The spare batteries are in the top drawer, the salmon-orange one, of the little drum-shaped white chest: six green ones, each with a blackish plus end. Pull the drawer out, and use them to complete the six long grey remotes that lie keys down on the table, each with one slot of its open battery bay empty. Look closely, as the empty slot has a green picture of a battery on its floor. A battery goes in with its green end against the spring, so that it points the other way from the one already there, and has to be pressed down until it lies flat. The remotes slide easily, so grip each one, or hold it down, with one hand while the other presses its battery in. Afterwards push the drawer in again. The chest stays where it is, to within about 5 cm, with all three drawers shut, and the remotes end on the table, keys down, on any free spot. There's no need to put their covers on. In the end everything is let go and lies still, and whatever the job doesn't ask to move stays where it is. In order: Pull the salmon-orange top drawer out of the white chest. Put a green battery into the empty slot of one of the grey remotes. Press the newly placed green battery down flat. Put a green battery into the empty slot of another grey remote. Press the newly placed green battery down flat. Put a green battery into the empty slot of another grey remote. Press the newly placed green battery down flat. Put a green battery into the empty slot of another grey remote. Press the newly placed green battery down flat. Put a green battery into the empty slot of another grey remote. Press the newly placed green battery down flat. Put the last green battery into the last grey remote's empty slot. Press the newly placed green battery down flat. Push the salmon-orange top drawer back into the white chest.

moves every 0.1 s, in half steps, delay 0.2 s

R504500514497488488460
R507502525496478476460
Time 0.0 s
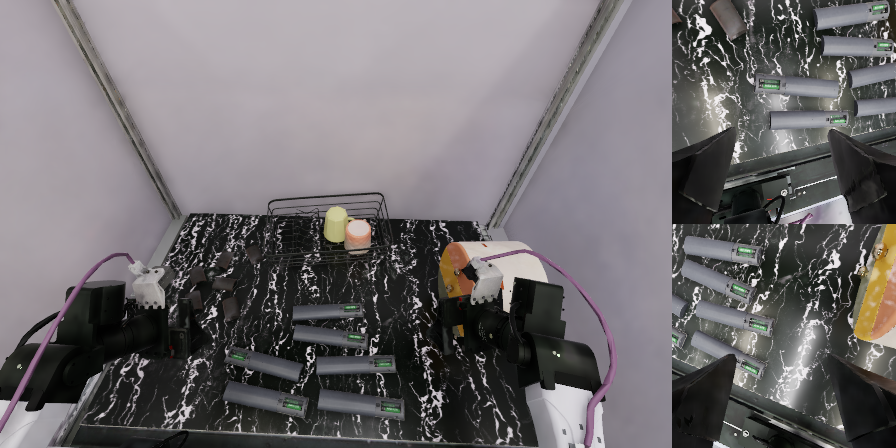C546 R559653319465566566594519529084 L428653315531572562595473483084

R510500539495468464465
R510492545497460457492
R512490545498458453495
R514486540500458452500
R516484539502458452500
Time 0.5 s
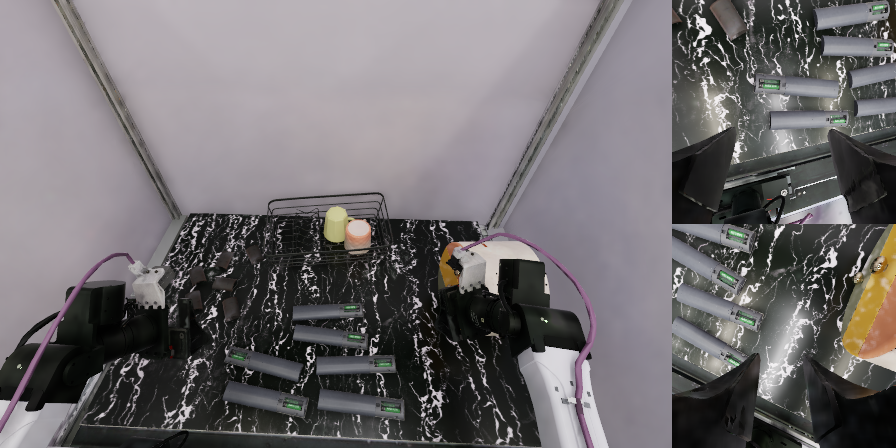C546 R560655325467576556590508543039 L428653315531572562595473483084

R518488539500458452500
R518492539498456451500
R516492539496456452500
R516490539496456452500
R516490537496456452500
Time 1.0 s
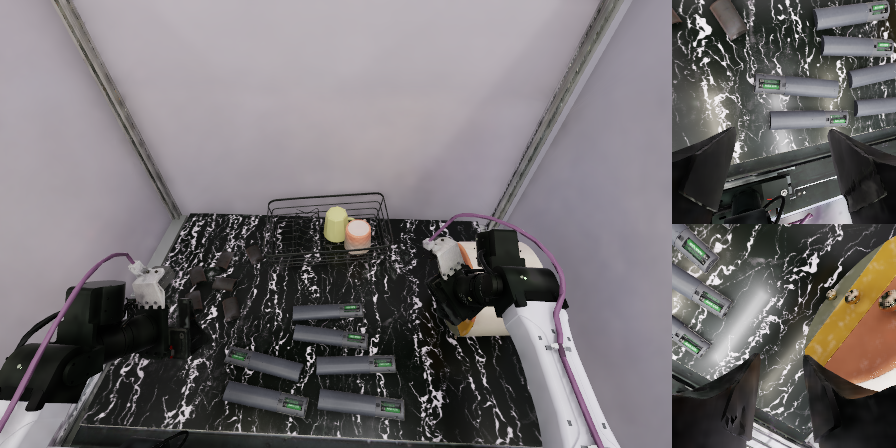C546 R562655334475585546576487564039 L428653315531572562595473483084

R518490537496456453500
R518490537496456453500
R518490539494456452500
R518490539494456452500
R516490539494456452500
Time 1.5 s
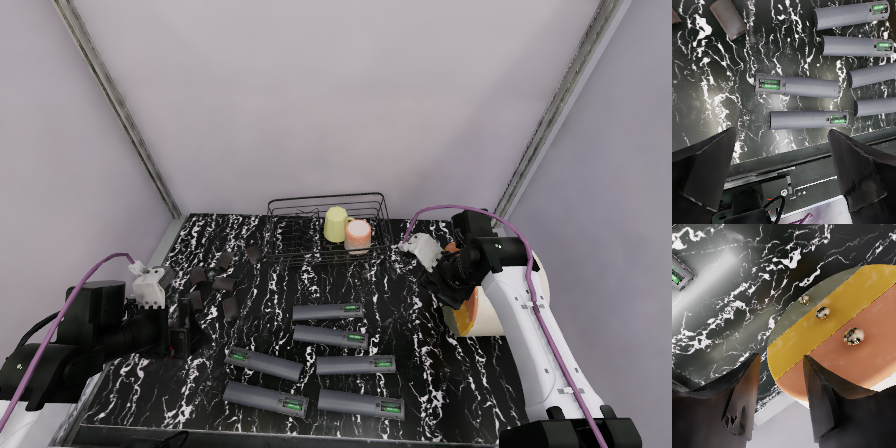C546 R564655342488592538552473581039 L428653315531572562595473483084

R518490537494456452500
R517488535494458454500
R517486535495460456500
R517486533494464460500
R514486529495468464500
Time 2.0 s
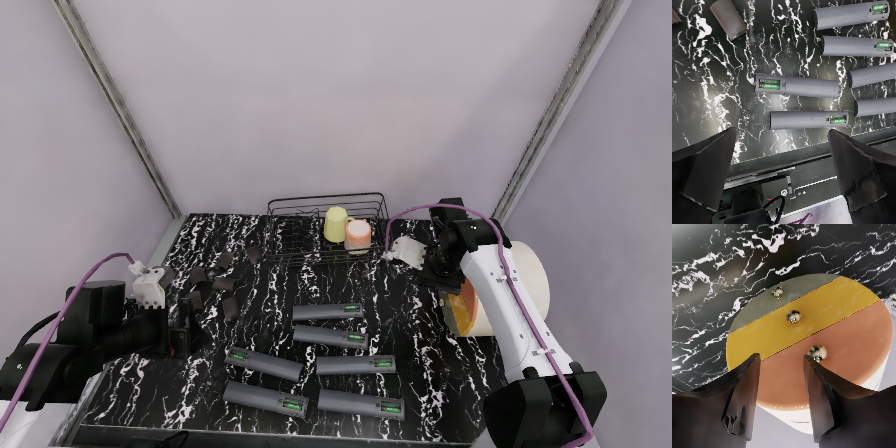C546 R566656349503594533523468592039 L428653315531572562595473483084

R512486524496472468500
R509486518495476472500
R506486515496480478500
R505484511498484484500
R503488505499490488500
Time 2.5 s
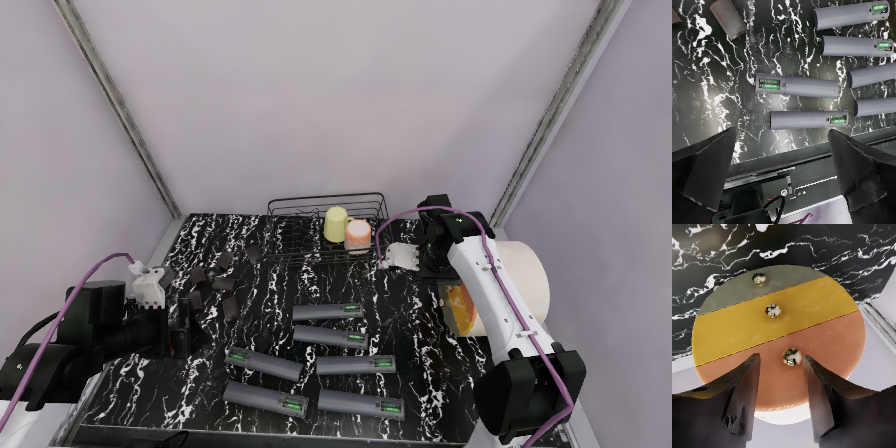C546 R567656354514594531504468595039 L428653315531572562595473483084

R501488502500492492500
R499488502500494494500
R499488502501496496500
R498488501
R498490501
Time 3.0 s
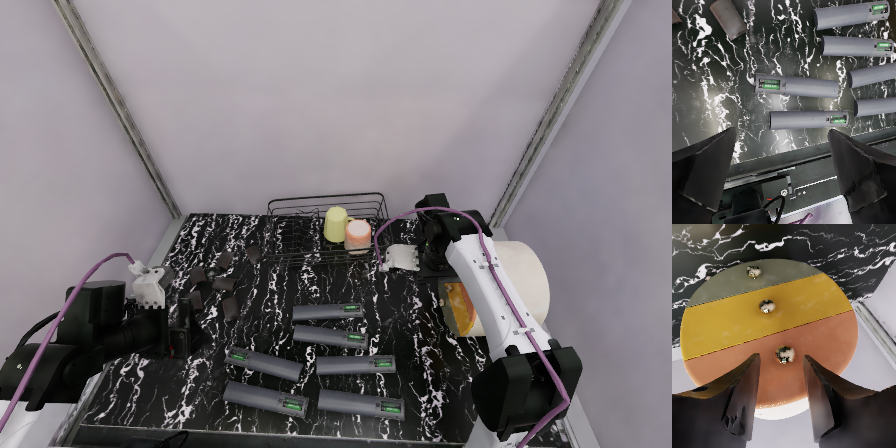C546 R568655355516594531500469595039 L428653315531572562595473483084

R498494501
hold
hold
hold
hold
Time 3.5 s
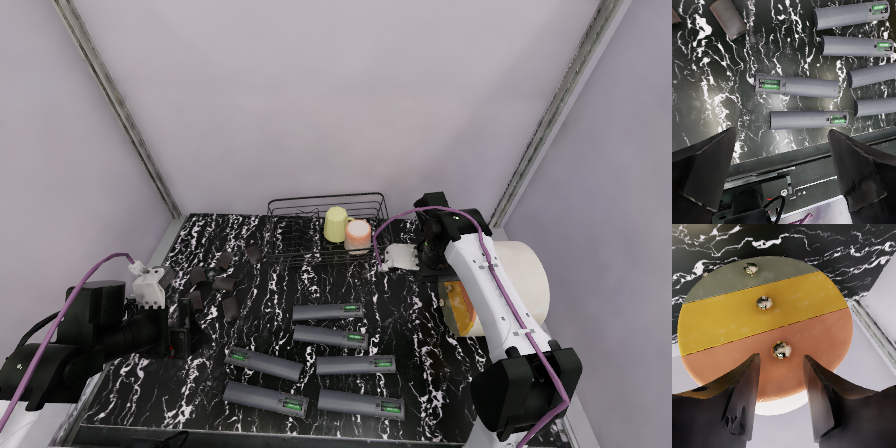C546 R568654355517593532498468595039 L428653315531572562595473483084

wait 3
R509510504
R517518508
R517520508
R519526508
R522530507498504501500
R523530509
R520526507
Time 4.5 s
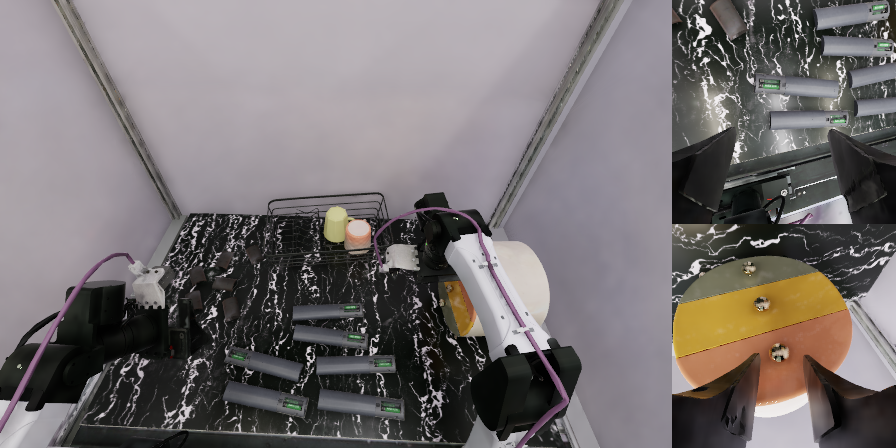C546 R569655356518593531497469595039 L428653315531572562595473483084

R520524505
R522524505
R524522504
R521522503
R515520502
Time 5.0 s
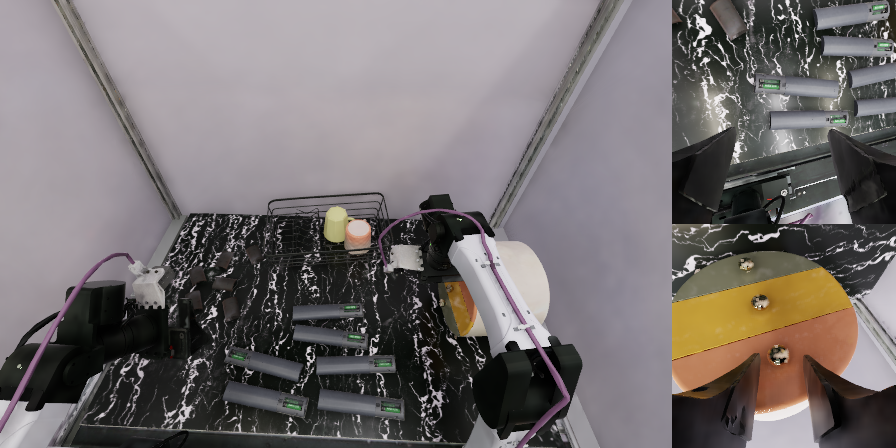C546 R572657357519593532498468595039 L428653315531572562595473483084

R508518500
R506516500
R506516498
R506516498
R504514499
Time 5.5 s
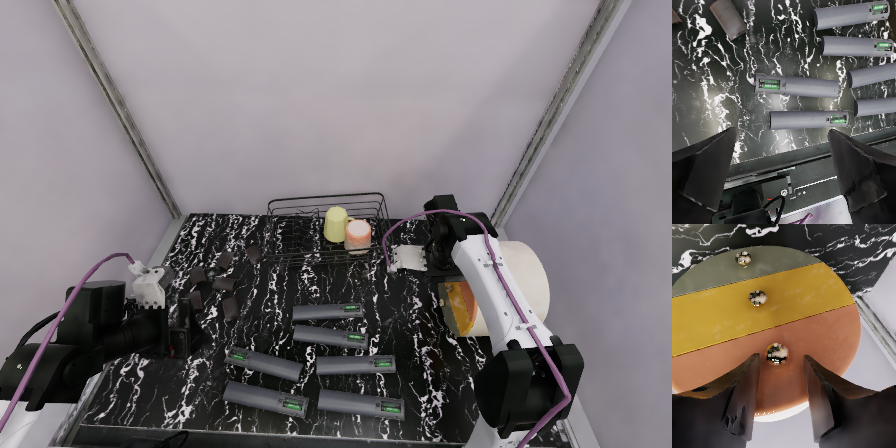C546 R574658357519593531498468595039 L428653315531572562595473483084

R500506500
hold
hold
hold
hold
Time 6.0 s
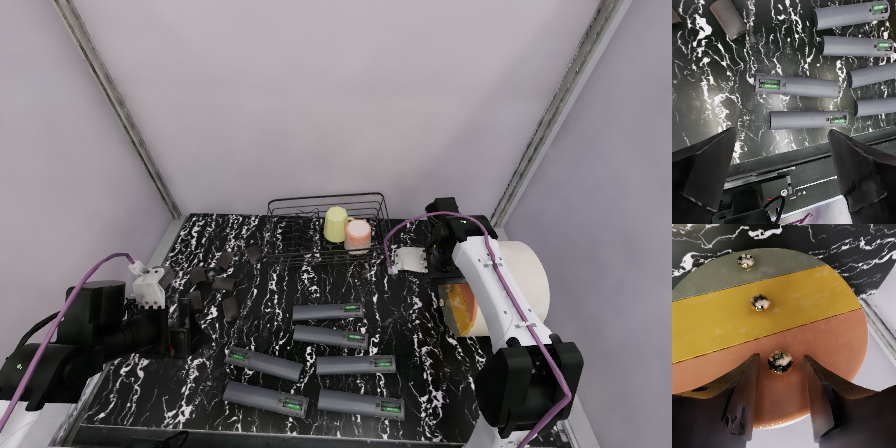C546 R574660357518593531499469595039 L428653315531572562595473483084

hold
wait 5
R501496498500500500473
R501498498500500500473
R501498498500500500480
R502496499502500499490
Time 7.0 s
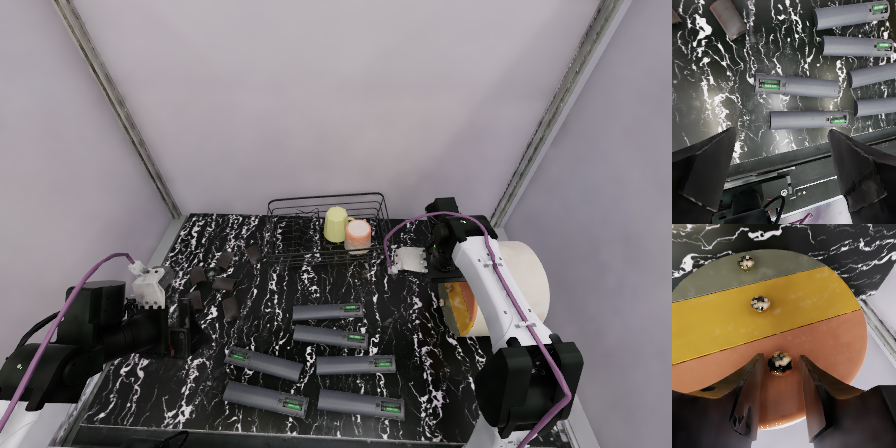C546 R574660357518594530499469595022 L428653315531572562595473483084

R502496499502500499490
R502496499502500499490
R477496500
R452496500
R430496502
R415496499
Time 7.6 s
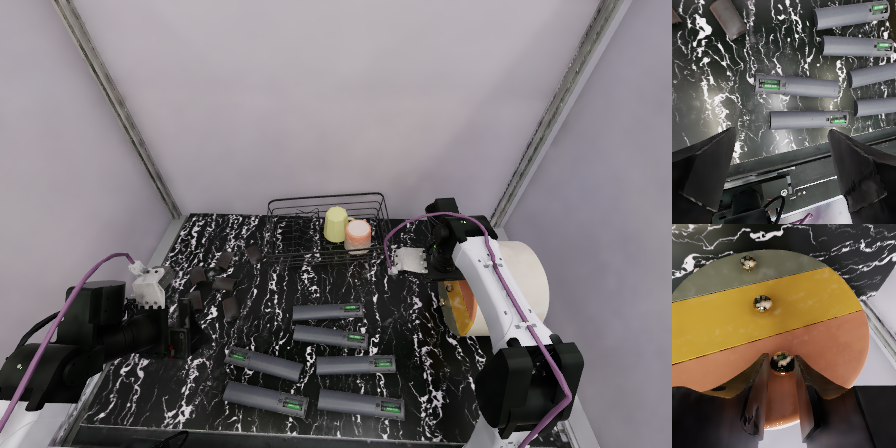C546 R573660357518594530498469595022 L428653315531572562595473483084

R412496502
R417496505501506502490
R423494507502508499490
R434496509502508499490
R444496506502508499490
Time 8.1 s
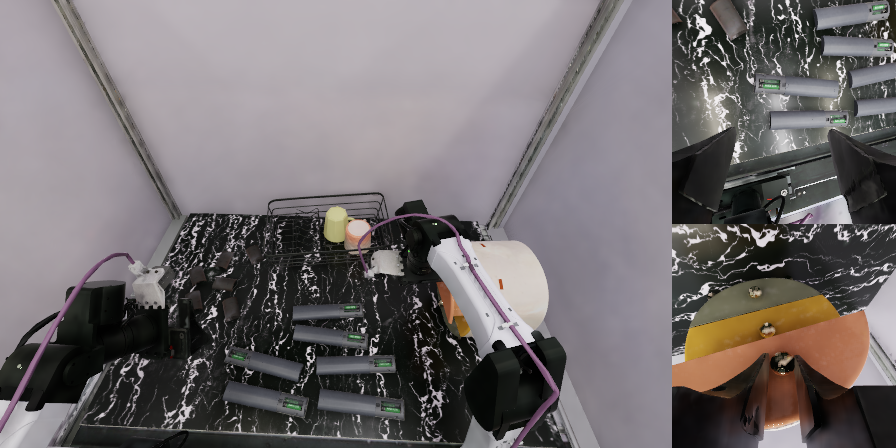C546 R558660356516594531496470595022 L428653315531572562595473483084

R463496508502508499490
R469496508502508499490
R473494507502506499490
R473494507502506499490
R471494508501506498490
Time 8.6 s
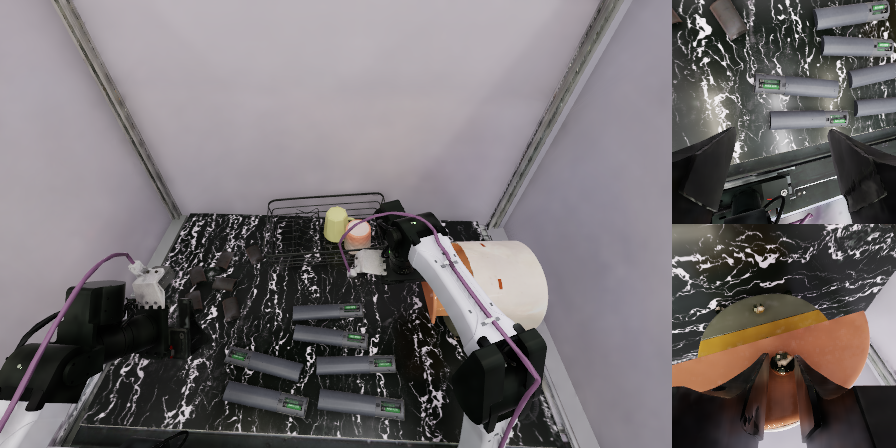C546 R550660356516594530497470595022 L428653315531572562595473483084

R473494507501506498490
R473494507501506498490
R474496505503506497490
R481494505503506497490
R487494505503506497490
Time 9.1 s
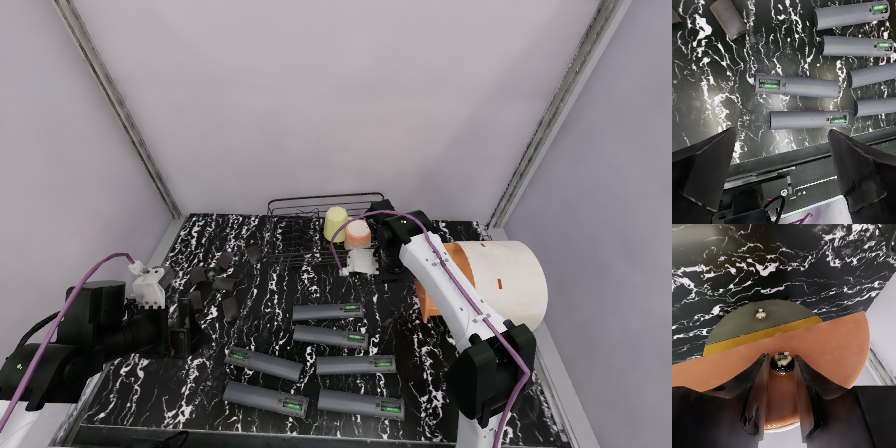C546 R546660356516594530497470595022 L428653315531572562595473483084

R491494506503506497490
R494494508503506497490
R496494507503506497490
R496496507503506497490
R499494504
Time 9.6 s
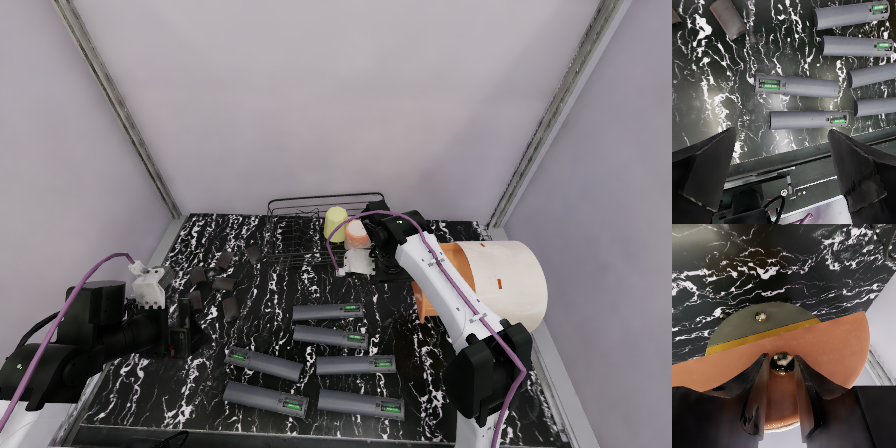C546 R544660356516594530498470595022 L428653315531572562595473483084

R503494503
R503496503
R505496503
R503496503
R503496503
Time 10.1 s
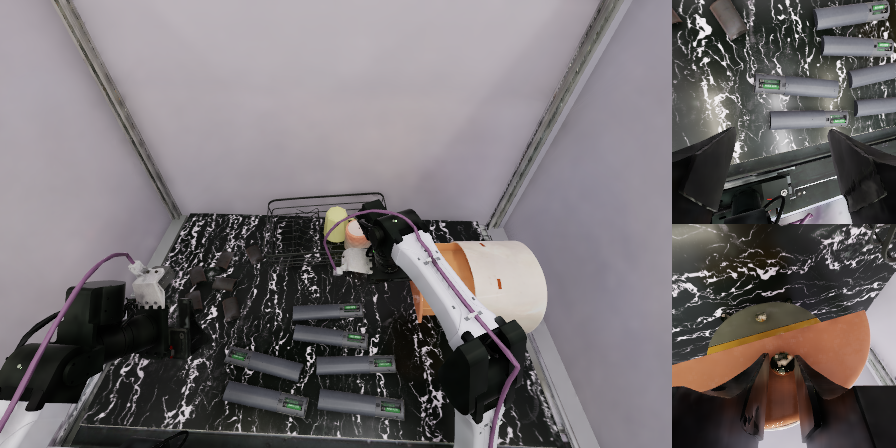C546 R544660357518594530499470595022 L428653315531572562595473483084

R503496503
R503496503
R503496503
R501496504
R501496504
R501496504
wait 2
R499498502501498502514 L524514496505514497500
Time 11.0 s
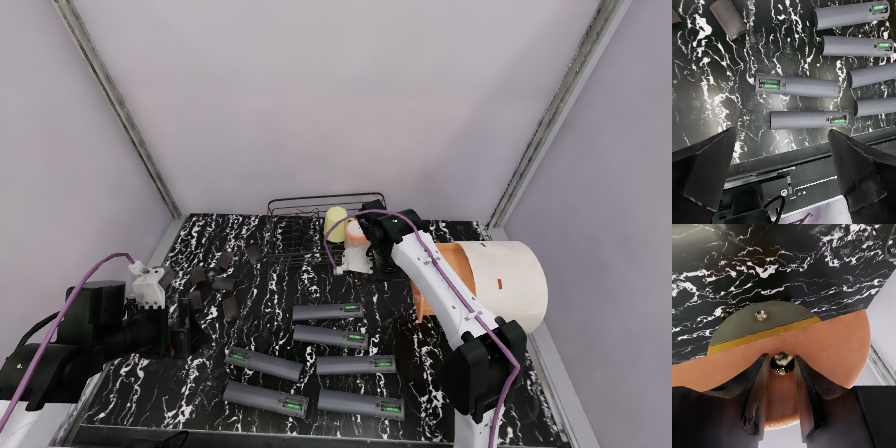C546 R544660357518594530499469595022 L428653315531572562595473483084

R499500502501498502513 L547526492511528495500
R476484496500498500511 L571538486516542492500
R450476484494496502500 L584536489524550488500
R449448486503492510500 L586530496528552487500
R451440486504486515500 L587526500531552486500
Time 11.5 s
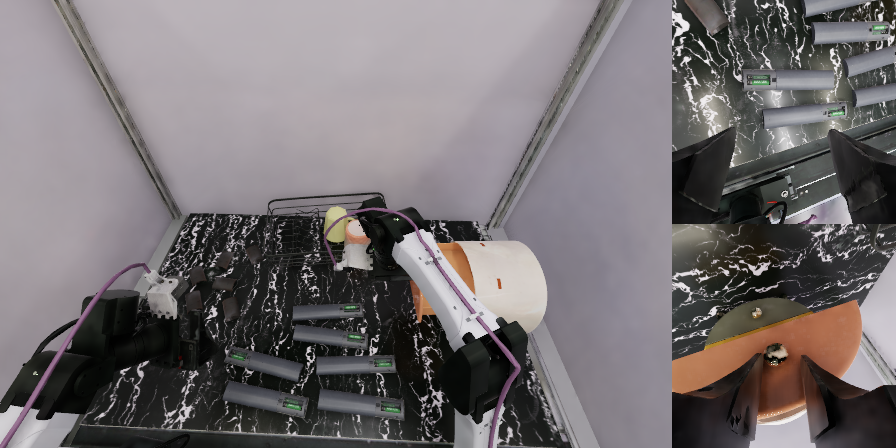C546 R543654359519591536502463593034 L435660312542570558591472469084

R476436486507482519500 L589524500531554486500
R486422493513480526500 L589522500533554483500
R499416490517474533500 L589520500533554483474
R515408486518470539500 L591520499533554483474
R551428466511464543500 L593518499535554483480
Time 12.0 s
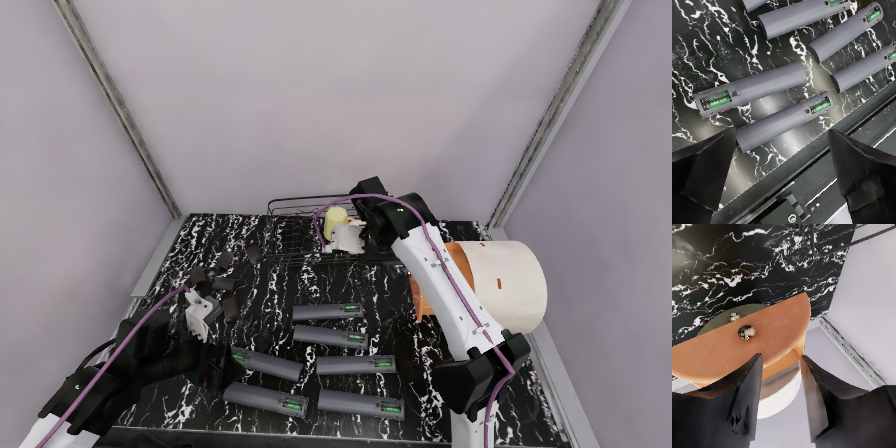C546 R537639361507587550502450587034 L449671309562561549575471441078

R573454454505460544500 L593518499534556481500
R582498443491454546486 L593518499534554481500
R578528443483450546486 L592520497534556481500
R531570467472450544490 L594518494536556478500
R491608482461450541500 L595514492536556478500
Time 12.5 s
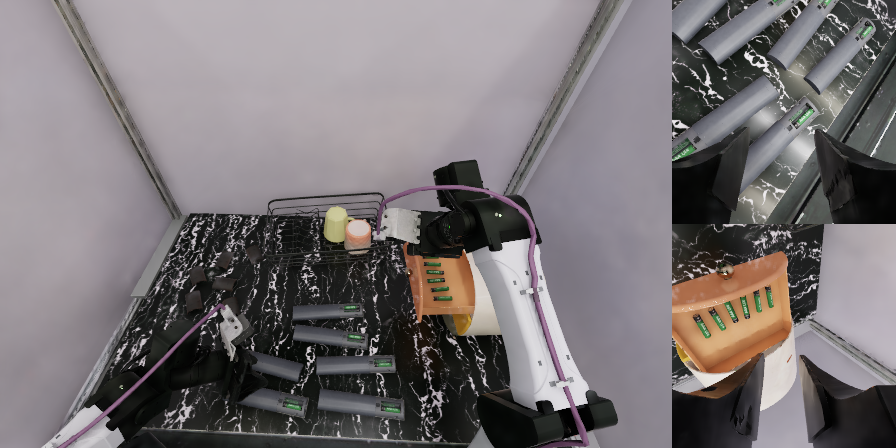C546 R560624353485580558508443582021 L464680306579552533552474418059

R457624495456454538500 L595510492537556476500
R445628502456458536500 L596506489539558473500
R452614500459468533500 L593508490539558473500
R461598494464476530500 L592510487539558473500
R464574489472480526500 L588508488537556474500
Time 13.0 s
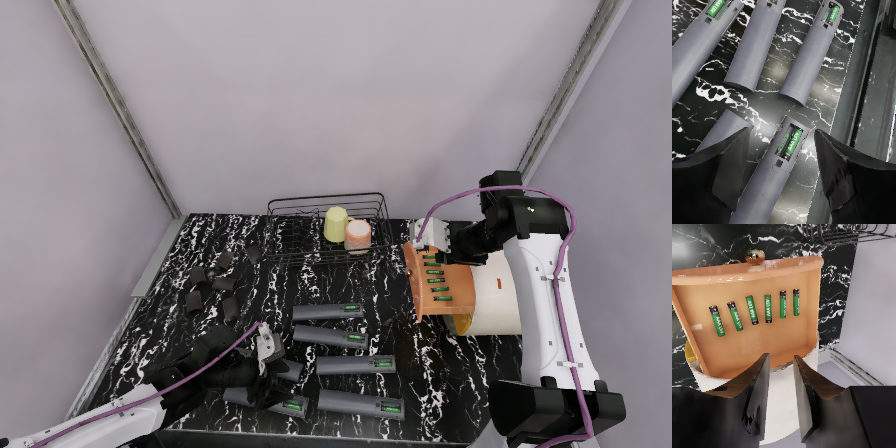C546 R564640354466586539502459591021 L479690303589545512523480405059

R465560484475482523500 L585508486536554472500
R467548484479484522500 L570506492532544473500
R468540481480486520500 L560502501528534474500
R470534481482488519500 L548494508526524475500
R470530481484488519500 L540490510523518477500
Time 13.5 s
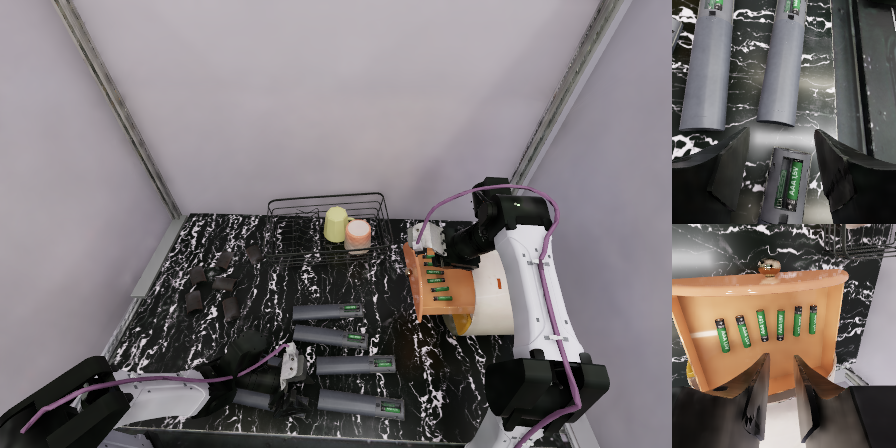C546 R563646355461587532500466594021 L489702299591540492497488401059

R471528483486488518500 L533486508520516480500
R471528483486488518500 L528484505516514483500
R473526484488490518500 L524480504513512486500
R478522487489494515500 L519478503511510487500
R483512492495496512500 L519476501510508489500
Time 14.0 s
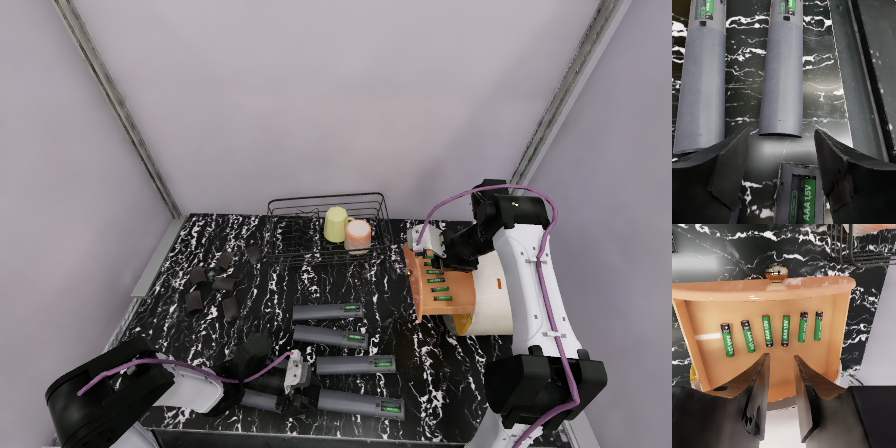C546 R561648353457586527498469595021 L492705300593536490492493401059

R489502497498498507500 L517478502510508489500
R494498500 L515482500508508492500
L515482500508508492500
L513486501506508492500
R502498501 L511488501505506495500
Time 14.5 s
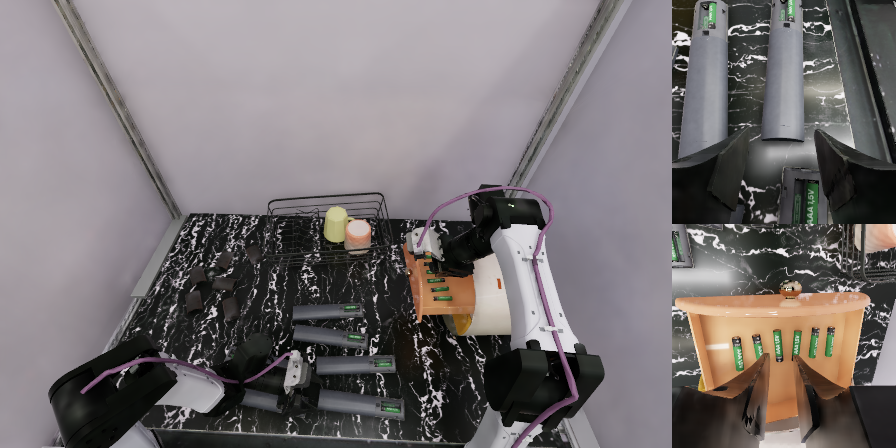C546 R559650352452585523497472596021 L493703300593534489490496401059

R502498501 L507492502
R502498501 L502496501
R502498501
R502498501
R502498501
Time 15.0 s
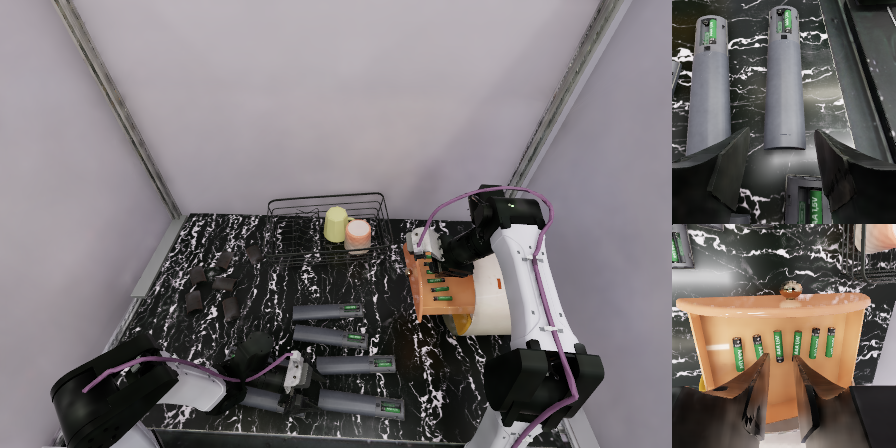C546 R559650352452585523497472596021 L494702300594532487487499401059

R502498501
R502498501
R503520505496498499500 L503504497500498515500
R506542509489496499500 L507508496502498524500
R506542509489496499500 L505508497503498526500
R508550508487494499500 L499516502503494526500
R507544504489494499500 L486534504501492527500
R509542502489494499500 L486540502499492527500
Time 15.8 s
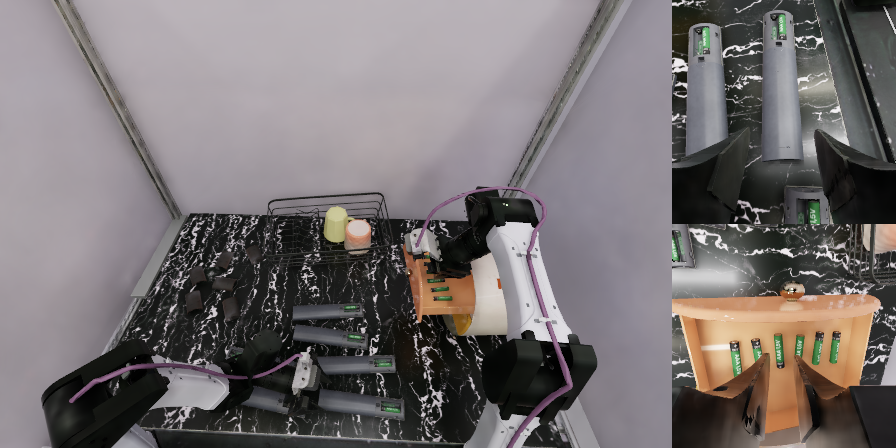C546 R559655354452586518496477597021 L497700299592537485484500401059

R506536498491496498500 L488532503499494521500
R505534497491496498500 L489532505500494515500
R505530497493496498500 L489534507501492510500
R506528498494496500500 L489538505500494508500
R506526498494496500500 L491534504500494508500
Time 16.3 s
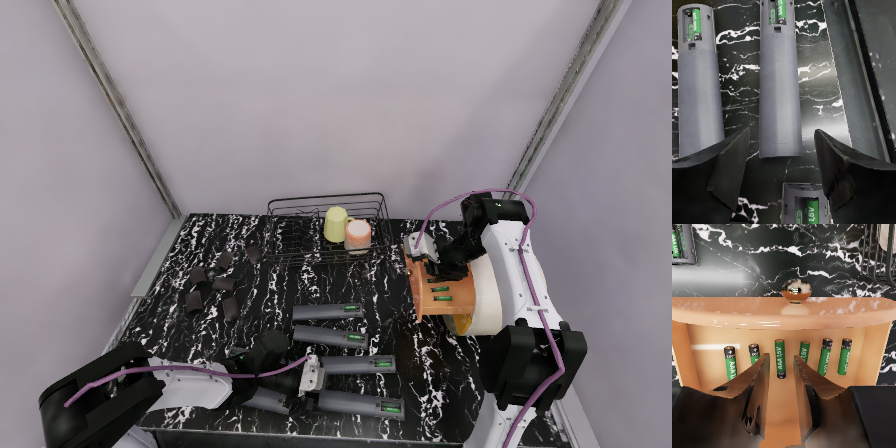C546 R559660354451586514495481598021 L497704299588545486485499401059

R503528497494496500500 L491524504502494506500
R503528497494496500500 L493516504503494503500
R503528497494496500500 L493514504503494503500
R503526497494496500500 L491514504501494504500
R503522497496496499500 L488516503502494506500
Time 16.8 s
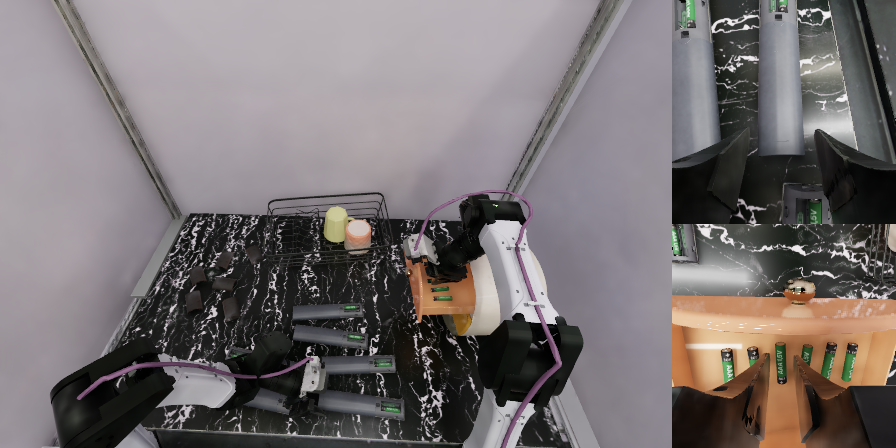C546 R559662355451586511493483598021 L497706299588546486485498401059

R503516497 L488516501500496506500
R503512497 L489516499
R503512497 L491514496
R503512497 L493510496
R503510497 L495504497
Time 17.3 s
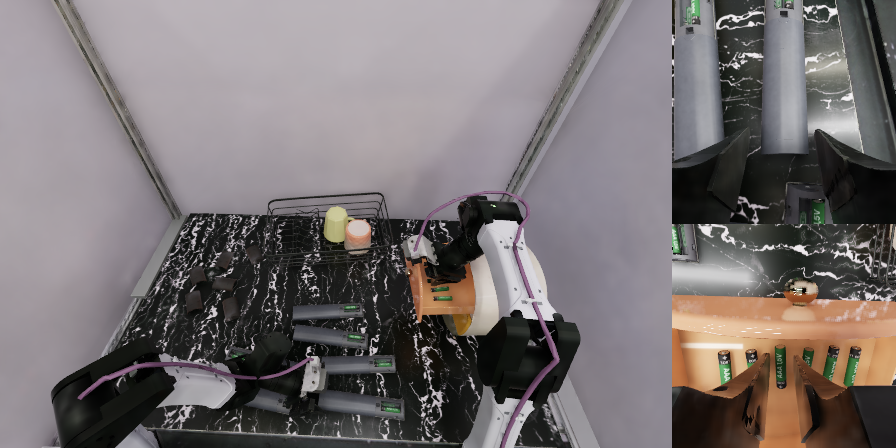C546 R559664355451587510492484598021 L496707300587548488487499401059

R502506499
hold
hold
R502502499499500498485 L498500499500500500476
R501502498498500499485 L498500499498500501476
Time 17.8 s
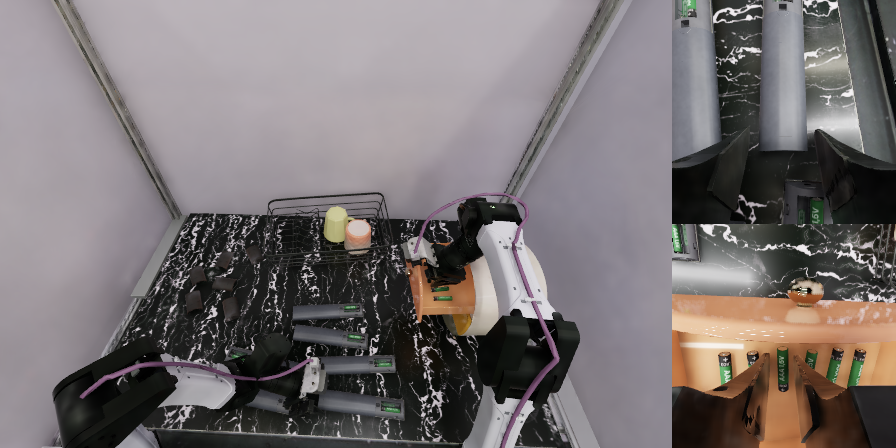C546 R560665355451587509492485598021 L496708300587548488487499401059

R501502498498500499490 L499500498498500501483
L499500498498500501492
L499500498498500501492
L499500498498500501492
R502476499506504498491
R501450498512508499491
R503410489524512498492
R504368483536518495492
R504330476551518491492
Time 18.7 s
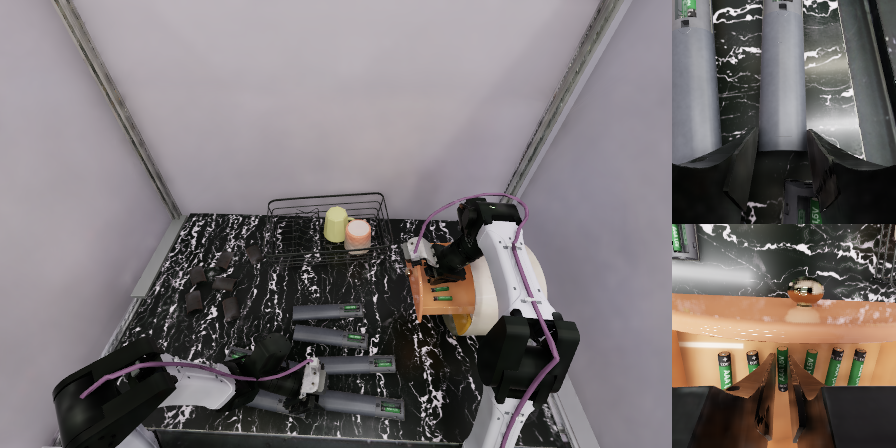C546 R560665355452587509492485599009 L496708300587548488487499401044

R504310474561518486492
R488320462557514489492
R474338455550512493492
R434390437529508509492
R403428422514502523492
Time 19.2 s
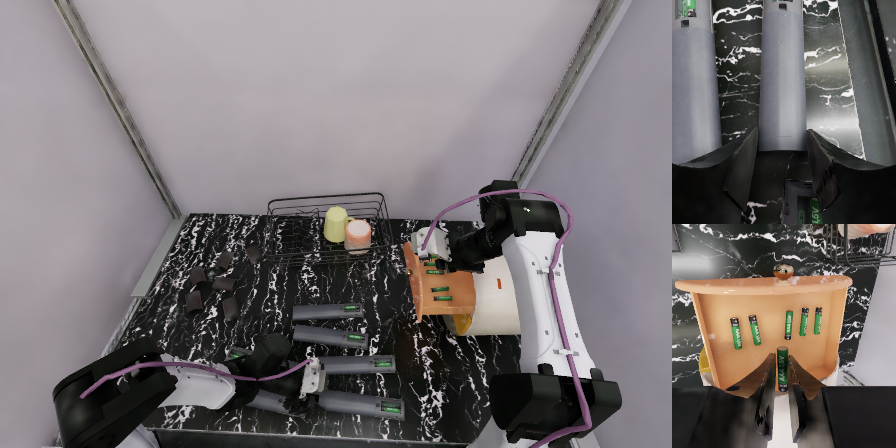C546 R561638348460584537498459591009 L496708300587548488487499401044

R391474406498500533492
R387506399487500538492
R399538404483502539492
R407556413481504538492
R428576422482506534492
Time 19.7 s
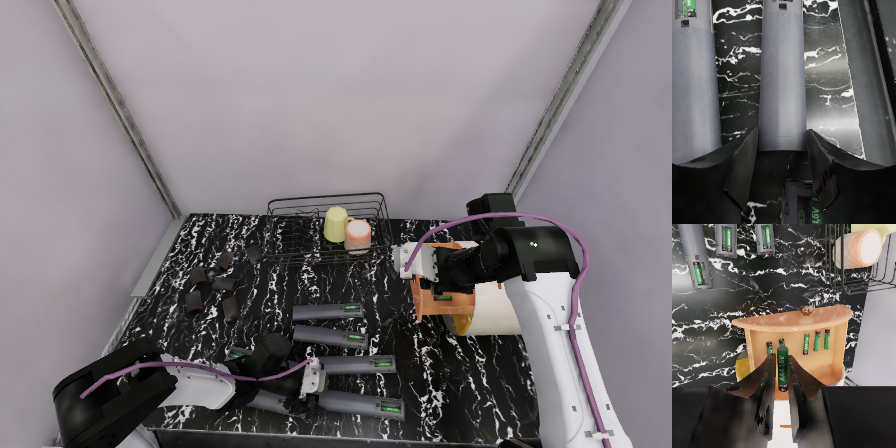C546 R545636330451581534501462592009 L496708300587548488487499401044

R439582433483506529492
R447590439484506527492
R450594443486506526492
R450596445486504526492
R450594445486504526492
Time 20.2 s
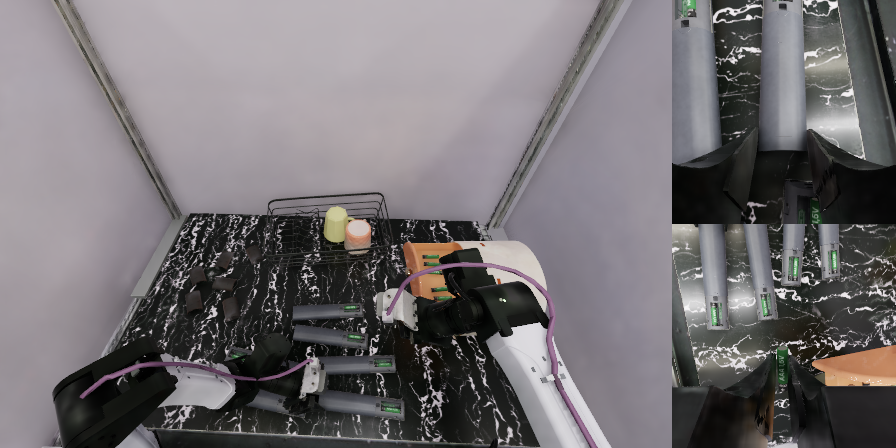C546 R537659313445581520508481598009 L496708300587548488487499401044

R451592447486504526492
R449594447486504526492
R453592454494502526492
R456588466503500526492
R461572485513496526492
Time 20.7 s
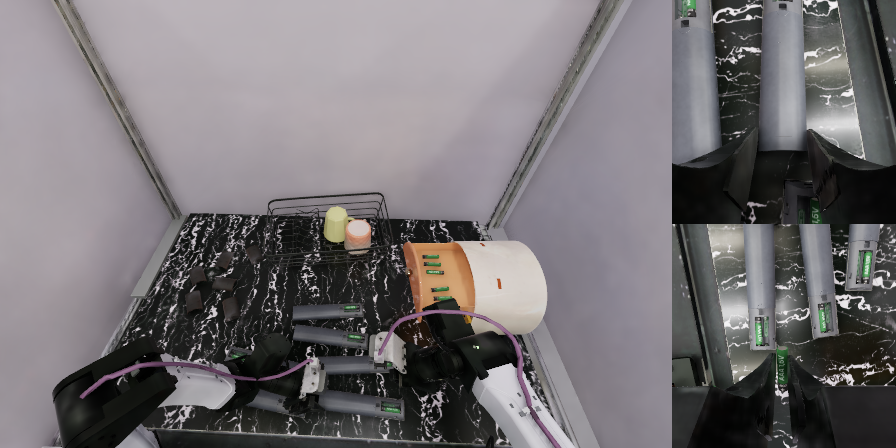C546 R533683299440580509511498599009 L496708300587548488487499401044

R463556499519494524492
R466534511523494523492
R467522515524492523492
R471508516522492521492
R471500516519492518492
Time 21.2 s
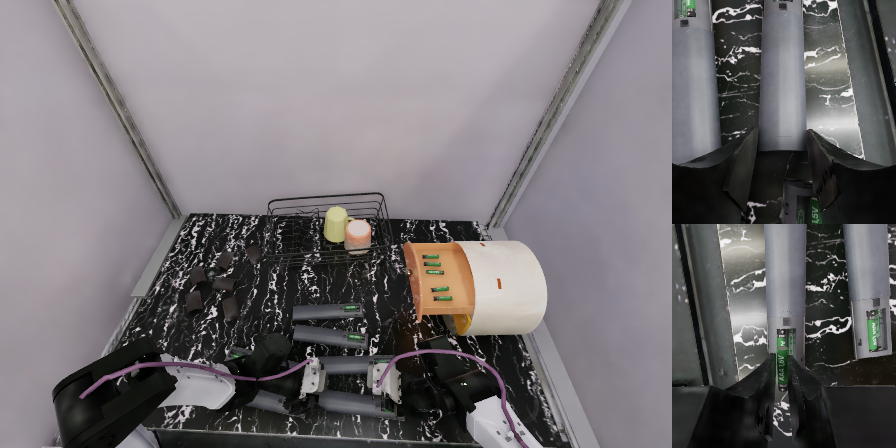C546 R532700294436576511511495599009 L496708300587548488487499401044

R474490513515494517492
R476486510512494515492
R477484508510494514492
R479484506507494513492
R480486503507494513492
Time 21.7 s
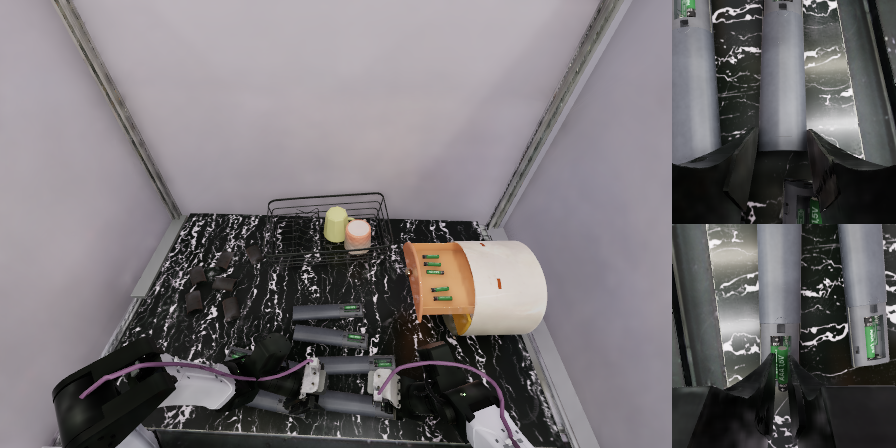C546 R531701295434574515510490599009 L496708300587548488487499401044

R480486501505494511492
R482488501505494511492
R487490499504496507492
R494494500
hold
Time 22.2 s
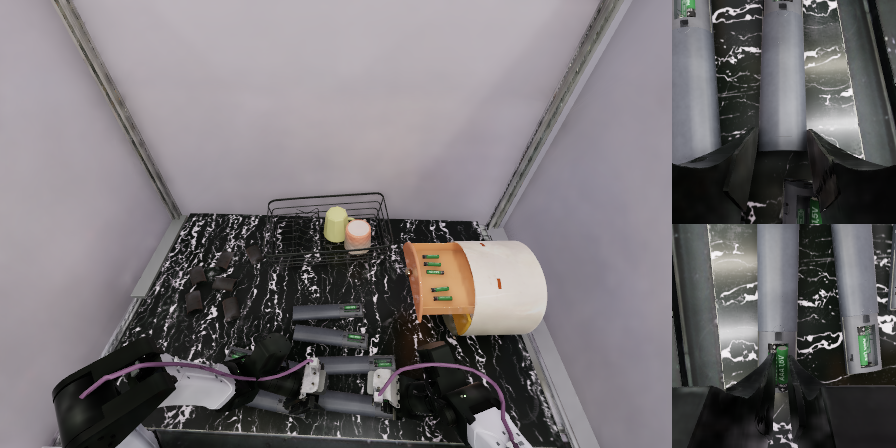C546 R528700296430570515509487599009 L496708300587548488487499401044

hold
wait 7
R500508500493500498492
R500512500488500495492
R501516502484500494492
R498514507484500494492
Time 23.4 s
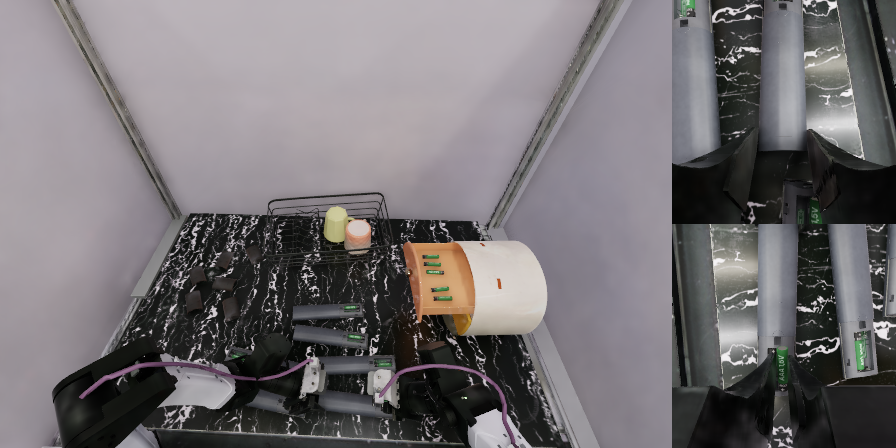C546 R528700296430570514508488599009 L496708300587548488487499401044

R498508515486502495492
R500508515486502495492
R503512510484504494492
R502504508488504495492
R504500507493504496492 L499500504
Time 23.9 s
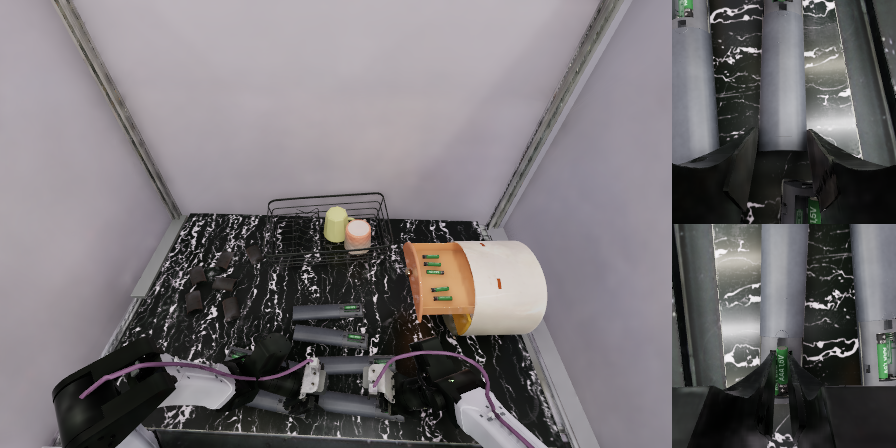C546 R527705295432573504507501600010 L495708299587548487487498401044

R507500504497502495492 L499500504
R512500505499506496492 L499500504
R518500506499508496492
R522502507499512496492
R526502506499512496492
R522502505501510496492
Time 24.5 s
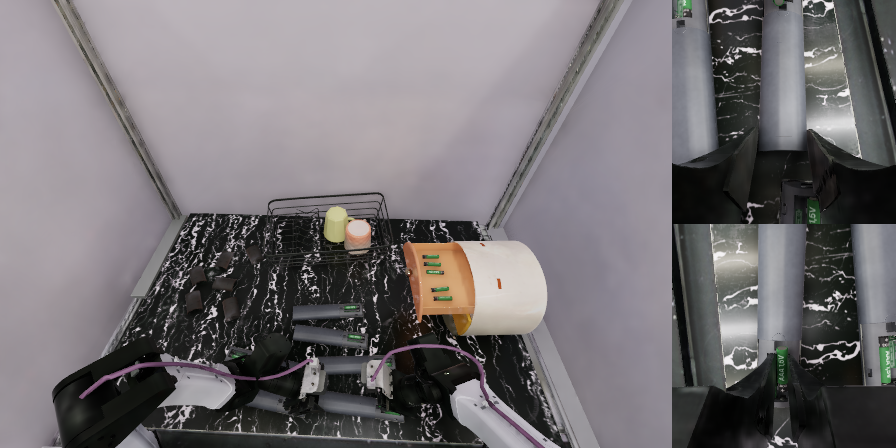C546 R527705296432573503509504600009 L495708299587548487487498401044

R517502504501508496492
R513500503
R511502503
R511502503
R511502503
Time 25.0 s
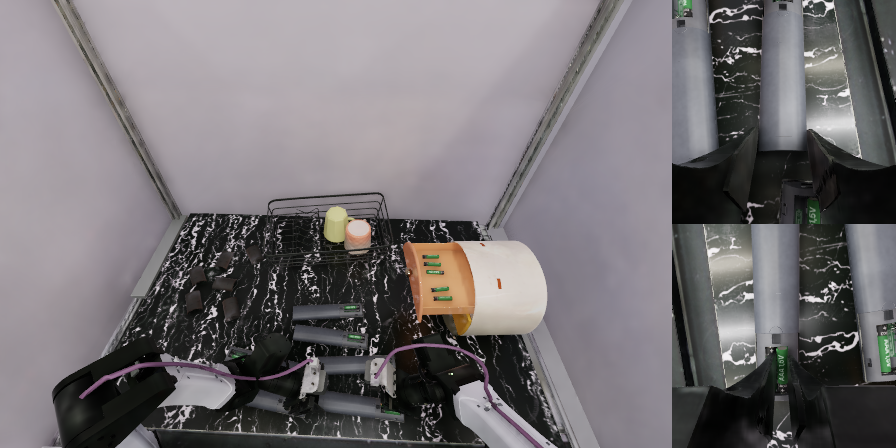C546 R529705296432574505512504599009 L495708299587548487487498401044

R511502503
R509500502
R505500503
R504502501
R504502501
R504502501
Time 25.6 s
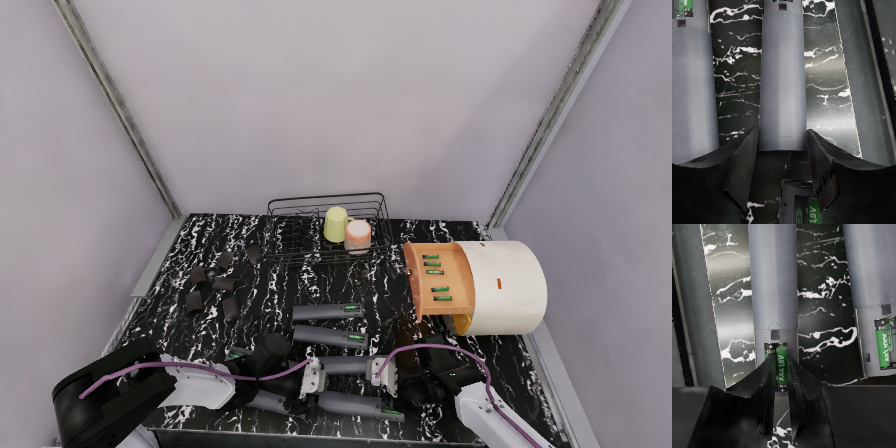C546 R530705296433574506514504599009 L495708299587548487487498401044

R504502501
R504502501
R504502501
R504502501
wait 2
R502502499499498498514
R502502499499498498513
R502502499499498498511
R495498495
R495498495
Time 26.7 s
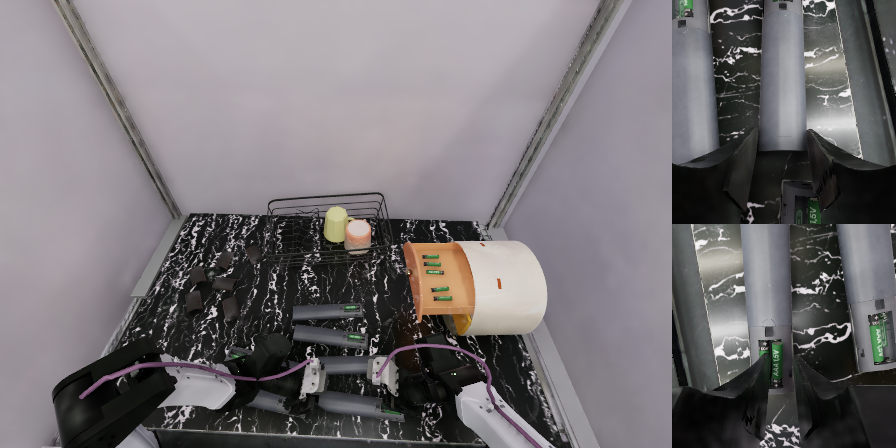C546 R531705298434575508514502599021 L496708299587548488487498401044

R495498495
R495498497
R497468497
R497436497
R493442498500510494500
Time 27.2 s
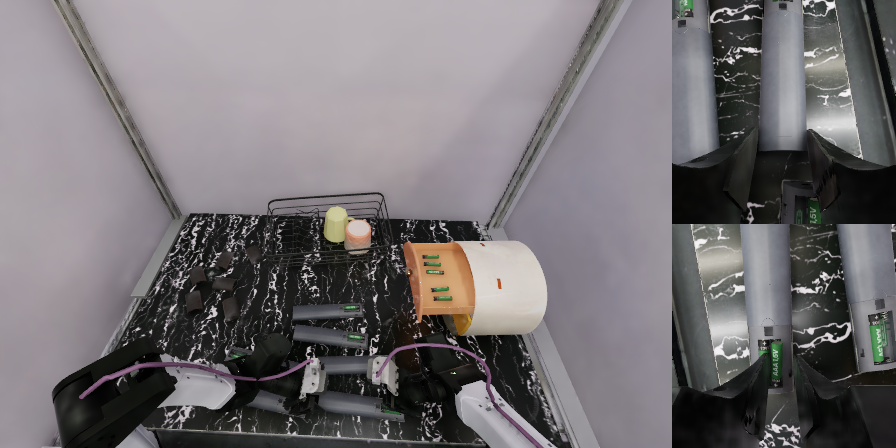C546 R531705298435575508514502599021 L496708299587548488487498401044

R486456508507518488500
R483484506505526480500
R484496508502536477500
R487500520506542474500
R483496531510546477500
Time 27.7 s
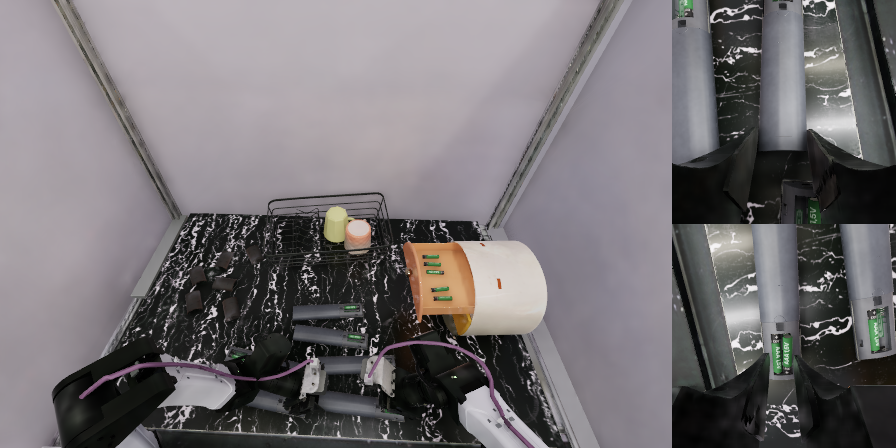C546 R530700294445583508519503598021 L496708299587548488487498401044

R483494538511540480500
R481496540509534487500
R480494540508528492500
R477492539508522498500
R474486536511514503500
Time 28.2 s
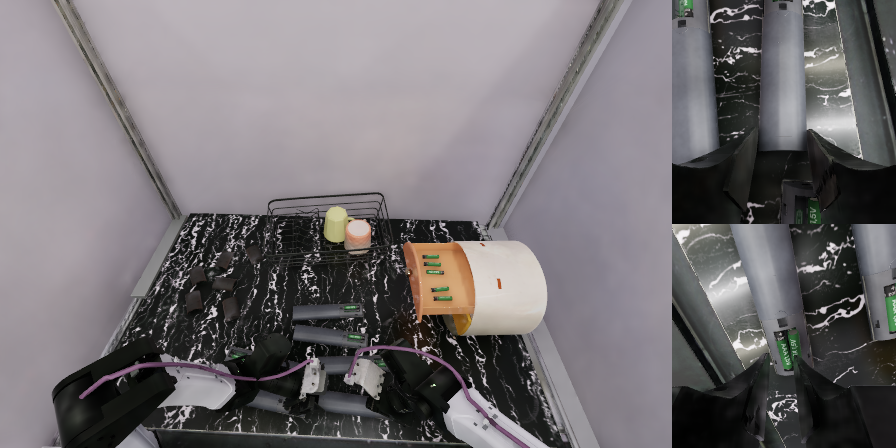C546 R532704294465593514535499594021 L496708299587548488487498401044

R472482534513510509500
R469480531514506513500
R468480529512504513500
R468480529512504513500
R468480527512502513500
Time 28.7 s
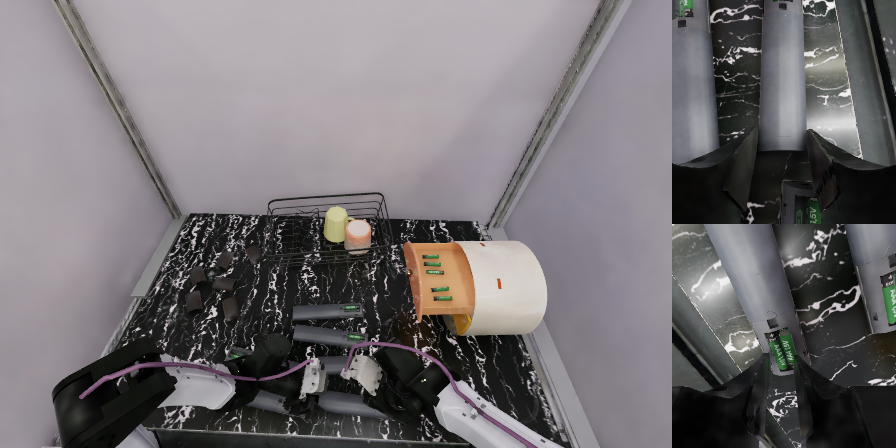C546 R532705295470594515540498592021 L496708299587548488487498401044

R470480526512502513500
R478486518509502510500
R486492510506502507500
R493496504
R498496501
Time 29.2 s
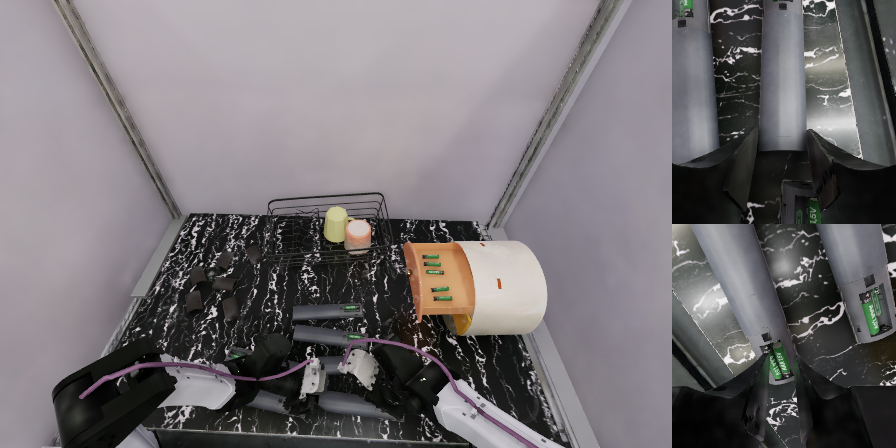C546 R529703298466592520542496591021 L496708299587548488487498401044

hold
hold
R503502497
R503504495
R503504497
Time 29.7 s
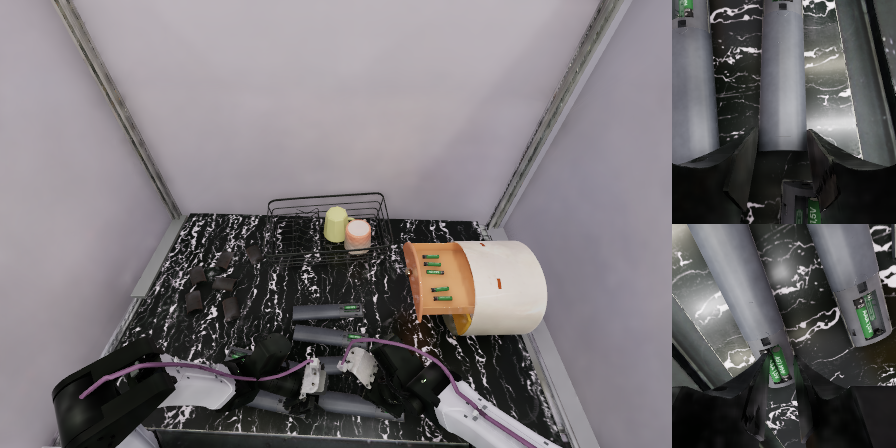C546 R528702299465591521542495591021 L496708299587548488487498401044

R503504497
R503504497
R503502497
R503504495
R502504493498498499500
R501506489
R501506489
R501506489
R501506489
R504506491
R504506491
R504506491
R504506491
R504506493
R505506495
R503504497
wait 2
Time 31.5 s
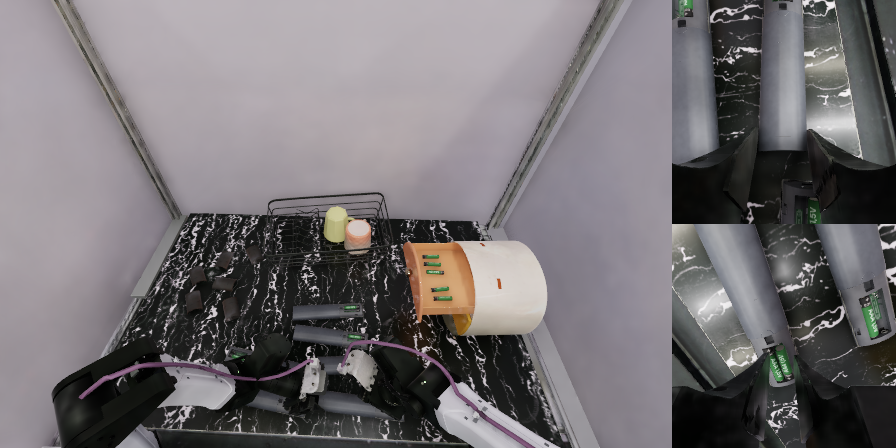C546 R528702297465592520541495591021 L496708299587548488487498401044

hold
hold
R500500500500498500487
R500500500500498500487
R500500500500498500491
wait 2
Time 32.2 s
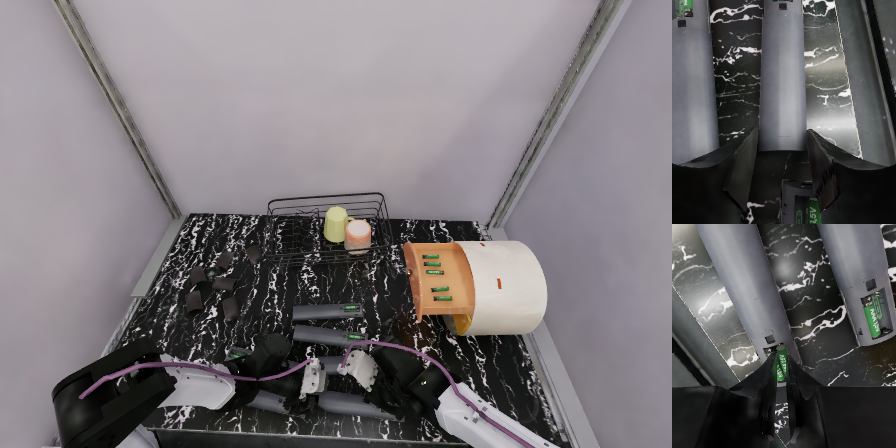C546 R528703297465592520541496591007 L496708299587548488487498401044

hold
R500506500497500497500
R498510501495500495500
R498518501490500492500
R497520503487500491500
R496514507490500492500
R497514505492500494500
R499516502495500495500
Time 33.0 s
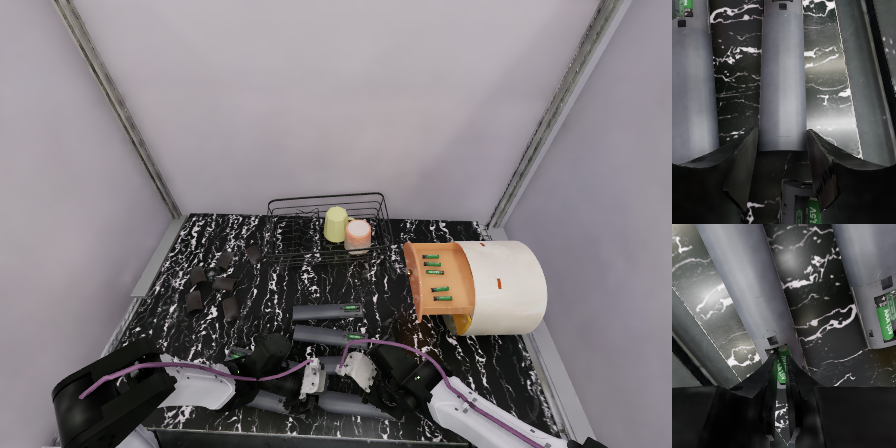C546 R529705296469594514540500592007 L496708299587548488487498401044

R500516500495500495500
R501520498495500495500
R501518498495500495500
R502516499
R502514499
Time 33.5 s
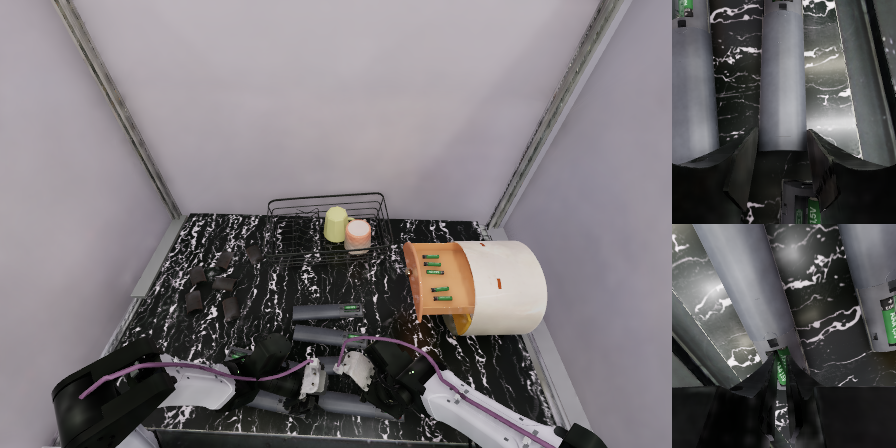C546 R529706296471595512540501592007 L496708299587548488487498401044

R502514499
R502514499
R502514499
R502516499
R502516499
R501516498
R502514499
R502514499
R502516499
R501516498
R501516498
R502514499
R502494499510500506500 L500500500500500500515
R501472498523500517500 L500500500500500500515
R503436497513500509500 L500500500500500500513
R500396500499500498500
R498368525493496489500 L501472504
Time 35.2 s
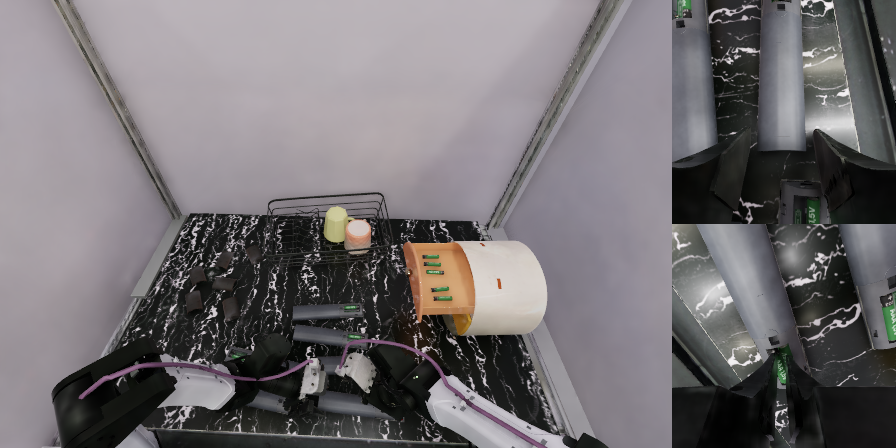C546 R530704295467593517540498592007 L495708299587548487486498401057

R504358540495492487500 L501444502
R525370547503488489500 L501416504
R536372551513484493500 L509392510505498495500
R536374561520480497500 L516386521505498495500
R530374567522476498500 L513392526503496495500
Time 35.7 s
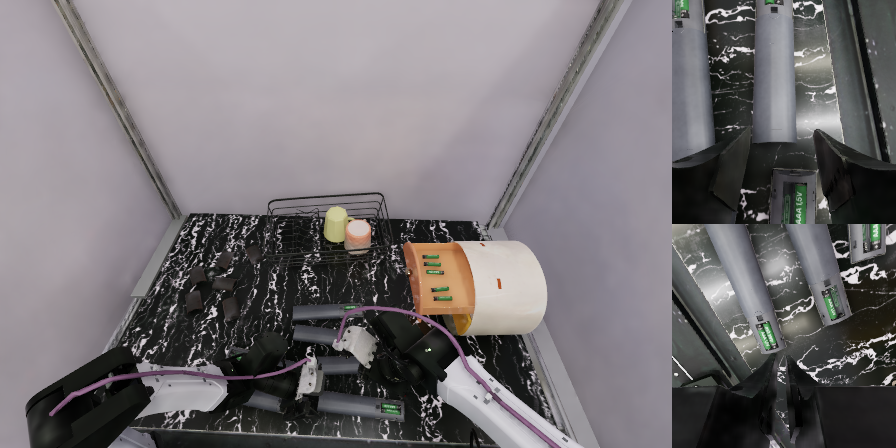C546 R529678304468593519537494592007 L494700297586549487487497401057

R527374572525474500514 L503440561501490496500
R523374573527472499514 L496480594500482492500
R521372573529472501510 L491516610499480490500
R519372574529472501500 L499530608502482485500
R526378578529472501500 L515518583510492481500
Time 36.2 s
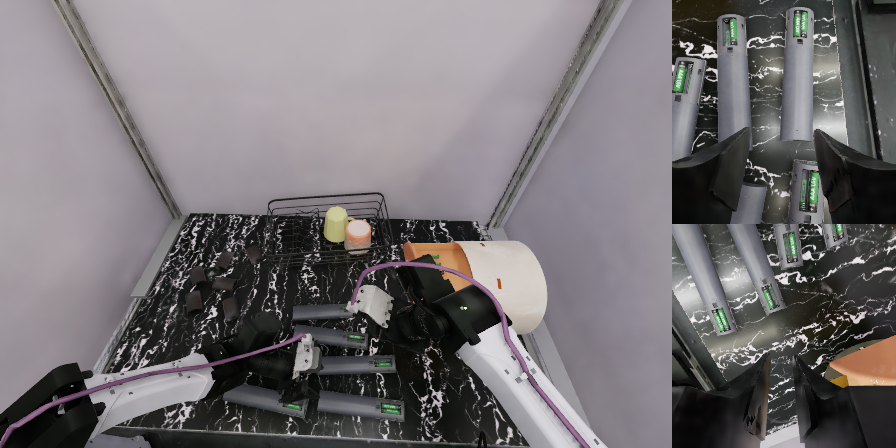C546 R534654319465588531527478594020 L491694308587550495497495400057

R532382583529472501500 L524506562513498478500
R550404588528472495500 L529498540515504479500
R561418592527472491500 L528498528513506480500
R578446593523474486500 L523496519512506482500
R589466595523476484500 L518496514509504485500
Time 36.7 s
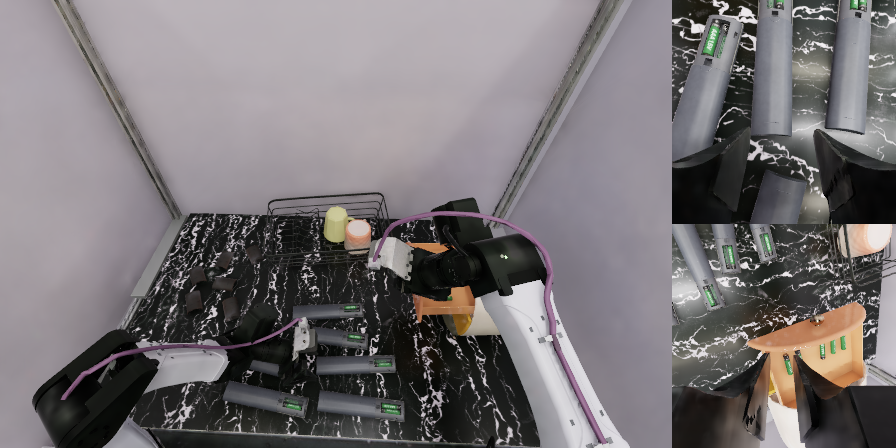C546 R543633337461581543517460590020 L490702318588547501503495400057

R590500590512478484500 L515490511507504488500
R587522589507480488500 L515484511507504488500
R555548568492486500500 L515484509506504490500
R524568545480492509500 L513486509506504490500
R498568523475498515500 L512488507504504491500
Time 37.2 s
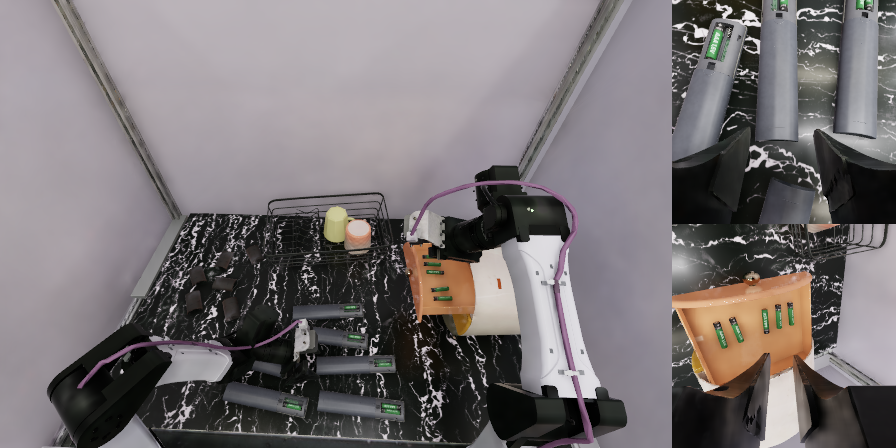C546 R562634356465582545507455589020 L491703319589545501503497400057

R487560514474500519500 L512486507504504491500
R488546509478502518500 L510488506504504493500
R489542507480504518500 L508490506503502495500
R491528504485506514500 L505492505
R494514502490506511500 L505494505
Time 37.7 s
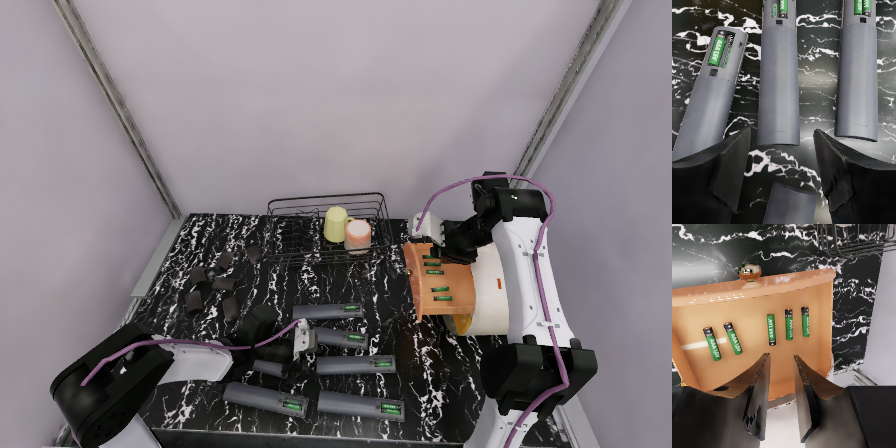C546 R562648359458586530508471595020 L492702319591542500501498400057

R496504499494506510500 L503496503
R496502499494506508500 L503496503
R496502499494506508500 L503496503
R496502499495504505500 L503496503
R496500501495504505500 L503496503
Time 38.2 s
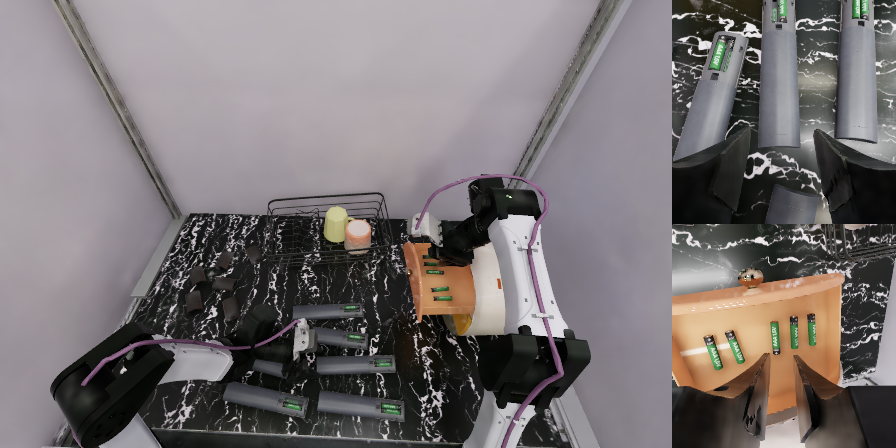C546 R562650360456586528509474596020 L492702319591542500501498400057

R498498501497504505500 L503496503
R498498501497504505500 L501498504
L501498504
R500494500
R501494502
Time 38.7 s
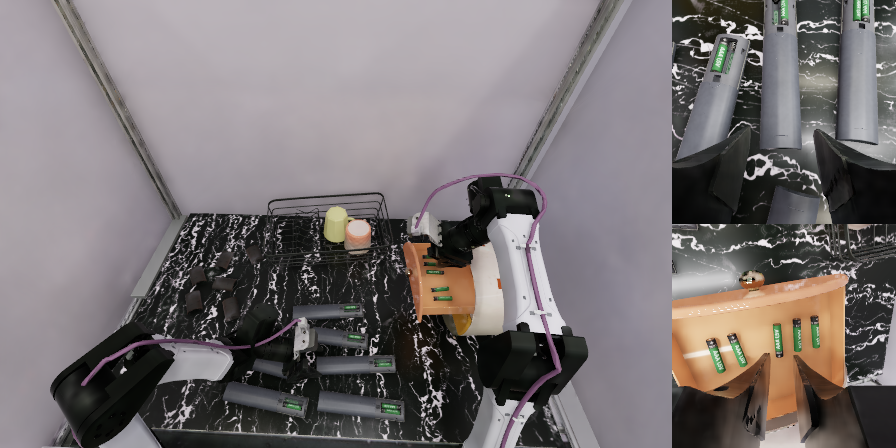C546 R561651359455585526512476596020 L493701319591541500501499400057

hold
L498504499
L498504499
L498504499
hold
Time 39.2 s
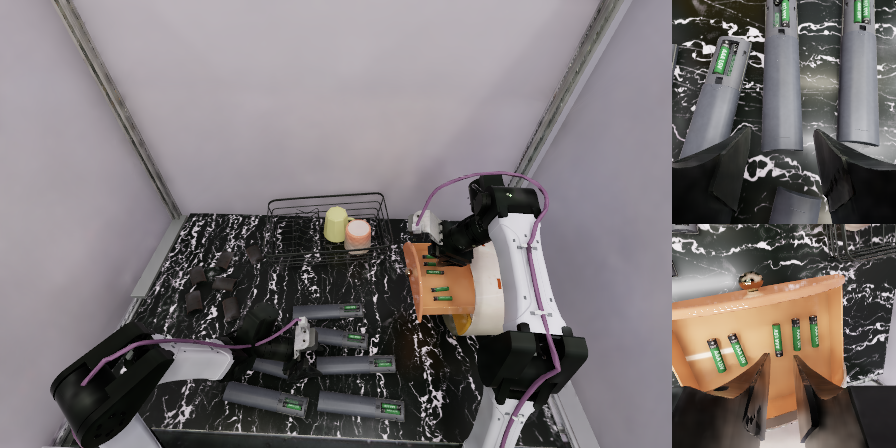C546 R561650360455585527512476596020 L493701320591541500501499400057

hold
R499524502494496500500 L498518501
R497544503489494499500 L500530500
R497546503489494499500 L501530502
R495552503487492499500 L501526502
R495548503489492499500 L501516504505498497500
R495548505491490498500 L501514504505498497500
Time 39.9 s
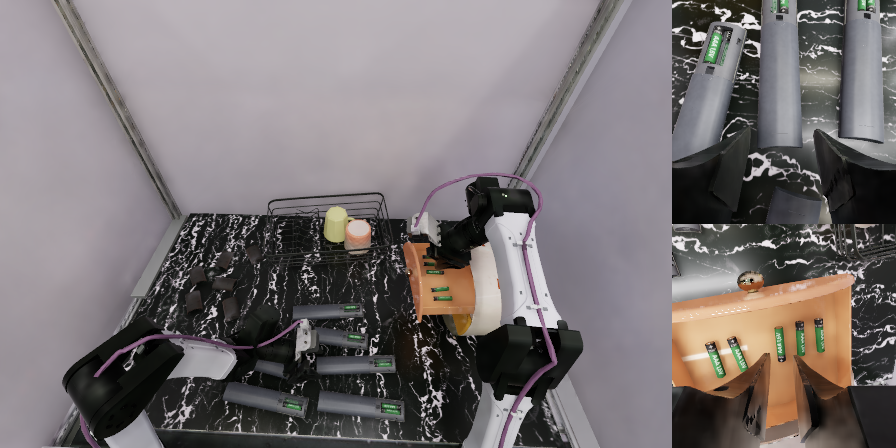C546 R561654360454586522512481597020 L492706319590543499501496400057

R497540503491492498500 L500514500
R499536502494492500500 L498512499
R499530502496492499500 L497508497
R498528501496492499500 L495508497
R496528499496492499500 L495508495
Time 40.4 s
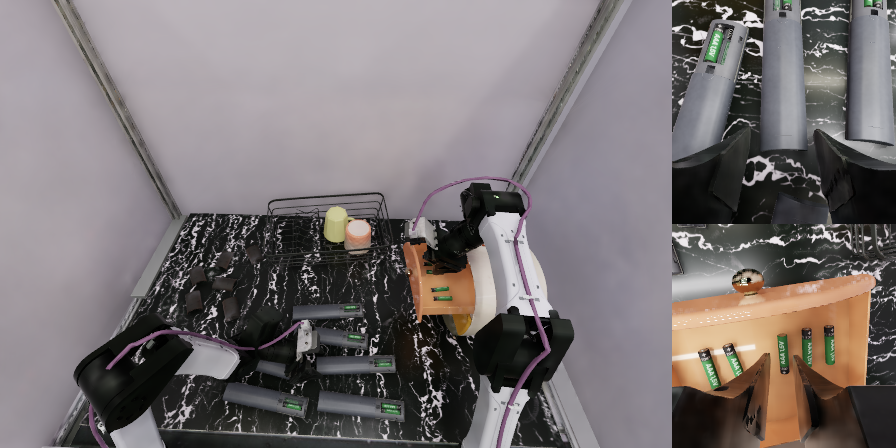C546 R562660361453587517510486599020 L493707320591542500501498400057

R496532499494492500500 L495510495
R496534499494492500500 L495510495
R496528501496492499500 L495508495
R496522499496494499500 L497504497
R495514497498494499500
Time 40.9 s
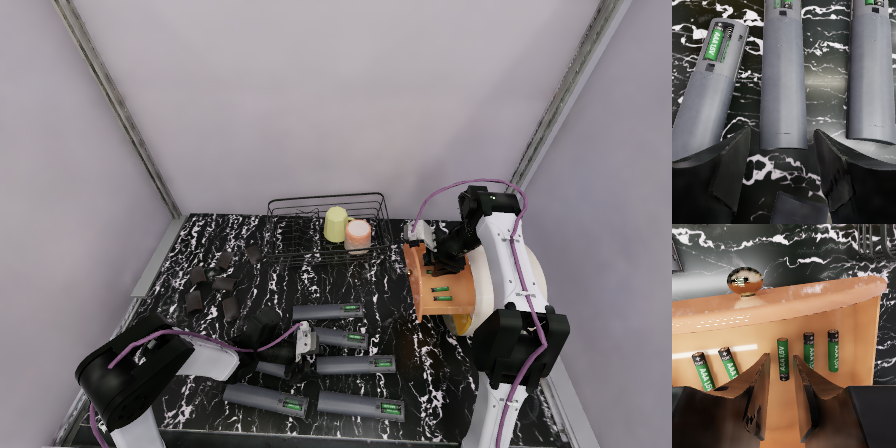C546 R562663361453587514509489599020 L493708320591542501502498400057

R495512497
R495510497
R497510497
R497510497
R498508499
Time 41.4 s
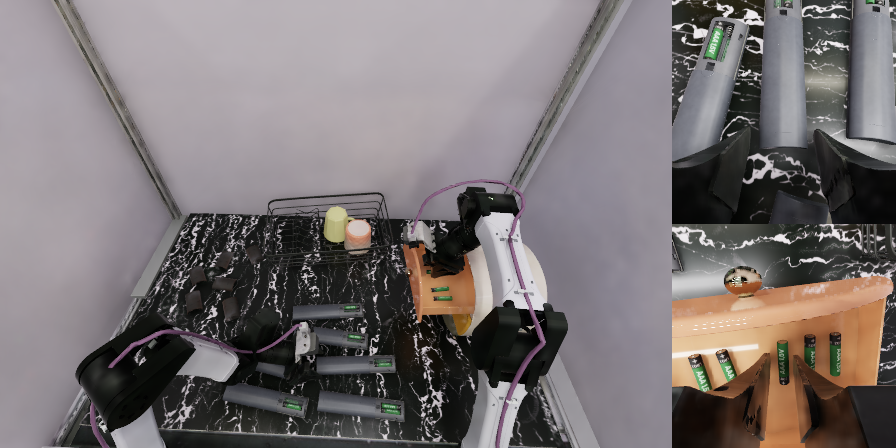C546 R562664361453587513508489599020 L493708320591541501502499400057

R498504501
hold
hold
R498502501500500500486 L499502498500500500477
R498502501500500500486 L499502498500500500477
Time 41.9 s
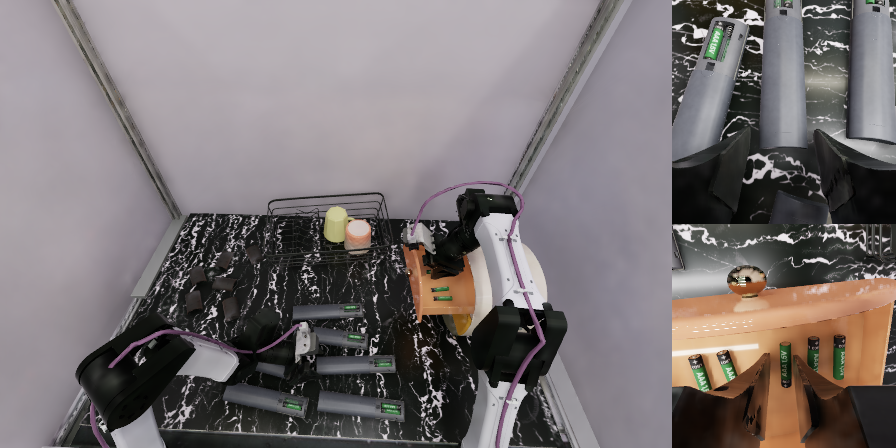C546 R562665361453587512507490599020 L493708320591541501502499400057

R500500500502500499490 L499502498500500500483
L499502498498500501492
L500500500500500500492
L500500500500500500492
R500476500506504498491 L499502498
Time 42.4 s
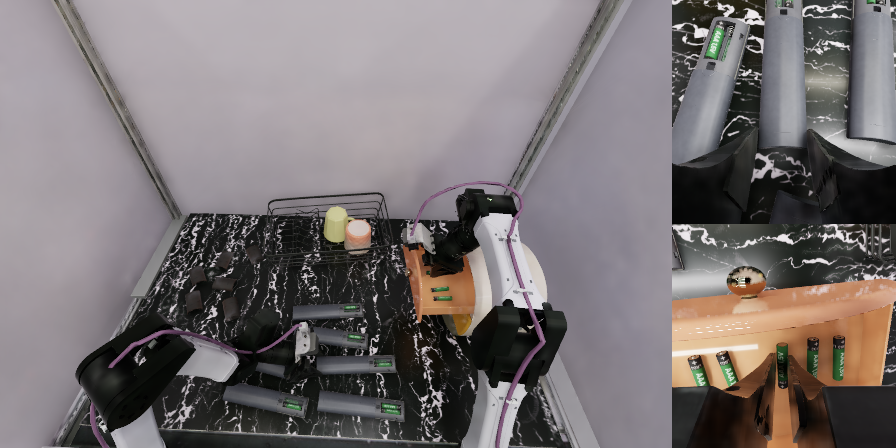C546 R561665361453587512506490599010 L493708320591541502502499400044

R501452498512506499491
R502410491524510498491 L499502498500502500490
R503370487536512497492 L500502500498504501490
R503342481547508490492 L500502500498508501490
R504332476554502484492 L499500498500512500490
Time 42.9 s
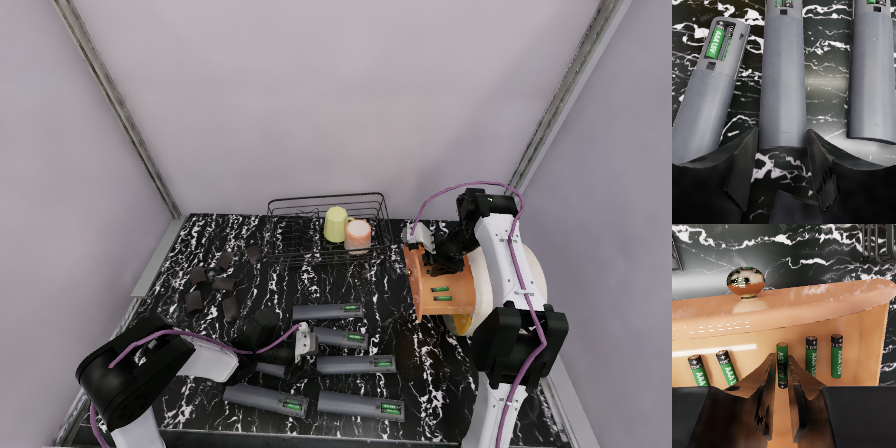C546 R561661361453587517508485599010 L493708320591541502502499400044

R502338477557498479492 L501500498498518501490
R499350480556496475491 L501502498498522501490
R464382472543500476491 L502500499498524501490
R427406465534504479492 L504500499500524500490
R394438457519510487492 L501502498500524500490
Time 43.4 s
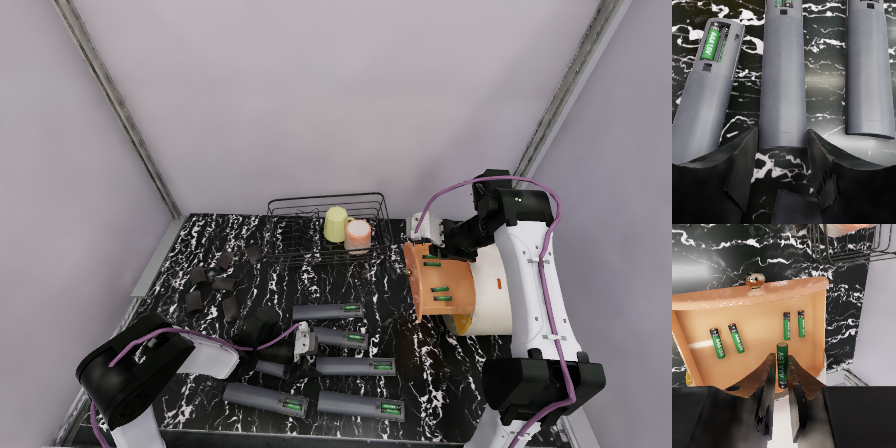C546 R559637356461583539503459591010 L492708320591541496496498400044

R383464454506520492492 L503500497500522500490
R393490455498528499492 L501500498500520500490
R402506455494534502492 L501500498498516501490
R420532448494534510492 L501500498498512501490
R435546442496534517492 L501500498498510501490
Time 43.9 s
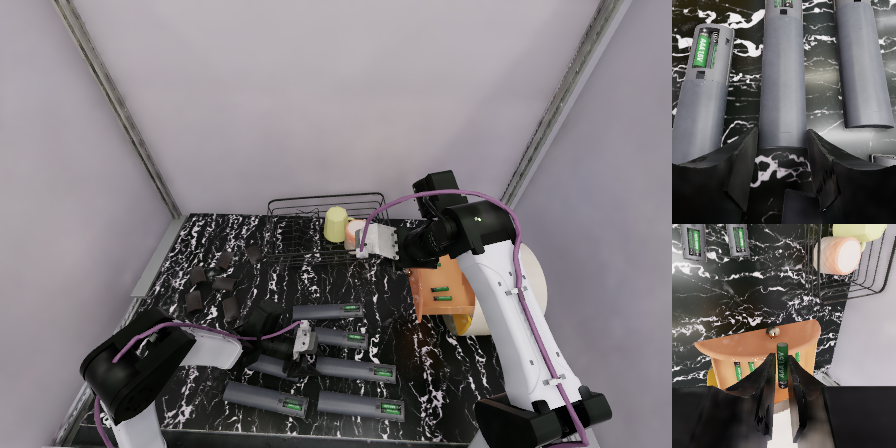C546 R532634345465586539497458591010 L492708320590542488487499401044

R466564443501530527492 L502500499498508499490
R482566453507524533492 L502500499498506499490
R491574465510518539492
R487578472512512545492
R484580477510510547492
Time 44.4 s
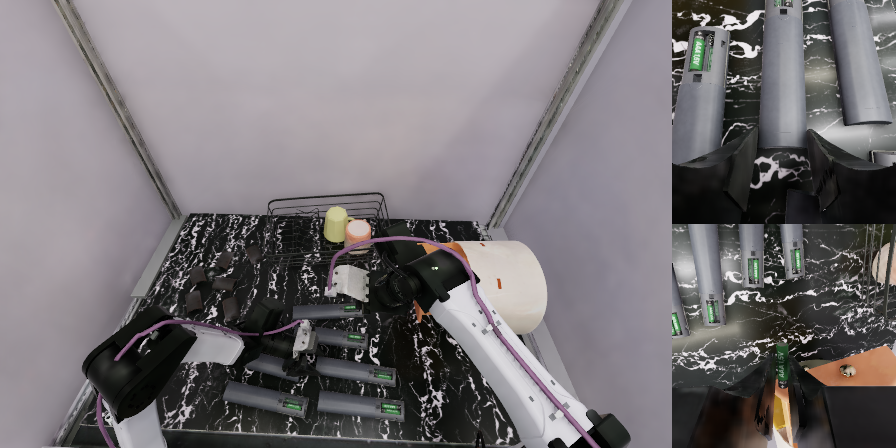C546 R526656328465588532509469595010 L492708320590541484483498401044

R482580478510508547492
R482578480511506549492
R480580480511504549492
R479576489514502544492
R477570500517500541492
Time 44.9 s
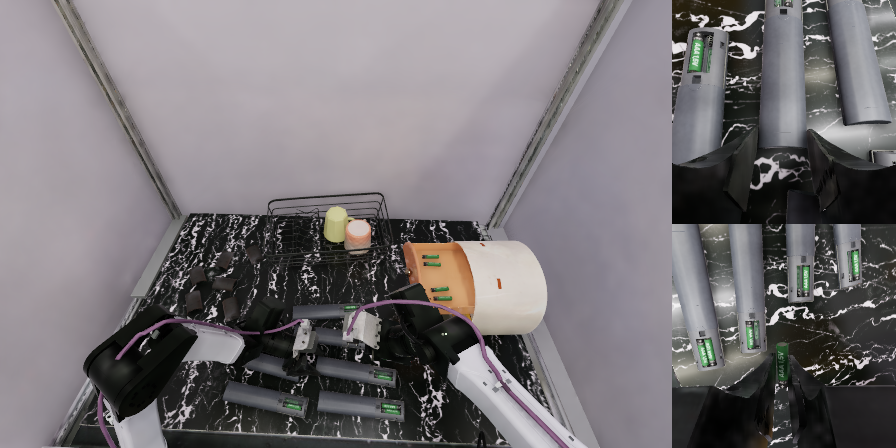C546 R528682315450582528517477596010 L493708320590541484483498402044

R473550515521498534492
R475536525525498531492
R476512535527498524492
R479502539526498522492
R481492538523498517492
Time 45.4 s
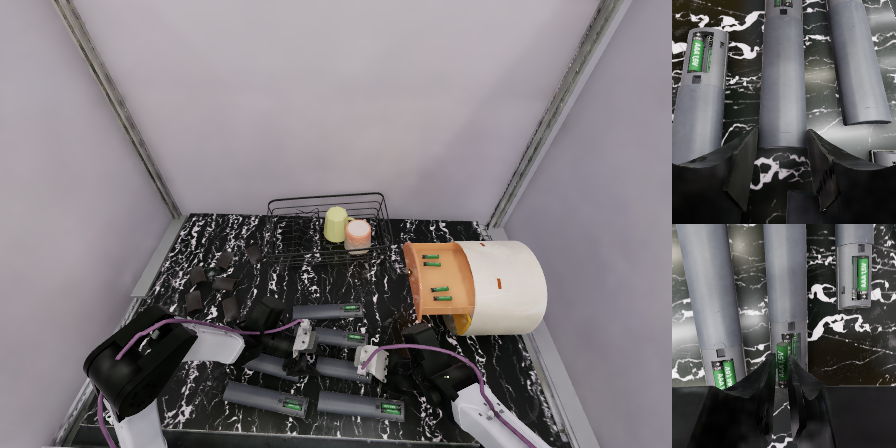C546 R527701309439574529519478596010 L493708320590541484483498402044

R484488535520500513492
R487482530515500511492
R489478530515500509492
R493478529512502507492
R494480524510502506492
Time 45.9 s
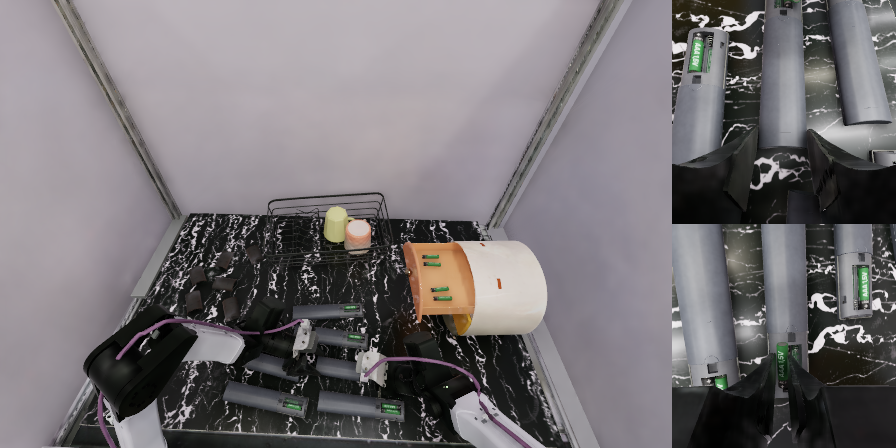C546 R525703311435569532519474595010 L493708320590541484483498402044

R495482520508502506492
R497484519507502504492
R496486517507502504492
R497488513505502505492
R496490509
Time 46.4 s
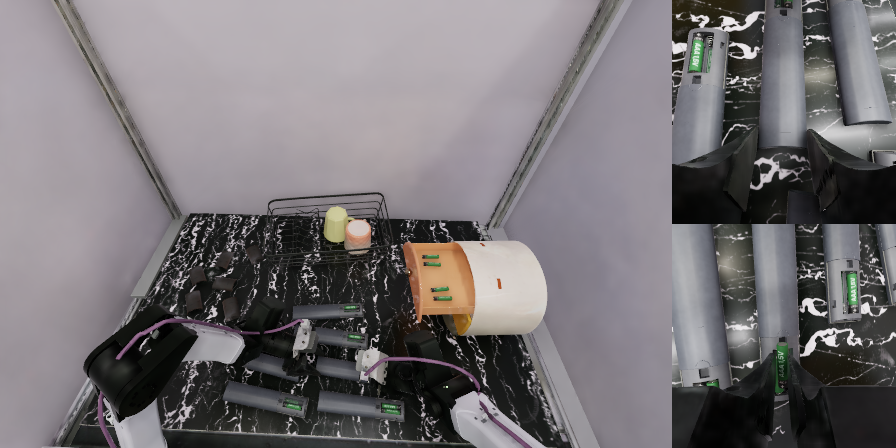C546 R525702313434567535520471594009 L493708320590541484483498402044

R497494505
R499496502
hold
hold
hold
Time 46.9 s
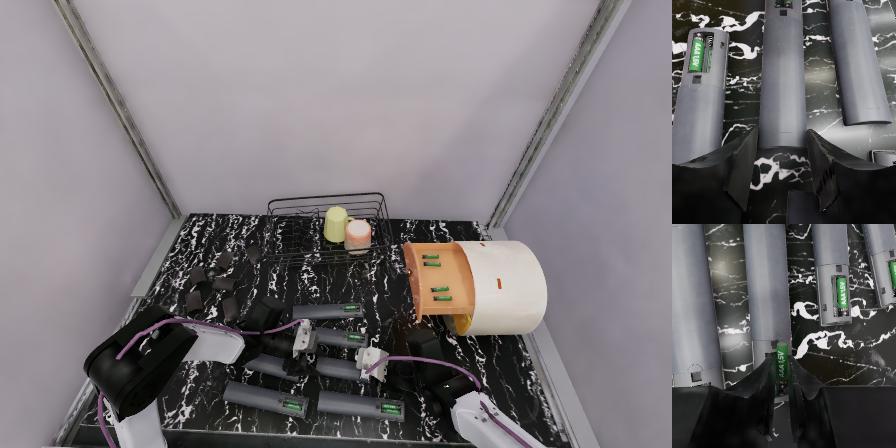C546 R525701314433565536520469593009 L493708320590541484483498401044

R507504502496504499492
R514510505493506498492
R514518505491506496492
R511522503488504495492
R504520501488502495492
R501508504493502498492
R502504501
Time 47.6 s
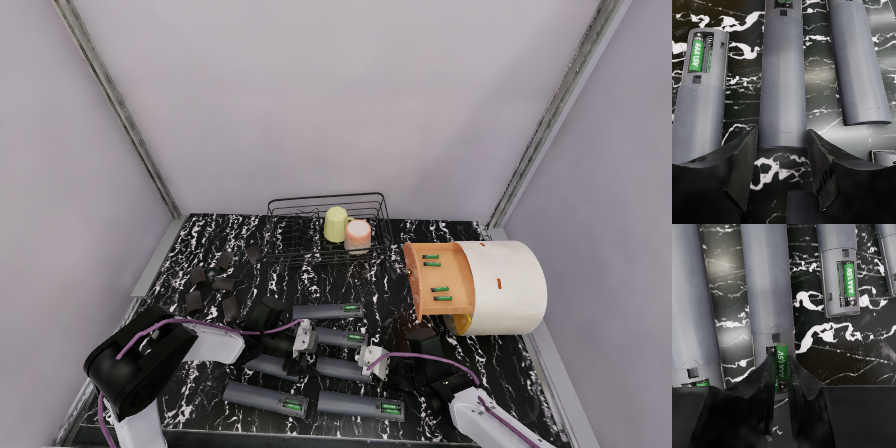C546 R527704315435568534522474594009 L493708320590541484483498401044

R501504498
R508504498
R512504499496504499492
R516504500496506499492
R518506499497508497492
R516506498499506496492
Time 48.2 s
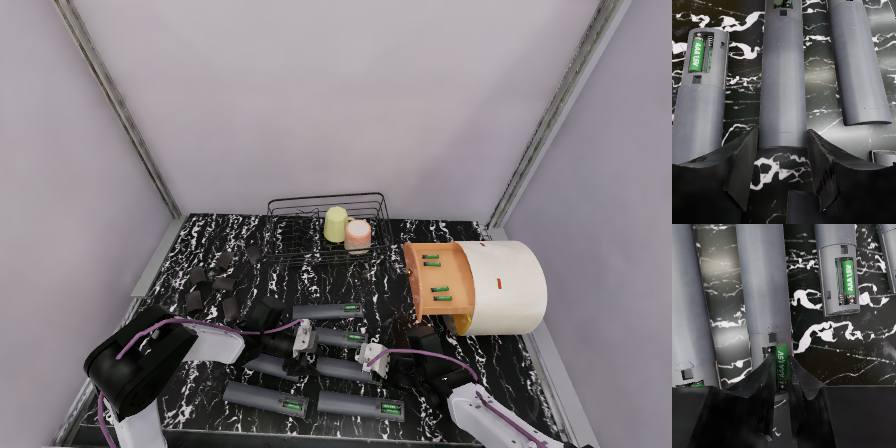C546 R527705315435568534524475594009 L493708320590541484483498401044

R512504497
R512504497
R510506497
R512506497
R510506497
R510506497
R509506496
R507506496
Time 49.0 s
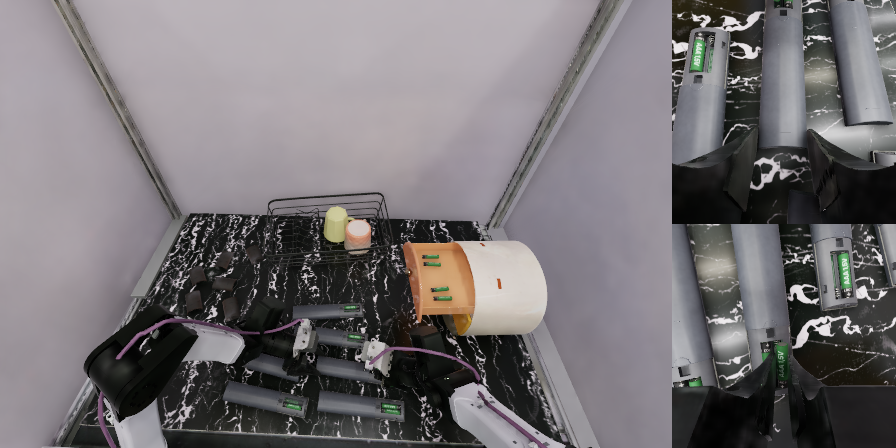C546 R528704315436568535526476594009 L493708320590541484483498401044

R505506497
R505506497
R505508497
R505506497
R505506497
R503506497
R503506495
R503506495
R503506495
R503506495
R503506495498500499514
R503506495498500499513
R503506495498500499511
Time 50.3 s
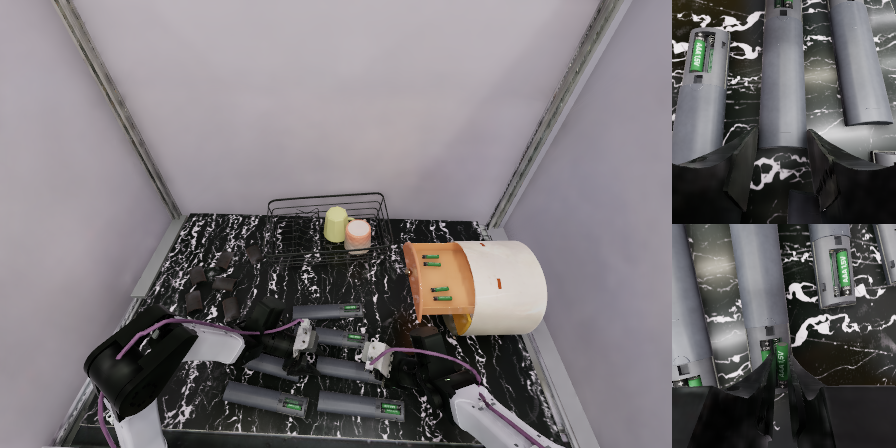C546 R529704315436568536526475593010 L493708320590541484483498401044

R496502491
R491502490495496503500
R491500490495496503500
R492500492495496503500
R494486491504498507500
R494470491513498509500
R494454491521496511500
R492442494528496511500
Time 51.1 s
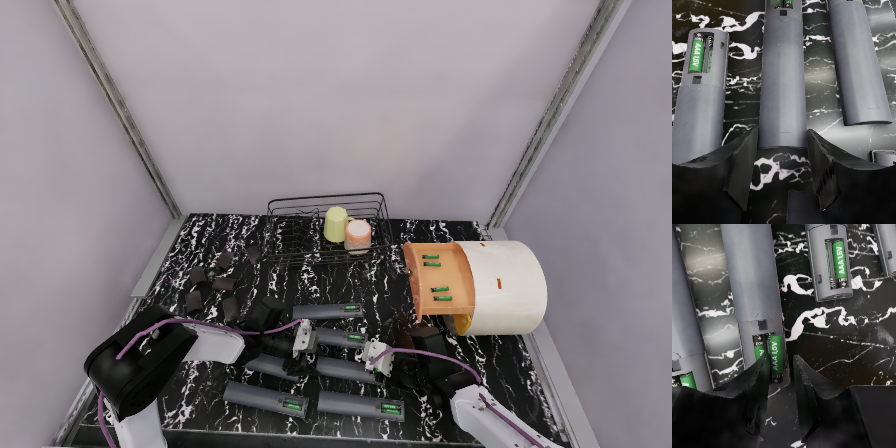C546 R531704316439569539527472592021 L493708320590541483483498402044

R485454506513496501500
R480464518499496490500
R477478524486496479500
R480476534483498473500
R483472539484502471500
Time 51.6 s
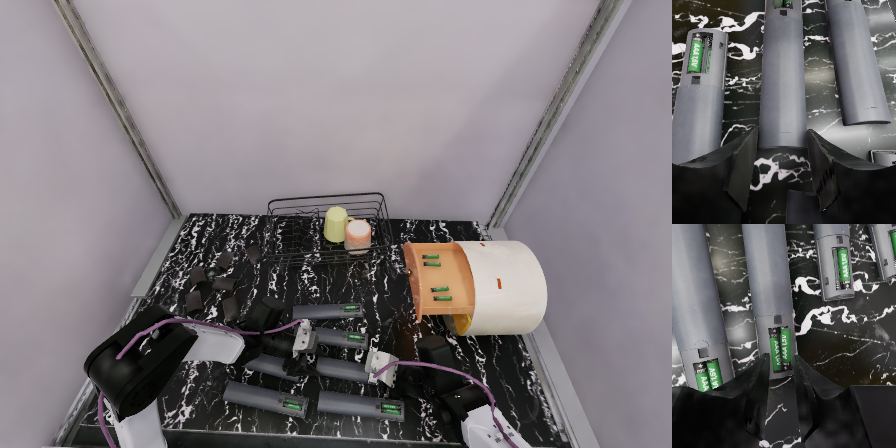C546 R530702311439571535523474594021 L493708320590541483483498402044

R485470537484502471500
R485474537484502471500
R486480533482502470500
R489488528485504475500
R489490528491504480500
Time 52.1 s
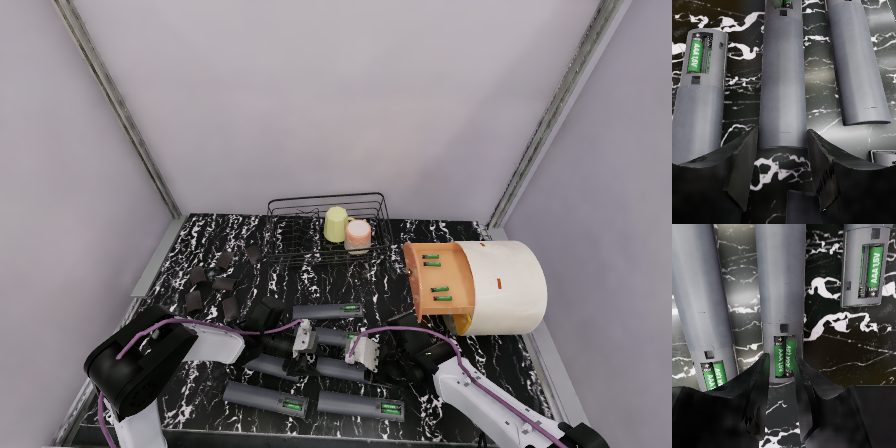C546 R527702312454588516516491598021 L493708320590541483483498402044

R491494527494504485500
R489490530499502488500
R484484535505502495500
R484480535512502499500
R484478535515502502500
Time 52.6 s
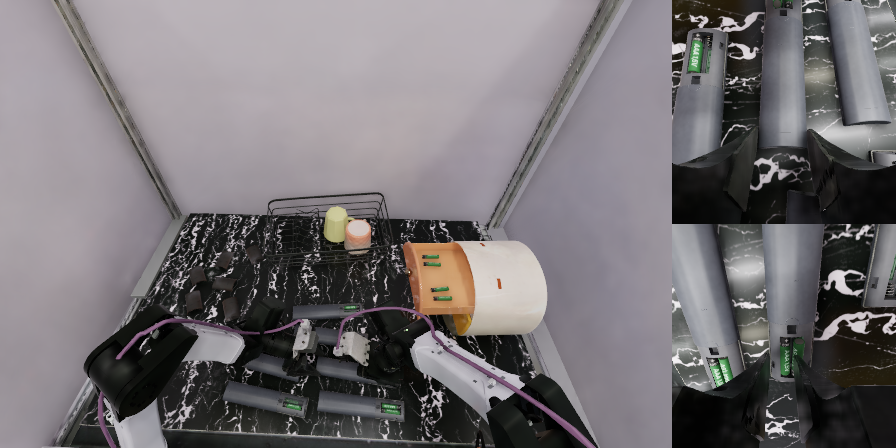C546 R528705311466594503516502599021 L493708320590541483483498402044

R485478537515502502500
R482480536515502502500
R484480535514502505500
R487484528511500503500
R491490521509500504500
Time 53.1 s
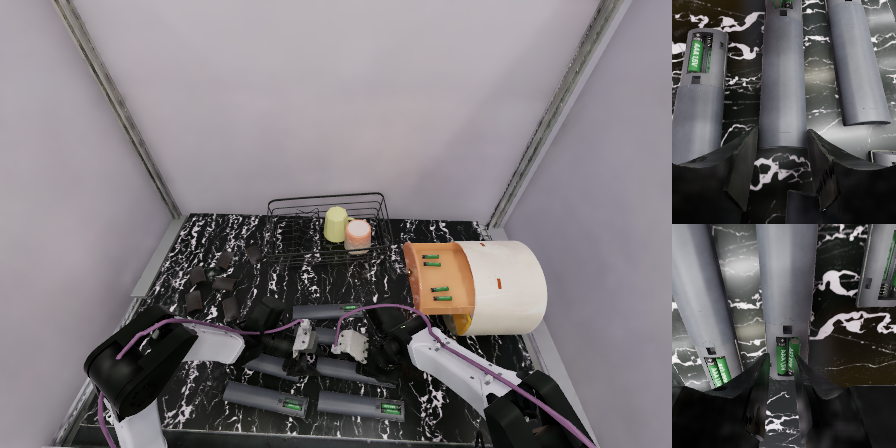C546 R527703313467594506517500599021 L493707320590541483483498402044

R493494514507500502500
R496498507
R497498503
hold
hold
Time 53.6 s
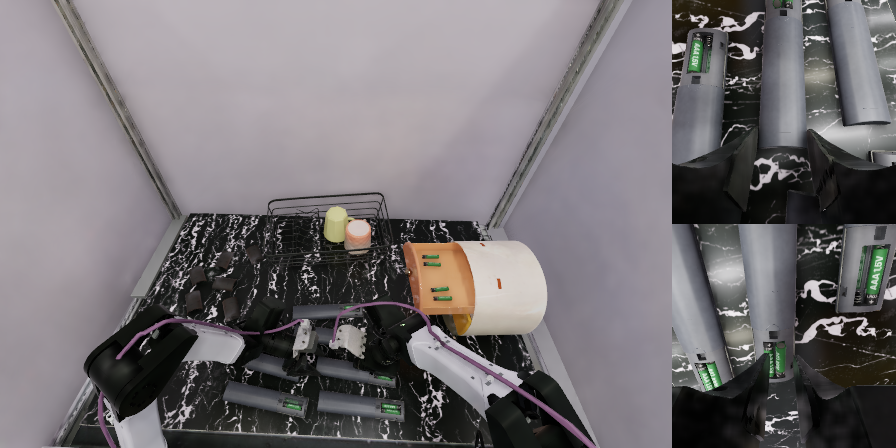C546 R526702316466593510517496598021 L493707320590541483483498402044

hold
R499500498498500501487
R499500498498500501487
R501500498498500501491
hold
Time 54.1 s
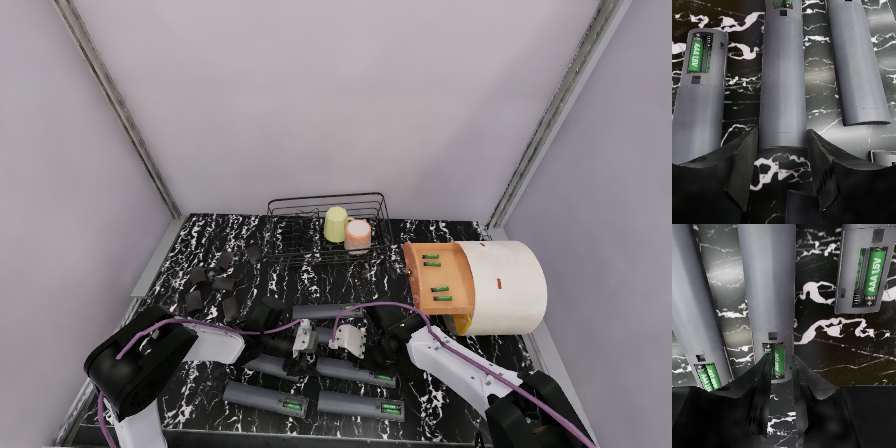C546 R526702316466593510517496599006 L493707320590541483483498402044

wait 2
R499506496
R497512497495498497500
R497520497491498496500
R497526497491498496500
R499526496488498495500
R500522492491498496500
R500524492491498496500
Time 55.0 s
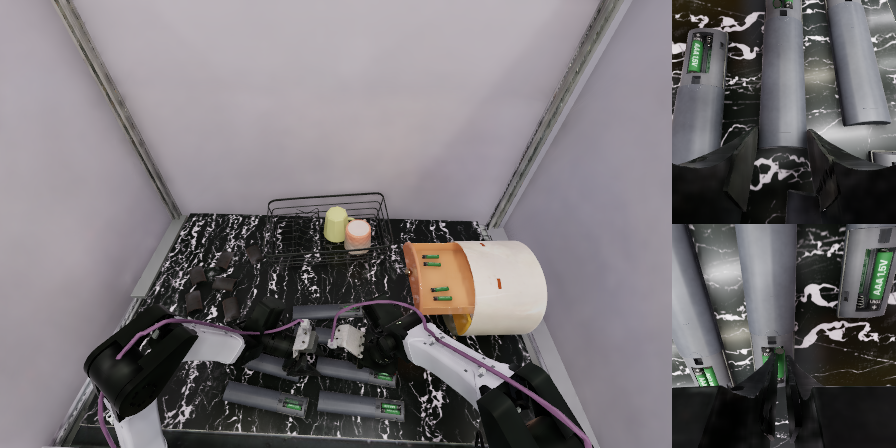C546 R526705316467594507517499599006 L493707320590541483483498402044

R501528489491498496500
R501530489491498496500
R503528489491498496500
R503526489493498498500
R503526489493498498500
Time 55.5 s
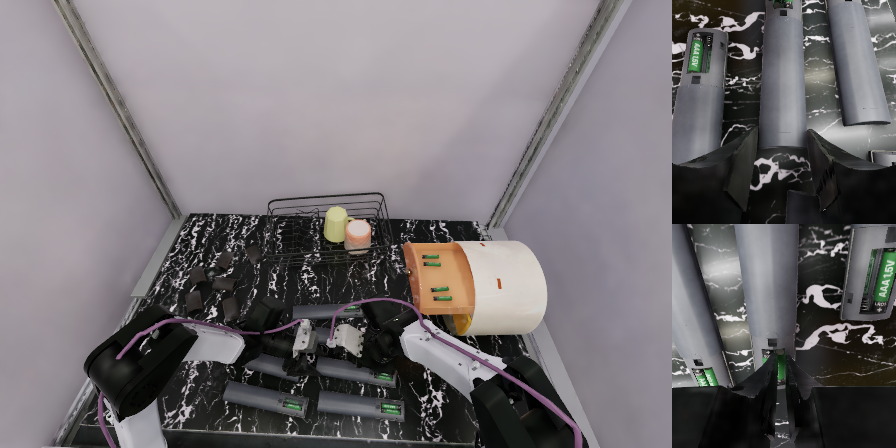C546 R525705316468595504517501599006 L493707320590541483483498402044

R503526489493498498500
R503526489493498498500
R503526489493498498500
R503526489493498498500
R503526489493498498500
R503526489493500498500
R503526489493500498500
R503526489493498498500
R503526489493498498500
R503526489493498498500
R503526489493498498500
R503526489493498498500
R505530486493498496500
R506534484491500496500
R506534484491500496500
R506534484491498496500
R506528484493498496500
R506528484493498496500
R506528484493498496500
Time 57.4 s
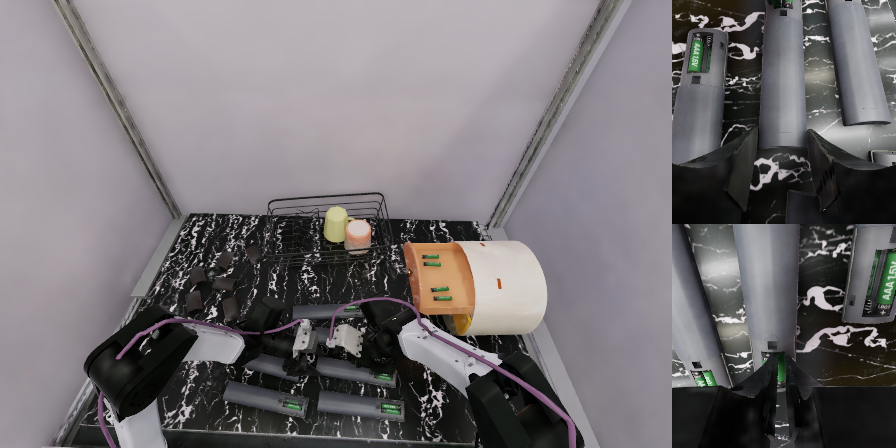C546 R525706316469595503517502599006 L493707320590541483483498402044

R506528484493498496500
R506526484493498496500
R506526484493498496500
R506526484493498496500
R506526484493498496500
R506526484493498496500
R506526484493498496500
R506526484493498496500
R506526484493498496500
R506526484493498496500
R506526484493498496500
R506526484493498496500
R506526484493498496500
R506526484493498496500
R506526484493498496500
R506526484493498496500
R506500484502498501500 L500500500500500500515
R506474484512498507500 L500500500500500500515
R508440483527498516500 L500500500500500500513
R506406484539498521500
R506376507546498519500 L499468498
R511366520543498514500 L499436498
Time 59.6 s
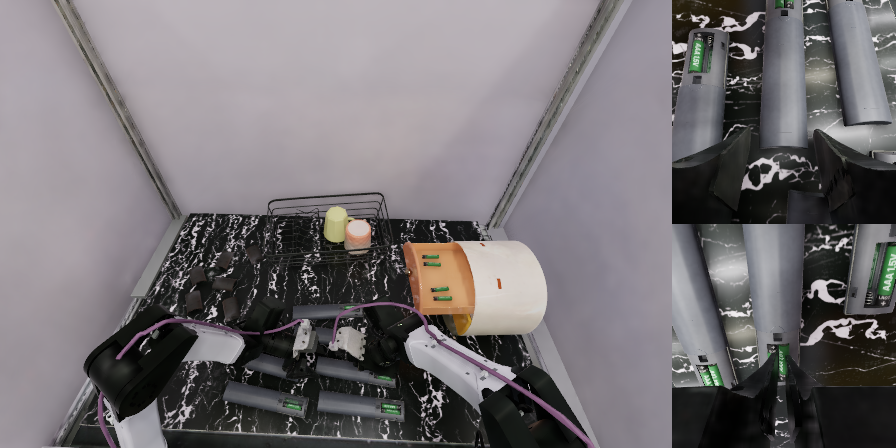C546 R526700314464592512517493598006 L493707320590541484483498401057

R522372538531498498500 L499404498
R531370556523500486500 L507374502503504495500
R538364569522500480500 L505376528506502490500
R547370568518500475500 L498388548505498488500
R551378561515500471514 L472434584503492487500
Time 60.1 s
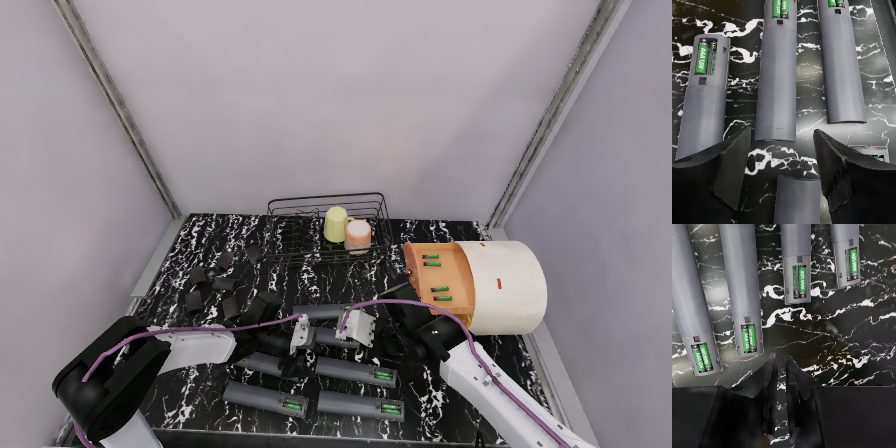C546 R526672323458584534517470594006 L491696319589544485485496401057

R552380559513500472514 L454468609502488483500
R552378559513500472511 L448486627503488479500
R554376558515500471500 L449498631504490476500
R568386563514496474500 L459496622506494476500
R579396566514494474500 L467484618512496474500
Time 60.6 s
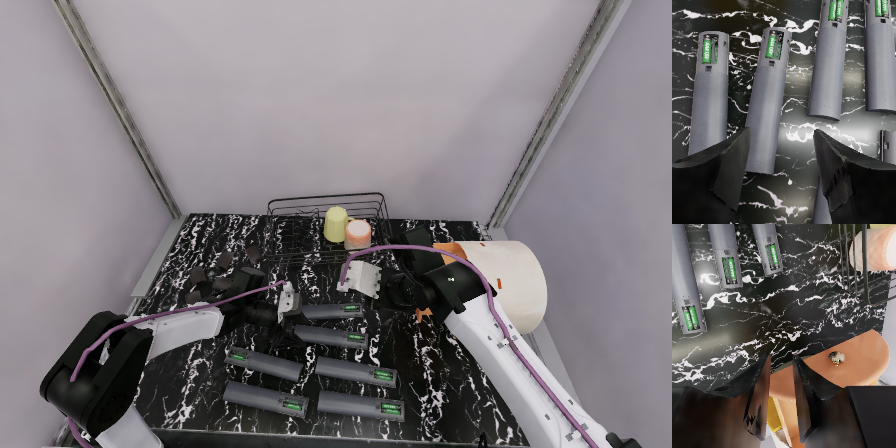C546 R531645339467583546514456589020 L480695339590543499502494400057

R604424572511490480500 L483486593514502474500
R616444573511484485500 L495492569516506475500
R624476571506478492500 L509498543517510477500
R620490572506470500500 L516498531517512479500
R585532563494470508500 L517486527520512480500
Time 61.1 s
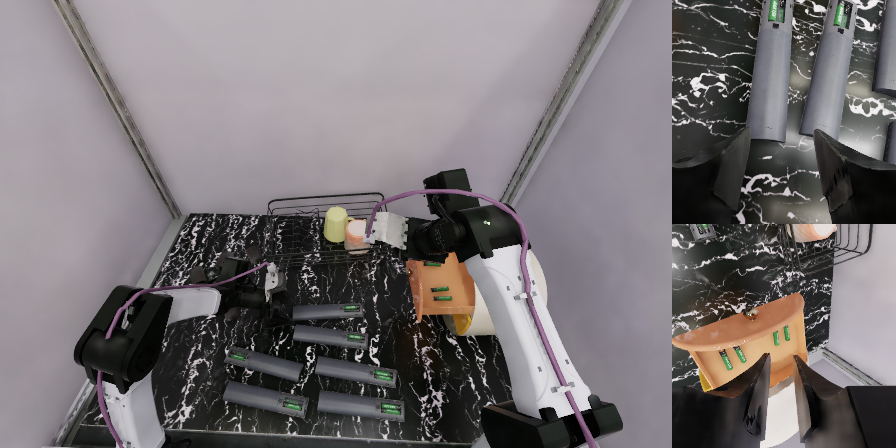C546 R551628356474580554511446584020 L472703354591540506511490401057

R551564555485470512500 L517480525518512483500
R512586538474476513500 L515478519514510484500
R490588525471480516500 L514474515514510484500
R487570514474488513500 L514470515514510484500
R489554507478492512500 L514470513512510484500
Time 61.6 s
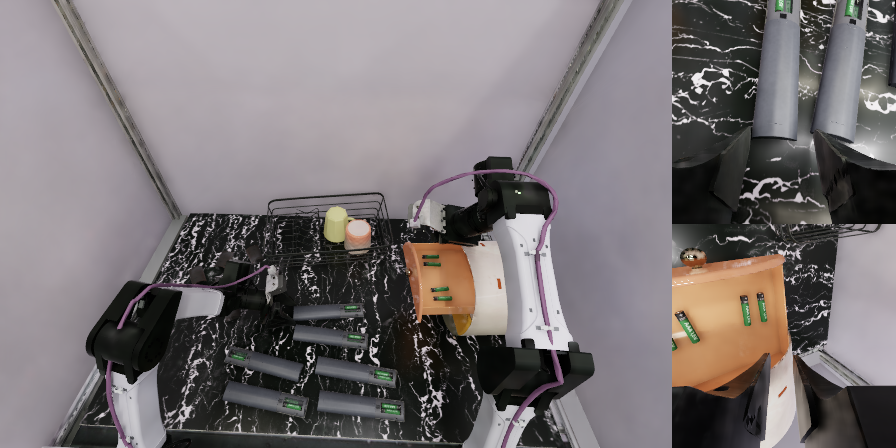C546 R565641368466584543505456590020 L472705355592538507510493401057

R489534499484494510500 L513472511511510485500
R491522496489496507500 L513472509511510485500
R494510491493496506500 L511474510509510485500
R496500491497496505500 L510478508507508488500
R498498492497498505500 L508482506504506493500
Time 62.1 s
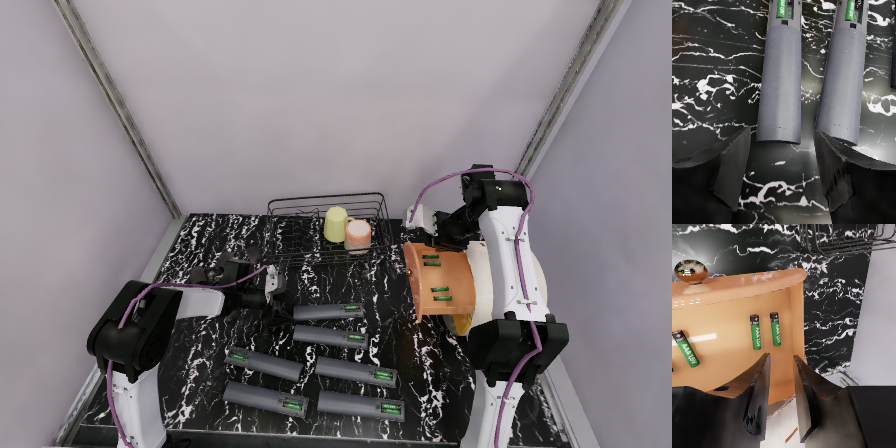C546 R563650371462586533504466594020 L473704356594535506508496400057

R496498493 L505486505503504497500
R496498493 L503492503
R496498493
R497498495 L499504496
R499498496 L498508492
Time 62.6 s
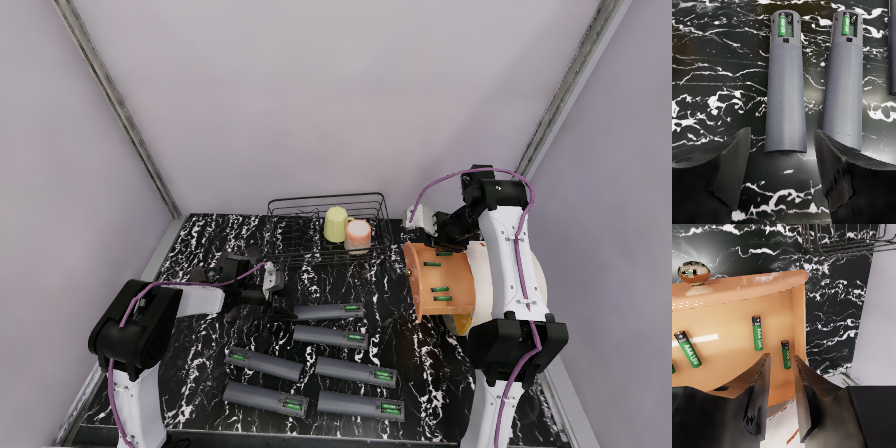C546 R563650370461586532504467594020 L474701358595531505505499400057

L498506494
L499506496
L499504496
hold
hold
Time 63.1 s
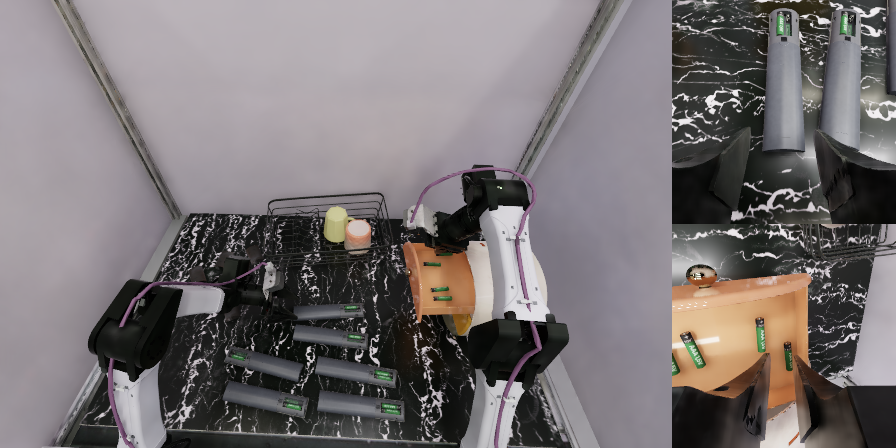C546 R563650369460586532504467594020 L474701357595531504505498400057

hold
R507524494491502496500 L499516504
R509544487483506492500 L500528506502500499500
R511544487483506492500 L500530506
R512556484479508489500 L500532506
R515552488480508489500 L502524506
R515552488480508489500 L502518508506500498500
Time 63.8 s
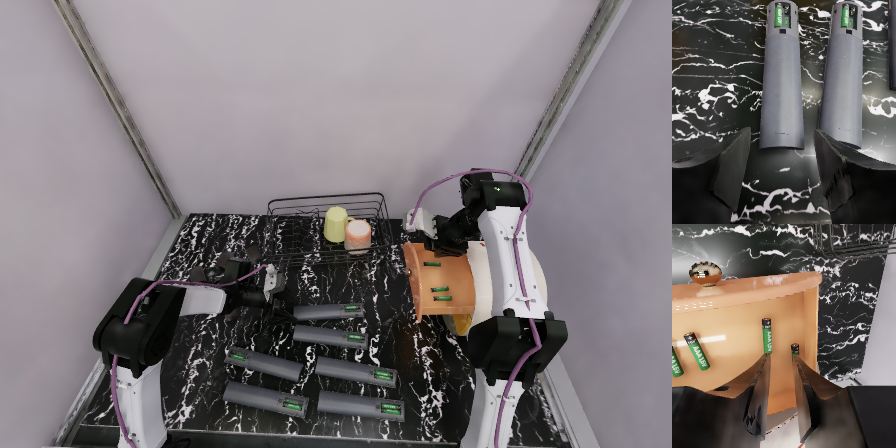C546 R563654368461588527504472596020 L474705357595532503505495400057

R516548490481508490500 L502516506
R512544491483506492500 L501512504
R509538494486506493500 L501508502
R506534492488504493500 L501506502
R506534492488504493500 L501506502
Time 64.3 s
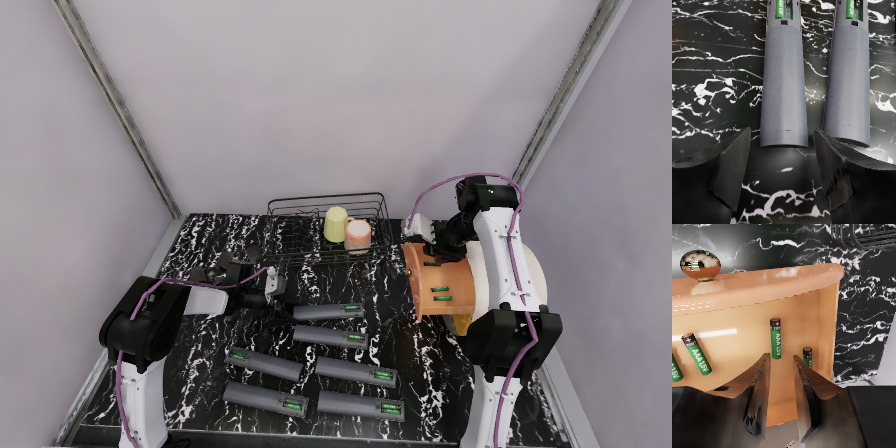C546 R565660368463590522505479598020 L474707357595532503505496400057

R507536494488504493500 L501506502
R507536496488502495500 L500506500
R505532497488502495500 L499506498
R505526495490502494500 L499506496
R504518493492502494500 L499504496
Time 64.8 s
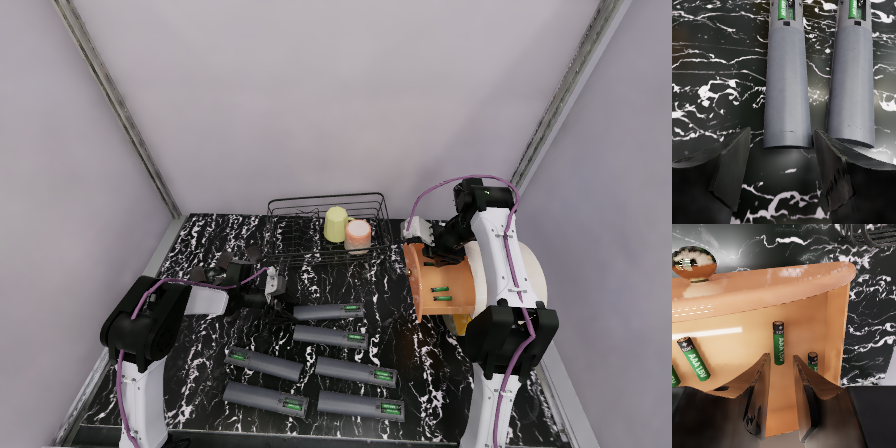C546 R565663368463591518505482598020 L474707358595531504505498400057

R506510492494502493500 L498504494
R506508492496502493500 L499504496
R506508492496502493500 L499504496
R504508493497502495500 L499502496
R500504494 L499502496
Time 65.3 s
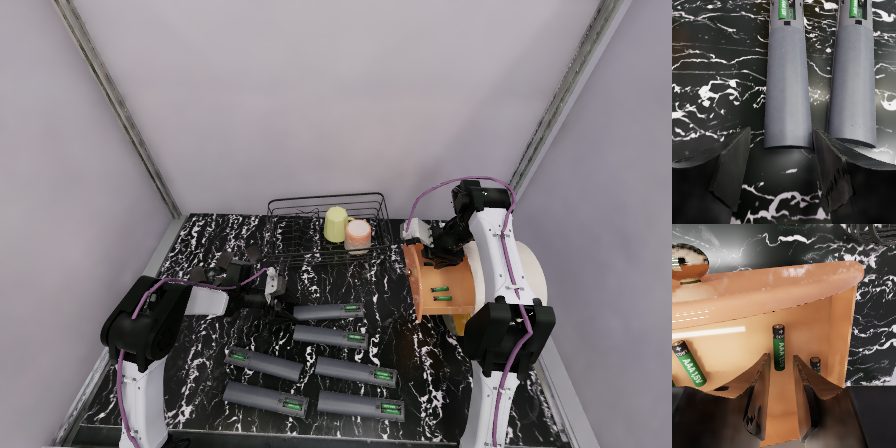C546 R565665368464592517505484599020 L474707358595531504505499400057

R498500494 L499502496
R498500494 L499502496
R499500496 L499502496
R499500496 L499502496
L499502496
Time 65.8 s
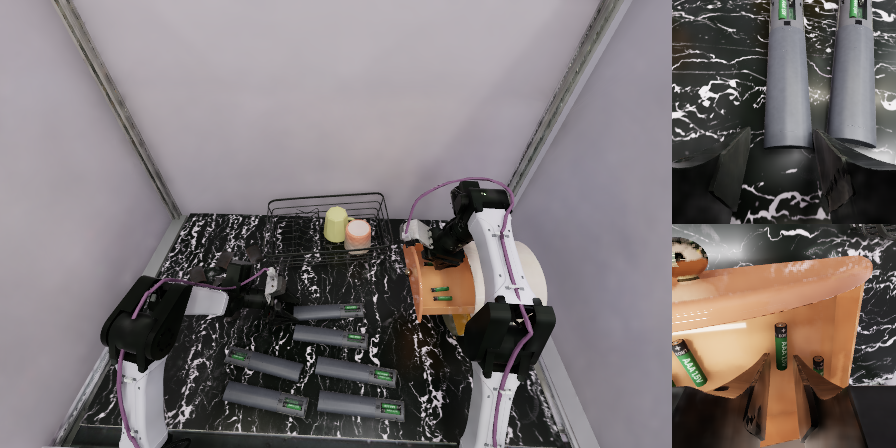C546 R566665368466593517505484599020 L474707358595531504505499400057

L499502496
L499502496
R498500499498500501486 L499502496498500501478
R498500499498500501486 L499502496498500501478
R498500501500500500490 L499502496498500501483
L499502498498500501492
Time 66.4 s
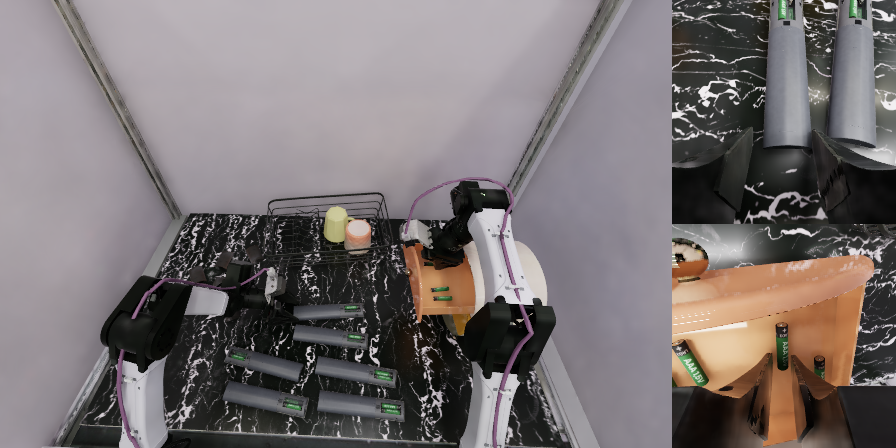C546 R566666368466593517506485599010 L474707358595531504504499400044

L499502498498500501491
L499502498498500501491
R498476499508502500491
R499450496515504500491
R495412487525504508492
R491374480537504513492
R493346473548498510492
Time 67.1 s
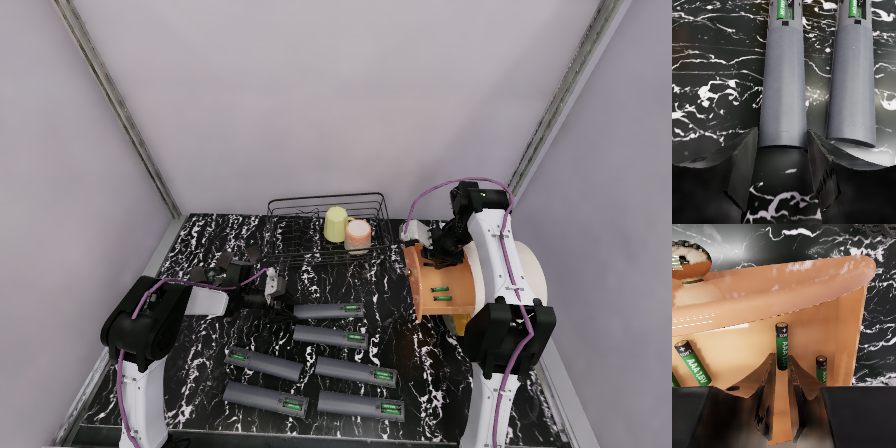C546 R566664367466593518507484598009 L474707358595531504504499400044

R494336470553494505492
R487344474555488498492
R483358484556486492492
R441400495543490489492
R402434505532496488492
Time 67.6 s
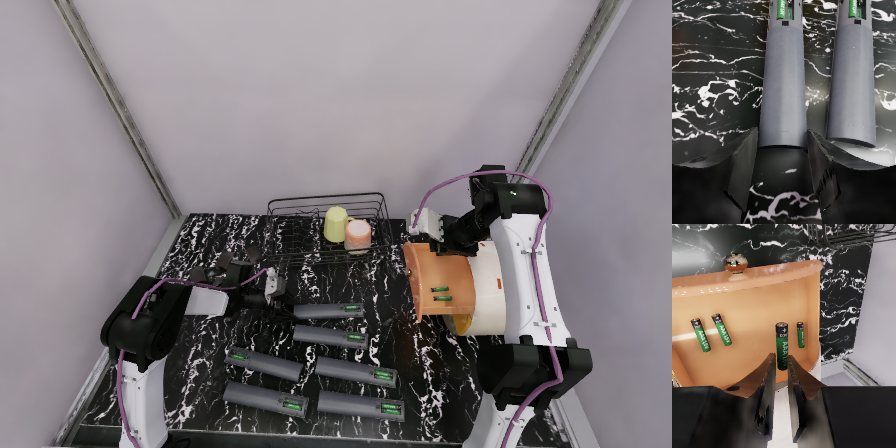C546 R564638360466585540505460591010 L474707358595531504504499400044

R371478513517502485492
R369504520509512487492
R393534524501522487492
R408556528497526488492
R428592531489522490492
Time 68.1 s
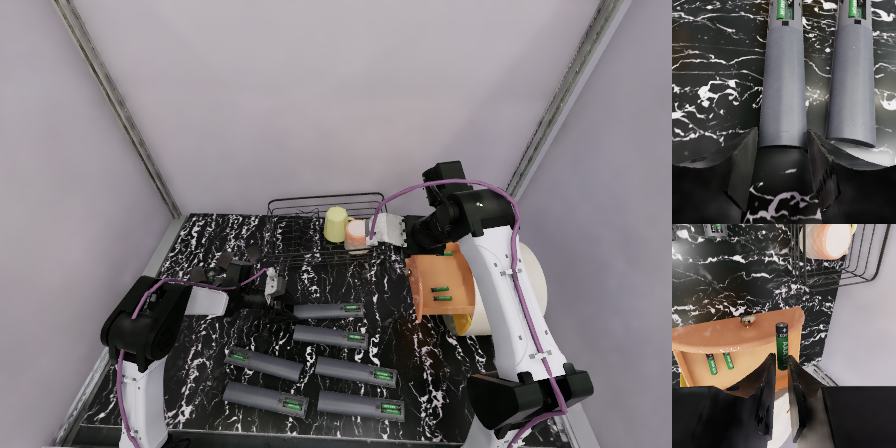C546 R538634356470585544494453588010 L474707358595531504504499400044

R441614534485520491492
R455624532482514494492
R459622533484510496492
R457626532483506498492
R454630529483504498492
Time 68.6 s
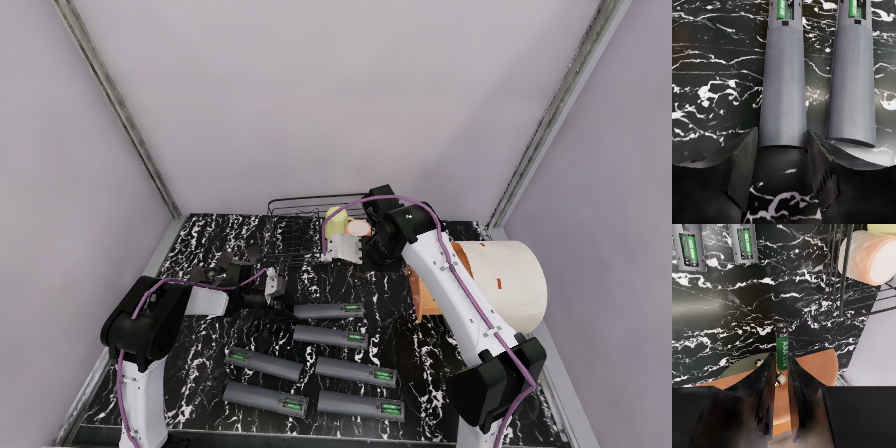C546 R526656356480593530497469595009 L474707358595531504504499400044

R451632527481502499492
R450634523481502499492
R456628522482502501492
R461624518482502501492
R470606518484502502492
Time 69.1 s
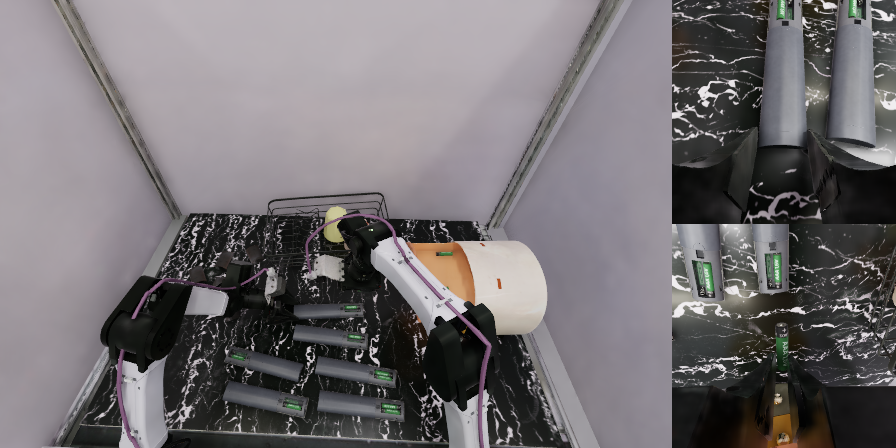C546 R519682357486598513497487599009 L474707358595531504504499400044

R475588517486500502492
R481566515490500503492
R482546517495500503492
R481524522
R481512523504500507492
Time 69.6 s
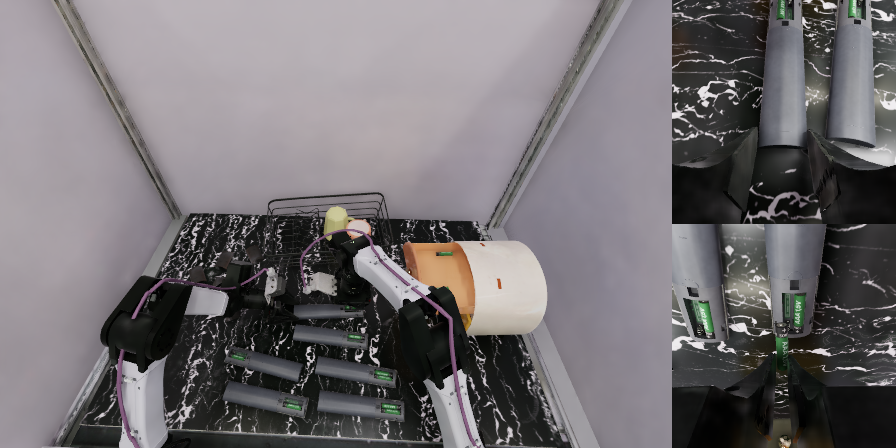C546 R518701356491600499497500600009 L474707358595531504504499400044

R481502523506500507492
R483498521506500507492
R483498521506500507492
R485498521504500507492
R487498520504500507492
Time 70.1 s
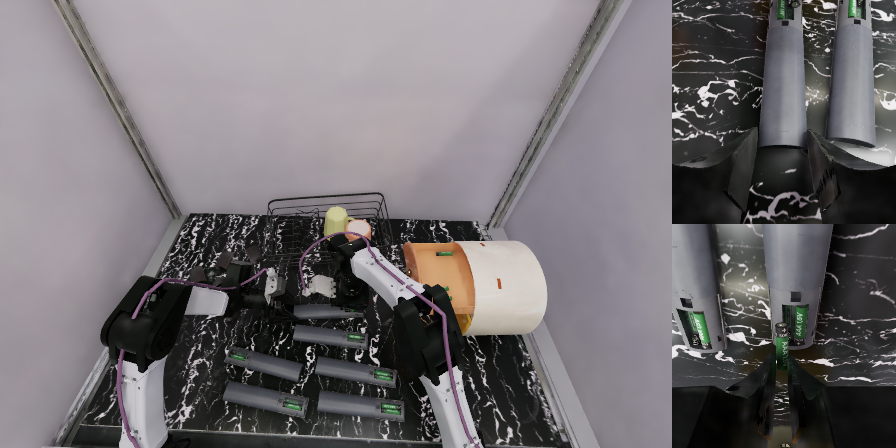C546 R517703356491600499497501600009 L474707358595531504504499400044

R487498520504500507492
R489498515504500507492
R494498510
R496500507
R500500506
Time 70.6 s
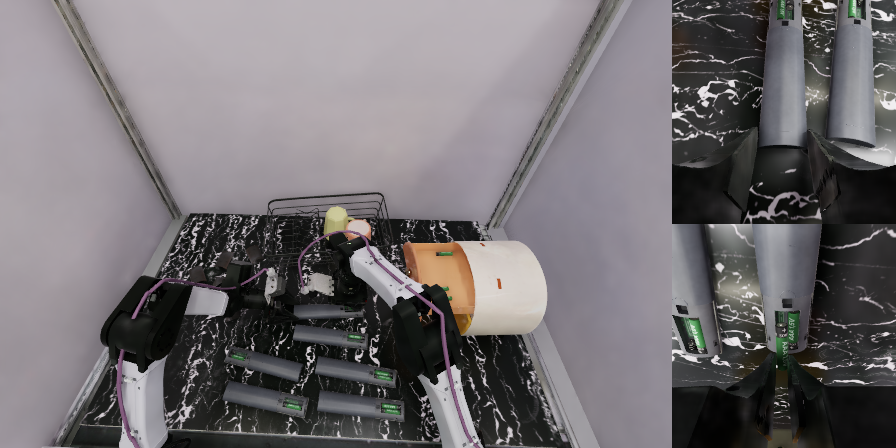C546 R515703358489599500497499600009 L474707358595531504504499400044

R501498504
R502498501
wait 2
R506500498
R510500497499502498492
R512502497
R515502494497502497492
R515512494495502497492
R513518493495502495492
R511524493493502496492
R508522492493500496492
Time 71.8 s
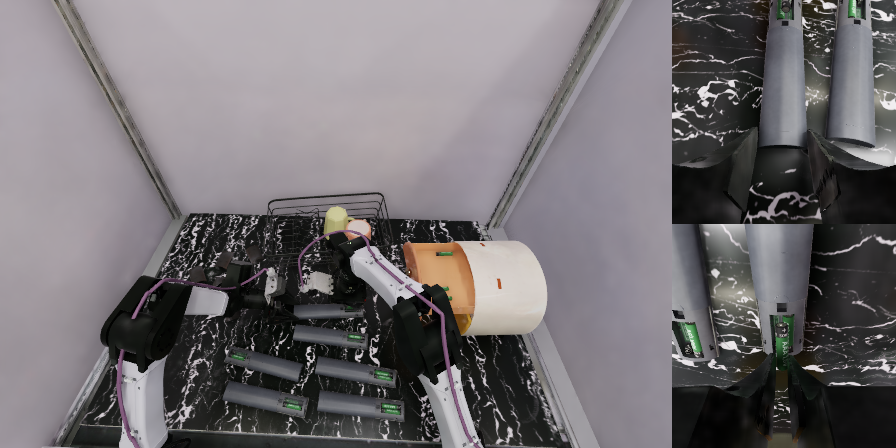C546 R515703359487599501497498600009 L474707358595531504504499400044

R508520492495500495492
R502512493
R497506495
R492508494498498499492
R490508494499496498492
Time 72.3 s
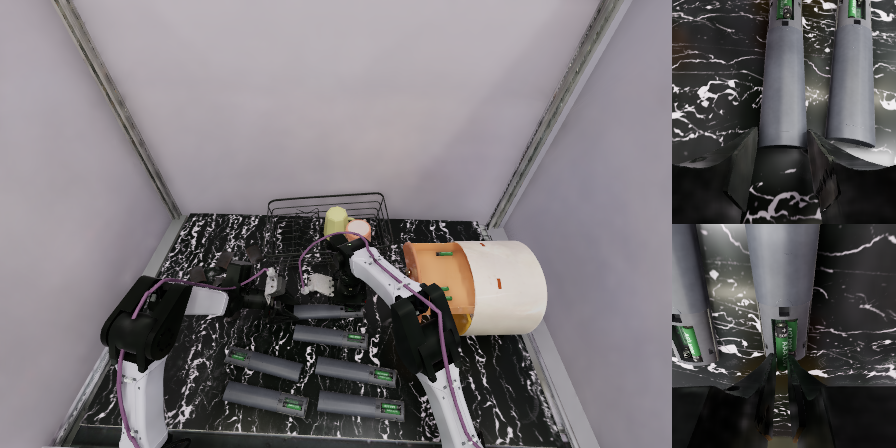C546 R515705358488599499497501600009 L474707358595531504504499400044

R493508496
R493506496
R495508495
R495508495
R497506495
R497508497
R497506497
R499506496
R499506496
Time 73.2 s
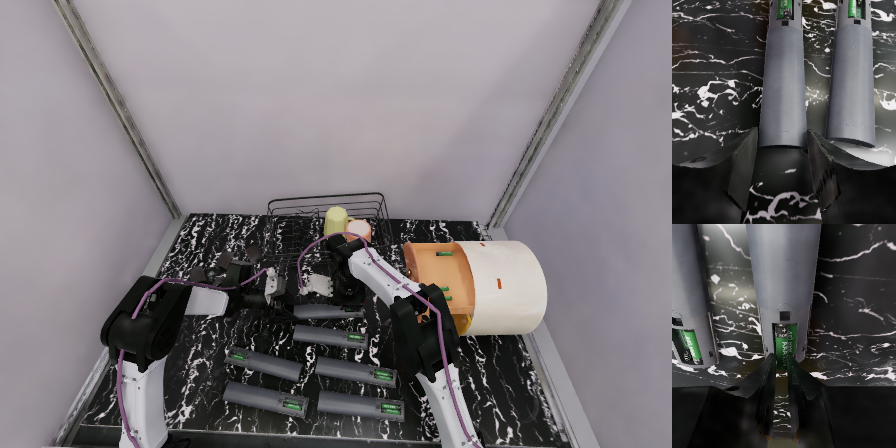C546 R514705358488599499497500600009 L474707358595531504504499400044

R499504496
R499504498
R499504498
hold
hold
hold
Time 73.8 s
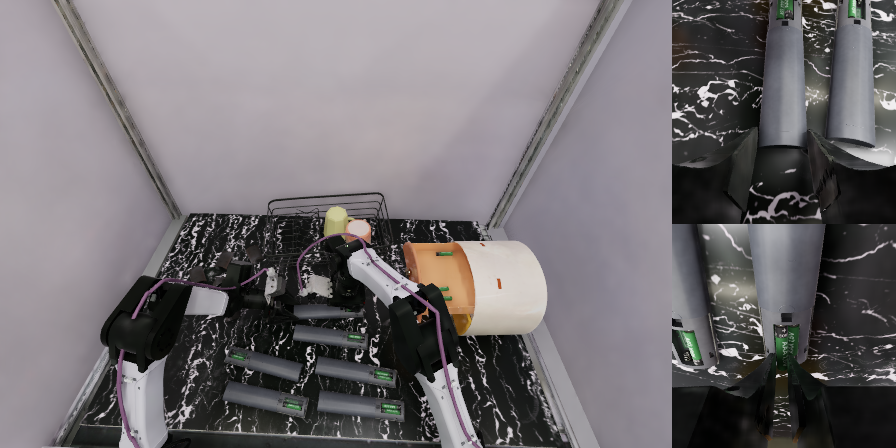C546 R514706358490599499496501600009 L474707358595531504504499400044

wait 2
R498500499498500501514
R498500499498500501513
R498500499498500501512
R500496500
R502494501
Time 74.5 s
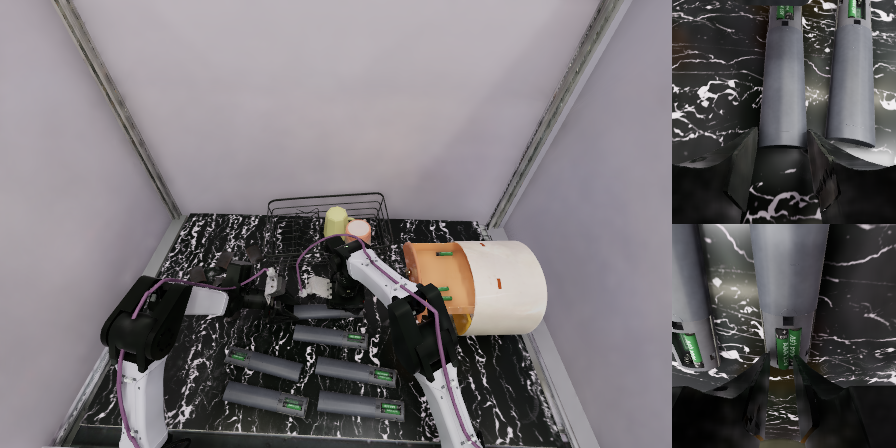C546 R514706357490599498496501600021 L474707358595531504504499400044

R502494501
R503496503
R503464503507502502500
R504434501514502507500
R506440500512502515500
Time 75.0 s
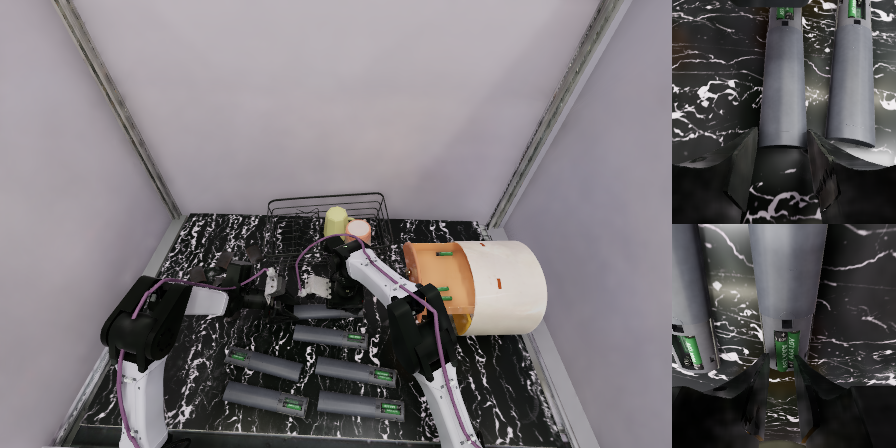C546 R513706358489599499496501600021 L474707358595531504504499400044

R508450500509502527500
R508462500506502523500
R507482504505502519500
R508496506504500514500
R504500501501500512500
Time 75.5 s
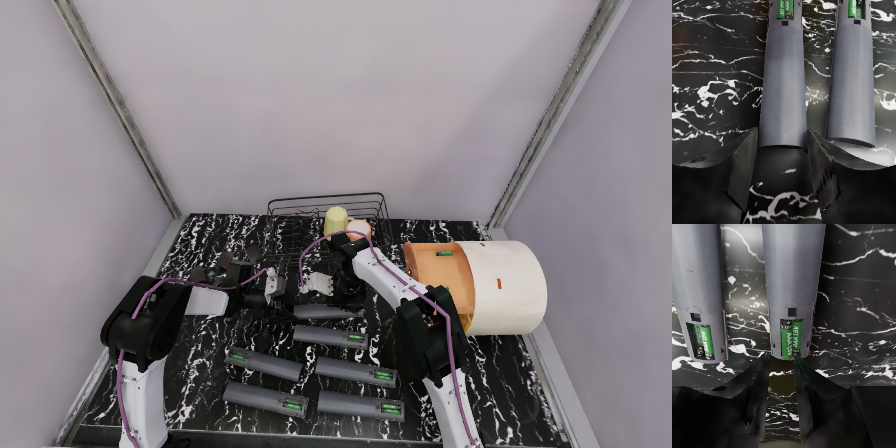C546 R513702357480598500497499600021 L474707358595531504504499400044

R502498501501500510500
R505494505502500508500
R509494502503500505500
R509494502
R510494499
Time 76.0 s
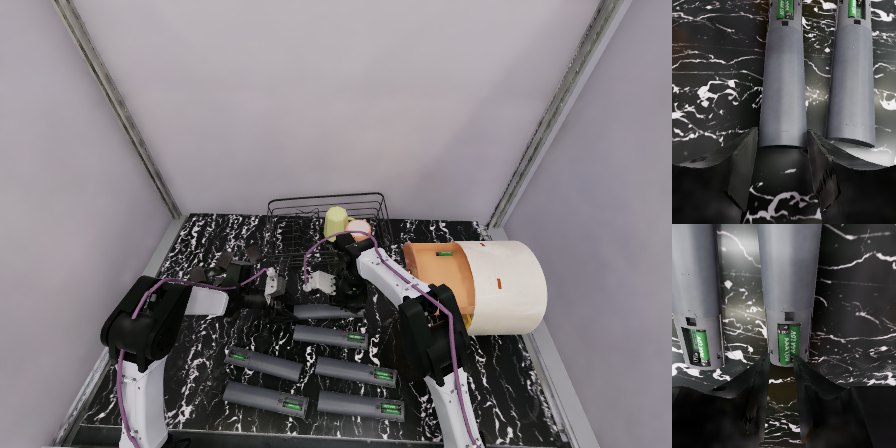C546 R513703357476597499496500600021 L474707358595531504504499400044

R510492499
R510490499
R510488499
R505482505
R502480506
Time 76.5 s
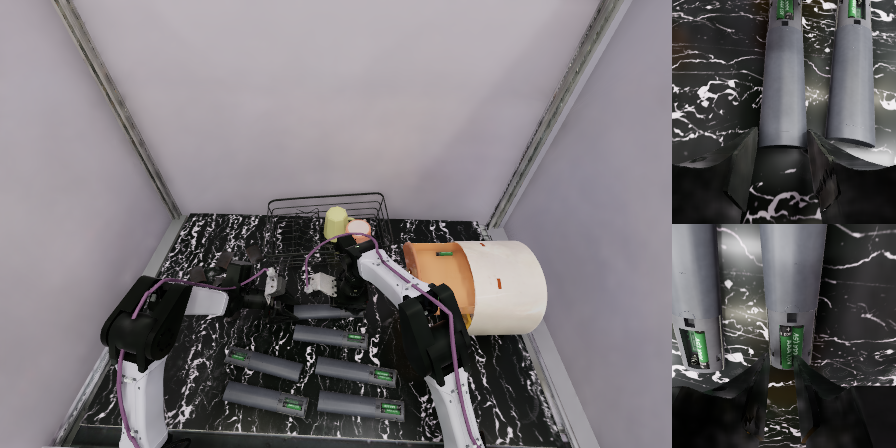C546 R514705357476597498496501600021 L474707358595531504504499400044

R497486503
R498496501
R499504498
R499506498
R499506498
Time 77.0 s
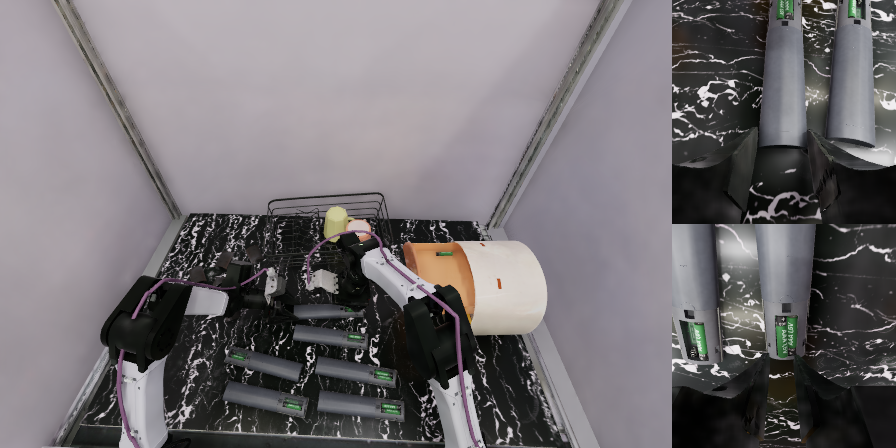C546 R514702358474597501496498600021 L474707358595531504504499400044

R499506498
R499506498
R499506498
R499506498
R499506498
R501506498
R501506498498500499487
R501506498498500499487
R501506498498500499490
R501506498
R501506498
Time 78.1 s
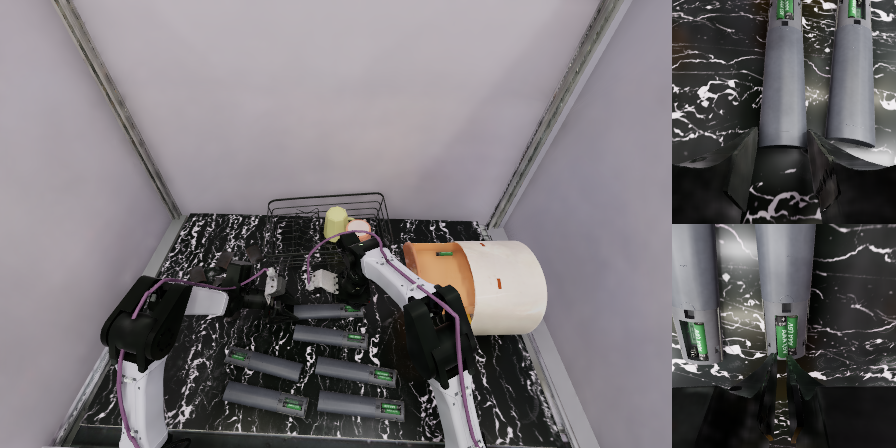C546 R514702358474597501496498600007 L474707358595531504504499400044

R501506498
R502504499
R502510501
R505514503498502499500
R503520503498502499500
R501522502496502499500
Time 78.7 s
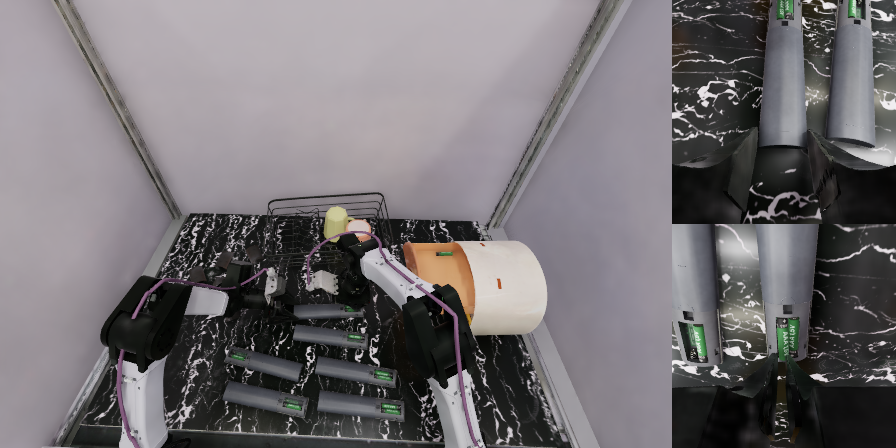C546 R514703357475597500496499600006 L474707358595531504504499400044

R501518504
R502520501496502499500
R504524499495502497500
R504530499493502498500
R505536497493502496500
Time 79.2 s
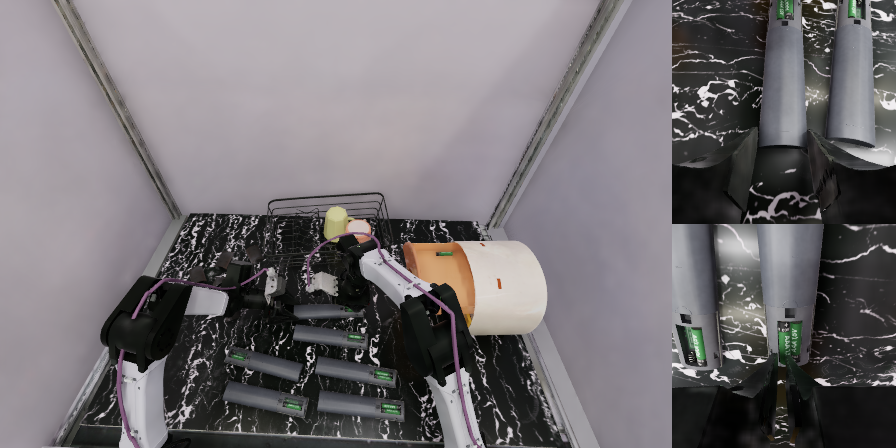C546 R514705357475597499496501600006 L474707358595531504504499400044

R505536497493502496500
R505534495493502496500
R505532497493502498500
R505524497
R505524497
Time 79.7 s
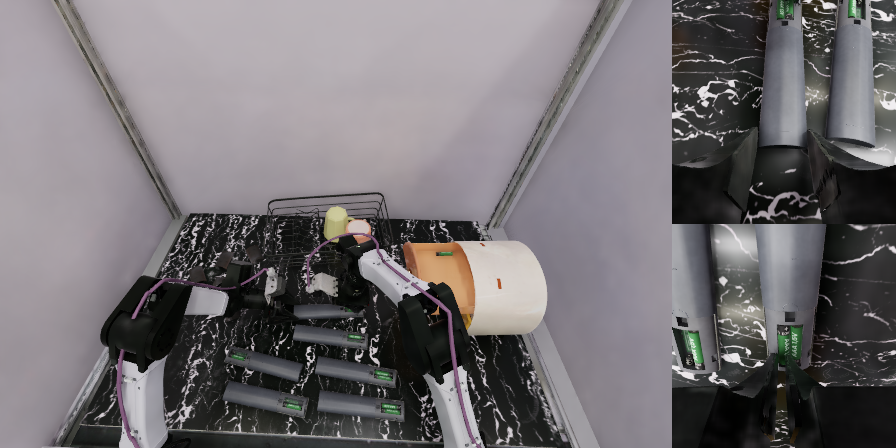C546 R514706357476597497496502600006 L474707358595531504504499400044

R503524497
R503524497
R503524497
R505524495
R504522493
R504522493
R504522493
R504522493
R504522493
R504522493
R504522493
R504498493500500500500 L500500500501500502514
R504472493505500503500 L500500500501500502510
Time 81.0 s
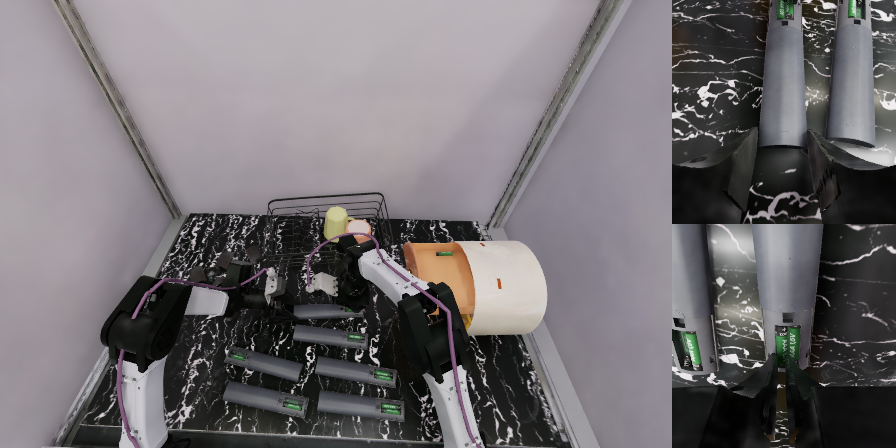C546 R514706358476597497497502600006 L474707358595531504504499400044

R506428492514500507500 L498500501501500502509
R506384490523500510500 L498500507
R513342486532502510500 L498468507
R519308487540502510500 L499436504
R531298477541504506500 L499404504
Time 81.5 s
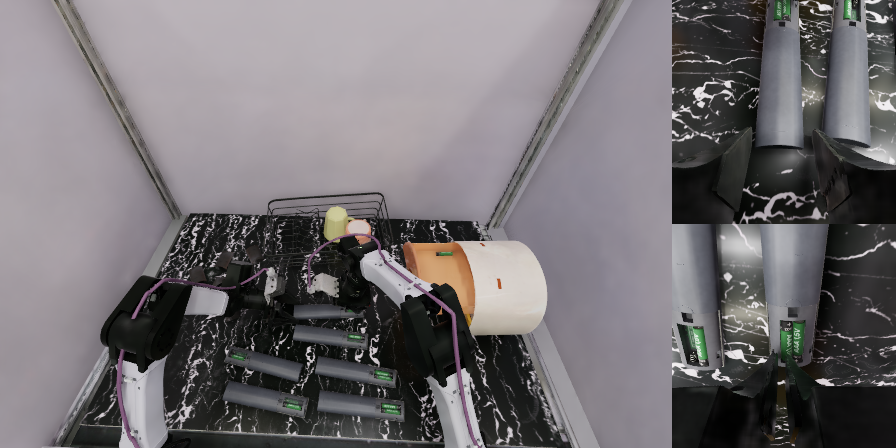C546 R515701356475597500497499600006 L474707357595530502503497400054

R543310468535506501500 L500376506508500498500
R552328460530508494500 L509366496514510492500
R557338456527508493500 L518366481522518488500
R557332458529508492514 L523412446521530486500
R558320460533508493514 L526456419521540486500
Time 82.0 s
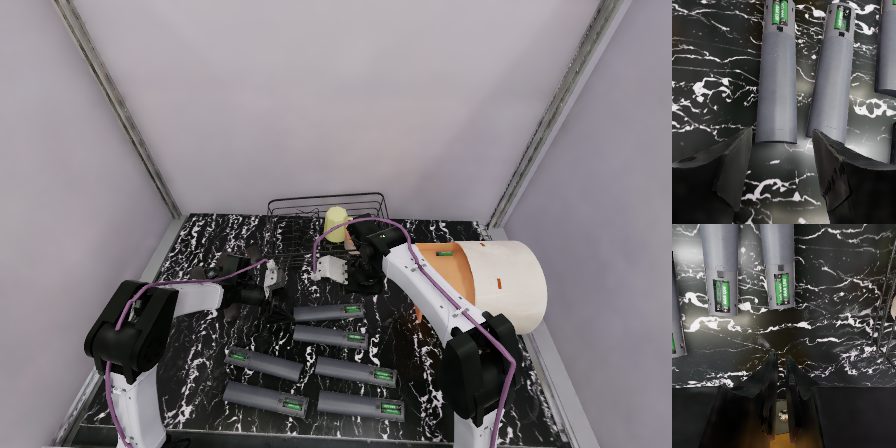C546 R520672351472594517498481598006 L472698355593537502507489401054

R568314458538508496511 L530488424521540484500
R579320455536506497500 L528504433518536481500
R606344454535504499500 L522504459517526479500
R623360456535500499500 L519504478517520477500
R640394459534496504500 L521498486517516477500
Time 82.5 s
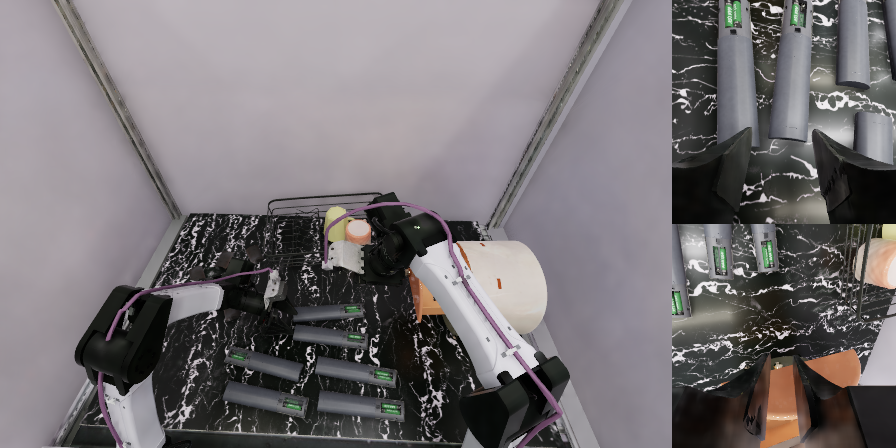C546 R529645346473591533501466594019 L474701344591540490493490401054

R639412462533488508500 L523486494519514477500
R630448468524484512500 L525472500520512474500
R619482473514478513500 L526462506520512474500
R568526484495480514500 L524462506520512474500
R522556490481480513500 L524460504518512475500
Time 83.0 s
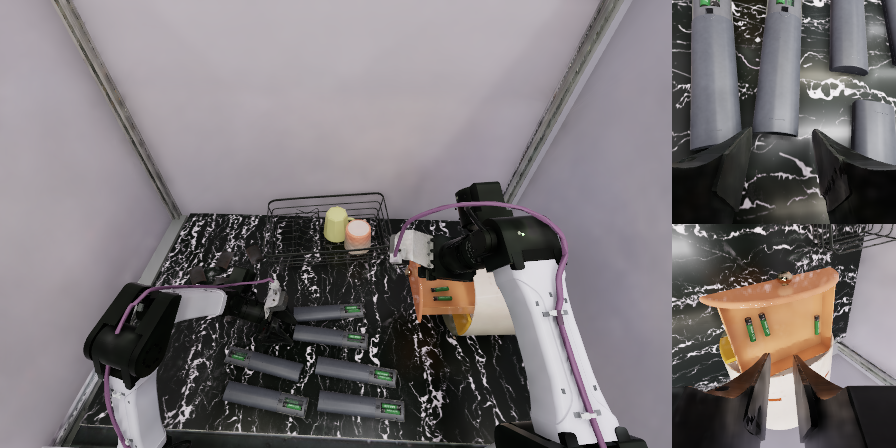C546 R560633341472584546507455589019 L473706341591540488492489401054

R484568496474484513500 L524460504519512477500
R474570496472488511500 L524460504519512477500
R480552495477494508500 L523462502517512477500
R483536492483496506500 L519466501513510480500
R483520490489496505500 L513472503509506485500
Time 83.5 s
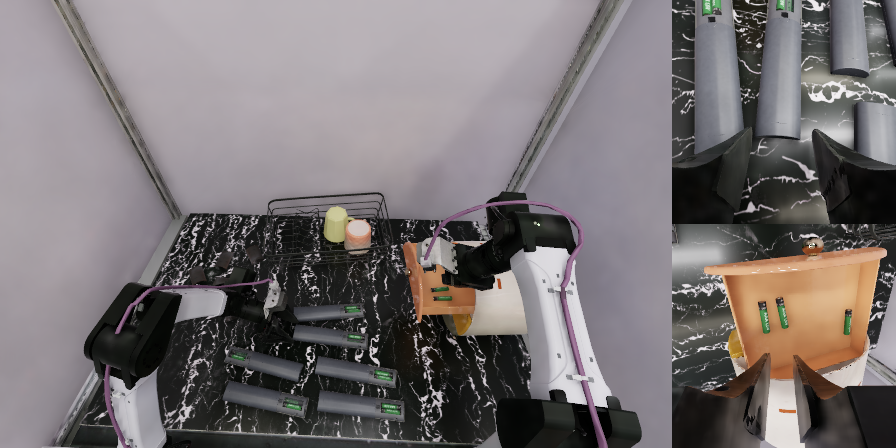C546 R566647342465589529506472596019 L474705342592537487489493401054

R484512488491498504500 L509478502506504490500
R484502488495498505500 L504484501503502495500
R484496488 L502490499
R484490488 L500494500
R486488487 L499494502
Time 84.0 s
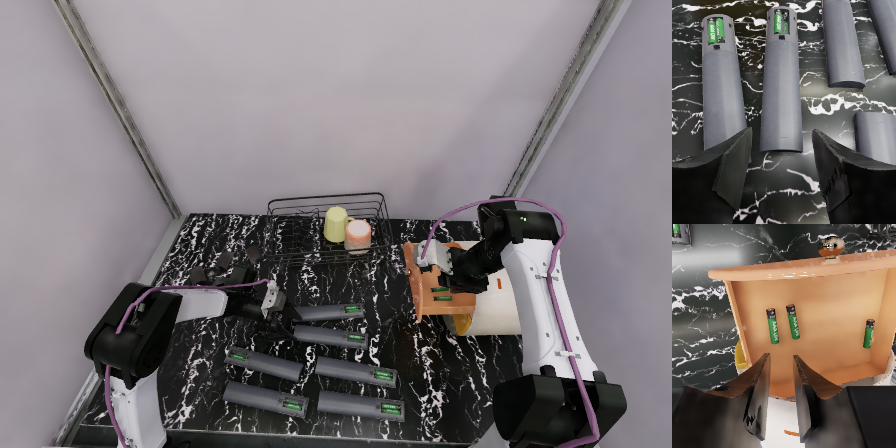C546 R565651342463590522506478597019 L476702342594531485485498401054

R487488489 L499496502
R487488489
R489488488
R491488490
R496490491
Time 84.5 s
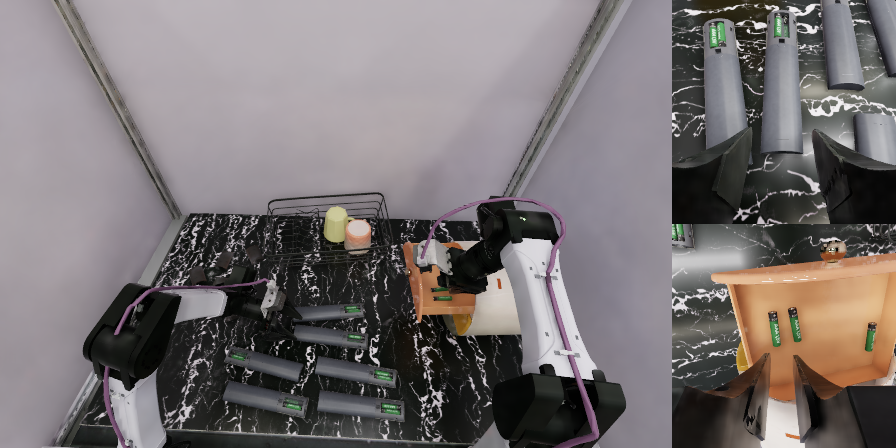C546 R564651342462590521506479598019 L476701342594531485485499401054

R498488494
R499492496
R500496500
hold
L499500504
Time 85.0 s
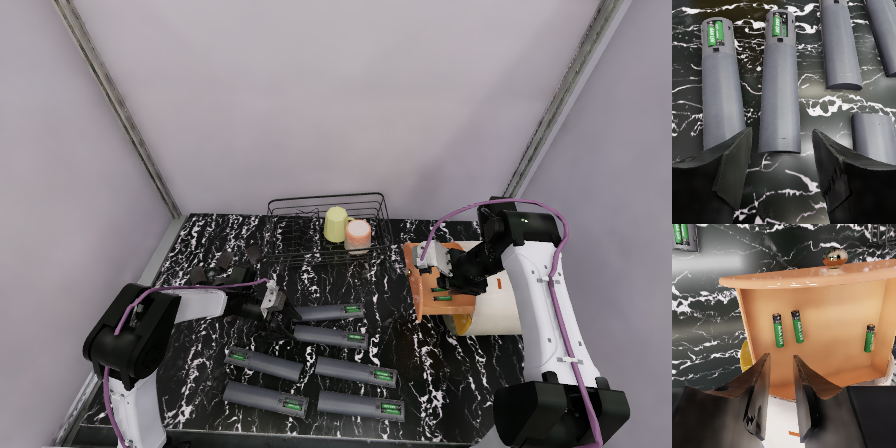C546 R563650340461589523506478597019 L476701341594531485485497401054

L499500504
L499500504
L499500504
L501500504
L501500504
L499500504
L499500504
R505524505491498490500 L501514504
R510546508485494483500 L499528504
R512548507485496481500 L499528504
R519556508480496480500 L501536502
R522552507483496482500 L499542498
R522548507485496481500 L497548497
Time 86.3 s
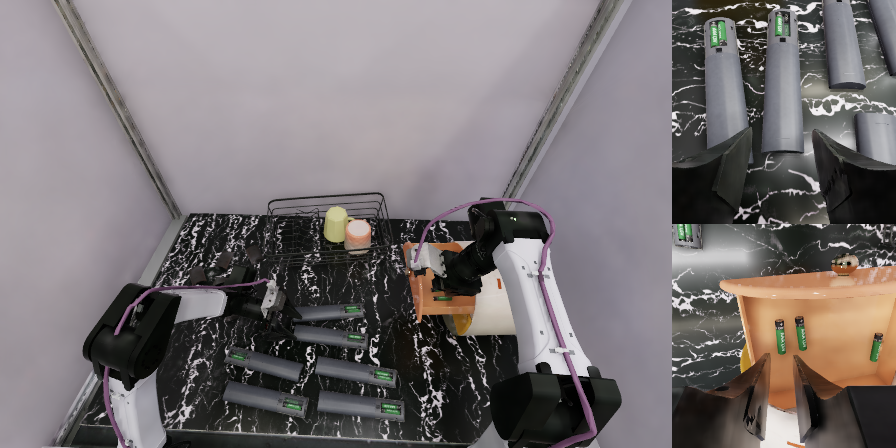C546 R563655341465592516502484599019 L476701342594531486485500401054

R520540505488496485500 L496546493
R517536504488496487500 L496540491
R516530504491496490500 L496536491
R513530503492496492500 L496534491
R513530503490496494500 L495534489494500502500
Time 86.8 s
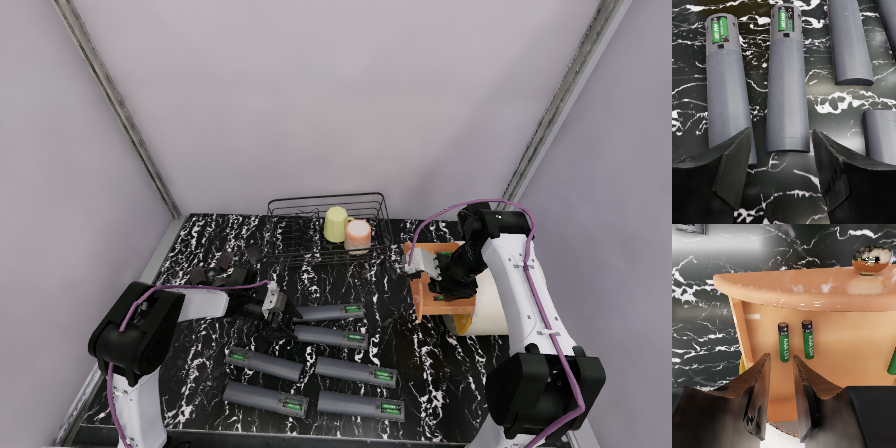C546 R564660342469595509501491600019 L477703343594531486485501401054

R511530501490496494500 L495534489494500502500
R511532503490494494500 L497530488494500502500
R511526501492494494500 L495522489
R511520501495494495500 L496512493
R511516501497494495500 L497510495
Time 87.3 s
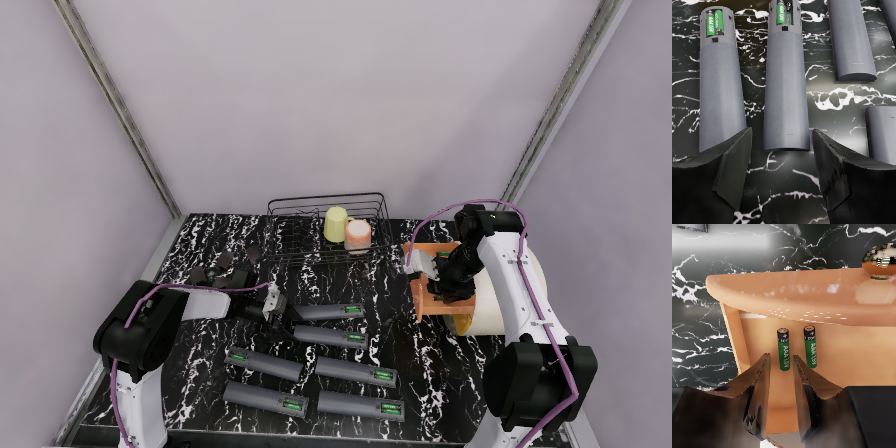C546 R564664342469595505501495600019 L477706342594531486485500401054

R511514501498496494500 L497508497
R510514499497496495500 L499506496
R510514499497496495500 L499500498
R510510499498496494500
R508508500
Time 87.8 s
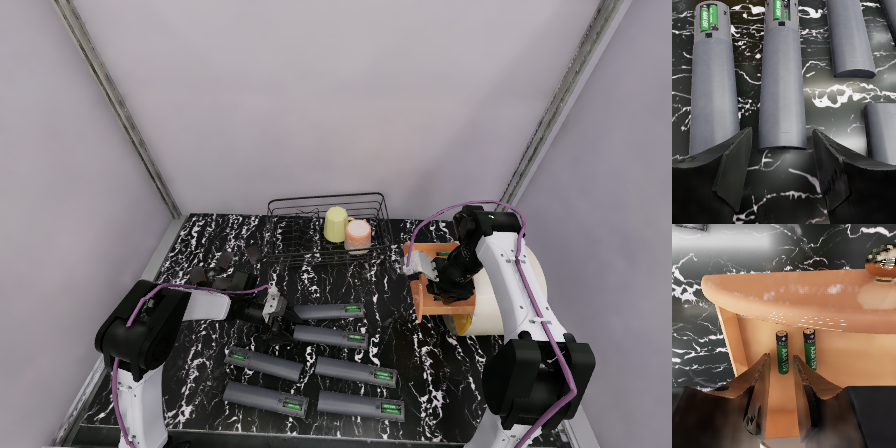C546 R565665343470595504500495600019 L476707342594531485485499401054

R506504500
hold
hold
hold
hold
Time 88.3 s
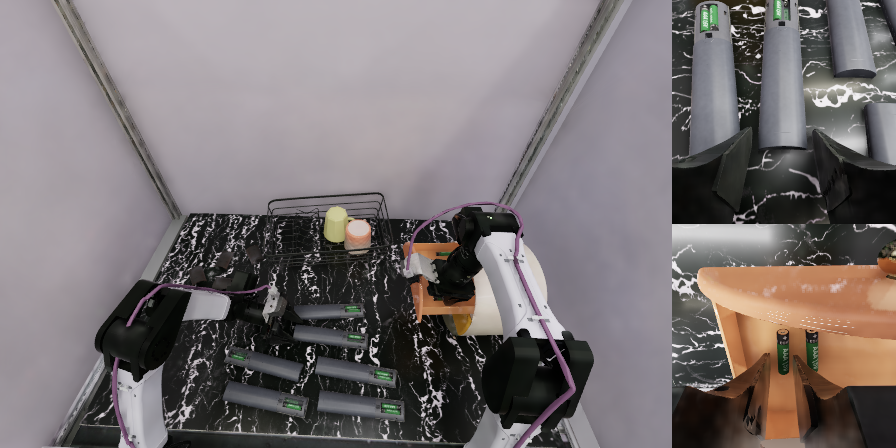C546 R566666342472596503498496600019 L476707342594531485485499401054

R500498500500500500486 L498500499498498501481
R500498500500500500486 L498500499498498501481
R500498500500500500491 L499500498498498501485
L499500496496500501492
L499500496496500501492
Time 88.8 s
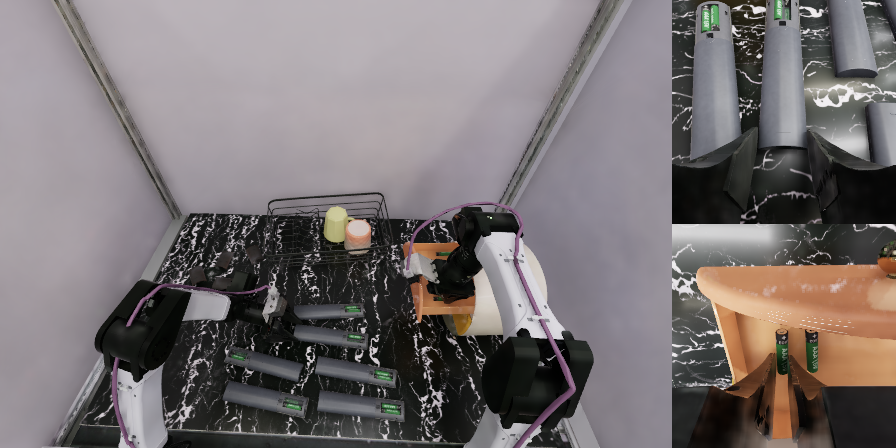C546 R566666342472596503498496600009 L476707342594531486485500401044

L498500499496500501491
R500474500509504502500
R498450501517506502500
R493420498528510511500
R486392493539512521500
R485362489551510522500
R485348489557506520500
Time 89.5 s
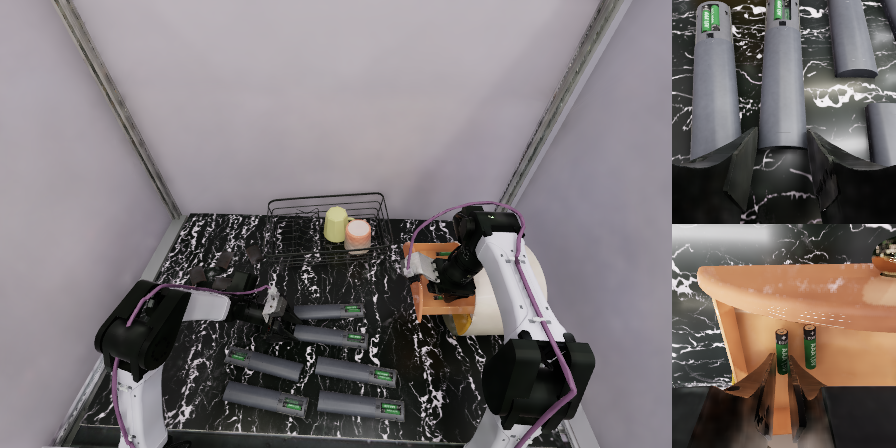C546 R565662342471595508498491600010 L476707342594531486485500401044

R485348491559500514500
R485354489558496508500
R451378488548498500500
R419394490540504494500
R383434493523512492500
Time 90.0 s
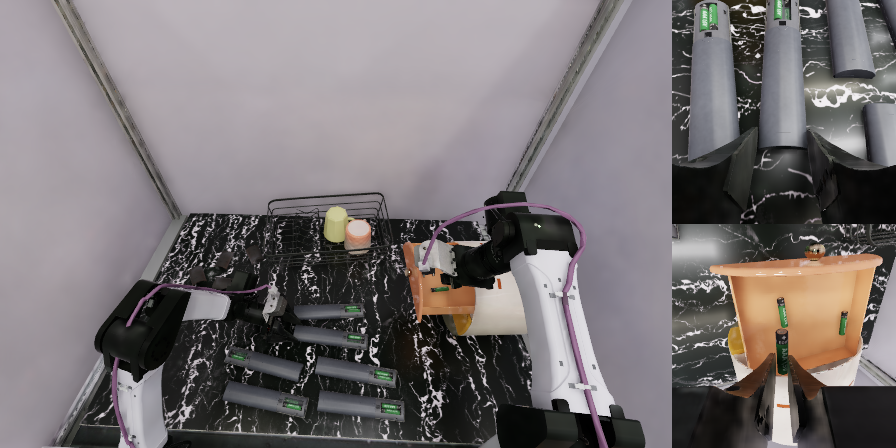C546 R564638340467587537501461592010 L476707342594531485485498401044

R367468497510522491500
R386516501497532490500
R406550506494540491500
R431586512488540493500
R445612512484538494500
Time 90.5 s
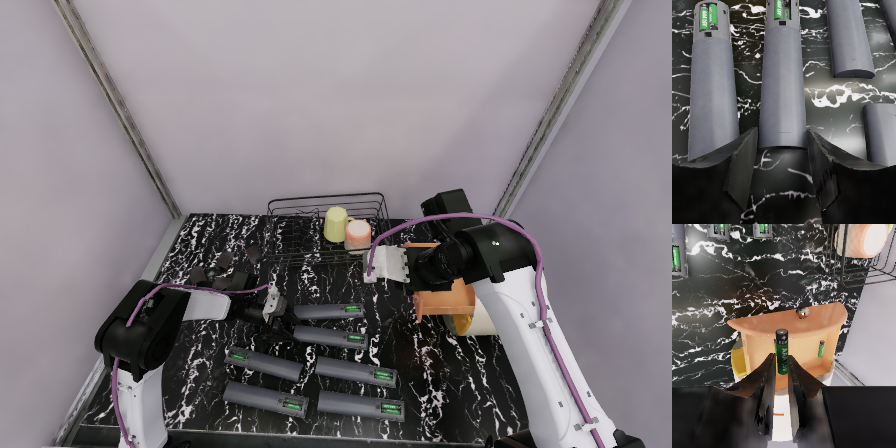C546 R538635335473588538496459591010 L476707342594531485485498401044

R454622514484532496500
R453624516487528499500
R448624516490522503500
R446626516490520503500
R442626517488518503500
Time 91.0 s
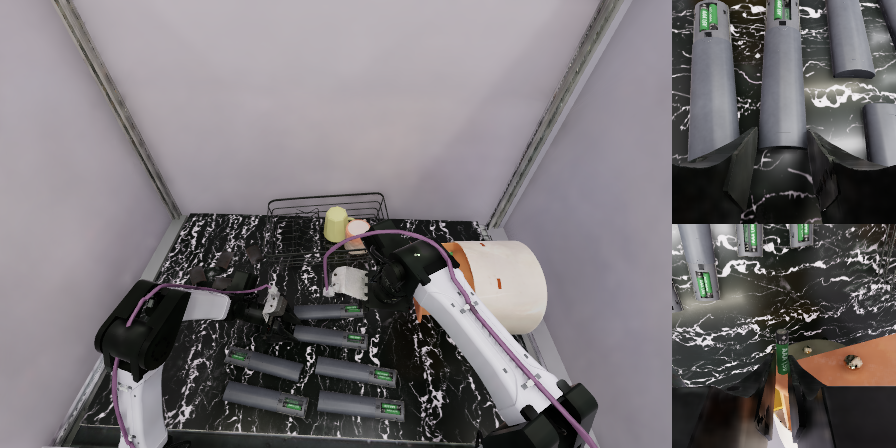C546 R529661333485596524506476597010 L476707342594531485485498401044

R440628516488518503500
R448624514488516501500
R455620510486514502500
R464598511487512499500
R471584509489510499500
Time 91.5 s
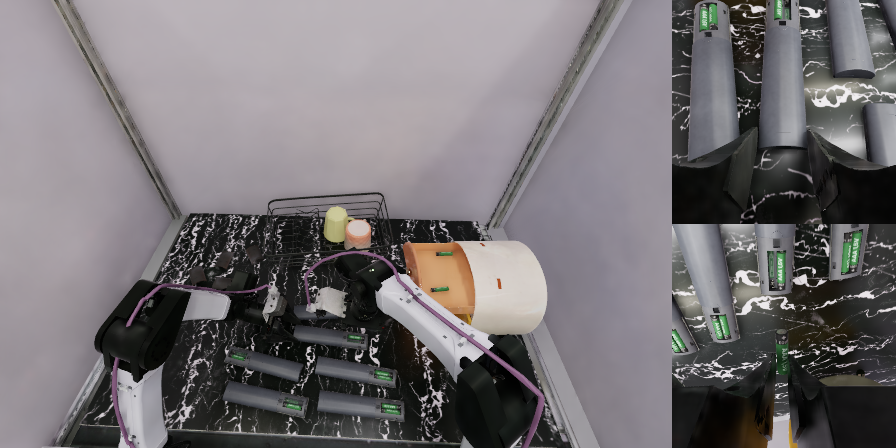C546 R522687333491599511512490599010 L476707342594531485485498401044

R477564506492508500500
R481548505492506502500
R485530504496506501500
R486522502497504503500
R486508504
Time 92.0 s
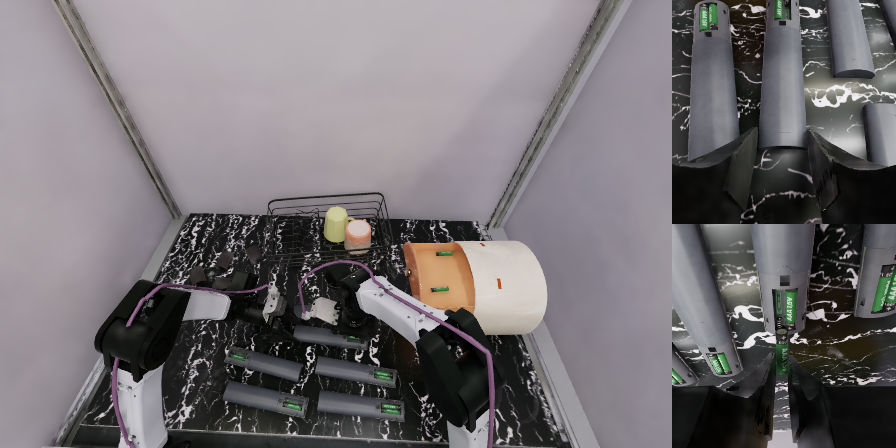C546 R520701334496600503514498599010 L476707342594531485485498401044

R485498506503504505500
R485496506503504505500
R485496506503504505500
R485496506503504505500
R485496506503504505500
R486496504502502506500
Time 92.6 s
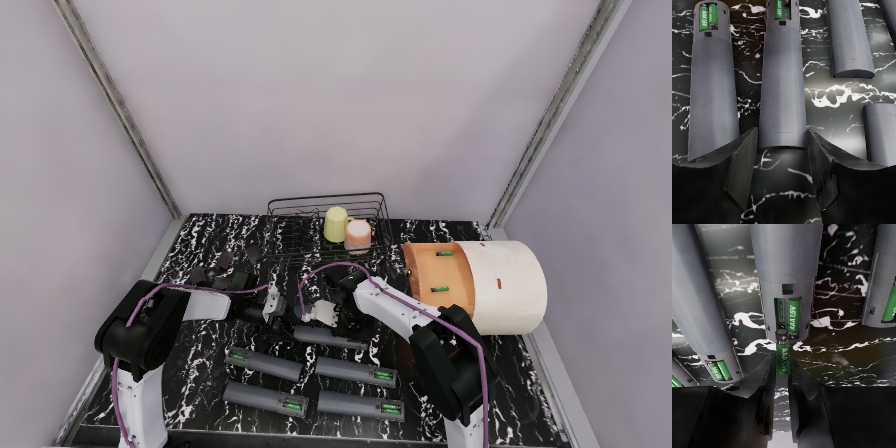C546 R520702334497600502515499599010 L476707342594531485485498401044

R488496503
R493494504
R495496503
R499496502
hold
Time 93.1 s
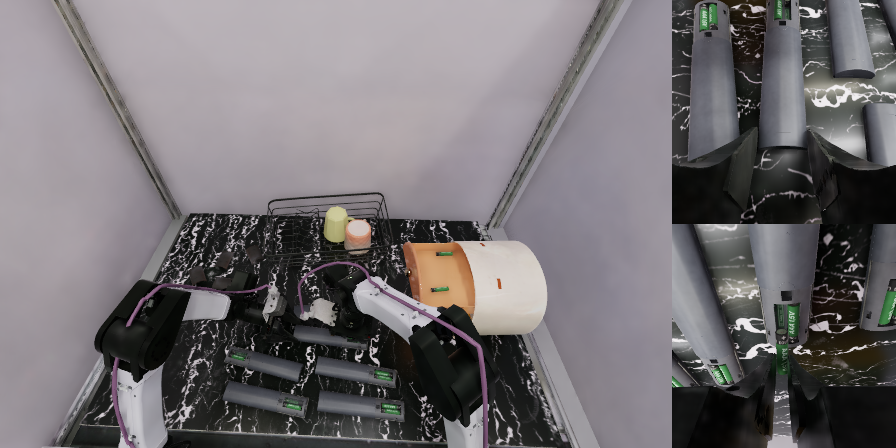C546 R518702334495600502516499599009 L476707342594531485485498401044

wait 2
R496506501
R490512503498498499500
R490520503497498497500
R490526501495498495500
R495526497495498495500
R499516498
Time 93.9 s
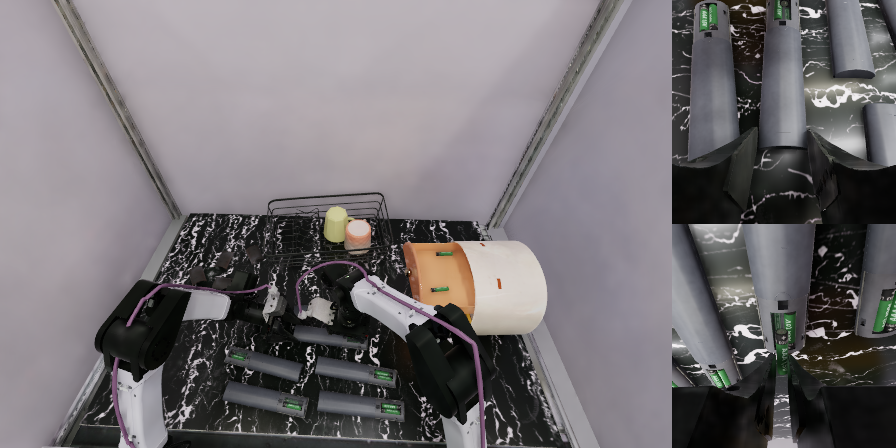C546 R516704335495600501515500599009 L476707342594531485485498401044

R500508500
R496502501
R490502501500498500500
R485504500500496500500
R485506498
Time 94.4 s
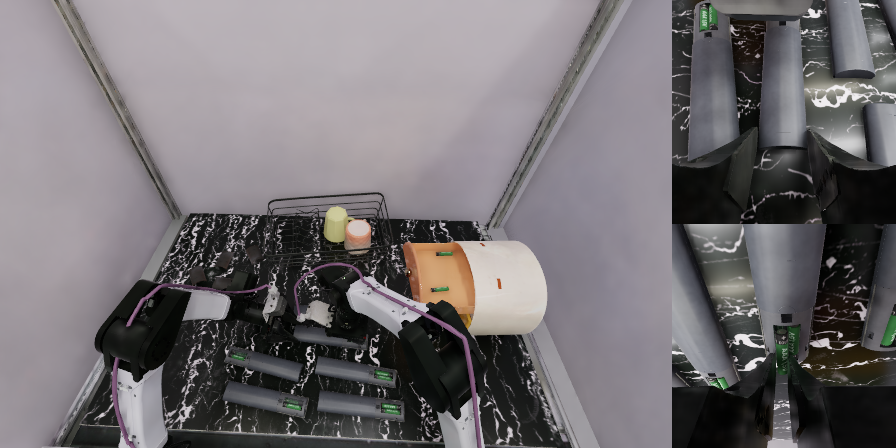C546 R516706335496600500515501599009 L476707342594531485485498401044

R491506496
R493506498
R493504498
R493504498
R493504498
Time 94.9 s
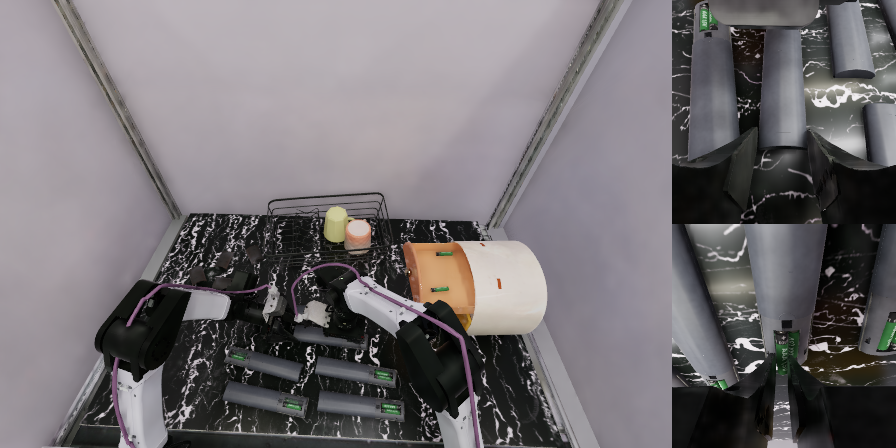C546 R515706335496600500514501599009 L476707342594531485485498401044

R493504498
R493504498
R494504500
R494502500
R494502502
R492500502
R494500502
R494500502
R494500502
R494500502
R494500502
R494500502
R494500502
R494500502501498502512
R494500502501498502512
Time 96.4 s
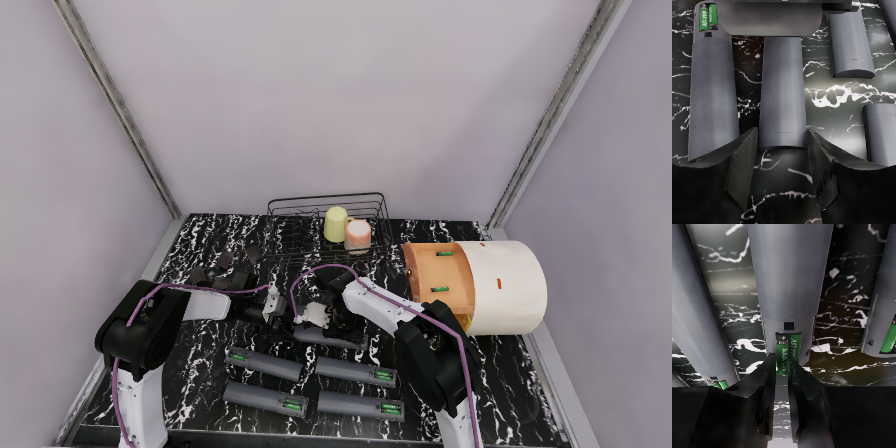C546 R515706335497600499514501599009 L476707342594531485485498401044

R494500502501498502511
R515500500
R529500499497504490500
R531500498497504488500
R528500497499502490500
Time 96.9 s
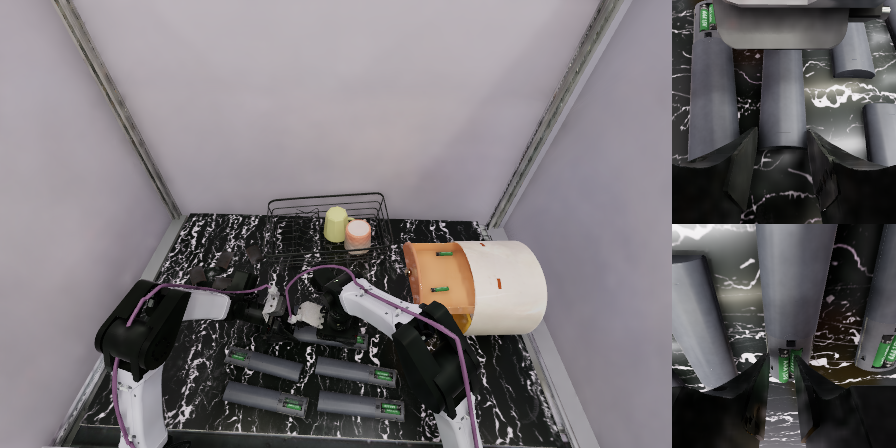C546 R510706335491600501511500599021 L476707342594531485485498401044

R524468498507502496500
R520436499513502503500
R522442496515502519500
R521452494514502529500
R519474493509500529500
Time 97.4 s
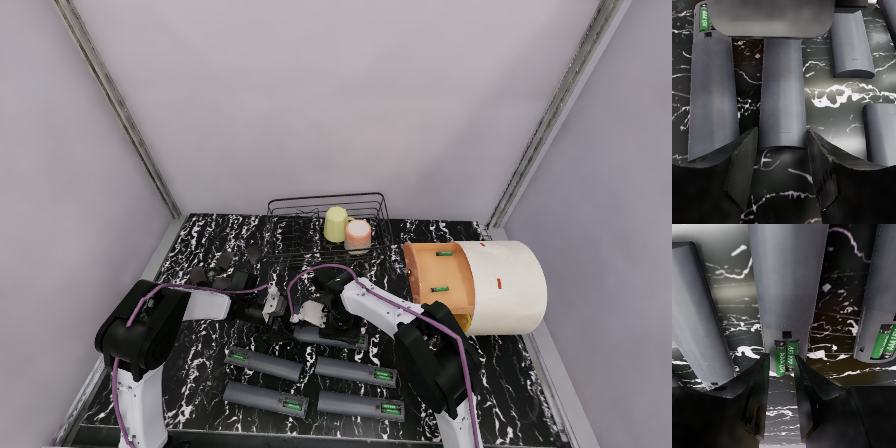C546 R512703336492600504513497599021 L476707342594531485485498401044

R504496501505498526500
R490510501502494522500
R489514497502494522500
R491512496502494522500
R491506498503494518500
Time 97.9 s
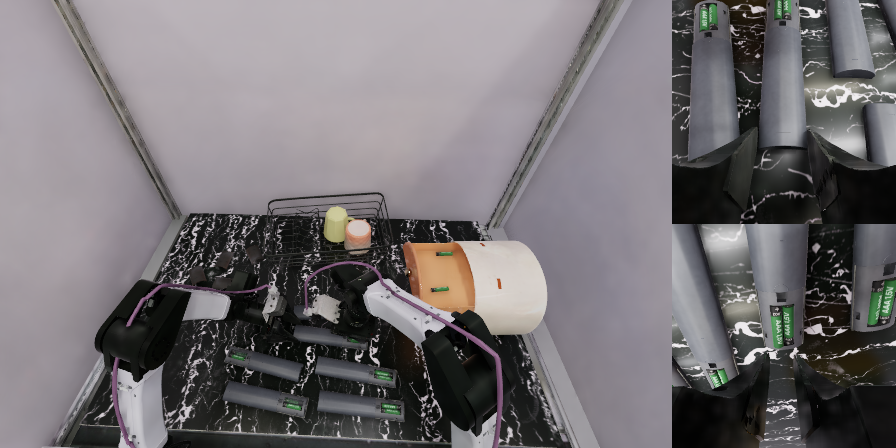C546 R517702335482598505516498599021 L476707342594531485485498401044

R490496503504496515500
R486488502505494513500
R487488497505494511500
R489488497504494509500
R491488496504496509500
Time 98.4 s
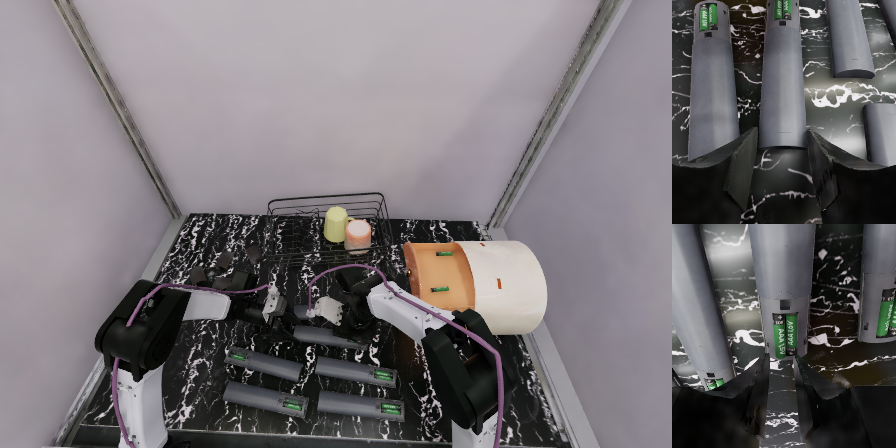C546 R517704335478597504516499599021 L476707342594531485485498401044

R491488496504496507500
R493490498503498505500
R496496501
hold
R501504498
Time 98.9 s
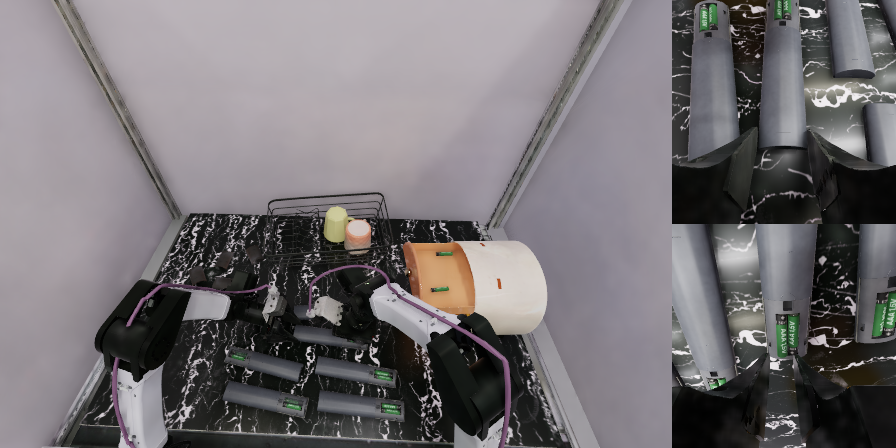C546 R516702335474596506514498599021 L476707342594531485485498401044

R501504498
hold
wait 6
R502502499499500498487
R502502499499500498487
R502502499499500498491
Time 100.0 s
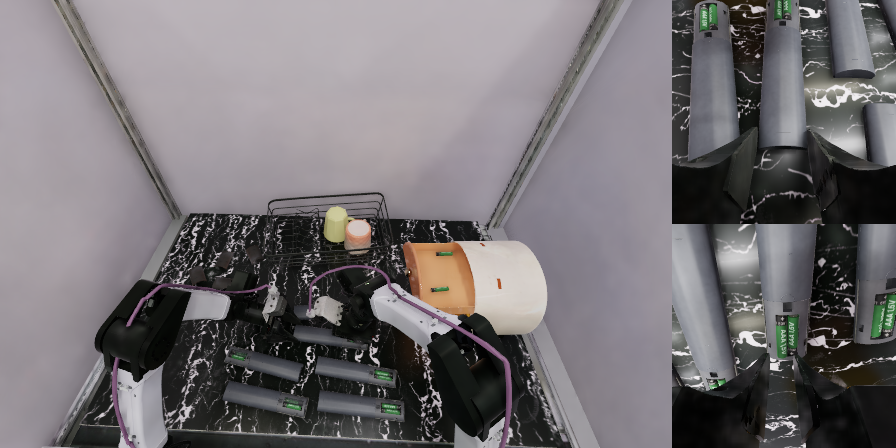C546 R516702335474596506514498599018 L476707342594531485485498401044

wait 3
R502508499
R502514499497500497500
R502522499495500497500
R502528499493500496500
R502526501493500496500
R501522502495500495500
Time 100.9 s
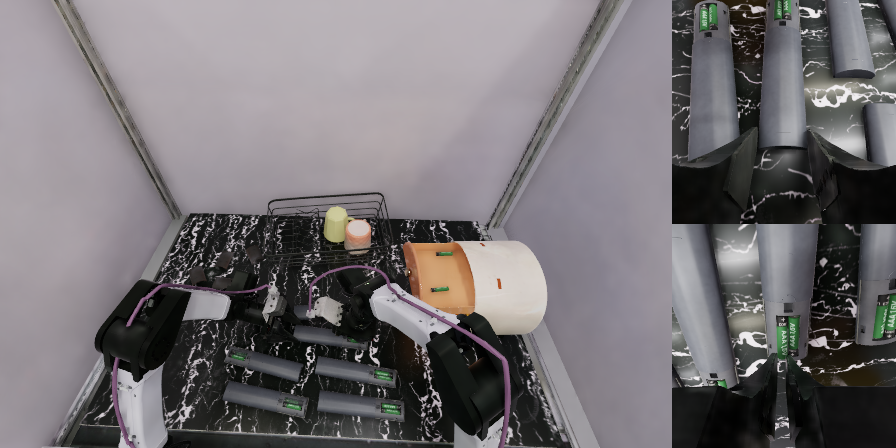C546 R516704334475597504514499599006 L476707342594531485485498401044

R502522499495500497500
R502528499493500496500
R503530497491500496500
R503528495491500496500
R503526495493500496500
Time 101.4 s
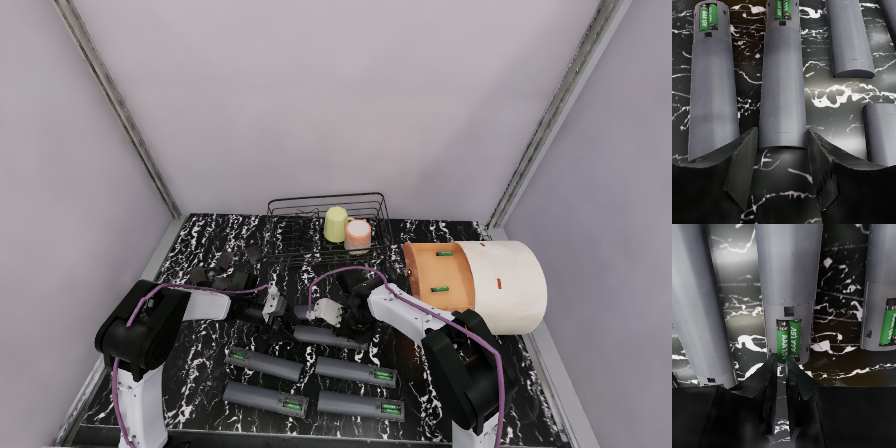C546 R516706334476597503514500599007 L476707342594531485485498401044

R501518496493500498500
R501518496493500498500
R503518495493500498500
R503518495493500498500
R501516496
R501516496
R501516496
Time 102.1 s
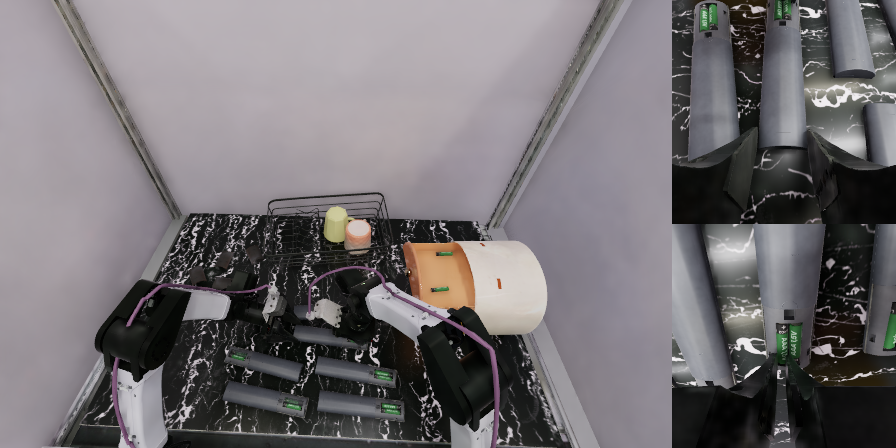C546 R516707334477597502514502599007 L476707342594531485485499401044

R501516496
R501516496
R501516496
R501516496
R503516495
R501516496
R503490495503500503500 L500500500500500500514
R503464495510500508500 L502500499500500500511
R503416495522502515500 L500500500500500500509
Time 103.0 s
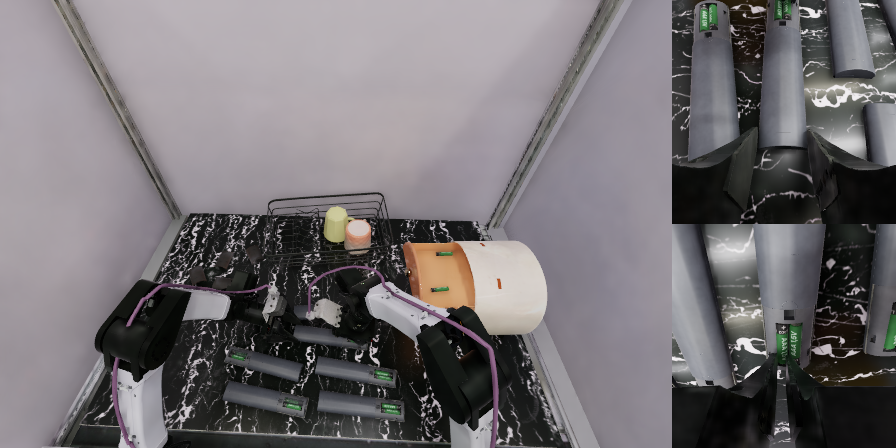C546 R516707334477597501514502599007 L476707342594531485485499401045

R503368495535504522500
R509332510536524528500 L499468502
R514318523533546531500 L500436500
R525334526518566530500 L500404500
R528348528508578529500 L503372503
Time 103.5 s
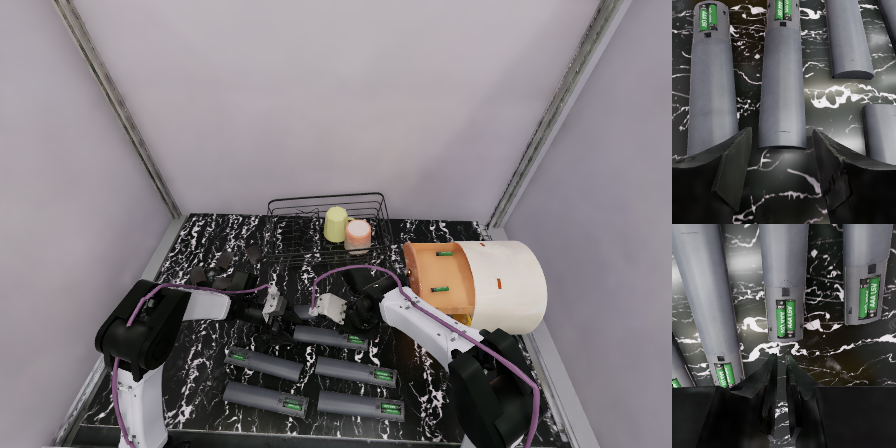C546 R518688334468593518520488597007 L476707341594531485485497401055

R529348525504584530500 L493362496512502499500
R533344522502586531500 L478368481513504501500
R536338520504588532513 L444412442511504510500
R538336519504590532513 L416450416512506515500
R539342515504592530510 L397478399513506519500
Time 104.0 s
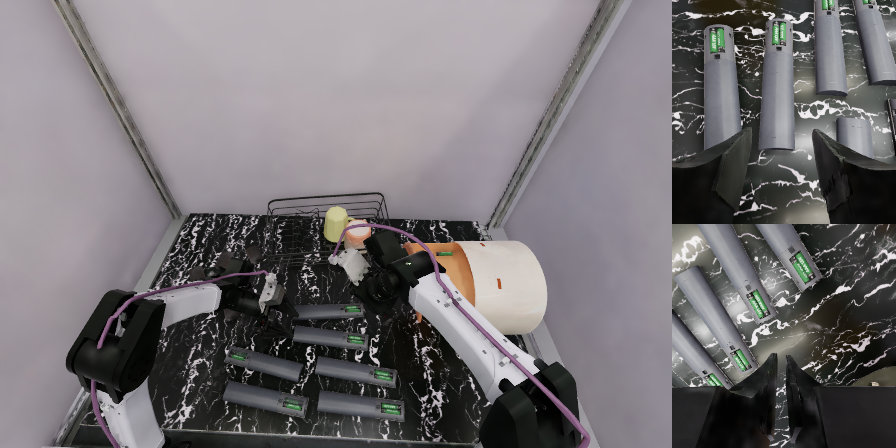C546 R523665341467588534563494577010 L473692338592536485486494401055

R540348512504592530500 L390498380512510524500
R546372509504592530500 L391506375512512524500
R552402509499592529500 L392506377512514524500
R557428506497592530500 L398506384514514523500
R558436510499592529500 L405506390514514521500
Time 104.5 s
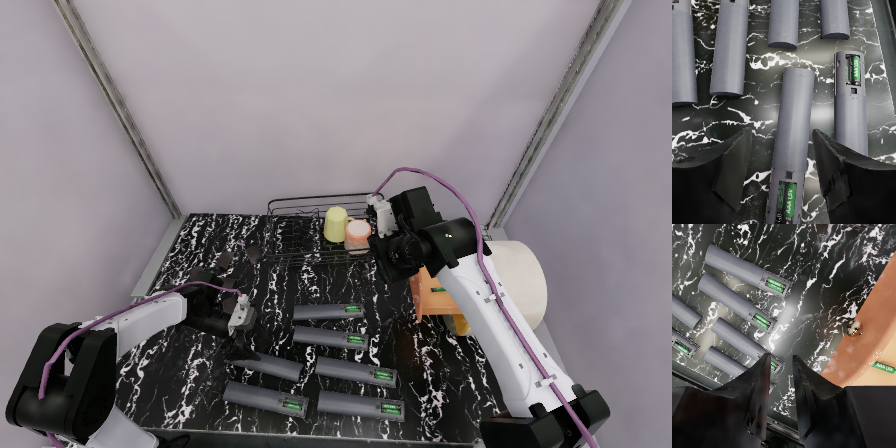C546 R530640344474581552593506537019 L453692321585552487488495401055

R558442508504592530500 L434516414512514515500
R558444510508592531500 L456526435511514510500
R560450509512594530500 L479532458509512504500
R564450508514594529500 L489534474508510500500
R567448505518594528500 L495524489510506497500
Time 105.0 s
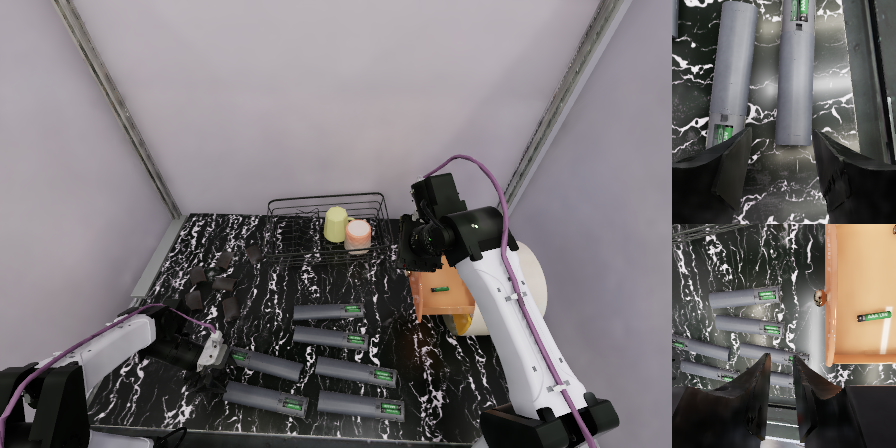C546 R539635346490582557597521486019 L439697306577562484484495401055

R571448502520594528500 L500518500511504495500
R572448498522594527500 L503508505511504495500
R573452495522596527500 L503500505511502493500
R573460495520596528500 L505496505511502493500
R575468495517596527500 L505496503511502493500
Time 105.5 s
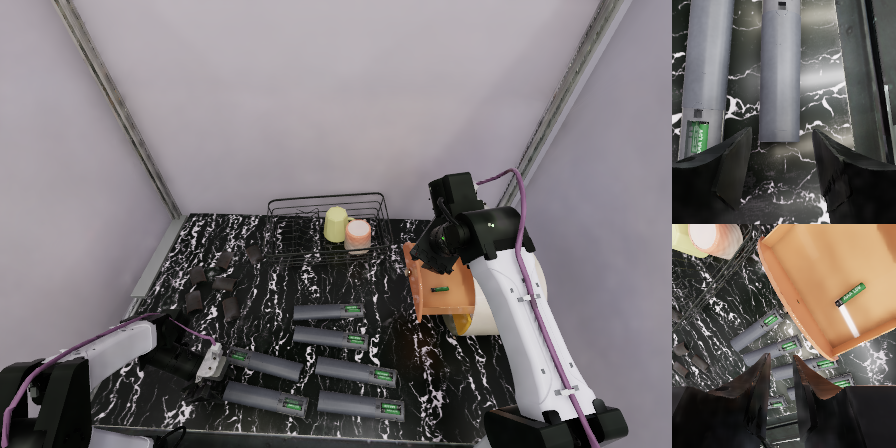C546 R549633347509581559573535441019 L437701304575563483483494402055

R577476493515596525500 L507496502509502494500
R579480492514596521500 L506494500509502494500
R569508496501582510500 L507492502509502494500
R562534500490568501500 L505492505507502494500
R546558502477544491500 L505490505507500494500
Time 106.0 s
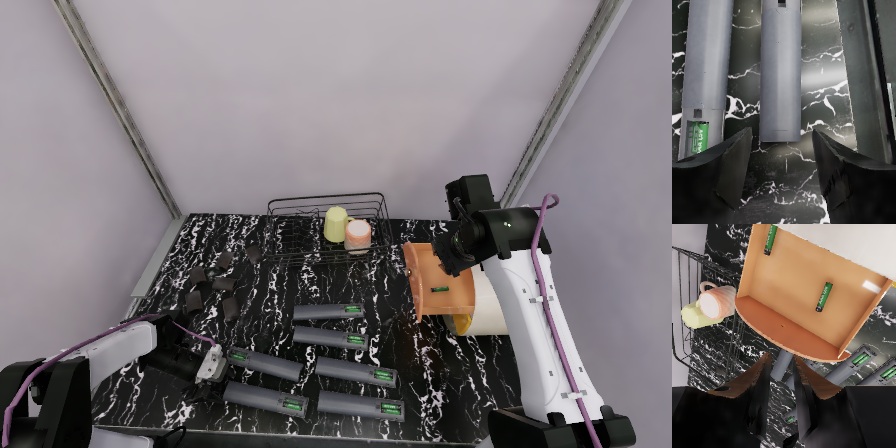C546 R560633347526583550529543414019 L437702304576563483482496402055

R535568499471526485500 L505492505503500495500
R526556495474510480500 L507492502
R521546493478502479500 L506494500
R518532491482498480500 L504496501
R516522492487498483500
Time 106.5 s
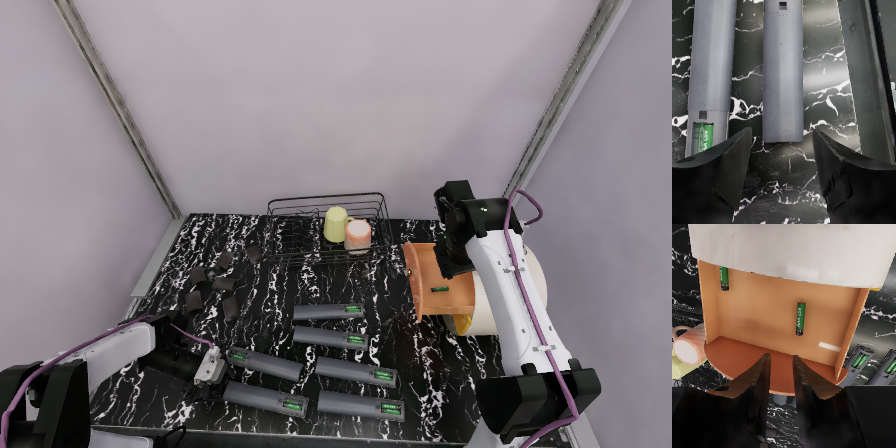C546 R564648349535589529516524404019 L438701305577562485481499402055

R514508492492498486500
R512498491496498486500
R512492491499498488500
R510490491501498487500
R510490491501498487500
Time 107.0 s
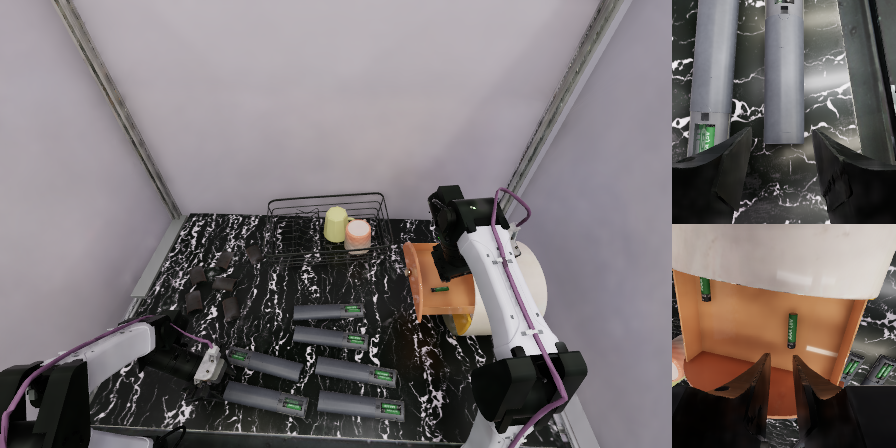C546 R565652349538590523517518403019 L438701305577562485481500402055

R510490491501498489500
R508490492500498492500
R508490492500498494500
R505488495
R503490495
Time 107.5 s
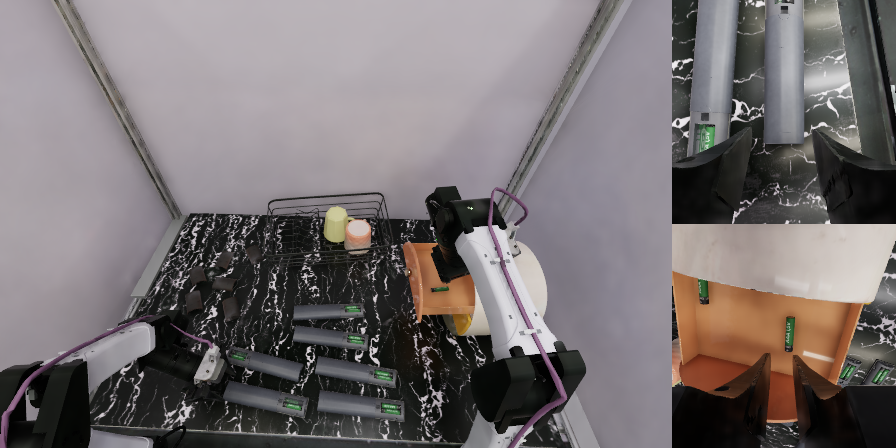C546 R566652348541588523518516403019 L438701305577562485481500402055

R499490498
R499490498
R498492499
R498494501
hold
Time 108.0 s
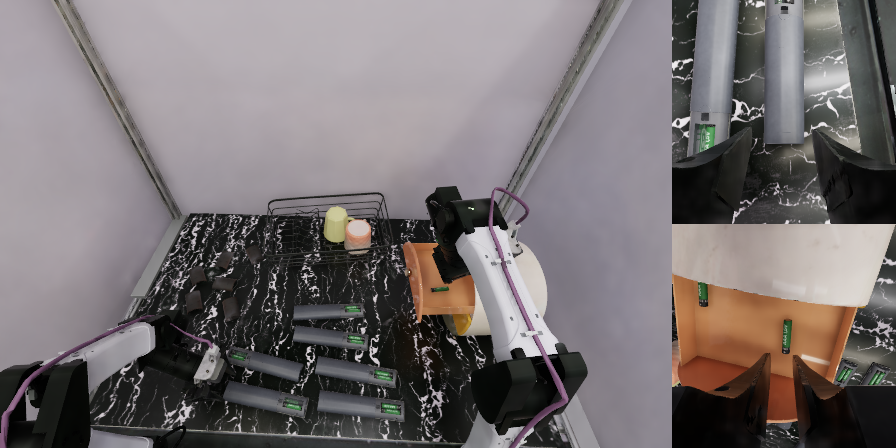C546 R567651347542588523519517403019 L438701305577562485481500402055

hold
hold
hold
hold
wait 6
R498504501
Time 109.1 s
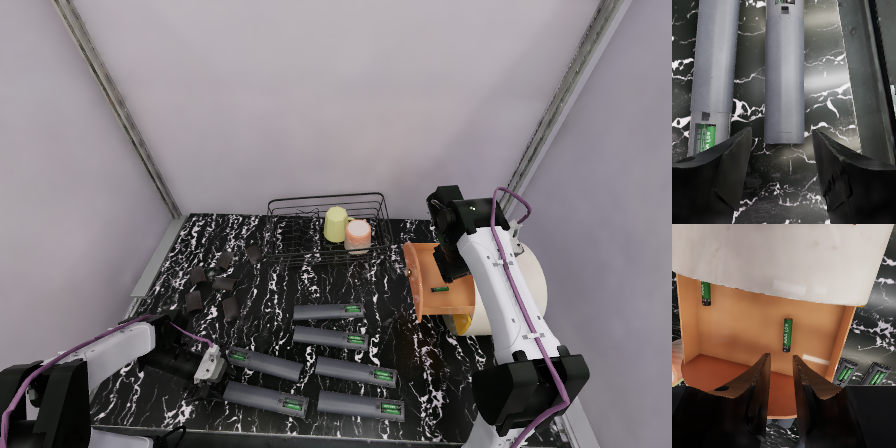C546 R567650347542587524519517403019 L438701305577562485481499402055

R505526503492504500500 L499518498
R510544506487506499500 L499532496
R510548506485506500500 L499534498500502500500
R512558505484508500500 L499538496
R511560503481508499500 L500536494
R511560501481510499500 L500534492
R513552501485510500500 L500528492
R512548499485510500500 L500520494
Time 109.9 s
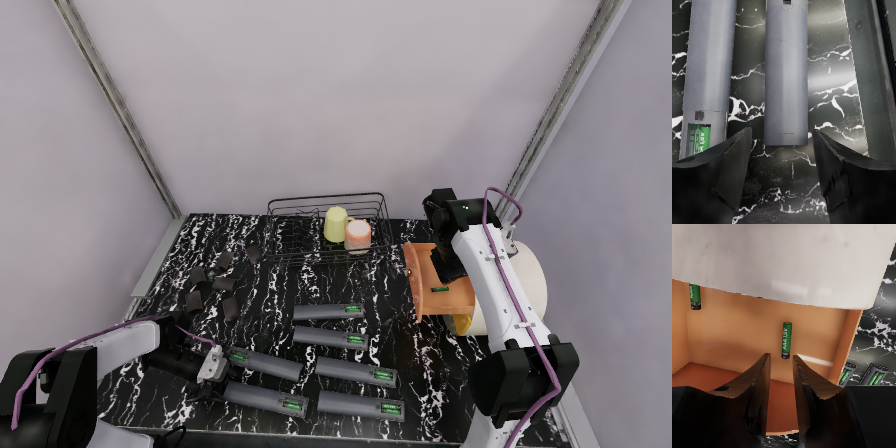C546 R567656349543589518519511402019 L438705305577561484481497402055

R513542495487510499500 L500516494
R511540495487508499500 L500514492
R509544496487508499500 L499514490
R511544495487508499500 L501514487
R511546495487510499500 L499512490
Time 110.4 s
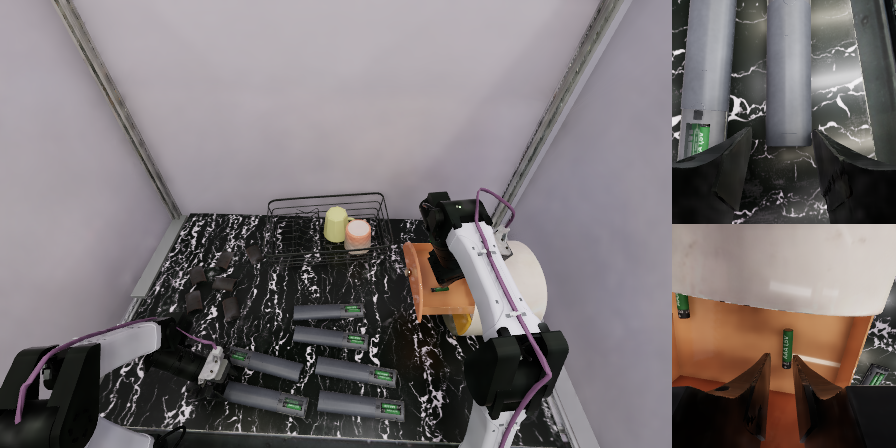C546 R567660349543589514517507402019 L438706306577562484481498402055

R511540495489508499500 L501506496
R511536495489508499500
R511530495492506500500
R509526496494506500500
R509524496494506500500
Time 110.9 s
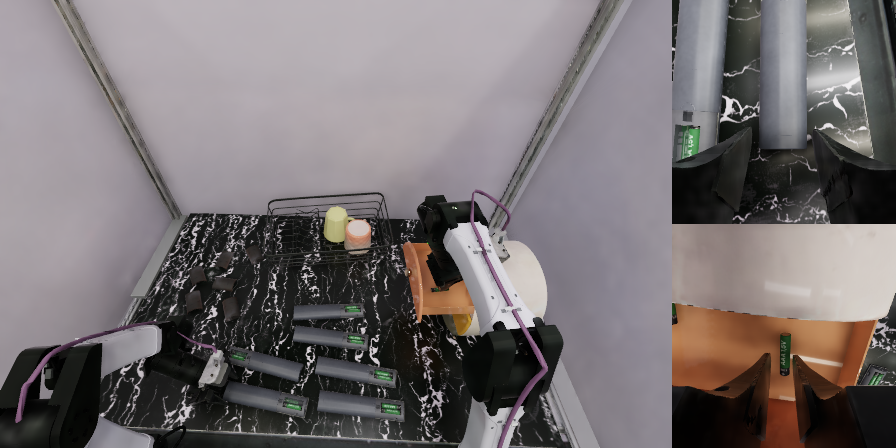C546 R567662349544589511516504401019 L438708305577562484481498402055

R509524496494506500500
R510520497494506500500
R506516500
R502508501
hold
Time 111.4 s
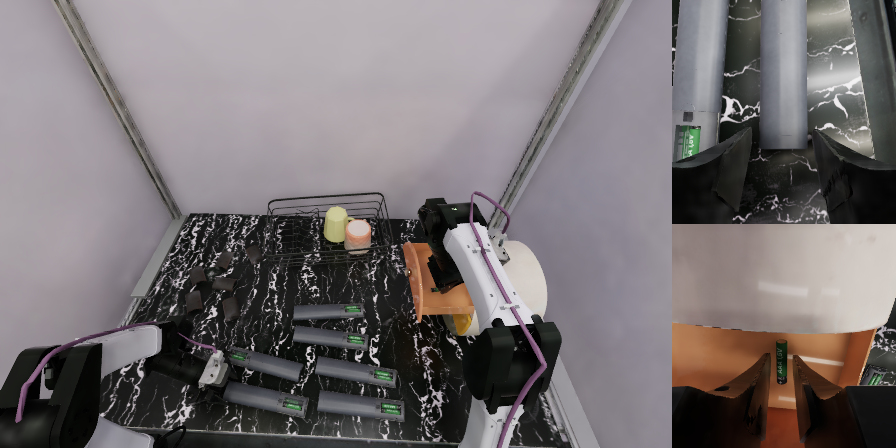C546 R568665349544590507513501401019 L438708305577562484481499402055

hold
hold
hold
hold
R499498498500500500486 L499500498500500500480
R499498498500500500486 L499500498500500500480
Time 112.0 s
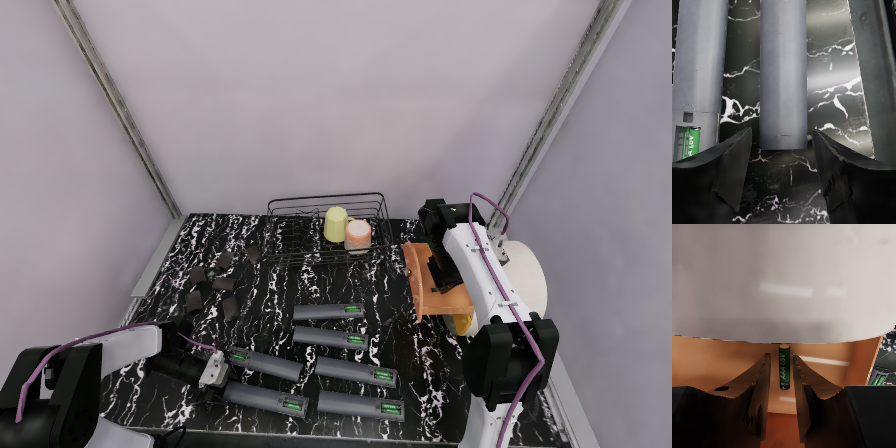C546 R568666349544590507513501401019 L438708305577562484481499402055

R499498498500500500491 L499500498500500500485
L498500499500500500492
L498500499500500500492
L498500499500500500492
R500472500508496500491 L498500501
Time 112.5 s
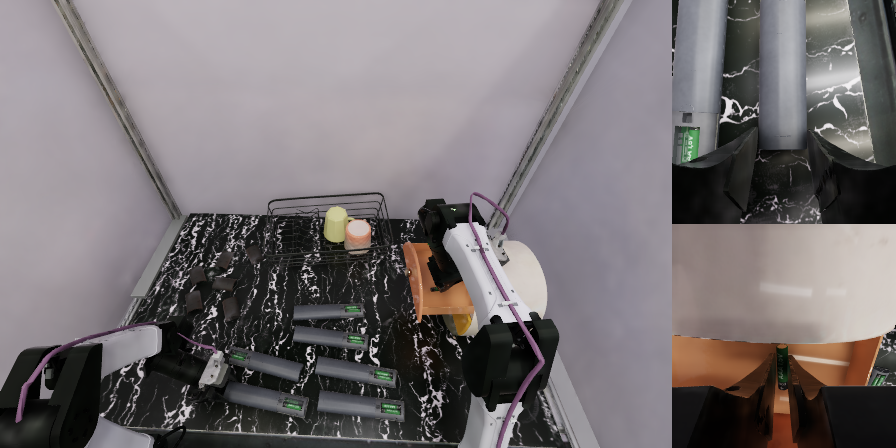C546 R568666349544590507513501401010 L438708304577562484481499402044

R498446501515492500491 L500500500
R491402496532490504492
R484358494547488506492
R487322491566498514492
R490308492575510520492
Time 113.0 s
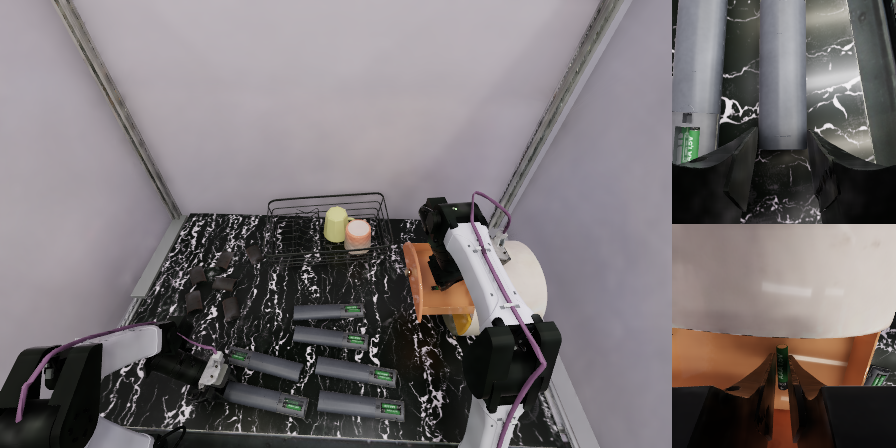C546 R568660349543589513513508401010 L438708304577562484480499402044

R465340491565492520492
R440376491553474513492
R412432496529448501492
R394468505514430490492
R389496508501418481492
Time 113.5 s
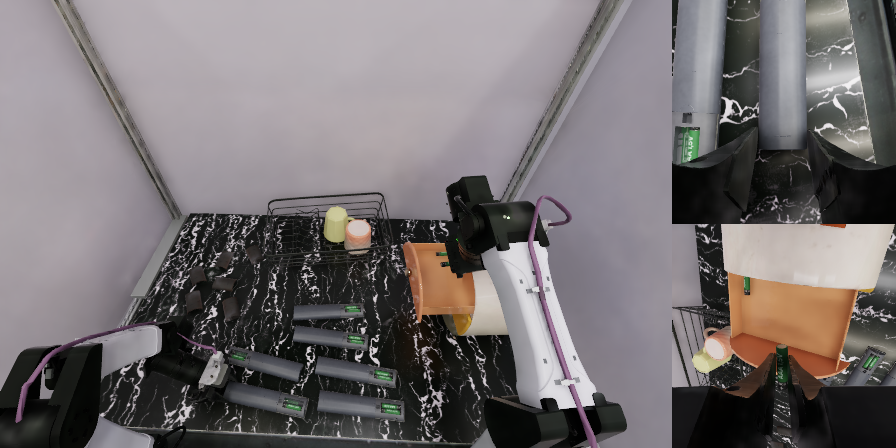C546 R563632344535581546517543411010 L438708304577562484480499402044

R391506510497414474492
R392506507497412472492
R392504505499412471492
R392508505497412472492
R390510508494412470492
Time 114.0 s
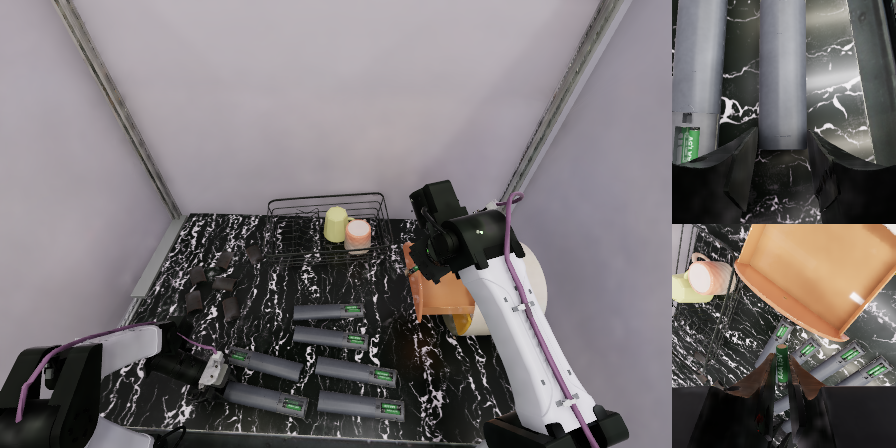C546 R543633342520580557561535429010 L438708304577562484480499402044

R390514506496410470492
R387508504499410473492
R389506496504408476492
R388506492507408480492
R387518486511408485492
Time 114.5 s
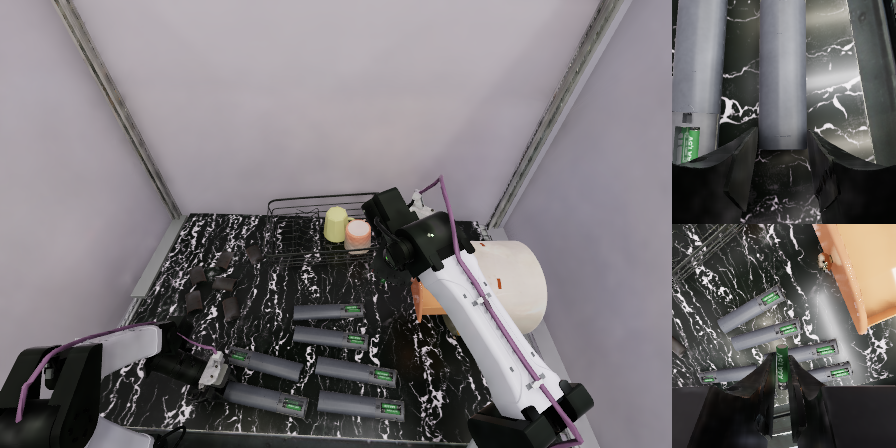C546 R525639340506583556593515467010 L438708304577562484480499402044

R387534478511406487492
R389558463514406492492
R390554450523404502492
R389548440531404515492
R383540439537406523492
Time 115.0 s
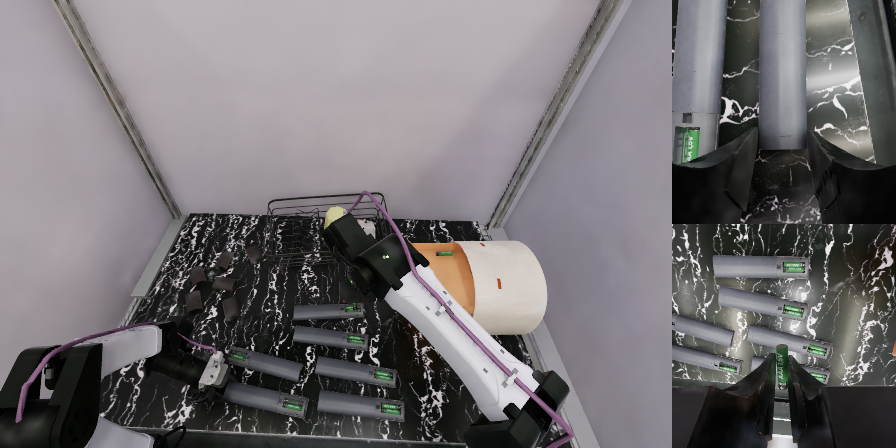C546 R509653331489586550598502519010 L438708304577562484480499402044

R378542443539406529492
R372550444539406531492
R371554442537406532492
R368552439536406534492
R366546436536406534492
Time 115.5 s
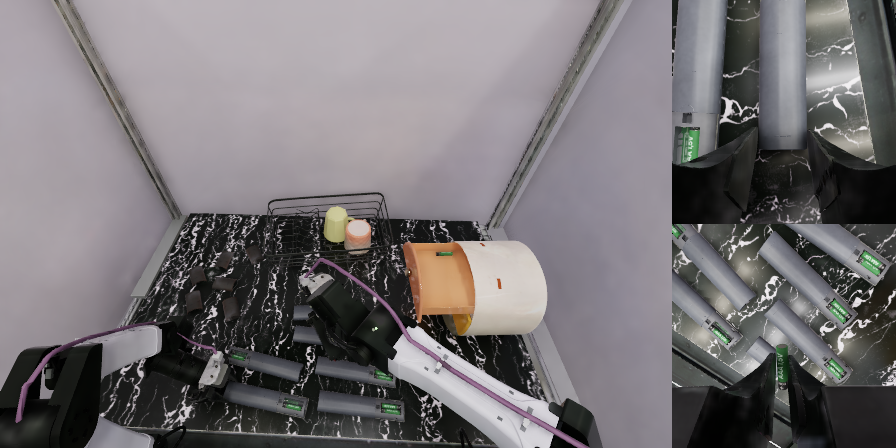C546 R495672314460581543575502566010 L438708304577562484480499402044

R365544434536406536492
R378546443529416532492
R389556454521428526492
R412556473512448515492
R430550485509462512492
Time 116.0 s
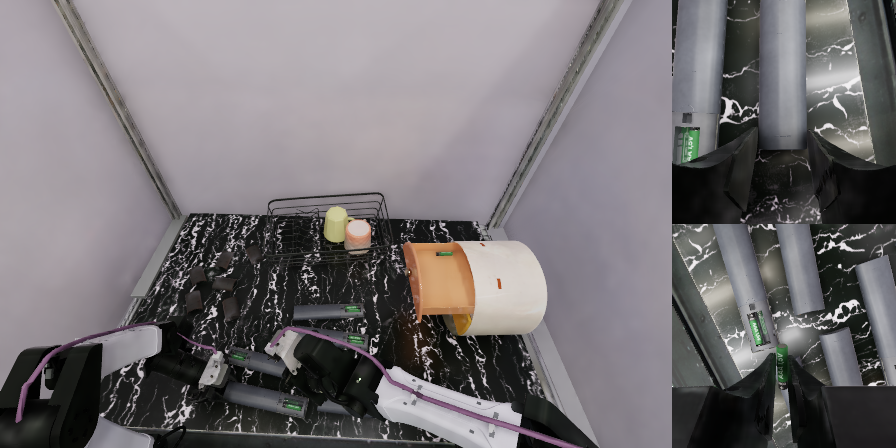C546 R480690301438575524536499593010 L438708304577562484480499402044

R446532491505472511492
R455522495504480509492
R462512496503484510492
R464506497503486510492
R464494497503486512492
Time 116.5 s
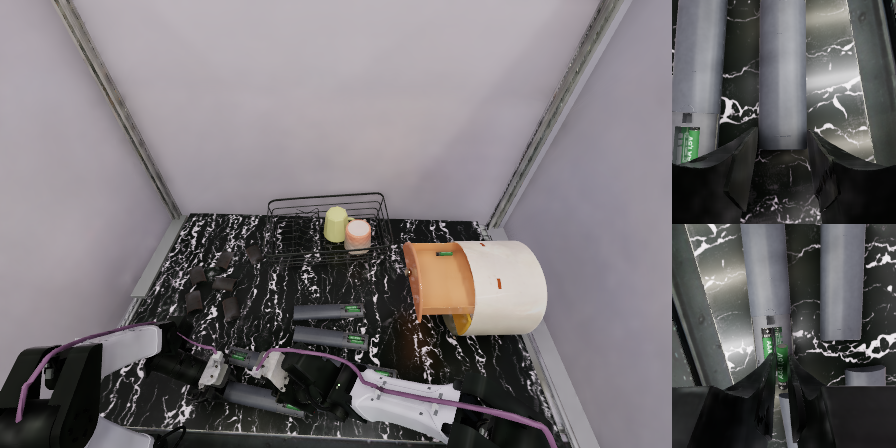C546 R476702299439577516525499597010 L438708304577562484480499402044

R465484499505488513492
R463478499506488515492
R463476499506488515492
R463476499506488515492
R463476499506488515492
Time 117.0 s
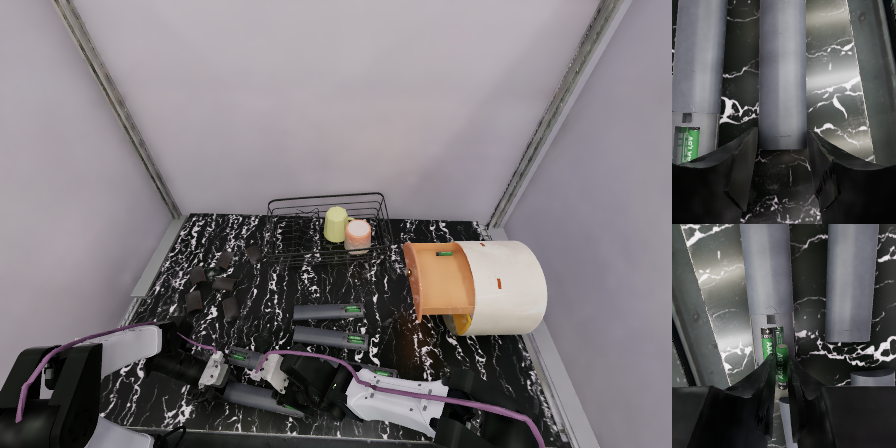C546 R476704299440578515524500597010 L438708304577562484481499402044

R465478501504490515492
R471480501504494514492
R480484503503496510492
R488490503
R496494501
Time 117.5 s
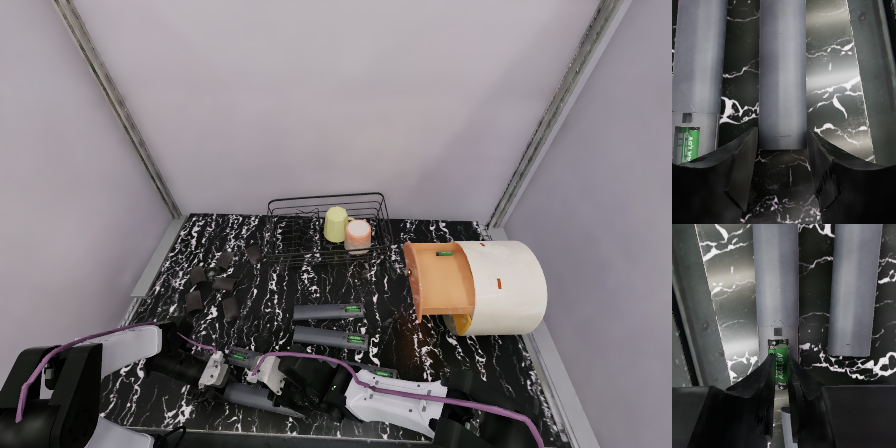C546 R472702299434574514519499598010 L438708304577562484481499402044

hold
R504502501
R504504501
R504502501
R504504501
R504504501
R504502499
R504502499
R504504499
R504510499499502496492
R502518499497502495492
R502526499496502491492
R502530499496502491492
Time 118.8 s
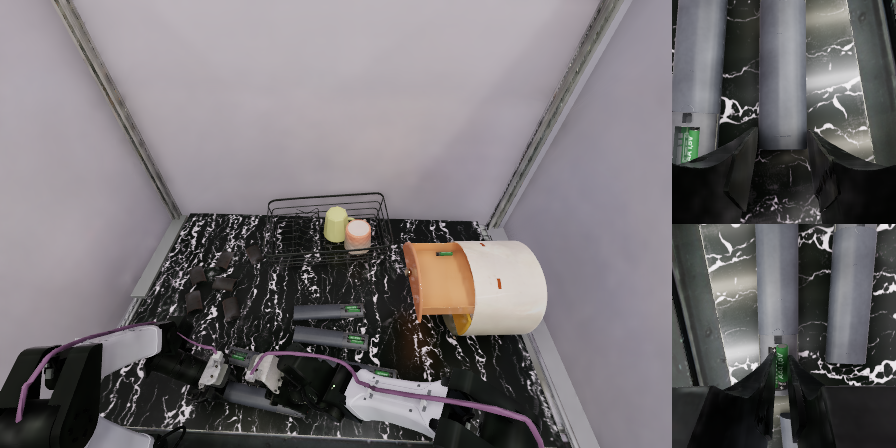C546 R471701299433573513518499598010 L438708304577562484481499402044

R504526499496502493492
R504516501498502494492
R502508501
R502506501
R508506500
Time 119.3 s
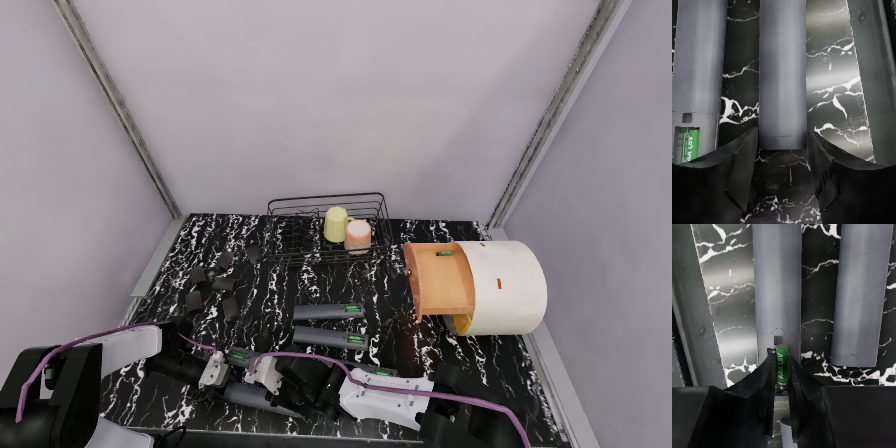C546 R471705299436576512518500598009 L438708304577562484481499402044

R513508501
R519508501499504496492
R523510500499504496492
R523510500499504496492
R522510498
R522510496
R521510494
R522510496
R519510495497502495492
R514510496497502495492
R509508496497502495492
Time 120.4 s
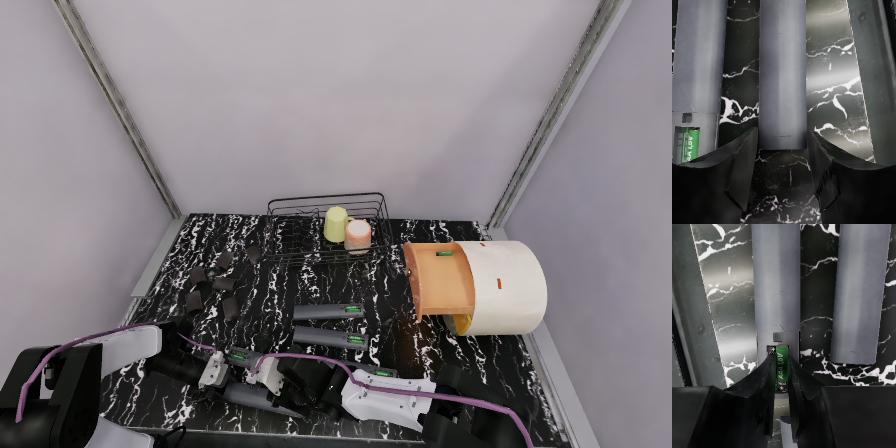C546 R472705299436576513519500598009 L438708304577562484481499402044

R509508496
R509508496
R509508496
R507506494
R507506494
R507506494
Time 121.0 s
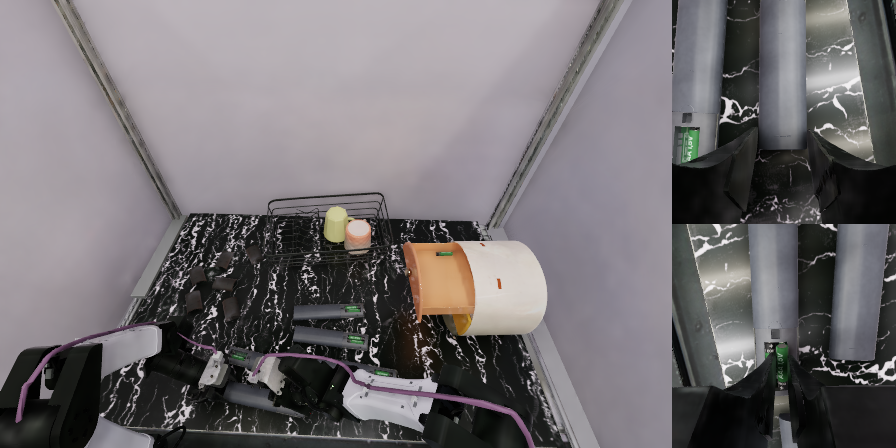C546 R472705299436576513520500598009 L438708304577562484481499402044

R505506495
R505506497
R505506495
R503504497
R501504498
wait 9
R499502498500498500514
R499502498500498500513
R499502498500498500511
R498502494
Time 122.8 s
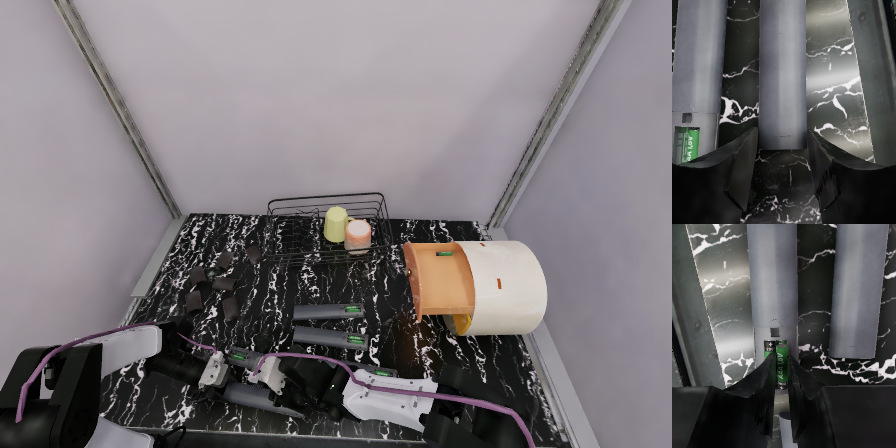C546 R473705300437576514521500598020 L438708304577562484480499402044

R498502494
R498502494
R498502494
R498470494504498507500
R498438494508498516500
R497442495503510505500
R489450499499524496500
R468452521498538492500
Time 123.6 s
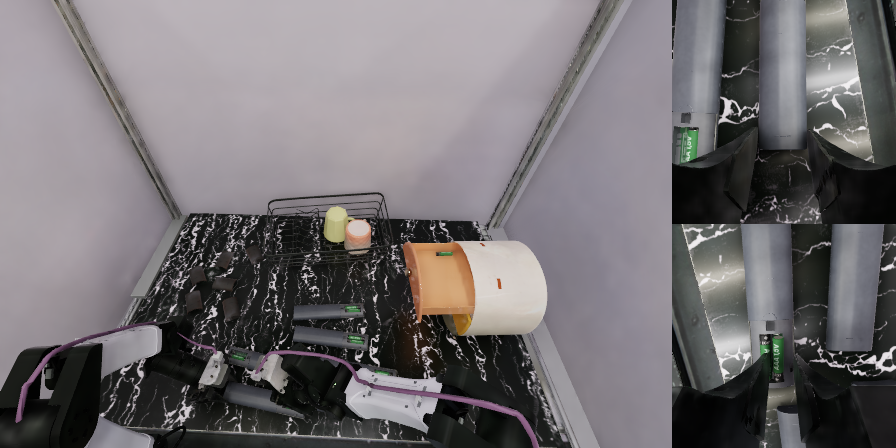C546 R477705297439579511520501598021 L438708304577562484480499402044

R458454538499548490500
R458458546499554488500
R463464547500556485500
R464464544500556485500
R464464543500556485500
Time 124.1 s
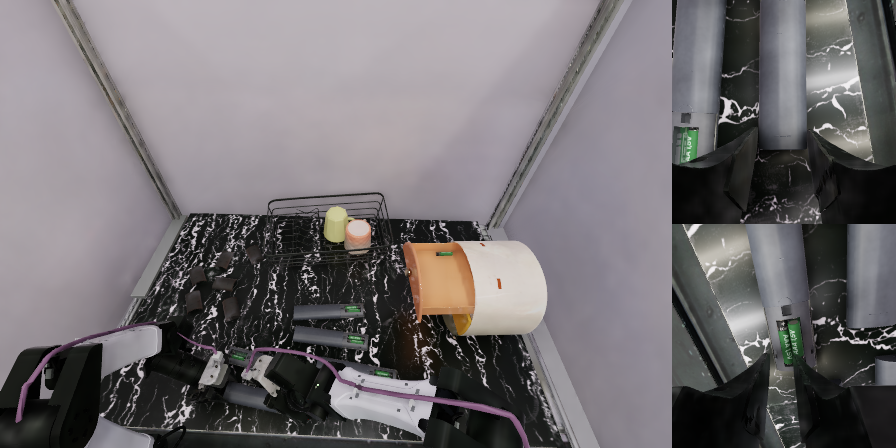C546 R476705294457589512539506592021 L438708304577562484480499402044

R465470542503548489500
R469474539506540492500
R471480539507534496500
R469478539511526501500
R463472541515520509500
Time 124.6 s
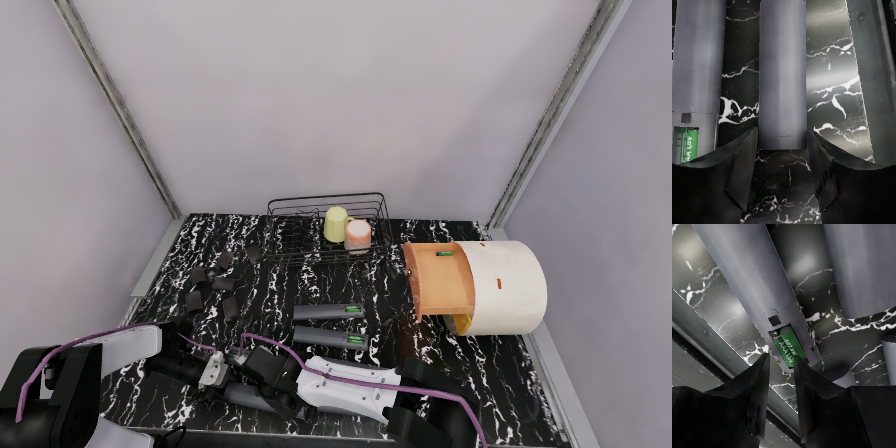C546 R476706295478597513559503580021 L438708304577562484480499402044

R463472541516514512500
R463470541519510516500
R461470541519508516500
R459470542519508518500
R459470542519508518500
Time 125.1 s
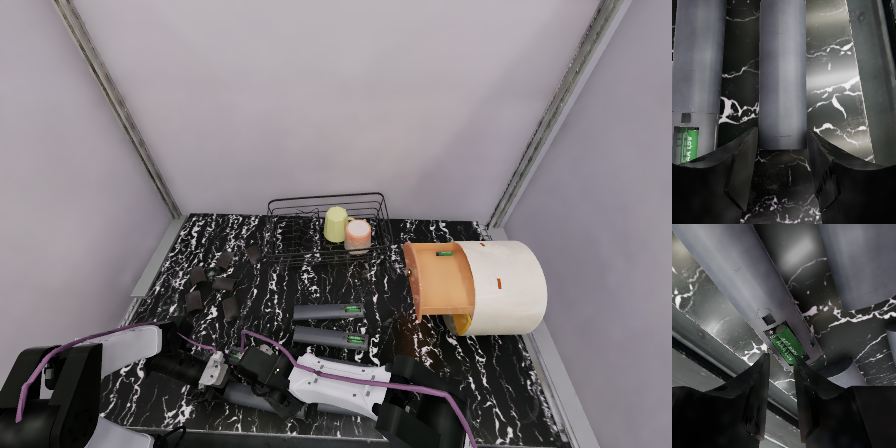C546 R476706295482598512564502577021 L438708304577562484480499402044

R459470540517506518500
R462472535515504517500
R469480525510502514500
R483488515506502509500
R493492506
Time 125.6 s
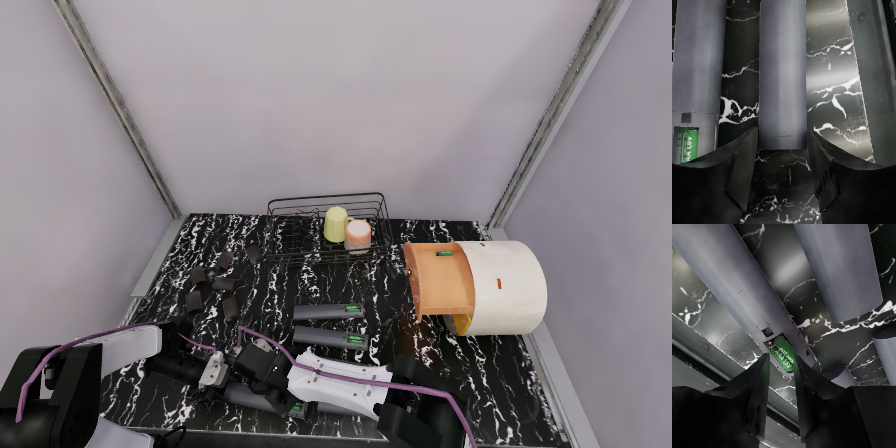C546 R472704299477595519565500576021 L438708304577562484480499402044

R499494502
R502496499
R502496499
R501496498
R501496498
R501496498
R501496498
R501496498
R501496498
R501496498
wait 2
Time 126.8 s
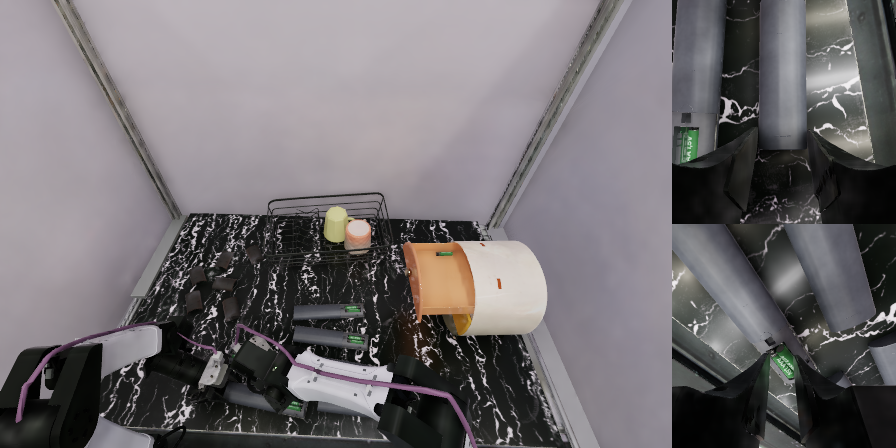C546 R471703300476595521566500575021 L438708304577562484480499402044

hold
R503502497
R503502497
R501502498498500499487
R501502498498500499487
R502502499498500501491
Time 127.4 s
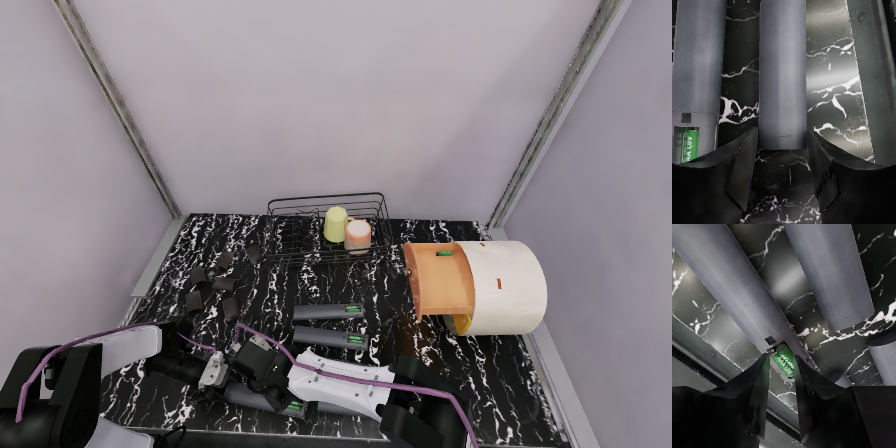C546 R471703300475595521566500575017 L438708304577562484480499402044

hold
hold
hold
R499506502
R500512506499500498500
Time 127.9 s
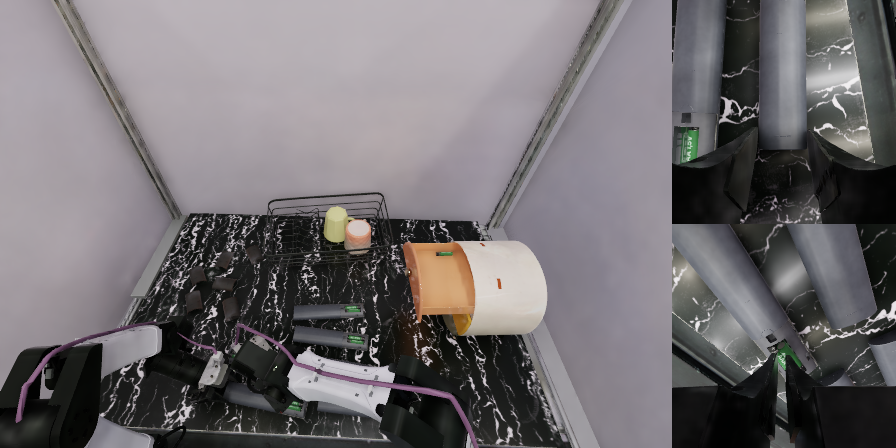C546 R471703299476595520566501575006 L438708304577562484480499402044

R500520506499500496500
R500528506498500494500
R499530504498500494500
R501534504498500492500
R503538503497502490500
R503538503497500490500
R503538503497500490500
R503538505497500490500
R505538503497502490500
R505538503498502492500
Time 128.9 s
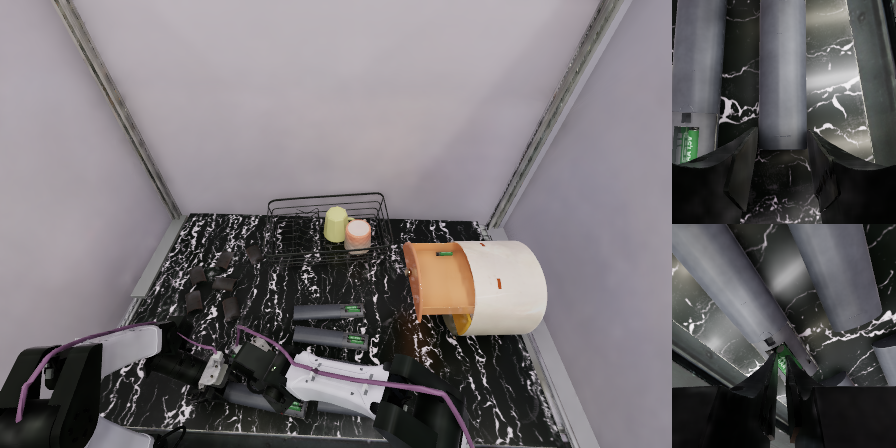C546 R471705299478596519566500575006 L438708304577562484480499402044

R505538503498502492500
R505538503498500492500
R505538503498500492500
R505538503498500492500
R505536503498500492500
R505532503498500494500
R507528502
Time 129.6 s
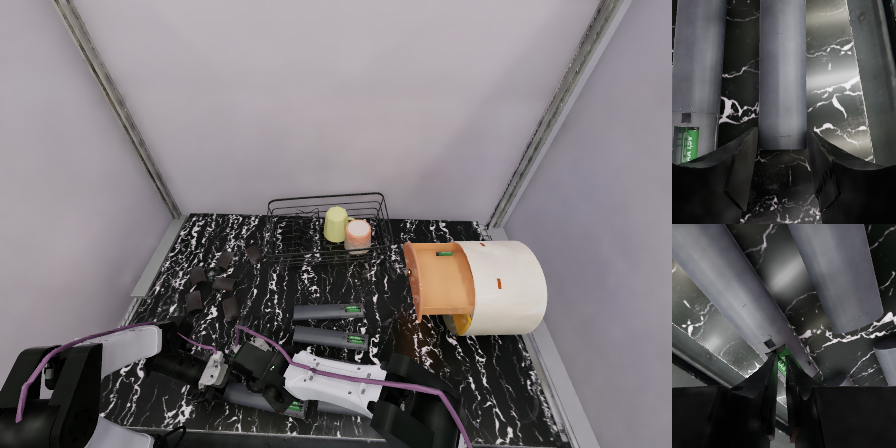C546 R471706299479596518566500575006 L438708304577562484480499402044

R507528502
R507526502
R507528502
R507528502
R507528502
R507528502
R507528502
R507526502
R507526502
R507500502502500501500 L500500500500500500514
R507474502504500507500 L500500500500500500512
R509426502509502518500 L499500498500500500510
R511378503516504529500 L500498492
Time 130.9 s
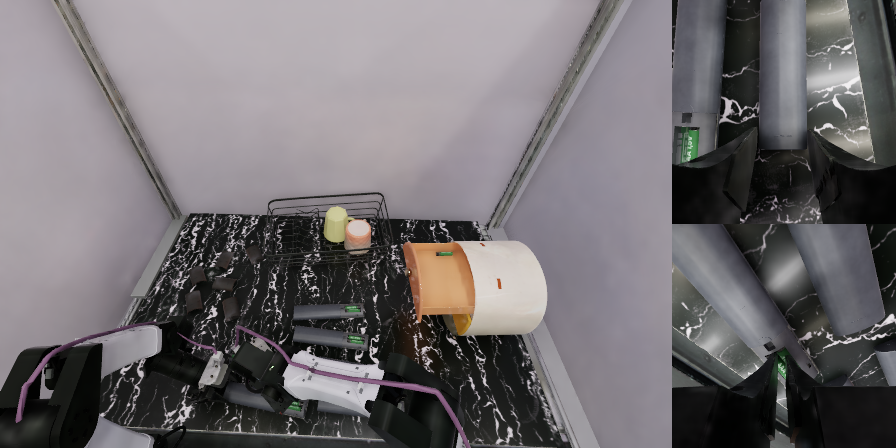C546 R471706299479596518566500575006 L438708305577562485480501402055

R534348526518518528500 L499464490
R552338549516534523500 L499430490
R584362567510550508500 L500400492
R602384575503562495500 L500382492
R608390573502564491500 L488392476495502512500
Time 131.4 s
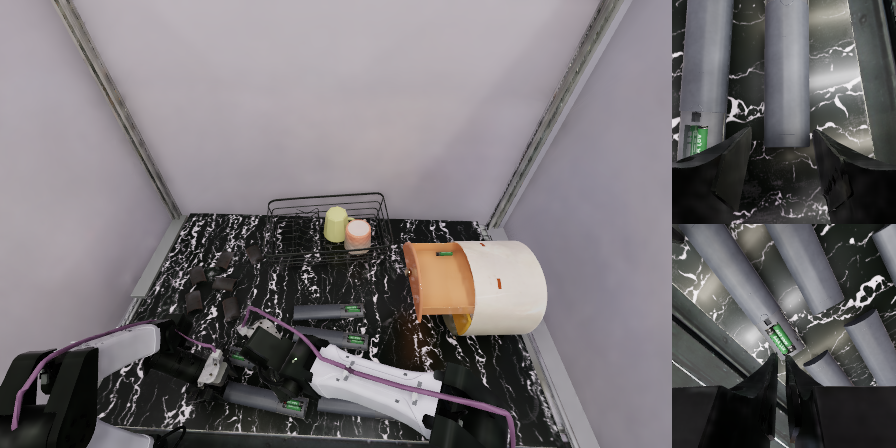C546 R476684305467590529573505568006 L438702307577562487480503402055

R611386568502566491500 L474408465494502524500
R616380565504568493514 L448440460498502546500
R620380564507568494514 L427468459503502565500
R627386560512570497511 L417490460505502575463
R633392558516572498500 L412500463506500577463
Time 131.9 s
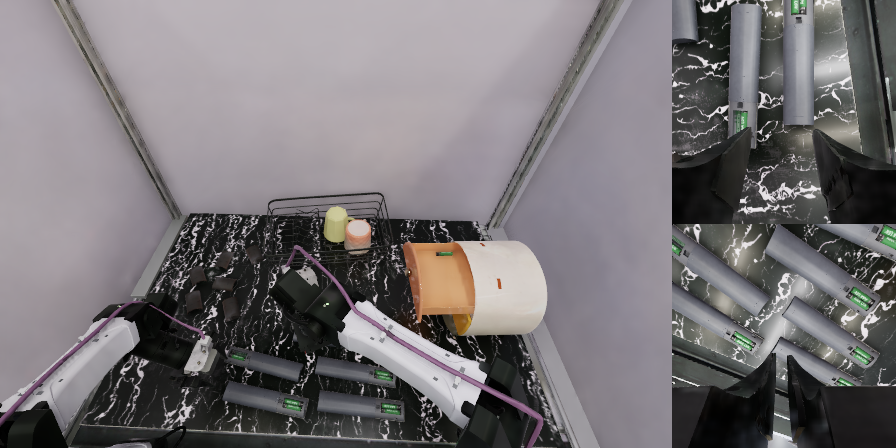C546 R492665322482590540594504534019 L434685307568573492479509403055

R636398555518574499500 L417510474505498569472
R635396558523576502500 L425518482505498561500
R635394560528578505500 L439526487502498547500
R635394560530578505500 L449532486502498539500
R637402557531580507500 L458532488502496531500
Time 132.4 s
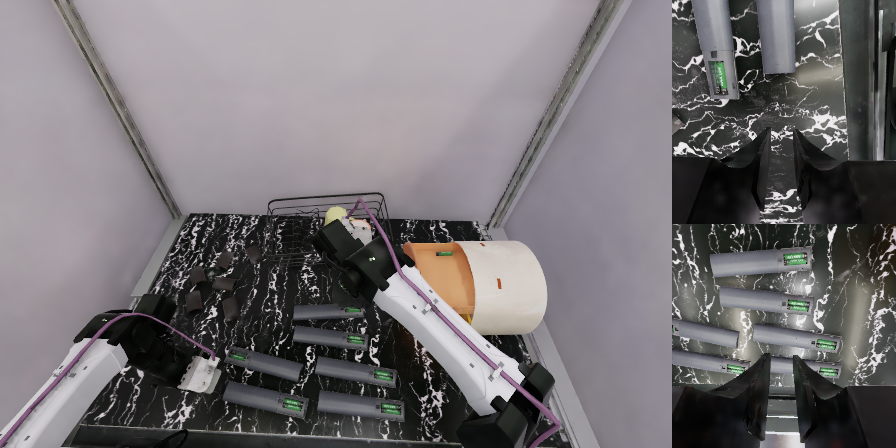C546 R513648336501585552599505490020 L424685303540592497475507404019

R635410558531580507500 L467526492502498524500
R632438555526580506500 L475516498503498518500
R628458554522580507500 L481512499502500514500
R625478552520580507500 L484510496499500511500
R625484550523582510500 L486510493498500509500
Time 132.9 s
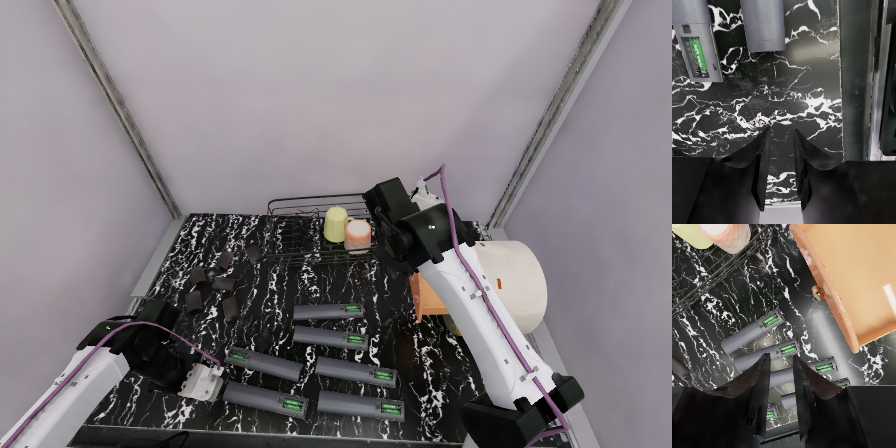C546 R536632349522576562583519447020 L420688302530595498475506403019

R622488549526582512500 L486510493498500509500
R622490547526582512500 L488510493498500509500
R615510553525582508500 L493506496
R610532558519582503500 L496502499
R583562549506566492500
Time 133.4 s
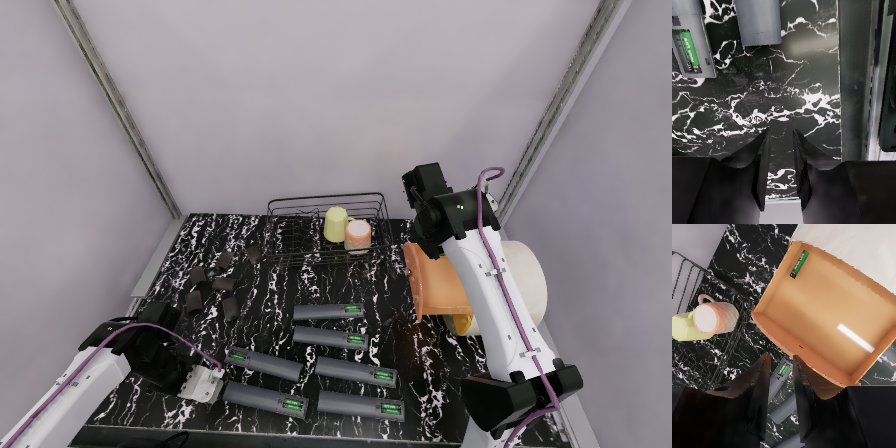C546 R558632360543572554547533418020 L418690301527596497475504403019

R557576543496550485500
R534576528490534478500
R523566519488524476500
R520548511490518476500
R514536507490514478500
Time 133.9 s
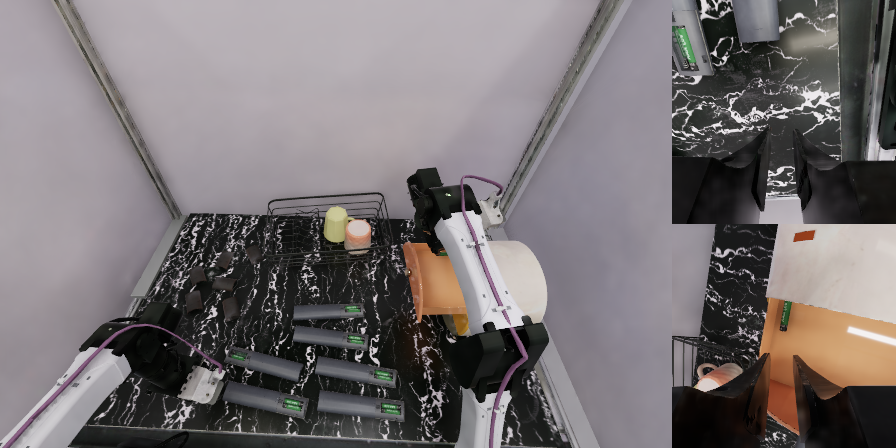C546 R568649370560572536521529407020 L418690302526597497475504403019

R511520501493510479500
R512508497494508483500
R510496489496504485500
R509486487498502486500
R509484487499502488500
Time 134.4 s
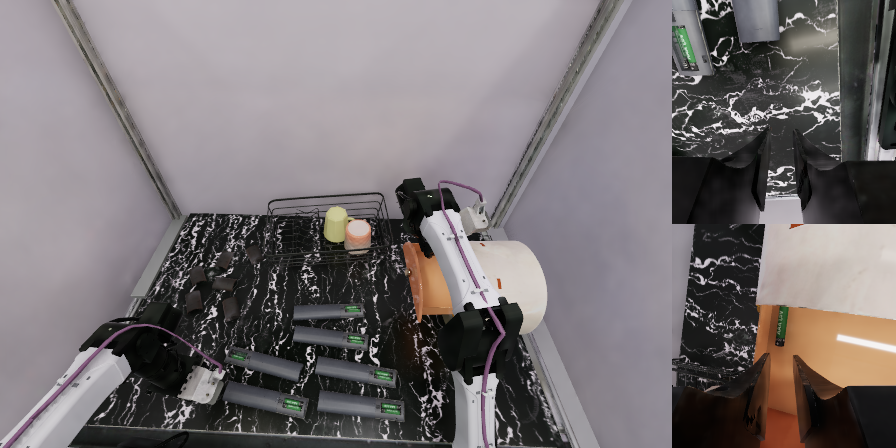C546 R569657373565570529517523404020 L418690302526597497475504403019

R509486485497502488500
R507486486497502488500
R507486486497500488500
R506486490499500490500
R504490493500500494500
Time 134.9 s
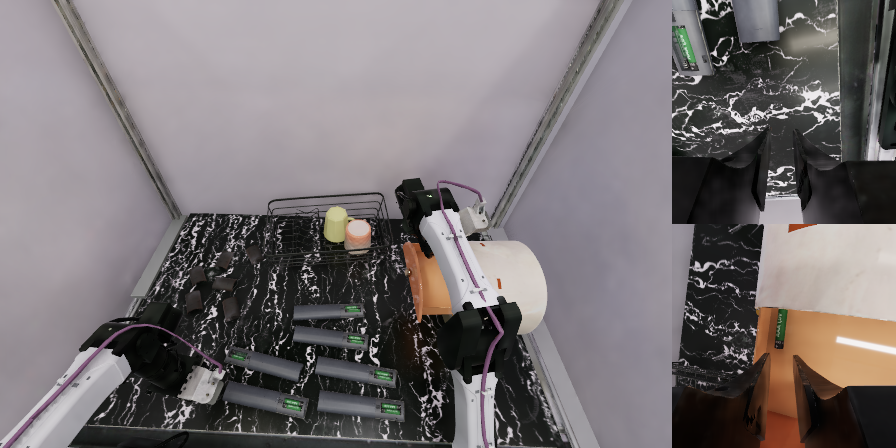C546 R570656372567569528517522404020 L418690302526597497475504403019

R505492495
R503494495
R501496496
R501496496
R499496498
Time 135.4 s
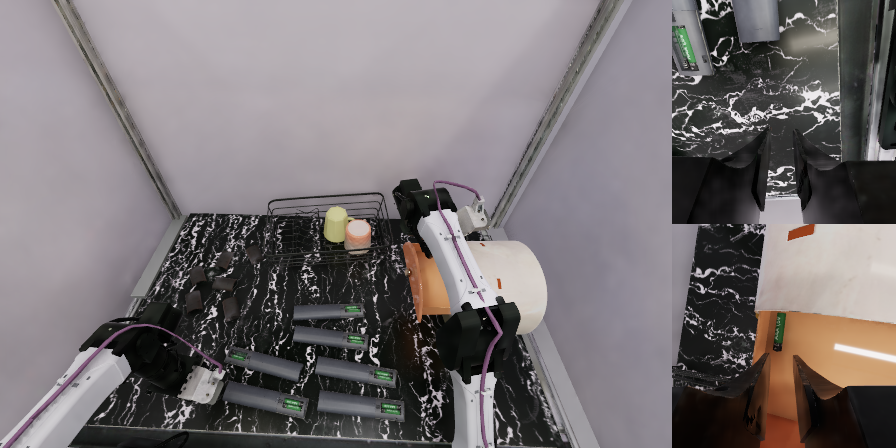C546 R570655372570566528518522404020 L418690302526597497475504403019

R499496496
R501498496
R499498496
R499496498
hold
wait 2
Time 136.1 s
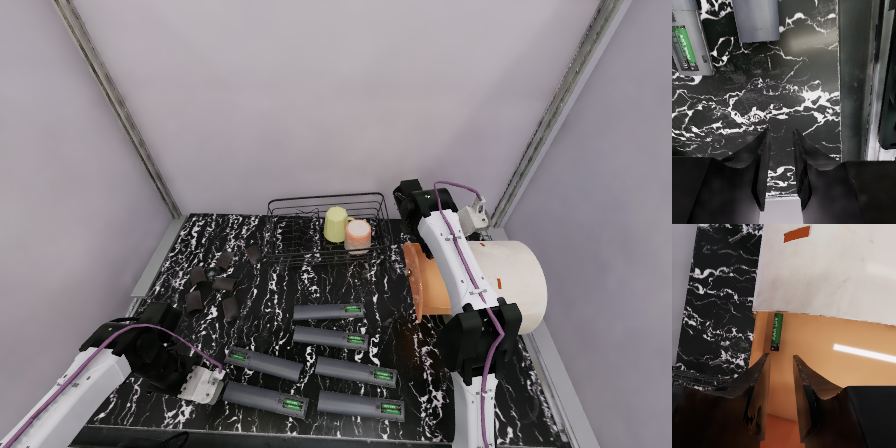C546 R570655371570566528518522404020 L418690302526597497475504403019

R511512510496502501500
R521524515494504500500
R523524517494504500500
R524540521490504501500
R524552521487504499500
R522554521488504501500
R517548518488502501500
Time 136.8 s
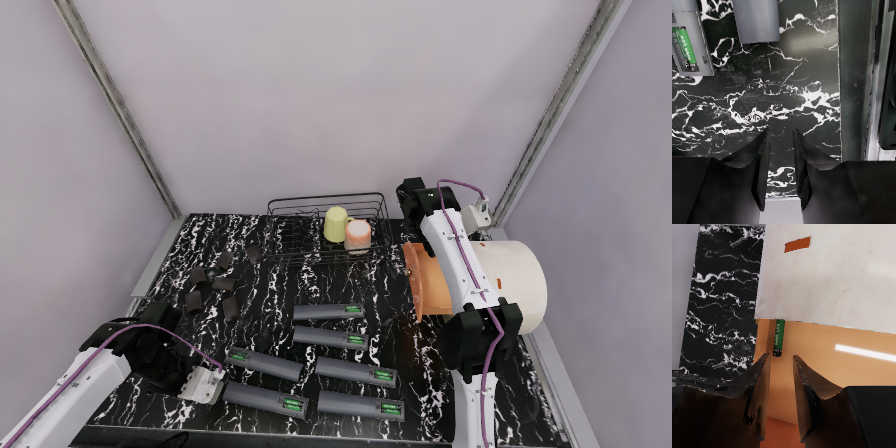C546 R573656372570566526516522404020 L418690302526597497475504403019

R513544519490502501500
R511542518490502501500
R508540514490500503500
R509542512490502503500
R509542512490502503500
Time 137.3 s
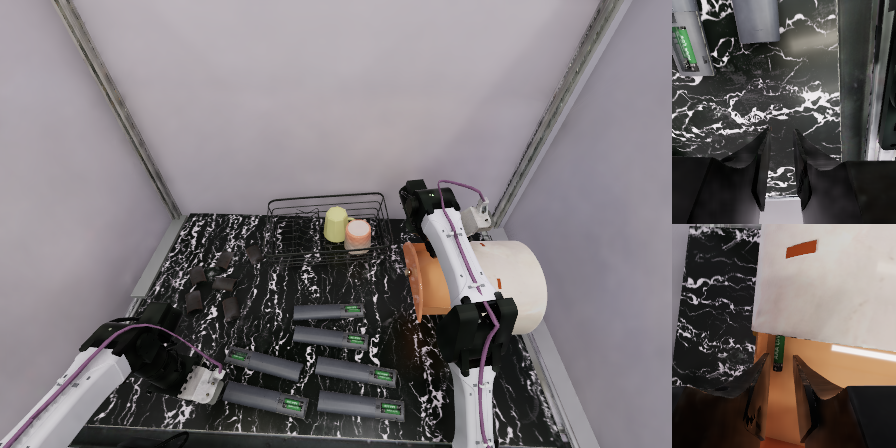C546 R575659374571567523514519403020 L418690302526597497475504403019

R509542510490502503500
R505542511490500503500
R503536512492500502500
R503532510492500502500
R503532510492500502500
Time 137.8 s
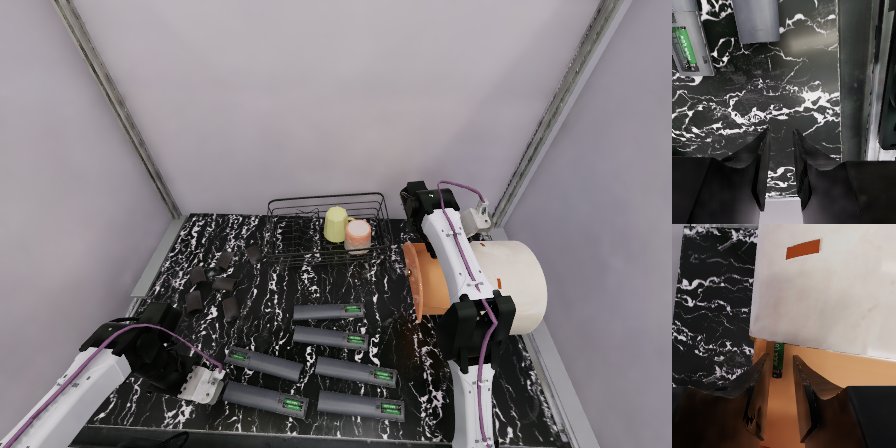C546 R576661374571567522513518402020 L418690302526597497475504403019

R503532510492500502500
R502530508492500502500
R502518506
R501504502
R498504501
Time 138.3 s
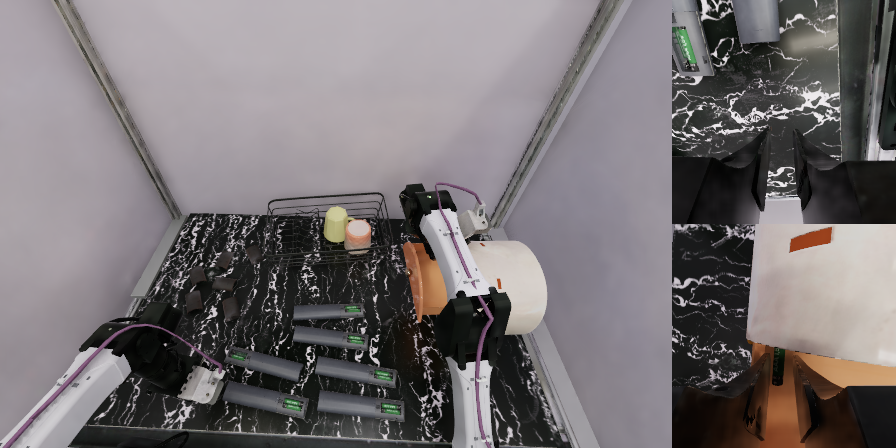C546 R576664375571567520512515402020 L418690302526597497475504403019

R498504499
R498504499
R498504499
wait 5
R498504499
R498506499
R498506499501500502486
R498506499498500501486
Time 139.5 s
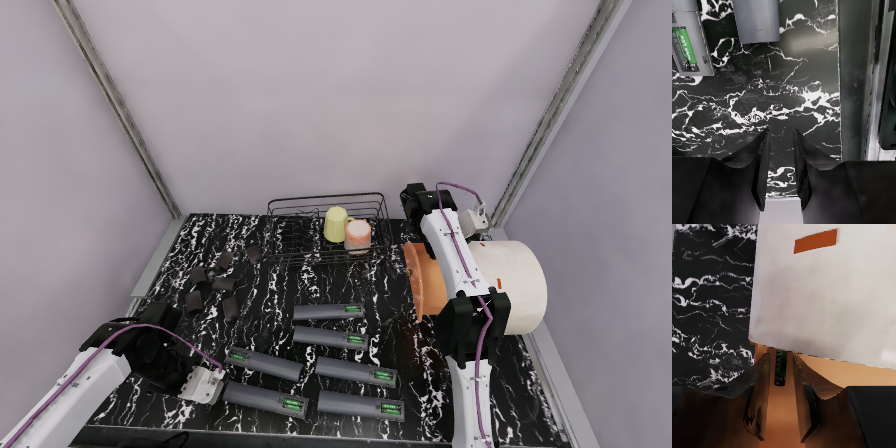C546 R576664375571567520513515402020 L418690302526597497475504403019

R498506499498500501490
R498504501
R498504501
R498504501
R491484496504498501491
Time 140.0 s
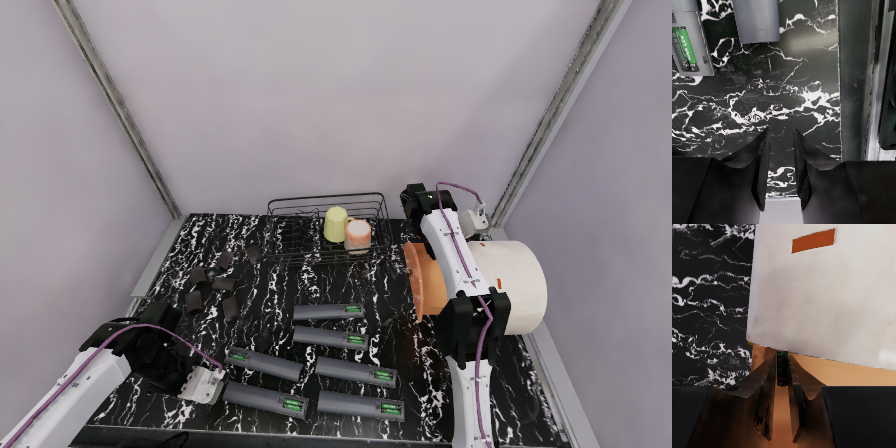C546 R576665375571568519513514402010 L418690302526597497475504403019

R485466491506496500491
R475438482513490503491
R467412469519486503491
R464370458529482509491
R468330455541480514492
R470308456546474517491
R468312450541468516492
R442362453522452505492
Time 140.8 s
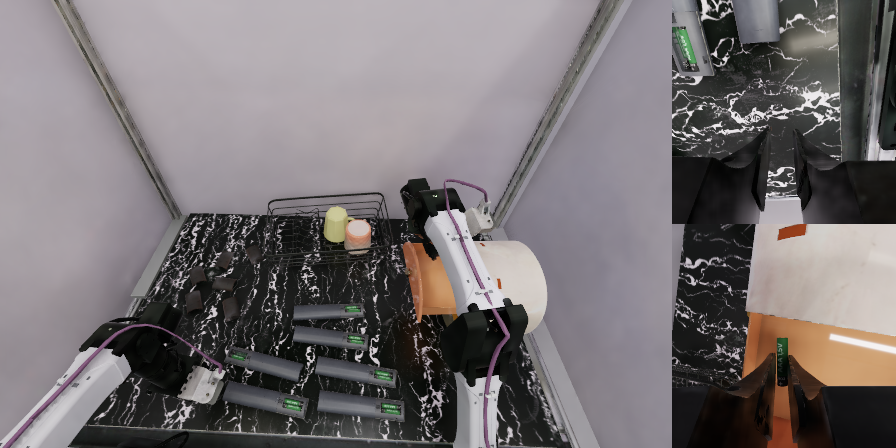C546 R570650369562572533520526405010 L418690302526597497475504403019

R417404460506440492491
R396442467495430481492
R391462470489426474492
R399470470489428472492
R407468468491428471492
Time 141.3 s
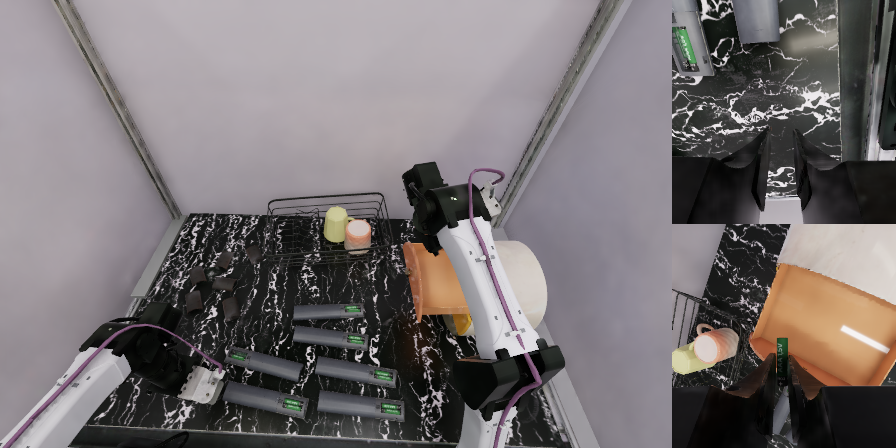C546 R554637361545573551551526418010 L418690302526597497475504403019

R407470466495428472492
R404474465499426473492
R400480466507424478492
R399480468512424482492
R396482473520424491492
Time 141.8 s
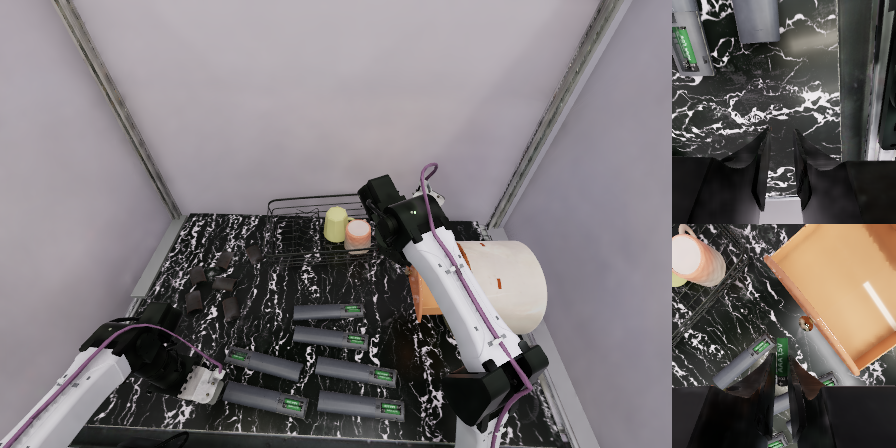C546 R534641354530576557585505448010 L418690302526597497475504403019

R392484481526422497492
R386490484532422502492
R381492488535422507492
R375490489538422511492
R372488492539420515492
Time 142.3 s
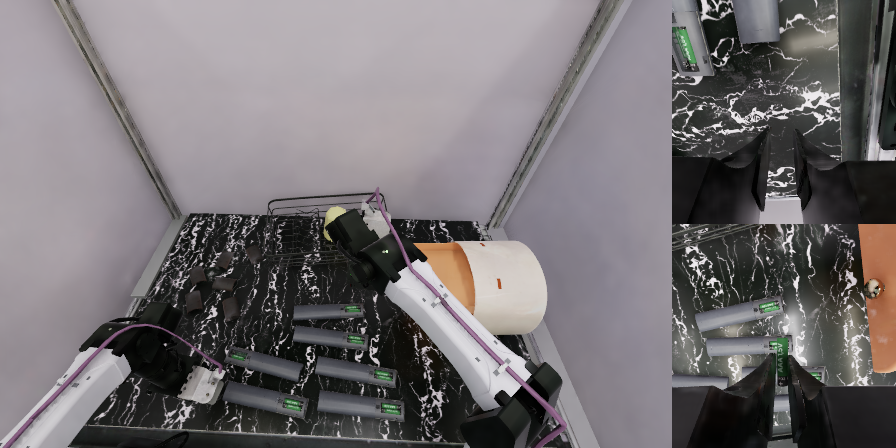C546 R515651344504577564600499494010 L418690302526597497475504403019

R368484493539420517492
R366484492540420519492
R359484489540420520492
R352488487541420524492
R346490488541424529492
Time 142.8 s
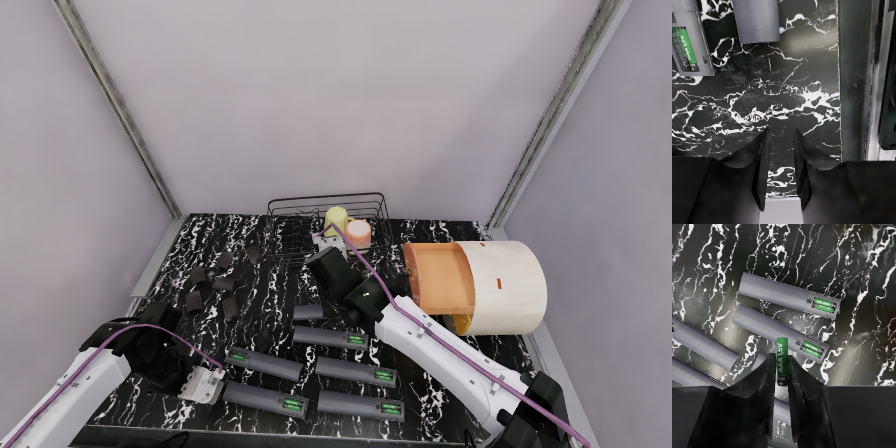C546 R494663337471573562591501542010 L418690302526597497475504403019

R341494492541428531492
R337504495540434533492
R336516497538438536492
R338520497537442538492
R337514499538446542492
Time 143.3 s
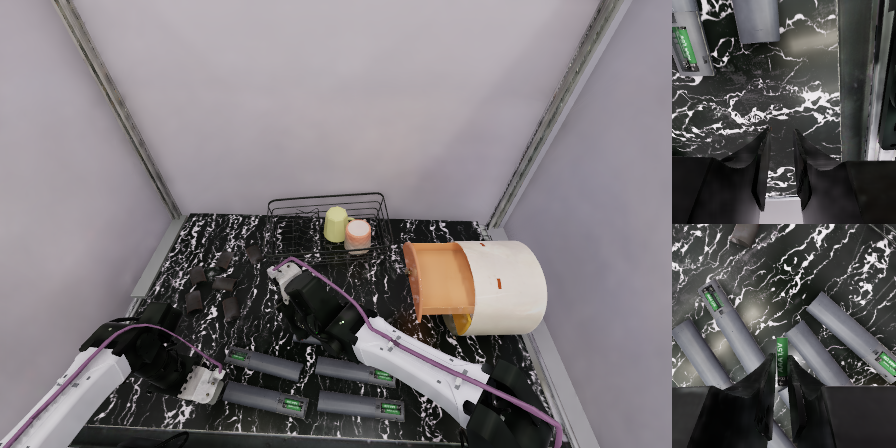C546 R471675332440563549565503576010 L418690302526597497475504403019

R336504497538448544492
R336500495537448546492
R354504496533454541492
R368502501528460538492
R393484511525472533492
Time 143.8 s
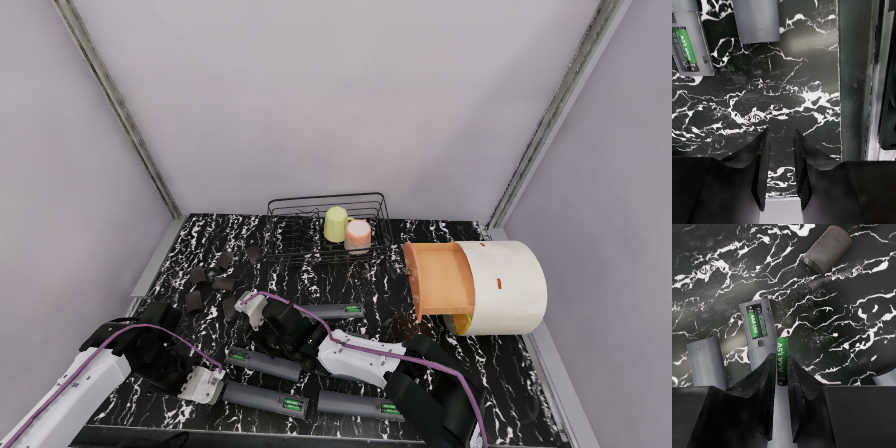C546 R447695328421553530538504593010 L418690302526597497475504403019

R411468515522480529492
R432456518521488526492
R449468511517492518492
R457468511515496517492
R465474507512498513492
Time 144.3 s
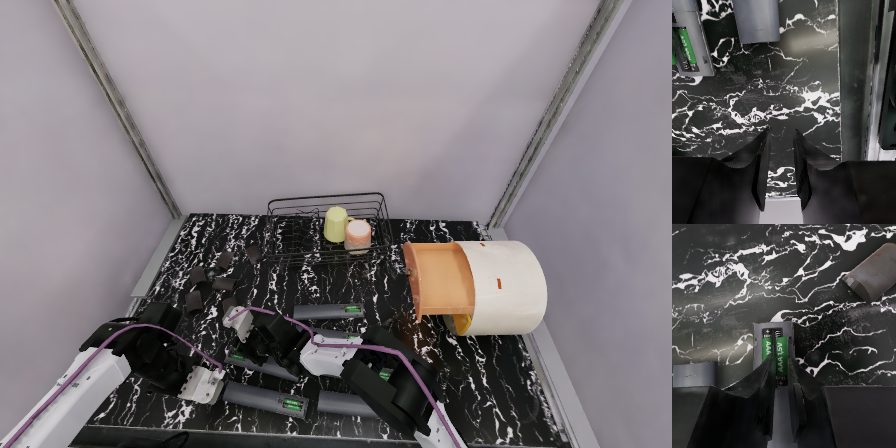C546 R438703328415547522526503596010 L418690302526597497475504403019

R469472506511498512492
R472472505509498510492
R474472505508498508492
R474472505508500508491
R476472504508500508492
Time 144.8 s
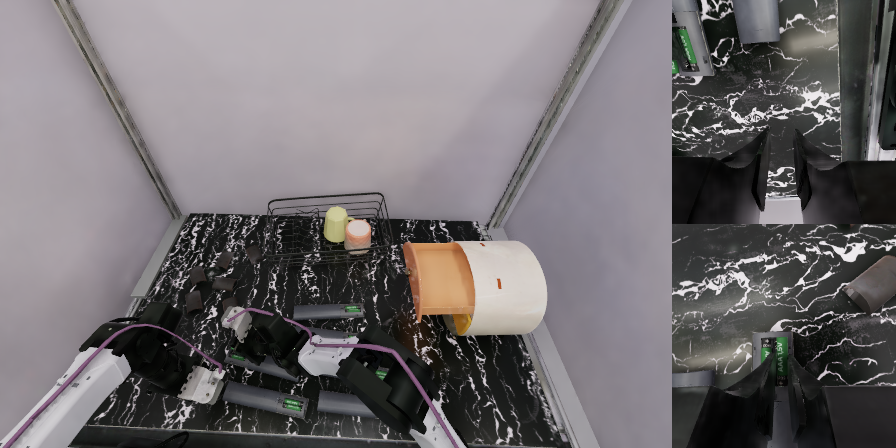C546 R436703329413545522525502597010 L418690302526597497475504403019

R476472504508500508492
R479472506508500508491
R484472510508502508491
R487470514508502508492
R491474515508502506492
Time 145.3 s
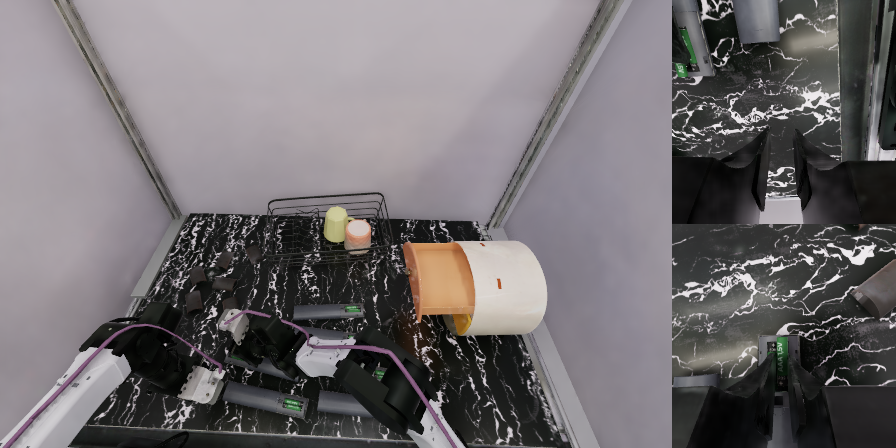C546 R434703327413545520524502597010 L418690302526597497475504403019

R495478512506502507492
R498484507503502505492
R499490504
R502494501
R504496499
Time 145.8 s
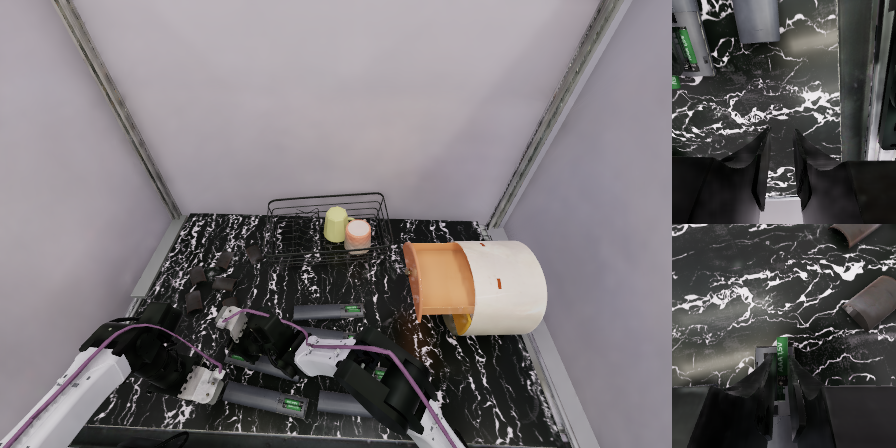C546 R433701329412541523525499597010 L418690302526597497475504403019

R504498499
R504498499
R504498499
R504498499
R504500499
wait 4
R505502495
R506502490499498498492
R507502488
R508498490499498498492
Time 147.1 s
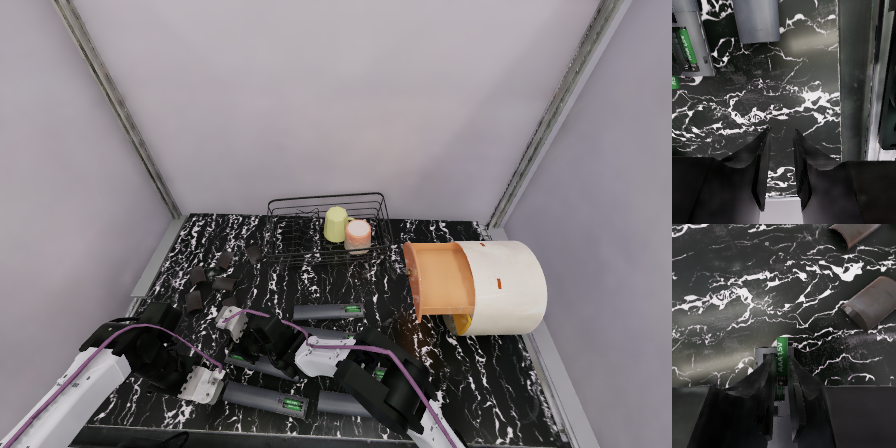C546 R433702329412542523525499597010 L418690302526597497475504403019

R506502492499500498492
R502508493499500498492
R503514495497500497492
R503516495
R501514496
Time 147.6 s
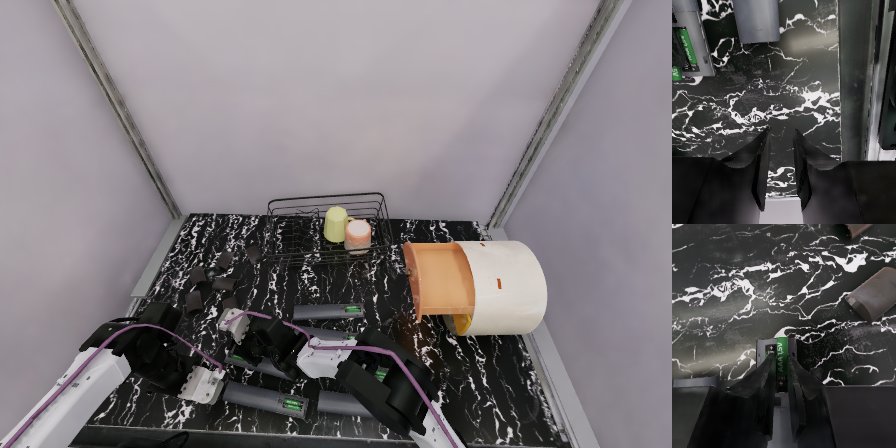C546 R435702328412543522525500597010 L418690302526597497475504403019

R501514496
R505514497
R509516496
R514514496497500495492
R514510496
R508502498
R505502497
R503502497
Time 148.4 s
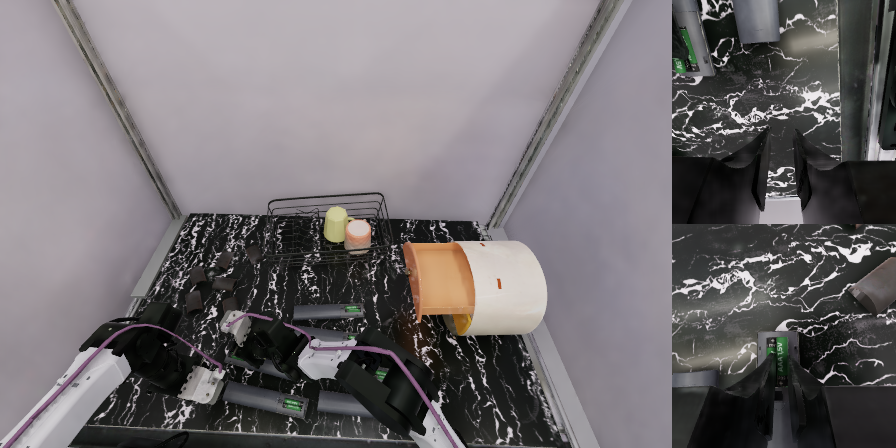C546 R436704327413544522525500597010 L418690302526597497475504403019

R503502497
R503502497
R503504495
R503504495
R501504498
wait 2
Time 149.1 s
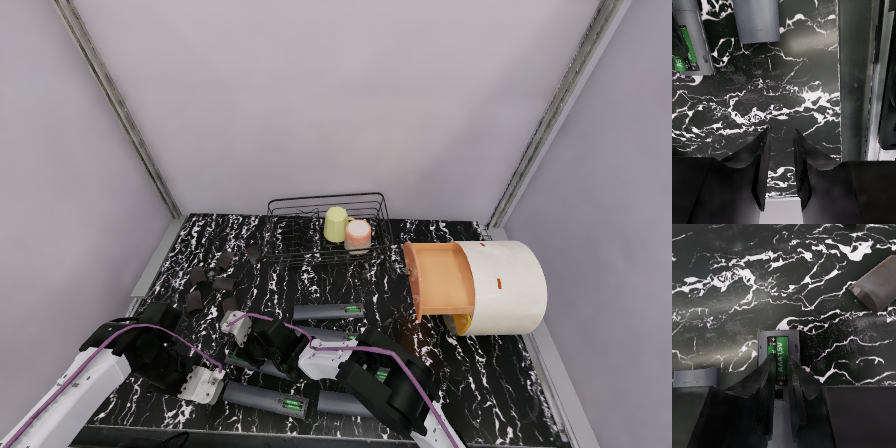C546 R436704327413545522525501597010 L418690302526597497475504403019

hold
hold
hold
R499502498500500500514
R501502498500500500513
R499502498500500500511
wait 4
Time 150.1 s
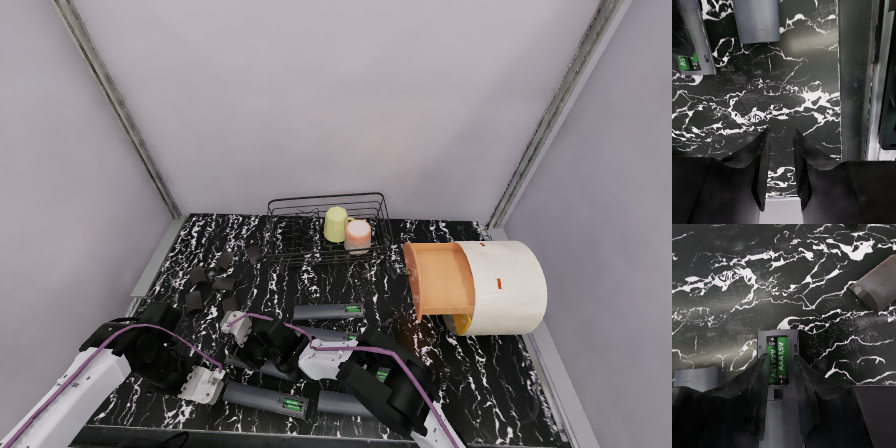C546 R436704327413545521524501597021 L418690302526597497475504403019

R502478501503500503500
R502456501504500507500
R502414499510500514500
R496374501514500521500
R520368497513500519500
R546380492512500515500
R586436480502500501500
R612484479497500490500
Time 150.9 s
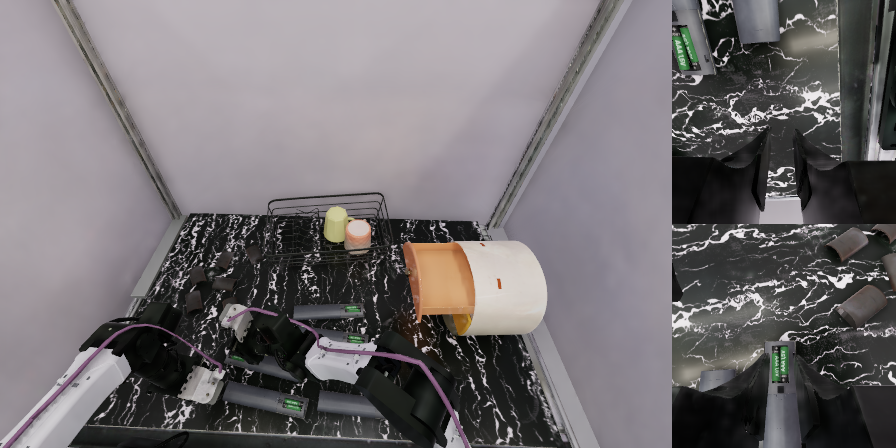C546 R439686325410536523524497597021 L418690302526597497475504403019

R626516476492500484500 L528500538507500496500
R631528472491498480500 L555502577513498495500
R628530469491496480537 L579502612519498493500
R624526468493494481537 L588500632524494490500
R585544476495494487527 L577510622522490490500
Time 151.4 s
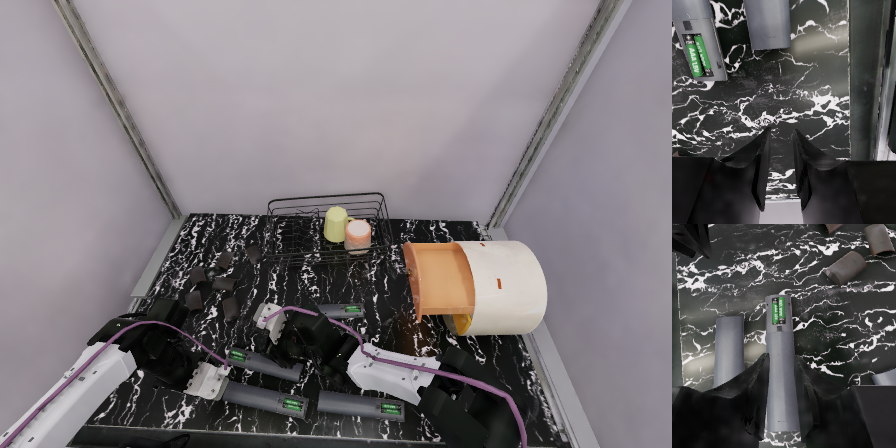C546 R464684320413543523526500597030 L424690308526596498472506404019

R547564484497494490500 L567518607516488492500
R514576490498494494500 L546534575505490497500
R499576498 L532540552498492499500
R491560506 L517538533494494502500
R488544509505496503500 L512534522494496502500
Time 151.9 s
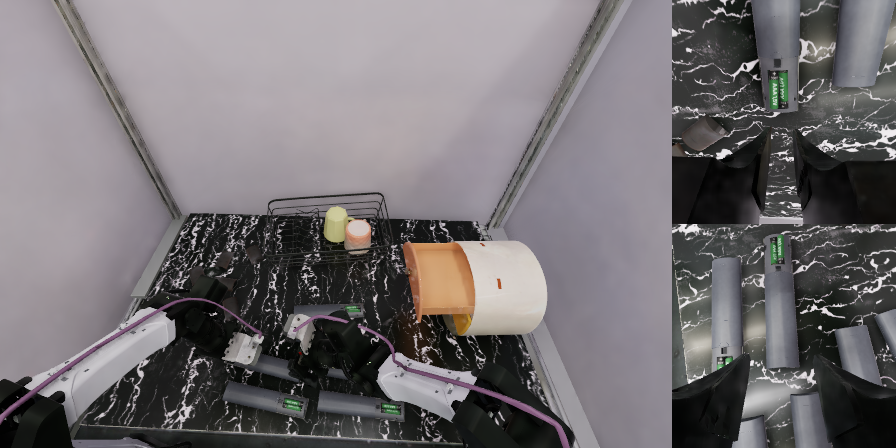C546 R477693316416550521526503597058 L435696324528596503475511404019

R487528512507496504500 L508524514496498501500
R488520509507496504500 L507518511498498501500
R490516509505498503500 L506508509
R491514506 L506504507
R491512506 L506502507
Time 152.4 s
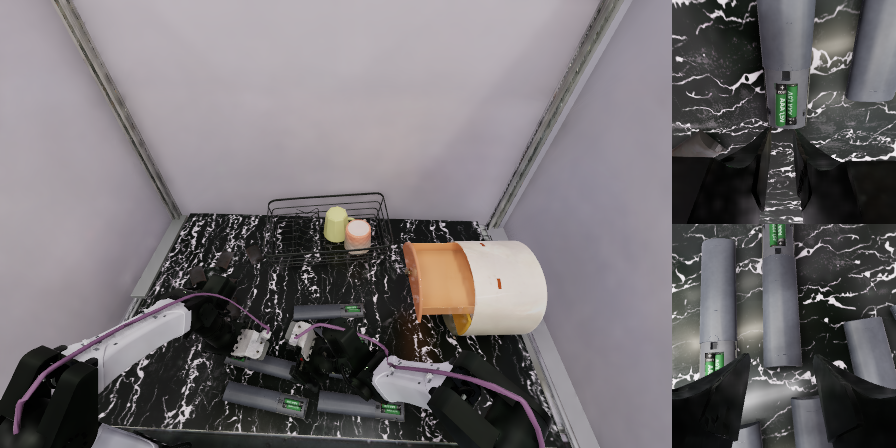C546 R476698316416549521525502597058 L435701326527596499476506403019

R493514504 L505502505
R495516505 L505502505
R495516505 L505502505
R497514503 L505502503
R497506503 L503500503
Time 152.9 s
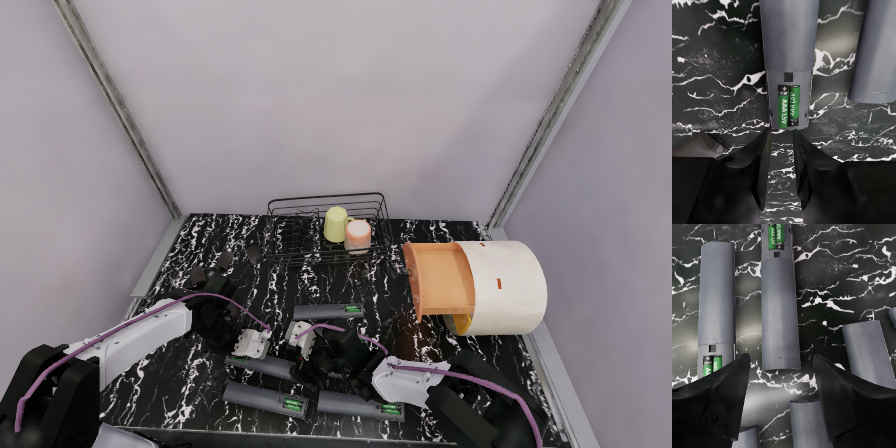C546 R476699317415549521525501597058 L436701326527596500476507403019

R497496503
R497494503
R496496501
hold
hold
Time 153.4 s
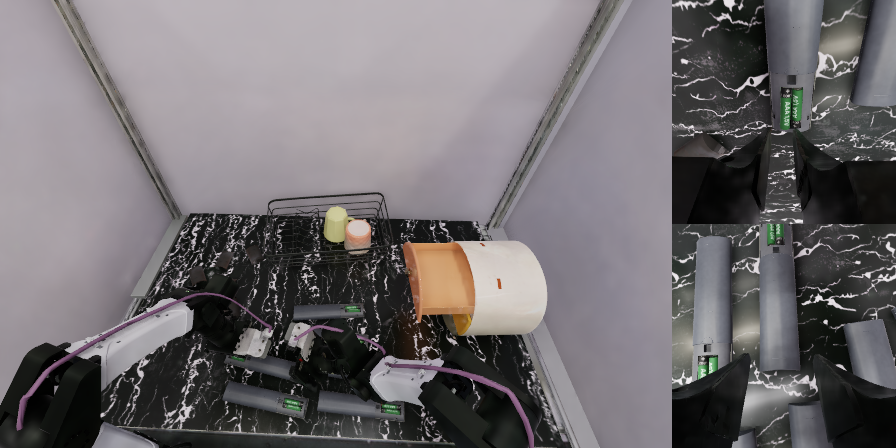C546 R475700317415549521525501597058 L436701327528596500476507403019

R498510499500498500500 L498504499496500501500
R495520497 L498508499
R495526495500496500500 L497510497495500503500
R497526495 L495510495
R496516493 L495506497
R498516494 L497504497
R500518492 L498502499
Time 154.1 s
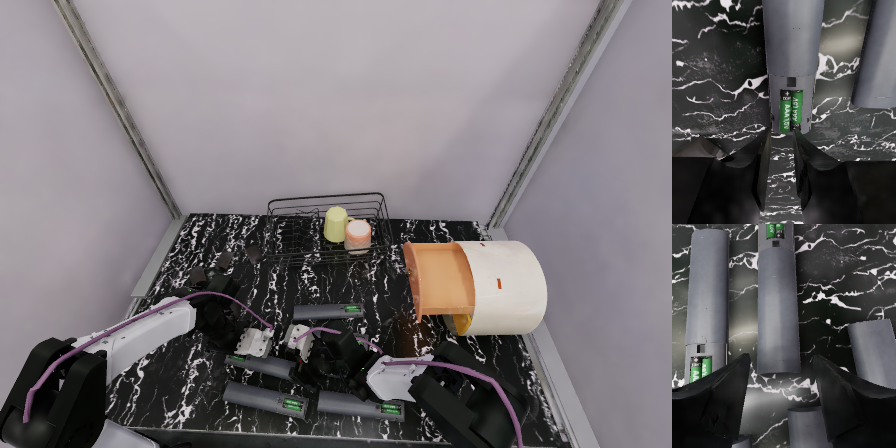C546 R475704317415549520524501597058 L436702327527596498476505403019

R502524491 L498502499
R504526491 L496502499
R502518491 L498502499
R502512491 L498502499
R502506491 L498502499
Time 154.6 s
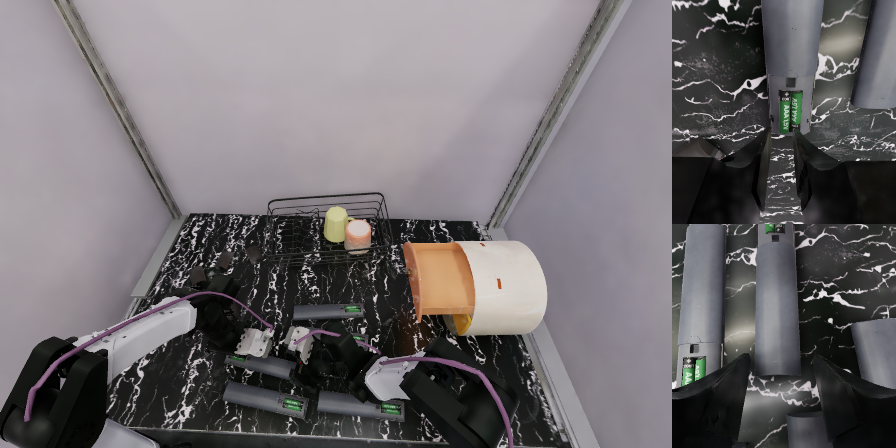C546 R474706317415549520523500597058 L436703327527596498476505403019

R502506491
R504508491
R504508491
R504508491
R500506494
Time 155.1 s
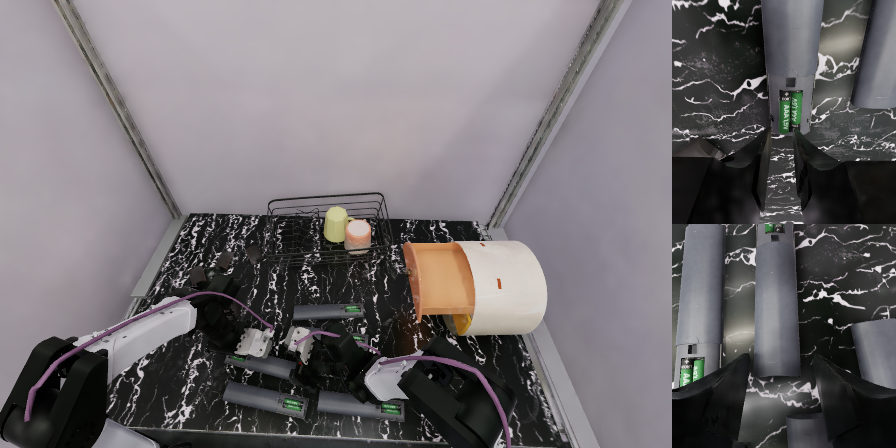C546 R475707317415548520523500597058 L436703327526596498476505403019

R499502496
hold
hold
hold
hold
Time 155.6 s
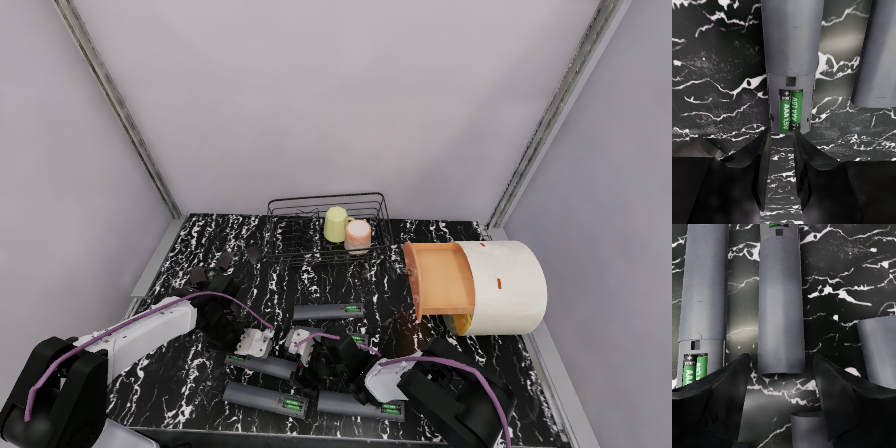C546 R475707316415549520523501597058 L436703327526597498476505403019

R500500500500500500478 L499500498498500501489
R500500500500500500478 L499500498498500501489
R500500500500500500483 L499500498498500501493
R500500500500500500492
R500500500500500500492
R500500500500500500492
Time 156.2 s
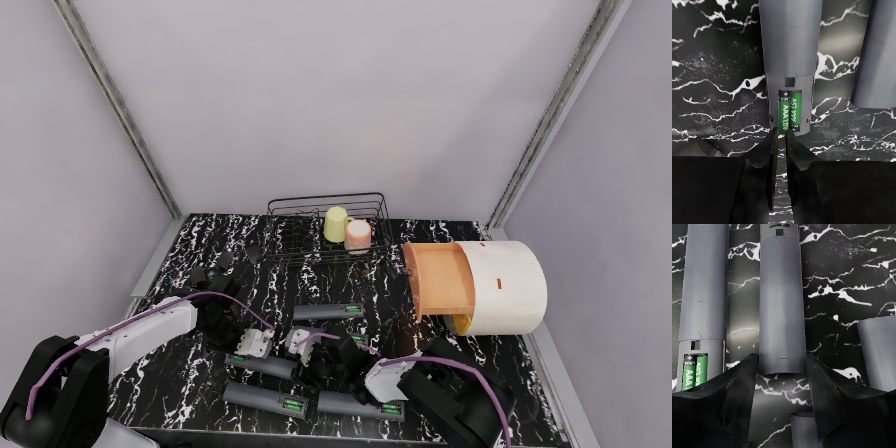C546 R475707316415549520523501597044 L436703327526597498476504403006

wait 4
L500504500498500501500
L498510499496500501500
L497518497492500502500
L498520499490500503500
L500518500492500502500
L497520497492500502500
L496524491490500503500
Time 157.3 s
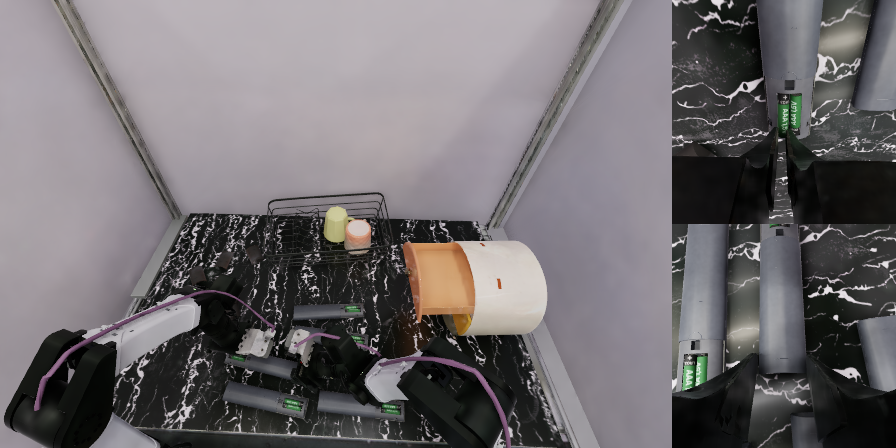C546 R475707316415549520523501597044 L436705327525597494476500403006

L495530487490500503500
L495530487490500503500
L495526487492500502500
L495520489
L495518489
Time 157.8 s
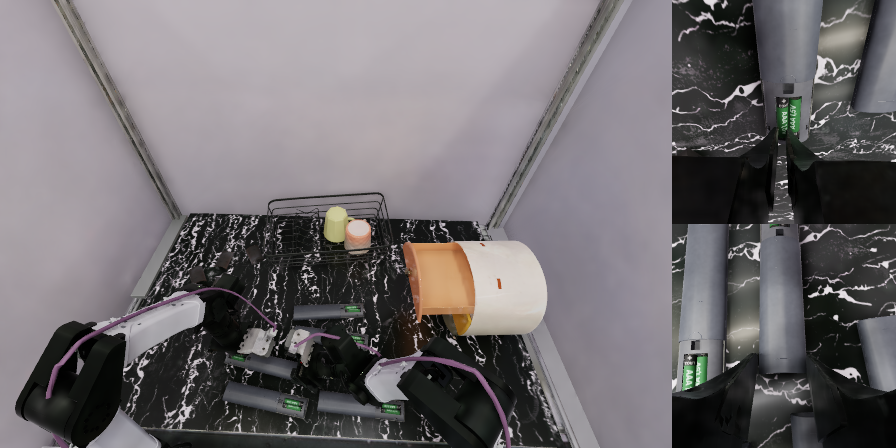C546 R475707316415549520523501597044 L436706327524597491477497403006

L495518489
L495518489
L495518489
L495518489
L495518489
L495518489
L495518489
L495518489
L495518489
L495518489
L495518489
L495518489
R500500500500500500515 L495496489503500497500
R500500500500500500515 L495474489513500495500
R500500500500500500513 L495446489526500489500
L497418490538500486500
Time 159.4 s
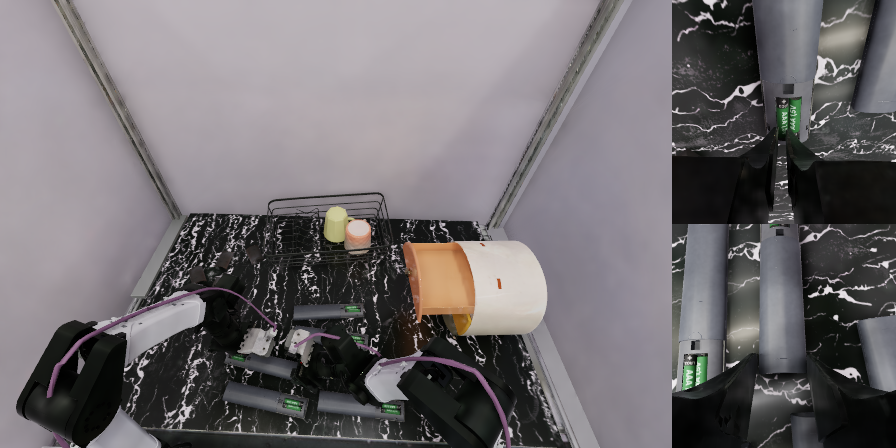C546 R475707316415549520523501597057 L436706327524597492477498403006

R500468500 L493392496545500484500
R500434500 L488382495545500484500
R500402500 L465394484530500488540
R495370505 L445408473513500495540
R505366517505500497500 L438424469501504498540
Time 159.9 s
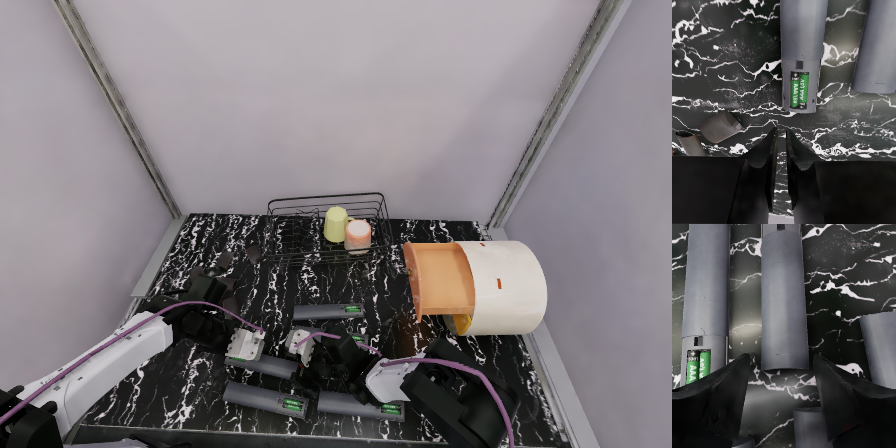C546 R476704315416551519523502597058 L434687326532593518479526406016

R522386519502500485500 L448422474499508498514
R556424531499500465500 L463426477501510496509
R581450541498502451500 L471434475503512495500
R605466553499504440500 L481448476502512493500
R617474552499504434500 L489458480502510493500
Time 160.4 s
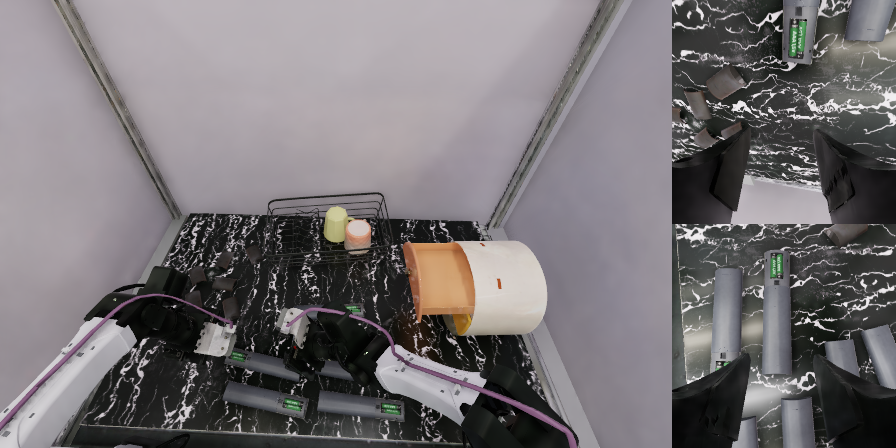C546 R476682321418553520521495598058 L422676324530593519481525405057

R620476547501502432500 L498468486502510493500
R621482545500502428500 L506474492505508495500
R625490544499502426500 L509478496505506495500
R629488543499504426500 L508478498507506494500
R631480544499504426500 L508478498507504494500
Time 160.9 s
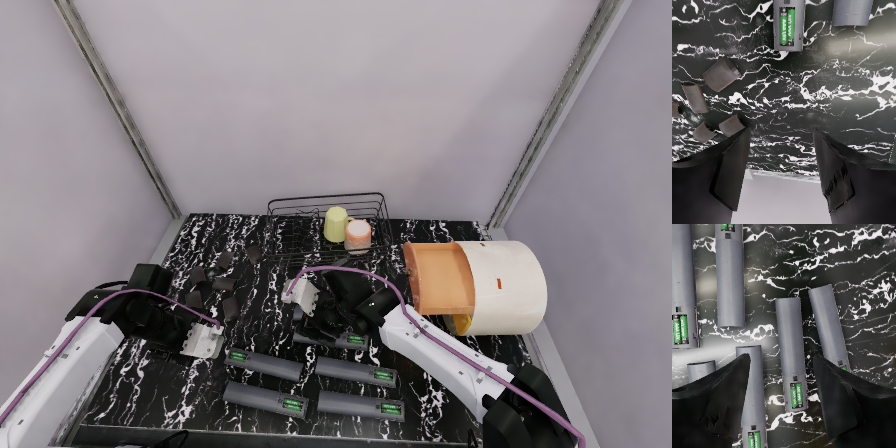C546 R491673333439575524519484597058 L420674321531594516479523405057

R632472546500504428500 L508478500507504494500
R632468546502504427500 L508480500507504494500
R633468544502504427500 L506484500505502497500
R637466541499504426500 L502492499
R635460541500504428500
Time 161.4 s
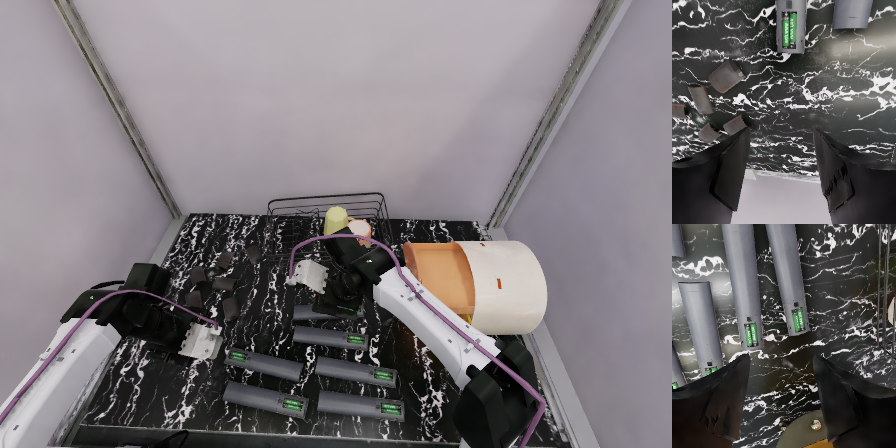C546 R507667345469591529513474596058 L421671321533593518478526406057

R632458540500504430500
R631460534499504432500
R626464523499502442500
R621468514498502451500
R613474504496502462500
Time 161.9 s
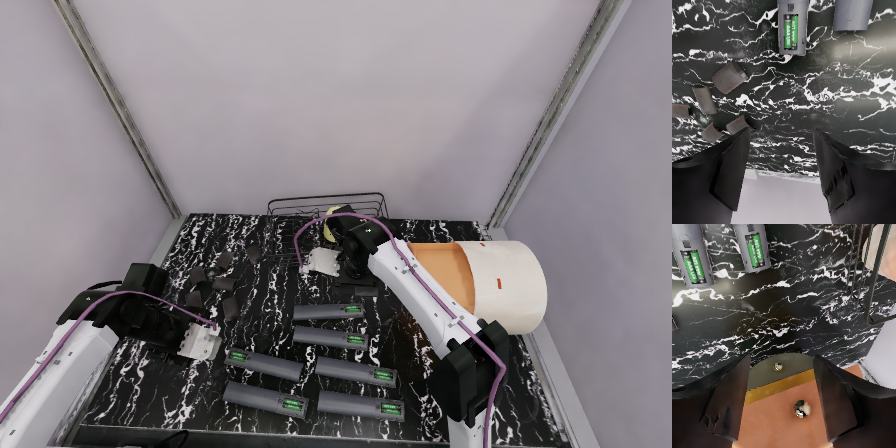C546 R523662355500595532504468595058 L421671321534592518478527406057

R599474501498502469500
R576474499498502478500
R563476496499502482500
R547478490498502486500
R540480488499502488500
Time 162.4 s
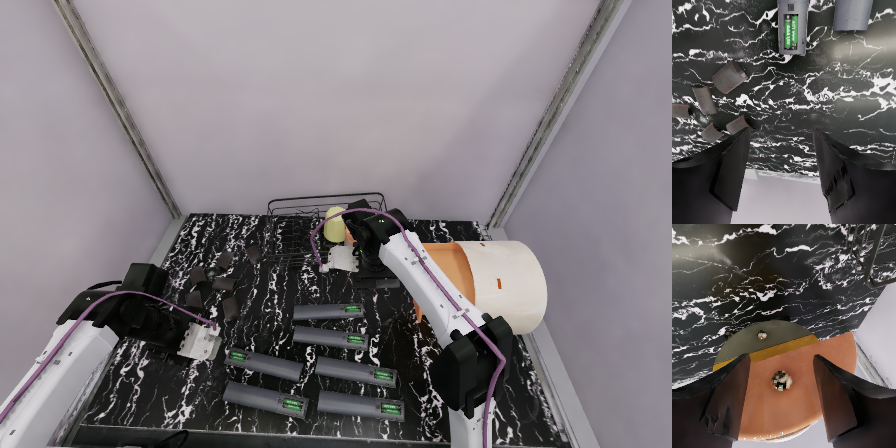C546 R536661358513594532500468595058 L421671321534592518478527406057

R535480485499504488500
R533480485499504490500
R533480485499506490500
R533482483499504490500
R531482484497504490500
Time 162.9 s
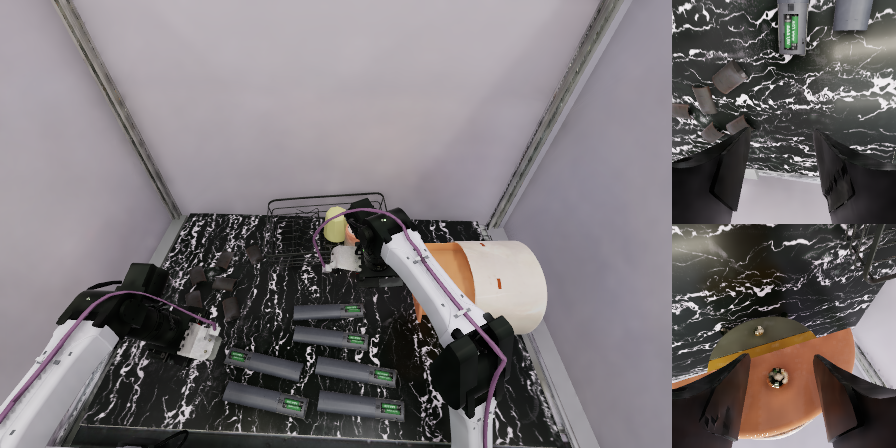C546 R537660359514594532498468595058 L421671321534592518478527406057

R523482486500504494500
R514486490
R503490497
hold
R496504501
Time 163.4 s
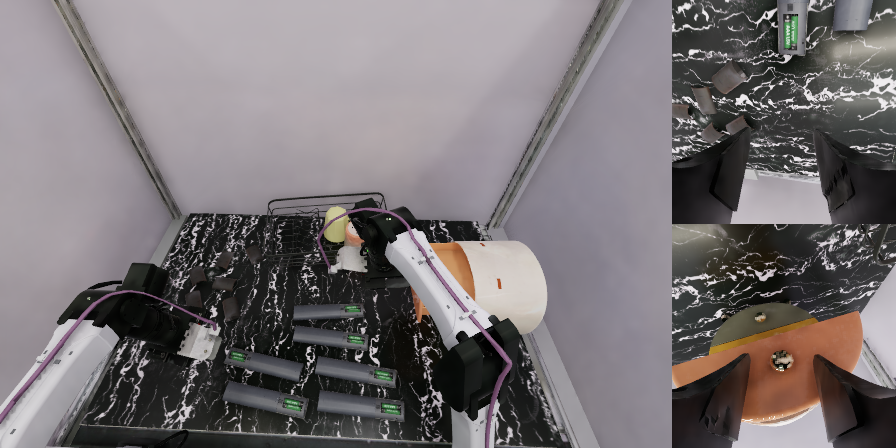C546 R541658356519593531499468595058 L421671321534592518478526406057

R497504503
R495504503
R497504503
R497504503
R497504503
R497504503
R497504503
R497504503
R521506503
R546506502
R571506502
R583494503
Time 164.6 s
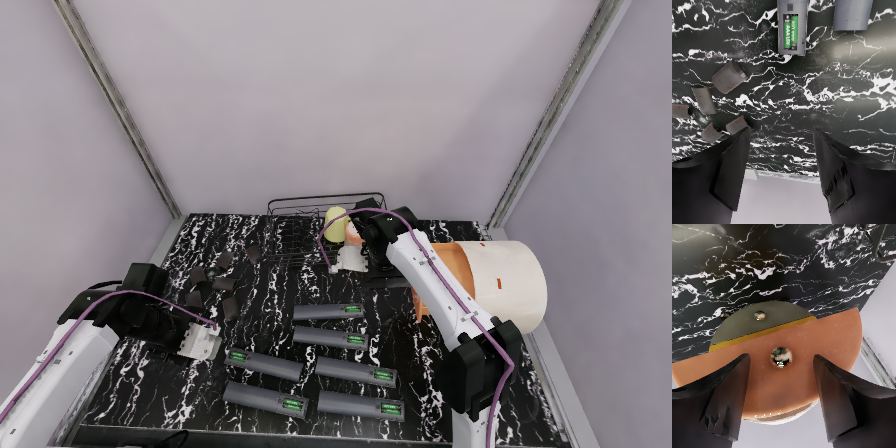C546 R543659356519593530499469595058 L421671321534592518478526406057

R583486503505496503500
R579488502504494501500
R577490503502492501500
R569494505502492501500
R553494505502492501500
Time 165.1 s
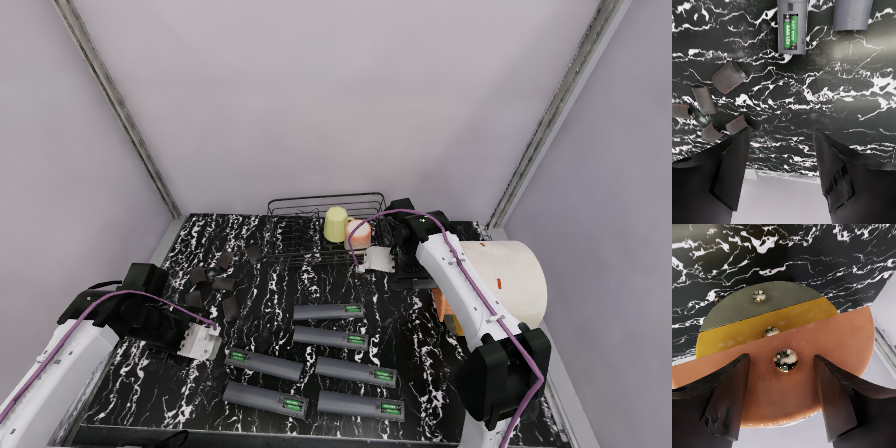C546 R560660356519594530502470595058 L421671321533592518478526406057

R542494503502492499500
R534494504502492499500
R530494503502492501500
R529494501
R523494500
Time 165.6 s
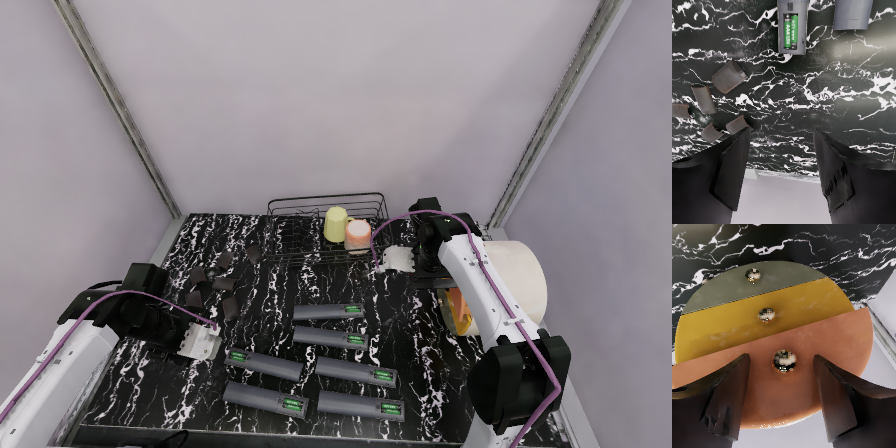C546 R569660357519594530501470595058 L421671321533592518478526406057

R518494499
R518494499
R518492499
R520492499
R516492498
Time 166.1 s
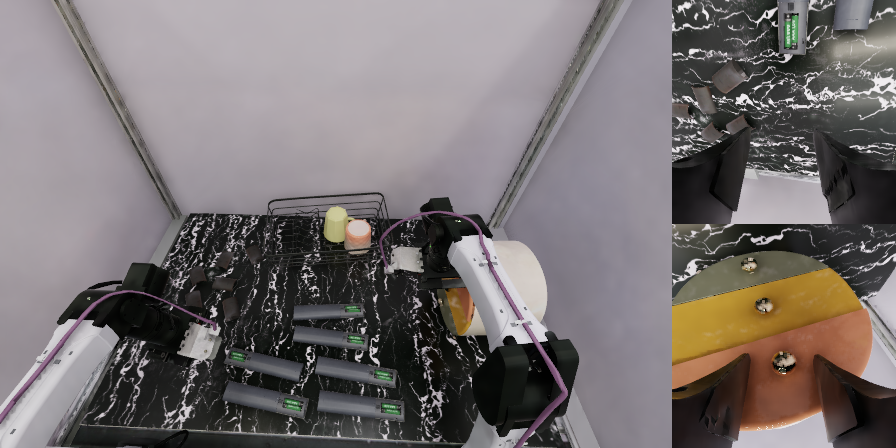C546 R573660357518594530500470595058 L421671321533592518478527406057

R512492499
R510492499
R510492499
R512492499
R512492499
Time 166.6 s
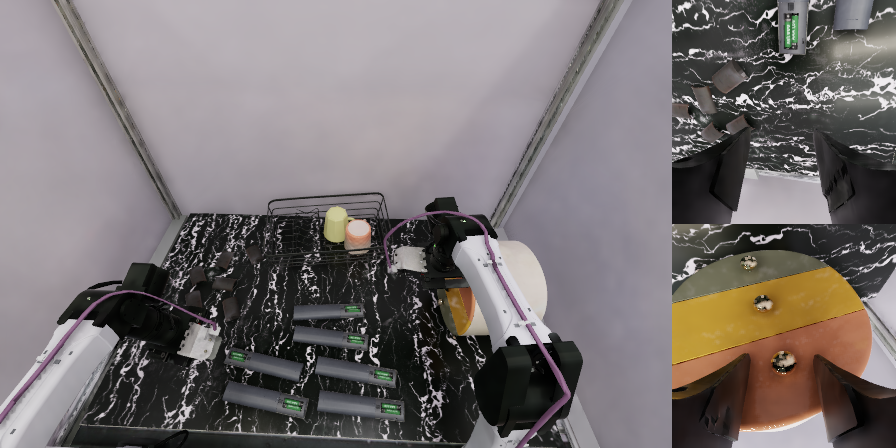C546 R574660357516594530499470595058 L421671321533592518478527406057

R510494499
R510494499
R508494500
R506496500
R506496500
R504498501
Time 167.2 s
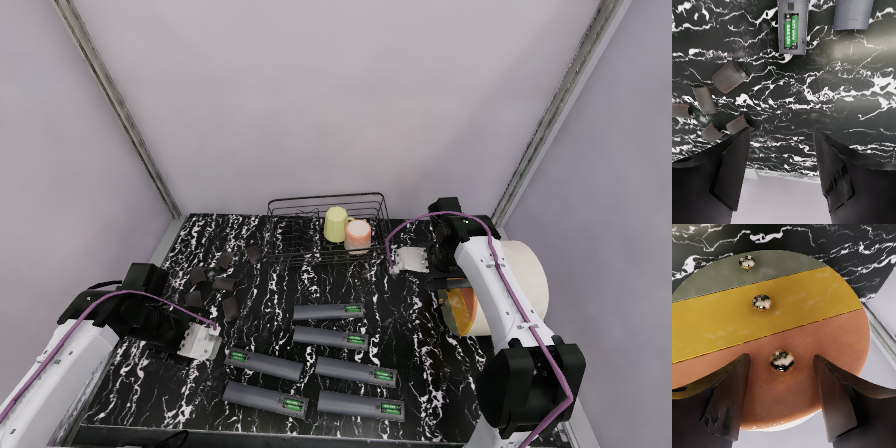C546 R574660357516594531498469595058 L421671321533592518478527406057

R504498501
R504498499
R504498499
R504498499
hold
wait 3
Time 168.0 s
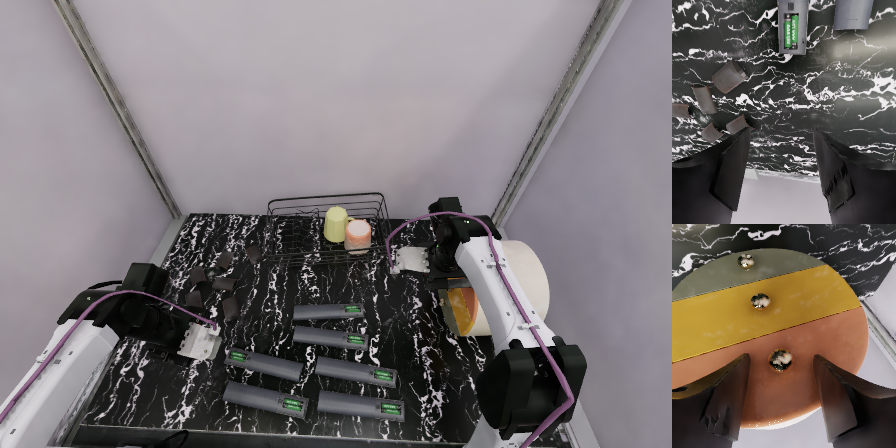C546 R575659357517593531498469595058 L421671321533592518478527406057

R487500499
R475498498
R461490500
R448484499
R429468498
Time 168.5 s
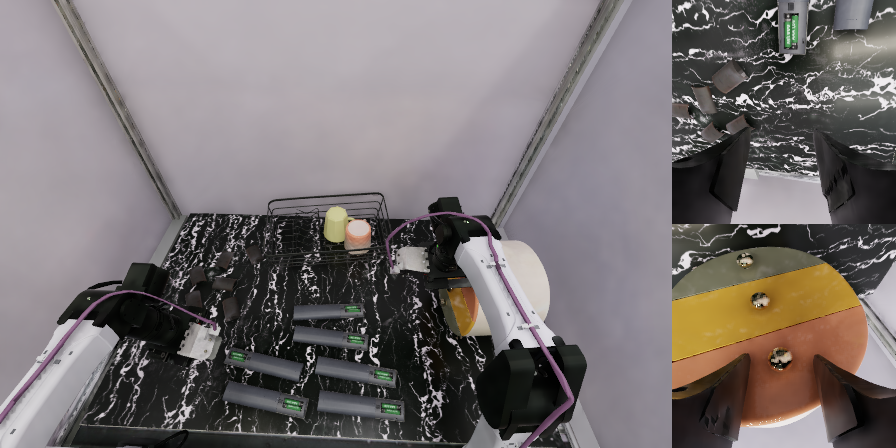C546 R575659357519593532498468595058 L421671321533592518478527406057

R409458499498500507500
R396458498492498508500
R395468494488500509500
R422494487484500508500
R449514480481502507500
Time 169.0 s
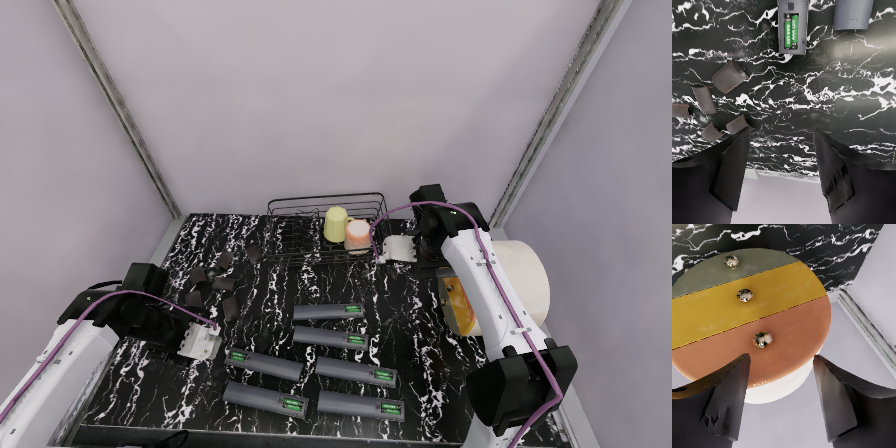C546 R564646360521590538498461592058 L421671321533592518478527406057

R469526477481502507500
R473524484486500508500
R471524493488498509500
R470522497490496509500
R470520497490496509500
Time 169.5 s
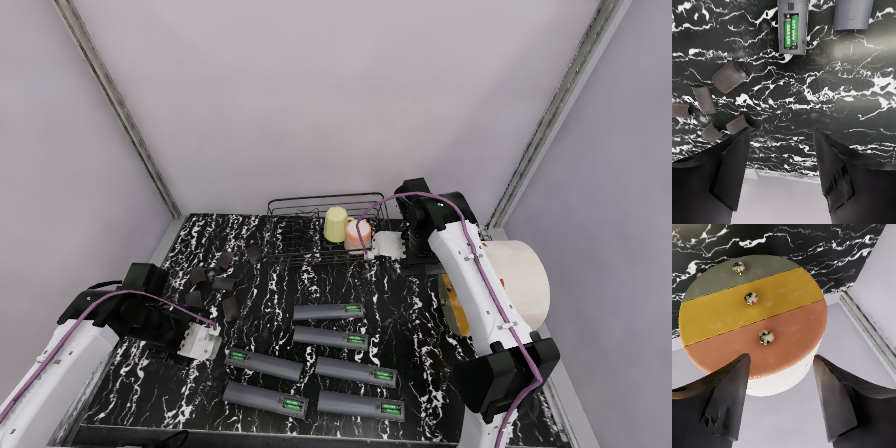C546 R561645357522591534500465594058 L421671321533592518478527406057

R473516499494496508500
R481508497496496507500
R491502498
hold
hold
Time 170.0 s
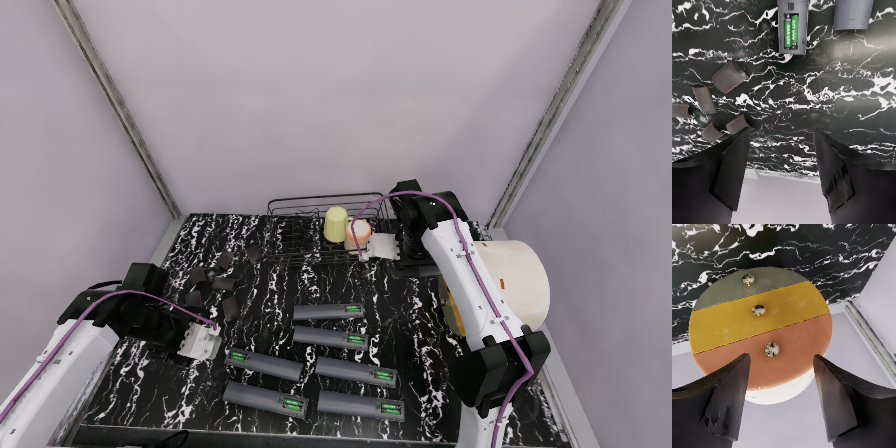C546 R557648357518594530499469595058 L421671321533592518478527406057

R504496501
R504496501
R504496501
R504496501
R504496501
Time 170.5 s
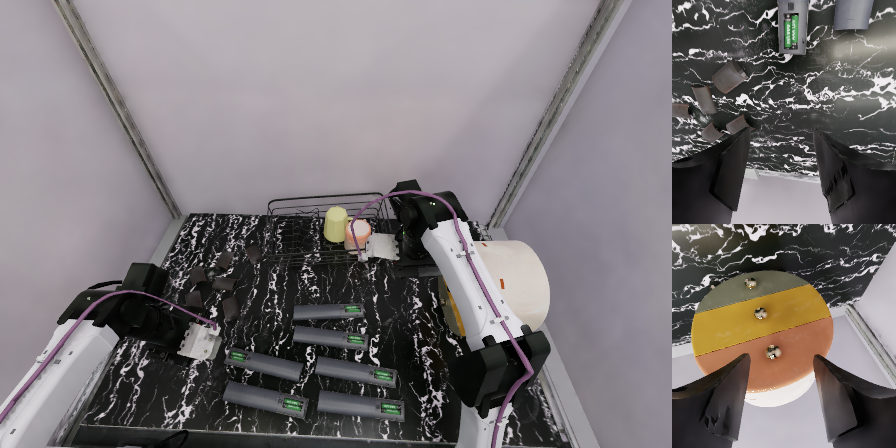C546 R557648357518594530499470595058 L421671321533592518478527406057

R502496501
hold
hold
hold
hold
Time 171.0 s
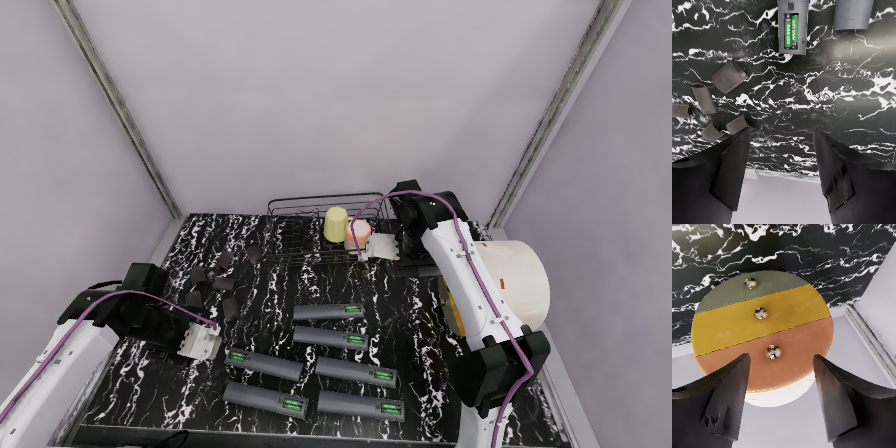C546 R557648357518594530499470595058 L421671321533592518478527406057

hold
hold
hold
hold
hold
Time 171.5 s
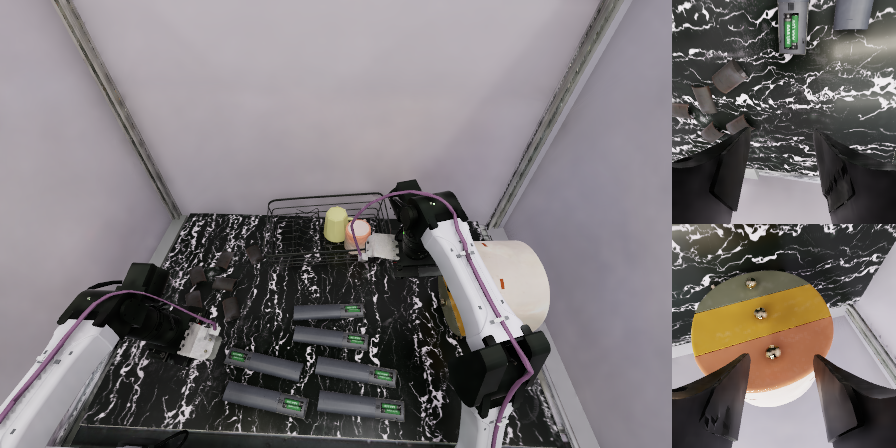C546 R557648357518594530499470595058 L421671321533592518478527406057

done
